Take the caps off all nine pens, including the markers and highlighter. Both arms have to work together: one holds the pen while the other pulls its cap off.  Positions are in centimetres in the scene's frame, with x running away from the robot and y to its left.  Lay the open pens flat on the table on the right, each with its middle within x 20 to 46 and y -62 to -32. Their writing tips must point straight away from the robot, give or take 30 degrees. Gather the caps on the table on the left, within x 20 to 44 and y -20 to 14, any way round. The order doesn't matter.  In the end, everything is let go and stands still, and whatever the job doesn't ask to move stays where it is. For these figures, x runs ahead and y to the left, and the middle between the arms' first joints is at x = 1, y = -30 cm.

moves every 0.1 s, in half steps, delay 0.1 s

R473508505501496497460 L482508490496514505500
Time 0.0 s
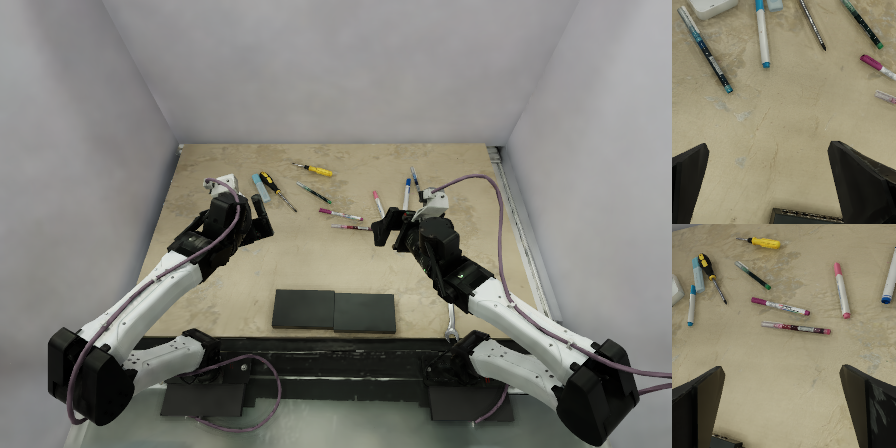C556 R531680370470531590592536518088 L443686372496560580596479520088

R445516511498492494460 L462518481493528511500
R407526521500486488468 L421528469490542518500
R378522532504484488500 L396530459492554524500
R358502545511482491500 L373532457492554529500
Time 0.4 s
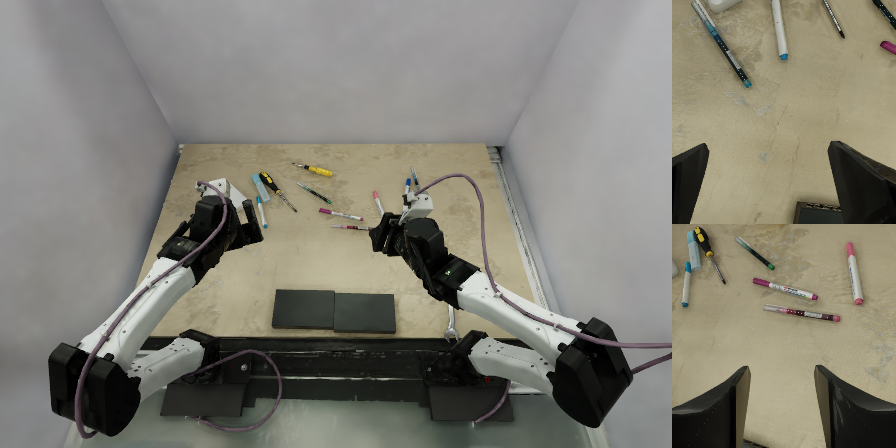C556 R525686369467538587592533521048 L437689370498563577597482516088

R349488553516482492500 L366534457493554530500
R342478557520482494500 L369538457488542526500
R339486557519482493500 L376540460485532521500
R341496551515480490500 L417532470489526512500
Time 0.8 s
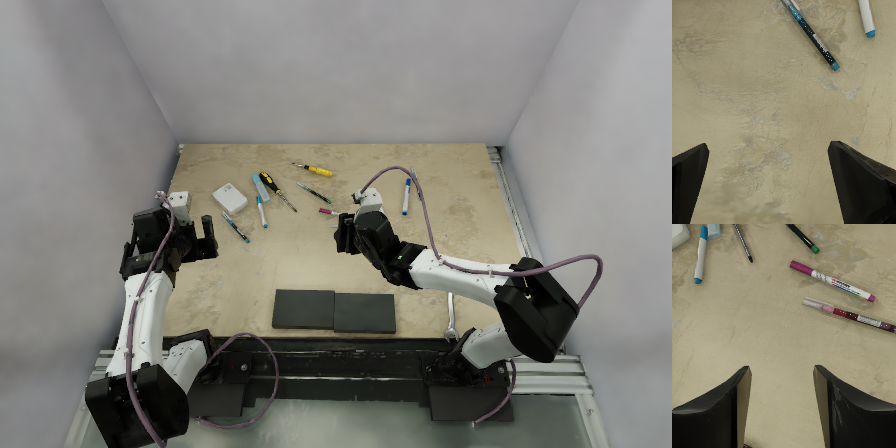C556 R500696374460545580591523533046 L407695363495568573599496510088

R341502548514480489500 L449524480492524503500
R341502548513478487500 L485504495501522502500
R341508544512478485500 L500492504504520500500
R345520539507476481500 L508486509506516501500
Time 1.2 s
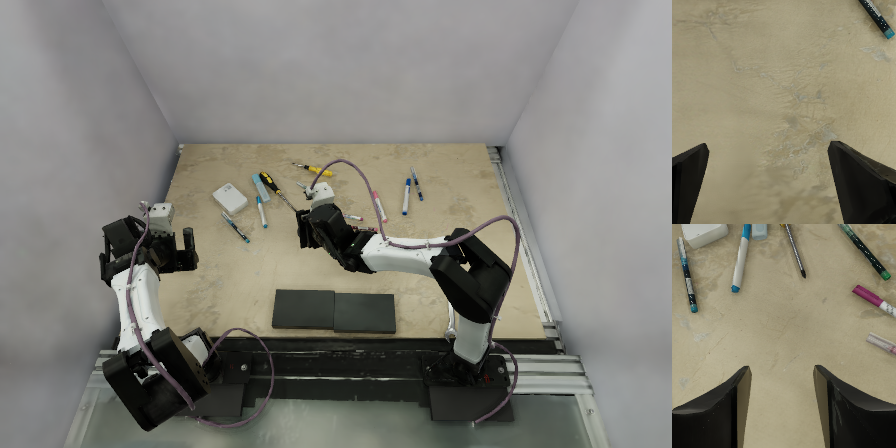C556 R478700380454546576589517543046 L397701358497574568600499506088

R351536530502474477500 L508486509506512501500
R356546523499474472500 L505486508506508501500
R360552518498472471500 L504484510504508500500
R377546511496474472500 L504486510504506500500
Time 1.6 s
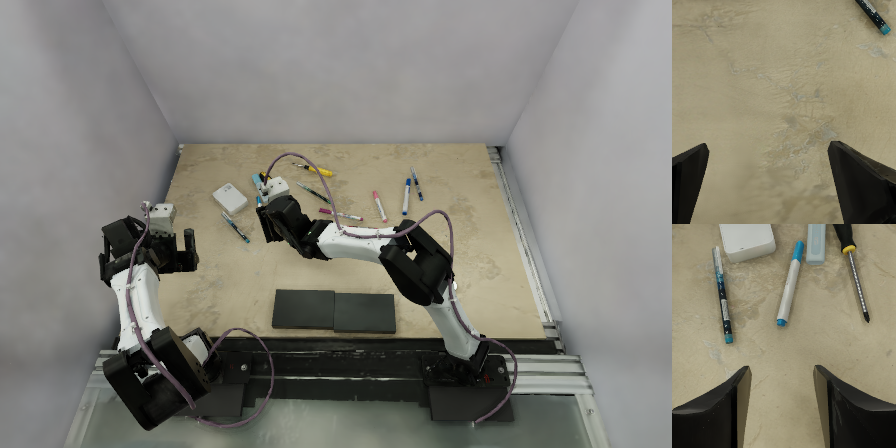C556 R451706389449549571584509554046 L397701358499573568600499502088

R394542505496476474500 L503486508504504500500
R413528505499480479500 L499488506
R422514507501482487500 L498492504
R451508500501486490500 L497494502
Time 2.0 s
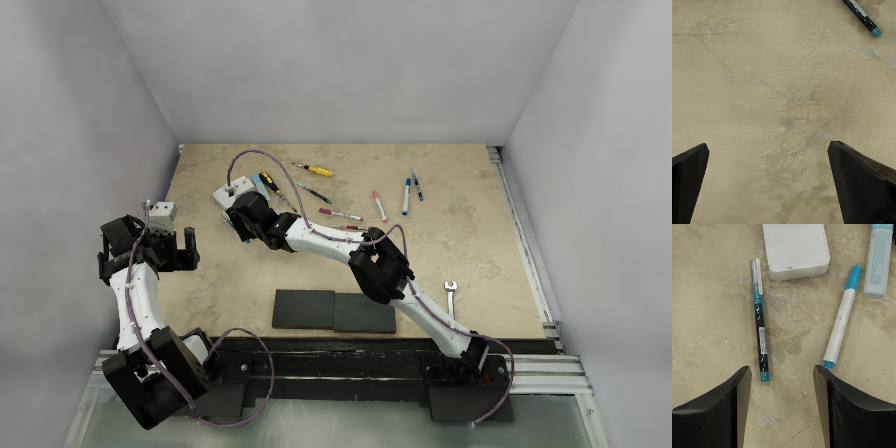C556 R434712392447553566579503561046 L398699359501572569600499499088

R476506492501490490500
R498506485498494489500
R499498487500494493500
R494492490
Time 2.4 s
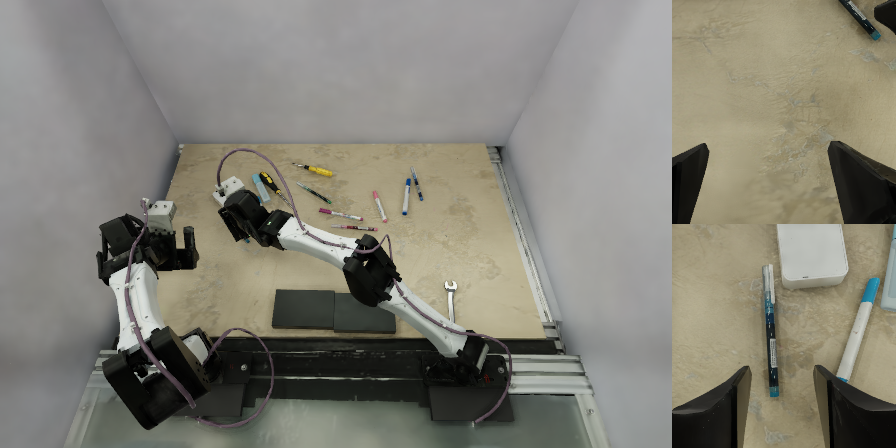C556 R429714393446555563577501564046 L398699359501572570600499499088

R489492490
R490490492
R490490495
R496498498
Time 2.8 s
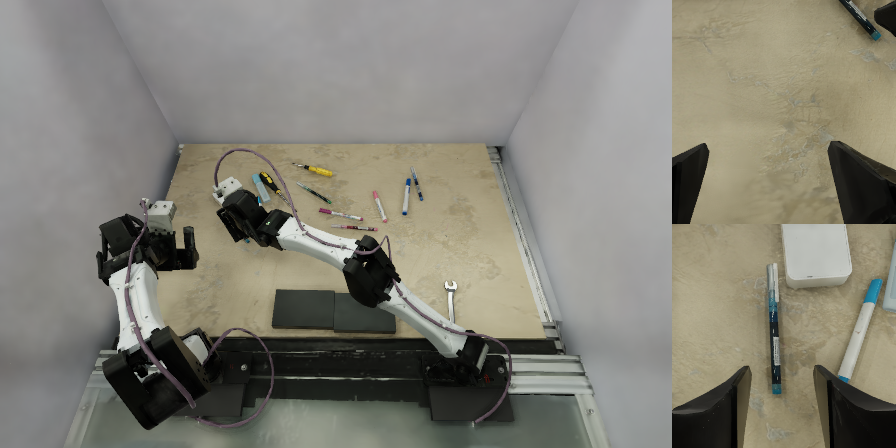C556 R428713392445556563575499566046 L398699359501572570600499499088

hold
R502504503
R502504503
R502504503
R502504503
R502502503
R502502503
R502504503
R502502503
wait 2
R498524501500498500500
R494546502500494500500
R493570500500494500500
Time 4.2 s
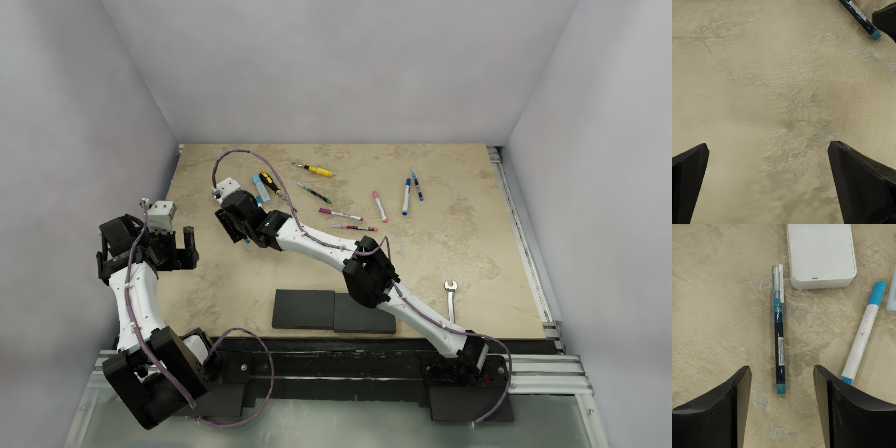C556 R427713392445555562574499567046 L398699359501572570600499499088

R490582499501492502500
R491568501502494503500
R492546503503496505500
R492518505504498507500
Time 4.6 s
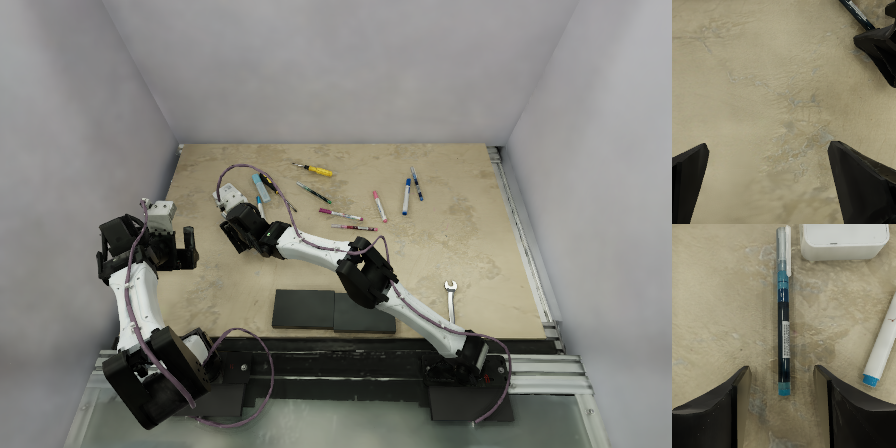C556 R428727390445558559573499569046 L398699359501572570600499499088

R494502506505498508500
R499506503503498505500
R504510500
R511510498
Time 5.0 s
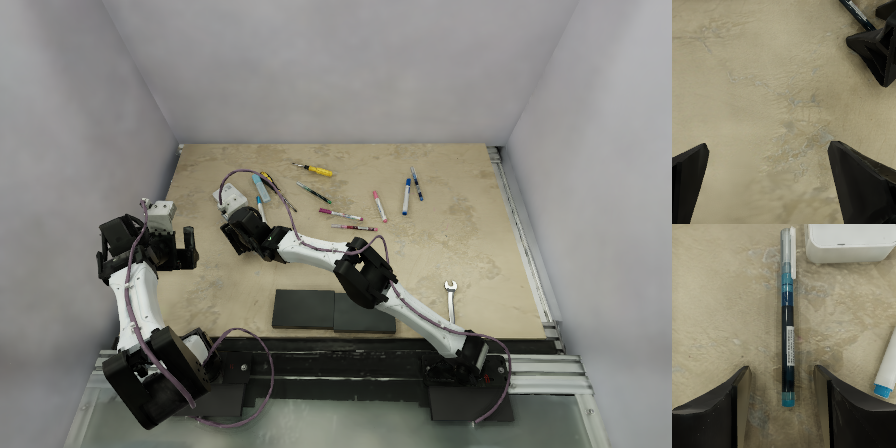C556 R426728391442554561572500569046 L398699359501572570600499499088

R514512496
R513512494496500493500
R516512495496500493500
R516512495496500493500
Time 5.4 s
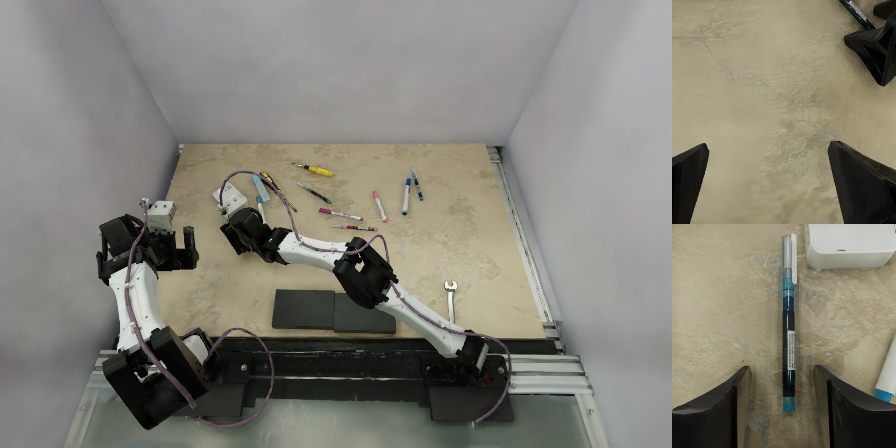C556 R425728391441552561572500569046 L398699359501572570600499499088

R515512493496500493500
R515512493496500493500
R515512493495500492500
R513512494495500492500
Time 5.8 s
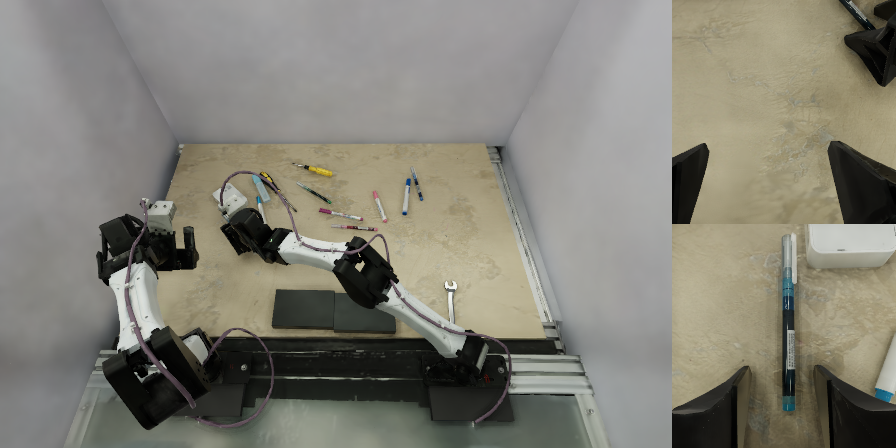C556 R426728391440552561572500569046 L398699359501572570600499499088

R511510495496500493500
R510510496496500493500
R508510497497502495500
R508510497
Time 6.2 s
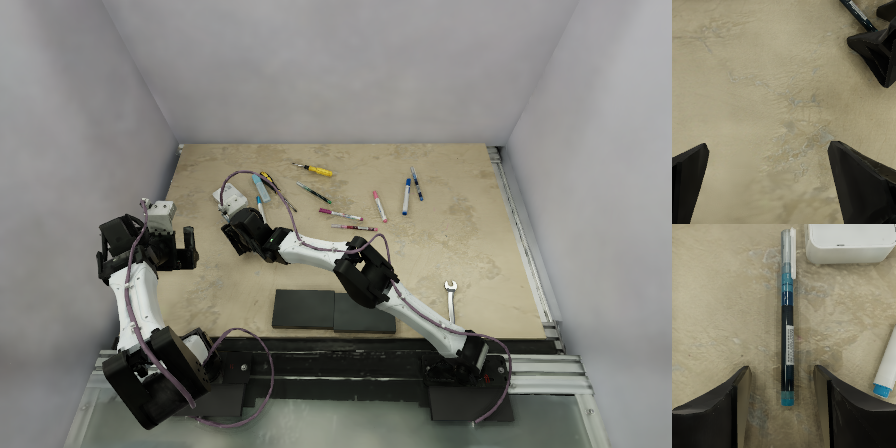C556 R426728391441553561572500570046 L398699359501572570600499499088

R506510498
R504508500
R504510500
R503508501
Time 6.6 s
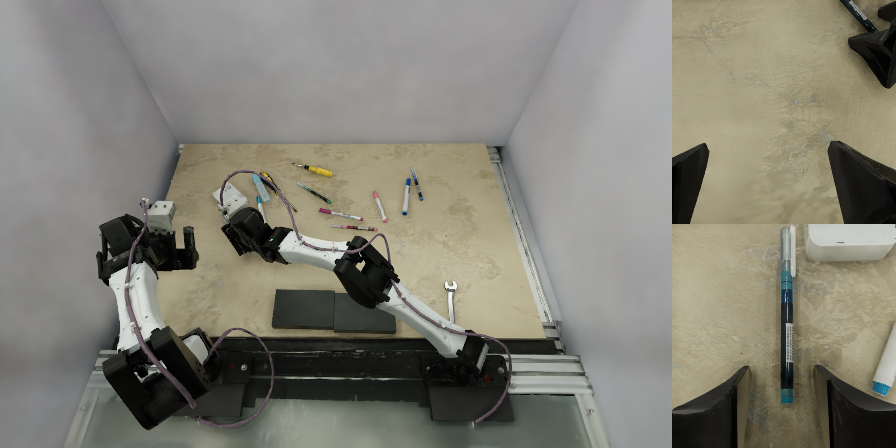C556 R427728391441554560572500570046 L398699359501572570600499499088

R503508501
R503506501
R503506501
R503506501
R503506501
R503506501
R503506501499500498460
R503506501499500498460
R501506502499500498464
R500504500500500500491
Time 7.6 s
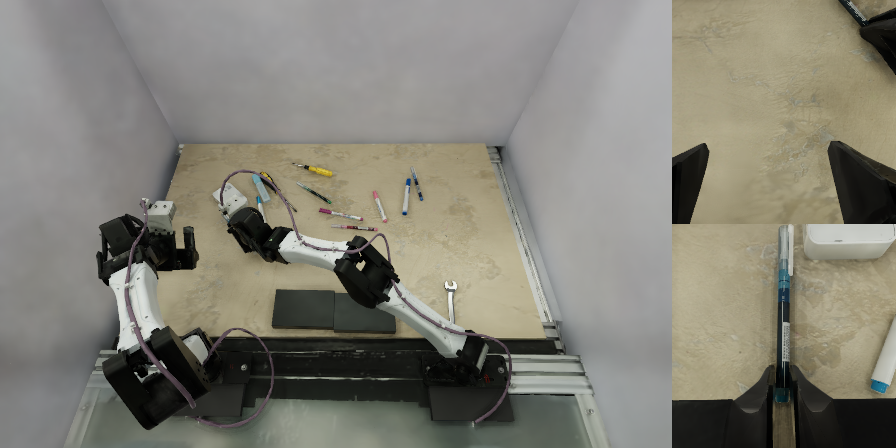C556 R427728391442554561572500569009 L398699359501572570600499499088

R500504500500500500491
R498504501500500500491
R498444501504500507491
R498382501509500514491
R503316498515500519491 L527498513501496490468
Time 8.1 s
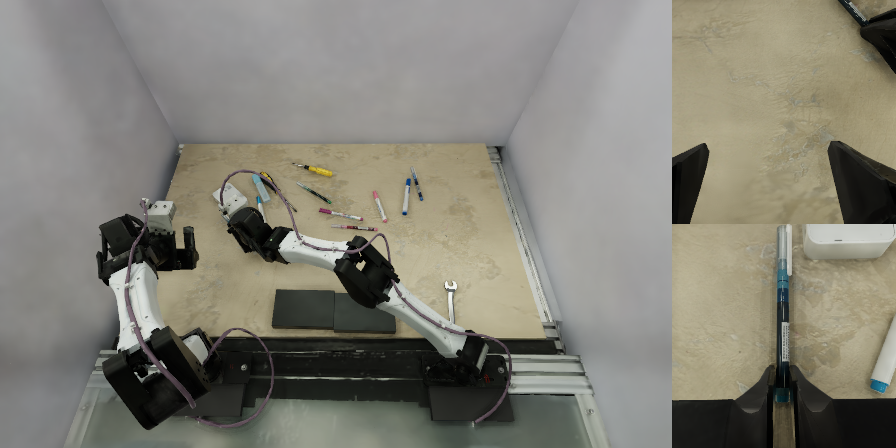C556 R428728390443555560572499569009 L398699359501572570600499499088

R502250499522500527491 L557494526499492479468
R522220505521514560492 L596488548498490466476
R545206512520530591492 L624480566499490458500
R603260518507550604492 L638470583501488457500
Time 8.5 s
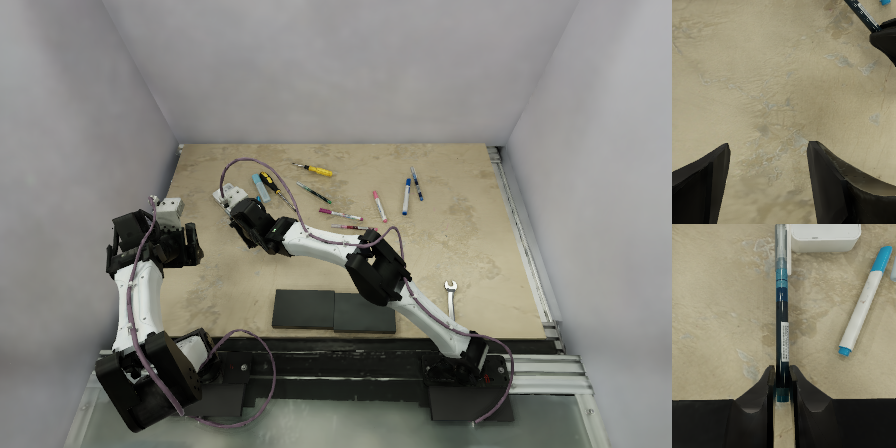C556 R436715386446559560573499568009 L407699362508573568599490500056

R632300540501566613492 L644462596507488458500
R644342541497570611492 L645458602508488460500
R646368529495568605492 L642458602510488460500
R633378515499564603492 L641458600509488459500
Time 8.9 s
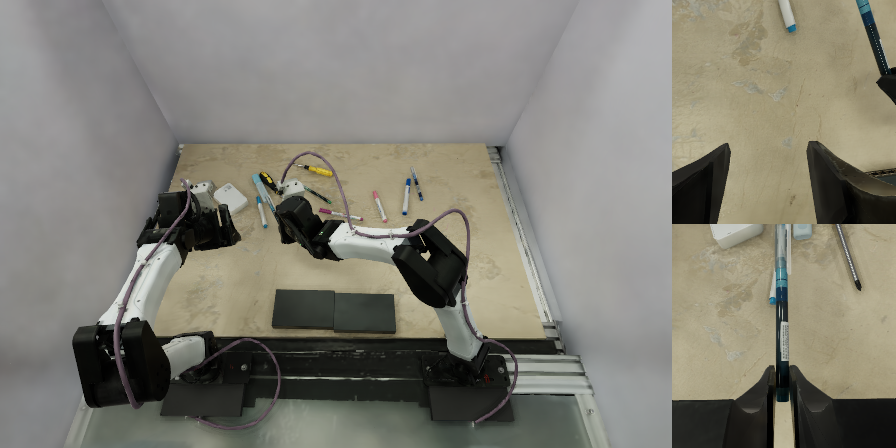C556 R464706384453552571588524541009 L430697373523572565596470499056

R621376511502560600492 L643456599511488458500
R608386517507554593492 L647454601511490458500
R600404524509550582492 L651452601513492456500
R569420527511540569492 L650452599514494458500
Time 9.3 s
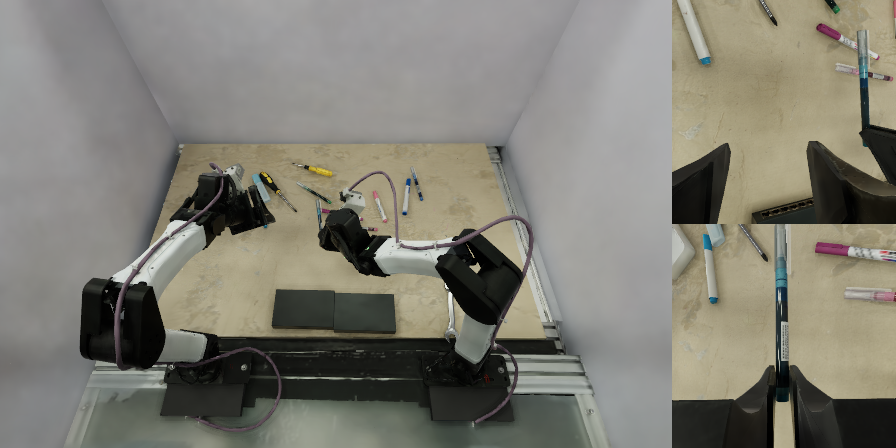C556 R491707380464551578587549508009 L452695385534568565589454501056

R543436527510532557492 L651452596514496458500
R503424531518520548492 L637452589513496461500
R481410533524510542492 L624452580513496464500
R469398536529506538492 L603456565513494468500
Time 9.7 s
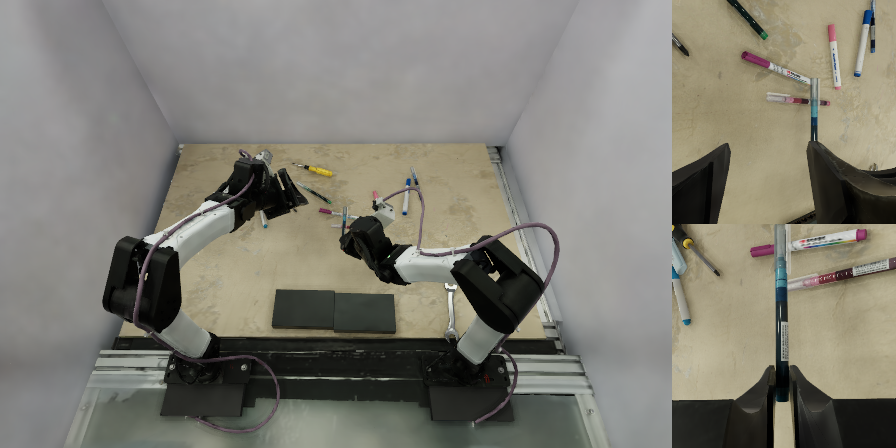C556 R503712379472554579582557490009 L471693395545562565581441501056

R464394537530504536492 L589458555511494472500
R466398536530502533492 L574478546511496479500
R468398535530502533492 L564494542510498486500
R469402534529502531492 L562514539511498491500
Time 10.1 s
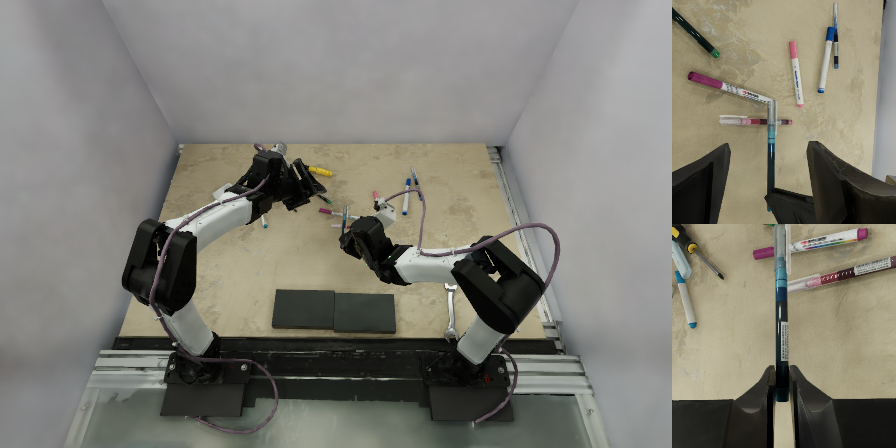C556 R503711380471552580579560489009 L484691403550555566572431502056

R473416532526502526492 L564524538510498494500
R472438523522498519492 L563524536510498494500
R472458515516496514492 L556520536511498495500
R470468509511494510492 L541508531513498494484
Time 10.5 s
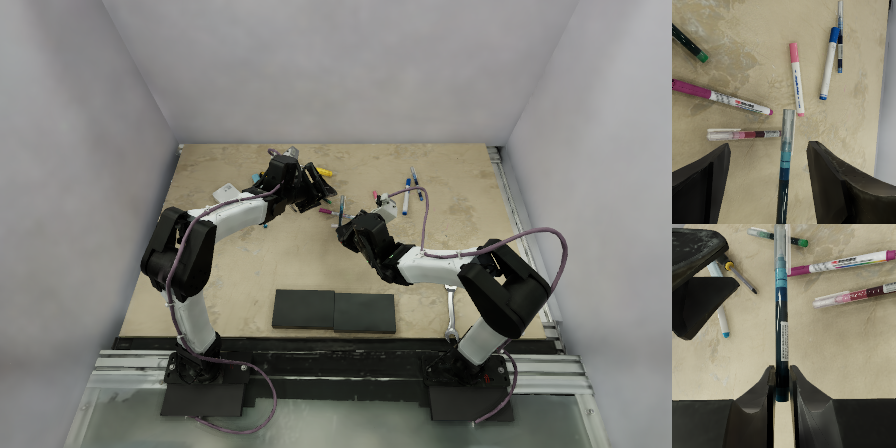C556 R501703382468544584574567493009 L491699406551556565572431504056

R469478503509492506492 L529498527514498496484
R471480502508494505492 L522486519513500494488
R474482504508494505492 L520480516511500495500
R474482504508494505492 L519482512510500496500
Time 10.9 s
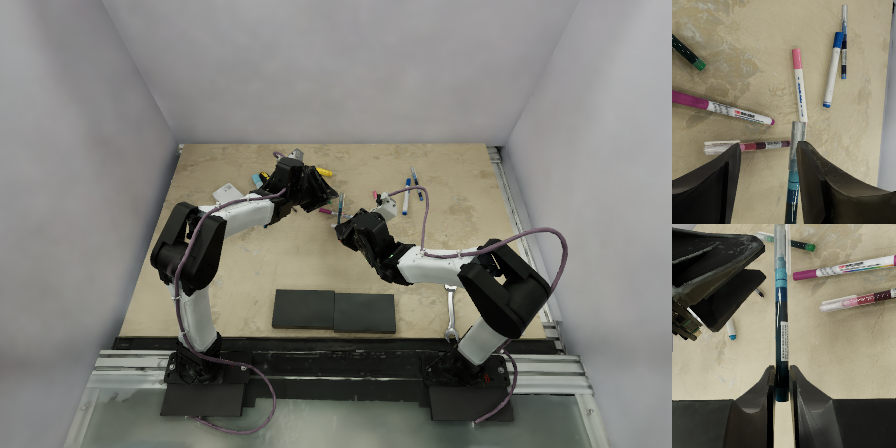C556 R501702382467542585573568494009 L493702409550555567572430504040

R476484503508494505492 L518484510510500496500
R475484502507494503492 L518484510510502496500
R476484503507494503492 L520484509510502496500
R478486502505494504492 L519486507508502497500
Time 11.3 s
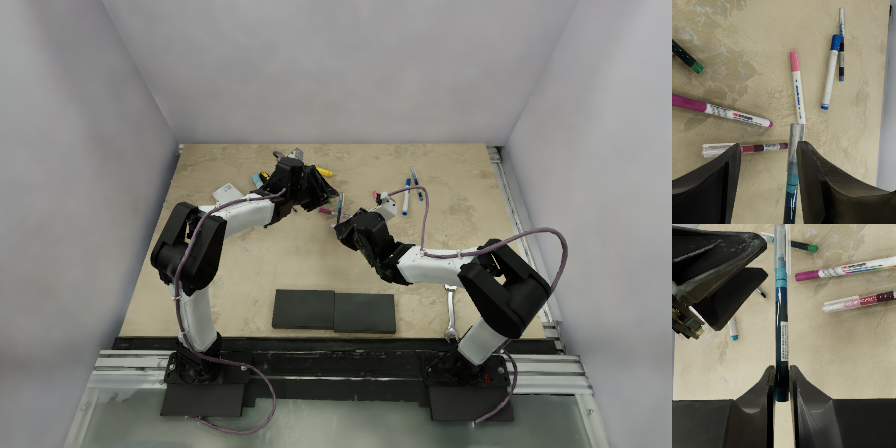C556 R500701382467541585572569495009 L494702409550554567571430503040

R485494502 L513490506506502498500
R493504500 L508494505
R496508498 L499498503
R498504497
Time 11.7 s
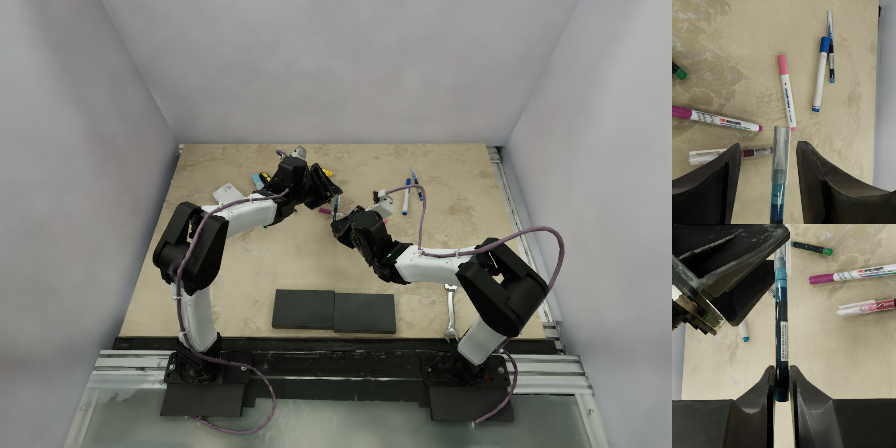C556 R498699383465539585571570497009 L496700410551552568570429501040

R498502497 L497502499
R498502497 L497502499
hold
hold
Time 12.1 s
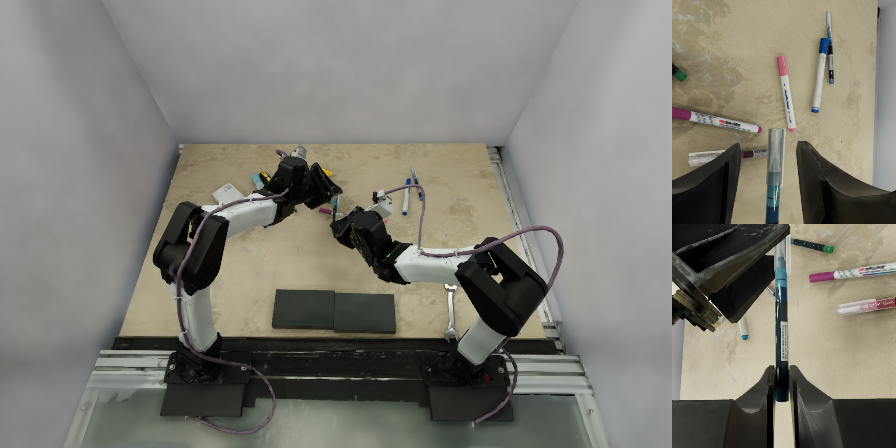C556 R497700383464539585571570498009 L496700410551551569570429500040

L497502499
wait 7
L504500500500498500494
L512500500500498500494
L510498501500498500461
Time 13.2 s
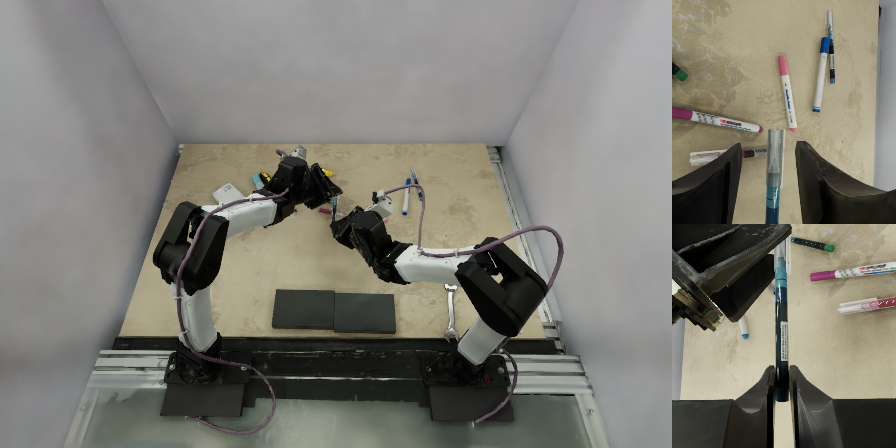C556 R497700383464539585571570498009 L496700410551551569571429500037

L511500498499500498465
L508502495497500499477
L508504495497500499490
L508504495497500499490
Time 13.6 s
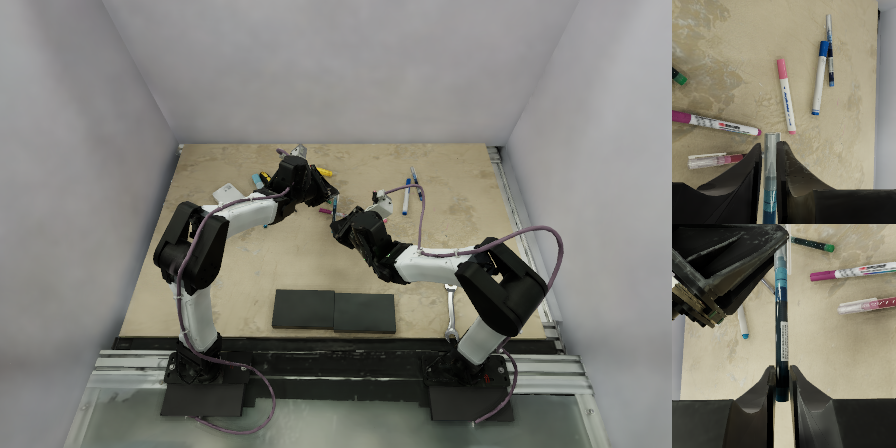C556 R497700383464539585571570498009 L496699411551551569571430500010

L508504495499500498490
R500502486 L508504509
R501500471 L509502522
R500500455 L508500540
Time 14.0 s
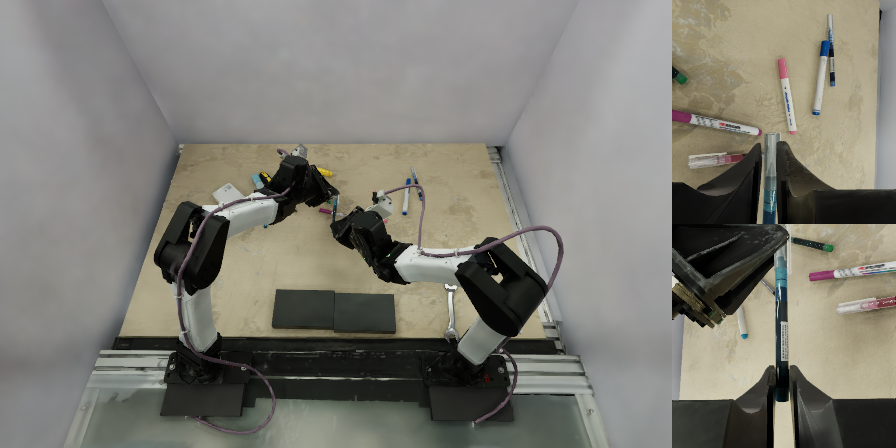C556 R498700383465539585572570497009 L497700411551552569571430500010

R495500437 L502500556
R486496419499494503491 L492494574
R473494406499488506491 L479486594507490500490
R464496395497482507491 L468478615514484500490
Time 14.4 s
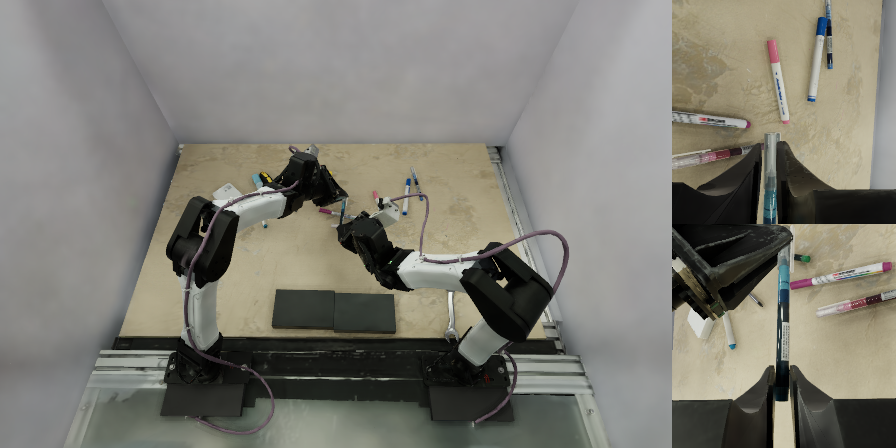C556 R500700378471539588573568494009 L502702413555555562571429500010

R487500416498492504491 L473482595509490499490
R536518437496504493491 L469500560507502512490
R569526440495510482491 L458518538506510525490
R621538464498508459491 L423536480510520546490
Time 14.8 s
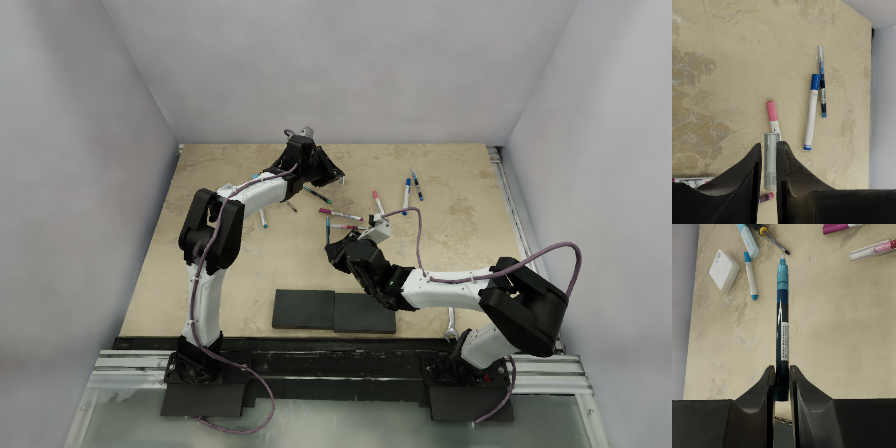C556 R495699364461538584572570502009 L500699428552551569571430499010

R665546495502506440491 L396542436514528560490
R696558518502504425491 L377548395515532569491
R710570526500500415491 L373528377517534572491
R703576514495492413491 L375502385524534568491
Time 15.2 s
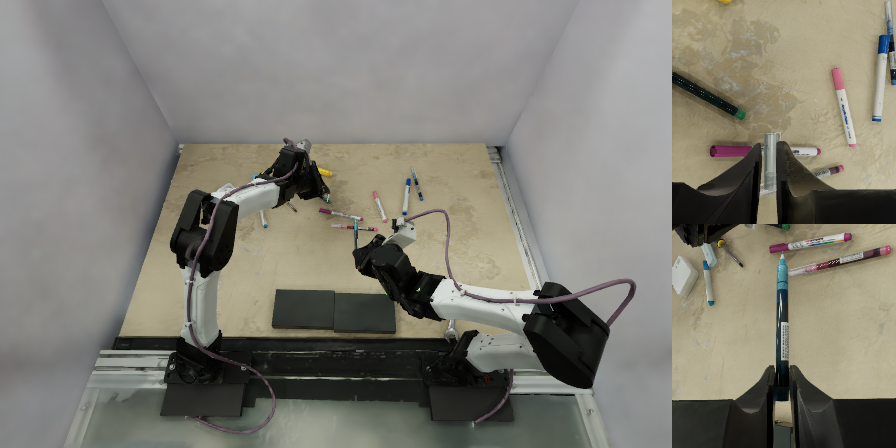C556 R512699362470541586581558501009 L490710420546562564584447491010

R694574508490488414491 L374500390526532567490
R689574504488488420491 L374518390521526563491
R682570503486488426491 L377534391517520560491
R648564510495492444491 L398552418512516549491
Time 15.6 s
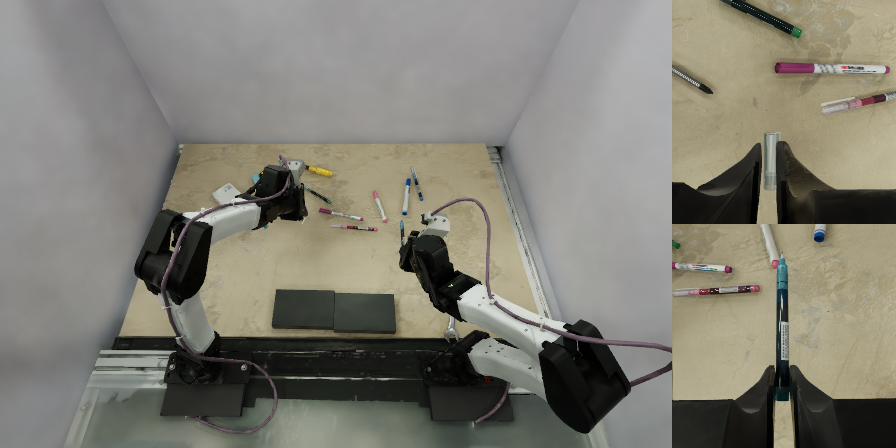C556 R547707368492549587598522497009 L472712399535570562593479471010

R617556521504494462491 L423560445512512537491
R561570514505492478491 L453560482513508520491
R525576510504490488491 L470560498512504511491
R504568500500490493491 L481544507510500505491
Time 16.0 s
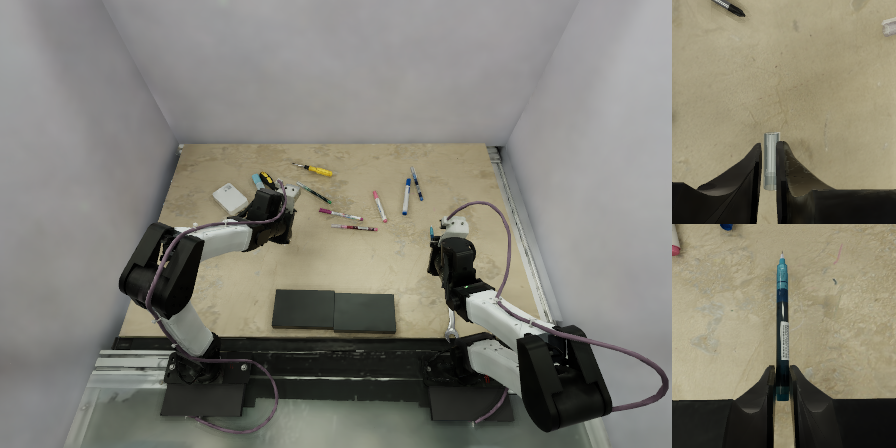C556 R566718369503553585600502495009 L463721389526574562593496464010

R501548494501494497491 L484534508508498502491
R500512504510496501491 L486522504506498501491
R502510506508498502491 L486518504506498501491
R504510502506498501529 L486516500503498501533
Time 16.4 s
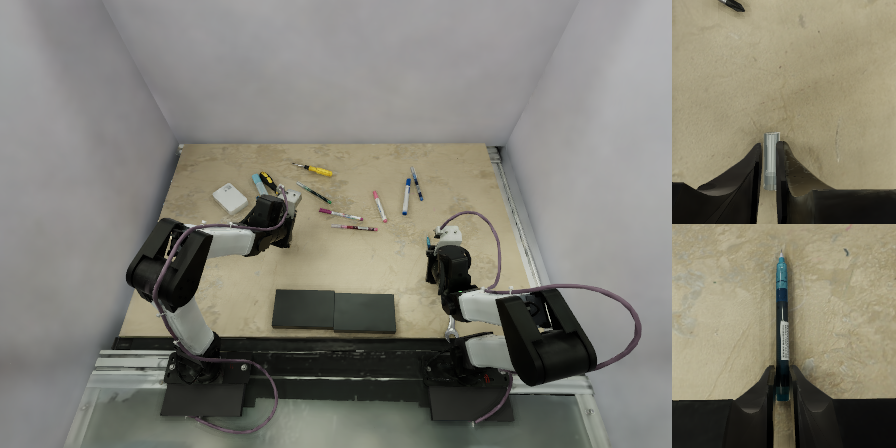C556 R566727367502556582600499498009 L462726390526573563593498464010

R503506501503500501529 L483518496501498502533
R505504497503500501527 L483514492501498502529
R507502496 L483514492
R506504494 L483514492
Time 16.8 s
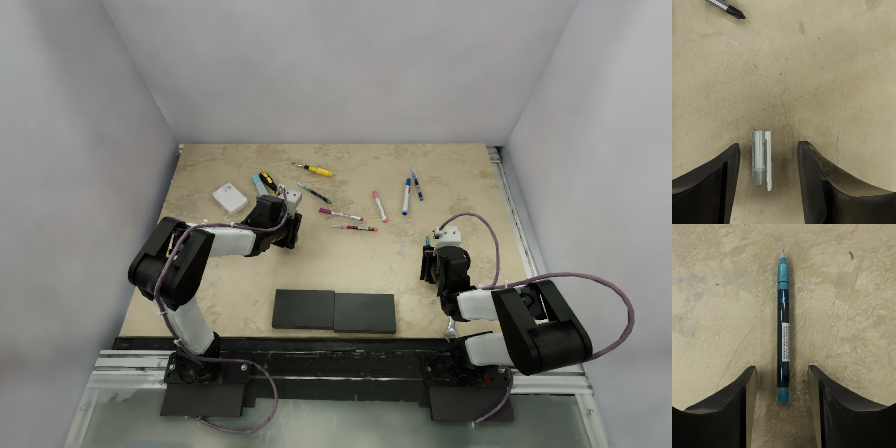C556 R565728368501555584600500499037 L463726391526572565593498464042

R506506494 L483514492
R506506494 L484510494
R508490486494500499500 L489466502506498498500
R508474476489500498500 L498420508513500494500
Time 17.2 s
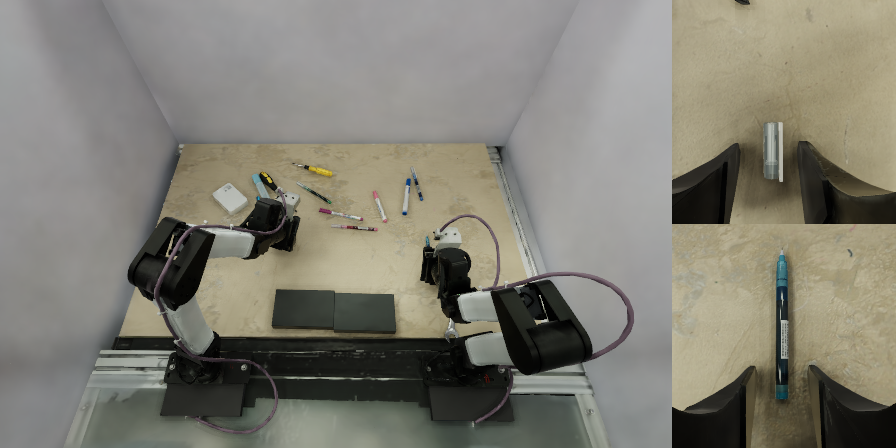C556 R565728368501555584600500499037 L461728390525572564593499464042

R493422488496492500500 L502396506511500495500
R474380504500482500500 L501382502505500497500
R424400534497444495500 L502412499498500501500
R383444548488408484500 L501450497489500505500
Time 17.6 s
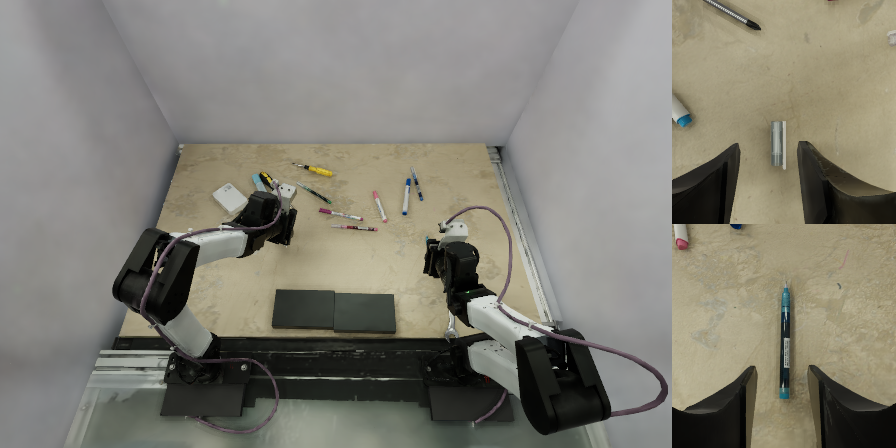C556 R564712370497547588600501503037 L461716391526568568594499465042

R362512547475386476500 L497484488487500506500
R357544543470380472500 L497494488489500505500
R359540535473378477500 L500492493494500502500
R360526529474378481500 L502488499
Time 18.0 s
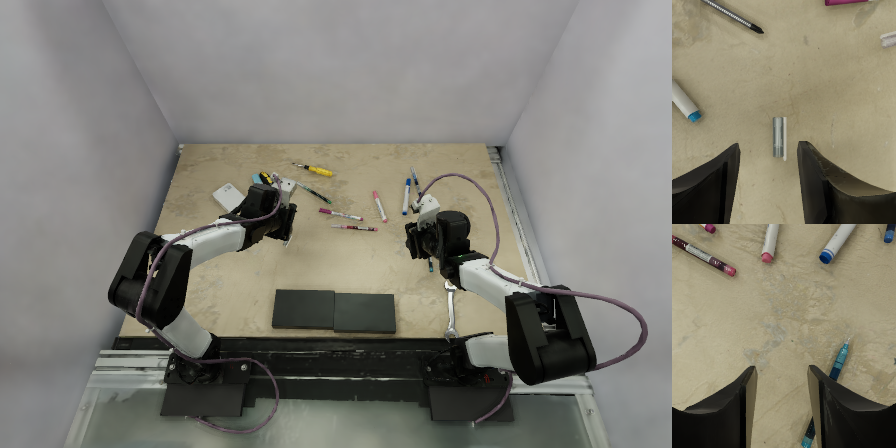C556 R549713380465559573588495546037 L460714390525572565594500465042

R363522527472378482500 L504484502
R372526515468382483500 L505484504
R379516510471392488500 L505486504
R383504510472402494500 L503490501
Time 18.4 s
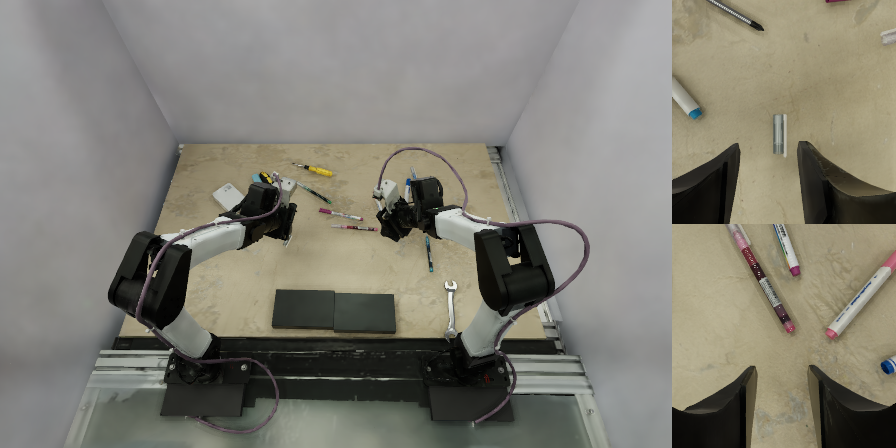C556 R530716392441570540552494585037 L460713390524572564594500465042

R400494506480422498500 L502494499
R414488507487440501500 L503494501
R448492481486462504500 L503494501
R468494468485476502500 L503494501
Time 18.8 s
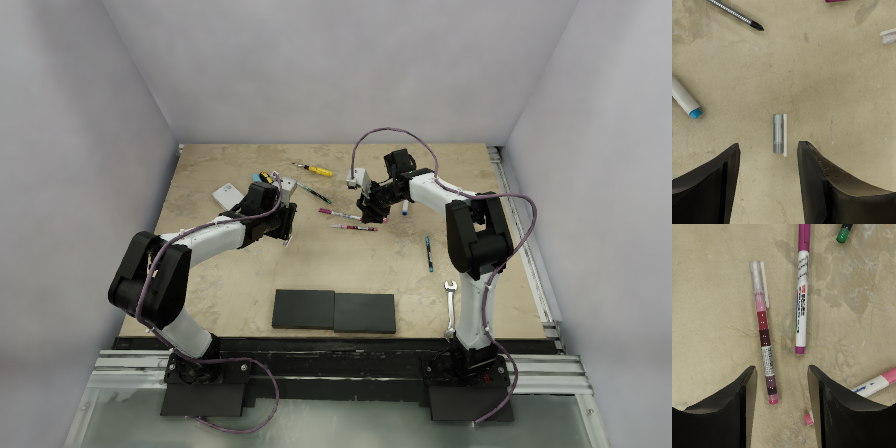C556 R516716402433572517519495598037 L460713390524573564594500465042

R482496460485484502500 L501494502
R485496465485488502500 L501494502
R484494470488490503500
R483492473488492503500
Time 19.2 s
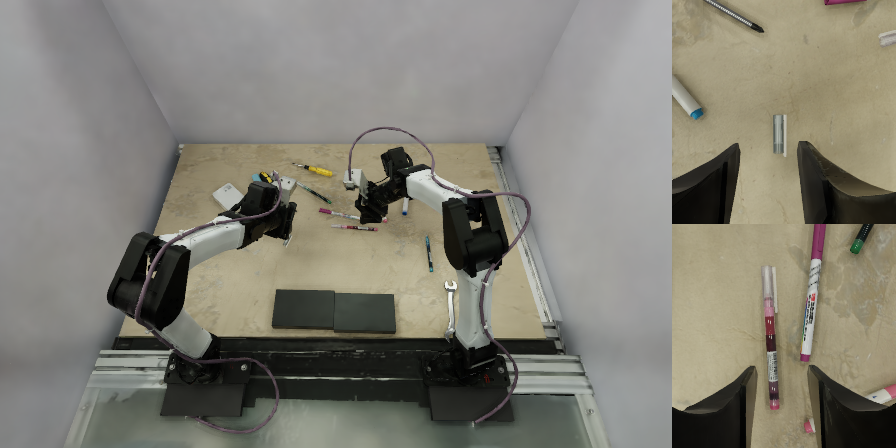C556 R515716400432572512514497599037 L460712390525572565594500465042

R485494476489494502500
R489498479491496501500
R496502486494498502500
R501504494
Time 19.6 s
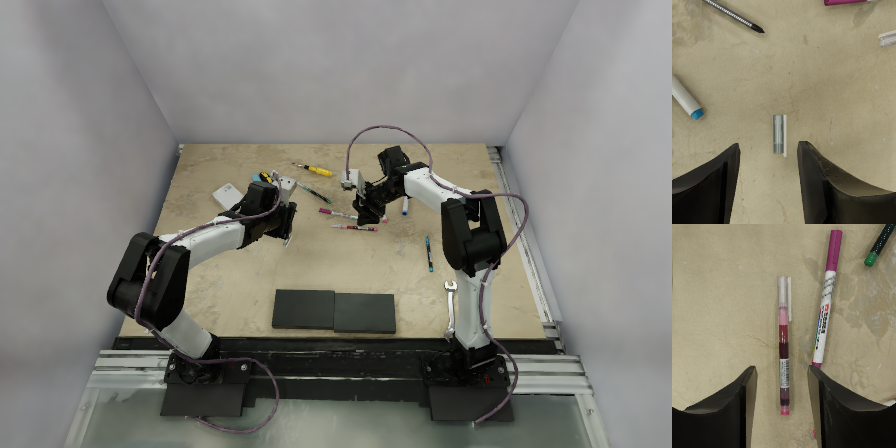C556 R513715398431572507510501599037 L460712390525572565594500465042

R503504501
R504504502
R504502502
R504500502
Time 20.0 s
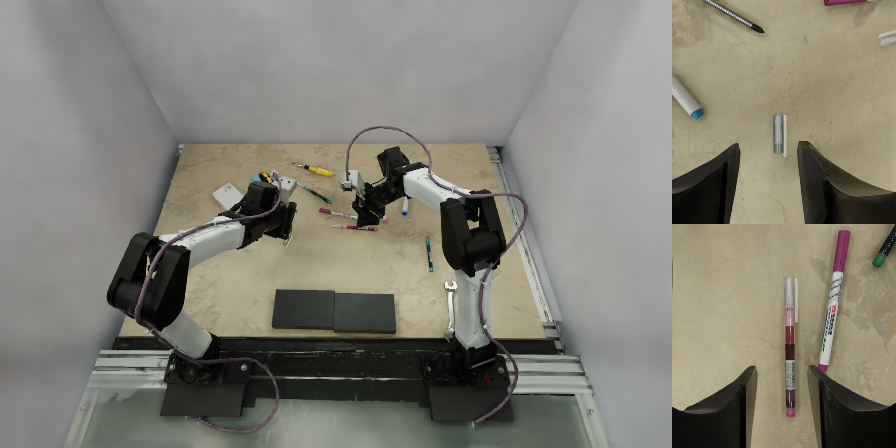C556 R513715397430572505510502599037 L460712390525572565594500465042

R504500502
R504500502
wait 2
R500522504
R503542508502498499500
R503564508
R504580507
R506570506
R505550508
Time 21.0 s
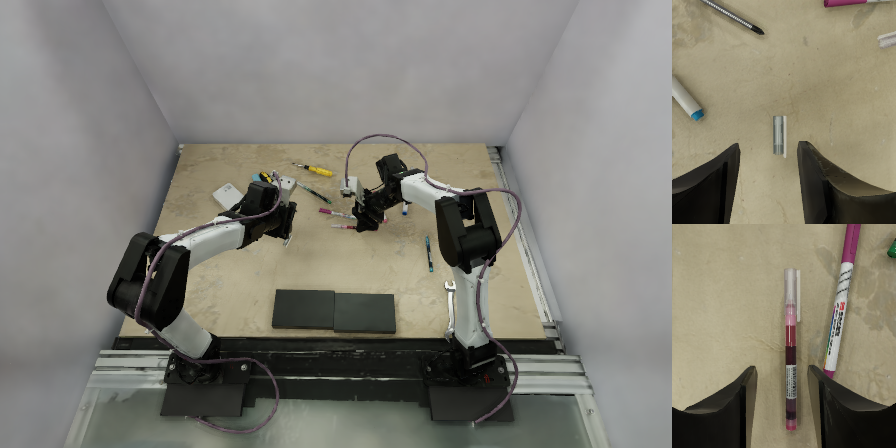C556 R513723396431572504509504600037 L460712390525572565594500465042

R505528511
R505520508506500501500
R508520505
R508522502
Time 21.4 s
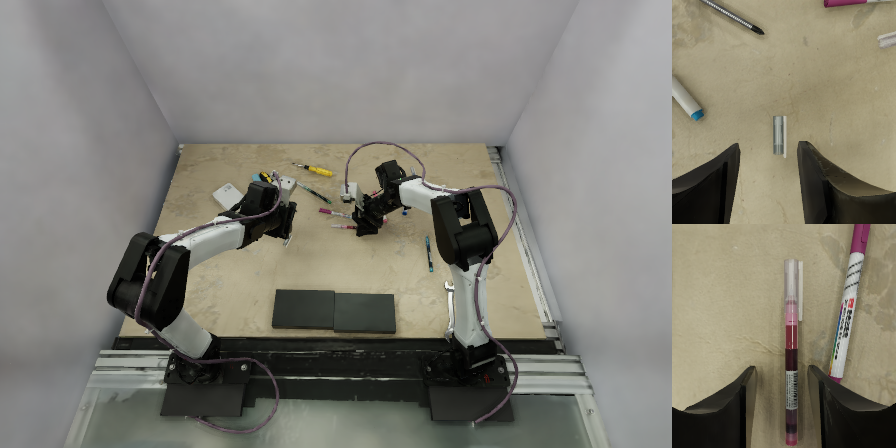C556 R513728397431572504509503600037 L460712390525572565594500465042

R508520502
R508516502
R507512503
R508512502
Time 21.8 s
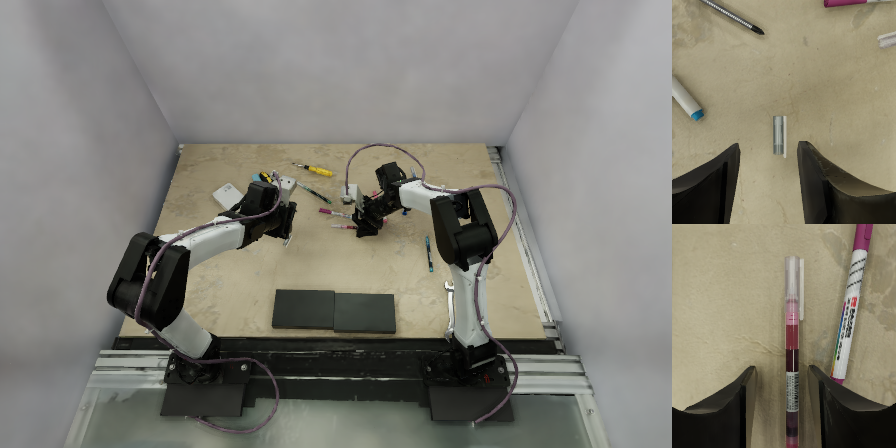C556 R513729397431572505509502600037 L460712390525572565594500465042

R508512502
R508512502
R507512500
R507512500
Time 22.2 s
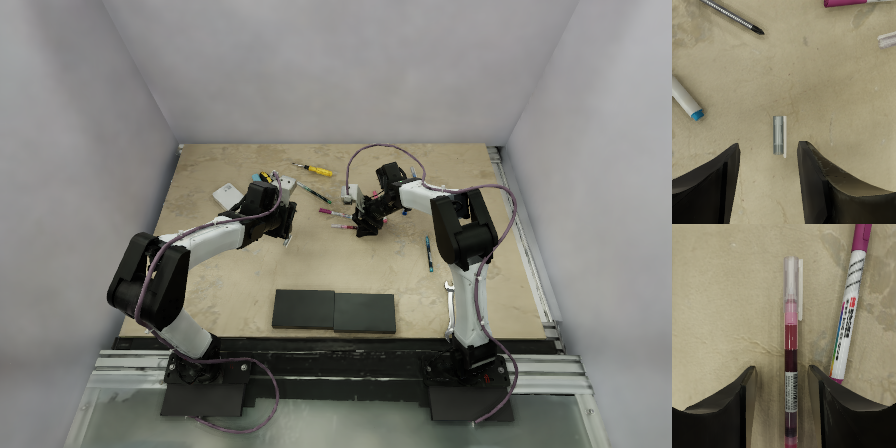C556 R513729397430571505508502600037 L460712390525572565594500465042

R507512500
R507512500
R507512500
R506510498
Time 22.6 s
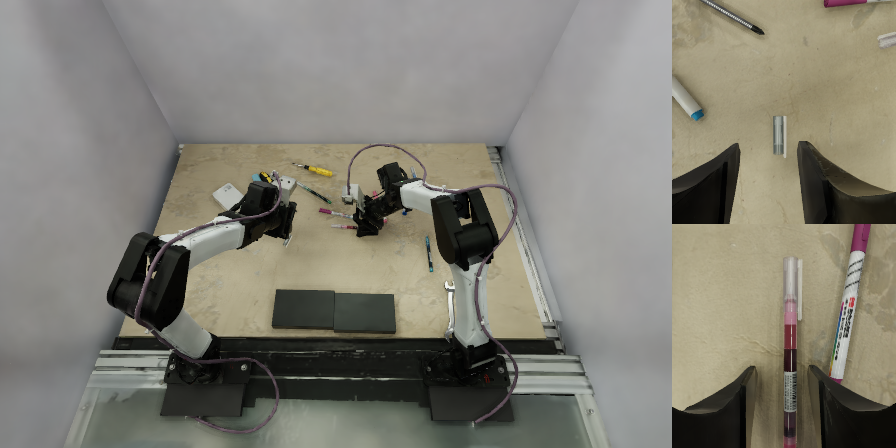C556 R513729397429571505508501600037 L460712390525572565594500465042

R506510498500502496462
R506510498500502496462
R506510494497502495474
R505510490495502496492
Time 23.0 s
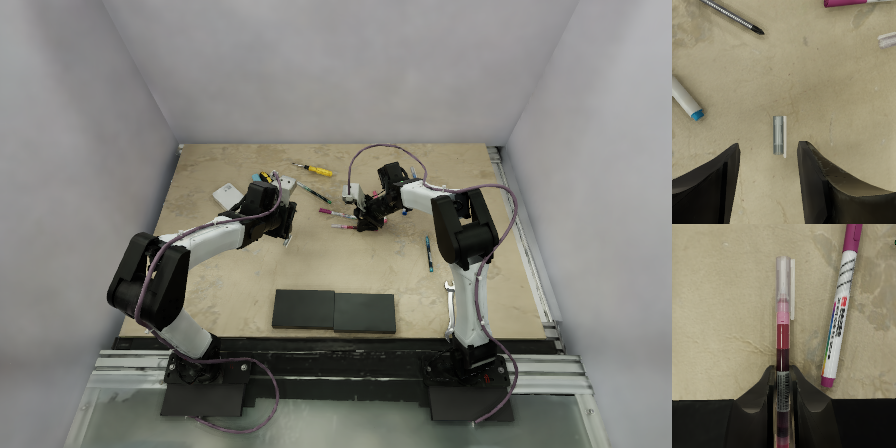C556 R513729398429570506508499600009 L460712390525572565594500465042

R505510490495502496492
R505510490495502496492
R504466491497502499492 L511492502497496492514
R504422491502502503492 L521482508495492482514
R506364484499506510492 L537468514493484467511
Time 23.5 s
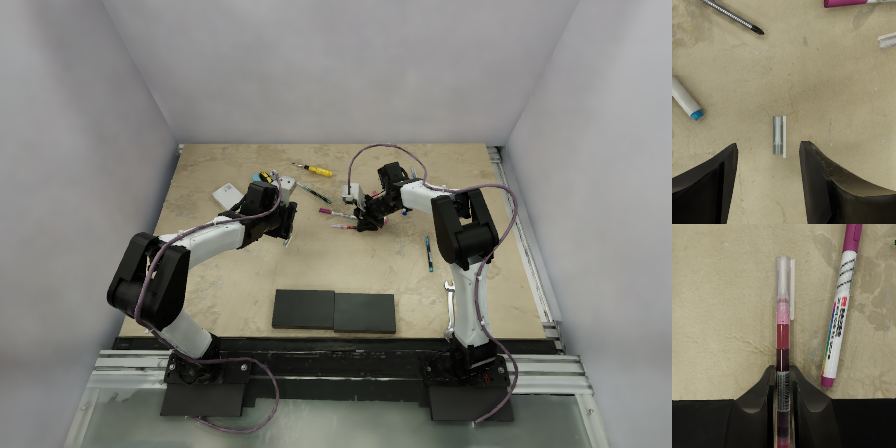C556 R513729398429570506508500600009 L460712390525572565594499466050

R508306479496510517492 L551454520489478453500
R481276496490542540492 L564444523486474440500
R452270514482572561492 L572442521482472434500
R429316500471586570492 L580442523478474431500
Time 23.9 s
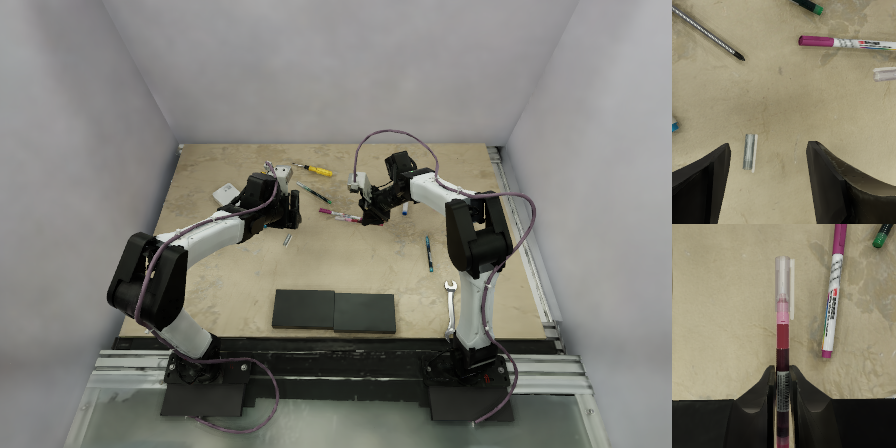C556 R516713396428568511519504598009 L467704394532567567595479476055

R416366482463588573492 L587442525480478430500
R423408480459588566492 L588448523481482436500
R430422487462592560492 L582452517484486441500
R444422502466598555492 L577456513488492451500
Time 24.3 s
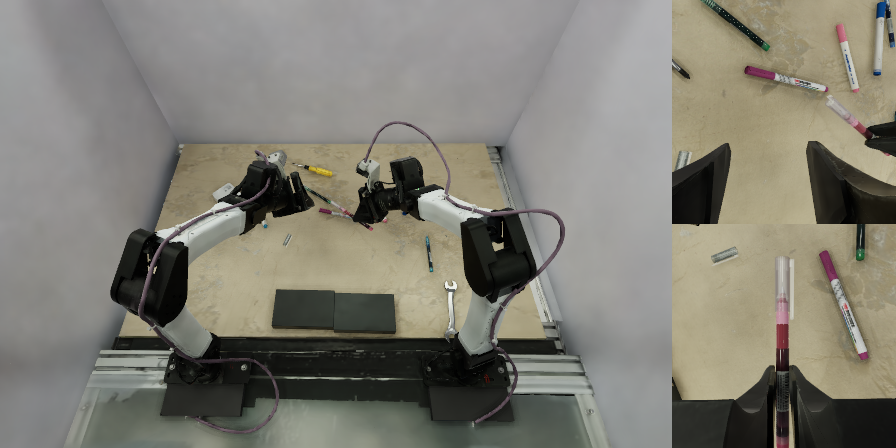C556 R510704392422556529551528581009 L475696398541560568587452489055

R457420511468604551492 L575456510491494456500
R456416516474604552492 L562462513494496464500
R454416517479602553492 L551468510495496470500
R453428511483588548492 L537480510496498479500
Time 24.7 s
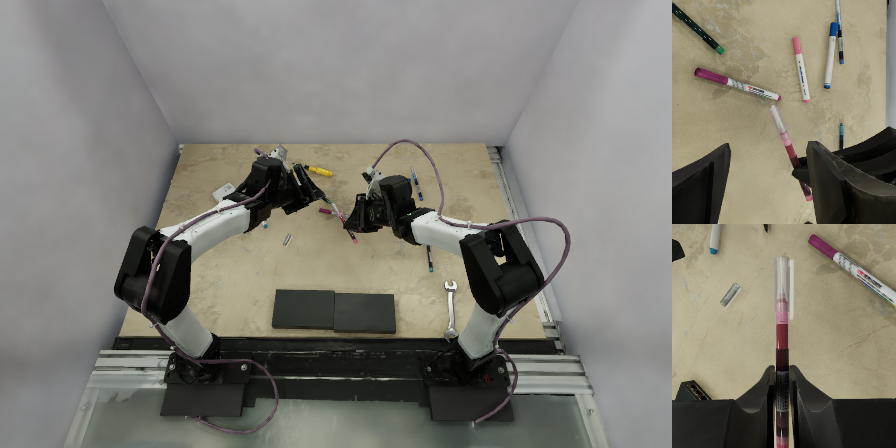C556 R504706386435556551576554537009 L483690399549554569575434498055

R452438507486574542492 L528488506499502487500
R461454510491558531492 L535506514500502493500
R469468510492546521492 L543522523501502497500
R481466515499532517492 L556538529
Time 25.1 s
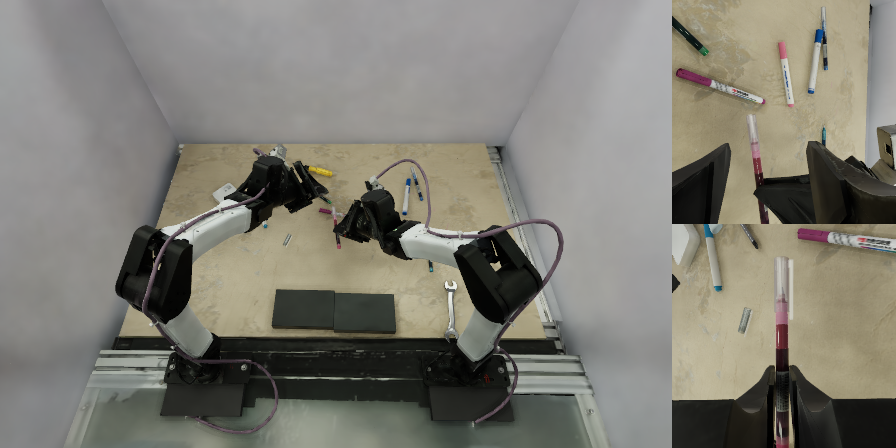C556 R498707384448558563577564505009 L486689400551551569570429501055

R486466516504520514492 L561546533
R490456518507512512492 L555546531
R488446519510508512492 L547540534
R491442523513506513492 L534528528507496500484
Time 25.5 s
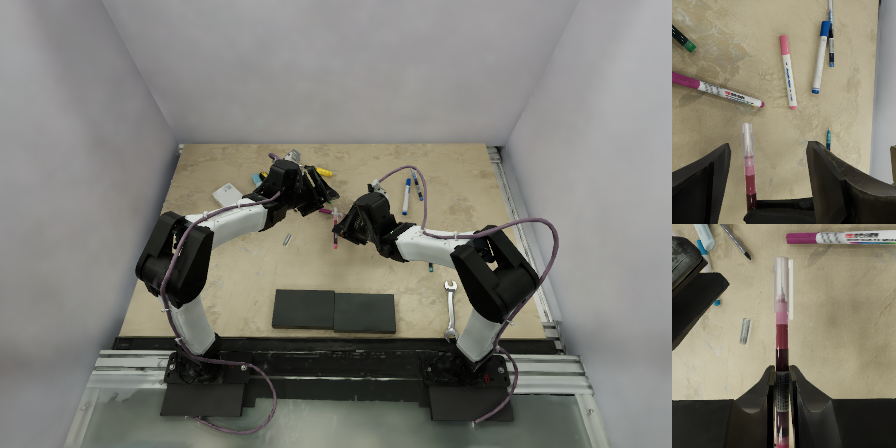C556 R498708384453559566576565496009 L493698403552553567571429502055

R492436524516506514492 L524516523507496500484
R489438524516504514492 L515504516507498500488
R488438522515504512492 L513498513
R488438522515504512492 L512500511
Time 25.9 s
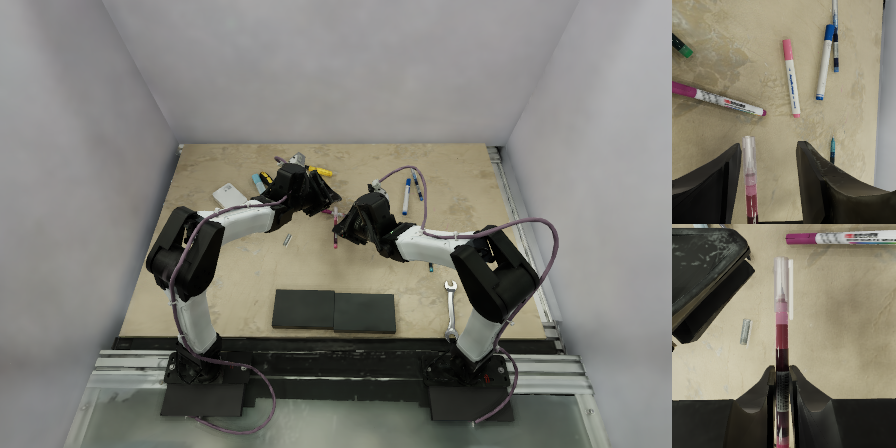C556 R498708384453559566575565495009 L495701405551553568571429502040

R488438522516504514492 L511502510
R488438522516504514492 L510504508
R488438522516504514492 L509504506
R489440521515504512492 L507502503
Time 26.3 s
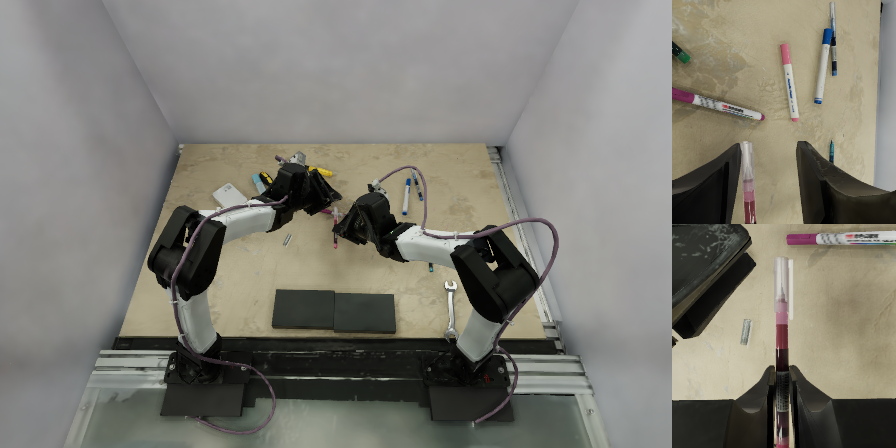C556 R498708385453558566575566496009 L496701406551552569571429501040

R490442518512504511492 L506498501
R491450515511502510492 L501496502
R491464513507502507492
R496488505
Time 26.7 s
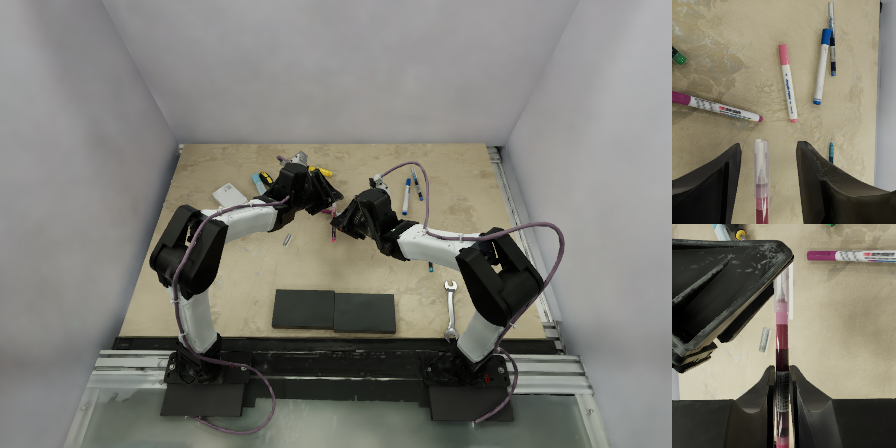C556 R497702386452553569573569497009 L497701406551551569571429501040

R500506500
R501512497
R501512497
R501510497
R501512497
R501510497
R501510497
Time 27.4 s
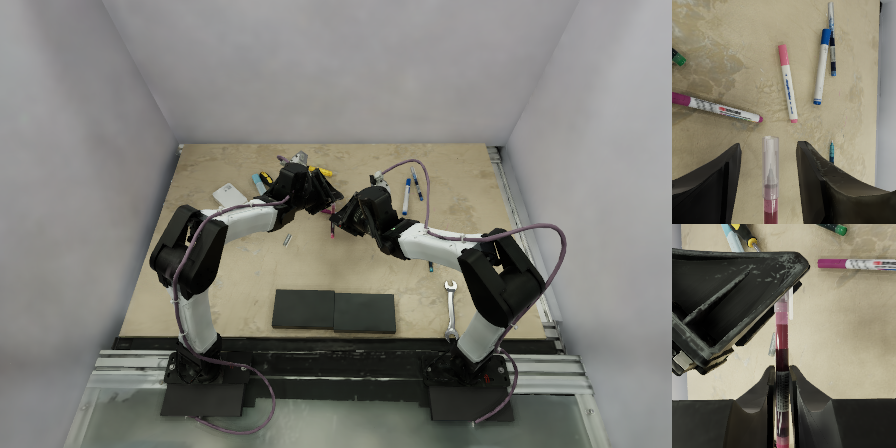C556 R496699388451551571571571499009 L497701406551551569571429500040

R501510497
R501510497
R501510497
R501510497
R501508497
R501506497
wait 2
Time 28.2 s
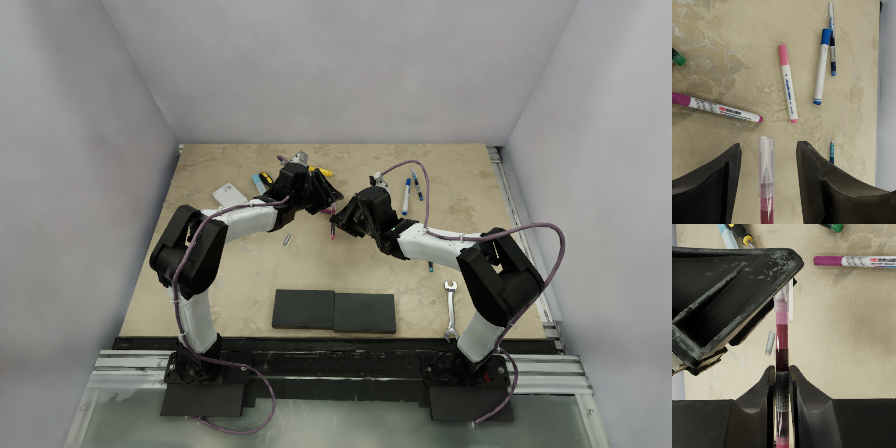C556 R497700387451552570571570498009 L497701406551551569571429500040

hold
L497498499497500499494
L493494500498500501494
L493494500498498501461
L494494499500498500465
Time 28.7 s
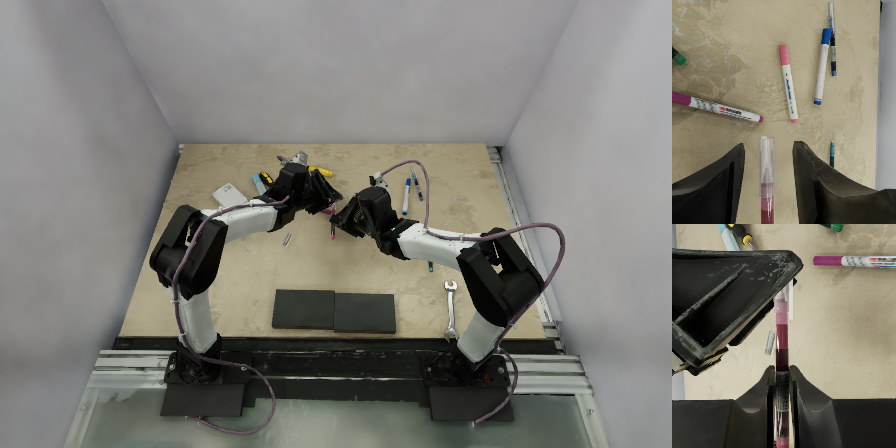C556 R497700387451552570571570498009 L497701406551552569571429500029

L497492499500500500477
L497492499499500498491
L497492499499500498491
L499492498499500498491
R500500486 L500492512
R499500472 L500492526
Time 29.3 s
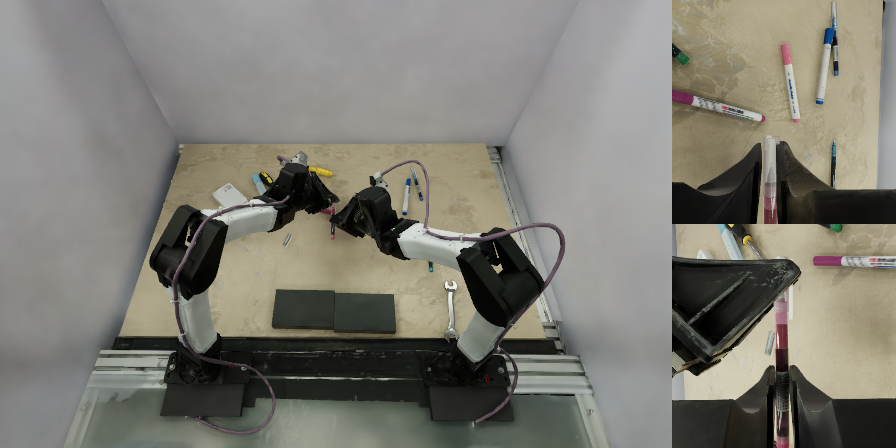C556 R497700387452552570571570498009 L496701406551552569571430501010

R501500457 L502492544
R504504439 L502494560
R500508417 L495500574
R488512399494490499492 L482502592507490500491
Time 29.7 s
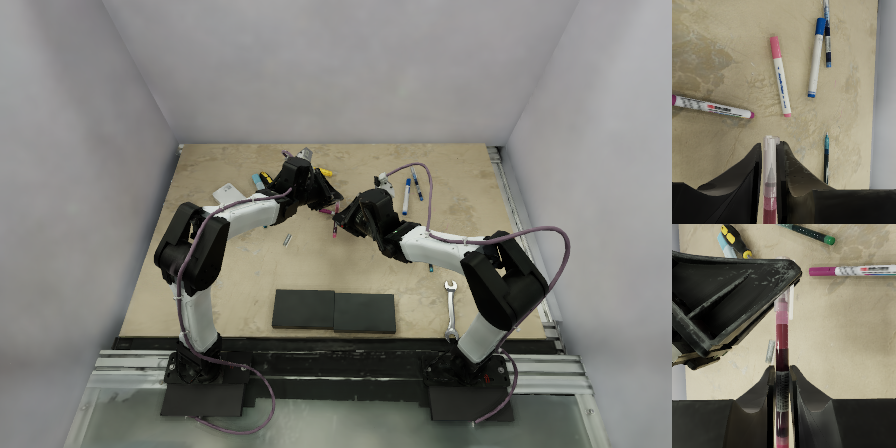C556 R499699388457549576571570495009 L500700406556554563570428499010

R476512383492482498492 L469500612511482502491
R469510375491478501492 L460496624514478503491
R507512406494490494492 L461508588513494513491
R543518426496498486492 L461522555512508526491
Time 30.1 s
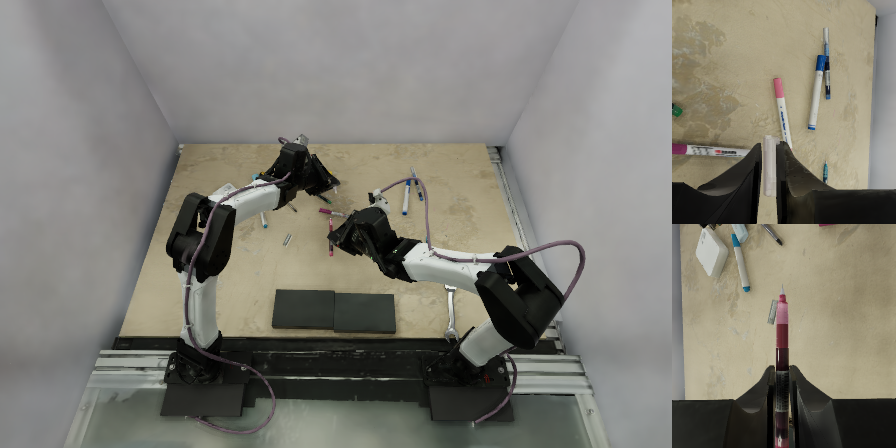C556 R495699374452551572572570499009 L497699420553552567570428501010

R597534462499500461492 L430546494511522547491
R636548490502496440492 L402562446512530564491
R664558517502494425492 L373568412513532572491
R684572528500494417492 L362556391512534575491
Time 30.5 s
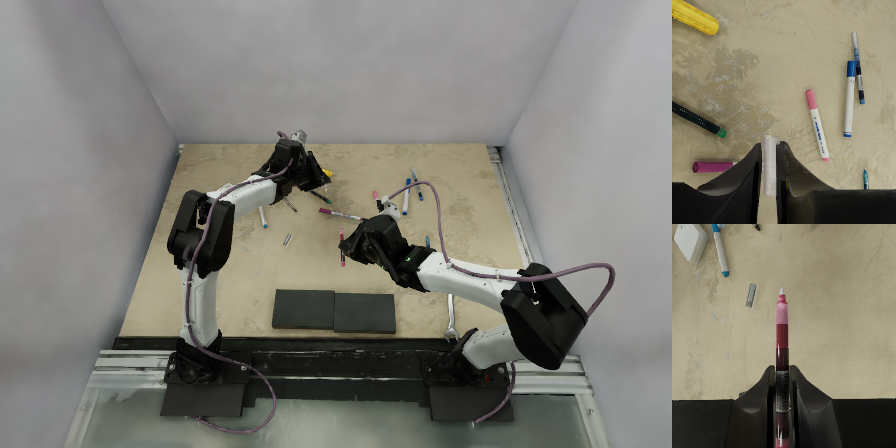C556 R506700368458556571580560500009 L488704422547557567582443491010

R684576521496492415492 L367530395519534571491
R678572515494488416492 L369524401520534570491
R671568513492492424492 L369538401516528566491
R667566513493496429492 L371552401510522565491
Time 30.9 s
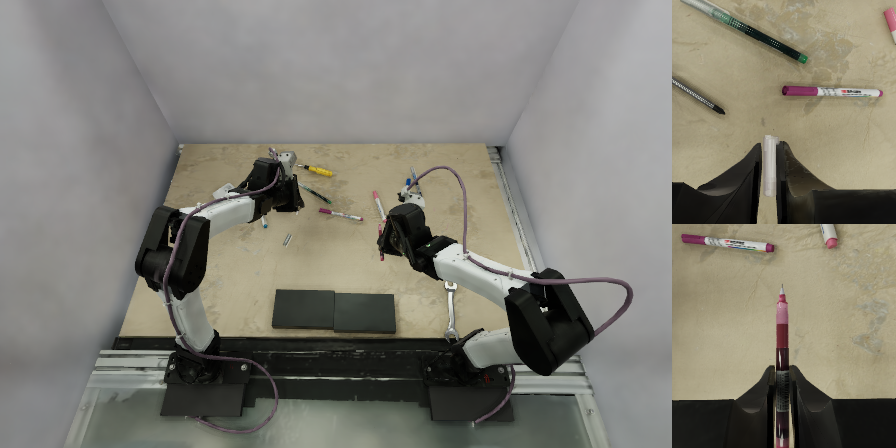C556 R531708375480567572596530499009 L469709406538566564592472474010

R630578510494498445492 L398570425506514551491
R594590507497498457492 L425580445505510537491
R554592499496496472492 L456580476505506523491
R529582498501496483492 L474576493506504513491
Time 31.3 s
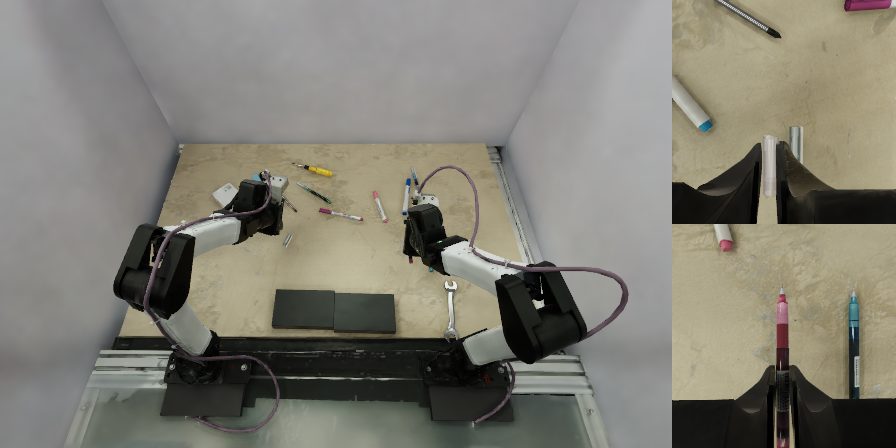C556 R550719377498573568600505497009 L456718393528572563594494465010

R517550504506496491492 L486558504505500508491
R510528508508498495492 L489548505
R509514511510500496492 L489538502
R509514506508500497492 L490532499
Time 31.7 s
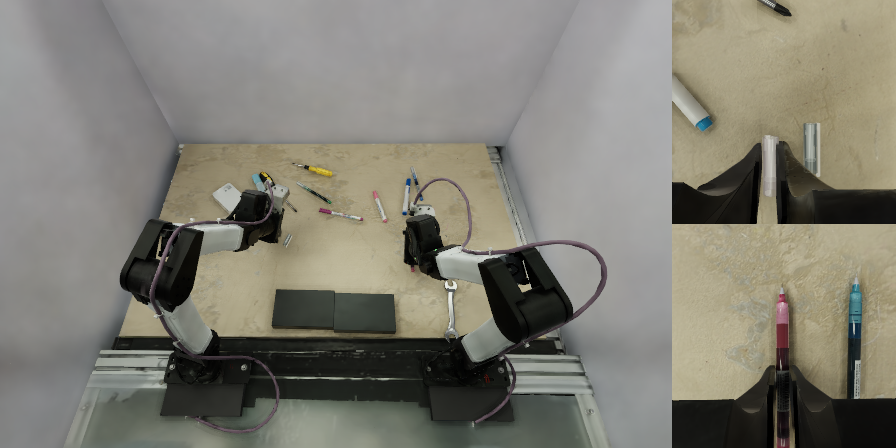C556 R551728377500574568600501499009 L454724394526572564593498464010

R512514500505500497530 L490532495499498503520
R512512497502500496530 L489532490497498502520
R513510494500500496527 L489528490497498502518
R513510494 L489526490
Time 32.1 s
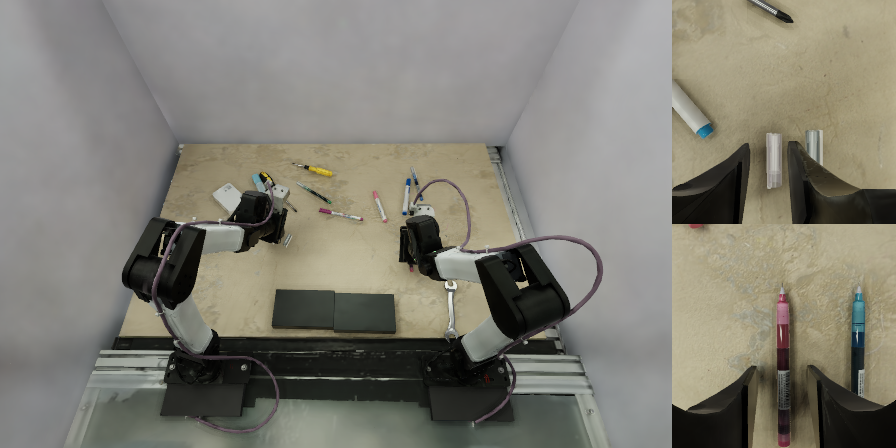C556 R551728378499572569600502499036 L454725395526571566593499464028

R513508494 L488528489
R513508494 L487528487495498503500
R510508494 L490526488495498503500
R507476493503500498500 L495474496503498501500
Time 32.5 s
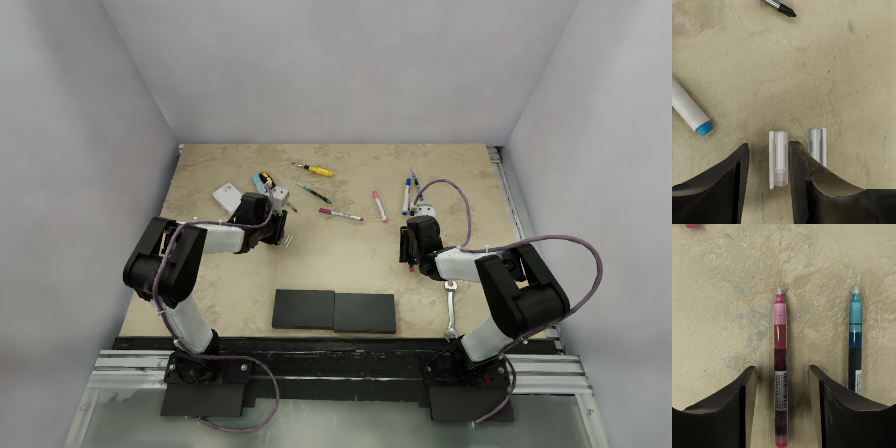C556 R552729378500572569600501499038 L454727394526571565593499464029

R504440495507500500500 L501422509512498497500
R499394506511500502500 L500400504511500498500
R494360516512500504500 L501382502506500498500
R467388564506490501511 L502408503500500500500
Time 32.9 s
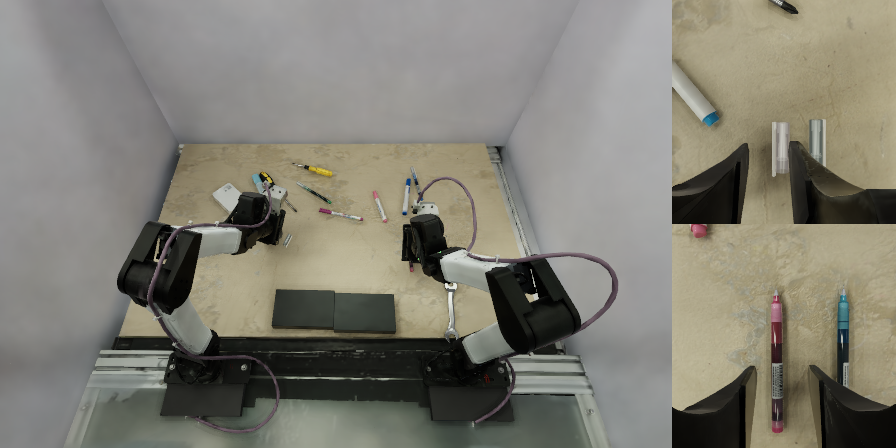C556 R552721378499569573600501499038 L453722393526570566593499465029

R445434601496482498511 L500442500492500503500
R429496623484476494509 L499478491488500503500
R420532628480470494500 L497490488489500502500
R419532620483468496500 L498486494
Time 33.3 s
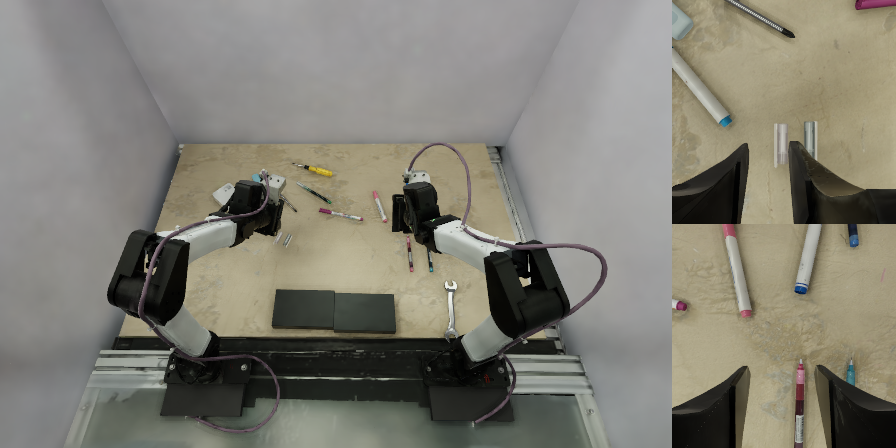C556 R546709393497566575600501503048 L453714394526570566593500464029

R420518617490468499500 L501482502
R433502589494474502500 L503478505
R446496565495478503500 L504478507
R464490530495484503500 L503482505
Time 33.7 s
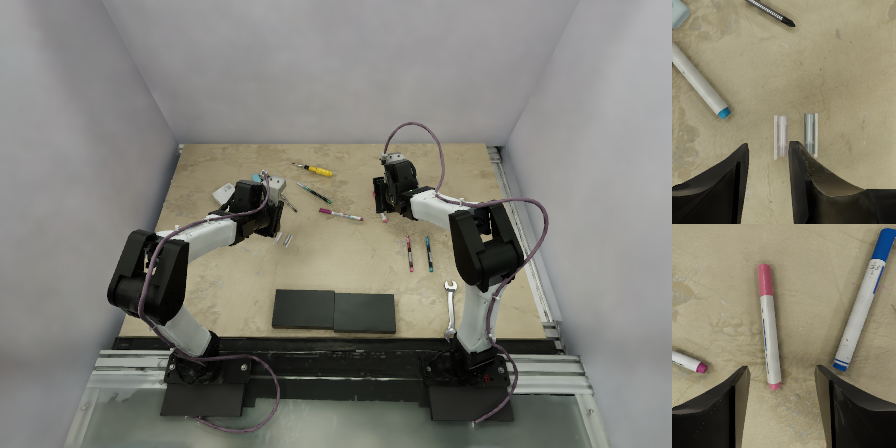C556 R536716414490571570599498516048 L453714393525573564593499465029

R476488511495488503500 L501488502
R483490499495492503500 L500492500
R486490497497494502500 L501492502
R485490498498494504500 L501494502
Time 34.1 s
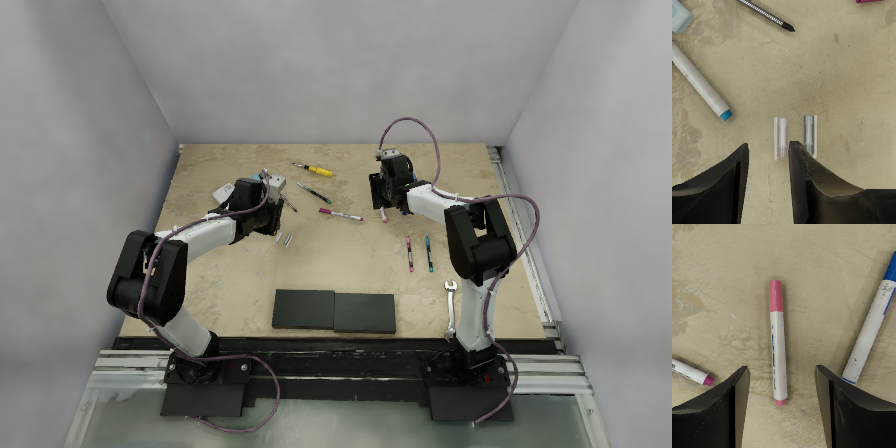C556 R534717416488572568598498520048 L453713393525573564593499465029

R486488500498494504500
R486488500498494504500
R488490500
R492496498
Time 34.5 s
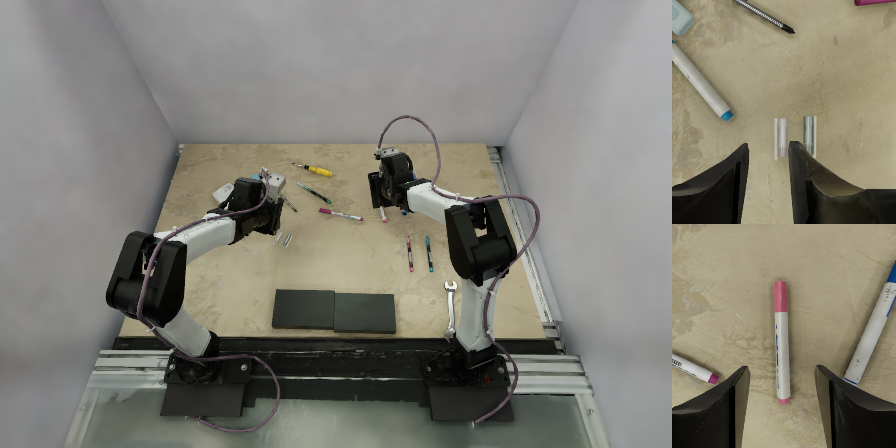C556 R533715416486572568598499521048 L453712393525572564593499465029

R498502497
hold
hold
hold
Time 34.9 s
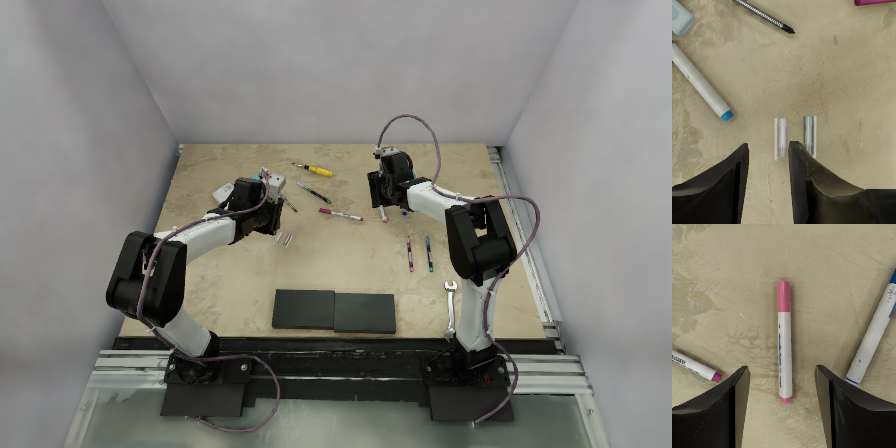C556 R532715416485573567597500522048 L453712393525572564593499465029

hold
R503522501
R504542502502498499500
R507564503
R506582501
R507572500
R507552503
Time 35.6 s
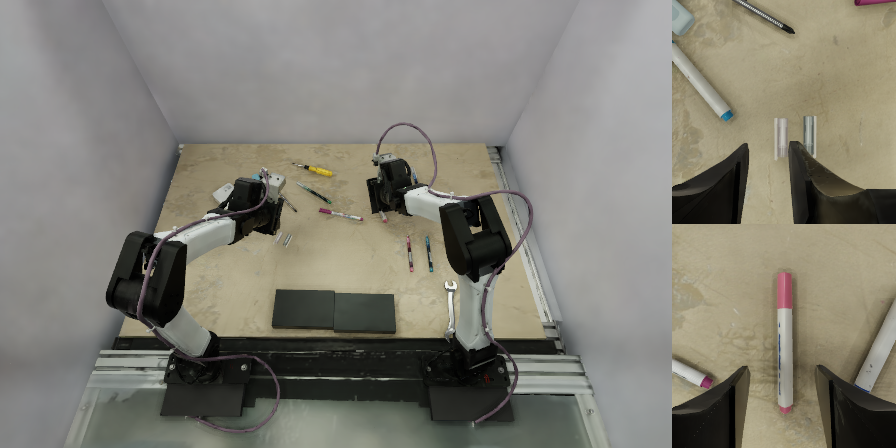C556 R532724416485574566597499524048 L453712393525572564593499465029

R506528506507500503500
R506516506507502503500
R508518502507502503500
R511522498
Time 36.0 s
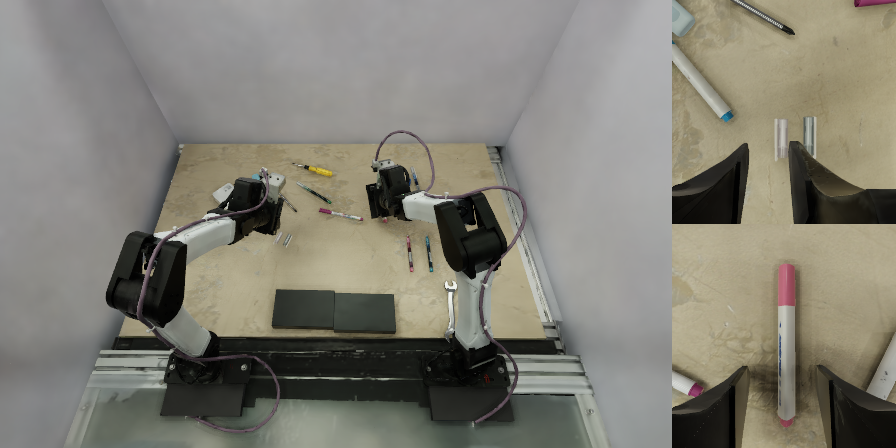C556 R532728416484573566597499524048 L453712393525572565593499465029

R511522495
R511516498
R509512499
R511514498
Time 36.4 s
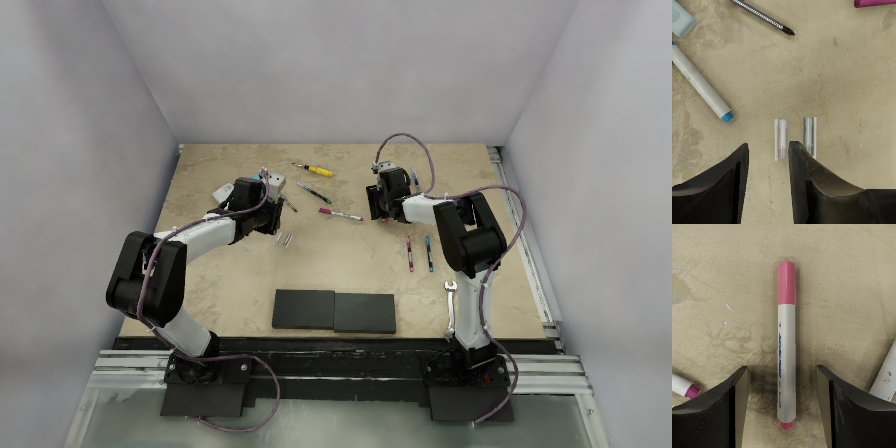C556 R532729416484572567597499524048 L453712393525572565593499465029

R511514498
R510512496
R507512496
R506512494
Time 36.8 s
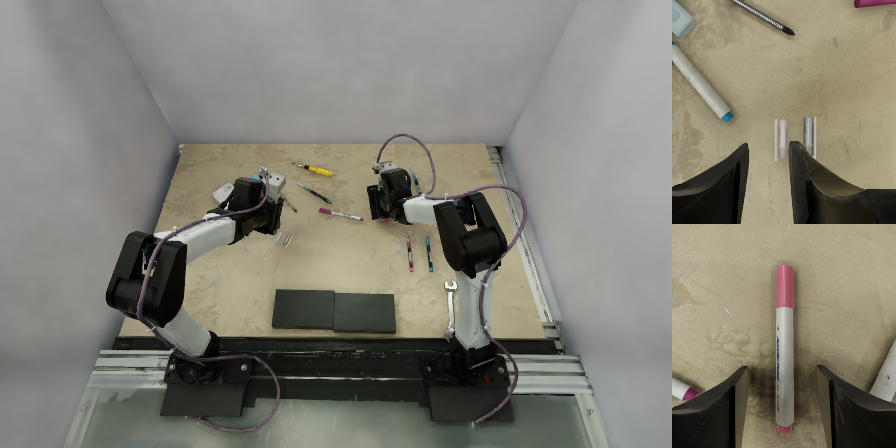C556 R533729416483571569597500524048 L453712393525572565593499465029

R506512491494500499500
R506512491494500499500
R506512491494500499500
R506512491494500499460
R504512491494500499460
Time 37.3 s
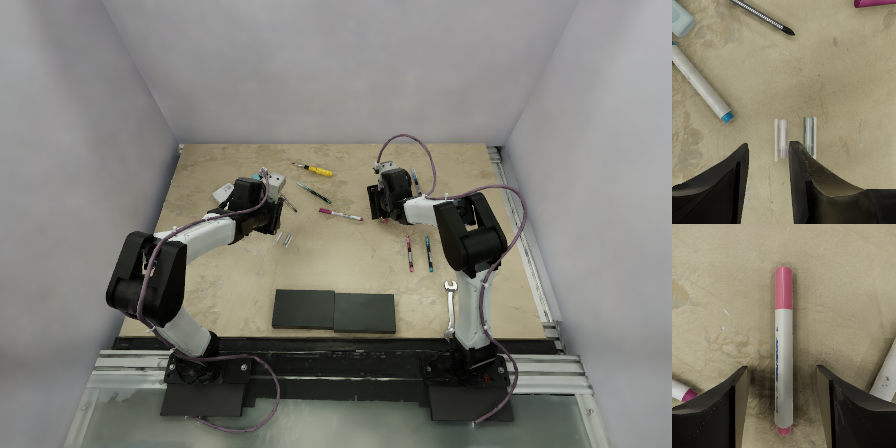C556 R533729416483570569597500524044 L453712393525572565593499465029

R502512489493500497461
R496512486494500499488
R494510487494500499488
R497510488494500499488
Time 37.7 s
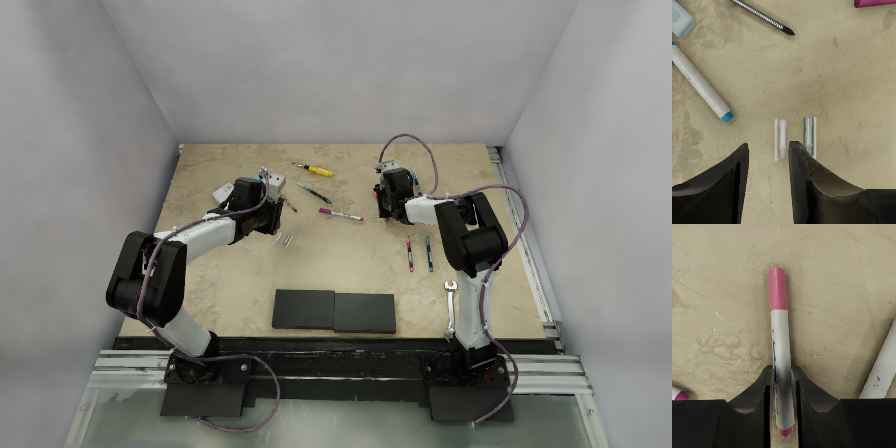C556 R534729417484570570597500523012 L453712393525572565593499465029

R498468489500500500490 L520486502495490484526
R497424492507500503490 L541472505490478466526
R499368487512500504490 L576444511485466439520
R498312489521500508490 L605418516479458418500
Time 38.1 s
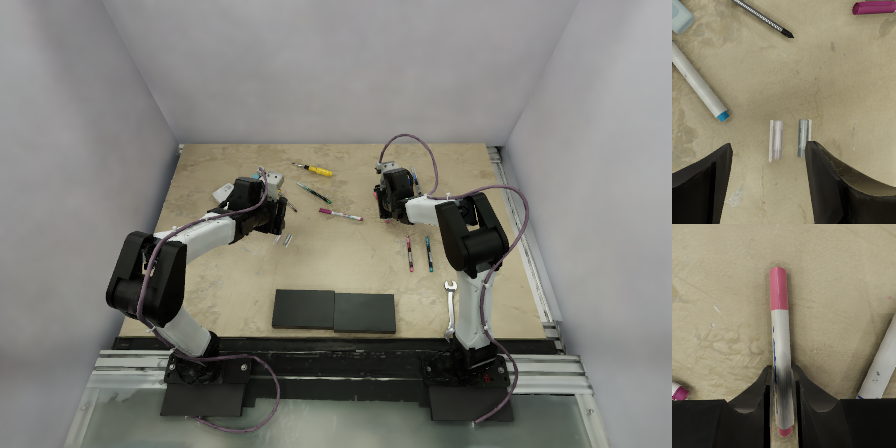C556 R535729415485572567597499523012 L454711394526571565595492471054

R467286485526508531490 L628404516477460408500
R438284480526518552490 L640402511477464403500
R384330451514524579490 L641412503479476414500
R342378422500526597490 L641418503482486424500
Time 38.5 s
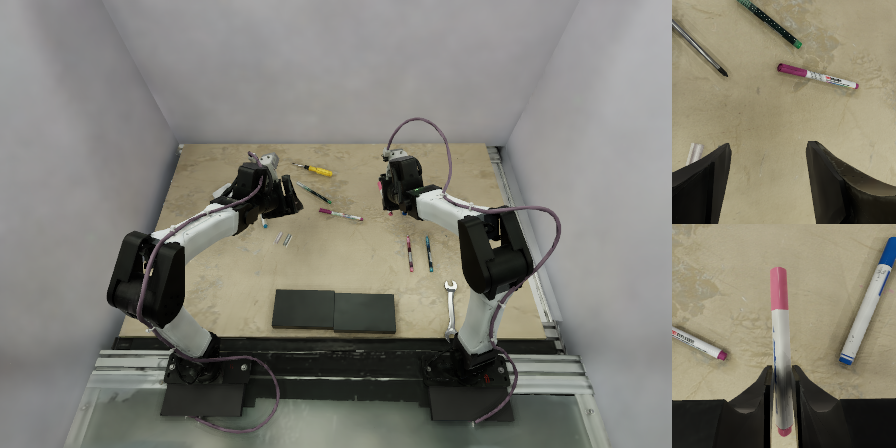C556 R533708409481568571598508518012 L469698398538562568589455491055

R329418409491522602490 L616432507491492442500
R334430413491522602490 L589448510494496457500
R358428443501522592490 L553476509495498473500
R374424461508522580490 L533492507495500484500
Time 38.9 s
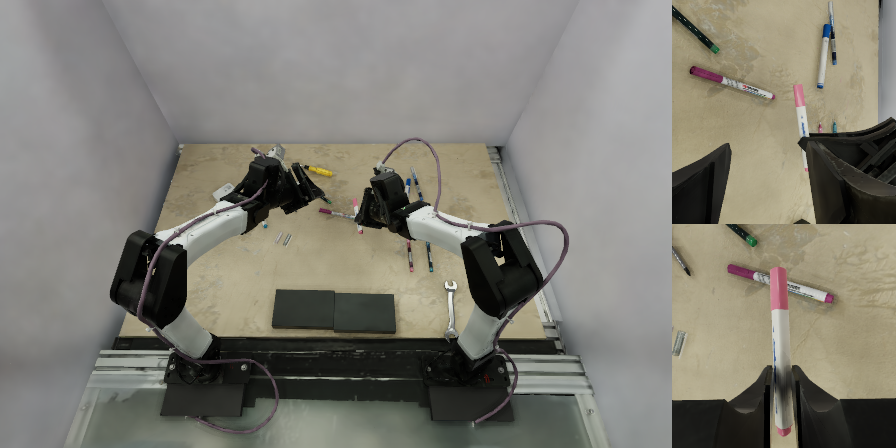C556 R512708391464569563590543505012 L483688398550552569573432499055

R397428487515520564490 L537510514497502492500
R417436503516516551490 L546526521500502496500
R441428523520514539490 L559542526
R461428536524512530490 L565552528
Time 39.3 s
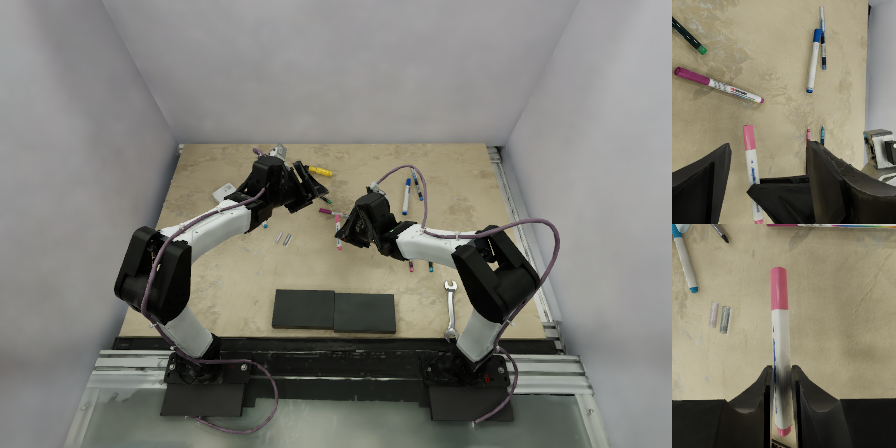C556 R500711381455565561579561495012 L486689400551551569570429501055

R476426541524510523490 L560548531
R482424542524508520490 L554540532504498500500
R486424542525508517490 L539528528504498500484
R490420544525508517490 L528520522504498500484
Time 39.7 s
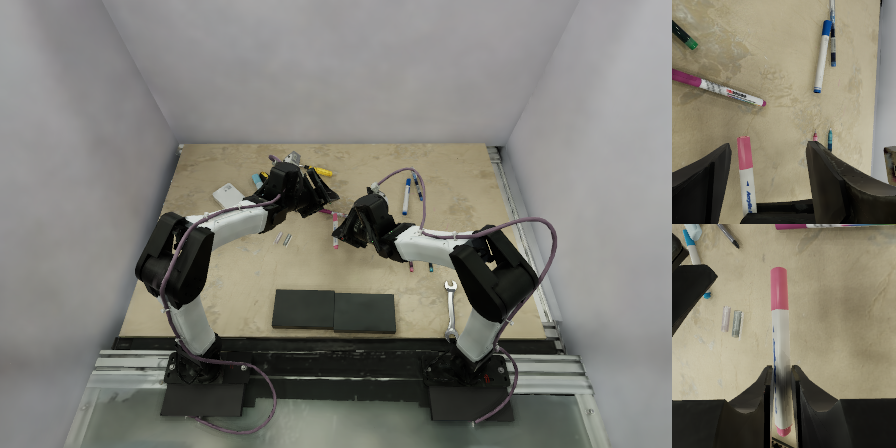C556 R498710382454563563577564493012 L493698402551553567571429502053

R486420542525506517490 L520510516504500500488
R485420540525506517490 L517504513
R485420540525506517490 L515502509
R485420540525506517490 L516504506
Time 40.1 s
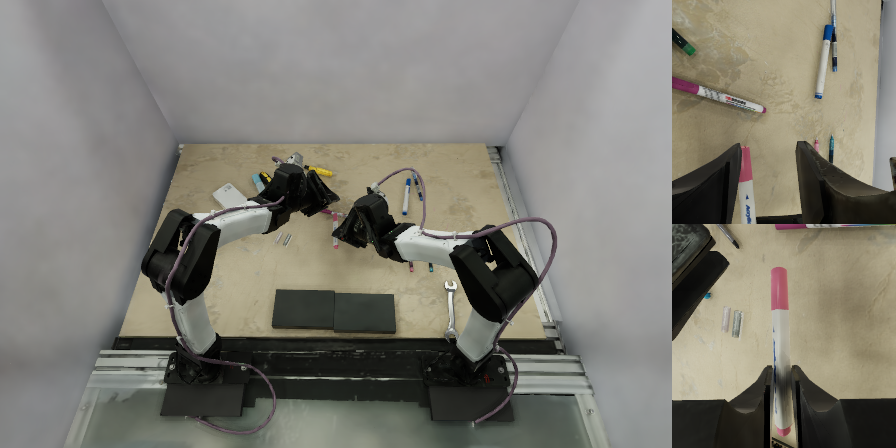C556 R498710382454563563577564493012 L494699404551552568571429502039

R485420540525506517490 L516504506
R485420540525506517490 L516506506
R487424539524506516490 L513506506
R486428535523504514490 L508504502
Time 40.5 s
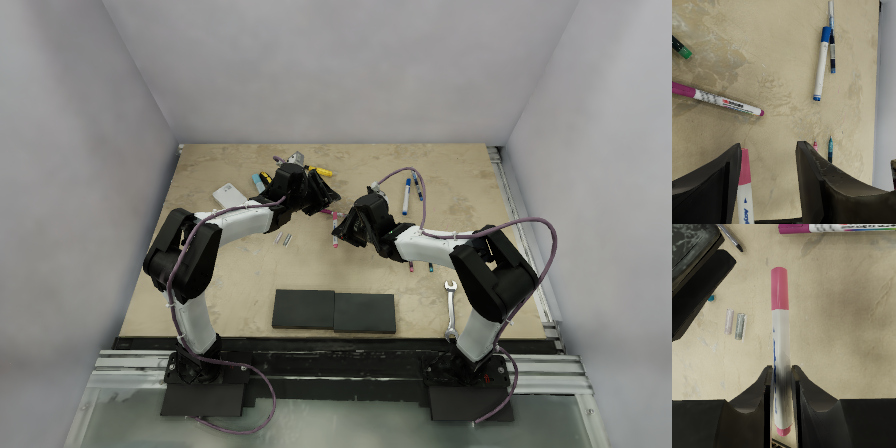C556 R498709383454561564576565493012 L495700404551552569570429501039

R488438529519504512490 L503502501
R490458518513502509490
R495484508505500504490
R499506498
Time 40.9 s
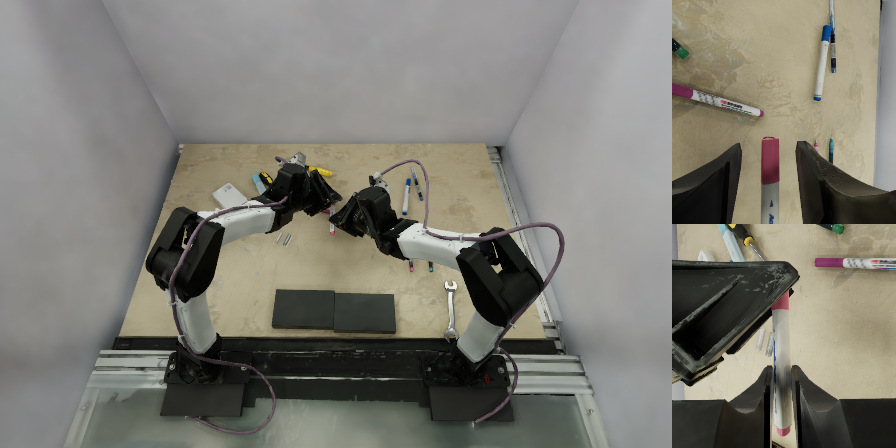C556 R496700388451551571571570499012 L496700404551552568571429501039

R502512496
R501512494
R501512494
R501512494
R501512494
R501512494
R501512494
R501512494
R501512494
R501512494
R501512494
R502512496
R502512496
R502510496 L499492503
R502510496 L498484508
R502510496 L497484507
R501510497 L497494502
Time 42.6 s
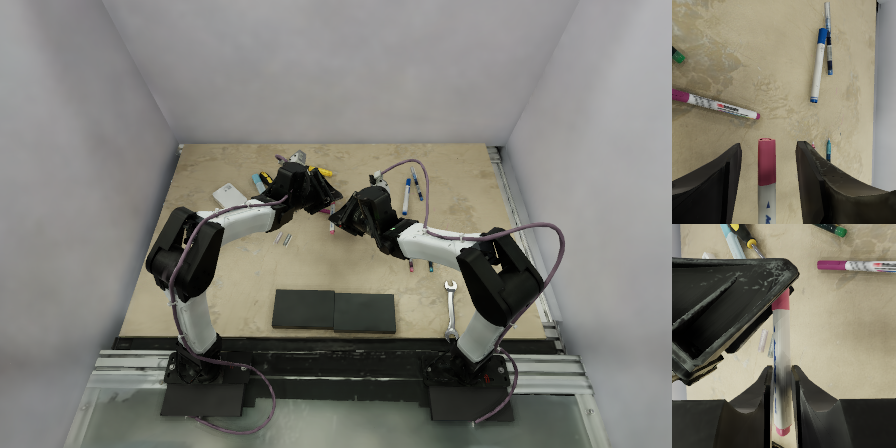C556 R496700388451551571571570499012 L496698406552550569570429500039

R502506499 L492506495
L491510494495498503500
L492510495
L492508495
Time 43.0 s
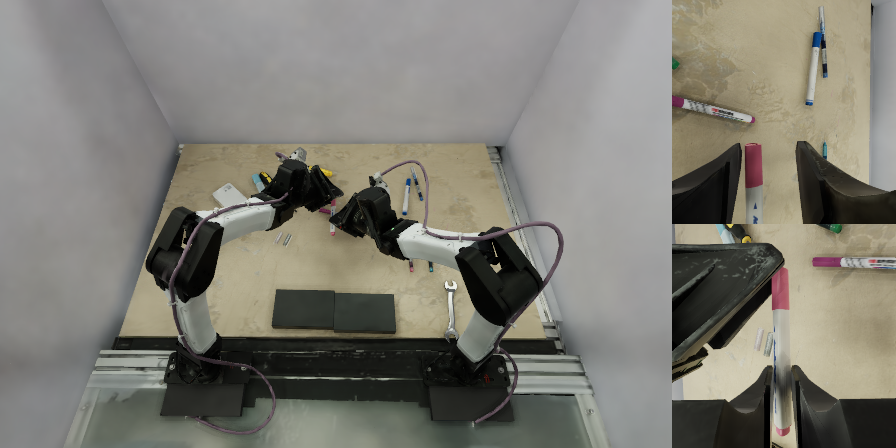C556 R496701388452552571572570498012 L497697406552550570570429499039

L492508495
L493506497
L494502499
L496500500
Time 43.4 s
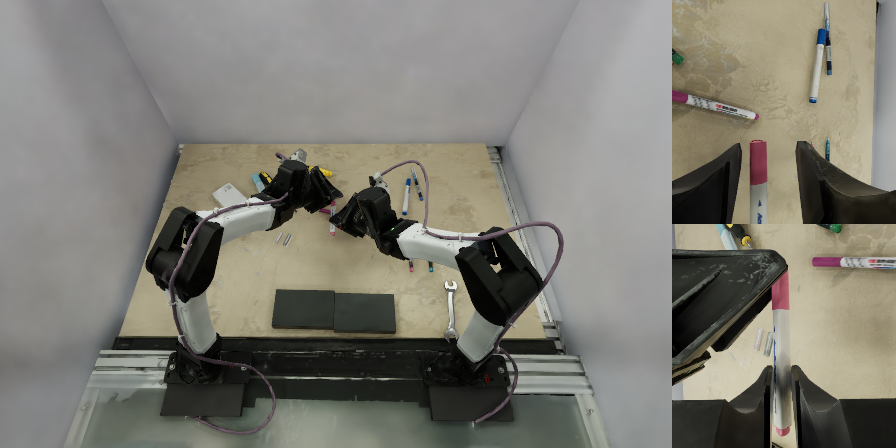C556 R496701388452552571572570498012 L496698405551552569571429500039

hold
hold
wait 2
L500504500500500500494
L499512498500500500494
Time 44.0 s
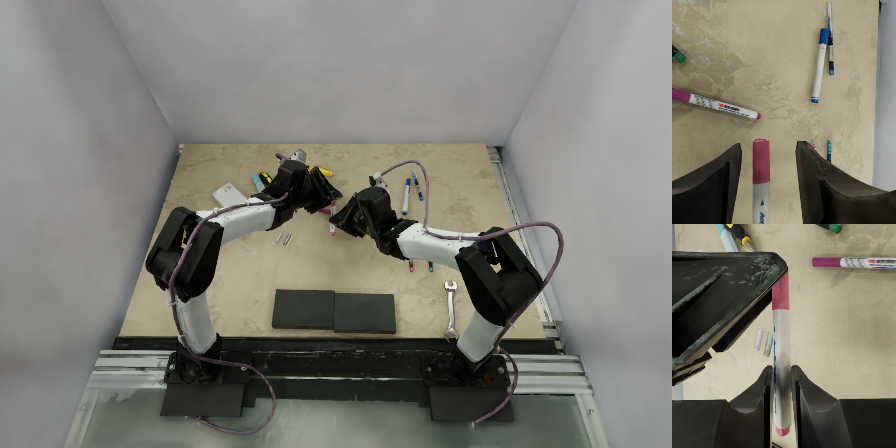C556 R497701388452552571572570498012 L496699405551552569571430501039

L499510498502500499462
L499510498502500499466
L502510499501502497478
R496498498 L506504498501502497490
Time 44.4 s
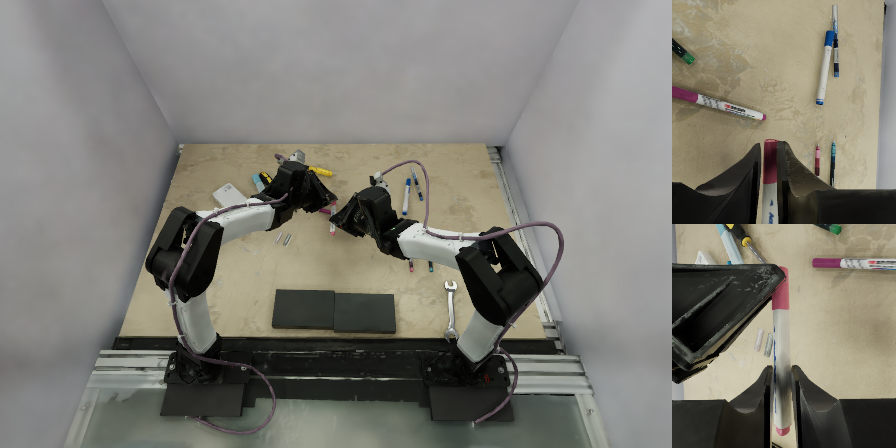C556 R497701388452552571572570498012 L495699406549553569572431502011

R496498498 L504504500501502497490
L506502498501502497490
R498498485 L504504514
R498498471 L504504528
R499500453 L504502544
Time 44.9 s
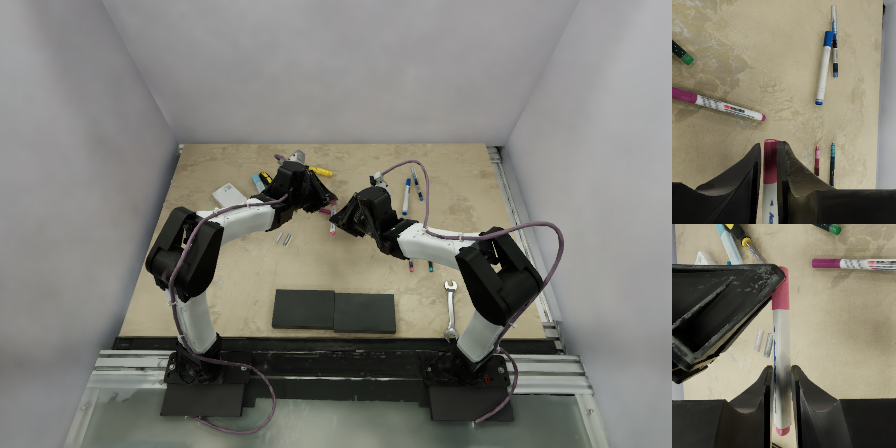C556 R497701388452552571572570497012 L495700405550553569572430501011

R496494441 L507496560
R487488428 L495488581506494501490
R482486419502494503490 L485488592507490503490
R488488429 L489494583504494502490
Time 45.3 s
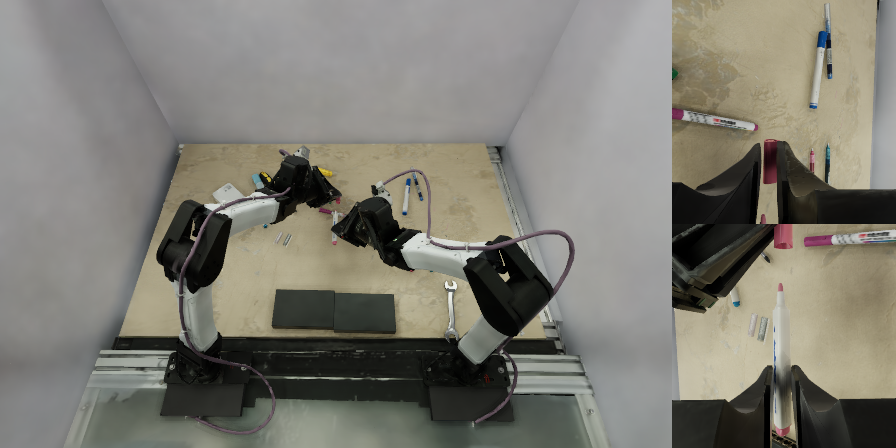C556 R498702381453553571572569497012 L498701410554552566570428500011

R500492441 L494502573
R520500445502506492490 L479516549499506517490
R538508448501506483490 L463526528501512528490
R578524474502504458490 L437538464504522547490
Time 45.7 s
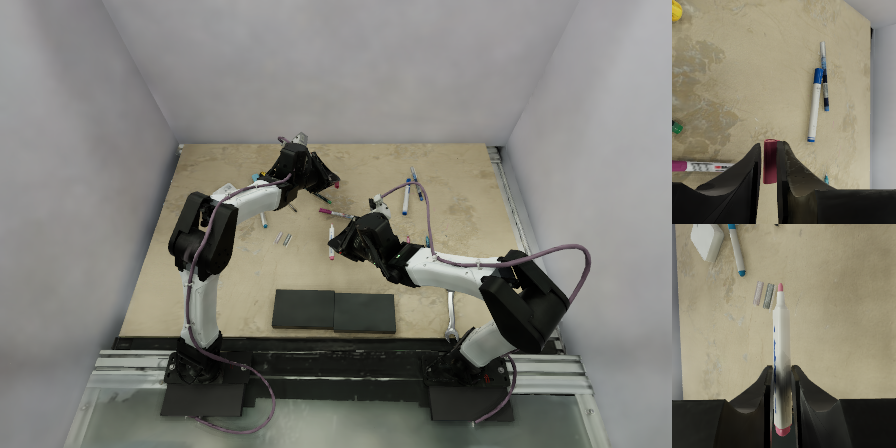C556 R496701369450553569572569500012 L496699423551549571570429498011

R610540499504502439490 L419546414507528560490
R637554522505500421490 L405550368508532568490
R654560538505500414490 L395532353511532569490
R656556541504500412490 L396512362518530566490
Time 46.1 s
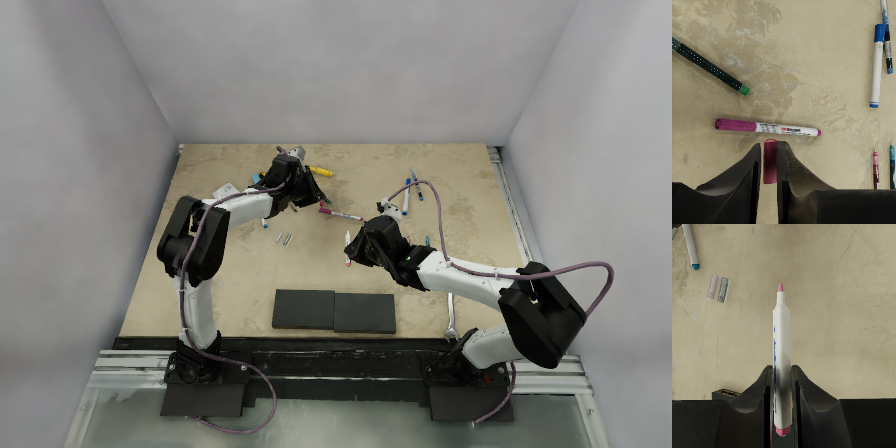C556 R509706367463562569586551499012 L485709411546561565585448489011

R650550540502498416490 L394514366519528568490
R631552535501500426490 L395530363514526567490
R617558535502502435490 L400540360509524567490
R585562527501500450490 L416554385507520557490
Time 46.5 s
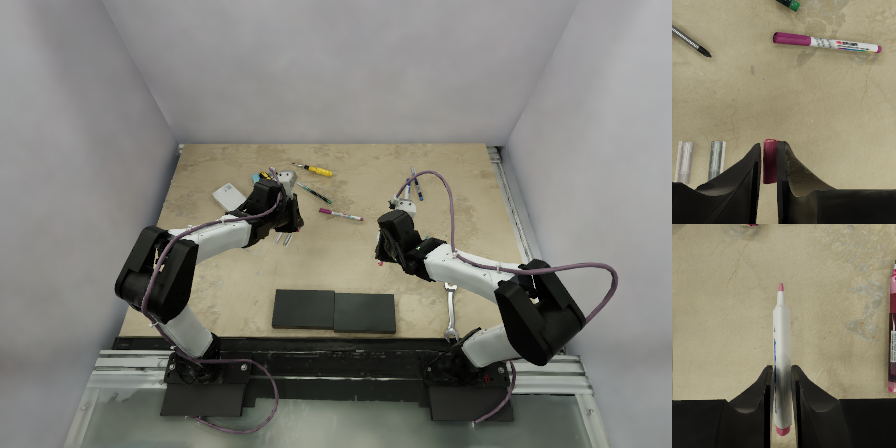C556 R530714372487572569598520498012 L470711390536566565593475474011

R565568520503500460490 L432568411508516550490
R541562517505500473490 L454580449504510536490
R525552517508500483490 L472582475501506523490
R513530520511502491490 L489556498503502512490
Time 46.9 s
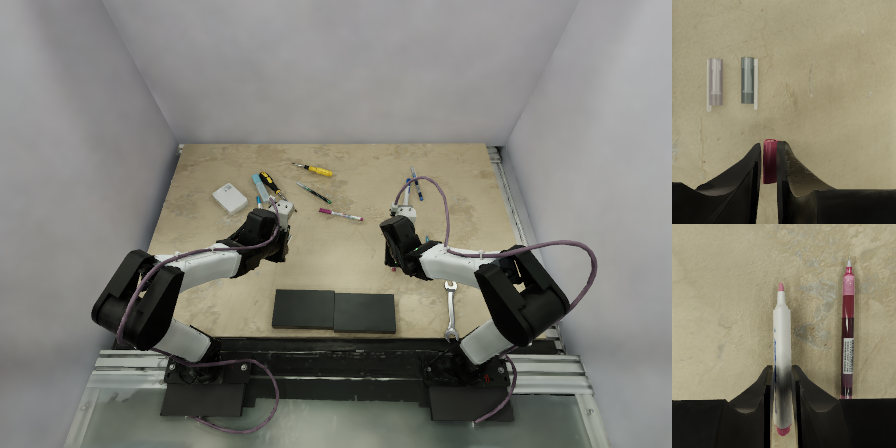C556 R538724372498575566600503499012 L461719376528571564594493466011

R509516522511502495490 L496540505503502508490
R508508521511502495490 L496524505504500507490
R511508517510504496490 L498518504503500505490
R511508514508504495530 L497516499502500506531
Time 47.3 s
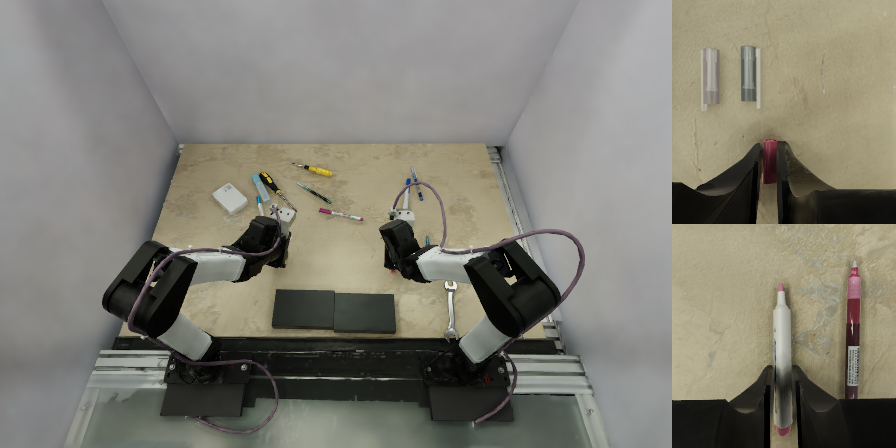C556 R538729373498574567600502500012 L460726376526571565594497465011

R512506511506504494530 L494516494497500507531
R514504510505504492527 L495514492497500507528
R516506506502504492500 L495514492495500508500
R516504506503504493500 L495514492495500508500
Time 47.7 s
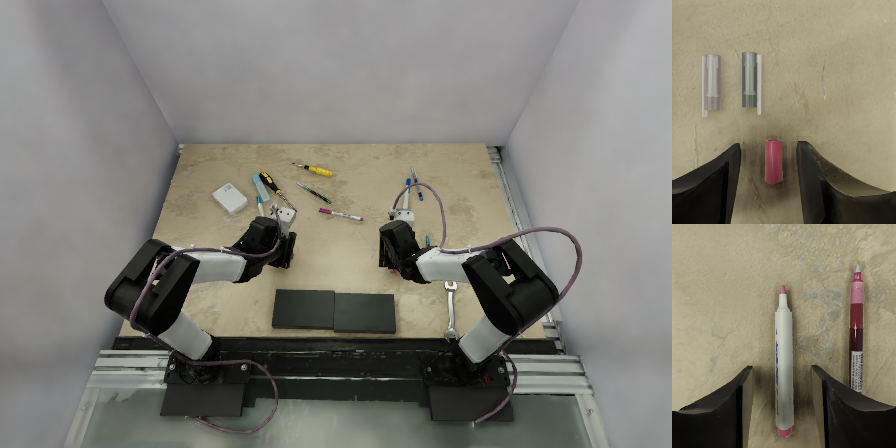C556 R538729374498573568600503500041 L461727377527570566594497466040

R516504506503504493500 L494514490495500508500
R513504506503502493500 L494514490495500508500
R509470504505502497500 L496476493499500503500
R505438504508500502500 L497442495504500500500
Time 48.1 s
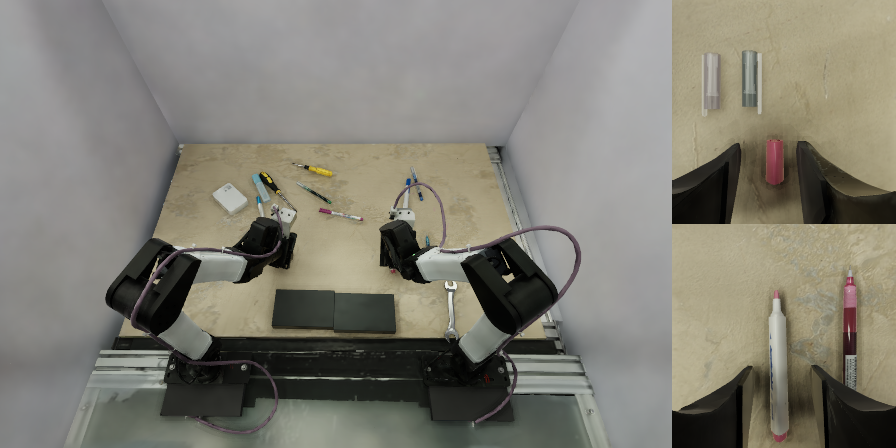C556 R539729375500572569600501499041 L460727376525571566594499466040

R496396505509496504500 L497416495503500498500
R489362512512490504500 L500392500503500498500
R449386535504448500506 L503412505500500500500
R415426549498408494506 L502442503493500504500
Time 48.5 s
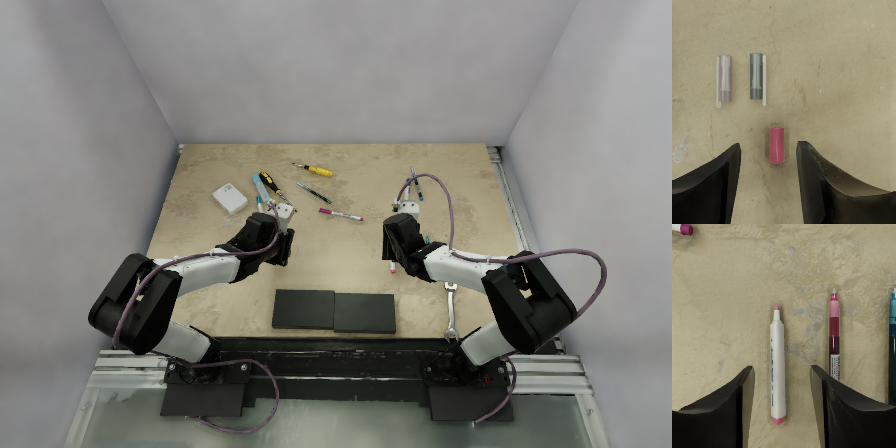C556 R539716377498567574600502501041 L460717376526569568594499466040

R396484556491386489505 L497478495489500505500
R385516558489378490500 L497492492490500504500
R382522560490378495500 L498490497
R380512564494378502500 L501488502
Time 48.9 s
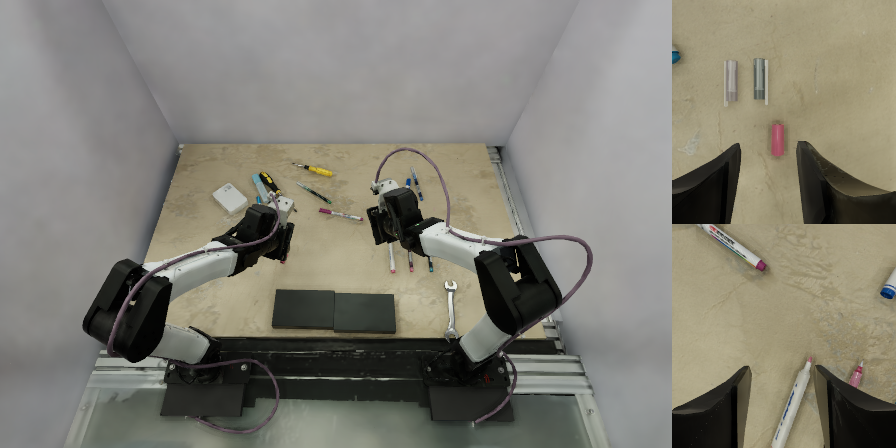C556 R528714388472571564591497542046 L459714375524572565594500466040

R388500562493382504500 L503484505
R394498553490384504500 L504482507
R406492545490398504500 L505482508
R414488540489410505500 L504486507
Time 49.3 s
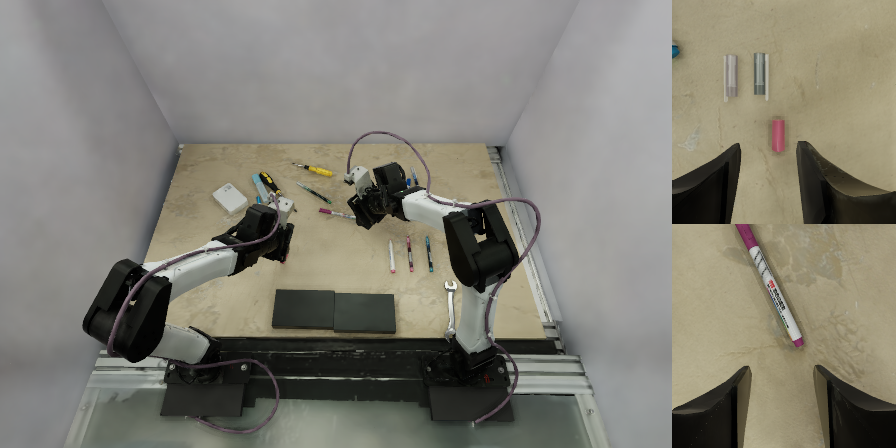C556 R515718403448574542560496580046 L459714375524573564594500466040

R428484524491430508500 L503490505
R437478516491442513500 L501494502
R459480491490460514500 L501496502
R472480478489472512500 L501496502
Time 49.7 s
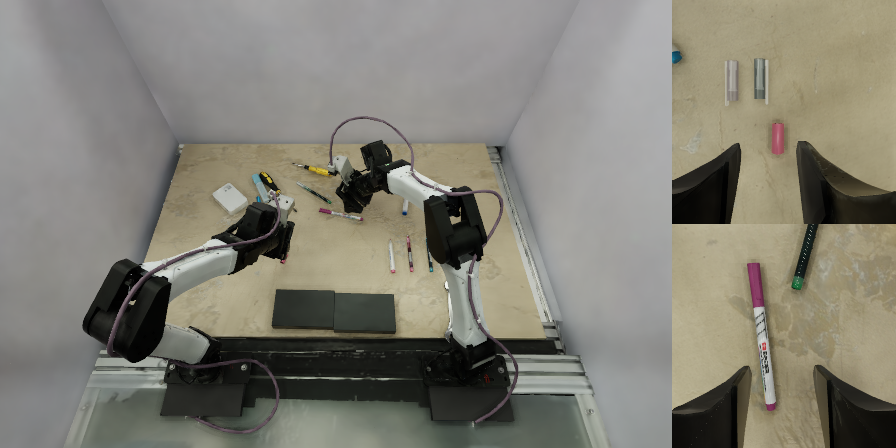C556 R505718414438574525533495594046 L460713375524573564594500466040

R482482468489482509500 L501496502
R483480473490488511500 L501496502
R480478480493490511500 L501496502
R479476482493490511500
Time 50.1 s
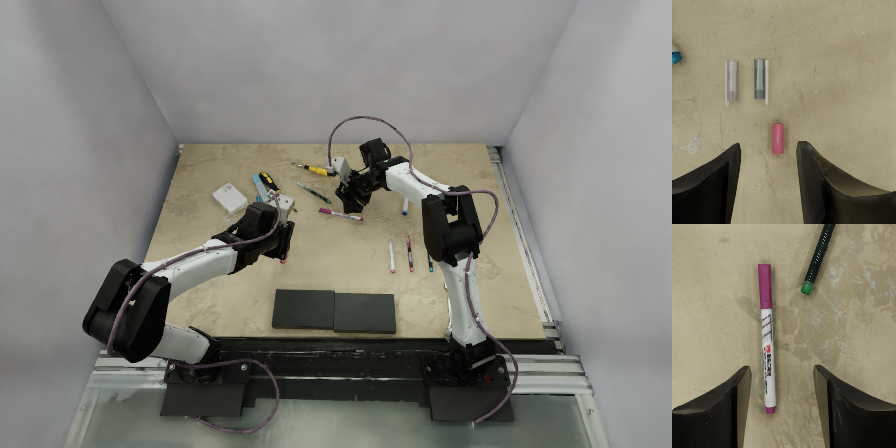C556 R505719413437575520528498596046 L460713375524573565594500466040

R481476486495492510500
R485480491496494509500
R490488492497496507500
R496494493
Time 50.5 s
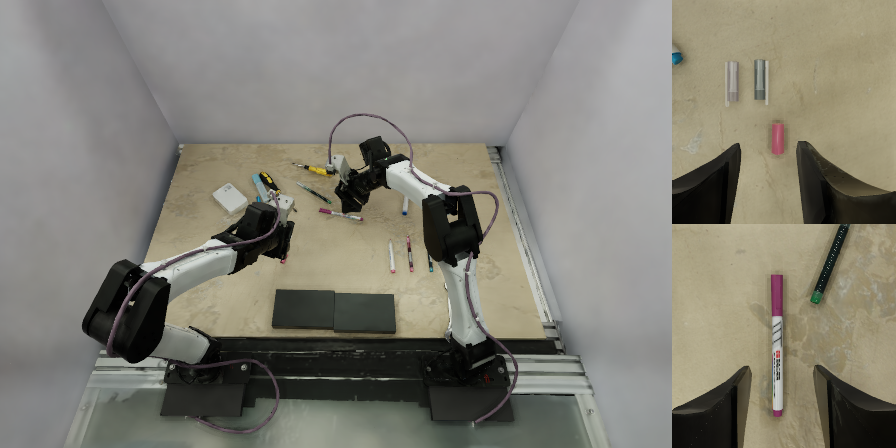C556 R503716411434573517525500597046 L460713375524572565594500466040

R498496497
R498496501
R499496503
R499496503
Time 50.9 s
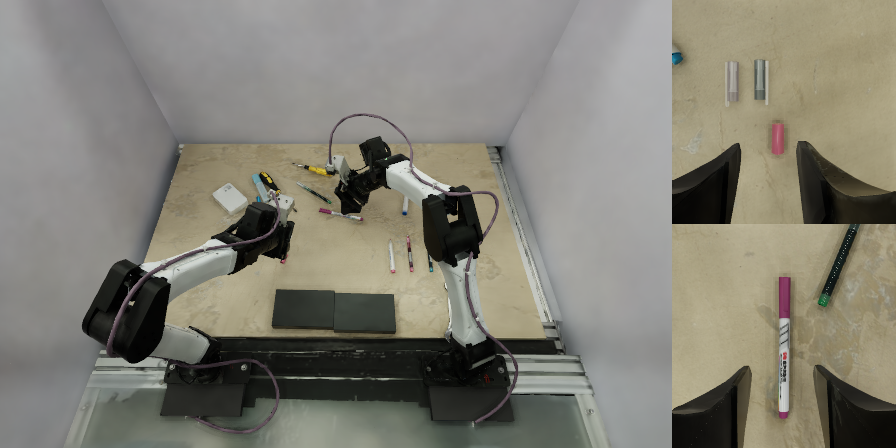C556 R502716410432572515524502597046 L460713375524572565594500466040

R499496503
R499496503
R499496503
R499496503
R499496503
R500496504
R502496503
R502496503
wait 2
R502518503
R503540505502504499500
R505560504
R507584500
R508582497
R506574498
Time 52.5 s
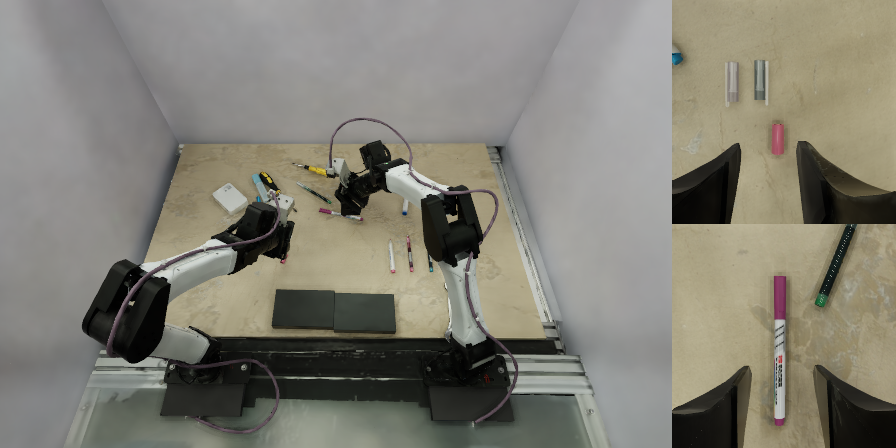C556 R502720411432571517524500597046 L460713376524572565594500466040

R507568496
R509564492493502497500
R511562488493502497500
R511562488491502496500
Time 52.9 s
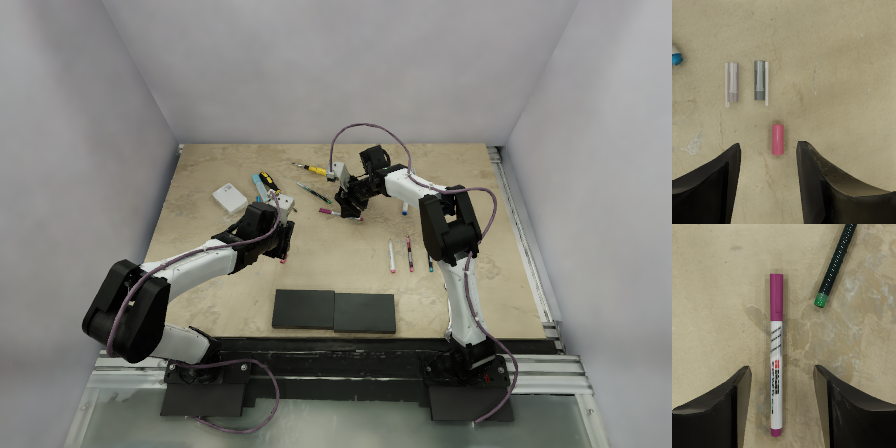C556 R502723412431570518524498597046 L460713376524572565594500466040

R512560485491502496500
R511554488491502496500
R511550488493502497500
R511548488492502495500
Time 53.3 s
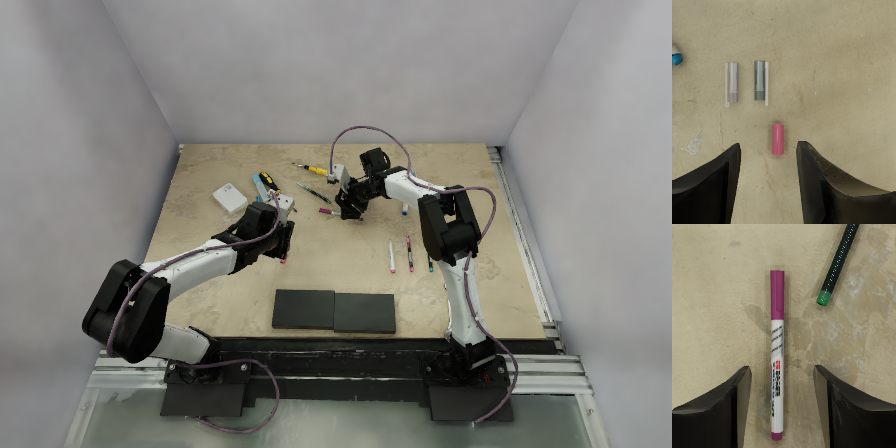C556 R502724411431570518524498597046 L460713376524572565594500466040

R511548488491502496500
R510544489491502496500
R510542489491502496500
R509532492493502497500
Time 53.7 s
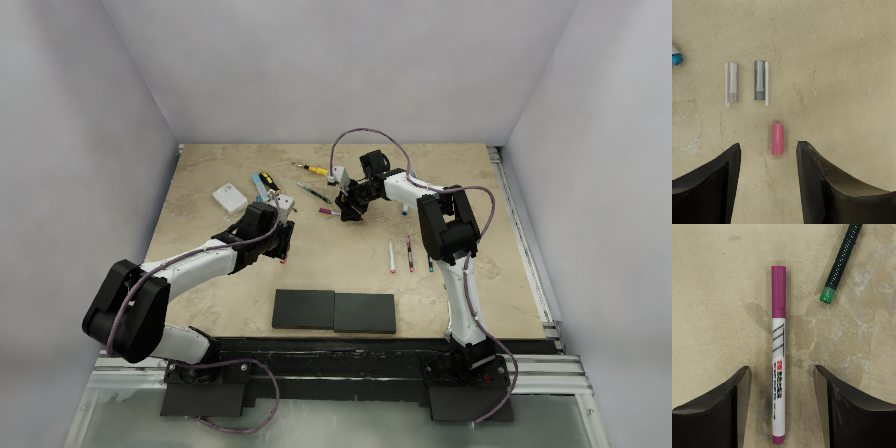C556 R503727411432571517524500597046 L460713376524572565594500466040

R507514496
R505510497
R507512496
R506510494
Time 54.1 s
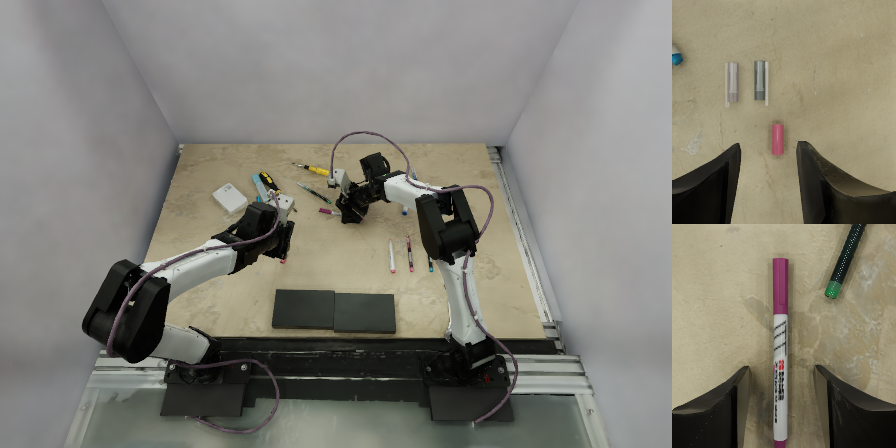C556 R503729411432571517524500597046 L460713376524572565594500466040

R506510494
R506510494496502498460
R506510494496502498460
R506510494496500498463
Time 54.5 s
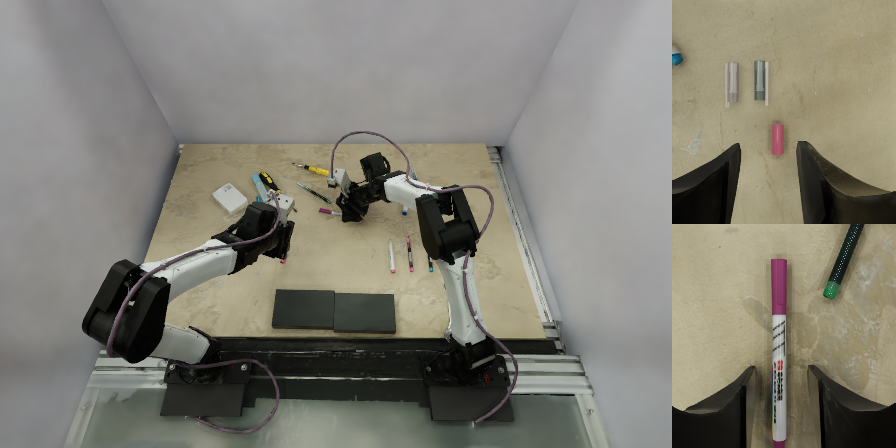C556 R503729411432571517525500597037 L460713376524572565594500466040

R504510491496500498491
R504510491495500496491
R504510491495500496491
R504466491498500501491 L508490509499498491512
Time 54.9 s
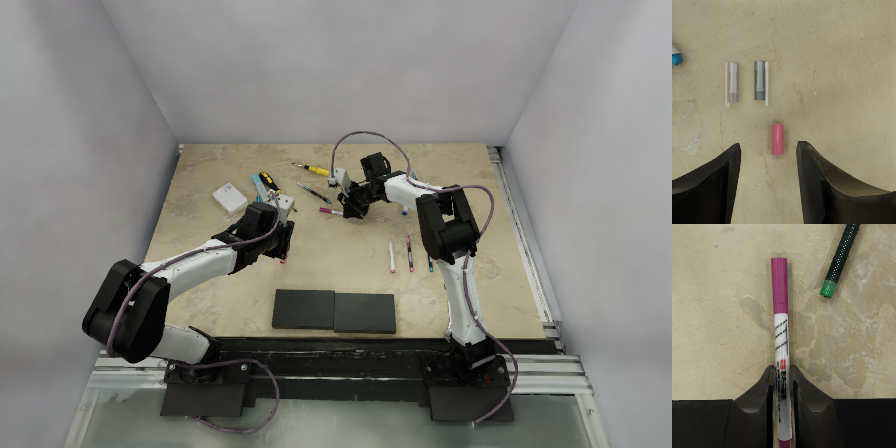C556 R503729411432571518525499597009 L460713376524572565594500466040

R503422493503500505491 L519480519497494483512
R504366488505502511491 L535466532493486467509
R505308482506504517491 L546460539488480455500
R489274486500530538491 L554462544480474446500
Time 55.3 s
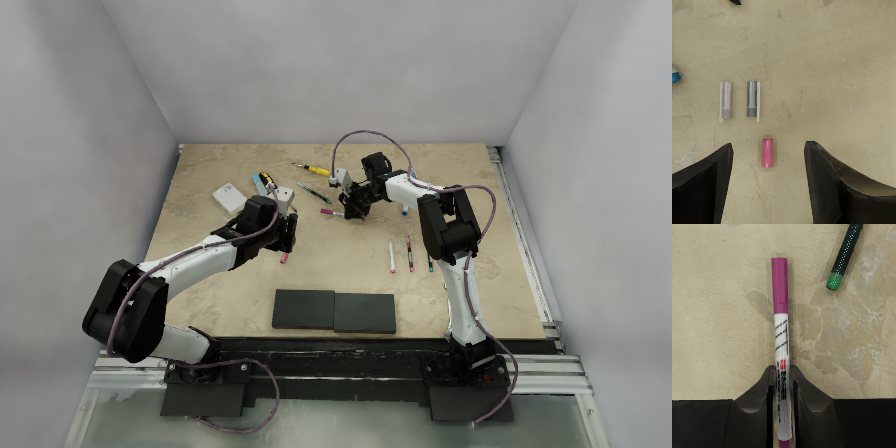C556 R505726409432572517526502596009 L463707380529568568595491469052

R471266488491552557491 L561464544476472439500
R456310471480568569491 L560458554476472435500
R445358461473576574491 L558454562475470431500
R447404458469578567491 L553456561478474436500
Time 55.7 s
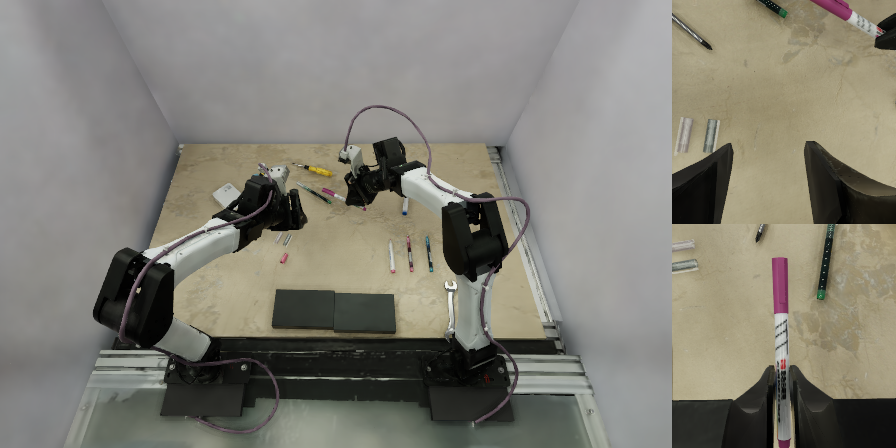C556 R505704405427562530549516586009 L471698389538562568591464483052

R448418462470582561491 L554458556484480441500
R451416472475586558491 L553466542488486451500
R464412480477590557491 L549470536489488457500
R469408489481590557491 L538478530490490466500
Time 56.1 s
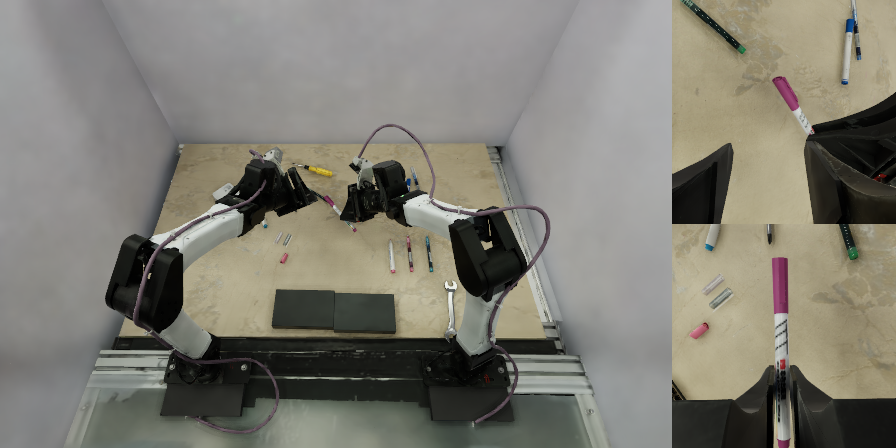C556 R502706393432558544572545553009 L478690397546555570580440495052

R470410493486590556491 L532484525491492470500
R466422491492576550491 L523496514493496481500
R464434487494564544491 L515504509493500488500
R470448498499550532491 L530524507495502496500
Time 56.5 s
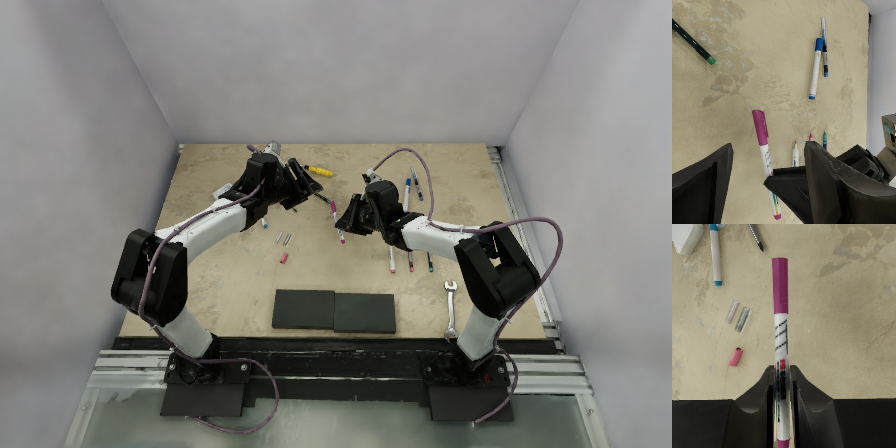C556 R499705387442557558578560518009 L482686401549550571571430501052

R478458507501540523491 L547540511
R484450515507528519491 L566558511497506502500
R486446519512518516491 L576568511497506502500
R487442520516510514491 L565564516
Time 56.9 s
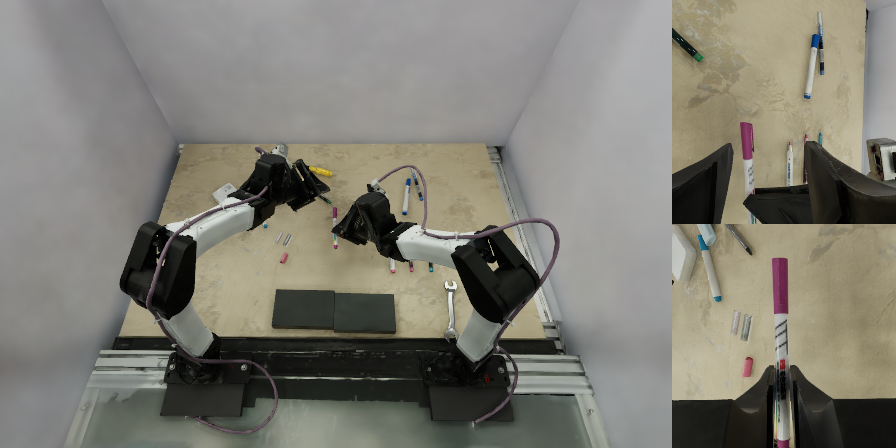C556 R498708384452559565575566495009 L488690402551551569570428501052

R486438523517504513491 L548556524
R487436525519502512491 L527542523503498501484
R488436526519502512491 L515532519504496502484
R485436526519500512491 L509520511504498502488
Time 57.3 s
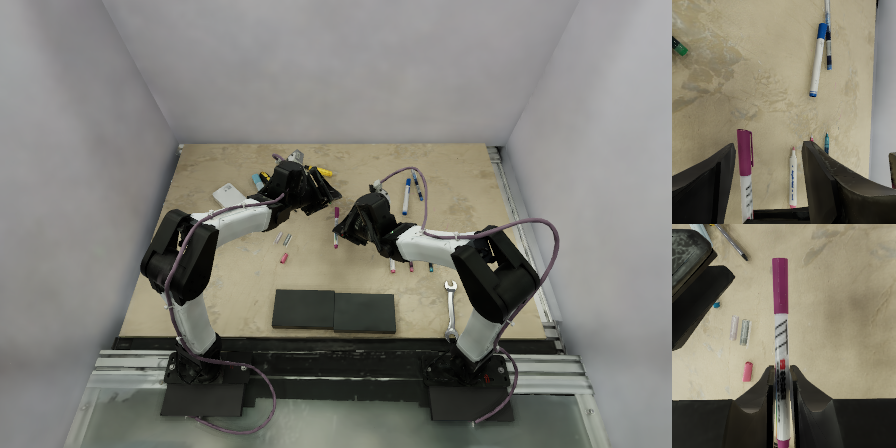C556 R499708384454560566575566493009 L495698403552552567570429501049

R484436524519500512491 L507514507
R484436524519500512491 L507516503
R484436524519500512491 L506518501
R484436524519500512491 L506520501
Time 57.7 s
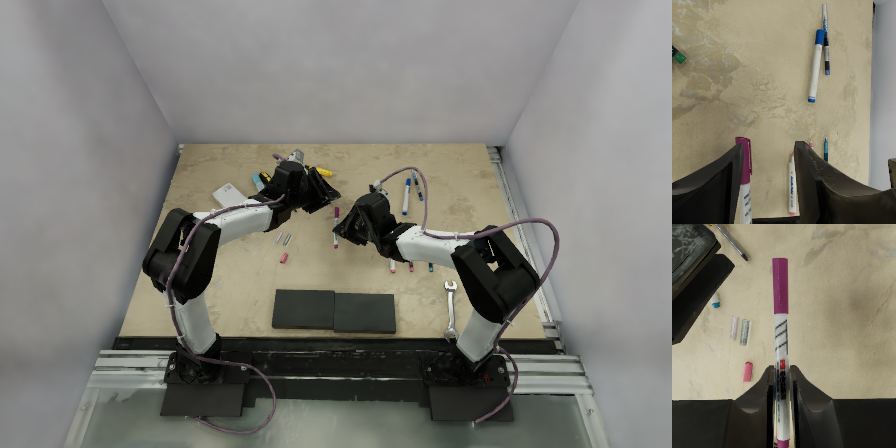C556 R499708384454560566575566493009 L495698405552550569570428500037

R484436524519500512491 L504520500
R485438521516500511491 L504520500
R487444520515500509491 L503514498
R489452516511500507491 L502506499
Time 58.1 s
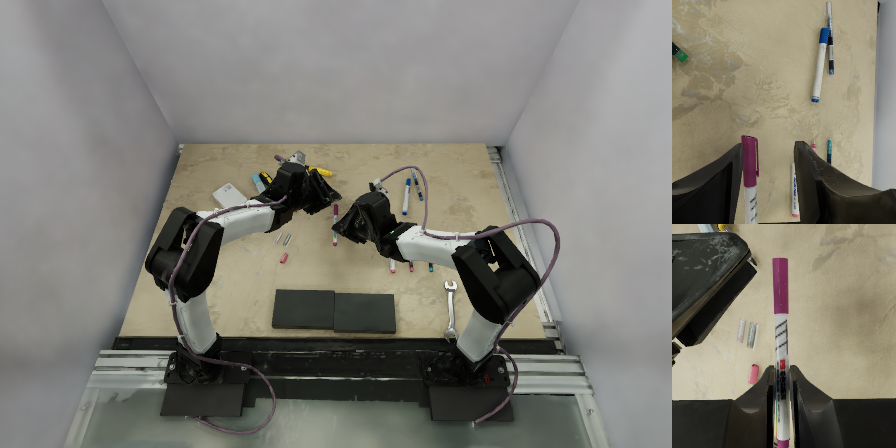C556 R498705385453556568573568495009 L496700405551551569570429501037

R493470511508500505491
R498492504
R503508498
R502512496
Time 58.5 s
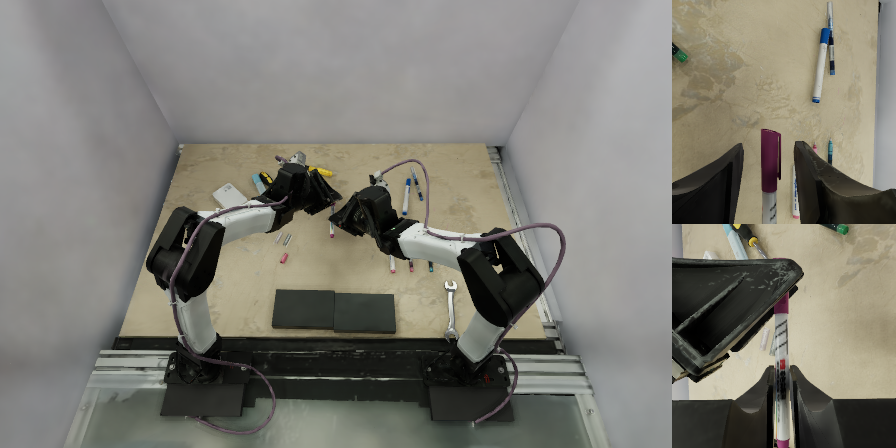C556 R496699388451551571570571499009 L496700405551551569570429501037

R502510496
R502510496
R502510496
R502510496
R502510496
R502510496
R502510496
R502510496
R502510496
R503508498
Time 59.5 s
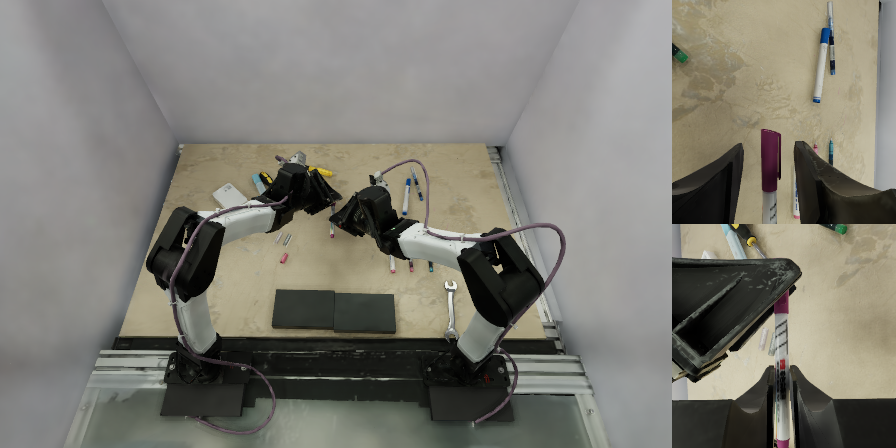C556 R496699387451551571571571498009 L496700405551551569571429500037

R502506499
R501506497
R502506499
R502504499
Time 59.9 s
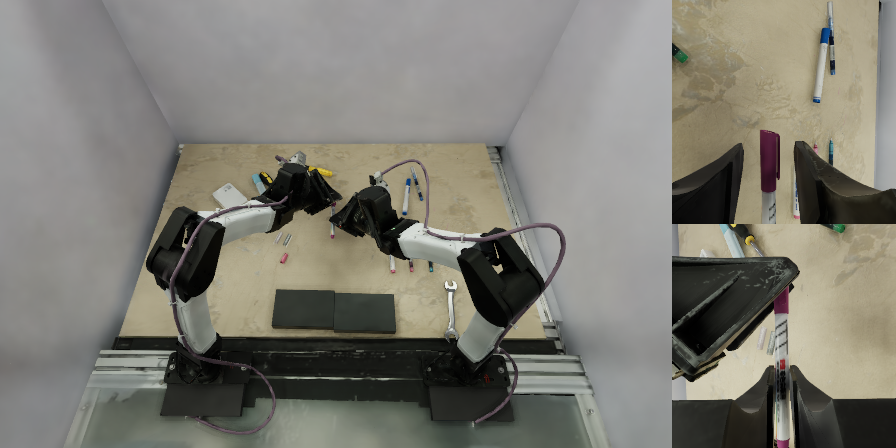C556 R496700387451551570571570498009 L496700405551551569571429500037

R500504500
R502504499 L499502498498500501463
R500504500 L499500498497500499463
R500504500 L499502498497500499476
R500504500 L499500498497500499488
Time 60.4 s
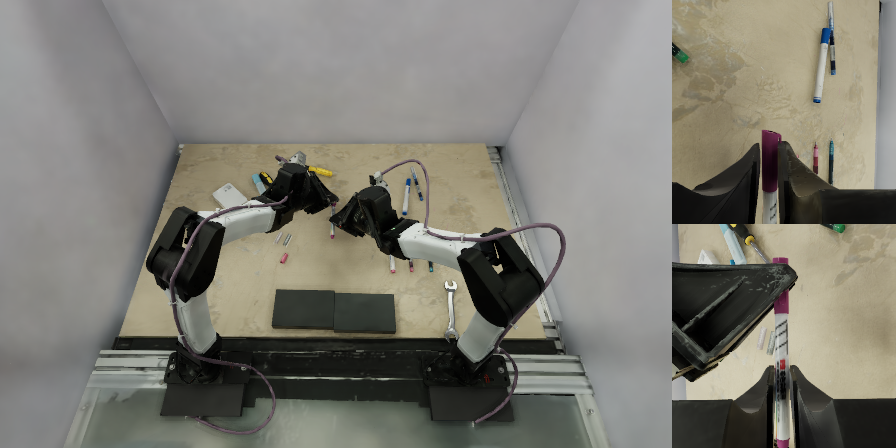C556 R496700387451551570571570498009 L496700405551551569571429500012

R502504499 L499500498498498501488
R500504500 L500500500498498501488
R500504486 L499500513
R501504471 L500500526
R500504455 L500500545
R500500441 L499496562
R492490424 L494486580506496498490
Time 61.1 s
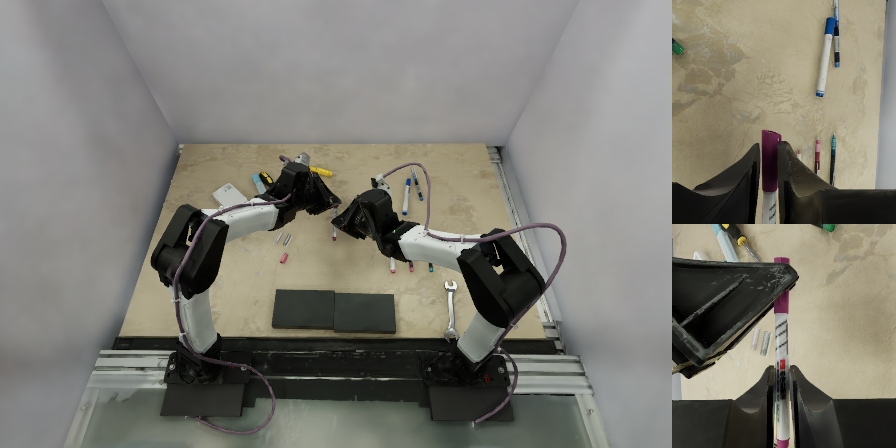C556 R499702387454552572572569496009 L499702405553555564571430501012

R482488407499492503491 L478480599512490500490
R471488391498486504491 L464480620515482502490
R460492376494478506491 L449480641521474503490
R471500386492478495491 L428484626525480513490
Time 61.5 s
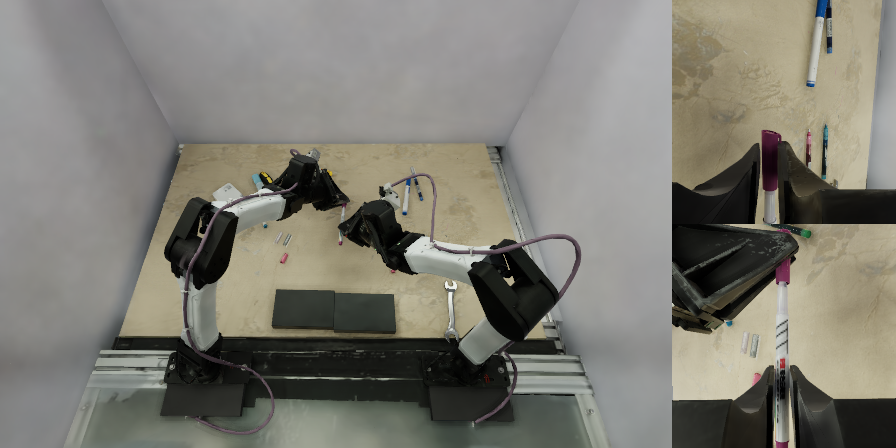C556 R503701383461551577573567493009 L504703407559557557570428499012

R512508429493492485491 L436494571521500522490
R553524471495498463491 L424508489521518541490
R579540490499498442491 L407522431521528555490
R595548516501498426491 L384532387519530564490
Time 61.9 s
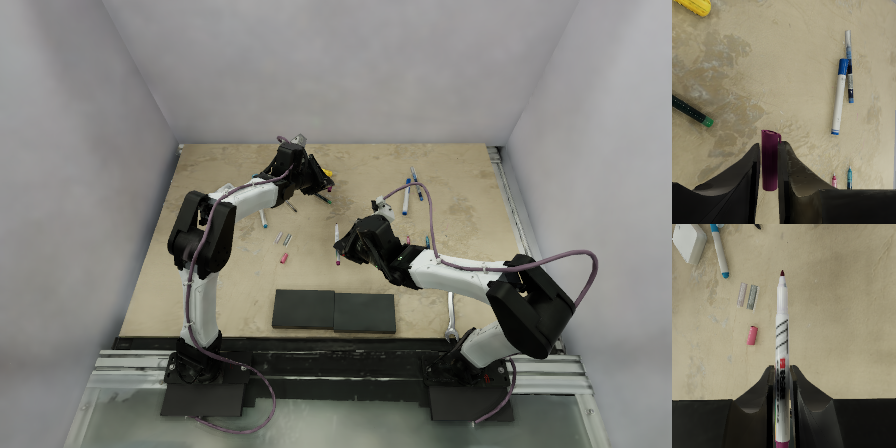C556 R500703368457557570579562499009 L492705420549557566577437497012

R606546537503498418491 L369516372522530564490
R606540556504502420491 L367498383527530561490
R606544556502504421491 L369502386527528561490
R592554541501502431491 L369518382521526563490
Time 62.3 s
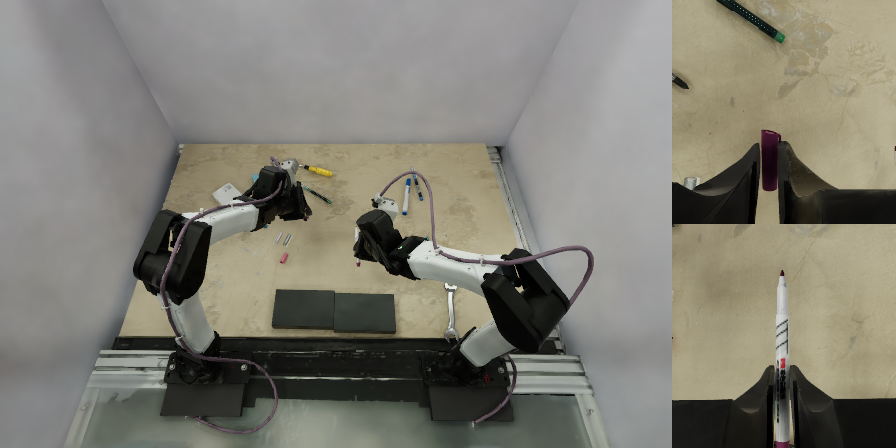C556 R514711373479569569595531499009 L475710399541566563590462480012

R578558534500500441491 L370530376515524561490
R553554523503500460491 L386544395514518553490
R532550520505500473491 L401556414512514545490
R515536516509502487491 L434572452509508530490
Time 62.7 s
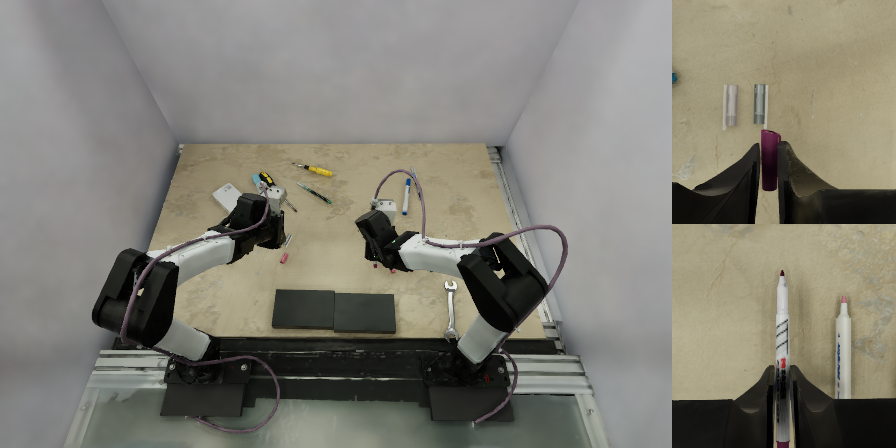C556 R525722376498575567600503499009 L458714380531571563594488468012

R507532515510502494491 L459578481507504519490
R505522511508502497491 L481554507511502510490
R500512512509502499491 L490534518512500504490
R501510509507502500491 L494516520513498501490
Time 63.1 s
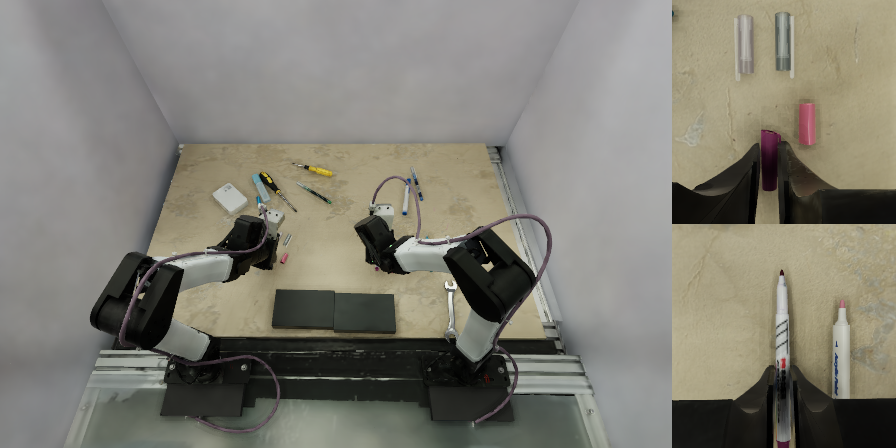C556 R526728377500574568600499500009 L452727373526575561593497464012

R505512504 L494508520512498500490
R506512501503504498530 L491508513507498500519
R506510498501504497530 L493508507504498500519
R506508498501502497527 L490504504503498501518
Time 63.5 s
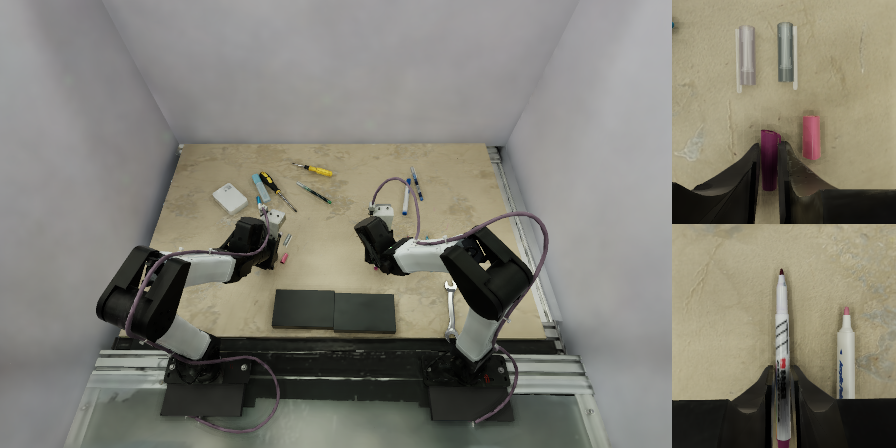C556 R526729378500572569600500500023 L453728375526573564593498464020

R506504498 L489504502
R506504498 L488506500
R506504498 L488506500
R506504498 L491506501
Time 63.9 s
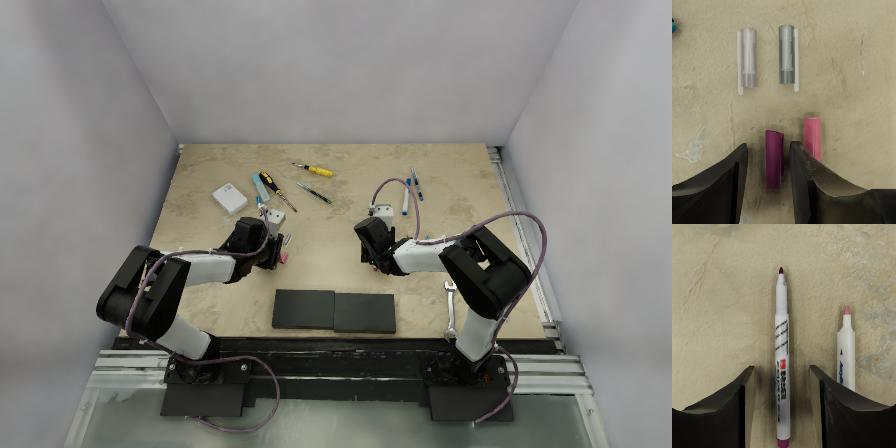C556 R526729378500572569600500500038 L452728375526572564593499464030

R504466500504502502500 L497472502506498498500
R502430499508502505500 L499438503510500496500
R504386507509502506500 L499414498506500498500
R505348518511504507500 L497398495
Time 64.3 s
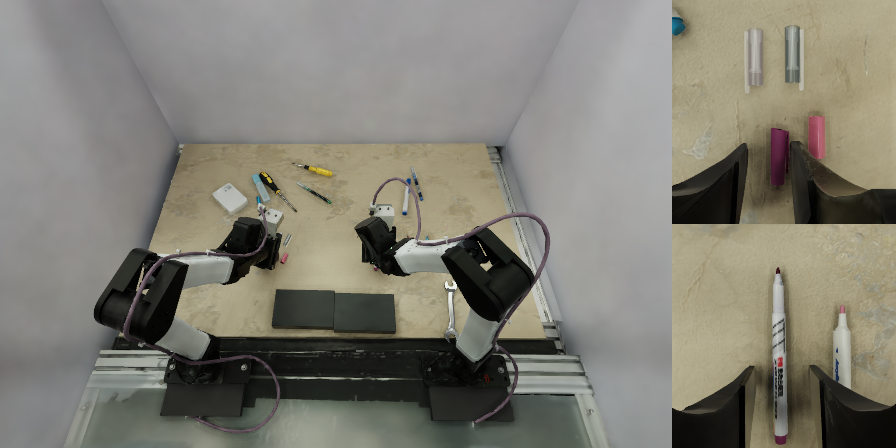C556 R527726378500571570600500500038 L451725375526571566593499464030

R527376568508508505507 L500418500497500502500
R552422609502510499507 L499446498490500504500
R580484634491512494505 L497480492487500506500
R584524636485508491500 L496494490489500505500
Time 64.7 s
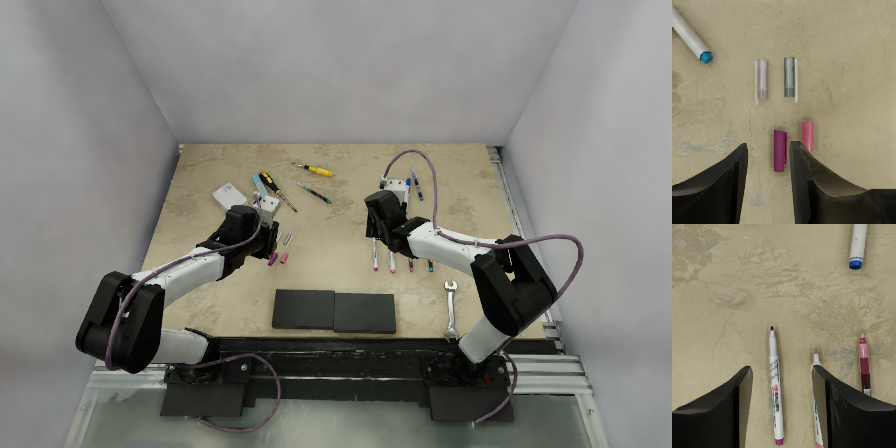C556 R529709387501566575600504494044 L452713377527568568593499464030

R568530637485502495500 L497494492492500503500
R556518642490500499500 L500490500
R549498642495500503500 L502486503
R545488635499500506500 L502484506
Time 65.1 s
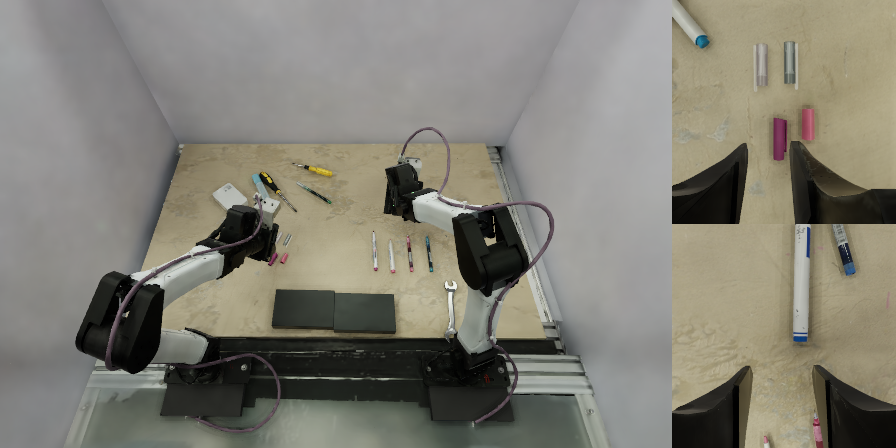C556 R547717412514572568598497483045 L451714374525572564593499464030

R531482601 L503484508
R518482574500496504500 L502490503
R500484538498494504500
R488484519498492504500
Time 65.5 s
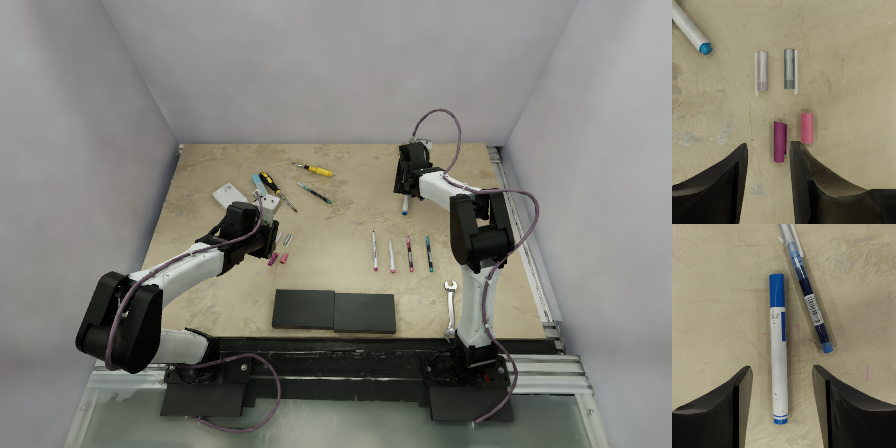C556 R555717428516572568598498479045 L451712375525572565593499464030

R484484508499492506500
R485482507500494504500
R485482510502494506500
R486480509503494505500
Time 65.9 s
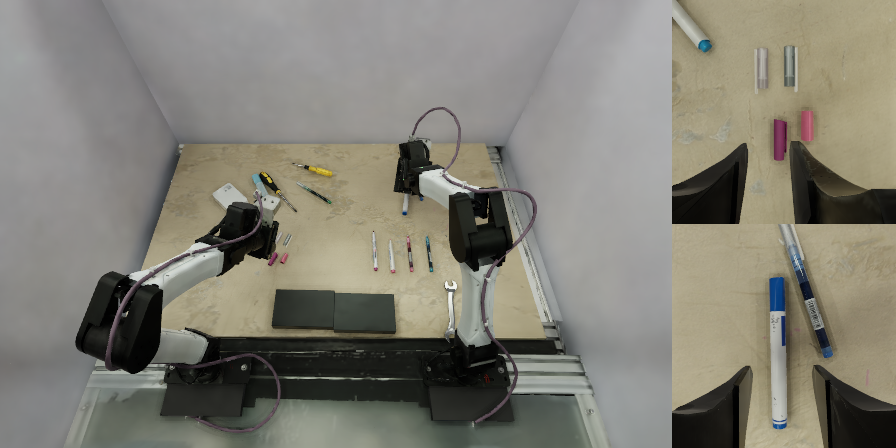C556 R555718428516573567598497480045 L451713375525572564593499464030

R486482509503494505500
R490486506
R493490504
R498490504
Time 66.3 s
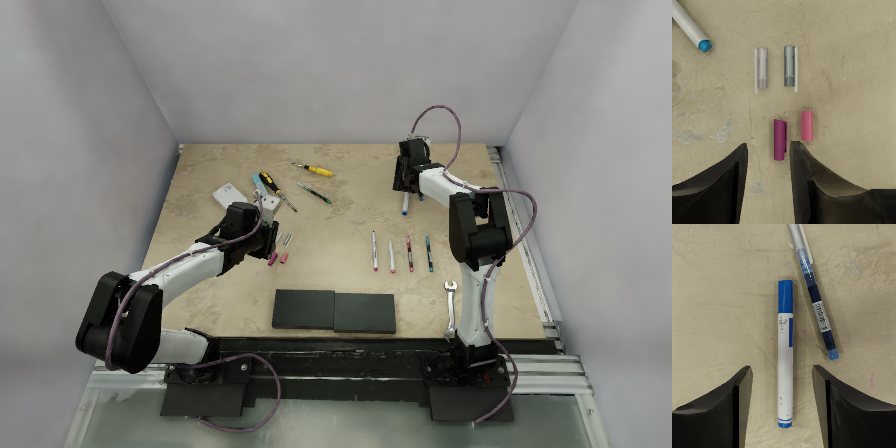C556 R554716429513573568598499482045 L451713375525572564593499464030

R500494500
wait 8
R505518497500502500500
R508538495500504500500
R508560495
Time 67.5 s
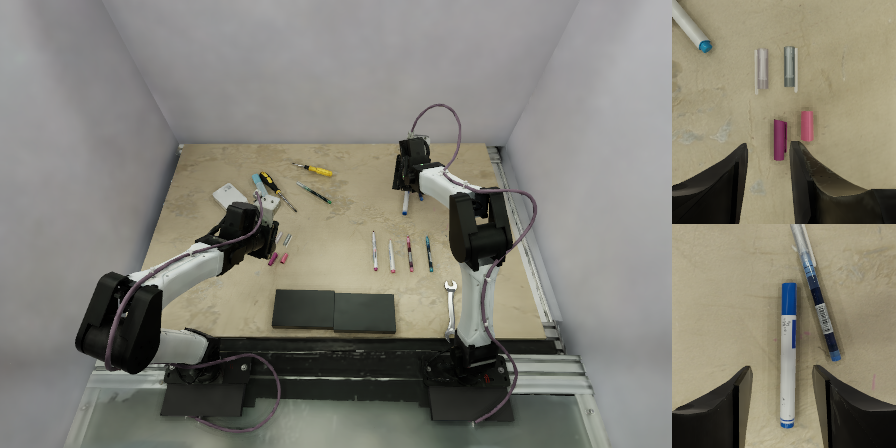C556 R553716429512573568599500483045 L451712375525572564593499464030

R511578495
R508572502
R508568505
R508560502
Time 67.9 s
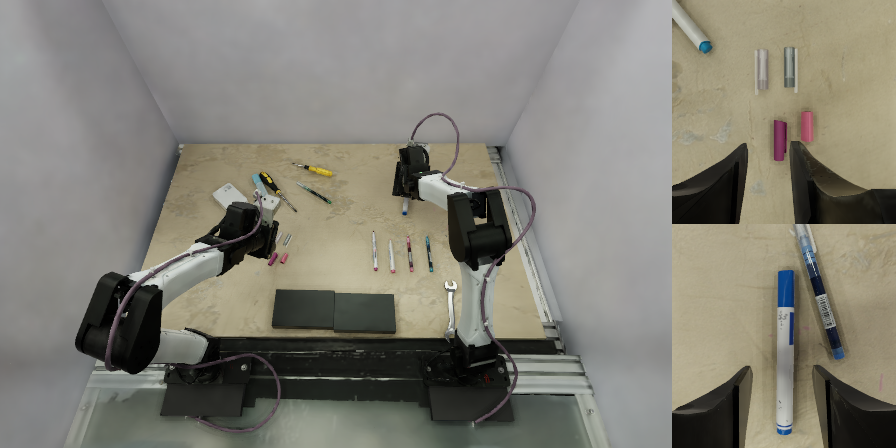C556 R554722428512573568598500483045 L451712375525572564593499464030

R507550500
R508546497
R508546495
R508546495
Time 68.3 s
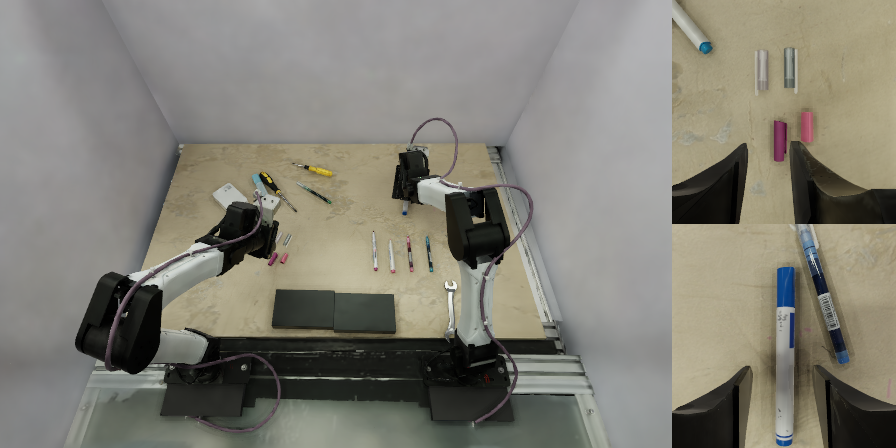C556 R554725428512572569598500483045 L451712375525572565593499464030

R508544495
R508538497
R508536497
R507536496
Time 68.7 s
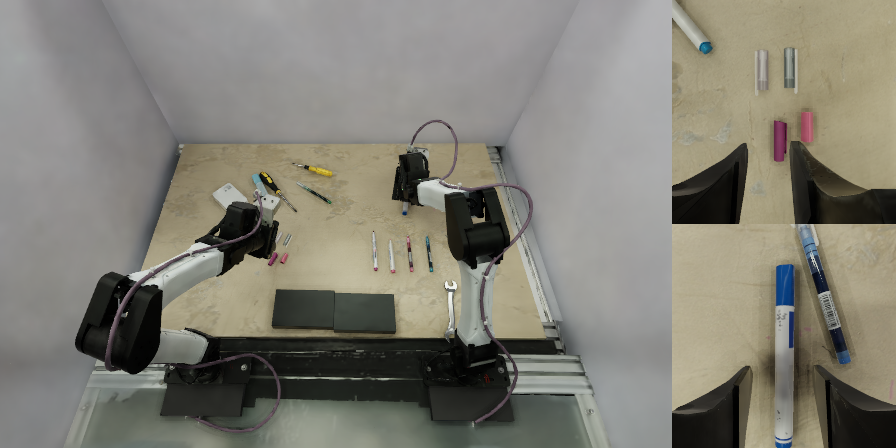C556 R554726428512571569598500483045 L451712375525572565593499464030

R506534494
R504524495
R503510498
R502510496
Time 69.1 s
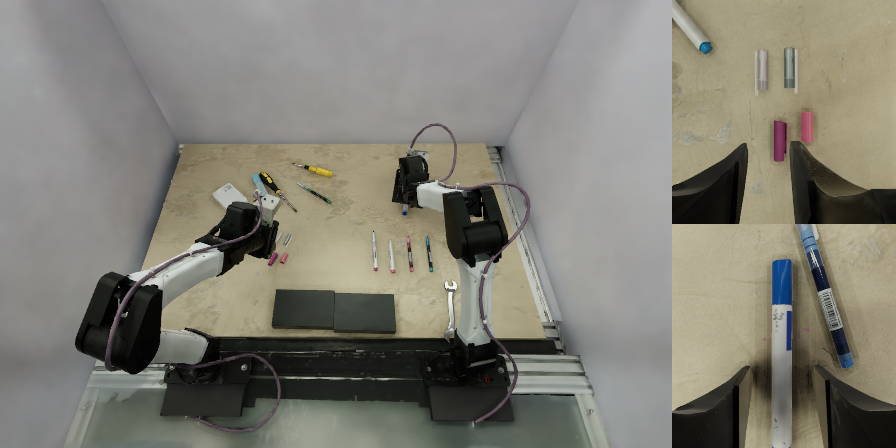C556 R555729428512571569598500482045 L451712375525572565593499464030

R503510493
R503510493
R502510492
R503510493497502499460
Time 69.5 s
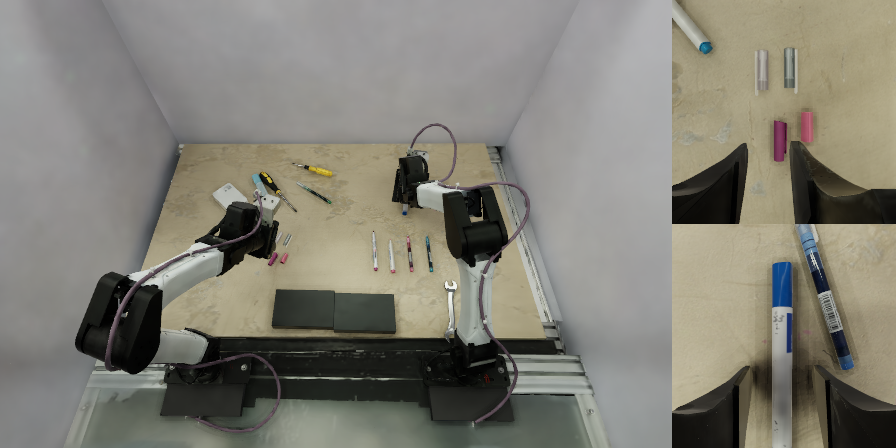C556 R555729428513571569598500482045 L451712375525572565593499464030

R502510492497502499460
R500510493496500500466
R497510492496500500487
R497510492496500500487
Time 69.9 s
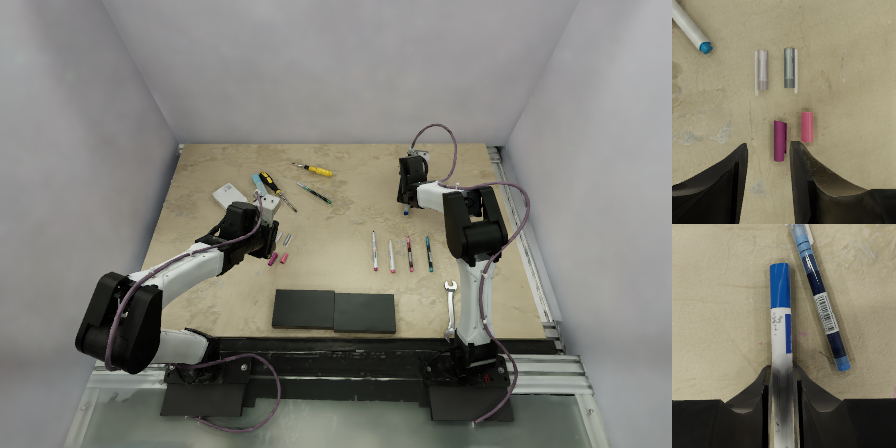C556 R555729428514571569598500481014 L451712375525572565593499464030

R497510492496500500487
R497462492503498501490 L516490511497492488527
R496414493509498499490 L533476522494486475527
R497352488516498499490 L562456541490476454519
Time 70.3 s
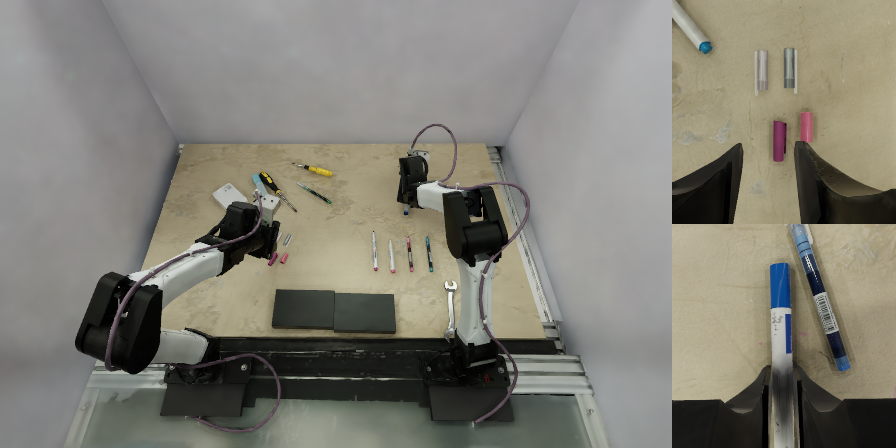C556 R555729428514571569598500481014 L452712376525572565594498466046

R498290485523498499490 L582444555483470440500
R456278471530496517490 L599442556478468428500
R416294456531496535490 L608442555475468423500
R359352426524490553490 L624438550475476423500
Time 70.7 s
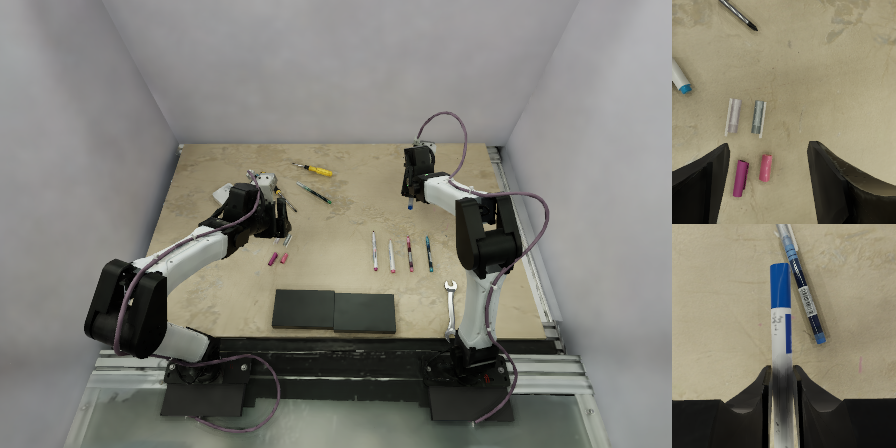C556 R555711424513569572598502480014 L461702386532565568594473481057

R313410398514480567490 L638434550478482424500
R300442390508476573490 L627438548484488434500
R307438397511476578490 L609444545490490443500
R317420417518480581490 L581458534490492454500
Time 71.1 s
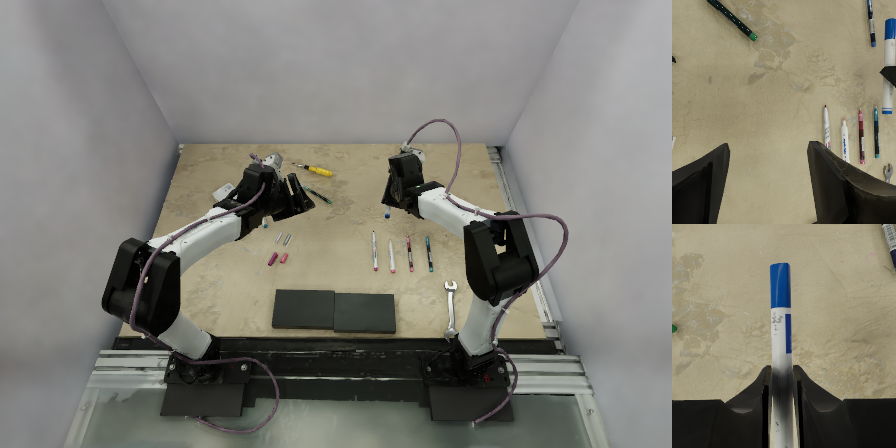C556 R533706407492570571596526486014 L477692394545557568582443494057

R319406427522482583490 L562466527491494463500
R326416435520482577490 L545480514494498475500
R336430435517482568490 L532490506495502484500
R367446451514486555490 L534512509497502492500
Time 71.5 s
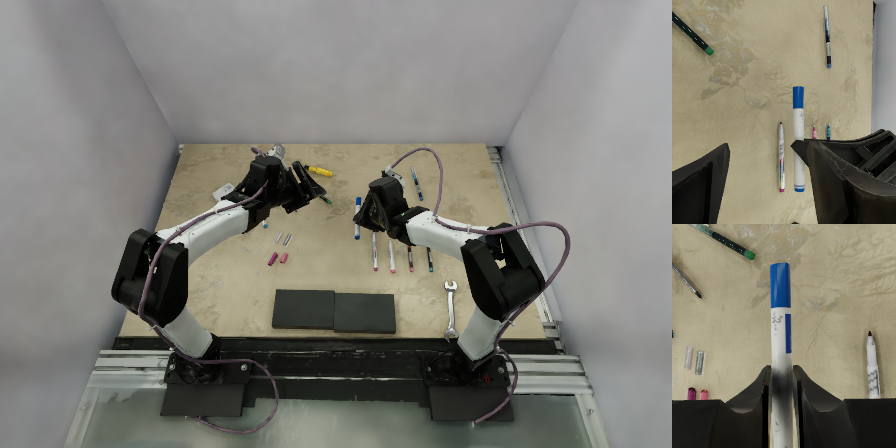C556 R511708391467566568585551491014 L484687399550552570572431500057

R392452467511490547490 L542528518498500497500
R425444493515494538490 L555544524
R448442507515496528490 L562552527
R466436517518498522490 L554552530
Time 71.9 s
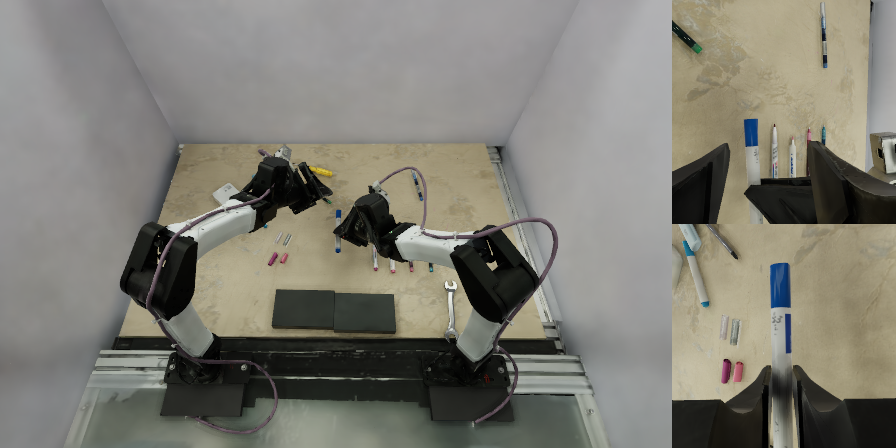C556 R499710384456562565577563492014 L489691400551552568571429501057

R473430522519498519490 L546546532
R480428524520498516490 L532532525503498498484
R485428526520498513490 L522524519504498500484
R484430524520498513490 L517510513504498500488
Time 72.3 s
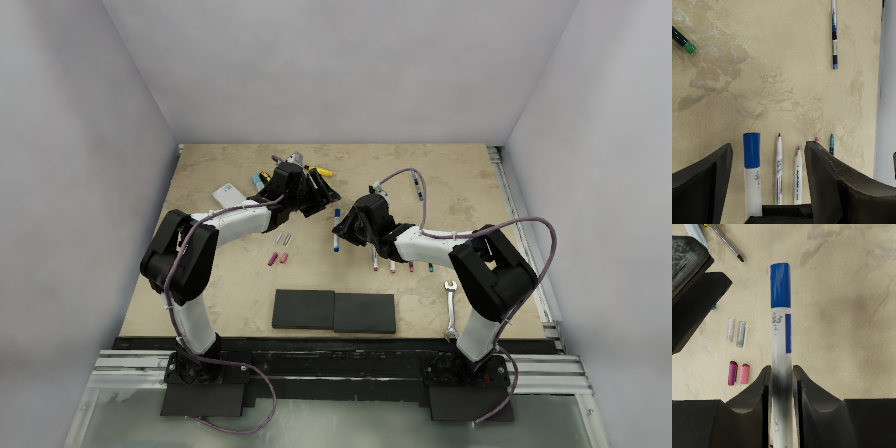C556 R499709384455560566575565492014 L494699403551553568571430502047

R482430523520498513490 L515504509
R482430523519498514490 L513506506
R482430523519498514490 L512508504
R482430523520498513490 L511510502
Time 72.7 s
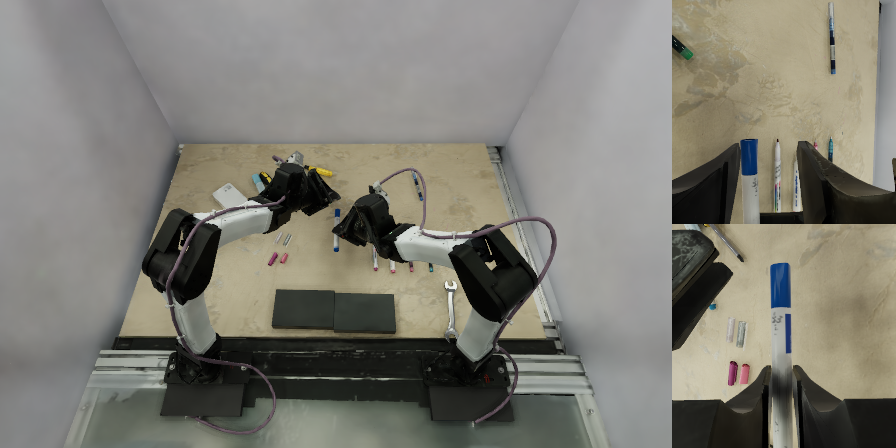C556 R499709384455560566575565492014 L494699404550552569571429501041

R481430522520498513490 L511510502
R482432521517498513490 L510510501
R483438518516498511490 L507504503
R485446514513498509490 L504498502
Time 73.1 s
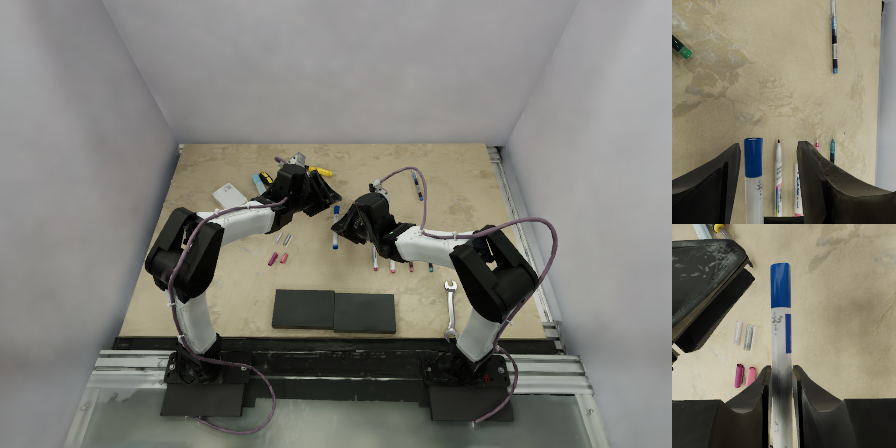C556 R498706386454557568574567494014 L495701404550552569571430501041

R491466508508498505490 L501496502
R498492501
R500510496
R501514494
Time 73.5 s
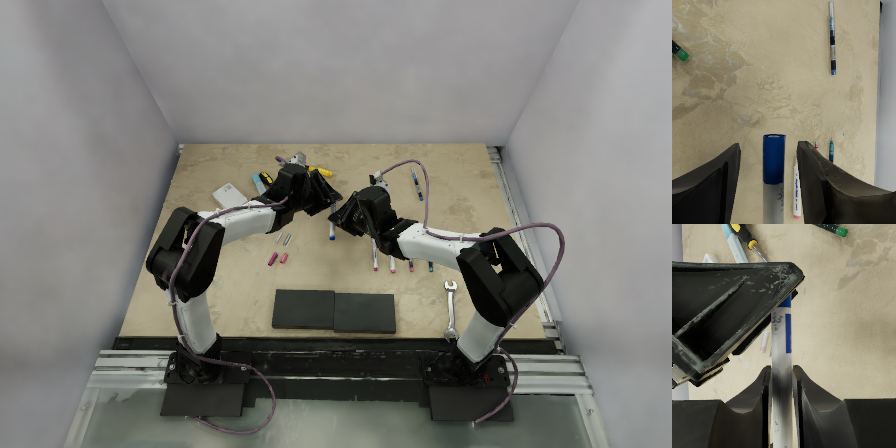C556 R496699388451550572571571498014 L496700405551552569571429501041

R502514496
R502514496
R502514496
R502514496
R502512496
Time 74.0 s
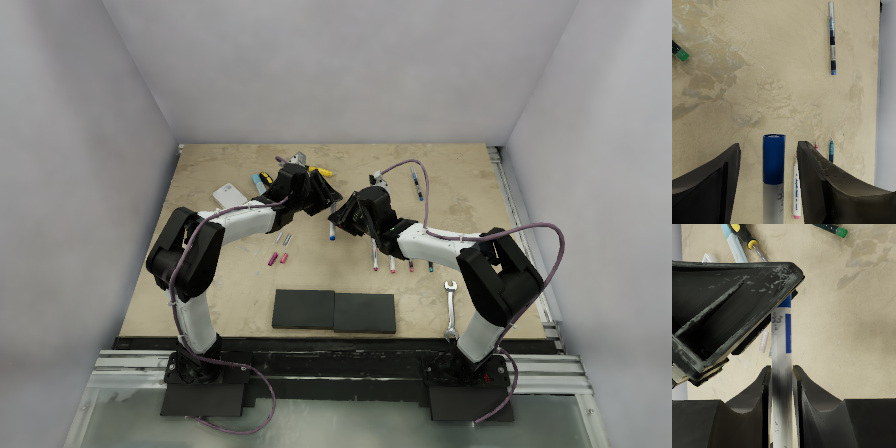C556 R496699388451550572571571499014 L496700405551552569571429501041

R502512496
R502512496
R501508497
R502508499
R500506500
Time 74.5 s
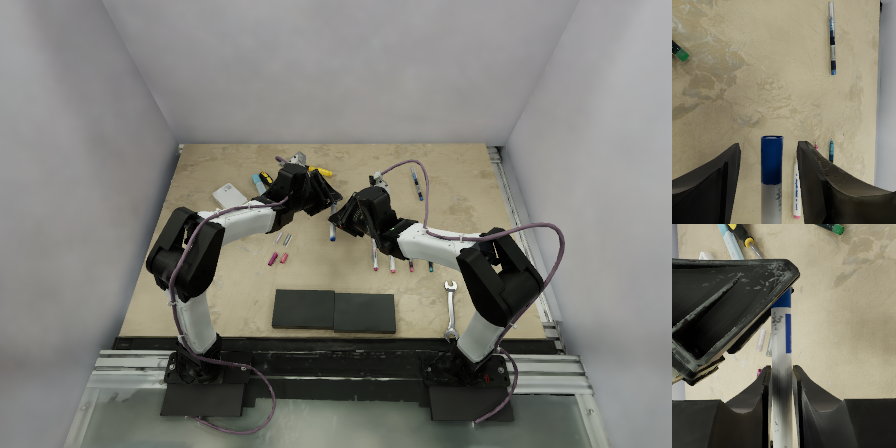C556 R496700388452551571572570498014 L496700405551552569571429501041

R500506500
R500504500
hold
hold
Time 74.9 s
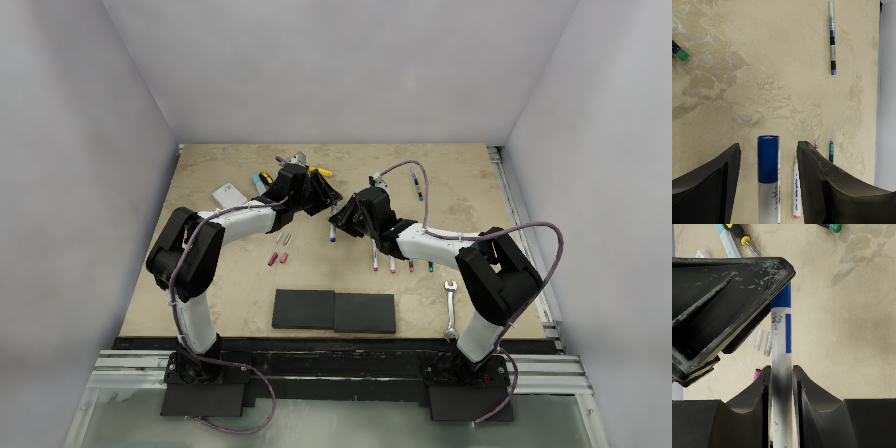C556 R496701387452552571572569497014 L496700405551552569571429501041

hold
L499502498500500500460
L499502498500502500460
L499502498500500500472
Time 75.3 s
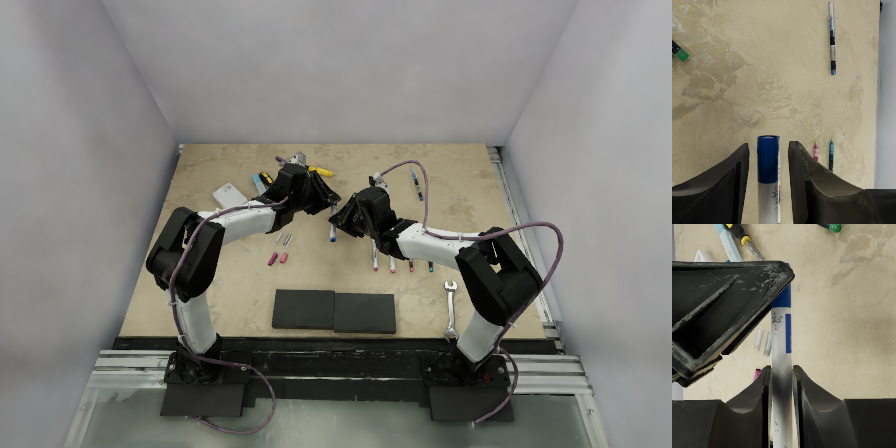C556 R496701387452552571572569497014 L496700405551552569571429501028

L500498500499502498487
L500498500499502498487
L502500499499502498487
R500500486 L501498513
R499500472 L500498526
R499500453 L502498544
R501498438 L504498559
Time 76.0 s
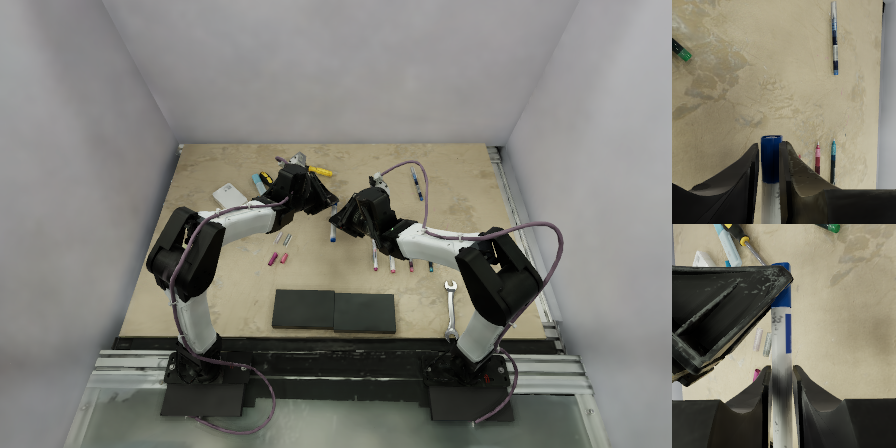C556 R497701387453552571572569497014 L496701405551552568571430501014

R494494423 L497492578
R483492406500492504490 L482488599507490503490
R471494391497484507490 L469488619512482504490
R459494375495478508490 L454488640517474508490
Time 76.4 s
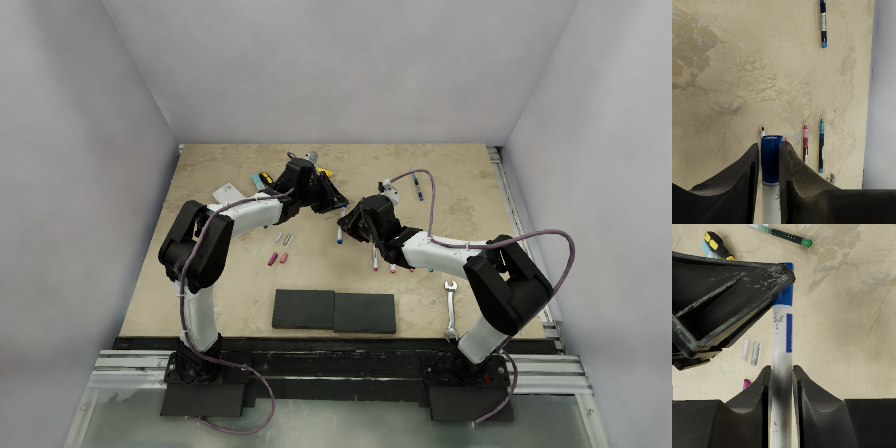C556 R502701384461551577574567492014 L503702406560555558568427498014

R473504389492480495490 L432494621521482518490
R513520430493498481490 L435506569518500529490
R546542468492504458490 L411522497518516548490
R565558490495508439490 L385538445518526562490
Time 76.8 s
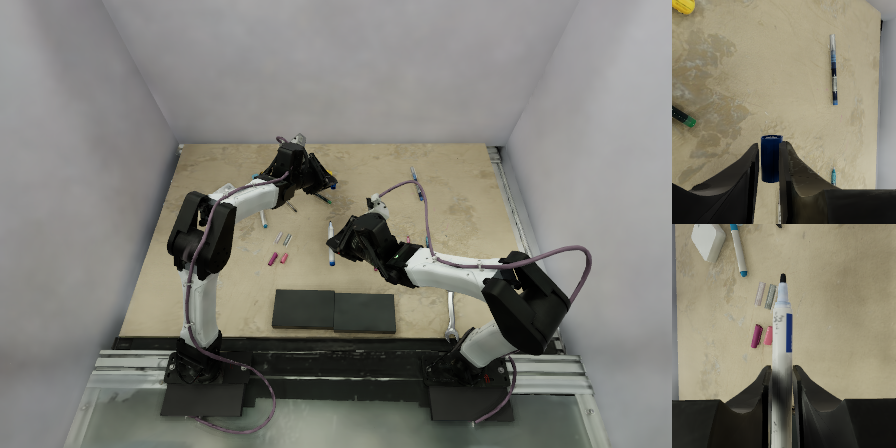C556 R495700369451552570573568501014 L495701422552552568571429500014

R570560513498504426490 L361544403516530570490
R566550537504504420490 L346528387519530571490
R568554544504504417490 L348508395524532568490
R577560544503504415490 L353512394525532569490
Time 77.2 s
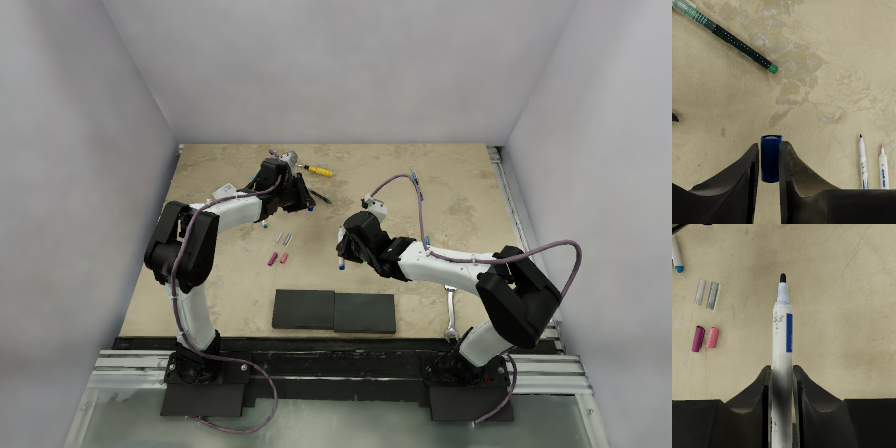C556 R502708370470566569591542499014 L477709407544563563587454485014

R576570535501504423490 L352526393518530569490
R569572527502504432490 L352536390512526568490
R558568520502504451490 L372550406510518557490
R546562516505506466490 L390562423508514547490
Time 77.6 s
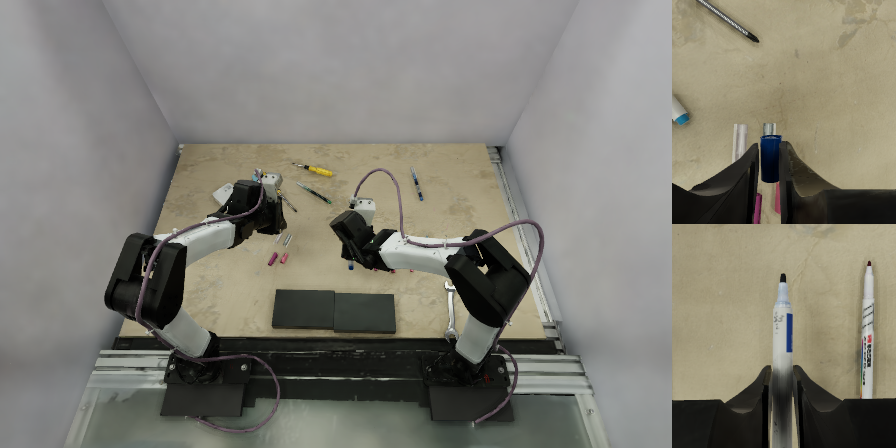C556 R508717375489573568599514501014 L459711392536568564593478471014

R532544513506506480490 L428576453505508535490
R523536514509506487490 L455580481503506524490
R523528509509506492490 L477556505507504515490
R523526507507506493490 L484540515508502509490
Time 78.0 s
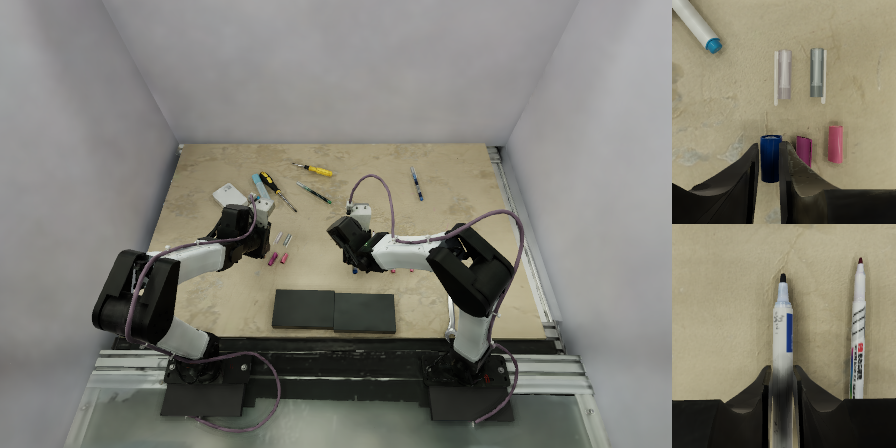C556 R511726376497574567600502502014 L447723380527573563594495465014

R522520505506506494490 L486524516506500506490
R520518506506508494490 L488514515506498506490
R522514505506508494530 L486512511503498505522
R524514504505508492530 L484512505502498506522
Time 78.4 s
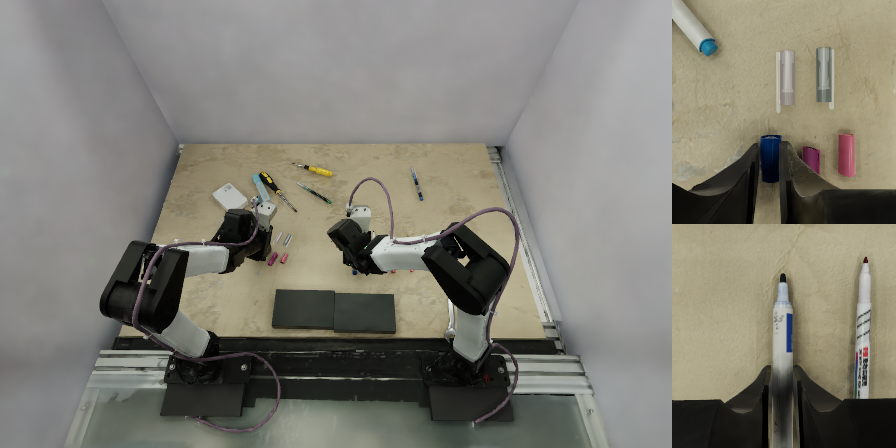C556 R510728376497573568600502502014 L447727381527572564593497464014

R524512501503508493527 L485512502499498506520
R524512501502508492500 L483514499499498506500
R524510501503508493500 L483514499497498507500
R524510501503508493500 L483514499497498507500
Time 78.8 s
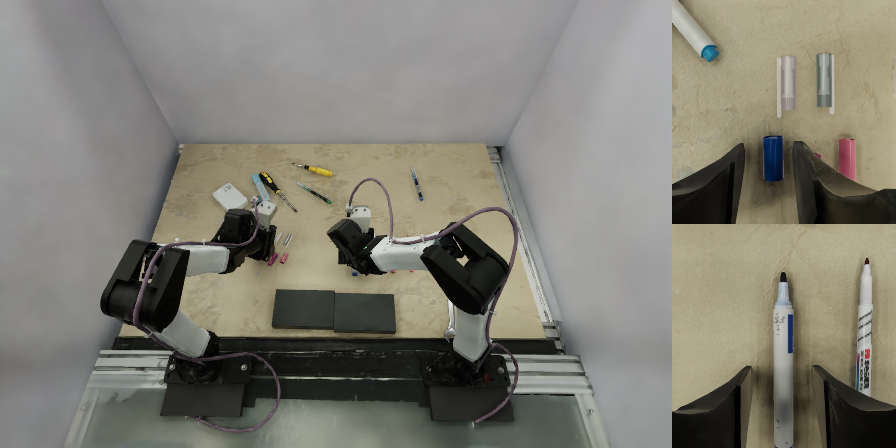C556 R510728376497573568600502502043 L447727382527571565593497464035

R523510499503506493500 L485512498497498507500
R512468504507506500500 L491474501504498502500
R499424510513504509500 L497434502510498501500
R498388508510500508500 L499410498506500498500
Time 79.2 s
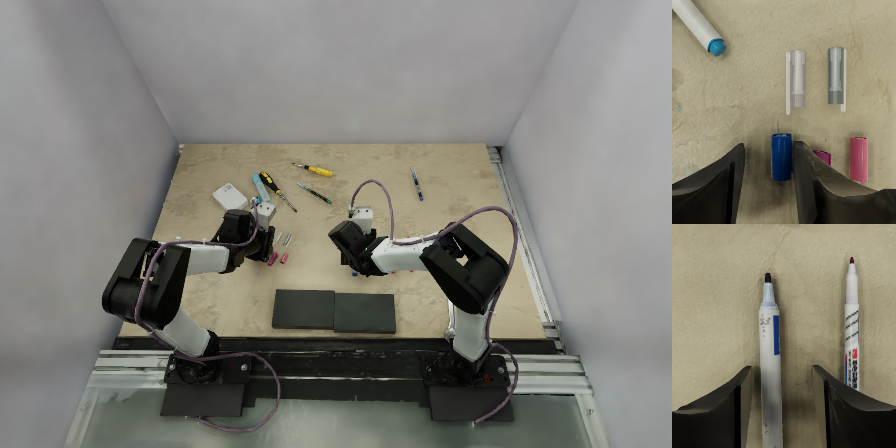C556 R513729377501572570600499499043 L446727382526572565593499464035

R495356508510496508500 L499394498504500500500
R468378544506468501500 L501416502496500500500
R441416575503440493500 L502448499489500502500
R420472602498422489500 L499480491487500501500
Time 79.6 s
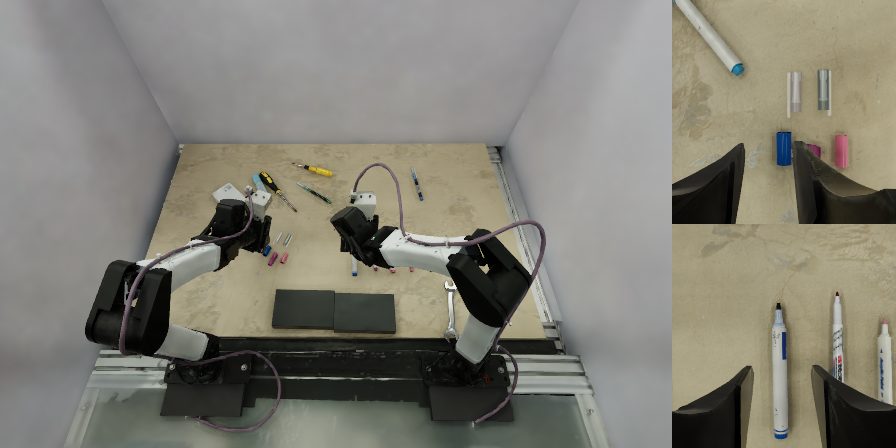C556 R511712381496567574600503503043 L446714383526568568594500465035

R403512613497412492500 L500492488489500502500
R386526619499408498500 L500492493494500502500
R377514623503406508500 L503486501
R372488631509410514500 L503482505
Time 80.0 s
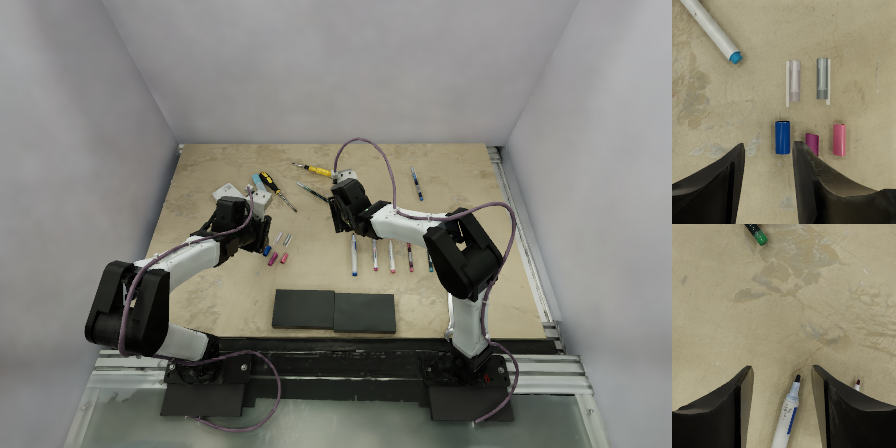C556 R503717399478571567594498533043 L445715381525572564594499465035

R376468633513412518500 L504480507
R392464621512422516500 L504482507
R410472602508430509500 L503486505
R429482564503442505500 L503492501
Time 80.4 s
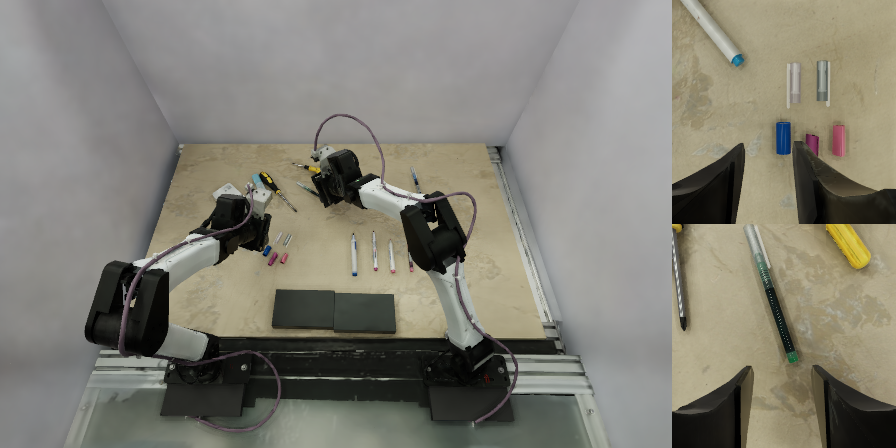C556 R489717424454565560579499561043 L445713382525573564594500465035

R440488536500448504500 L502494499
R458492501495460503500 L501494502
R469488484495470503500 L499494503
R478484476495478503500 L499496503
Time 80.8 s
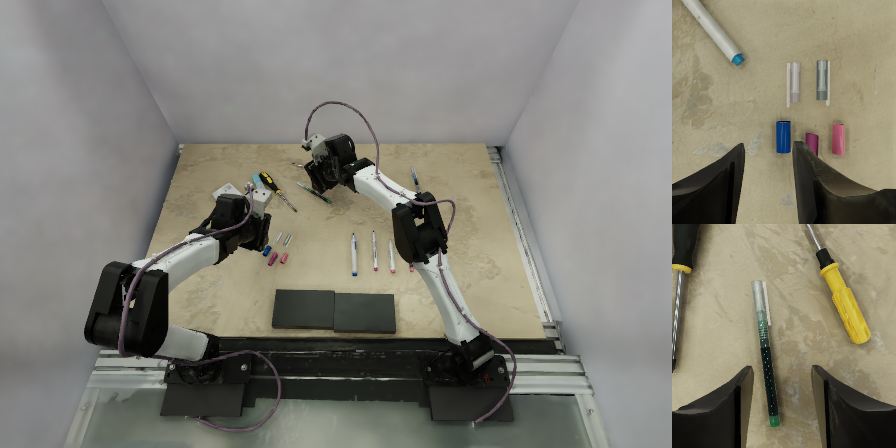C556 R483717434445563554569497573043 L445713381524573564594500465035

R480480480496482505500
R480476484497486507500
R478474488498486508500
R480474491501488509500
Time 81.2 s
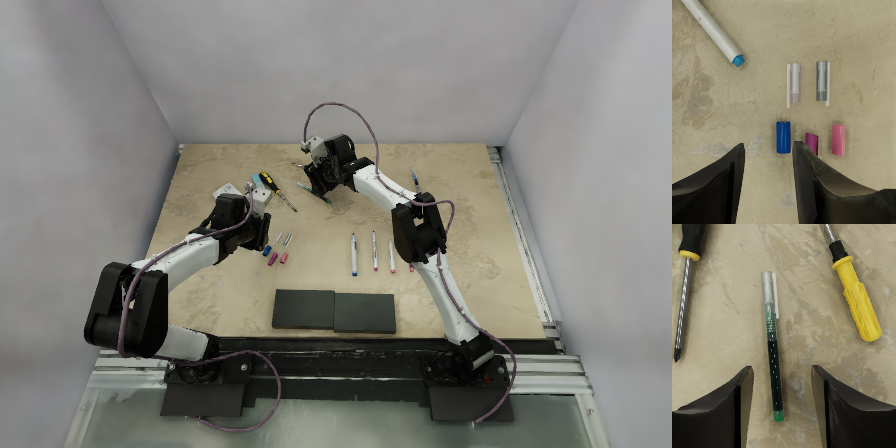C556 R482718432443566549565499576043 L445713381524572564594500465035

R484480494502492506500
R491490494500494504500
R496492498
R497492499
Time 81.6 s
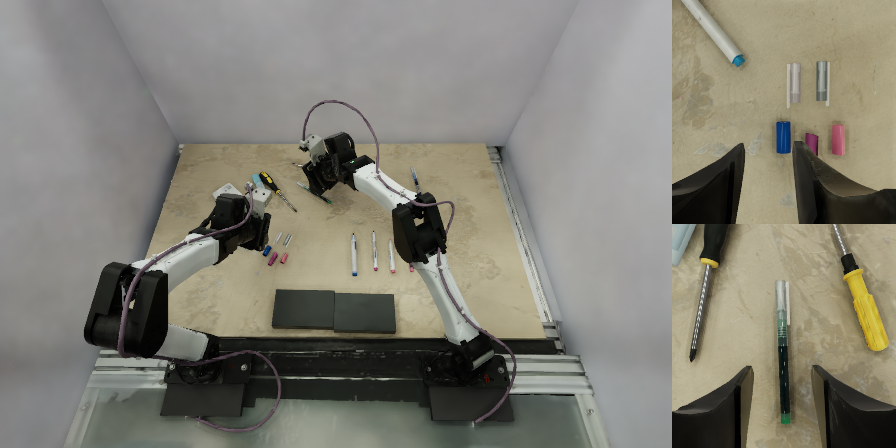C556 R480716431439564547561501579043 L445713381524572564594500465035

R500494500
R501494502
R501494502
R501494502
R501494502
R501494502
R501494502
R501494502
R501494502
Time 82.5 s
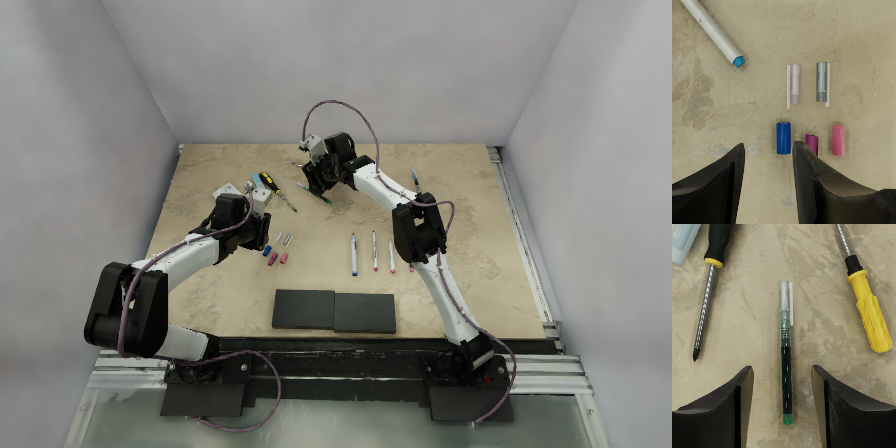C556 R480716431438564546561501580043 L445713382525572565594500465035

R499492503
R500490504
R500490504
R500490504
R500490504
R499492503
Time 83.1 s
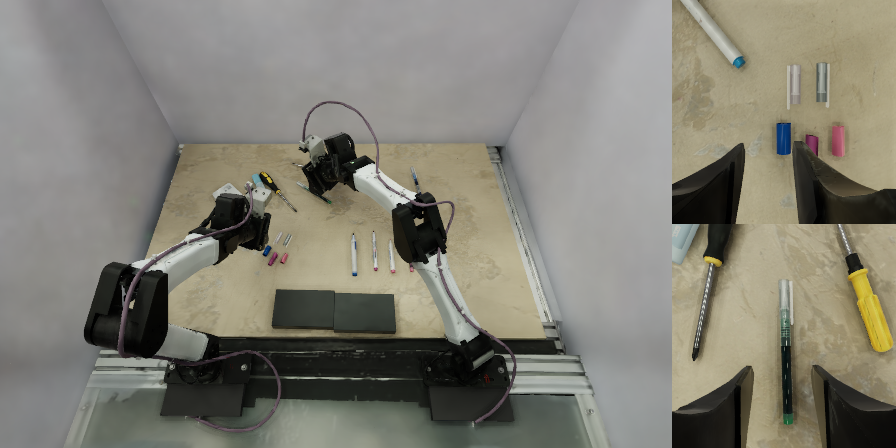C556 R480716431438564546561501579043 L445712382525572565594500465035

R501494502
R501496502
hold
hold
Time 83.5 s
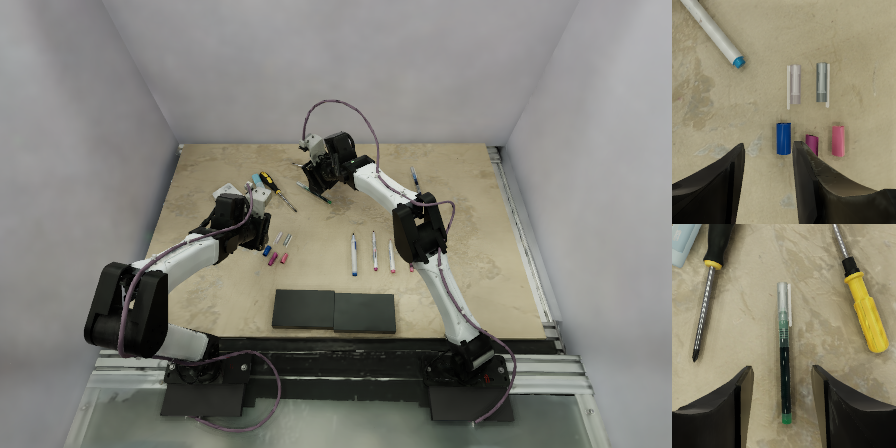C556 R480715431438563547561501579043 L445712382525572565594500465035

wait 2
R500522504499498498500
R500542507499494498500
R503562508499494498500
R504584510499494498500
R502594503497494499500
R504606495492494498500
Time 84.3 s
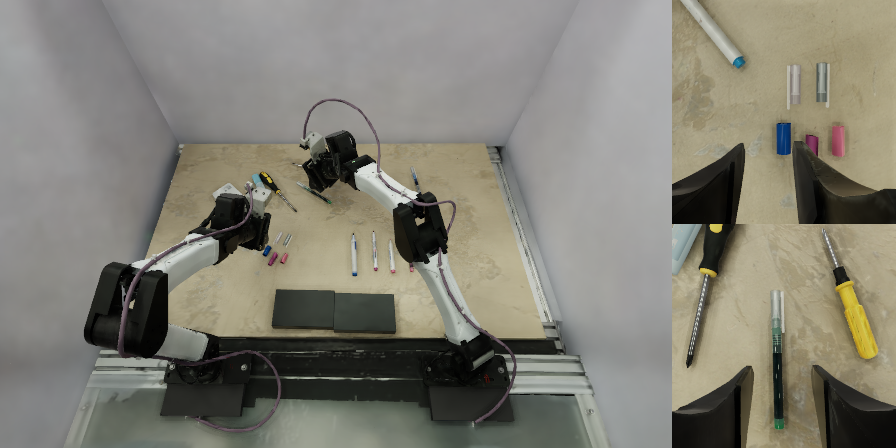C556 R480715434438561549561498579043 L445712382525572565594500465035

R501602487489494498500
R501590487491494496500
R502580485491494496500
R502578485491494496500
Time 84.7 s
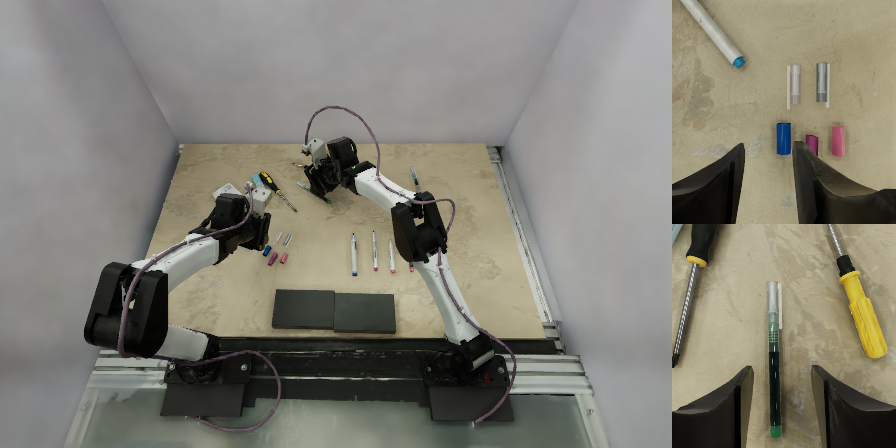C556 R481720434438561549561498580043 L445712382525572565594500465035

R502574485491494496500
R501566487491494496500
R501562487492494498500
R501560487491496496500
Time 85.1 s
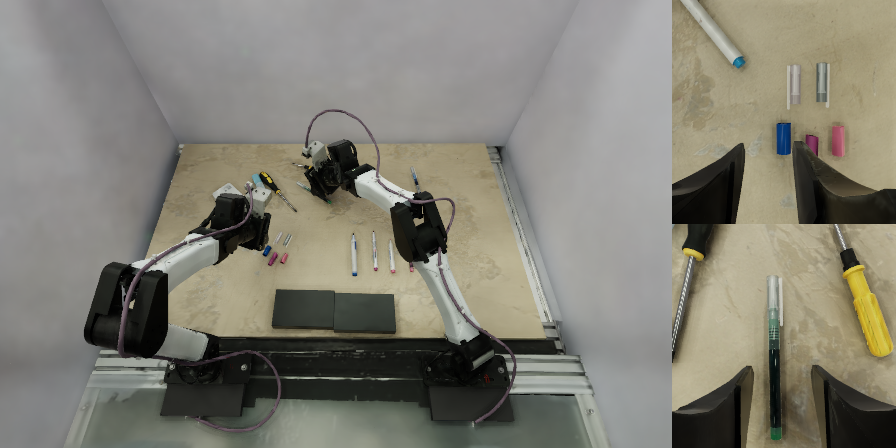C556 R481722433438561549560498580043 L445712382525572565594500465035

R501562487491496496500
R501560487491496496500
R501556487491496496500
R502548489491496496500
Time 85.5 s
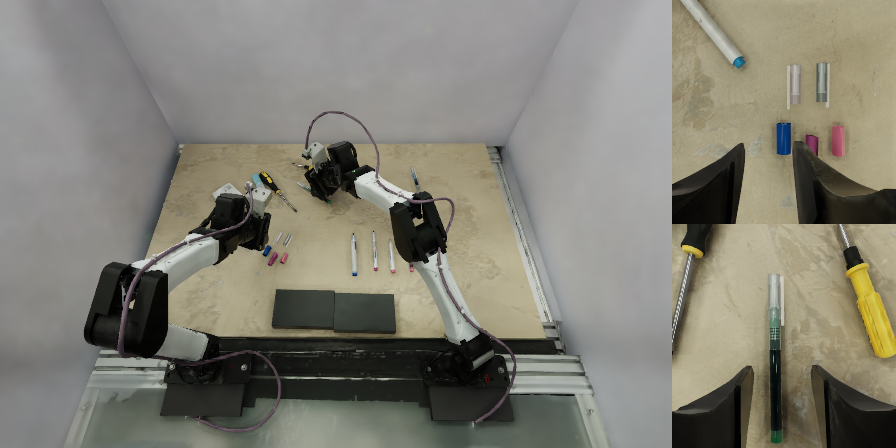C556 R481725433437561548560499580043 L445712382525572565594500465035

R502530492494498499500
R502508496
R502508496
R502508496
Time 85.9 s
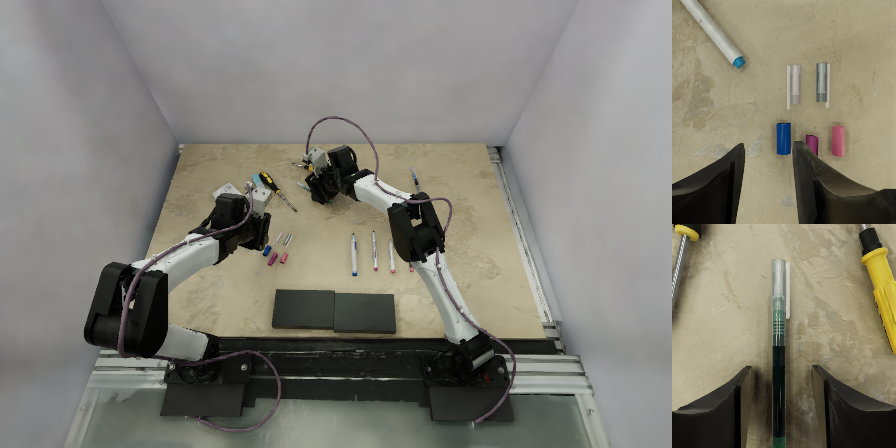C556 R481729432436562546558500581043 L445712382525572565594500465035

R504508495
R504508495
R504508495
R504508495
R504508495
R504508495496500498460
R504506495496500498460
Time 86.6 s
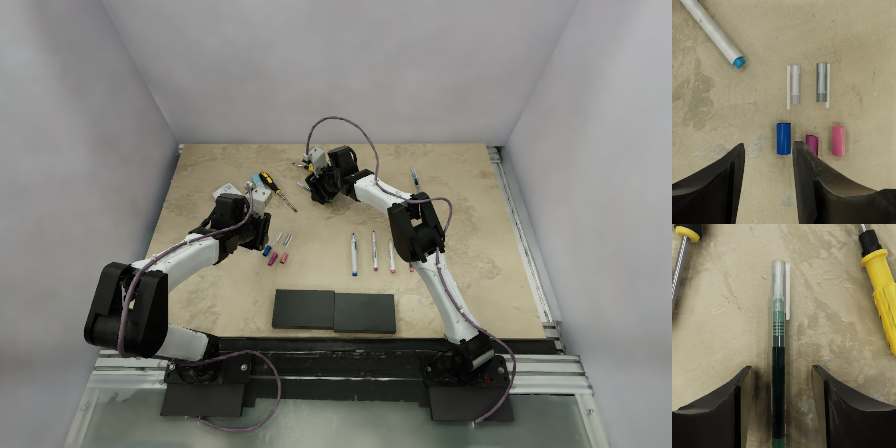C556 R481729432436562546558500581043 L445712382525572565594500465035

R503508493496500498468
R503508493496500498492
R503506493496500498492
R503506493496500498492
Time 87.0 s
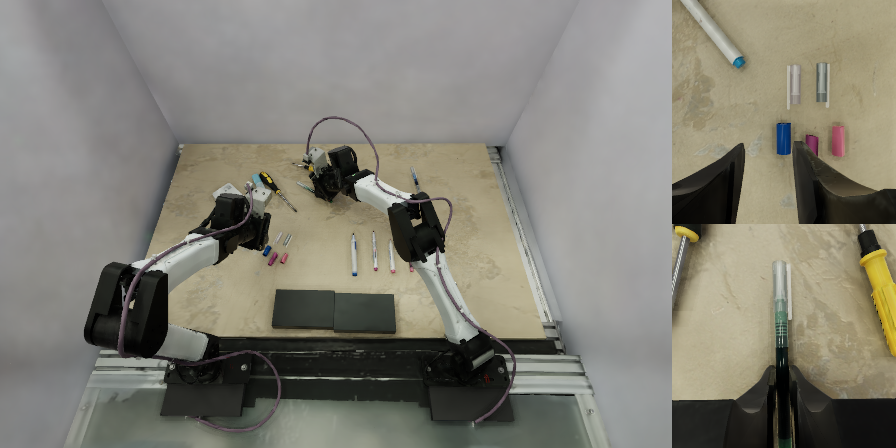C556 R481729432436562546558500581009 L445712382525572565594500465035

R502452496501500502492
R501396497509500506492
R504334491512500511492
R504274491519500519492
R499234484519520545492 L521488508495492484521
R494216475518540569492 L543474515494484471521
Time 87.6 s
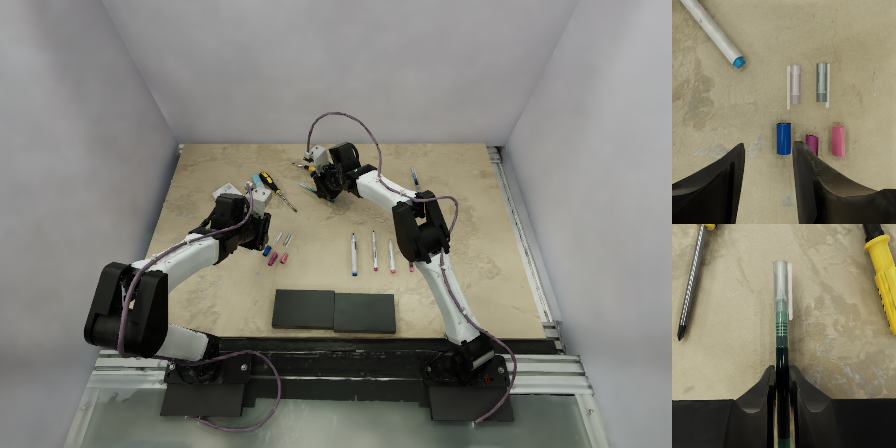C556 R483721428437565543559502581009 L445712382525572565594499465037

R498268437501558584492 L584456528485476450516
R492314420493570594492 L619446531478472436500
R501366412486578590492 L641442536475474426500
R507394410481582586492 L643438535474474422500
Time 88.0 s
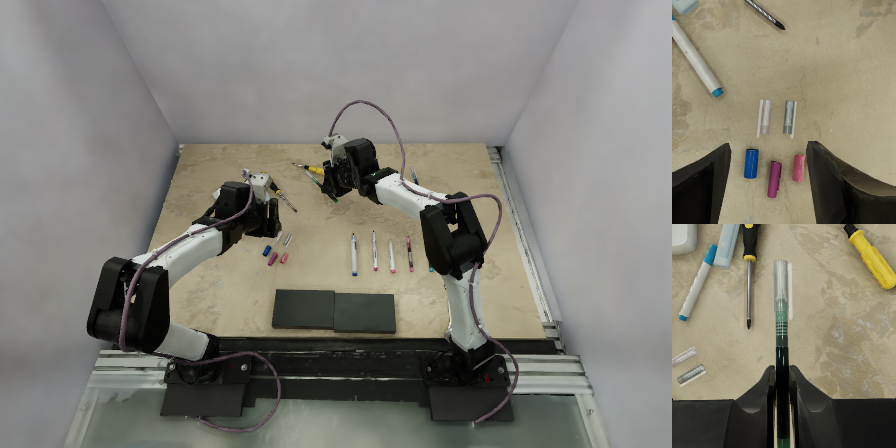C556 R489703413436555554575526561009 L455704388531567568595480476055

R510398418484582583492 L632438537475474423500
R516396428487584581492 L626436539477476427500
R514404444495574571492 L616442538484480437500
R507418451500566564492 L606444537489484445500
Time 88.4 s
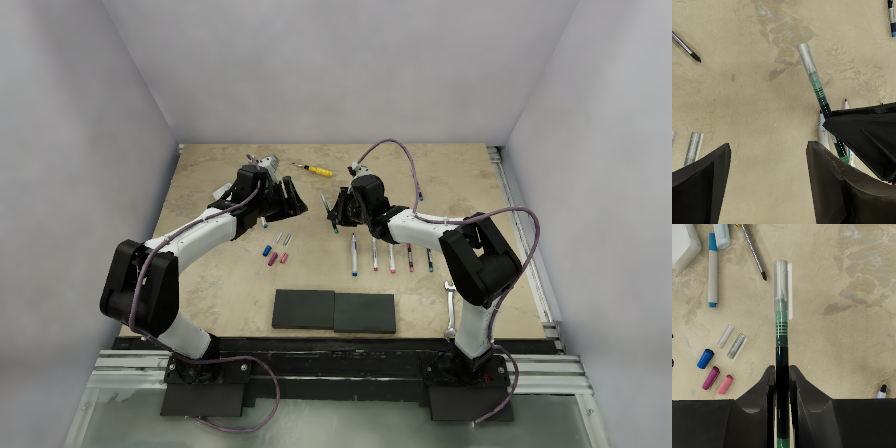C556 R495705392447555565582552522009 L472695394544560567585448491055

R501436471505552549492 L585456529492488458500
R499452487506542536492 L568464526495490465500
R491440513514530529492 L545478519497494476500
R487426525520522528492 L529488512498498485500
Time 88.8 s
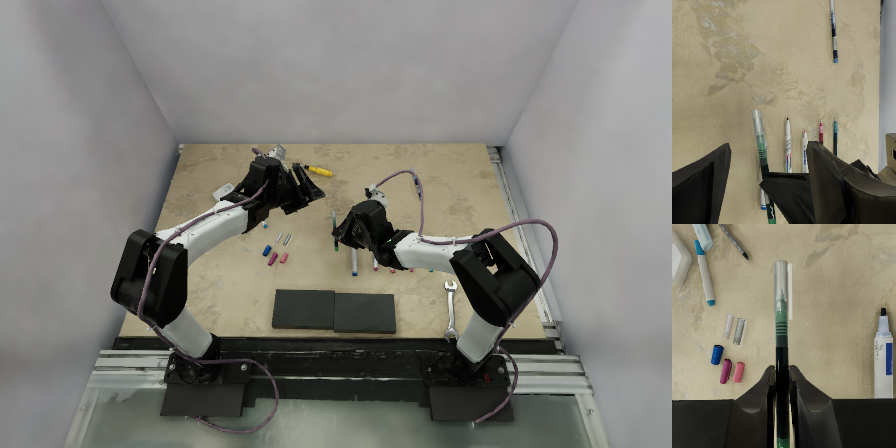C556 R498709382457557570579562498009 L483688398550553569574432499055

R481416531523514526492 L532510517499500491500
R478414528525510524492 L539524525500500496500
R477414527526506522492 L554540530
R476416525526506522492 L561550530
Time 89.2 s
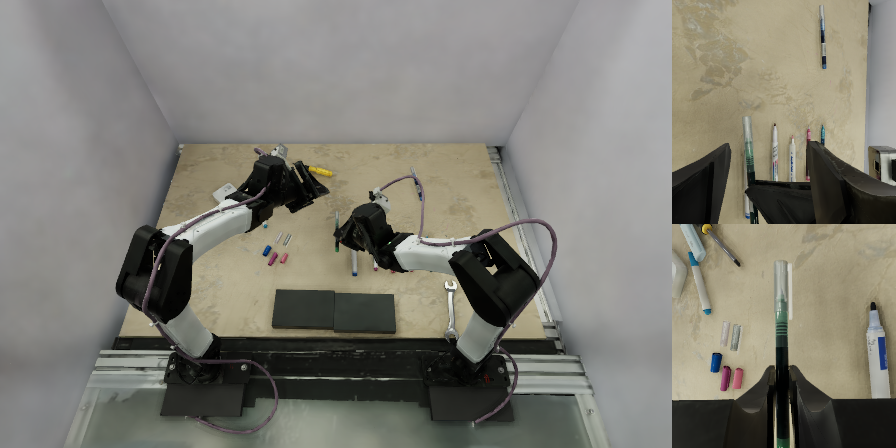C556 R499710382460556572577563493009 L487689400551552569571429501055

R479422527523504518492 L556548529
R487438527519504514492 L550542530
R494462525513502509492 L533530526506498498484
R499476524508502505492 L524520523506496498484
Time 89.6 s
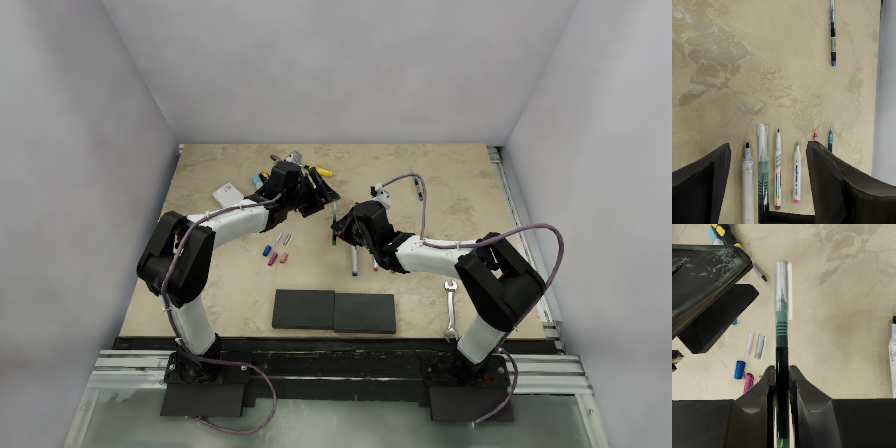C556 R498703384459549577573568496009 L493699403552554567571430502054

R499478524508502505492 L517506515504498500488
R495478522508500505492 L515500512
R494478520508500505492 L514500508
R494478520506500506492 L513504506
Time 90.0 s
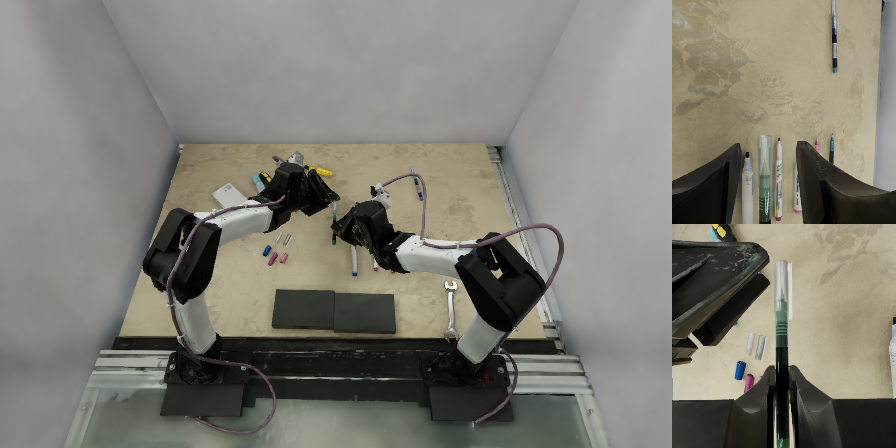C556 R498703384459549577573568496009 L494699404551552568571429502040

R495478522506500506492 L512506504
R494478520506500506492 L512506504
R494478520506500506492 L512506504
R494484513505500504492 L507504503
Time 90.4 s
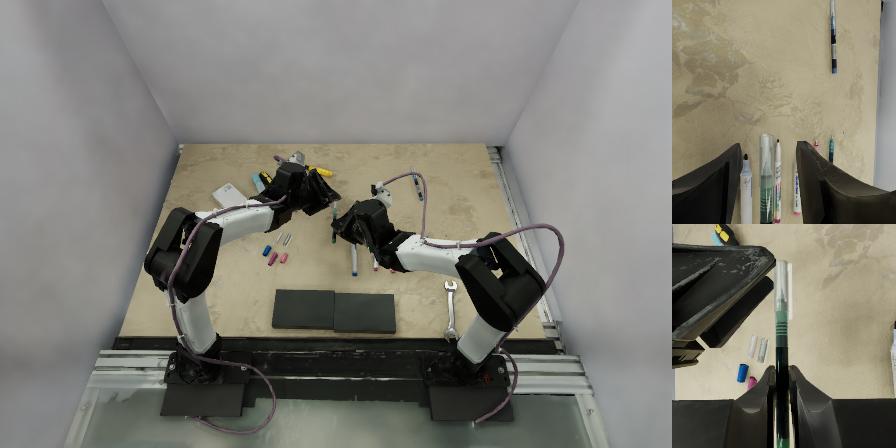C556 R498702385459548578573568496009 L495700405551552568571429501040

R494496506
R497506499
R499510498
R499510498
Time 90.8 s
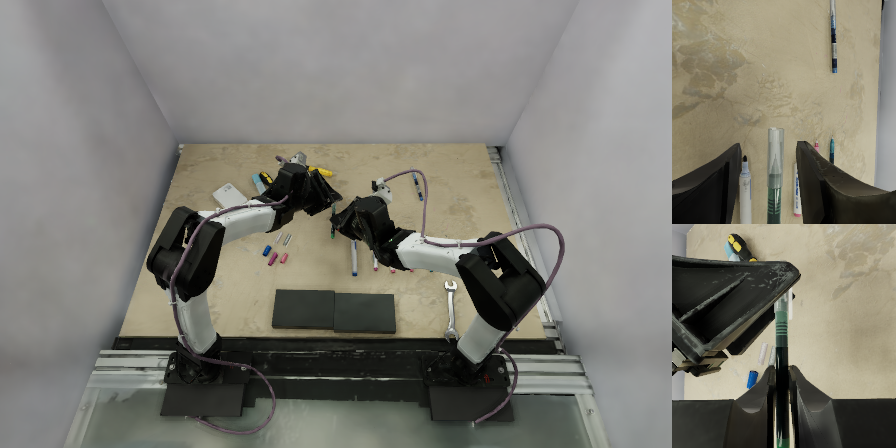C556 R497699387458545579571570498009 L496700405551552568571430501040

R499506498
hold
hold
hold
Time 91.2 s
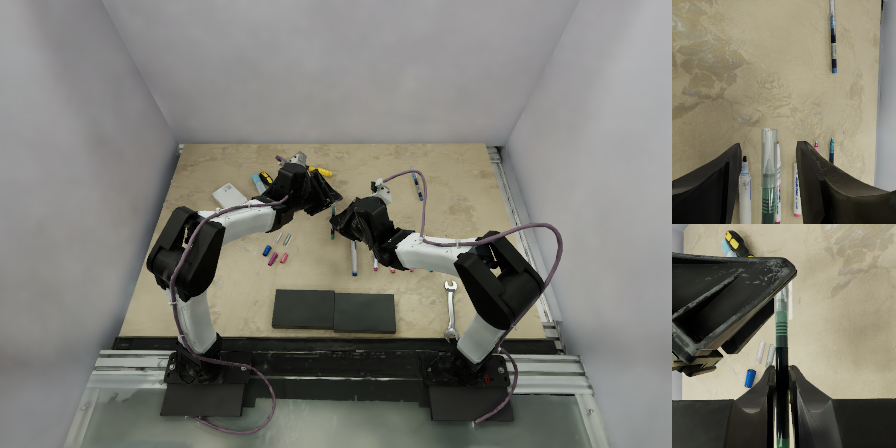C556 R497700387458545579571570498009 L496700405551552568571430501040

L500498500502500499460
L500500500500500500460
L500500500500500500473
L500500500500500500491
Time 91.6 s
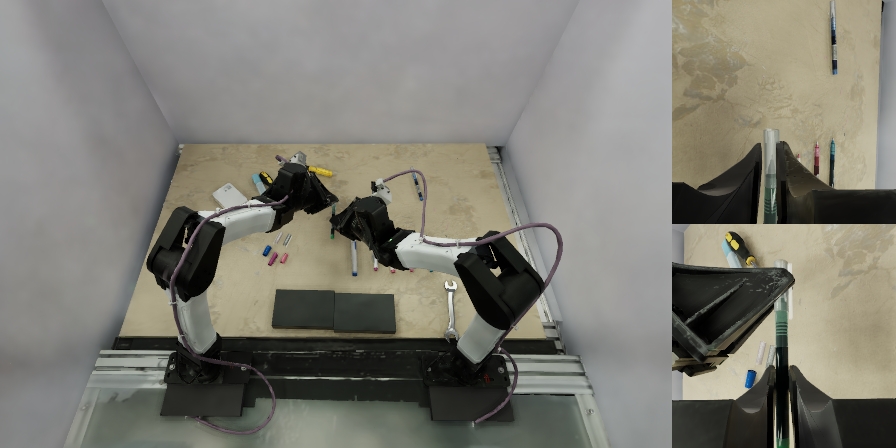C556 R497700387458545579571570498009 L496700405551552569571430501010

L502500499499500498491
L501500497499500498491
R499502484 L500500512
R500502469 L500500526
R501502452 L502500544
R500502436 L500500557
R493504414 L494500570
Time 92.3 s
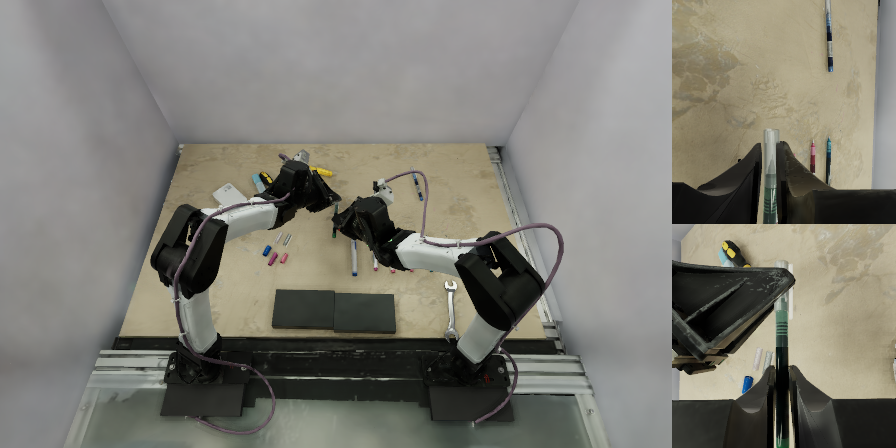C556 R498700388461545581572569496009 L498700406553552567570429500010

R481506396495488503492 L480500588505490504491
R469506380493482504492 L464498608510482505491
R456508367492474505491 L448496632517474508491
R477514392490480495491 L432500614517482515491
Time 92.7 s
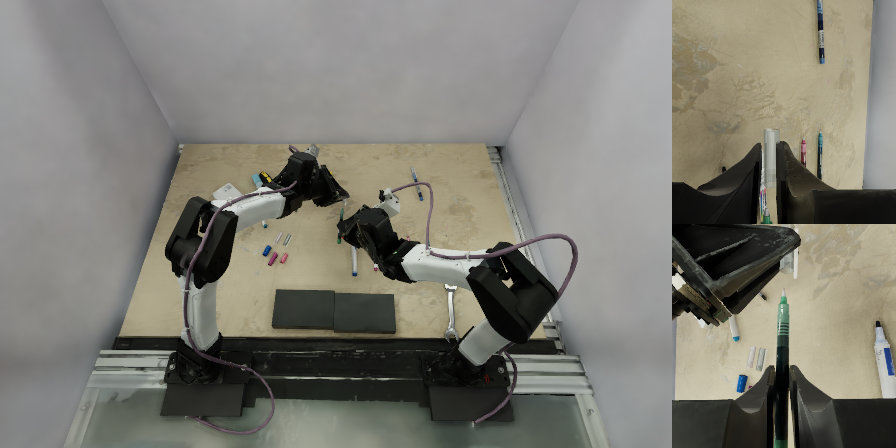C556 R499699379463543583572569497009 L502701413558553562568427499010

R529528444492498484491 L438512567512500523491
R573546496493504462491 L416530498511516540491
R598560523496502446491 L389548447511524555491
R618564556498502433492 L363560407507528564491
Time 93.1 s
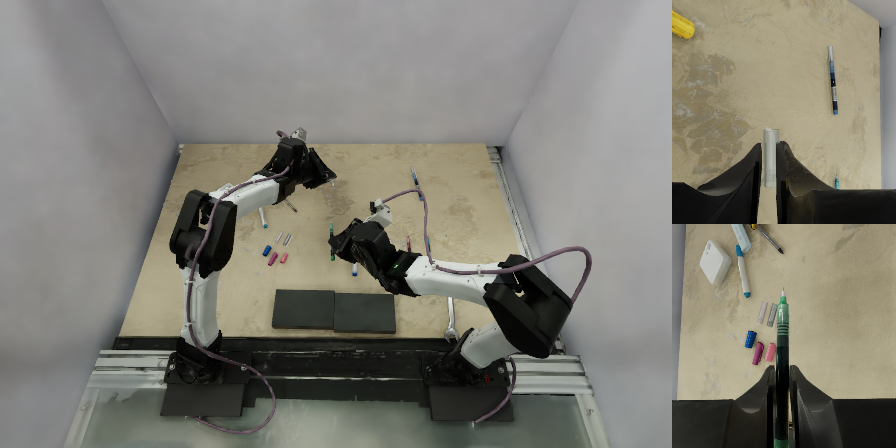C556 R498699370459546579576565502009 L493700425550551570575434496010

R622562574496500427492 L350544389508530566491
R612558580496496427492 L352518393515532561491
R608556581494492426492 L356516395517534560491
R607558576491494430492 L355530390513534562491
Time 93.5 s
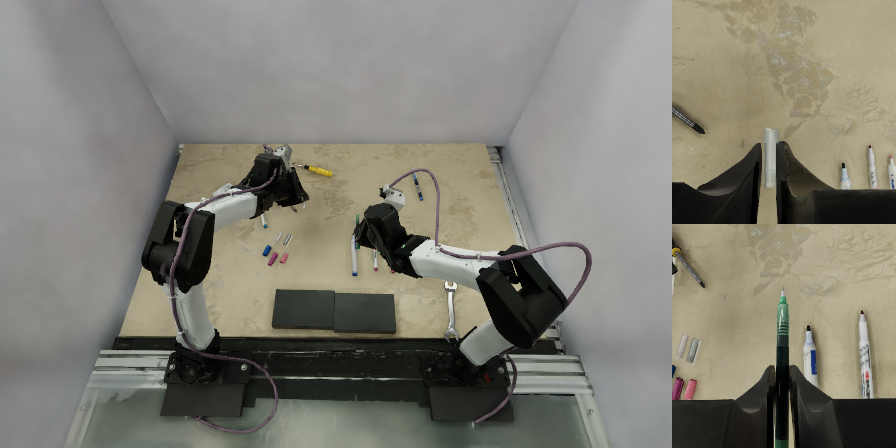C556 R515706384478555580592540499009 L472707411541562567589457485010

R607556576492496434492 L356542388510534565491
R590560564492498446492 L360548387505530561491
R577568551494500454492 L366548388502524556491
R554570530495500465492 L392562412502518544491
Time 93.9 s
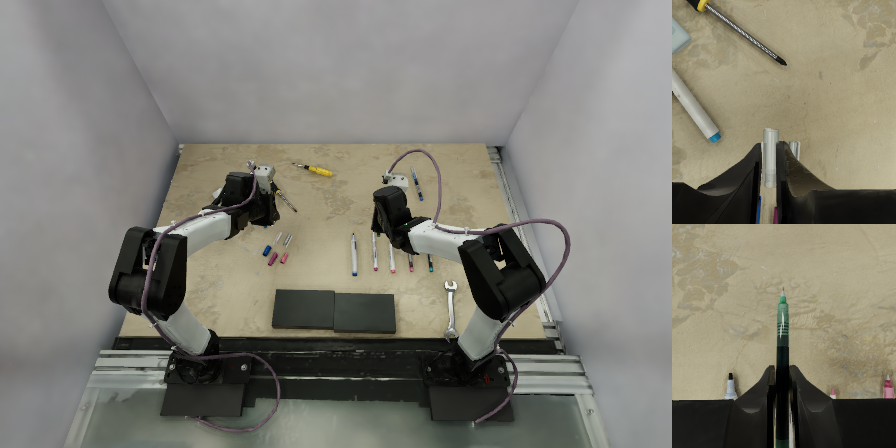C556 R529714397493562578599513499009 L452711397532567567594483472010

R539566520500500474492 L418578431500514533491
R524548516505502485492 L452588454498510523491
R517538513506504491492 L473586472498508515491
R518530505506506494492 L485566488499506510491
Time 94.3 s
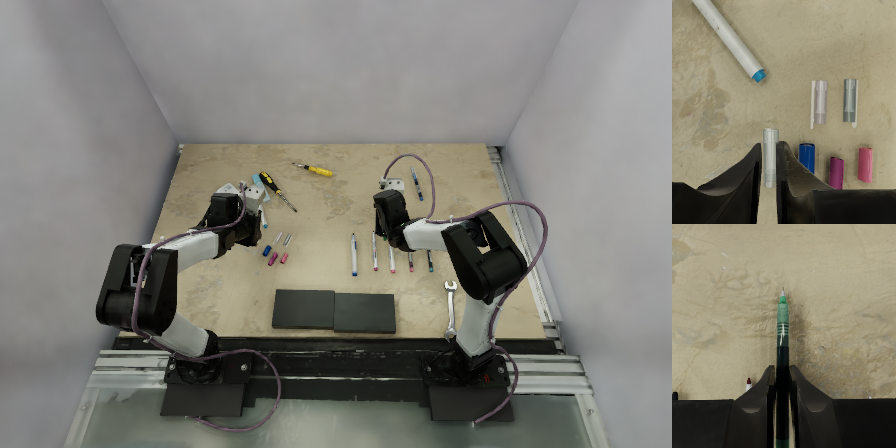C556 R533724400498565576600501501009 L441720387526571565594496467010

R519530500504506495492 L487550491500504507491
R522528493502506496492 L489534490
R522528491500506496492 L488530489
R522524491500508496517 L488530484498500504519
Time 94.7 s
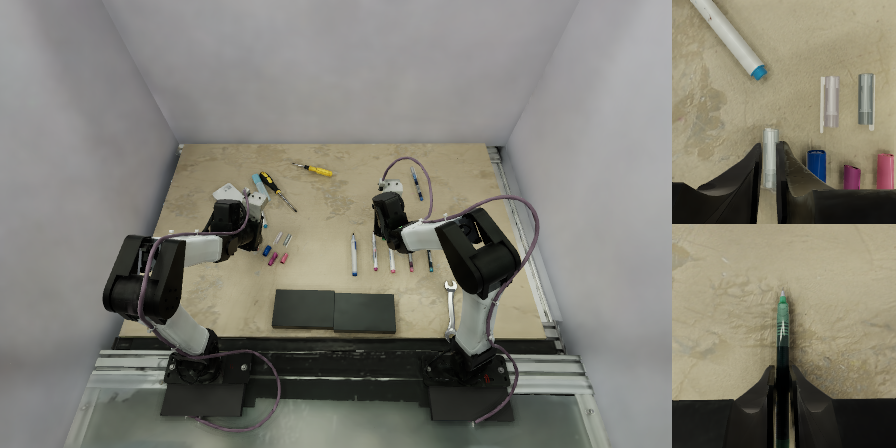C556 R533726401498563578600501502009 L441725388526570566594499465010

R520520490500506496517 L488530481495500503520
R519518488498506494515 L489526479493500504518
R520516487497506495500 L489524479493500504500
R522518486497506495500 L488524477492500503500
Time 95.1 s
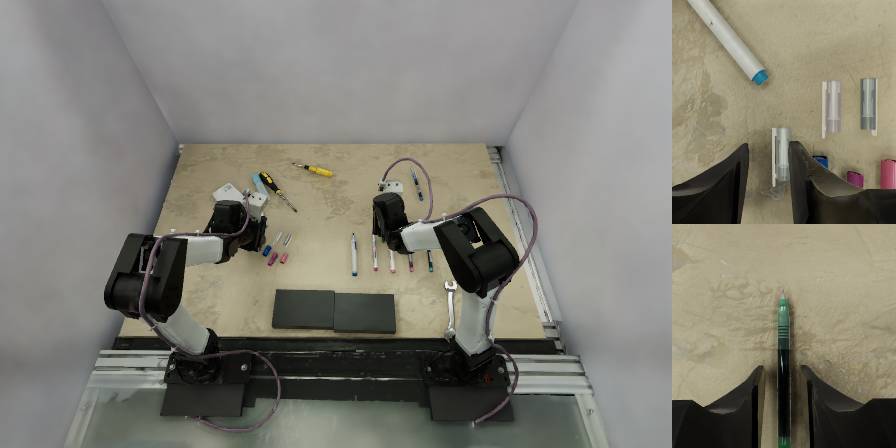C556 R533727402498562578600502502025 L441725389526569567594499465028

R521518484497506495500 L488526477492500503500
R520516487497506495500 L489524479492500503500
R512468497504506500500 L493480488499500503500
R504420507512504504500 L499436498507502500500
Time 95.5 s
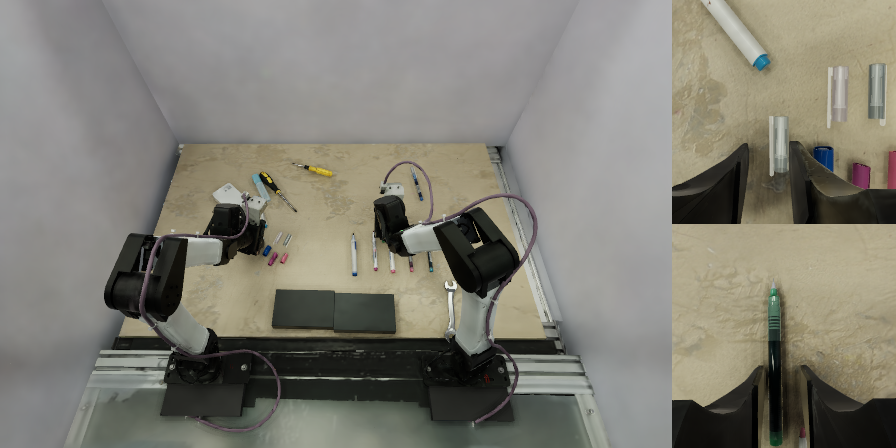C556 R535729400500563578600500500025 L439728387525571566594499465028

R503386505510502505500 L499408498507502500500
R504358502508502505500 L500390500504500500500
R527384540499496503521 L500412504498500501500
R551422577491492501521 L500446500491500501500
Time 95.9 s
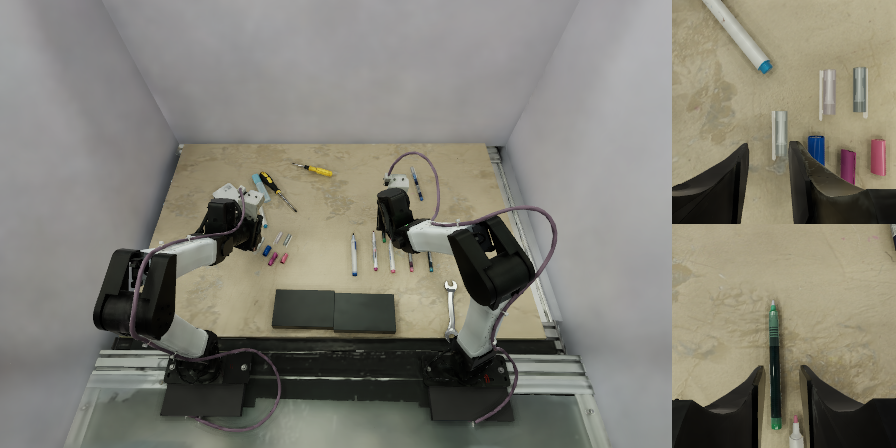C556 R535716402500559581600501499027 L439717386525569568594501465028

R578480605482488497516 L499480491487500501500
R587526608472482494500 L499492487488500500500
R577552603468474494500 L501488494493500500500
R566552600467470497500 L501484502
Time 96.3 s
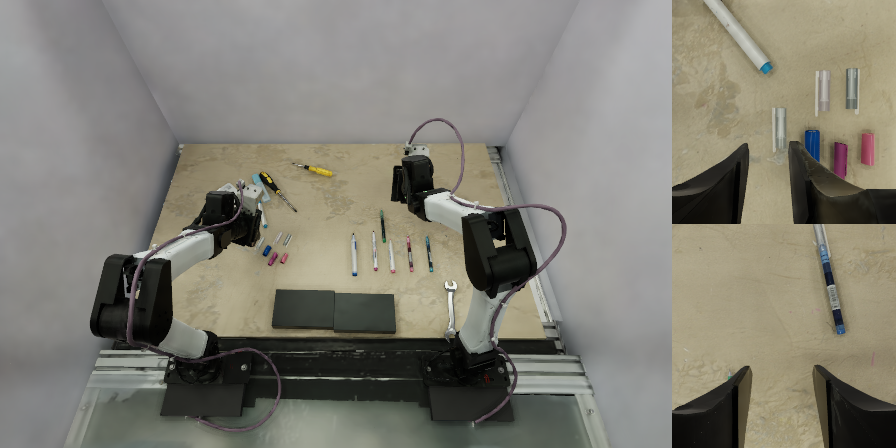C556 R551710420503561579600500496045 L439715385525572565594500465028

R554528596476470499500 L502480506
R544508593482472502500 L501480509
R526498564486474504500 L503482508
R511496543487478506500 L502486506
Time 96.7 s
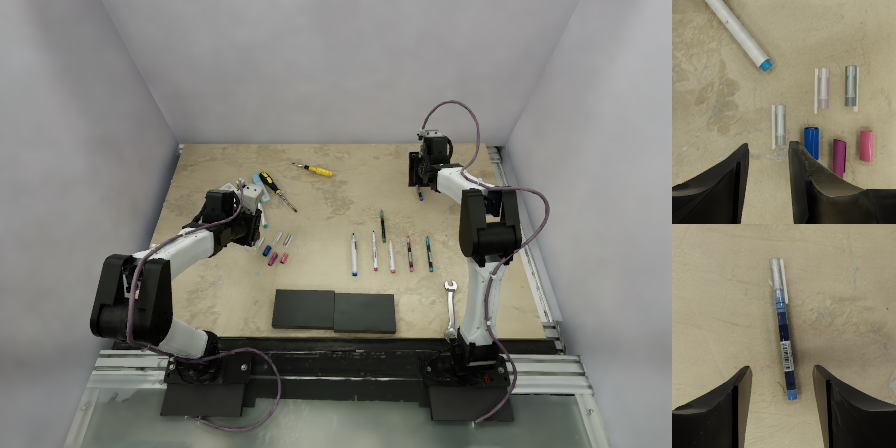C556 R564716436502568573600497501045 L439714385525573564594499465028

R494498513489482505500 L501494502
R483498499489484505500 L502496499
R479496492492486505500 L502496499
R478492495494490506500 L501496502
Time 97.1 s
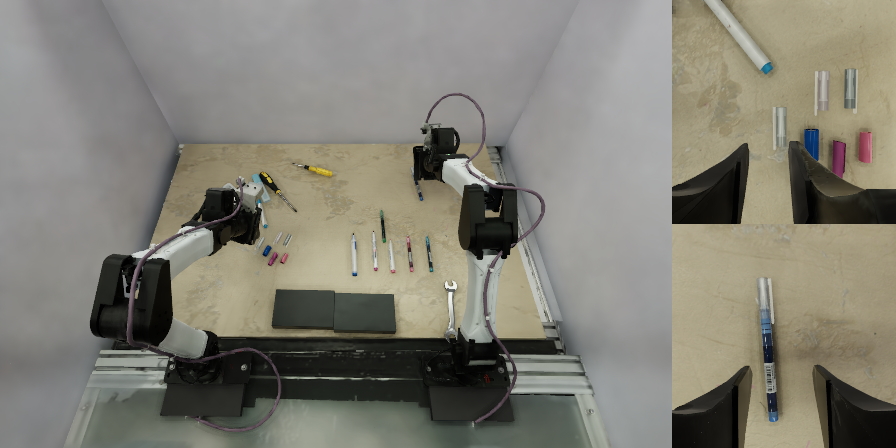C556 R568717442498571570600497506045 L439713386524573564594499465028

R480488498499490506500 L501496502
R481488500499492506500 L501496502
R482488502500492504500 L501496502
R485490502500494504500 L503496501
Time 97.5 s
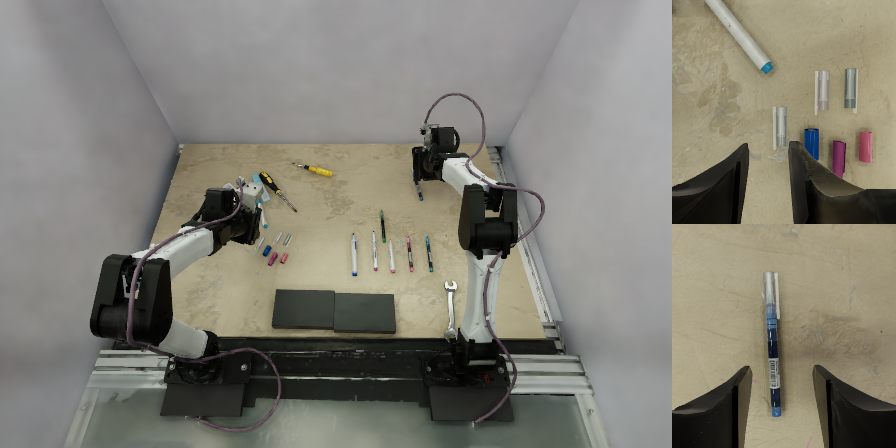C556 R566716441495573569600498509045 L439713386524573564594499465028

R489494502
R494500499
hold
hold
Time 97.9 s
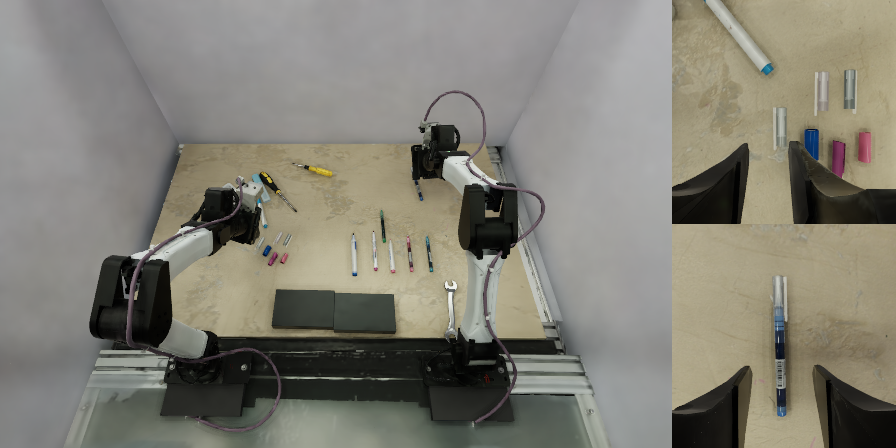C556 R565715441492572569599500511045 L439712386525573564594499465028

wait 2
R500522500500498500500
R498542501500496500500
R497562502
R496582500
R496576498
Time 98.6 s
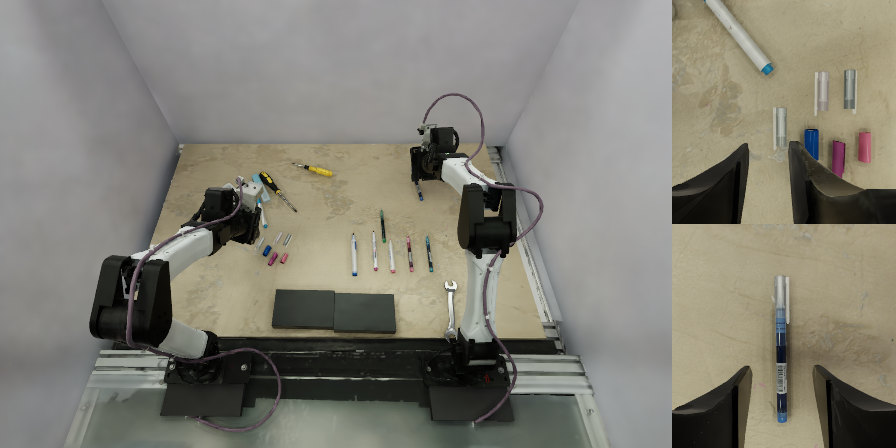C556 R565719441491573568599500512045 L439712386525573564594499465028

R499558498
R498532501
R498518501507498500500
R499518498506498498500
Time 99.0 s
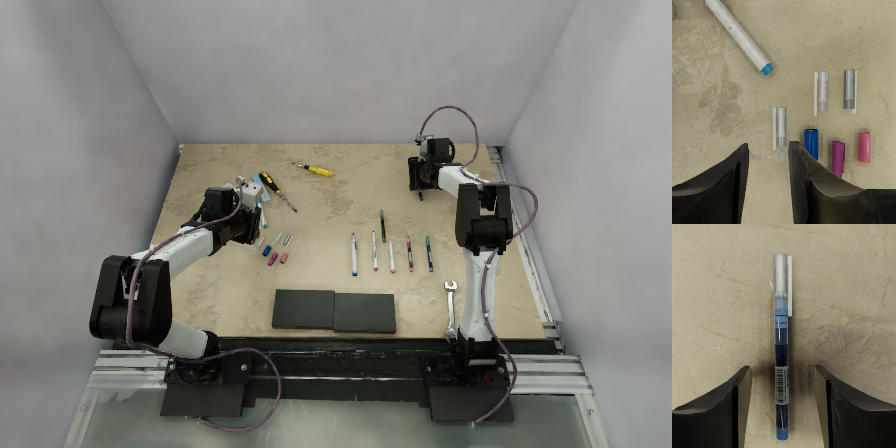C556 R565728440491574567599500512045 L439712386525573564594499465028

R500522493
R500516496
R502510499
R501510497
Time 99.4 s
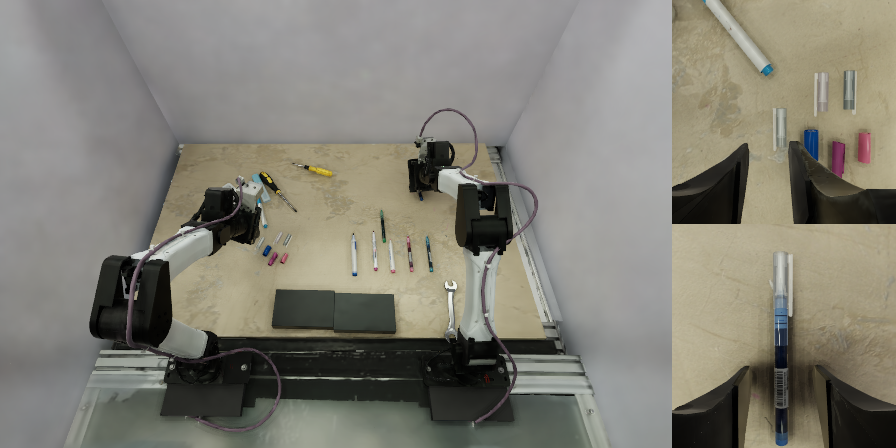C556 R565729440491573568599500513045 L439712386525572564594499465028

R500510496
R500510496
R501512494
R501510494
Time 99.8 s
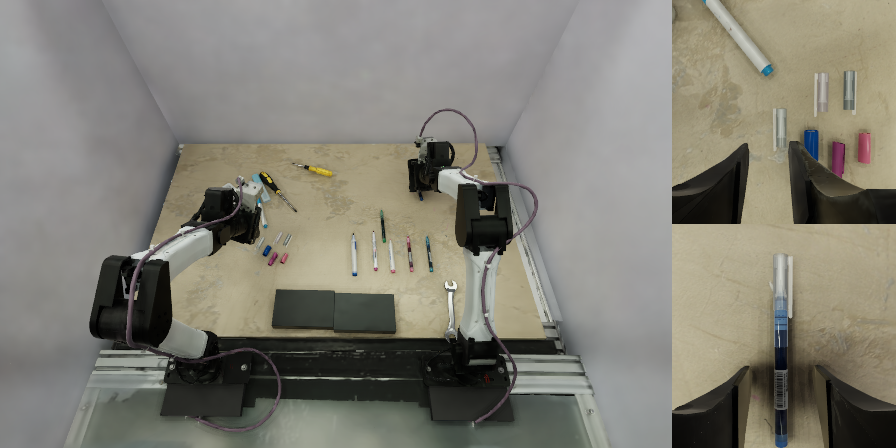C556 R565729441491572568599500513045 L439712386525572565594499465028

R502510492
R501510490
R502510489
R502510489493500500500
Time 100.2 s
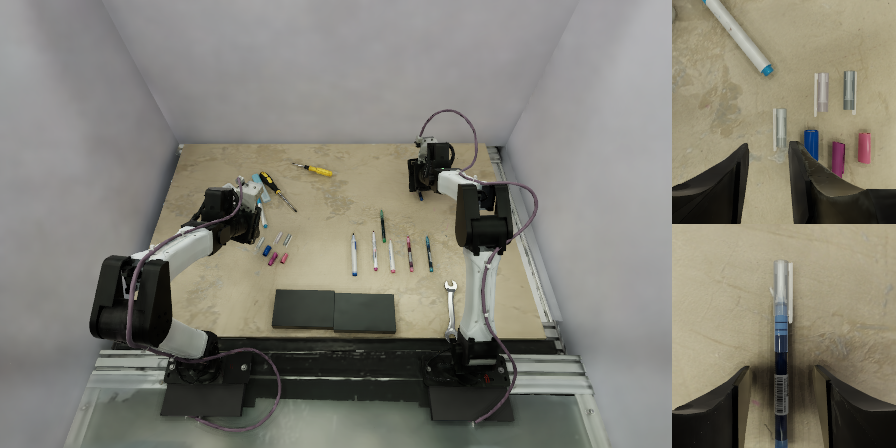C556 R565729441491571570599500513045 L439712386525572565594499465028

R501510487494500502500
R502510489493500500460
R500510488493500500460
R500510488493500500465
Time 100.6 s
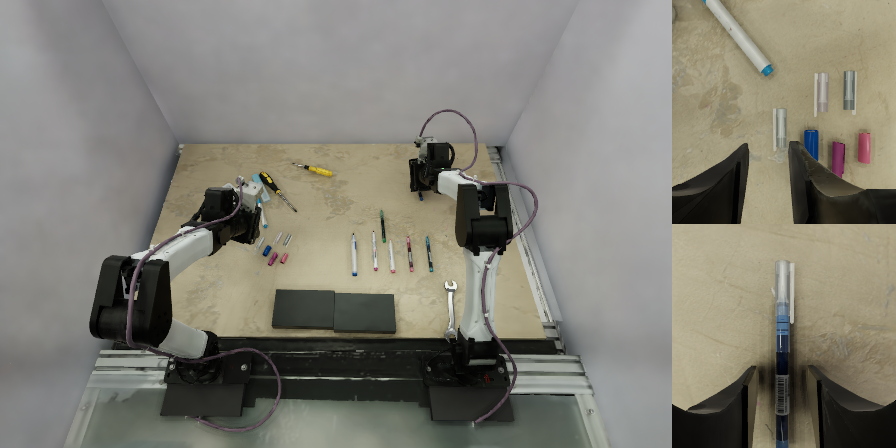C556 R565729441490570570599500514035 L439712386525572565594499465028

R501510490496500500491
R501510490496502500492
R501510490494502502492
R499460491501500502492 L519490504498494489527
R502410492508502502492 L539480509495488477527
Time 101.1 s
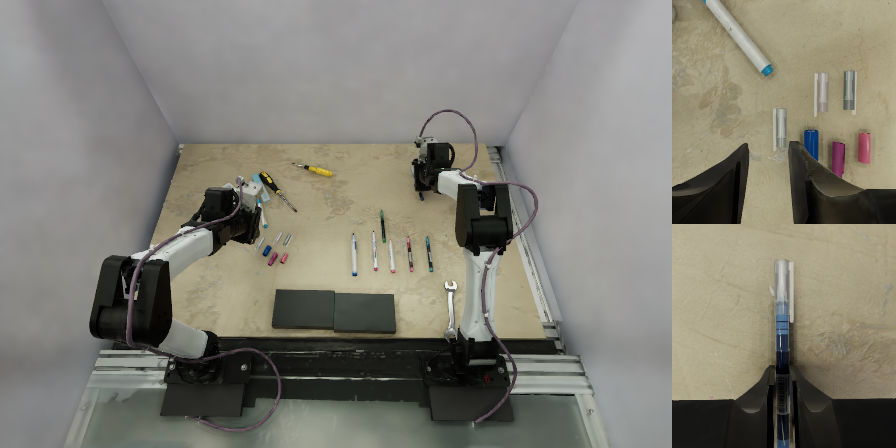C556 R565729441491571570599499514009 L439712386525572565594499465032

R499346484515500502492 L566464518493480462520
R497284488525500503492 L590448526491474451500
R459278476530506521492 L610436535487472442500
R422304455526512538492 L618438534482470438500
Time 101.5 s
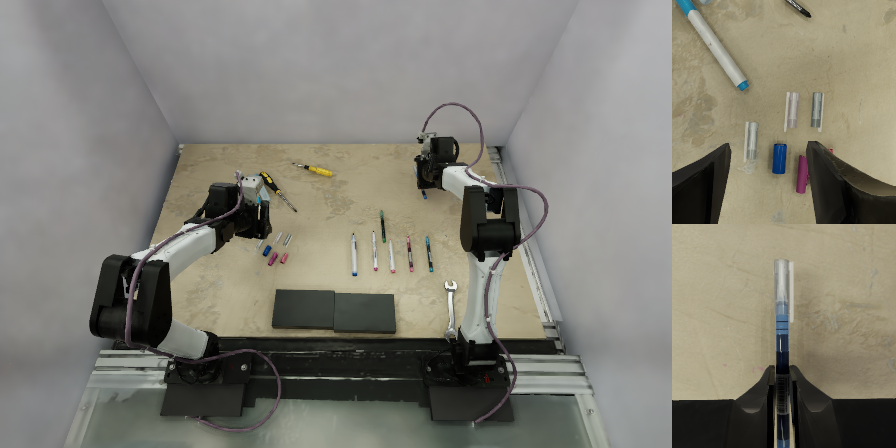C556 R565717437491571570599500514009 L447707388530569566595484473055

R367372421515510554492 L631440531480472435500
R321428396503506564492 L641438529479476433500
R311454392498504568492 L634438529483478440500
R323446406503508569492 L620436536489478445500
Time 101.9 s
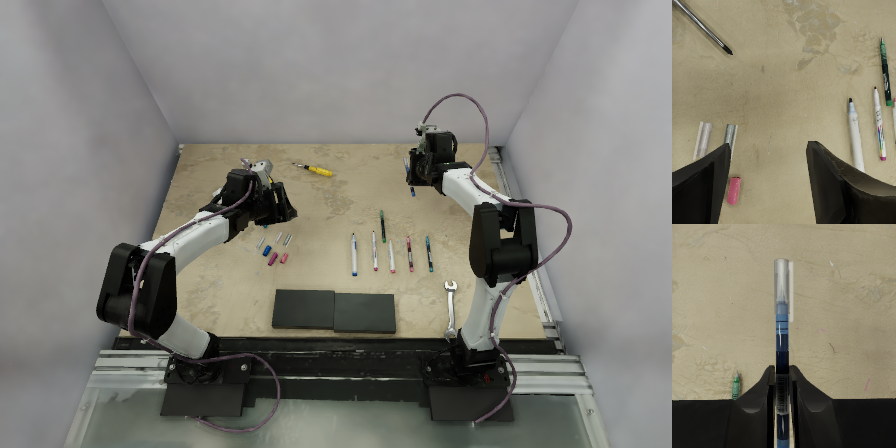C556 R548703422481568571598517510009 L466699392543563565588455486055

R342426422511516569492 L597440538493478455500
R353414432515522569492 L581446539497480462500
R351416433513520570492 L564454538500482469500
R350424434512518568492 L552462533500482474500
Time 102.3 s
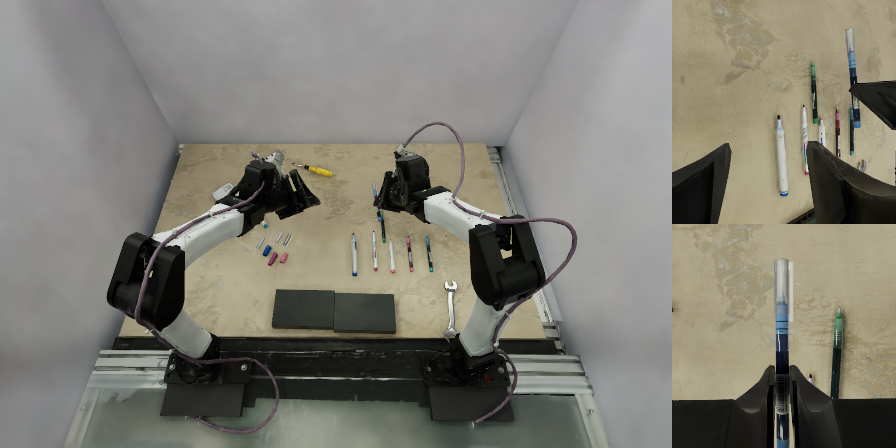C556 R524704402465566566591542505009 L481692395551556565576435495055

R361442441510516560492 L533472529501486483500
R374452450510516553492 L520480525501490490500
R398466470510516541492 L524498530502492496500
R418474486508518535492 L534516535504494500500
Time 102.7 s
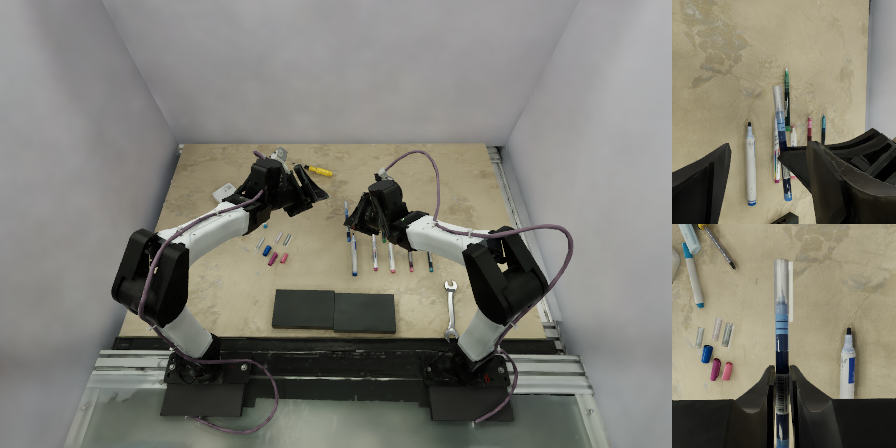C556 R504706386454562564581559501009 L485689397554552566570429500055

R448466511511516529492 L546532539506496501500
R468462525512516523492 L553542540506496501500
R485458536513514518492 L549538540506494501500
R492454536514512515492 L544530543508494502500
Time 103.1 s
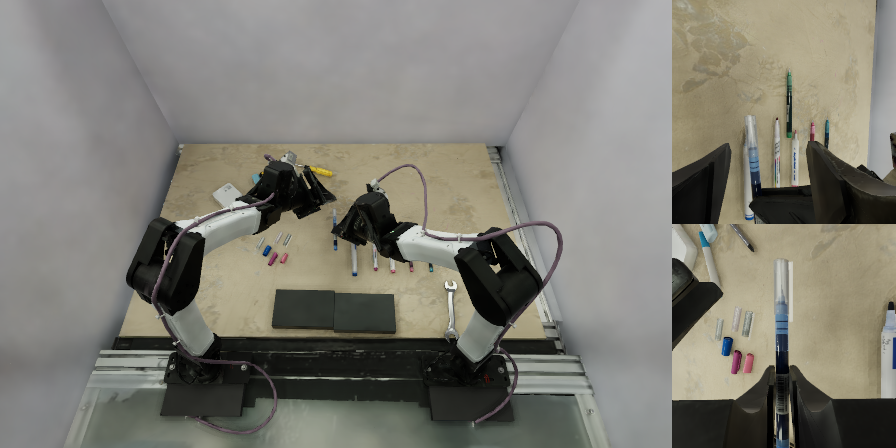C556 R498707383452559565576565497009 L491696399554554565570429501055

R493452538516508514492 L529516538510492501484
R496450538516508514492 L519508533510492501484
R492450536516508514492 L510498527510494501488
R492450536516506514492 L507494522508494502500
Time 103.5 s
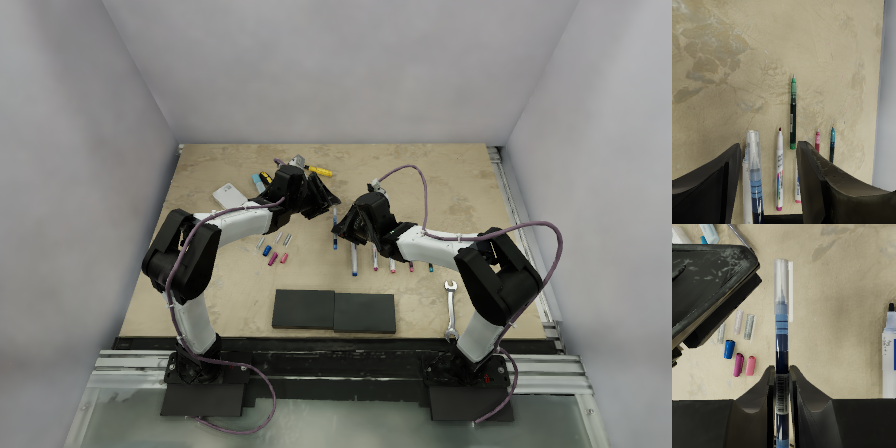C556 R498706383452559565575566496009 L495701402553554566570429502040

R492450536515506512492 L506496517507496503500
R491450534515506512492 L506498517507496503500
R491450534516506514492 L507498515506496501500
R490450532516506514492 L507498515506496501500
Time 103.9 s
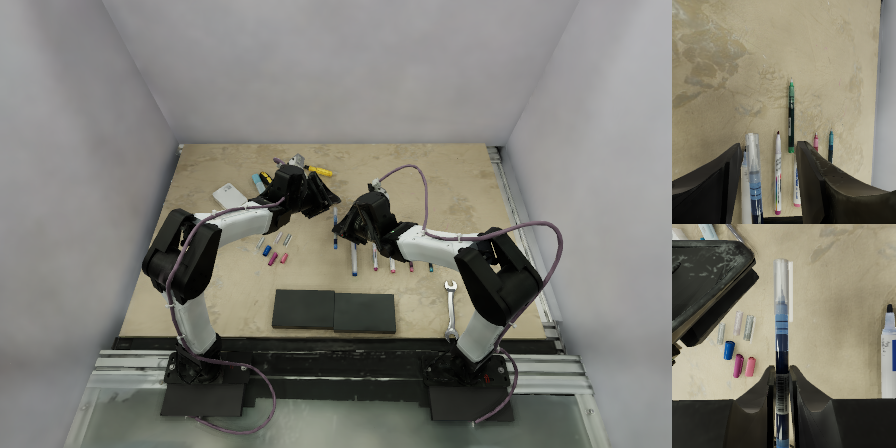C556 R498706383453559565575566496009 L495700403553553567570429501040

R490452532515506512492 L506498513504496502500
R491458527514506510492 L505496511
R493466519510504508492 L503494508
R496478512505502504492
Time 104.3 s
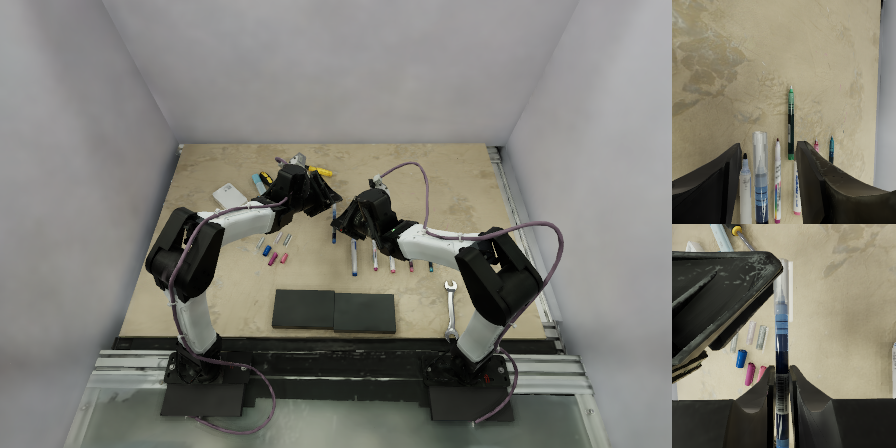C556 R497702386451554569573569498009 L496700404551552569571429501040

R499490503
R501494502
R502502496 L501504497
R504504495 L501502497
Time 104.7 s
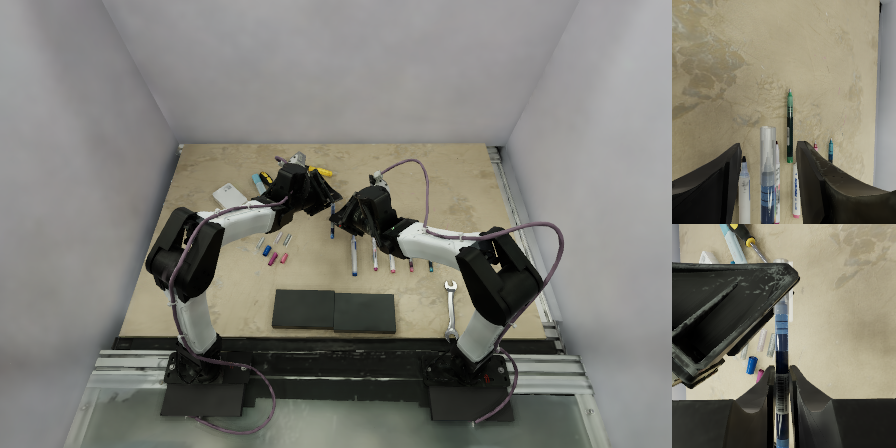C556 R496700388451551571571570499009 L496700405551552569571429501040

R504504495 L501502497
R504504495 L501504497
R504504495
R502504496
R501502494
R501502497
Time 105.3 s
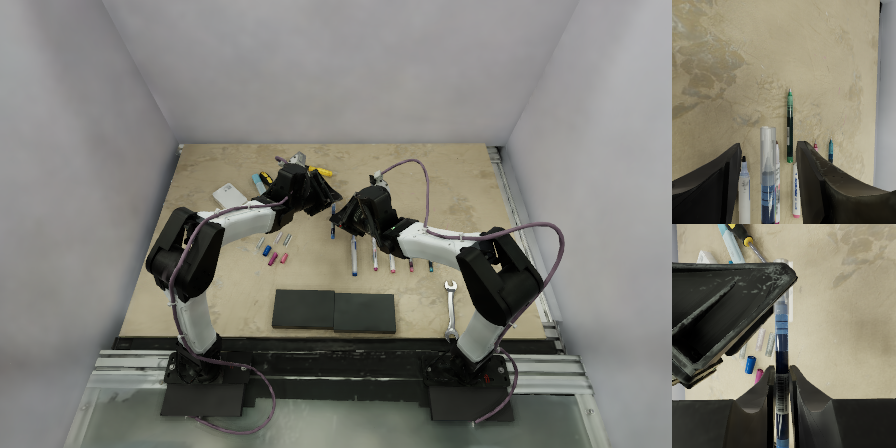C556 R497700388451552570572570498009 L496700405551552569571429501040

hold
hold
hold
L499502498500502500460
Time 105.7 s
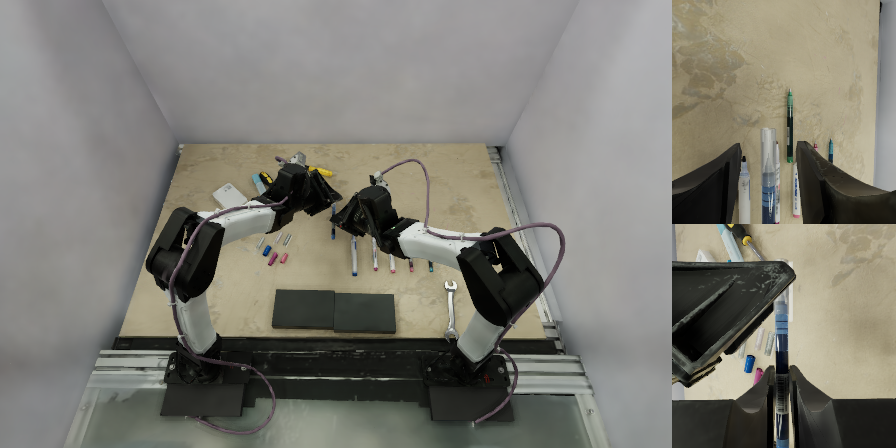C556 R497700388451552570572570498009 L496700405551552569571429501040

L499502498500500500460
L499502498500500500473
L499500498500500500491
L499500498500500500491
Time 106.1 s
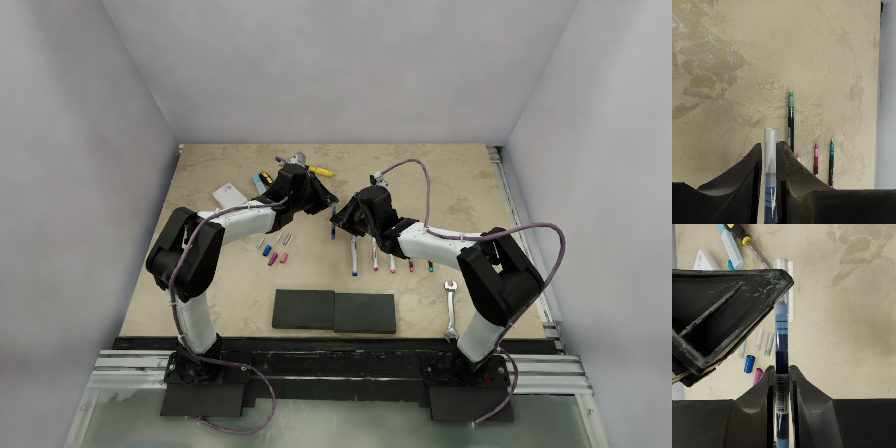C556 R497700388452552570572570498009 L496700405550552569571430501010

L499500498500500500491
R498502485 L499500513
R498502471 L500500526
R497502454 L500500545
R499502439 L498500560
R488502420 L490498575
R475502405499488503492 L473498593505490504491
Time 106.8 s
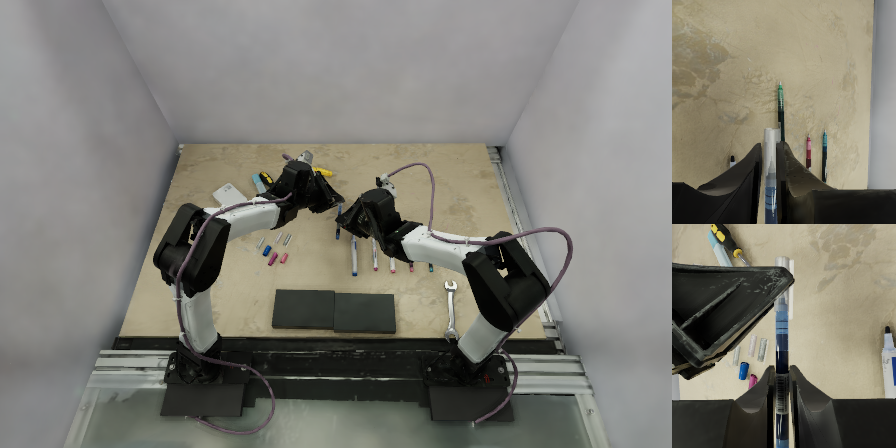C556 R500700386457552574573569494009 L500701406556552565569428498010

R476504406499490503492 L469498590503490505491
R493514422 L478498578500494504491
R512526448498504489492 L469504553501502513491
R521532463497504481492 L452510533504506521491
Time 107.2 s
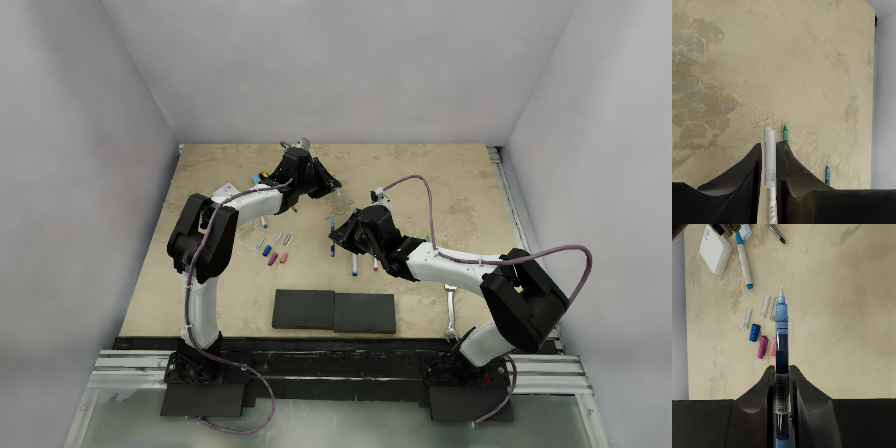C556 R496698372450550570571570500009 L498701420552550569570428500010

R541544505499504461492 L415522473506514536491
R559558534498502444492 L391528425509522549491
R570564567498498430492 L373530381510526553491
R576566594500498422492 L370508365515528554491
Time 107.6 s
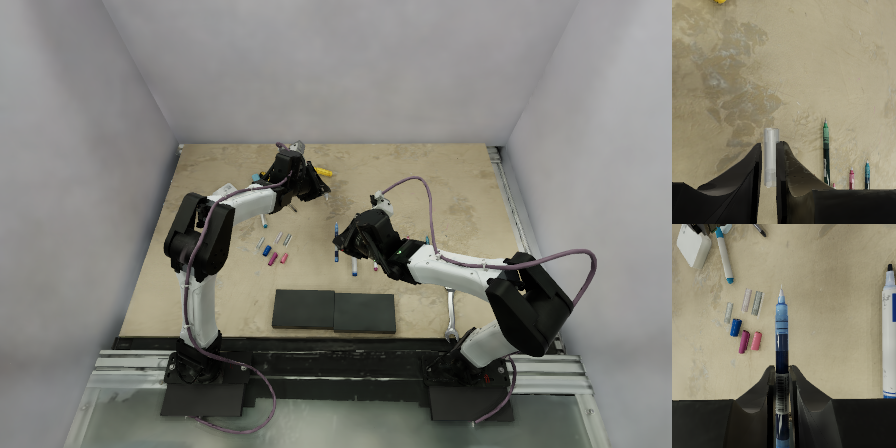C556 R500700372457556571579561500009 L488708416547559566580441496010

R583572601498498418492 L372490373520528551491
R584576596494498416492 L372496375520528551491
R584576589494498419492 L369514375516526556491
R586574588493500422492 L366528370513524558491
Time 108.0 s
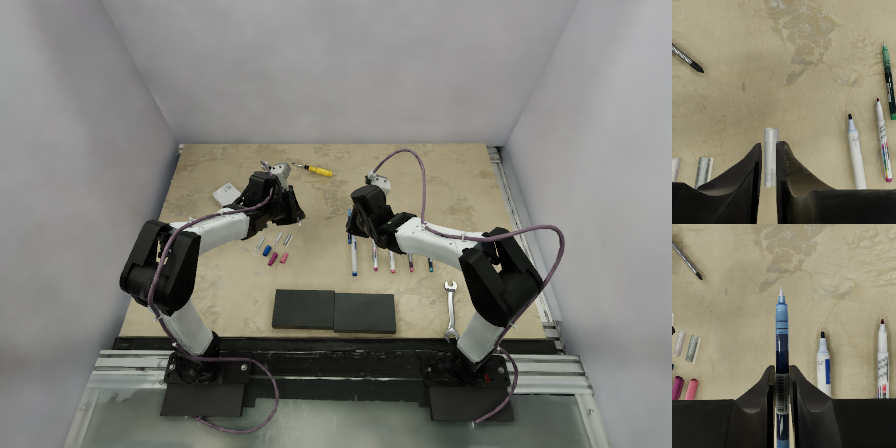C556 R508706387474565572593538499009 L473708397543563565589458482010

R573580563493500436492 L365532368510522557491
R560586543493500448492 L365532368509520556491
R544586517495498463492 L381546386507516548491
R530580510496498472492 L400564402504512540491
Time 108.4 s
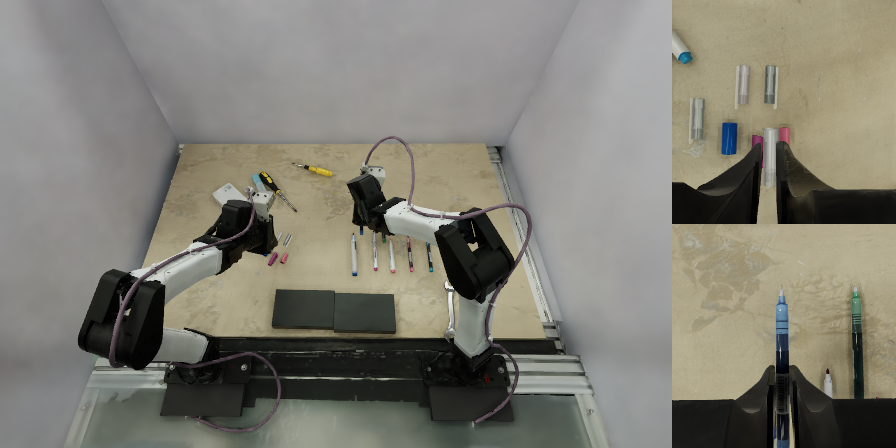C556 R516715400494571570599511498009 L455711377534568565594482470010

R520564509501498483492 L433584436499508529491
R516558506501500487492 L458592463496504519491
R515552502501502490492 L479566492502502511491
R516548499499502491492 L486540509506500506491
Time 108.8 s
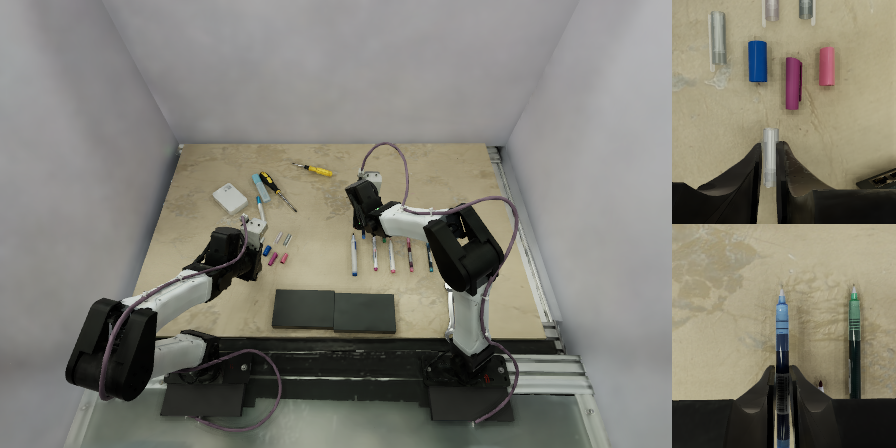C556 R518723401498572570600504500009 L444724363527573562593496464010

R518546495498502489492 L490518514508498502491
R517544494498502489492 L490510514508496502491
R519542493498502489517 L488508507506496501533
R519540493498502489517 L487510501502496503533
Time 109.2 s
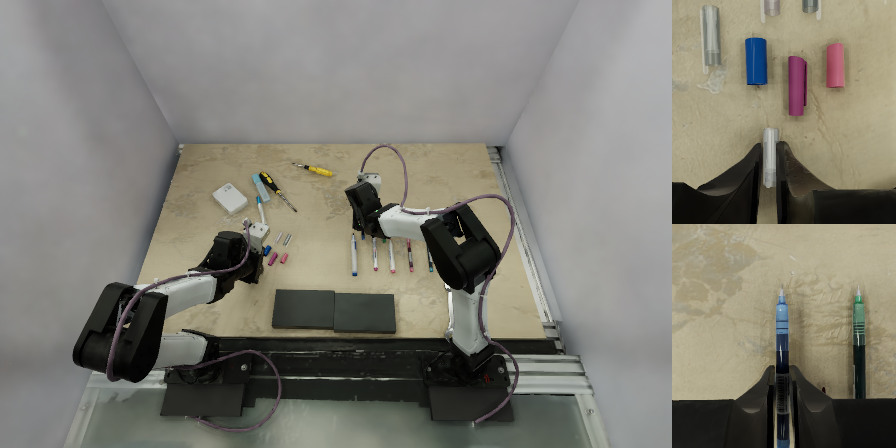C556 R518725402498571570600504499009 L444728365527572564593498463011

R518538491496502490515 L487506499499496503529
R519536493496502490500 L486506497
R520536490495502489500 L485508495
R520536490495502489500 L487508494
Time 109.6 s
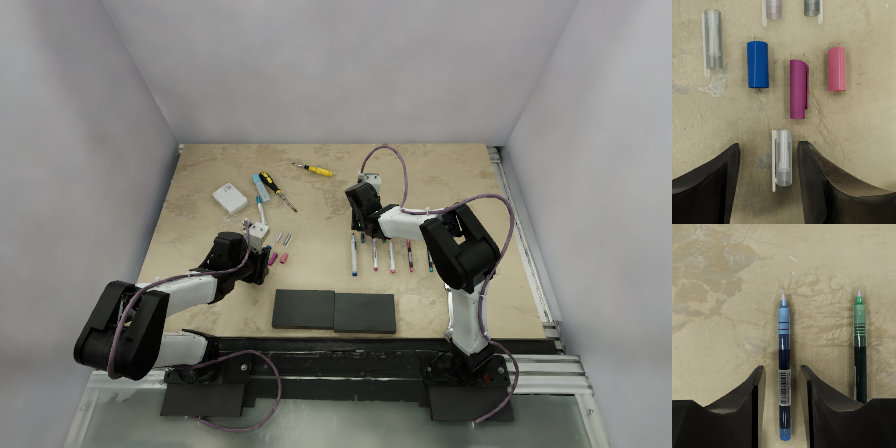C556 R518725402498571571600504499025 L444728365527571565593498463042

R518534491495502489500 L488508496
R511476498503500498500 L491482489499498503500
R499414510513500506500 L493456485501500502500
R497390507510500505500 L496404505508498497500
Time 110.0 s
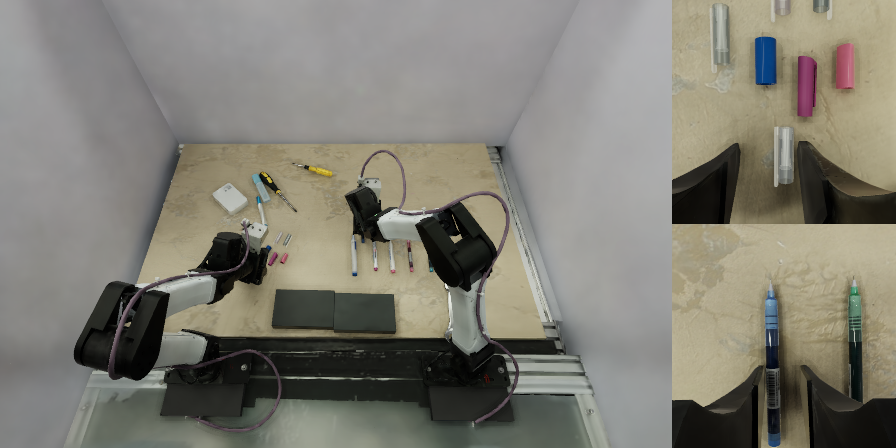C556 R520729401501572569600500499025 L442727365525572565594499465042

R499372503508500505500 L501360528514494496500
R500402500500500500500 L494382584508478497500
R501440494492500495500 L487430622497464499500
R504470491491500494500 L478494644483450499500
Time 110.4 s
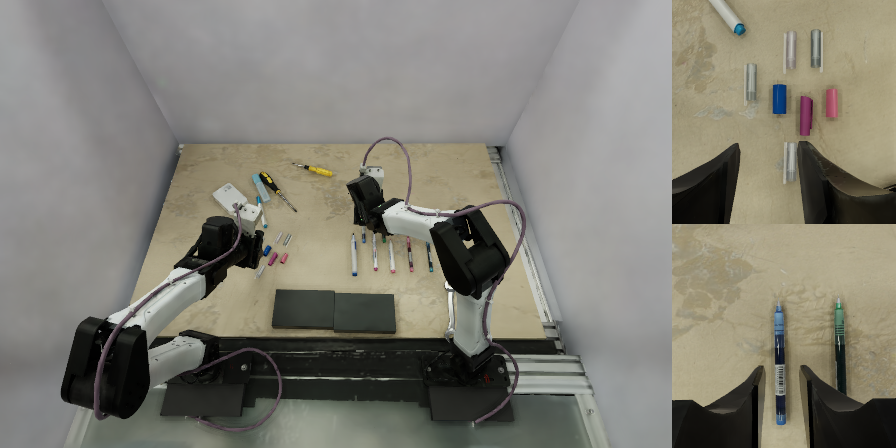C556 R519716402500569572600502499025 L442708373524564573595501468042

R507484489492500495500 L471530656480442498500
R503482493 L471518667489438498500
R499480498 L473492682502434496500
R497478499 L474482684505434497500
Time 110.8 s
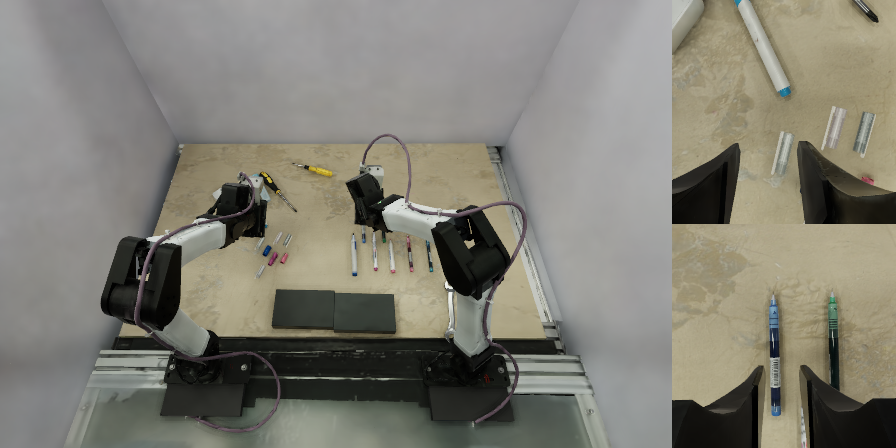C556 R520716401502572569600499498025 L439715396505574567600501491042

R496478500 L470488673502434499500
R497476502 L468490652499438498500
R495478503 L470488640499440498500
R495482503 L472490603499450498500
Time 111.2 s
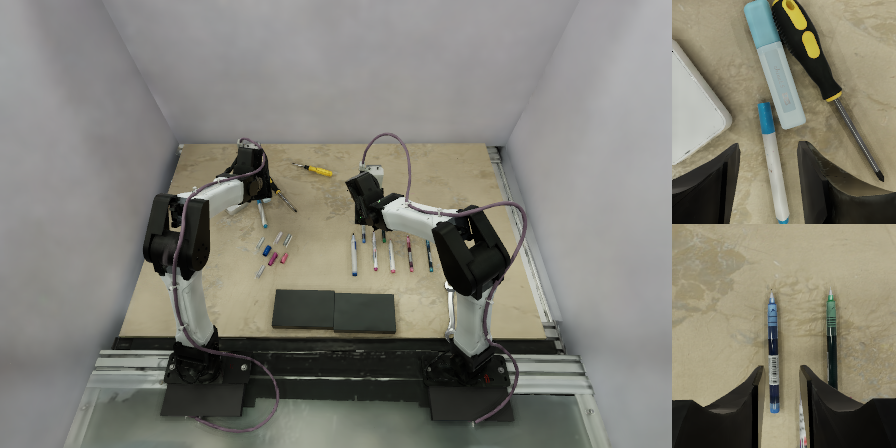C556 R520716401502573569600498499025 L437715422489572569599500516042

R496486500 L475492573497458499500
R496488500 L480496529496472500500
R497490502 L485494507496480500500
R497494502 L489494493496488500500
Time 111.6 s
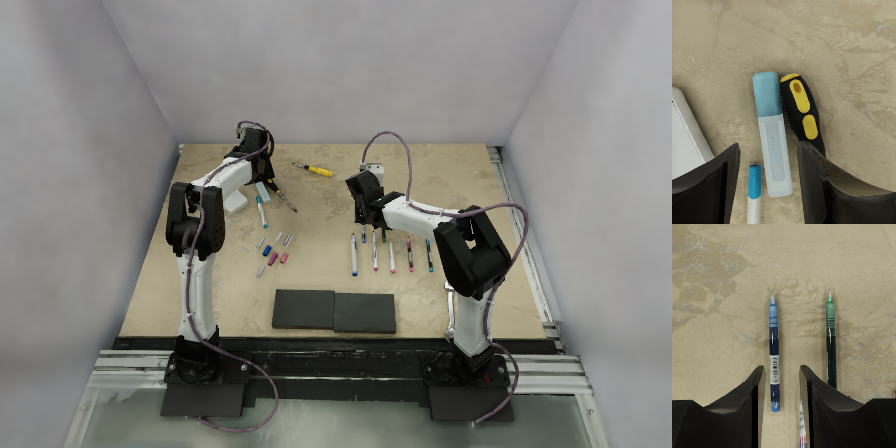C556 R520714401502572569600499499025 L435715438476572566594499535042

L492490495498490501500
L493488500500492500500
L495486503503492501500
L496486505
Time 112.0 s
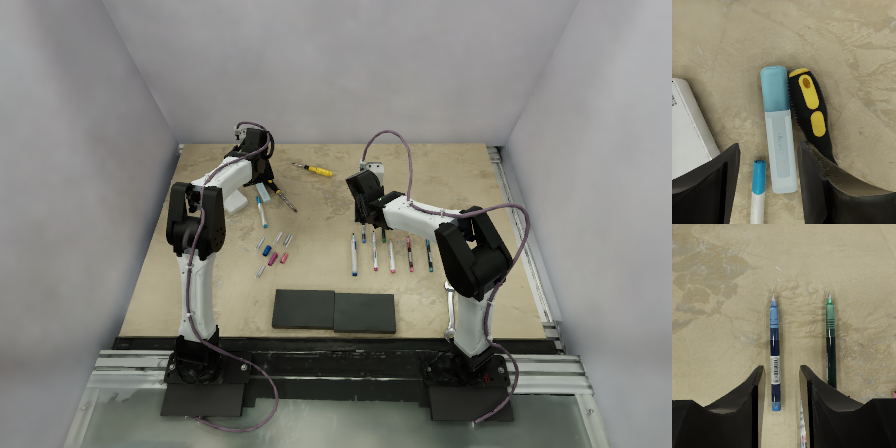C556 R520713401502572569600499499025 L434715437474573564593501537042

L498492504
L500496500
hold
hold
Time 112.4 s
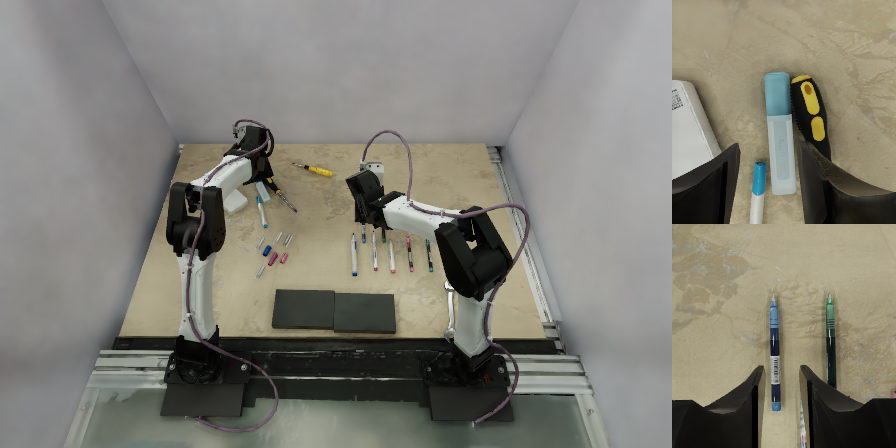C556 R520713401502572569600499499025 L433714438472572564592500540042

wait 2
L508524497491496496495
L512546497484490494495
L514558496483488492500
L509568487484488494500
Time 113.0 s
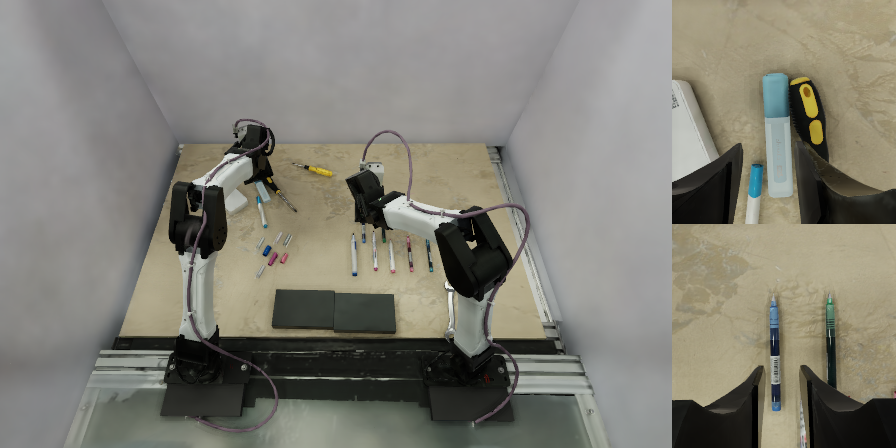C556 R520713401502572569600499499025 L434716439472574561591500542037

L504548483488492496500
L504522491493496497500
L504506495
L503502498
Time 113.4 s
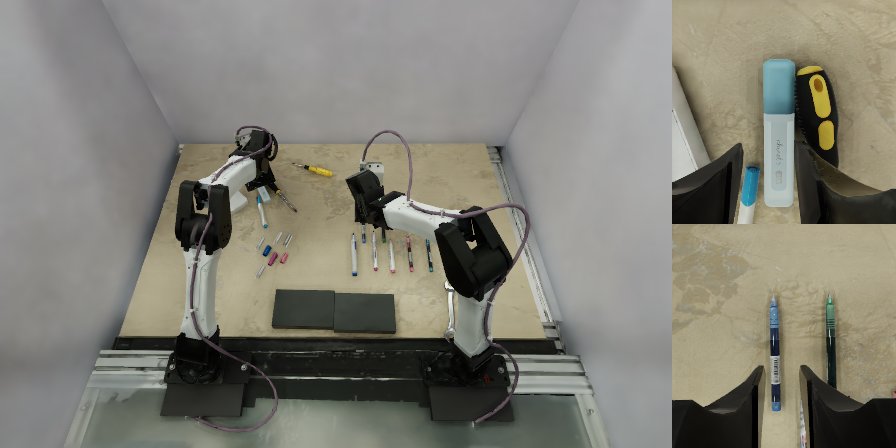C556 R520713401502572569600499499025 L434723437470578556589501546037

L504502500
L504502500
L504502500
hold
L503502498
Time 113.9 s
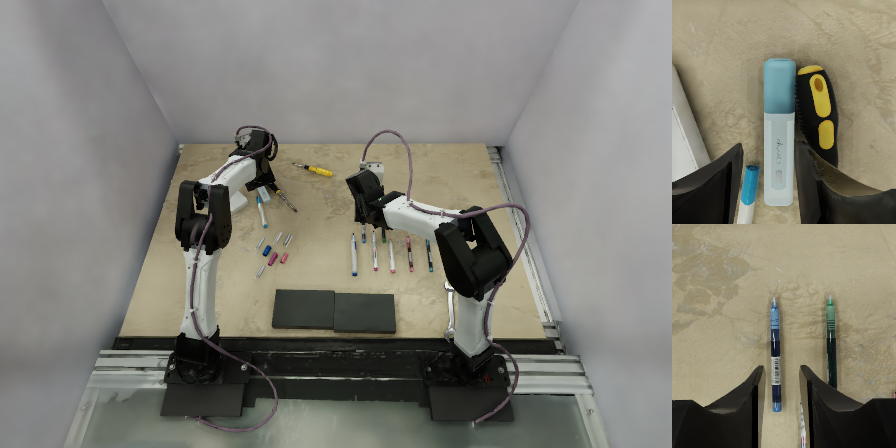C556 R520713401502572570600499499025 L434723437470578555588500547037

L503502498
hold
L504502500
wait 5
L507512500
L513524499500502500500
L511532498
L506536498
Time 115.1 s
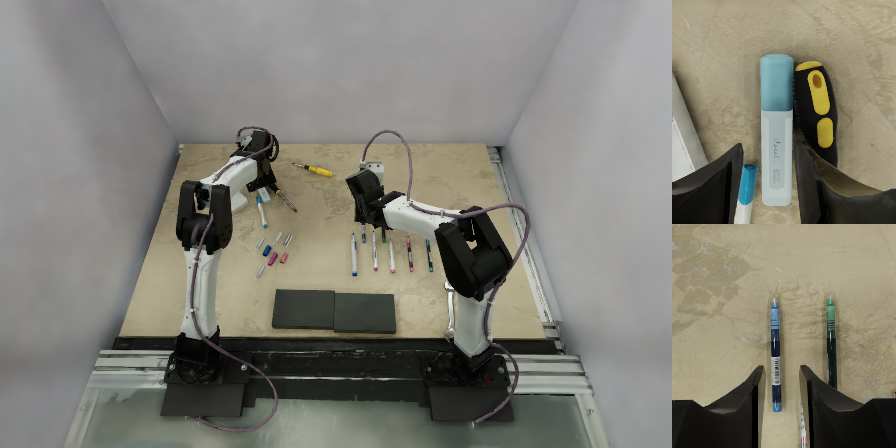C556 R520713401502572570600499499025 L434724437471578555589501546037

L501534494
L497532492
L496532490
L496530490
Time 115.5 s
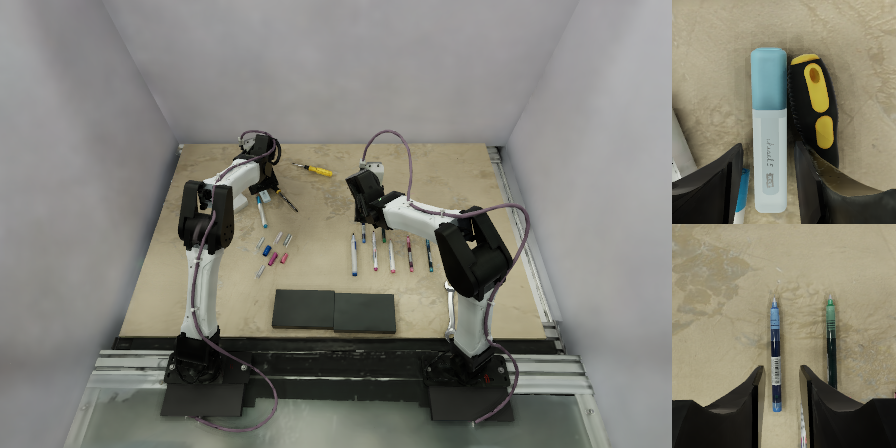C556 R520713401502572570600499499025 L436727437471578555589501546037

L497524492
L497520492
L497518492
L496518490
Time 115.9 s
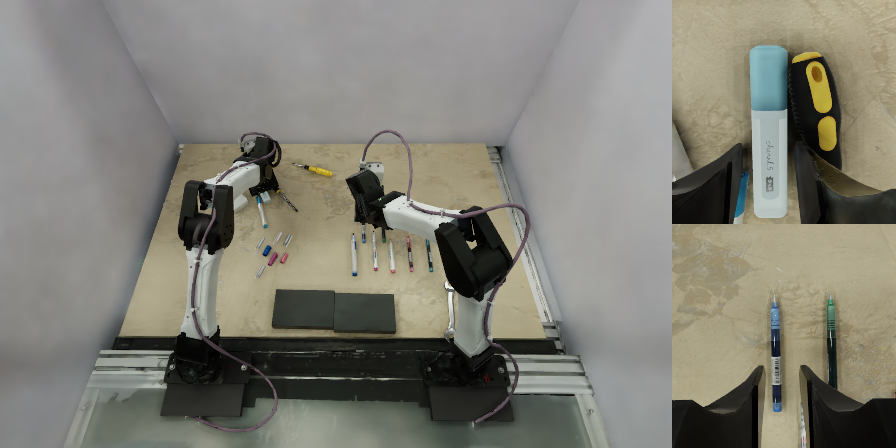C556 R520713401501572570600499499025 L436728437471578556589500546037

L496518490
L496518490
L495516489
L496516486
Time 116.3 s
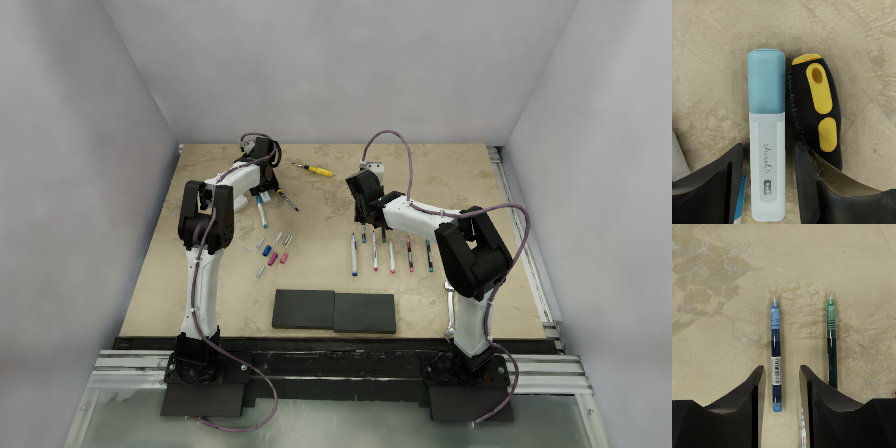C556 R520713401501572570600499499025 L436728437471577557589499546037

L496518486
L496516486
L496516486494500499500
L496516486494500499500
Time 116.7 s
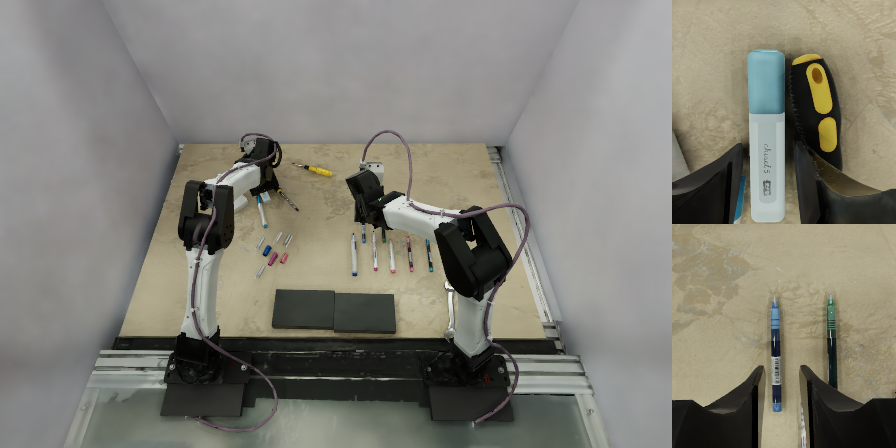C556 R520713401502572569600499499025 L436728437471576558589499546037

L496516486494502499463
L496516486493502500463
L498518485492502498475
L495518484492502498477
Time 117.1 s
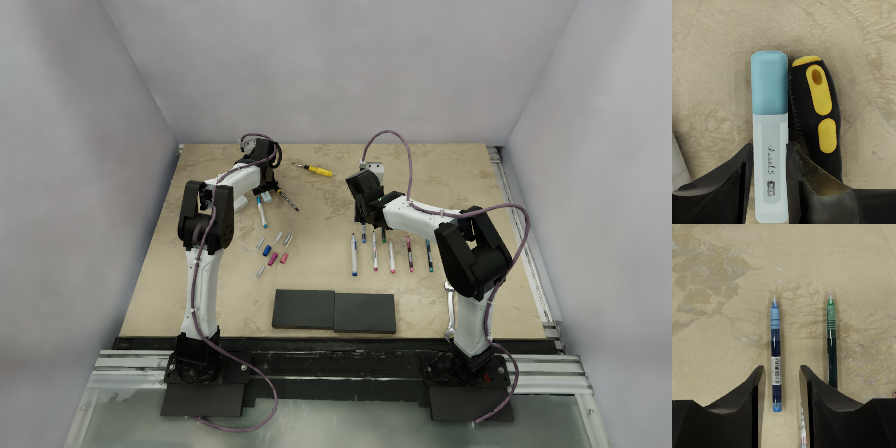C556 R520713401502572569600499499025 L436728438470575559589499546023

L497518483492502498477
L495516484490502499477
R486492492499496522540 L496468486497500499490
R473484487499492543540 L496418486503500501490
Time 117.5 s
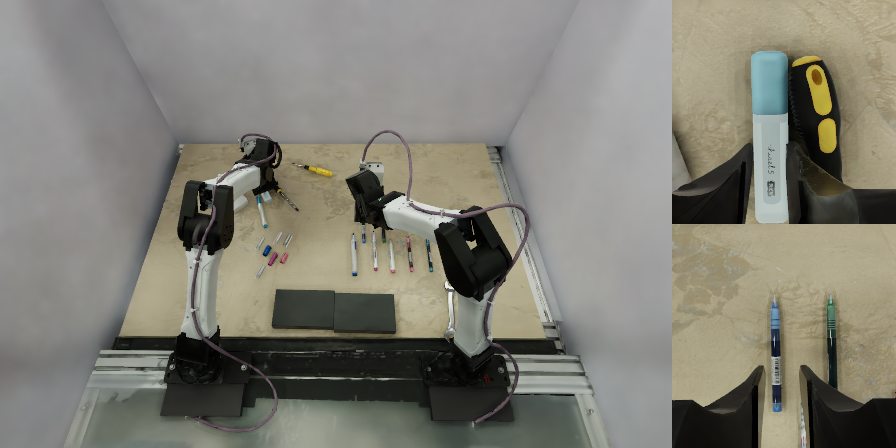C556 R520713401501572569600500499029 L436728438470575559589499546023

R459460481502490579532 L495356482508502502490
R456432478506494607500 L496296479517502504490
R456398483514498626500 L541274474527512476490
R450378489520498636500 L587278469535524447490
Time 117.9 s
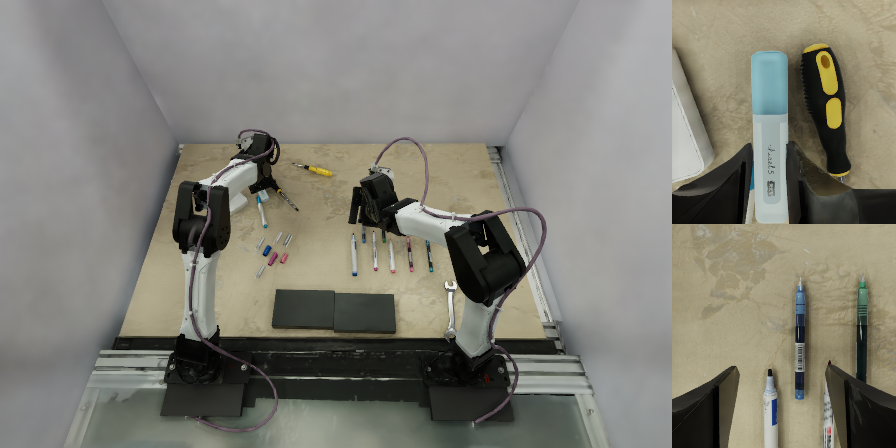C556 R517713398478570568595530500065 L435719434470576557589500546023

R463368486524498639500 L644314459542536412490
R478360483527498639500 L683358446543546388490
R487372475523496634500 L691388446545546380490
R489378467525494629500 L684390450547546376490
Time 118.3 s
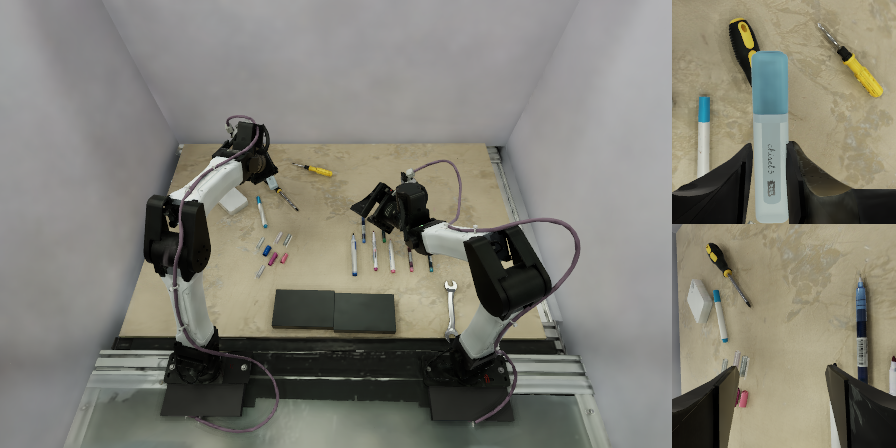C556 R516703396448543574562578498065 L450698425504572570587463533023

R484406456518488611500 L668366455554542376490
R485440446509486593500 L656336456562540373490
R485476450499488569500 L646340450562538373490
R489496460493490549500 L641354439559540375490
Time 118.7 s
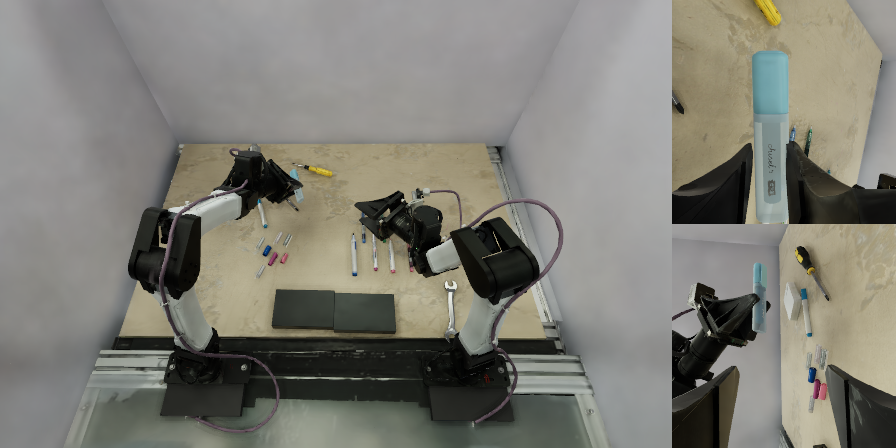C556 R514698392435513575518598499065 L471698414546550573558421518023

R492488472497494533500 L630394429544540390490
R496484479500494519500 L622440420532542401490
R466476488503494512500 L604498425511538427490
R437476497504492507500 L583528436497530447490
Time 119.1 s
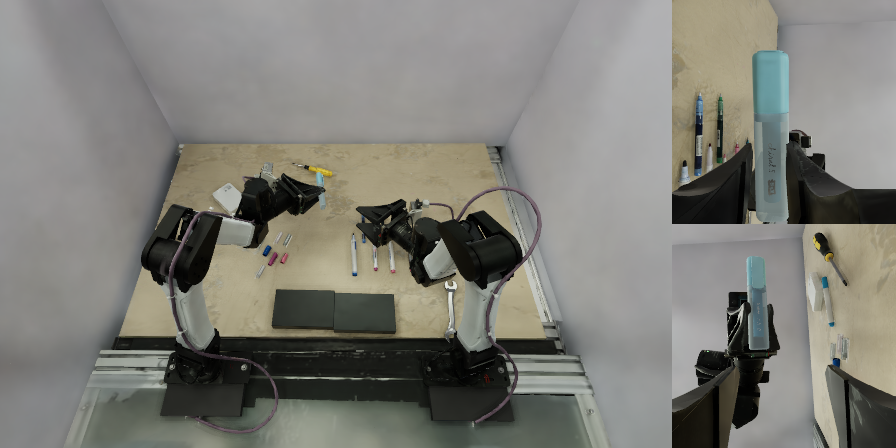C556 R514700390433506574503600495065 L489696405571517569518402505023

R417482507503494505500 L549490465504520465490
R416488517 L524450489515510474490
R436500526 L506428506522504482490
R450508529496508498500 L499430513523502488490
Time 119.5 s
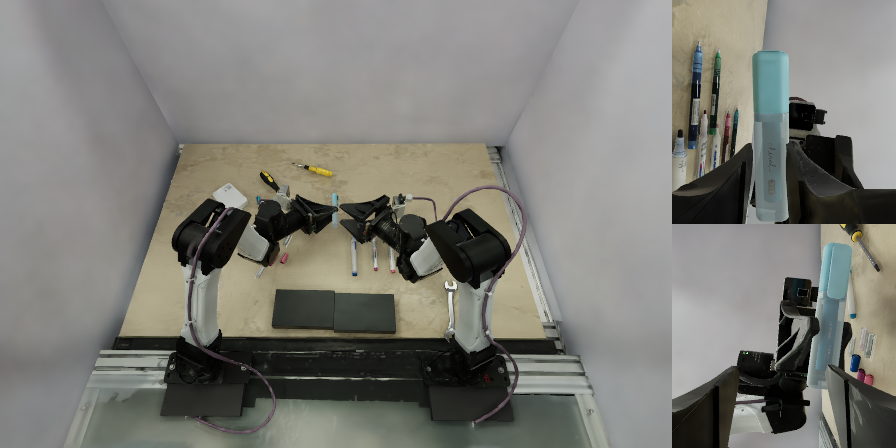C556 R502696390428500570500600500065 L496705398578512562505401513023

R462506522496506498485 L497436514522502491490
R465502508499502498485 L499436513523502492490
R473498498500500500488 L506436506522504493490
R477492493 L511440502522506493490
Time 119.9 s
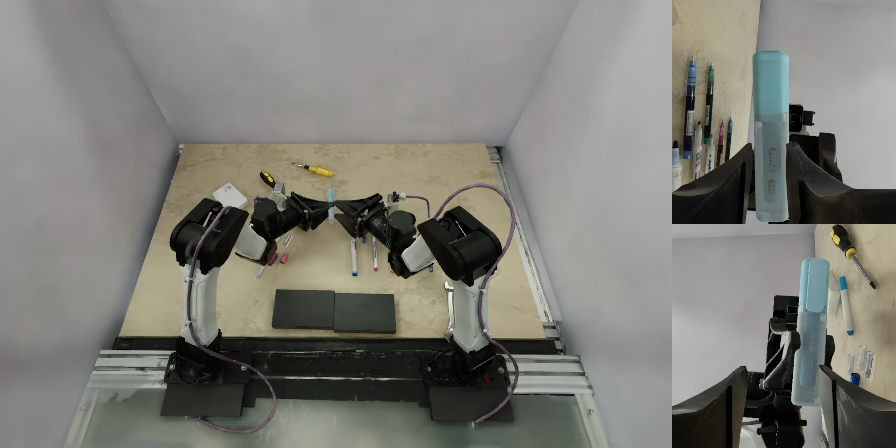C556 R498698395432503574501600497051 L493704401576510565503401512023

R479490492 L513440501520508494490
R479490489503494501500 L514440500520508494490
R479490489503494501500 L514440500520508494490
R479490489503494501500 L514440500522508493490
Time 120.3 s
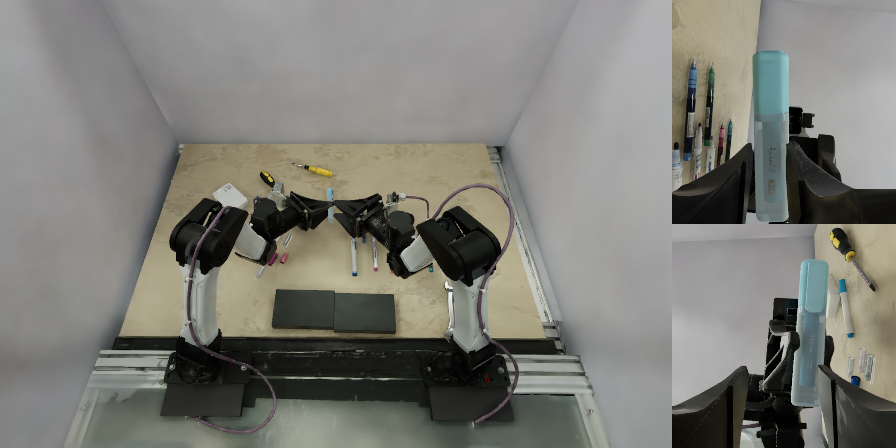C556 R498698395433503574501600497051 L493704401575510565503401512023

R481492488503494501500 L514442500520508494490
R484492489503492501500 L515444498520508494490
R484496486502492499500 L517448497518508495490
R484496486502492499500 L517448497518508495490
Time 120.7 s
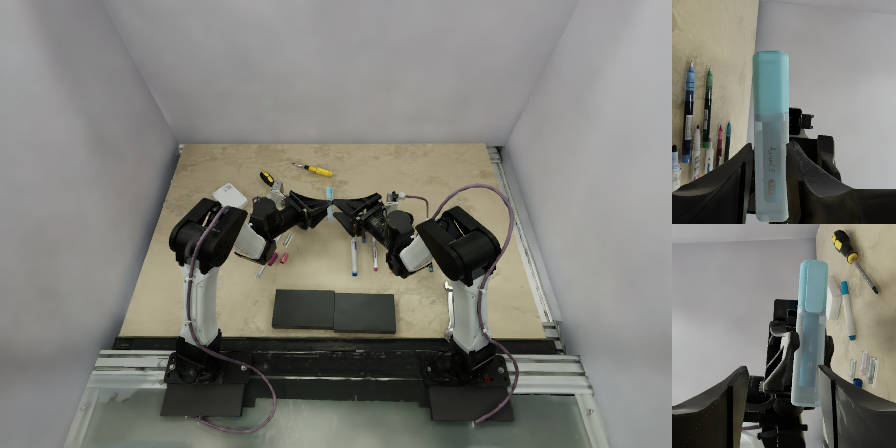C556 R498697395434502575501600498051 L493703402575509566502401511023

R496496486502492499500 L517448497518508495490
R508496486502492499500 L517448497518508495490
R518496487502492499519 L517450497517508494490
R526498486500492500519 L517452497516508495490
R525498484500492500525 L516454495515508493490
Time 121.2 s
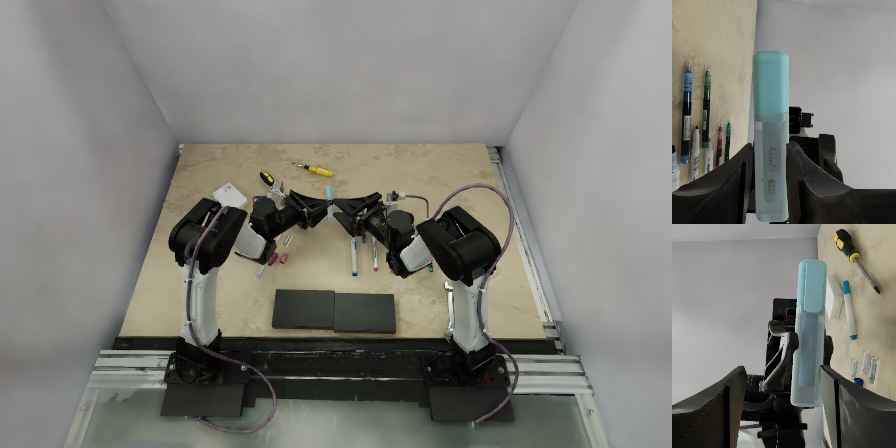C556 R498697395432502574501600498061 L494701401576507564502400508023

R527498490500498500511 L504470502510502496490
R529496498500502500508 L489494509
R529494501 L486512511496494500490
R530494502500506500500 L486518511494494502490
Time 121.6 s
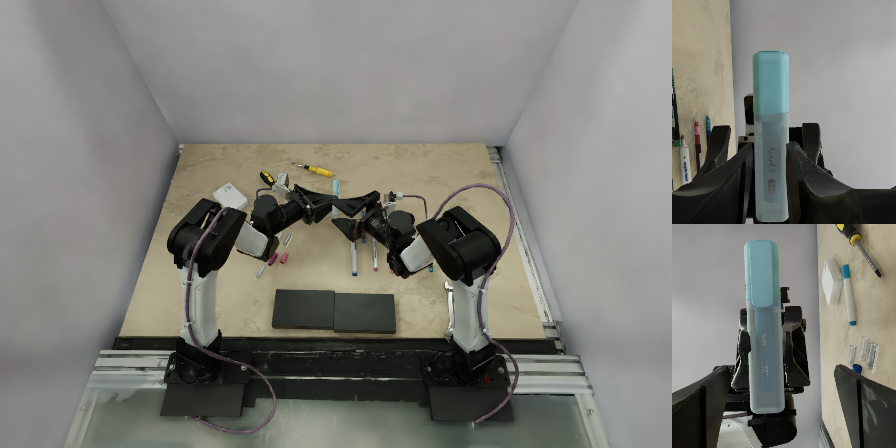C556 R497697393429502570501600498079 L497694399580499561499400500023

R531494504500508500500 L489516509494494502490
R519492504503506501500 L491516508494494502490
R499490503 L493516507494496502490
R481492503 L494516506494496502490
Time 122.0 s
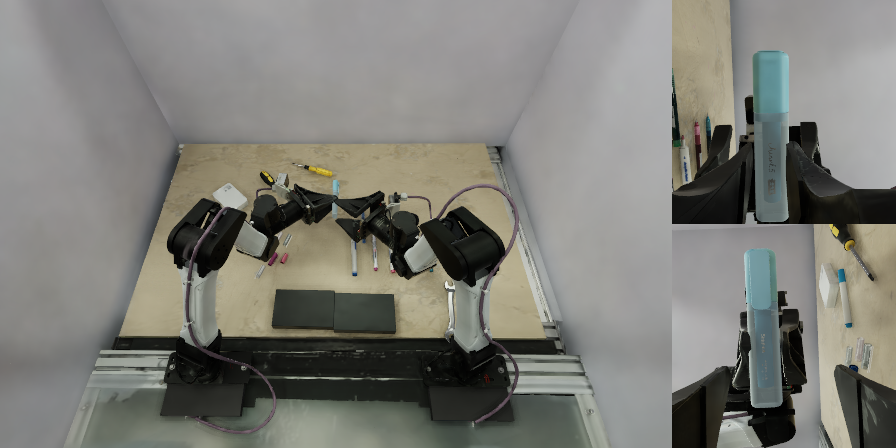C556 R500698393430503571501600497079 L496694400579499561499400500023

R471494502 L495516503494496502490
R471494502 L497516502494498502490
R470494505 L498516501
R478496507 L500514500
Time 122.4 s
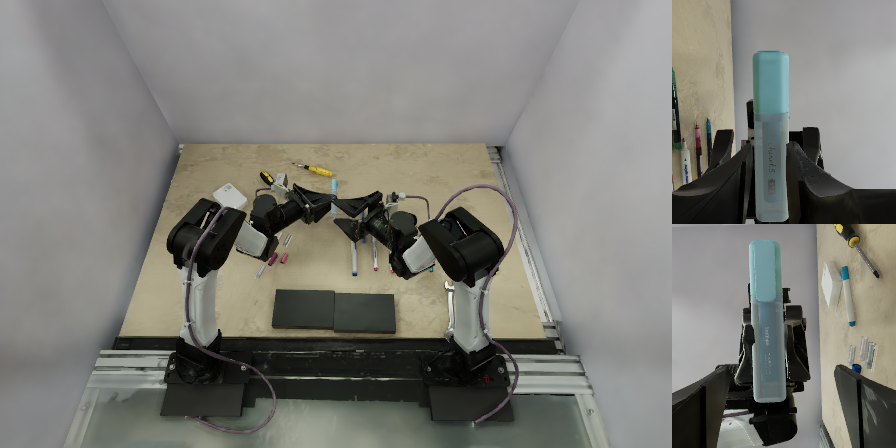C556 R498697392429502571501600498079 L496694400579500562499400500023

R485500510 L500512500
R488502510 L499510498
R488502510 L499508498
R486502509 L499508498
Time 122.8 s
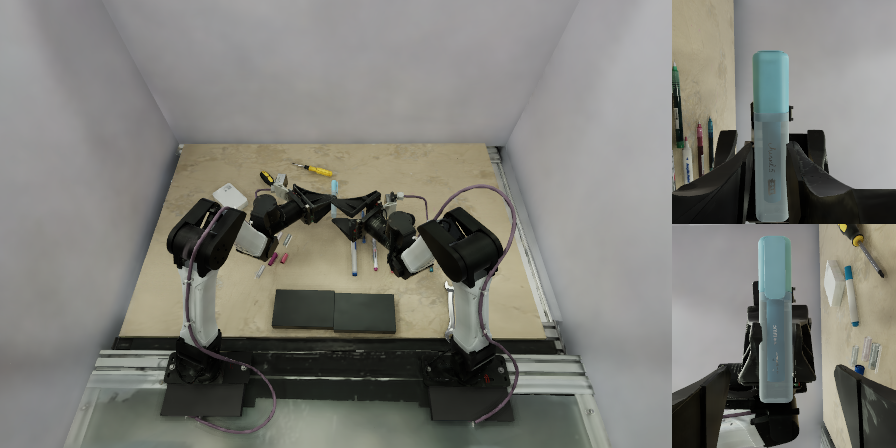C556 R497696392430502571501600498079 L496695400579501562500400502023

R488504507 L499506498
R490506506 L501504497
R495512503
R499512503
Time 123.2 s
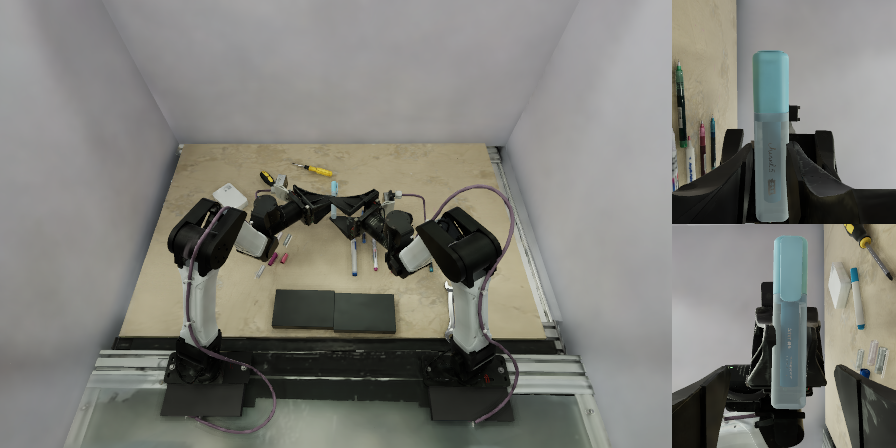C556 R495695393430500571500600500079 L496696400579502562500400503023

R501508502
R500504500
hold
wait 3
R496502490499500498471
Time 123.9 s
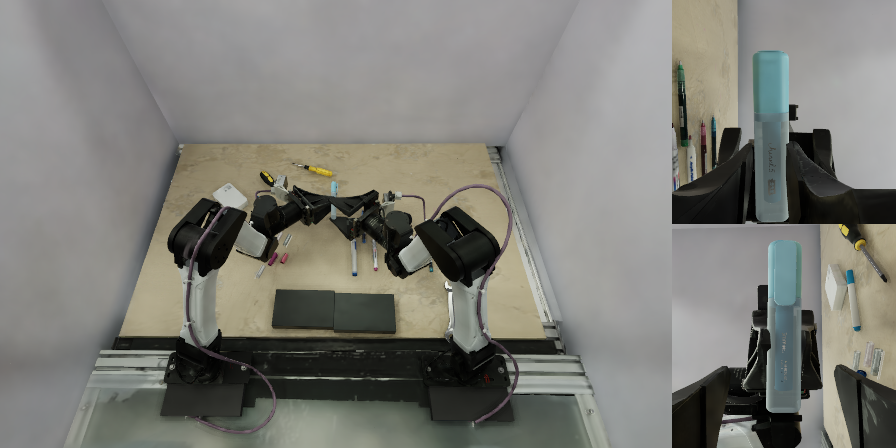C556 R496696393431501572500600499079 L496697400579502562500400503023

R494502483499500498471
R494502483497500499460
R499500487498500501460
R506500491498502501460
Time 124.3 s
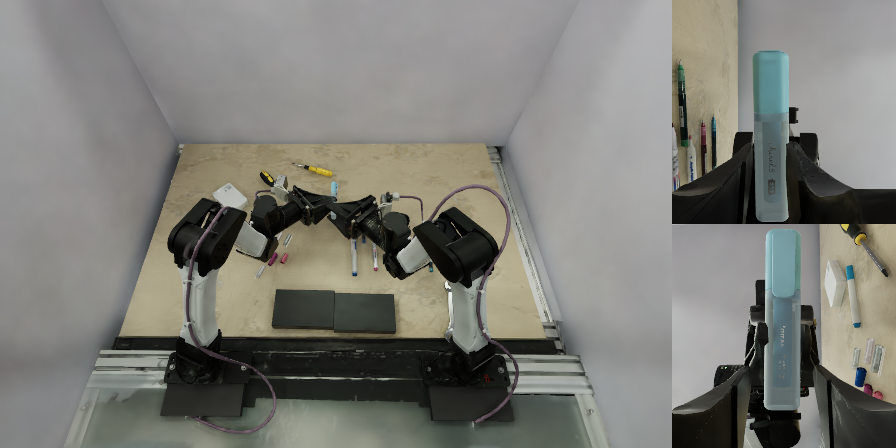C556 R494696392430501571501600499037 L496697400579502562500400503023

R508500495498502501471
R508500495498502501477
R508500495498502501477
R508500495498502501477
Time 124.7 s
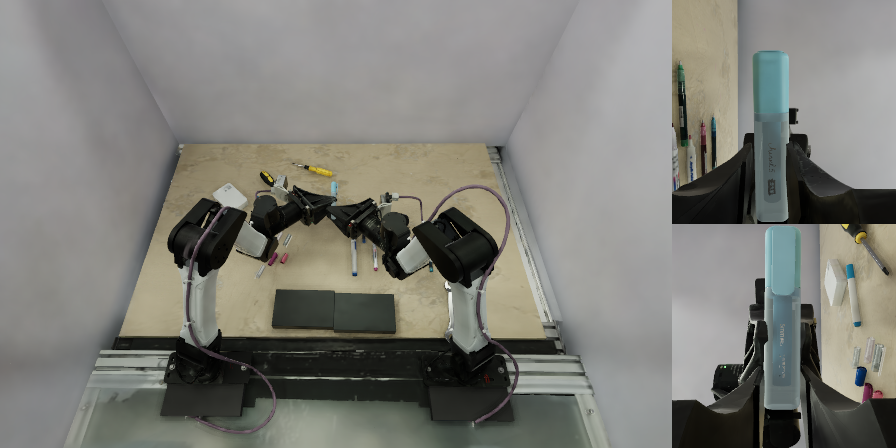C556 R494697392430501571501600499023 L496697400579502562500400503023

R508500495 L501496502503500501526
R507498496 L499494503503500501526
R506498498 L498494504503498501524
R501488502 L498494504
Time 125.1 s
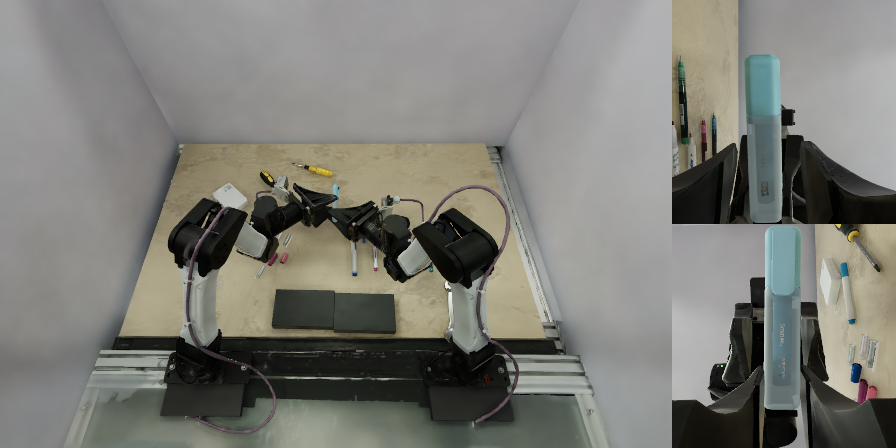C556 R495698391430503572502600497023 L496697400579502561500400503047

R498484504 L498494504
R497484502 L498494504
R497488502 L498496504
R498492504 L499496522
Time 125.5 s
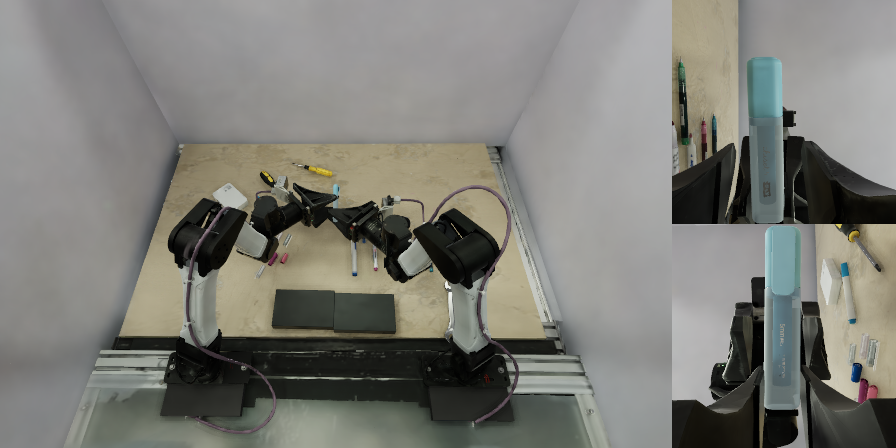C556 R495698391431503572502600498023 L496697400579502562500400503048

R498494504 L501496539
R498494504 L503496562
R497496502 L508506576
R497500499 L506520570494502502500
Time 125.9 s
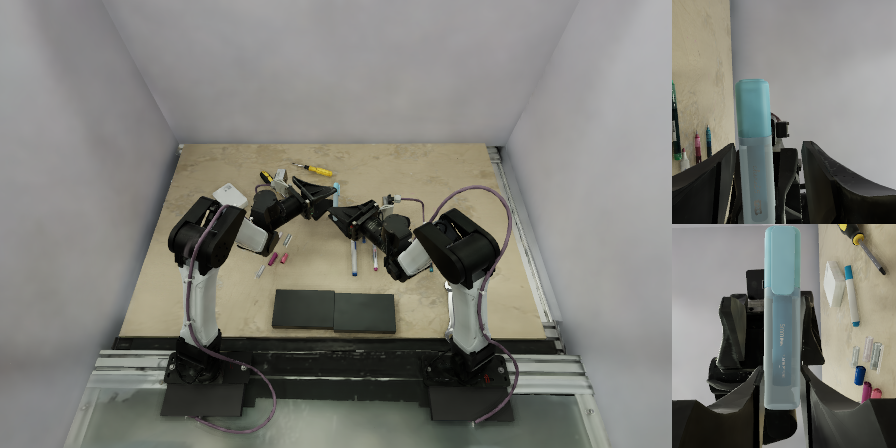C556 R495696391431501573501600499023 L496693405578499563499400499048

R499504498 L506524558492502503500
R499506498 L506526532492504503500
R499504498 L507524512491506501500
R498504497 L508524502491506501500
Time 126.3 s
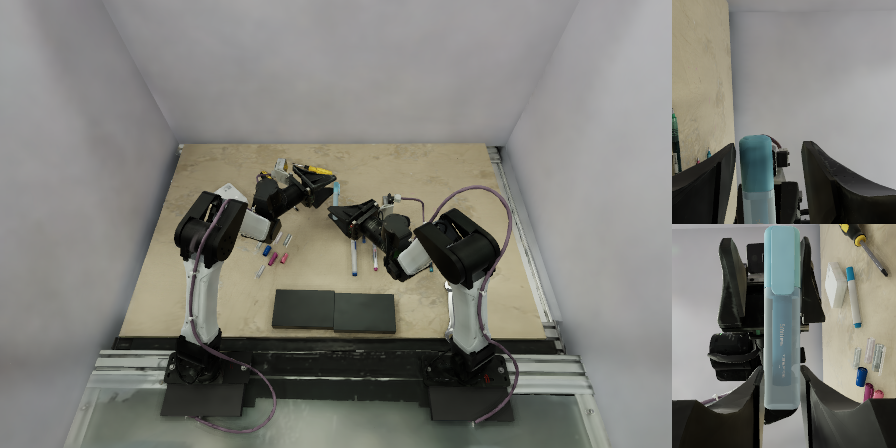C556 R495696391431501573500600499023 L495693414576498564499400498048

R498504497 L509524499492506503500
R499504498 L509524499492506503500
L509522499492506503500
L508520497492506503500
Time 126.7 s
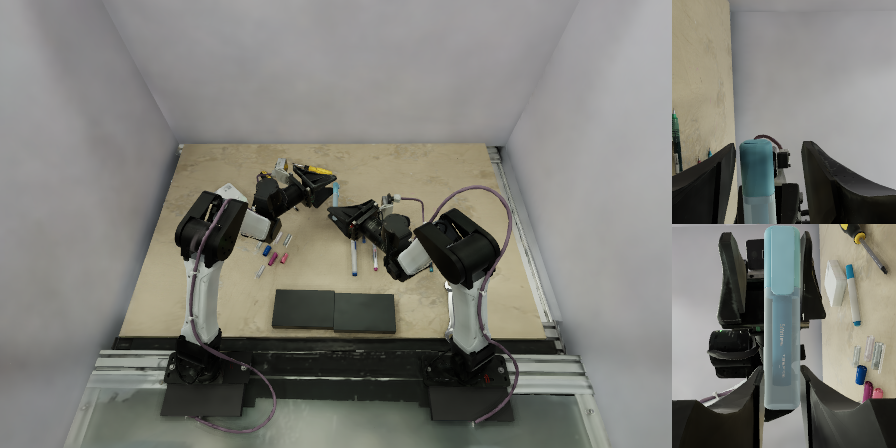C556 R494696391431501572501600499023 L496694415577499564499400499048

L505516497494504502500
L503508498
hold
hold
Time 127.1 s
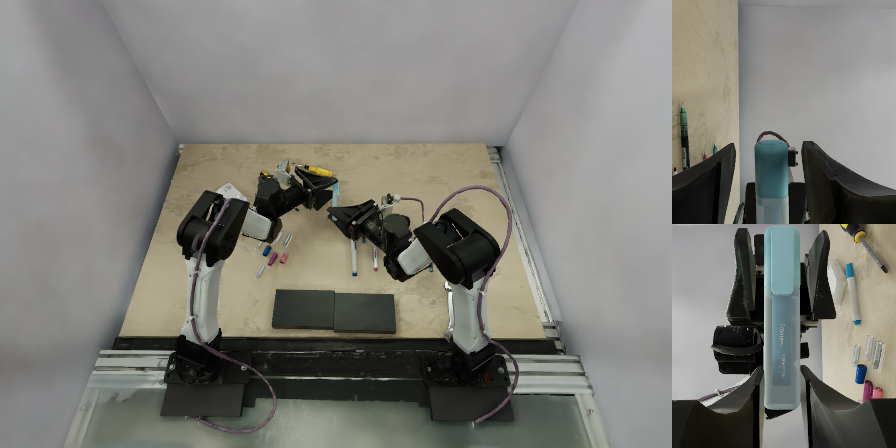C556 R494696391430502572501600499023 L496697415578502562501400502048

hold
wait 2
L501494494500500500494
L500490488500500500494
L500492488500500500460
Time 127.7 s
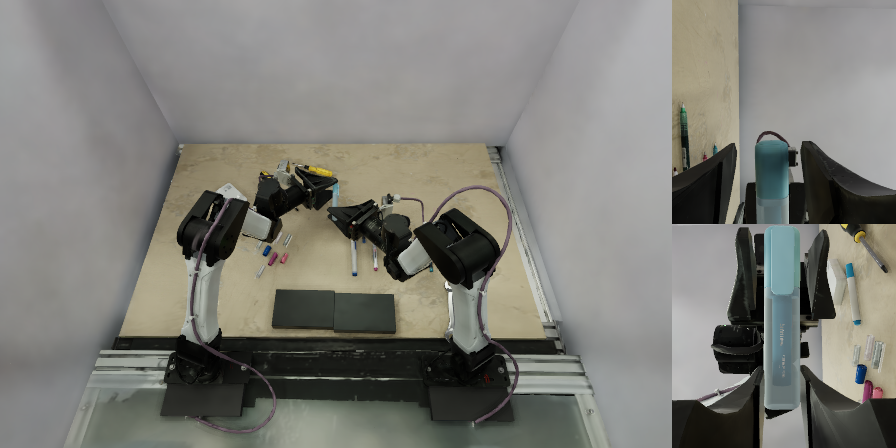C556 R494696391430502572501600499023 L496697415578502562501400502045

L499492491500500500460
L497492492500498500468
L497492492500498500478
L497492492500498500478
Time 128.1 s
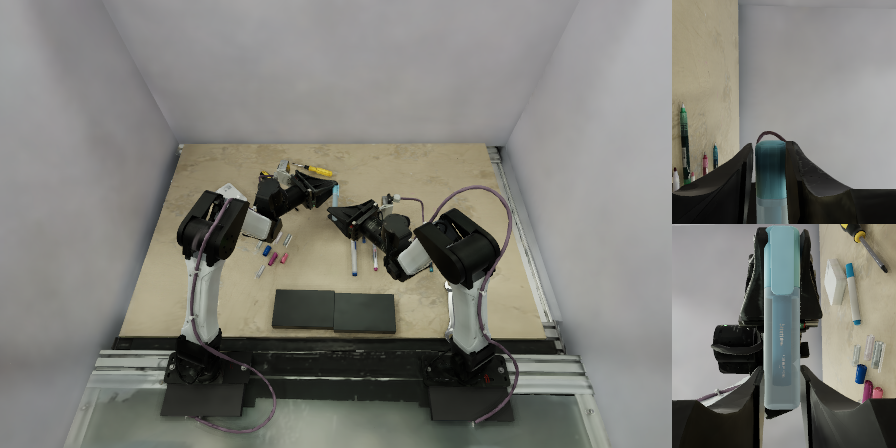C556 R494696391430502572501600499023 L496697415578502562501400503022

L496492493500498500478
R499500487 L494490506
R499500472 L497490521
R500498455 L498488539
R503496441 L502484556
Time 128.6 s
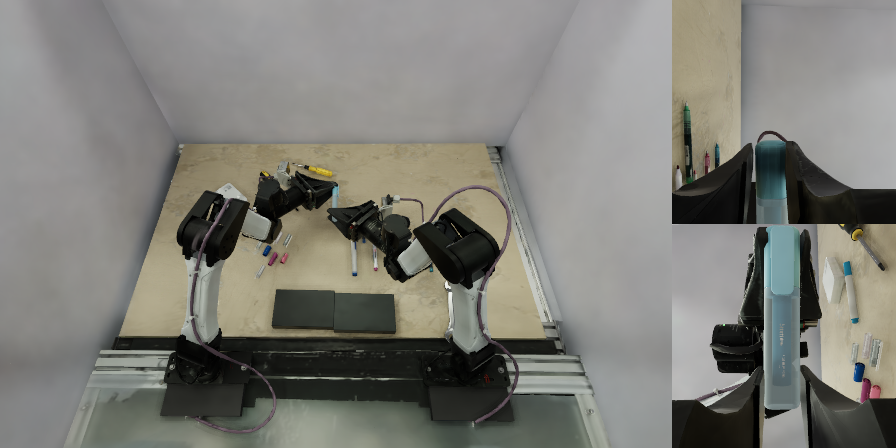C556 R494697390431502572501600498023 L496698414579504562501400504022

R502494428 L499482577505496497490
R494500412498494497490 L488490597505488497490
R481506396498486497490 L470496618503478498490
R472508385500482496490 L456500632501470497490
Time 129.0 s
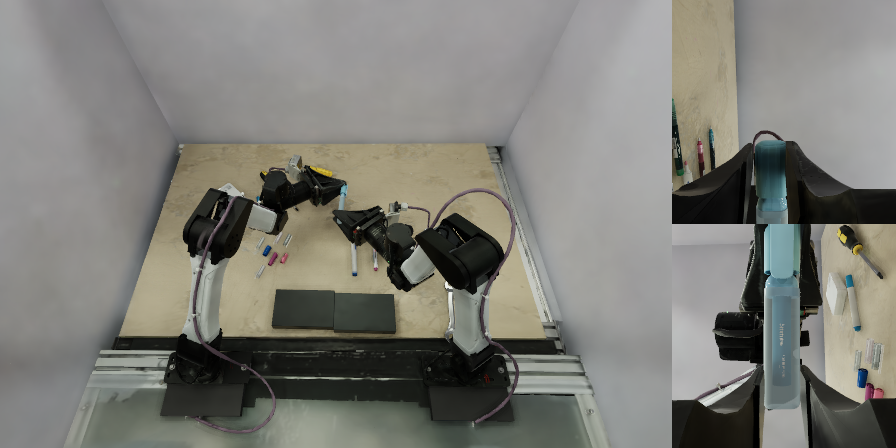C556 R497697385436501577500600498023 L502695417585502553501400502022

R506524409498488478490 L452532592500486519490
R540538425499492461490 L457570556498498542490
R595562447498484430490 L428596498503510572490
R630594465494470404490 L401604449511522592490
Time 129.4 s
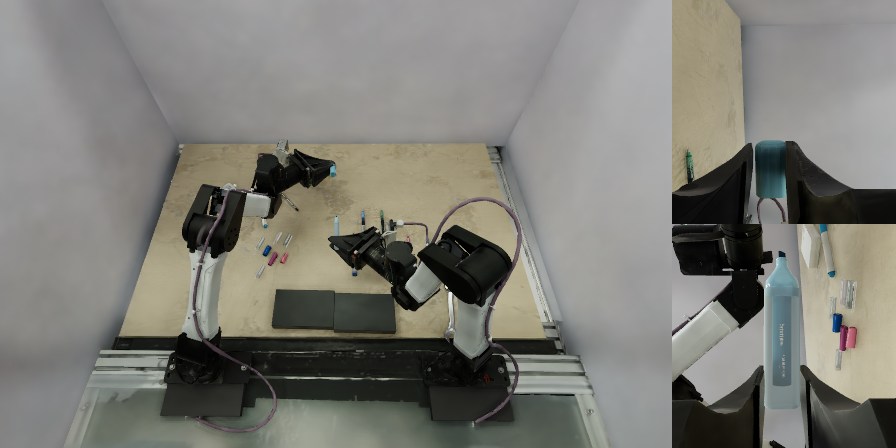C556 R495701371430510570508600494023 L494694431579503562504400500022

R664596498498470392490 L374586409516530601490
R676594505499470390490 L362548386523536599490
R659574504502464395490 L369522386528538596490
R646554507508460400490 L373526389528538593490
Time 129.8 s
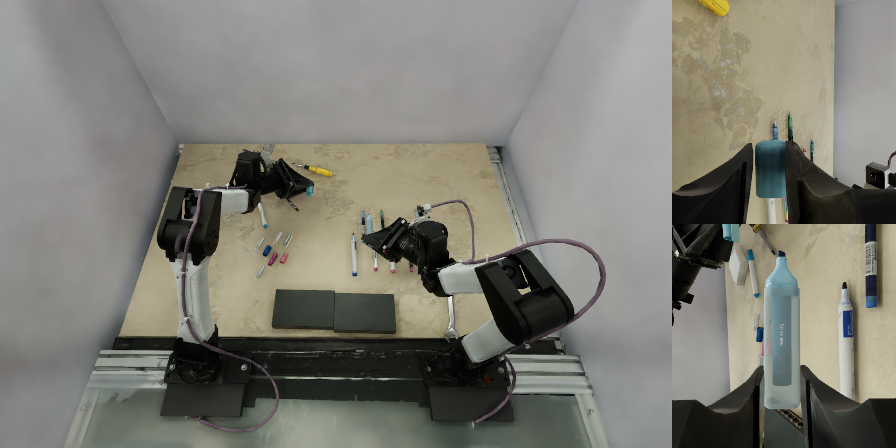C556 R521706376439537570551586499023 L475706423573538557550414493022

R646540517512462403490 L369542398525532595490
R646532526516464405490 L360554409524524598490
R650528535516470405490 L353556413521518600490
R654528545514474406490 L350552413518516600490
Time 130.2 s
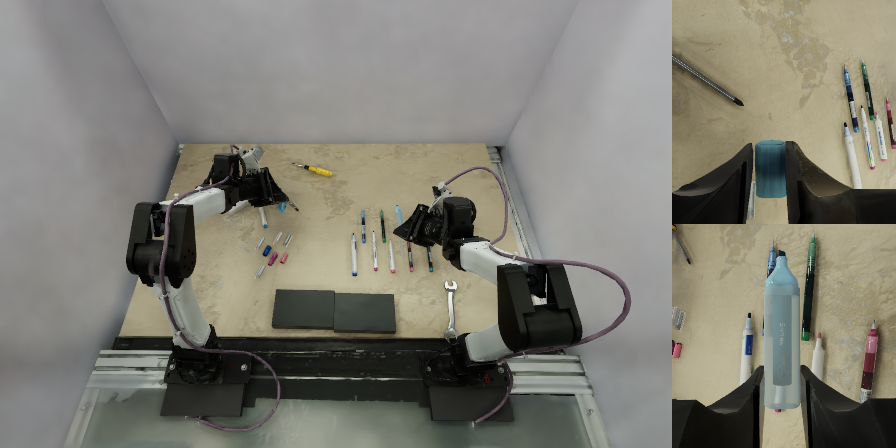C556 R544709384453556569582555511023 L457707409560558556579444474022

R655544539506482409490 L365554413512512590490
R656552534498490411490 L376558415508510580490
R629568520496496429490 L400572431503506564490
R598576514496500446490 L417580448503504553490
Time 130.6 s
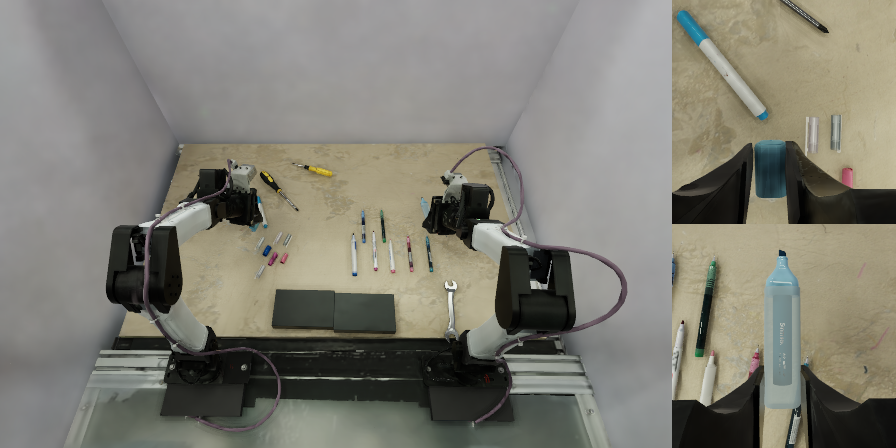C556 R566713393473567570596519519023 L439713396536573558592481467022

R561578504496500464490 L443576474502502537490
R536574501501498478490 L463568497505502523490
R521556496501498487490 L478546514509502514490
R514538496504498491490 L485540517505500508490
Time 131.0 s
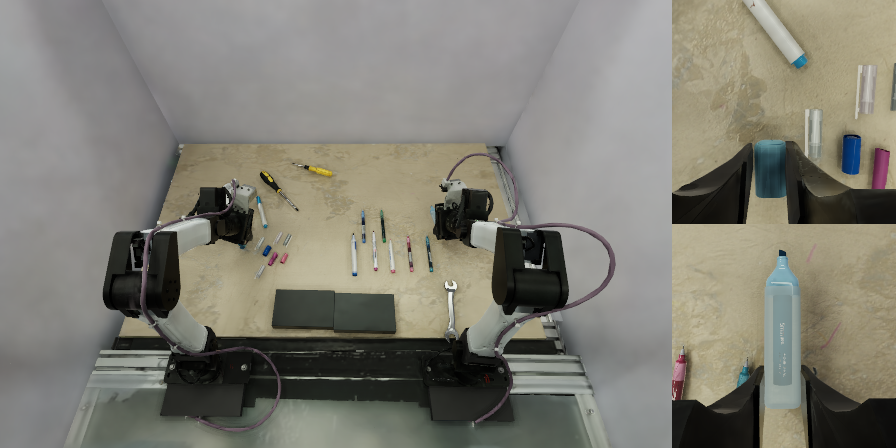C556 R574725394484573567598504519023 L432723390525578557594496465022

R513520499505500492490 L488534507502500506490
R512514500506500494490 L490528506
R510514496501500494517 L490526504500500504522
R508516490500500496517 L491524501498500504522
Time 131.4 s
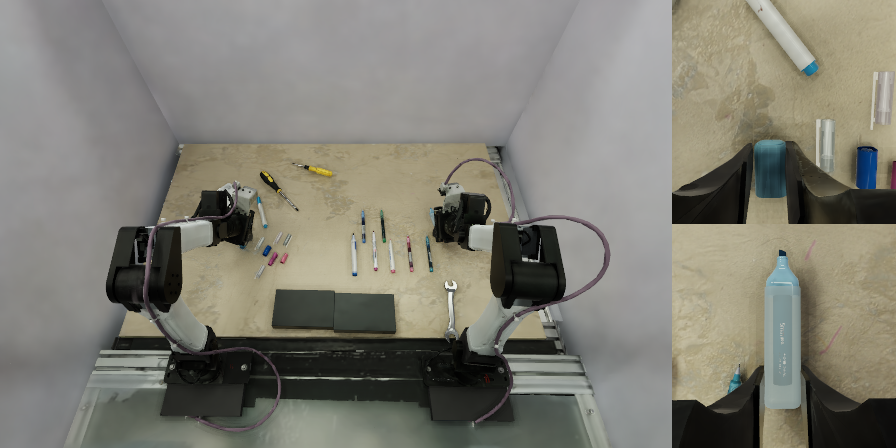C556 R574728395485571568598502520023 L432726391524577559593498464022

R509514487498500497516 L492522498498498504522
R509510487 L492520498
R508512486 L492520498
R508512486 L493520497
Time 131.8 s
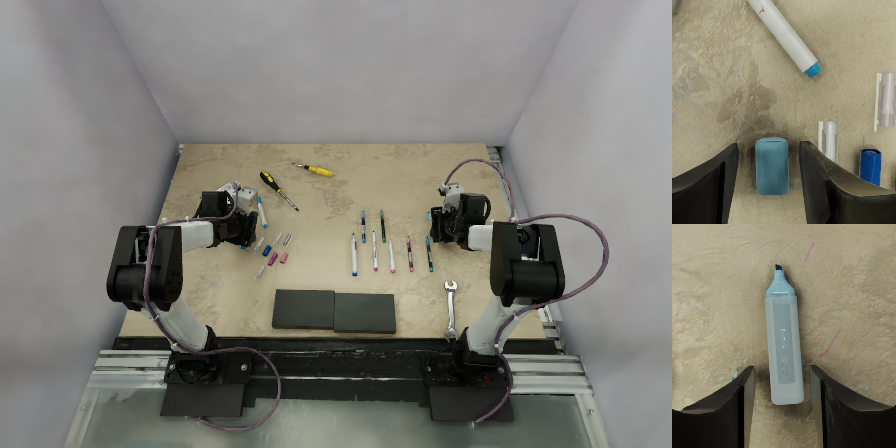C556 R574728395485571569598502520039 L431726391524577560593499464044

R509512487 L493518497
R507468496505500497500 L496474500503500501500
R505426504511500495500 L497428507512500500500
R502404499508500497500 L495384518513482499500
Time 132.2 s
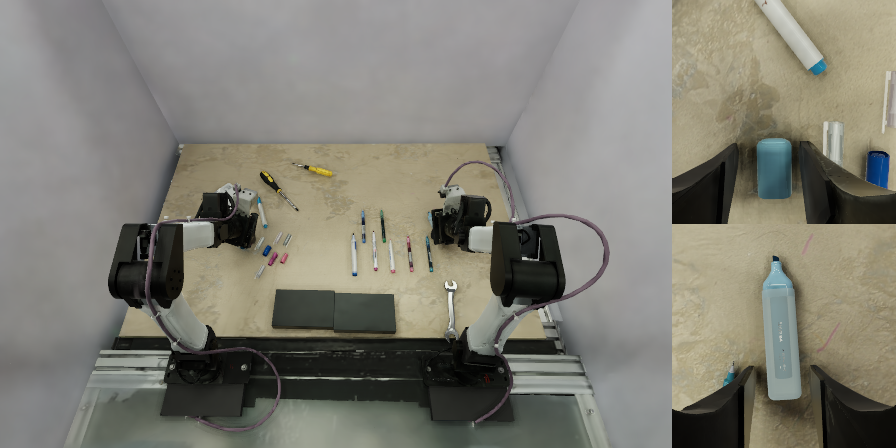C556 R575729394485571568598501520039 L431728391523577559594499465044

R500392496503500498500 L494344532515464498500
R498420497496500500500 L501372577516426495500
R497454495487500501500 L510424610514394491500
R498484489485500502500 L536490612505396490500
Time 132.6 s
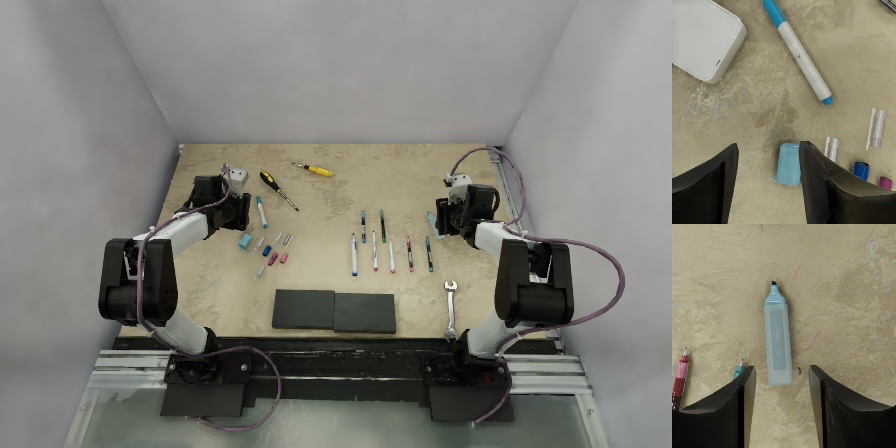C556 R576715395486568572598499520039 L429710399511571570598502483044

R497494488487500501500 L544534607499406491500
R497494492491500501500 L531534580498428497500
R499490498 L521516563500446500500
R499486506 L508494535503464501500
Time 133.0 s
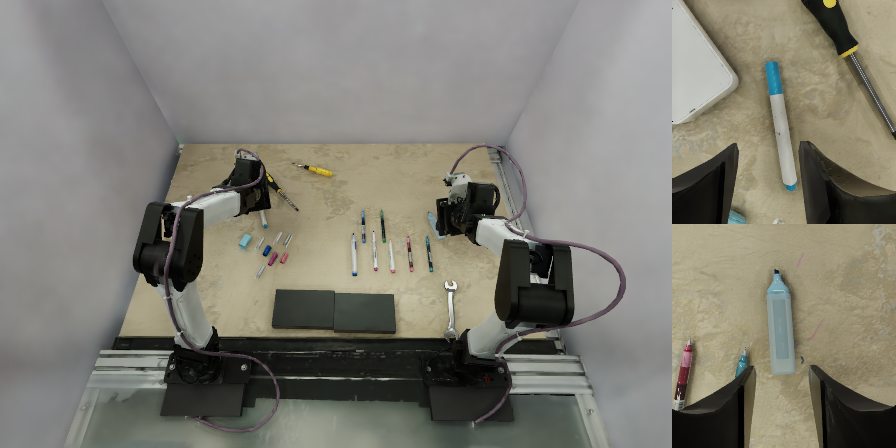C556 R575715393486572568598500520039 L437717414487573567598500519044

R500484507 L503482519503476501500
R498490504 L500482504503486501500
L505482504503492501500
L508482505503494501500
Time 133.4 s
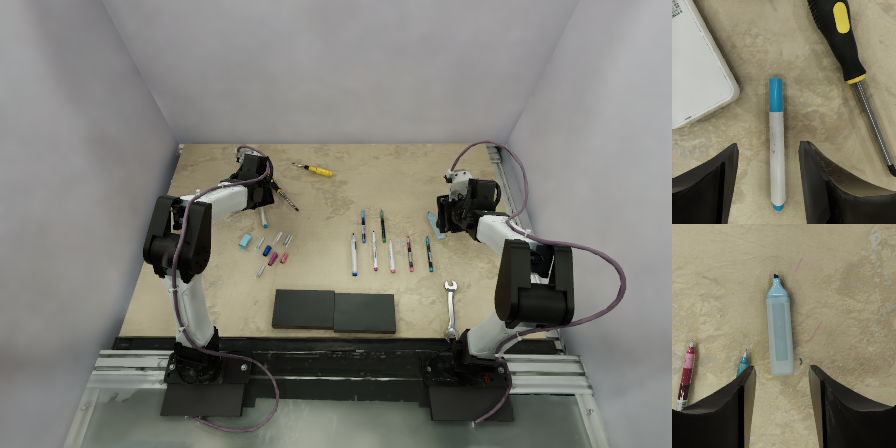C556 R576714393486572568598501520039 L437717417479573565595500530044

L508482505
L509484506
L507488503
L503494501
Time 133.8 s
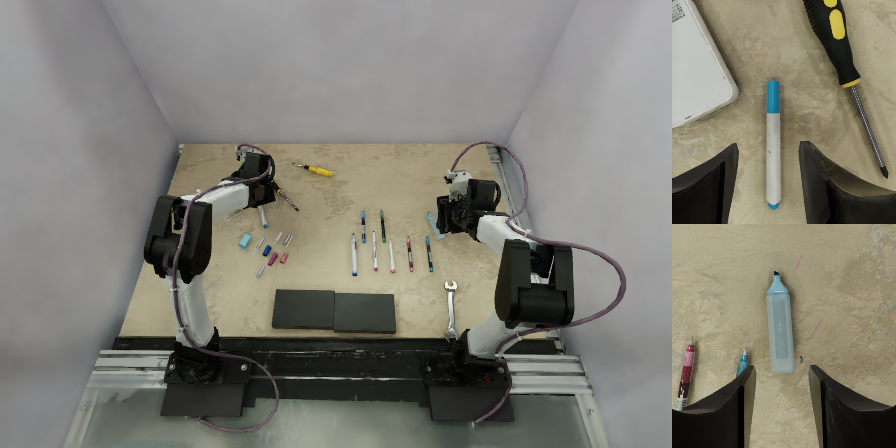C556 R576714393486573567598501519039 L437716418478572566595500532044

hold
hold
hold
hold
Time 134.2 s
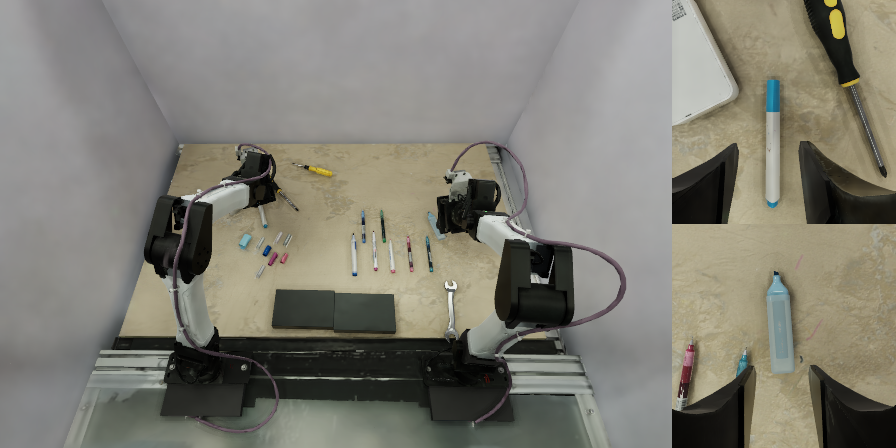C556 R576714393486573567598501519039 L438715417477572565595501533044

hold
L495508527502502499496
L490518551
L484540569
L483564570
L479572546
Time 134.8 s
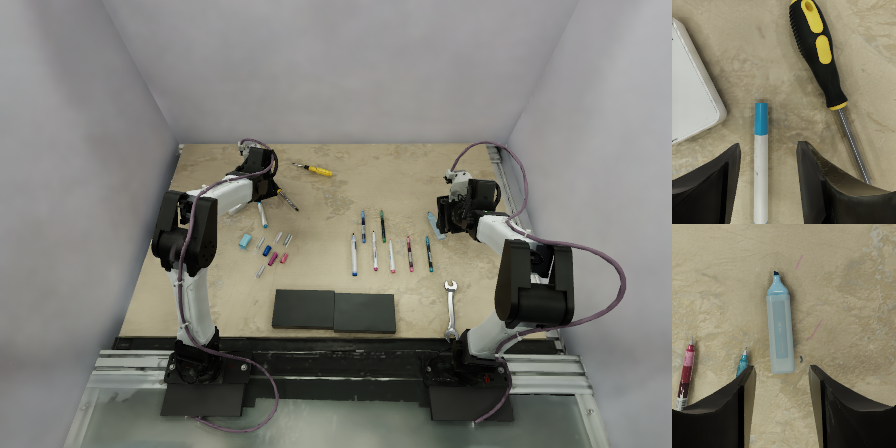C556 R576714393486573567598501519039 L438718424477572566594500533041

L484566527
L493542511503506498500
L497526507505506497500
L496526498502506496500
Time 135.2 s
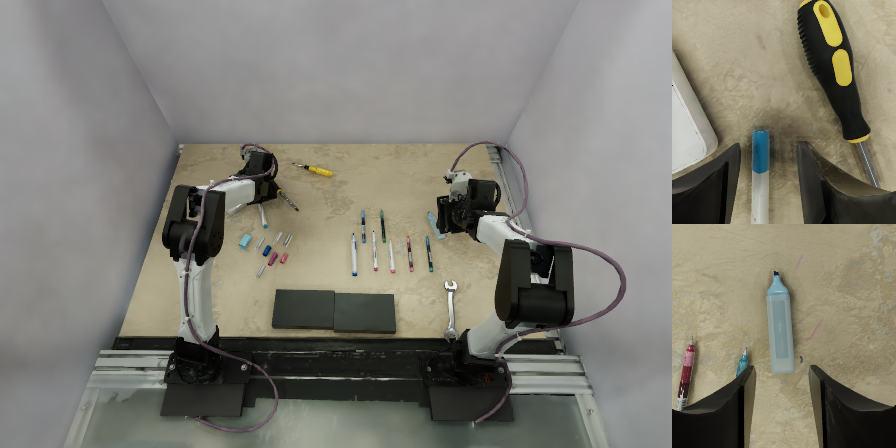C556 R576714393486573567598501519039 L436726428476572565594501533041

L495536489
L494534487496504498500
L494530490
L493526493
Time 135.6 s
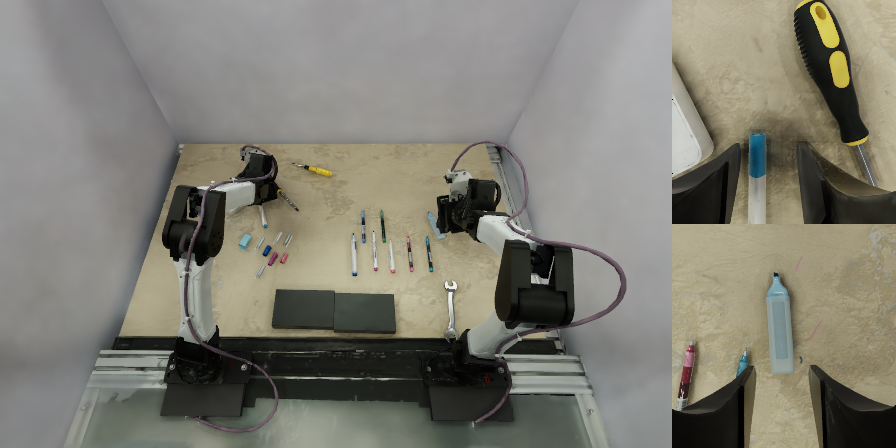C556 R576713393486573567598501519039 L436727429477571566594500533041

L493526493
L494526490
L492526491
L494524490
L494518494
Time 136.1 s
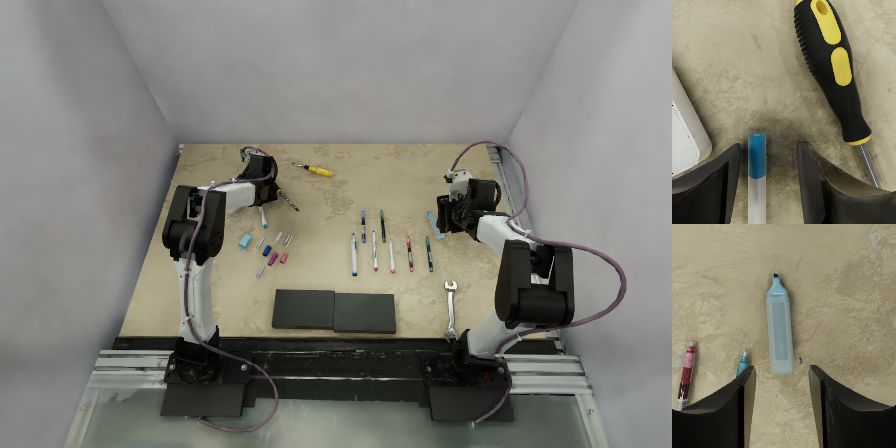C556 R576713393486572568598500519039 L436728428478571567595499532041

L495516492
L496516490
L497516488
L497514488
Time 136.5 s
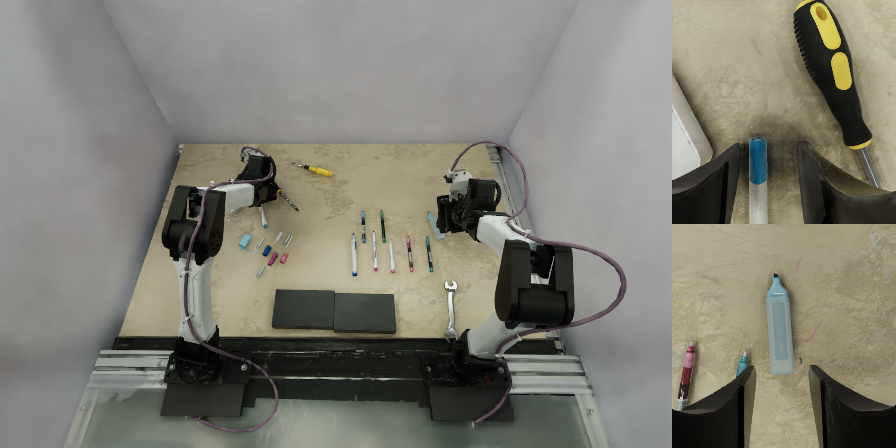C556 R576713393486572568598500519039 L436728429478570568595499531041

L497514488
L495514489494500502460
L495514489494500502460
L500514488493500500472
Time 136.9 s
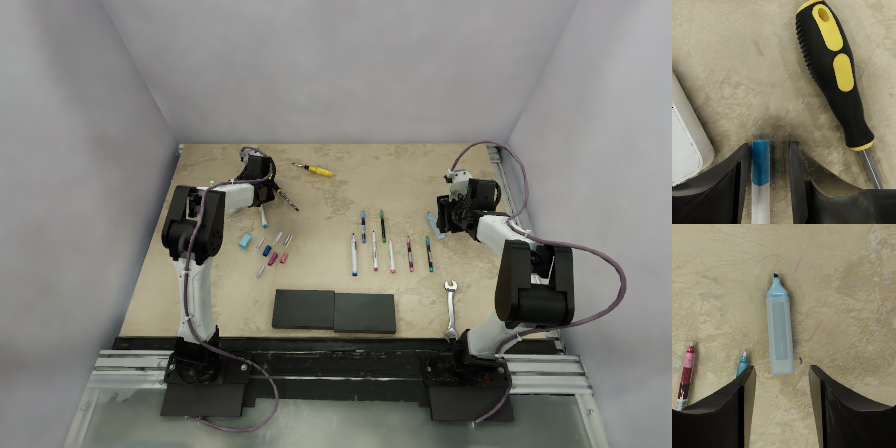C556 R576713393486572568598500519039 L435728429478570568595499531020

L502510485493500500489
L503508486493500500489
L502508485494500502489
R473492495499506513516 L501466483
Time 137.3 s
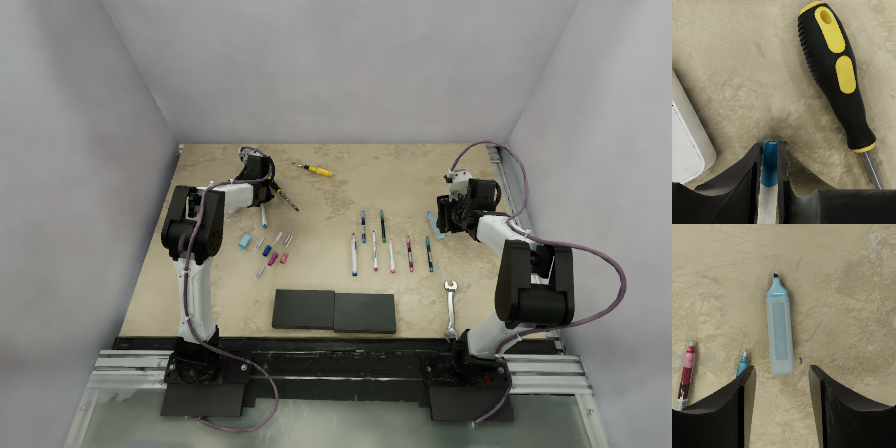C556 R576713393486572568598500519039 L435728429478570568595499531012

R447484491498510523516 L501424478496500500490
R401466482495518541512 L501364476500500500490
R362456473492522555500 L502306477504500500490
R341452466487524562500 L538280485518506484490
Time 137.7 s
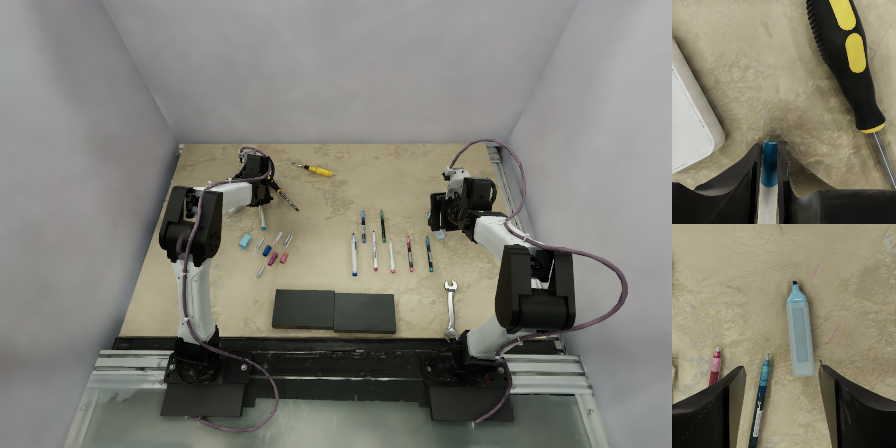C556 R568709393482570570598509516055 L435726425478575563595502531012

R338454460482524566500 L577276491527510468490
R332450459483524567500 L638330467526520448490
R329442461485522566500 L687384448522528434490
R334438465487520562500 L712418442522532427490
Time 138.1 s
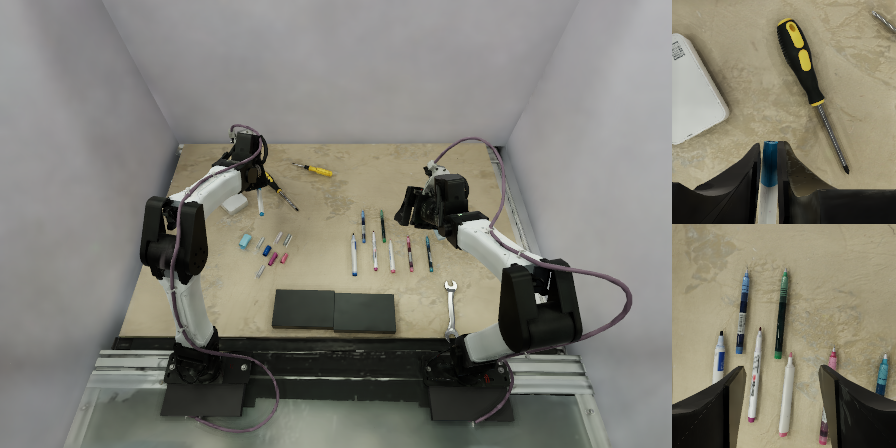C556 R545701390468564570593534511055 L438703423486572568595492529011

R341434473491520560500 L710430443523532424490
R364442487494518551500 L697422456526528422490
R378448494496518543500 L689410466530524420490
R403454504500516533500 L679428465524522426490
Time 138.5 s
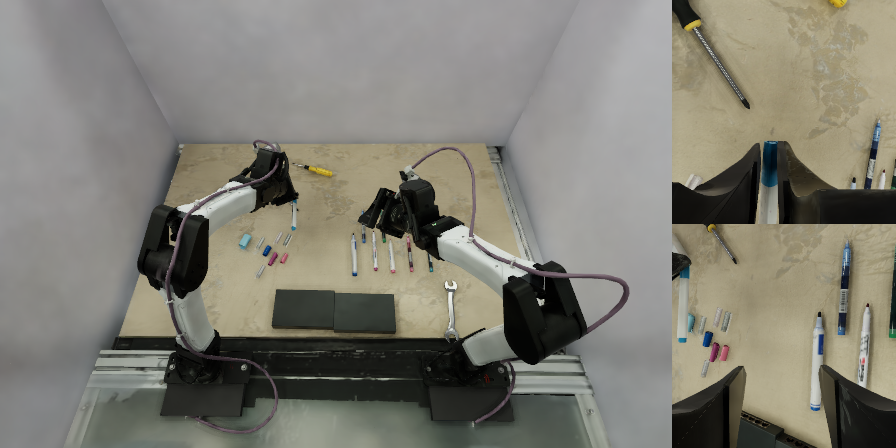C556 R518694381453558567580559505055 L469705410521570568591460513011

R420462512499516529500 L670452461514522432490
R439486527501514521500 L637458473511516443490
R448508538501512513500 L610464483509512454490
R447524543501508509500 L574462498510506468490
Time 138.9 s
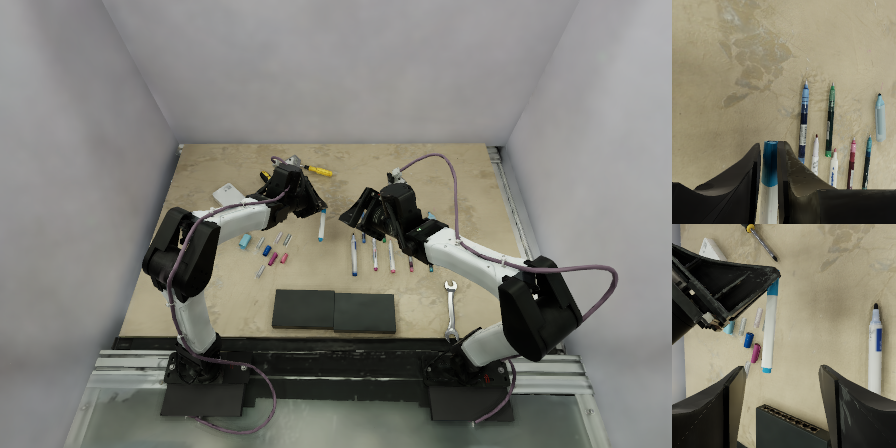C556 R506691380450553569573568500055 L489706403544562565579438505011

R441530545503506505500 L550458504511504476490
R442528544506504506500 L532446513514502481490
R447524543506504506500 L521440518515500486490
R461516536506506506484 L513442520514498489490
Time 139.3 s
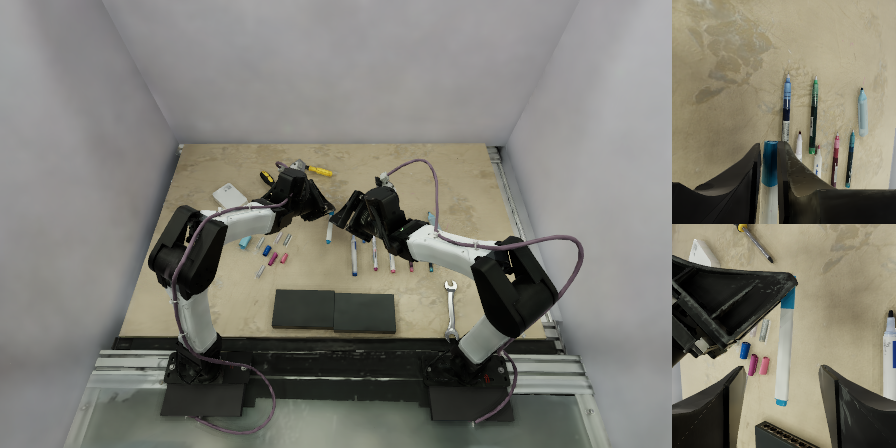C556 R500699384451554568573568498055 L493707402549559565574433505011

R473508532505506504484 L507440522515496490490
R479496523508504505488 L510440520515498490490
R481490519507502503500 L512440519515498490490
R485488517505502504500 L512442519515498490490
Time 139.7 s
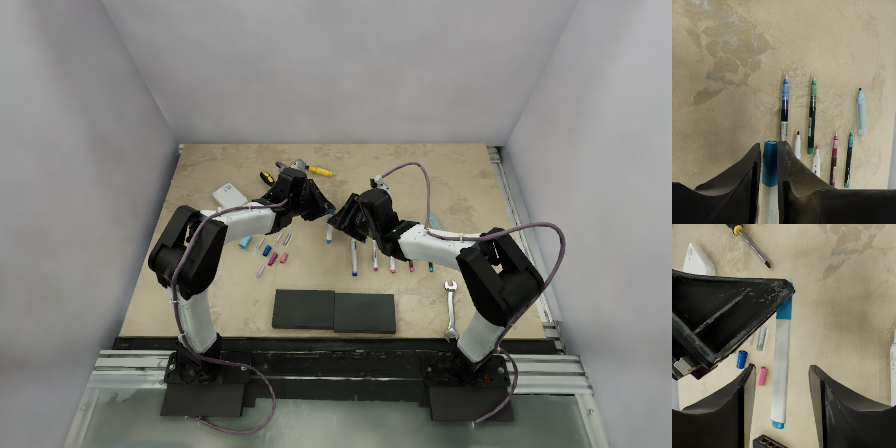C556 R498703386452554569572569497039 L494707402549558565574433504011

R485492514 L512442519515498490490
R487494513 L512442519515498490490
R487494513 L512442519515498490490
R488494510 L511442517515498490490
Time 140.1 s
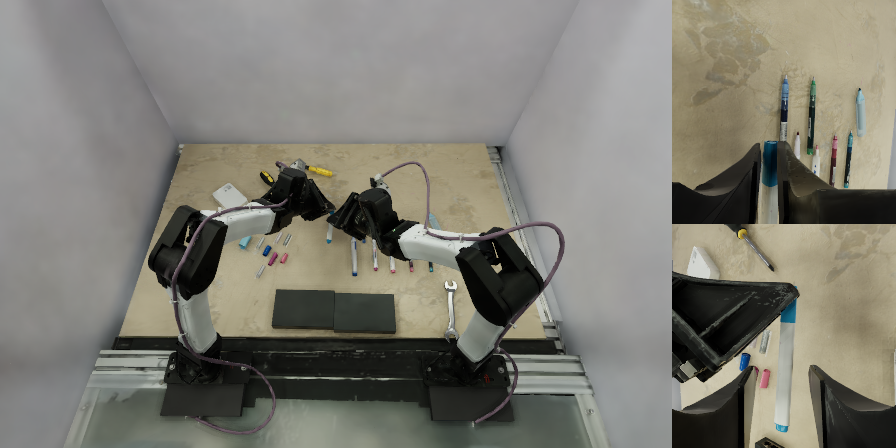C556 R497702387452553570572569498039 L494707403549558565574432504011

R492496505 L510446515514498491490
R495498503 L509452514512498493490
L507460512508500495490
L505476508
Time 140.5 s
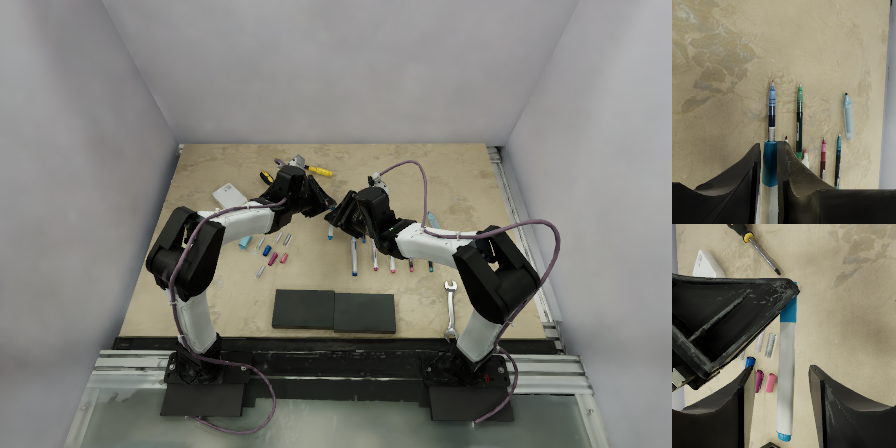C556 R496701388451552570571570498039 L495702404551553568571430502011

L503494501
L500508496
L498512494
L497512495
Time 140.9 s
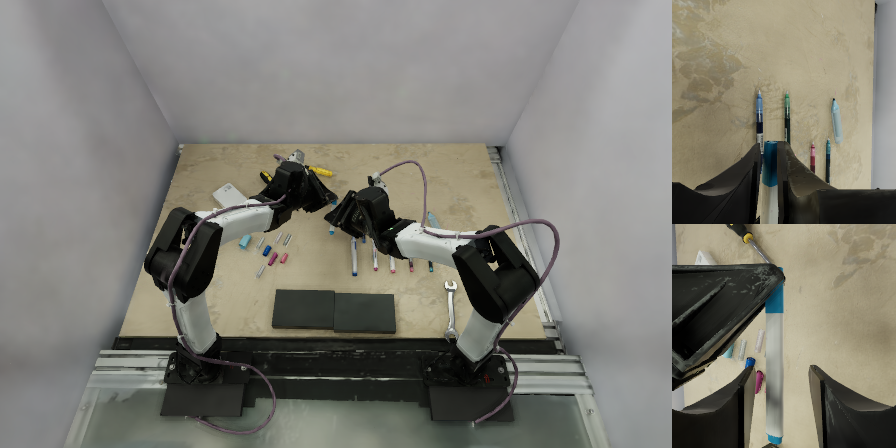C556 R496701388451552571571570498039 L495699405552551569570429500011

L497512495
L497512495
L498510497
L498510497
L498510497
L498510497
L500510496
L498508497
L499508498
L499506498
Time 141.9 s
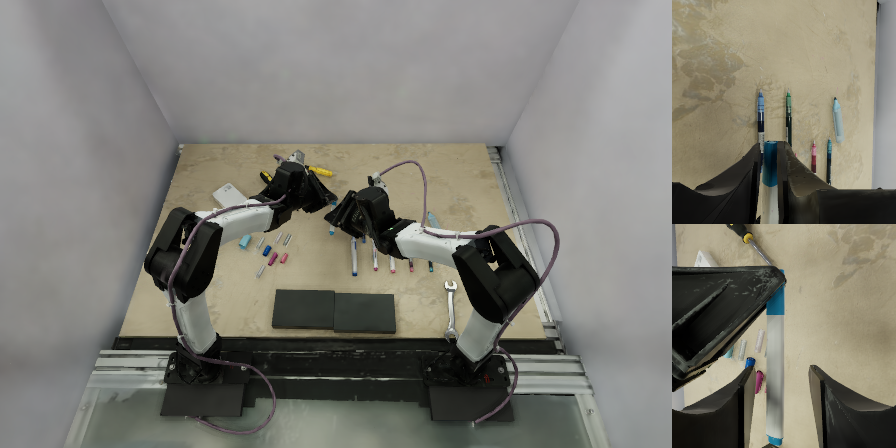C556 R496701388451552571571570498039 L495699405551551569570429500011

R497496492500500500494 L499506498
R494492487500500500494 L499506498
R494492487500500500462 L499506498
R495494489500500500466 L499506498
R499494491500500500477 L499504498
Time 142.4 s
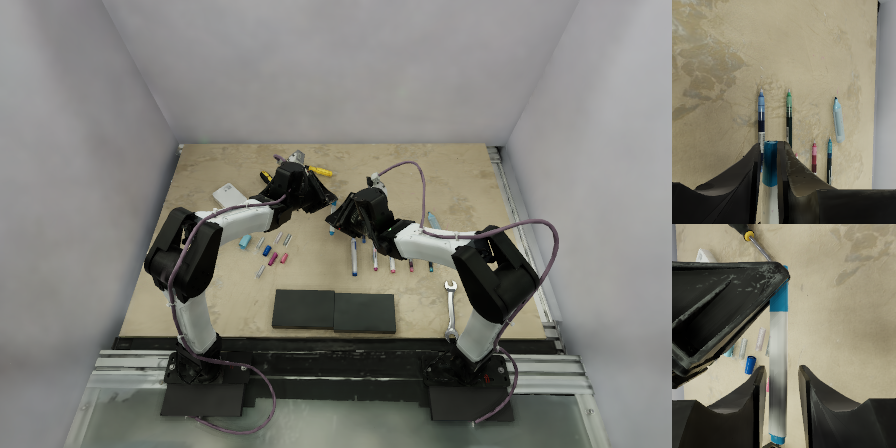C556 R495701388451552570571570498017 L495699405551551569570429500011

R500494493500500500489 L499504498
R500494493500500500489 L499504498
R501494494500500500489 L499504498
R502494480 L500504512
R500494467 L500504526
R501494450 L502504544
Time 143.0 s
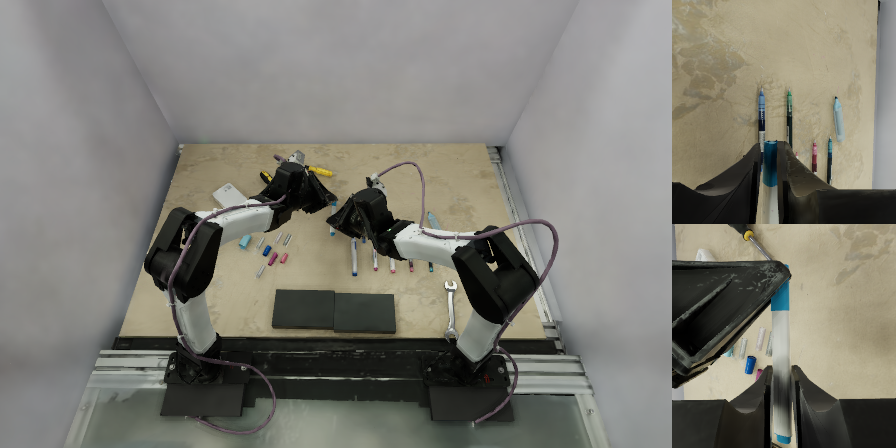C556 R495701387452552571572570497012 L495699405552551568570429500011

R499494434 L500502564
R495496421 L492504585502494503490
R482496405497488502490 L479502605509486506490
R473496397498484504490 L469498619511482507490
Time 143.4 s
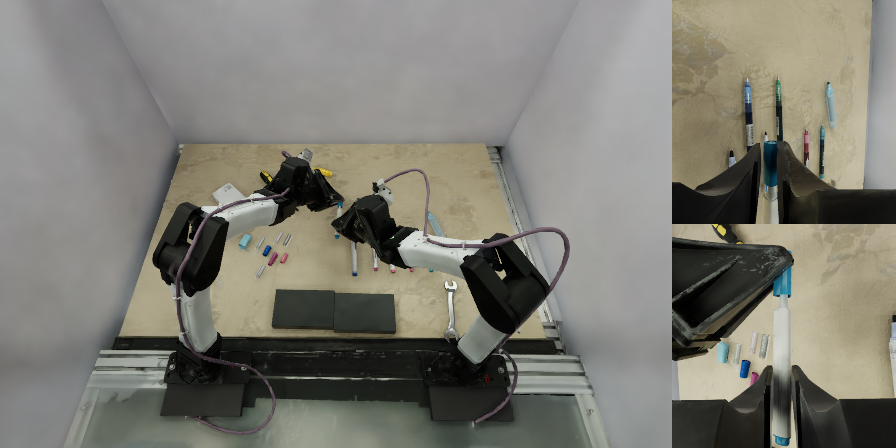C556 R497700382457551574572569495012 L499700408557553563569427499011

R493506417496492500490 L483496596508490505490
R530530443494502490490 L481496567507502512490
R550540456494504480490 L464502549509508518490
R585548496497502462490 L425516490511516536490
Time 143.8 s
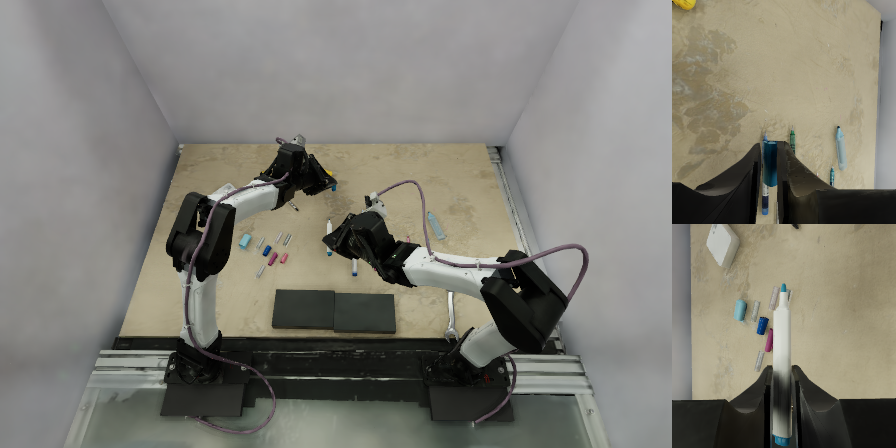C556 R492697370449549571570571501012 L495701421551552568571429501011

R612556531499500446490 L392526445513522546490
R633566560498496433490 L373530403514528553490
R647570580496496427490 L371512383517530553490
R638562581493492429490 L377490391522534550490
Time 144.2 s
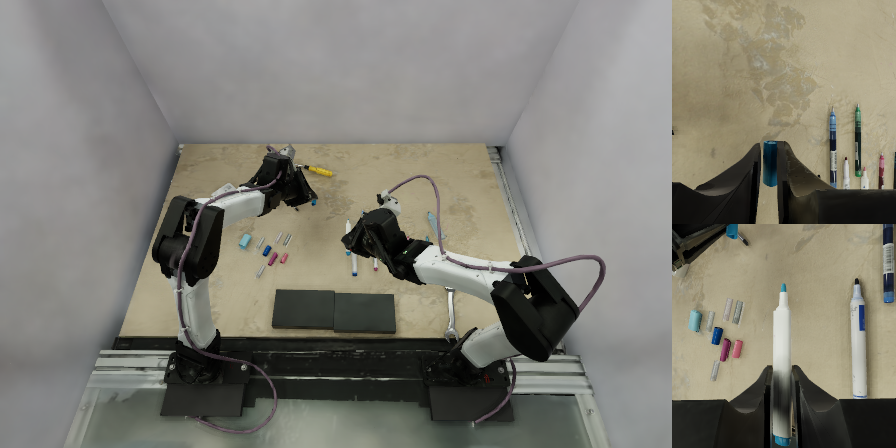C556 R508702374463557573583556498012 L478710412543563564585447495011

R629562577491488430490 L378490397524534549490
R629564573489488434490 L374506395519534552490
R628564571488490436490 L373520389515534554490
R619566565490492443490 L376524387513530554490
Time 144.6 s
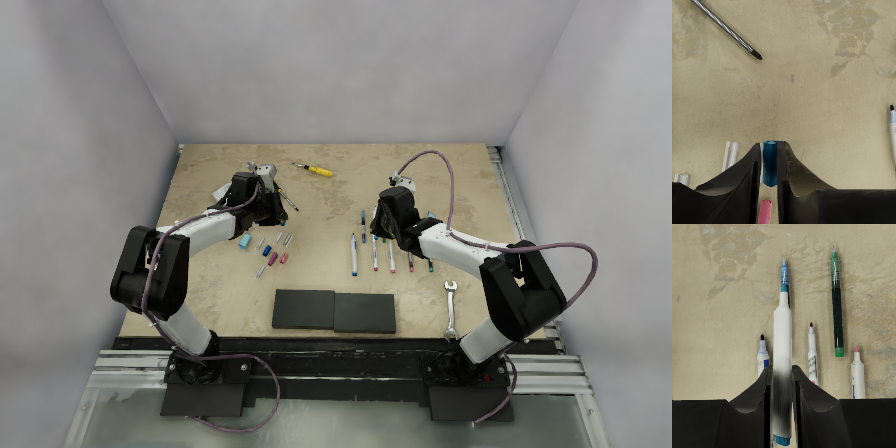C556 R527708389482566573596529497012 L458710395536567565593470480011

R609568561491494449490 L378524385510528550490
R588574546492496458490 L395536405510522541490
R570578536495496465490 L414550424509516532490
R543570527499496477490 L451570455503514519490
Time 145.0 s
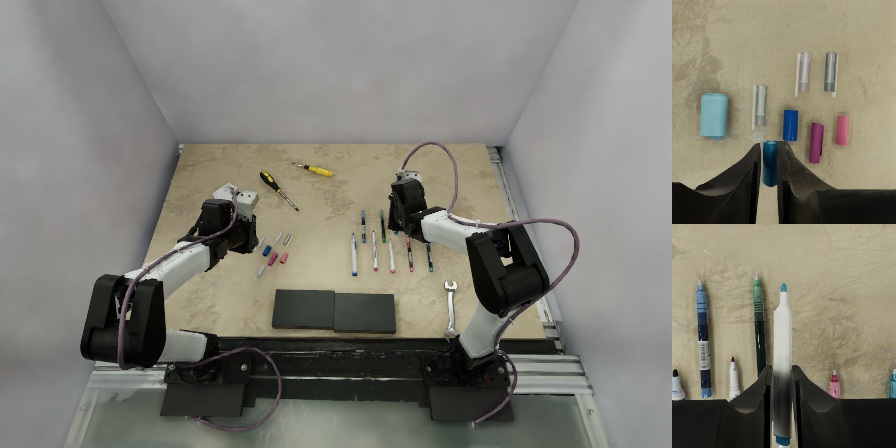C556 R541718397497572569600507497012 L439714377526571566595493470011

R527562521503496486490 L480578480502512511490
R520548513505498492490 L498550508505510504490
R519544504 L506530520509506499490
R521540499 L508510523511504498490
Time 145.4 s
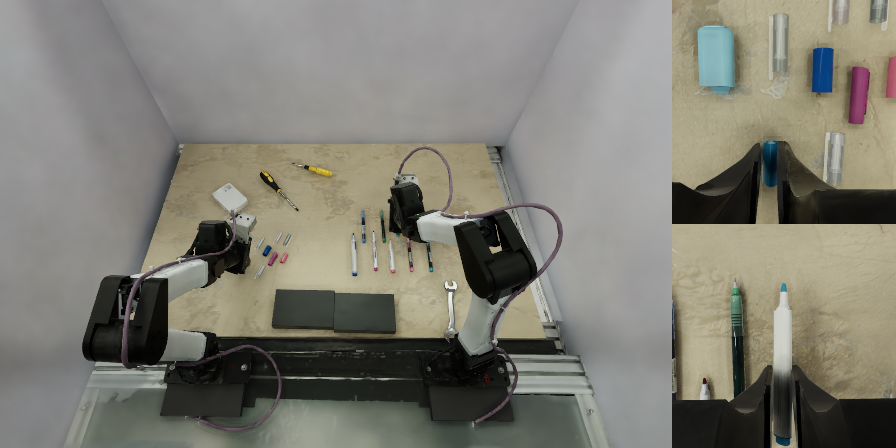C556 R543724400499572570600502500012 L434727370523575562594499467011

R521538499497502495490 L508504523512504497490
R523534495497502495522 L508504516508504497518
R523532492494502494522 L507502512505504497518
R523528492496502493520 L506498510502504496516
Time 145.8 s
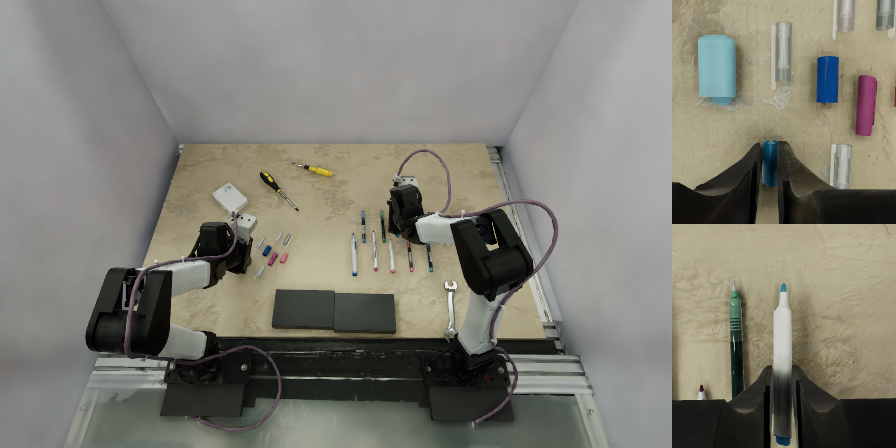C556 R543726401499571571600502500021 L434728372523573564594500466019

R522528491494502494500 L506500506
R522528491494502494500 L508502505
R521528489494502494500 L508502505
R520528490494502494500 L506500506
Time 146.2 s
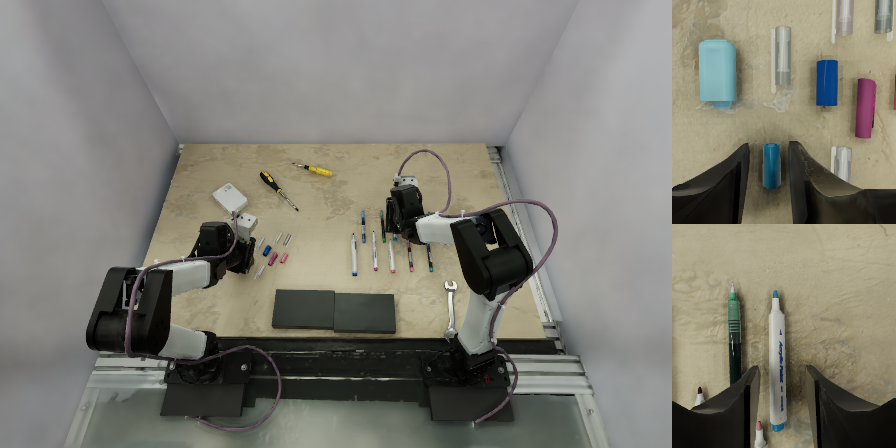C556 R543726401499571571600502500033 L434728372523573565594500466028

R513478494501502497500 L504472502503502498500
R506426501508500502500 L502444499506500498500
R505384492506500501500 L499416484497500499500
R506352484503500501500 L499392472491500501500
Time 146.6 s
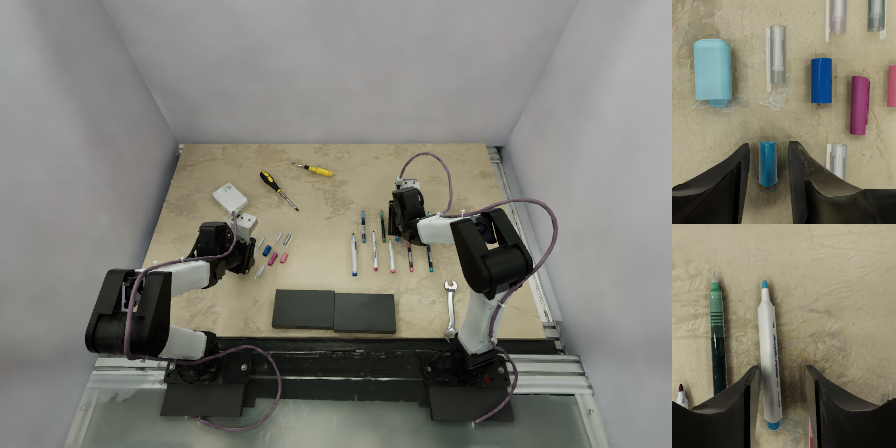C556 R546727399501572570600500499033 L434726372525572565594499465028

R510340470503500501540 L493376462488500500540
R514348455504500502540 L488378444487500501540
R535408402496500500540 L475416419488500500540
R551460359489500498517 L467444407494500502522
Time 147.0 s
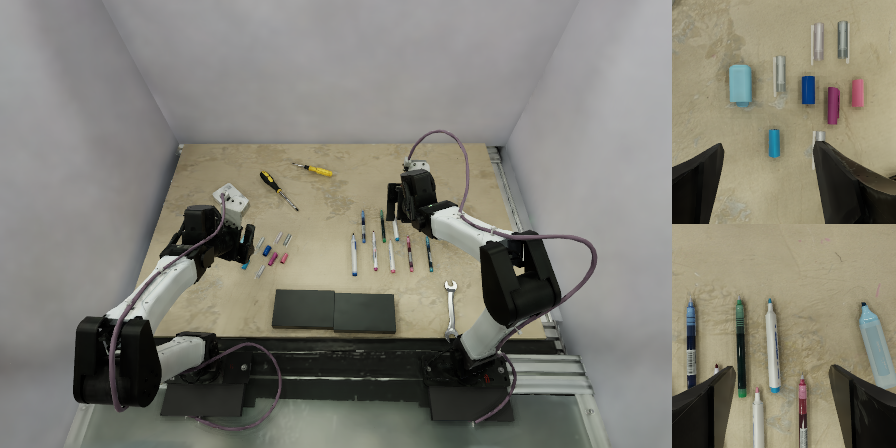C556 R547704397500567574600502499073 L434705371525569568594501465068

R557502339485500495513 L468482409491500501517
R556524334480500494505 L478504420488502500508
R543516373485500495500 L490522440484504501500
R533506406489500498500 L498530456483504499500
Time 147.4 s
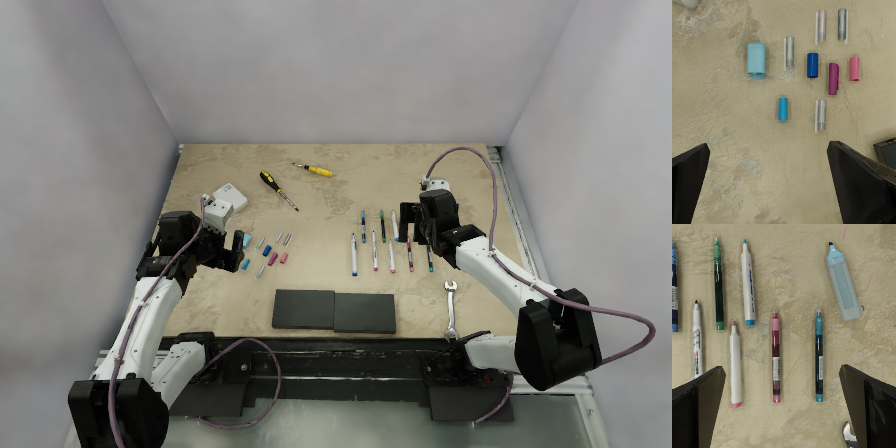C556 R555701376501569572600501498087 L428697361523568570594502467087

R519504443492498498500 L503522472487504499500
R511508465492500498500 L504516481492502498500
R505510478490498499500 L502512485493502500500
R503510482492498498500 L503512486
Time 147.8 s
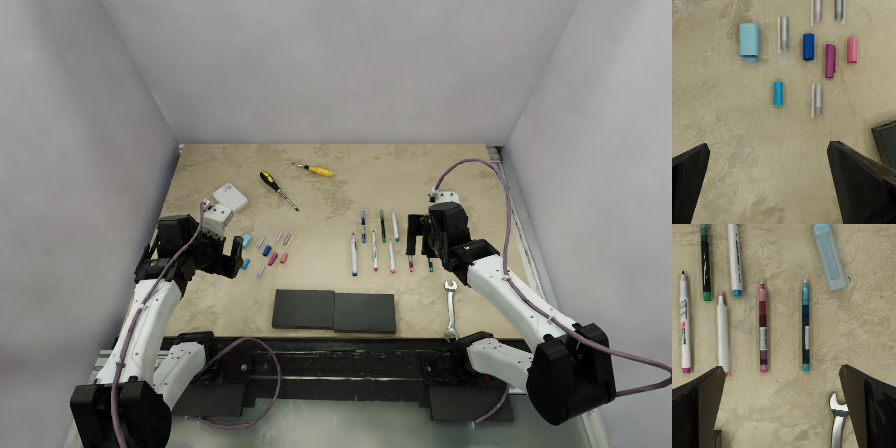C556 R558700369501570572600500498087 L428699359524570567594500465087

R502508485493498500500 L501510487
R500506486493498500500 L502506492
R499506487 L501502494
R496502490
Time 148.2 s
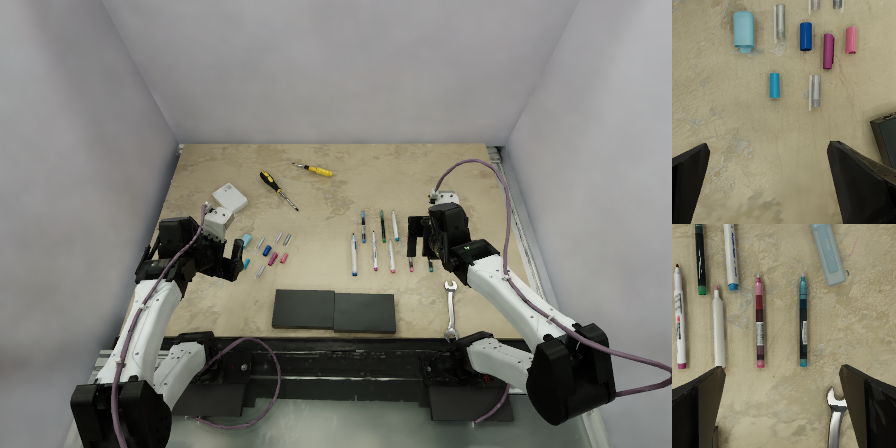C556 R558701368502571570600499498087 L428701357525572565594499465087

R497500495
R494496499
R494496502
R497496502
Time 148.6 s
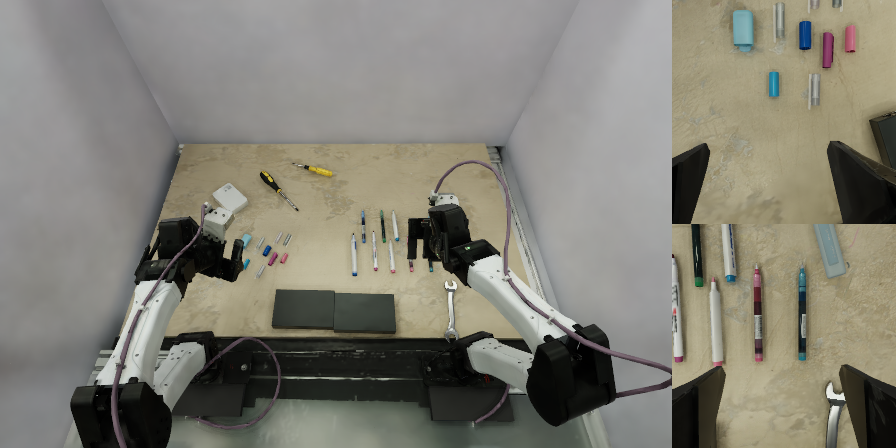C556 R558702366502573569600499499087 L428701357525572564594499465087

R497496502
R498496504
R498496504
R498496504
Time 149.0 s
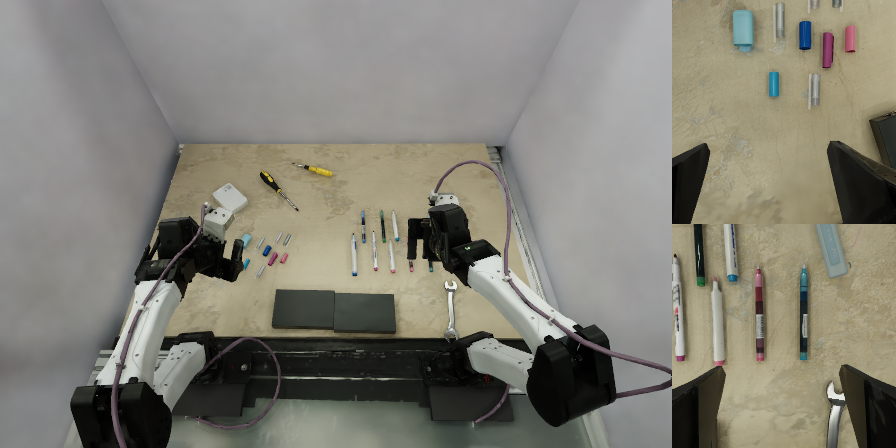C556 R558702366501573569600499499087 L428701357525572564594499465087

R499496503
R499496503
R499496503
R499496503
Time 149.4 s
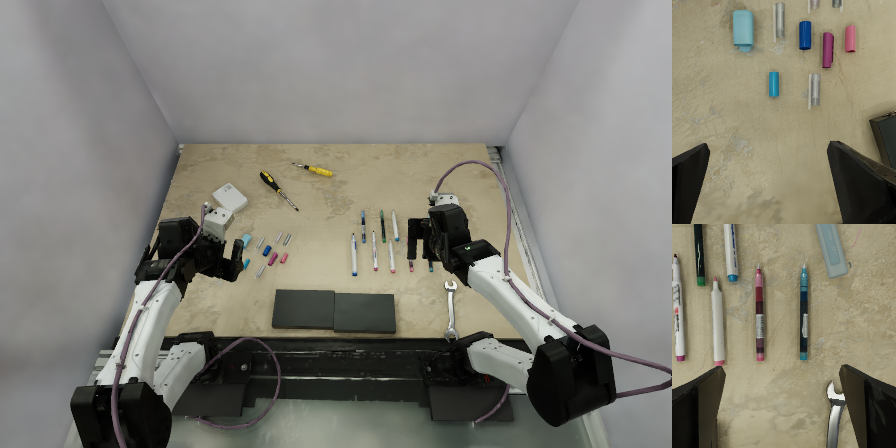C556 R558702366501573569600499499087 L428701357525572564594499465087

R499496503
R499498503
R499498503
R499498503
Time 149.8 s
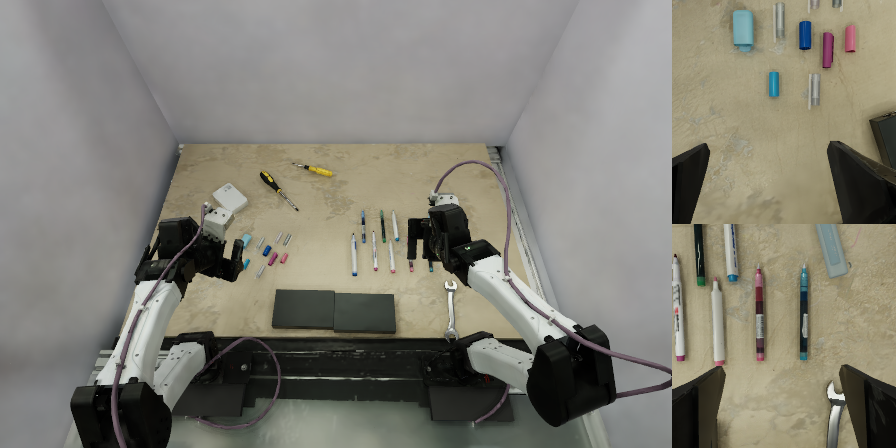C556 R558702366501573569600499499087 L428701357525572564594499465087

hold
R499496503
R499496503
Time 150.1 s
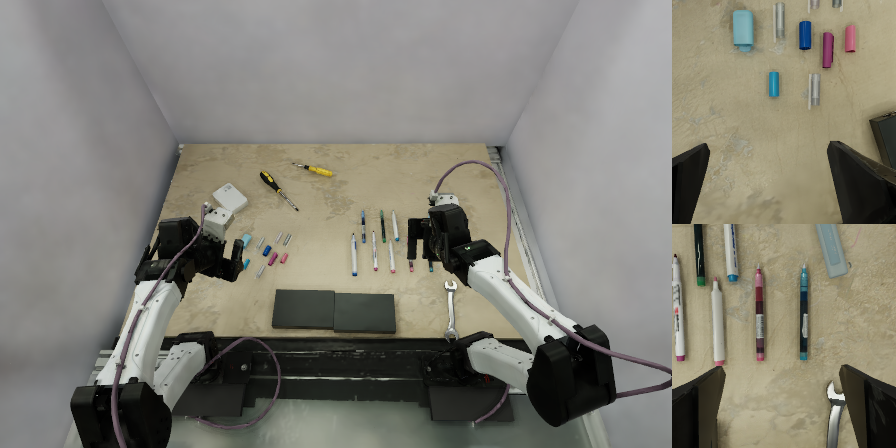C556 R558702366501573569600499499087 L428701357525572564594499465087

R499498503
R499498503
R499498503
R499498503
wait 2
R499498503
done
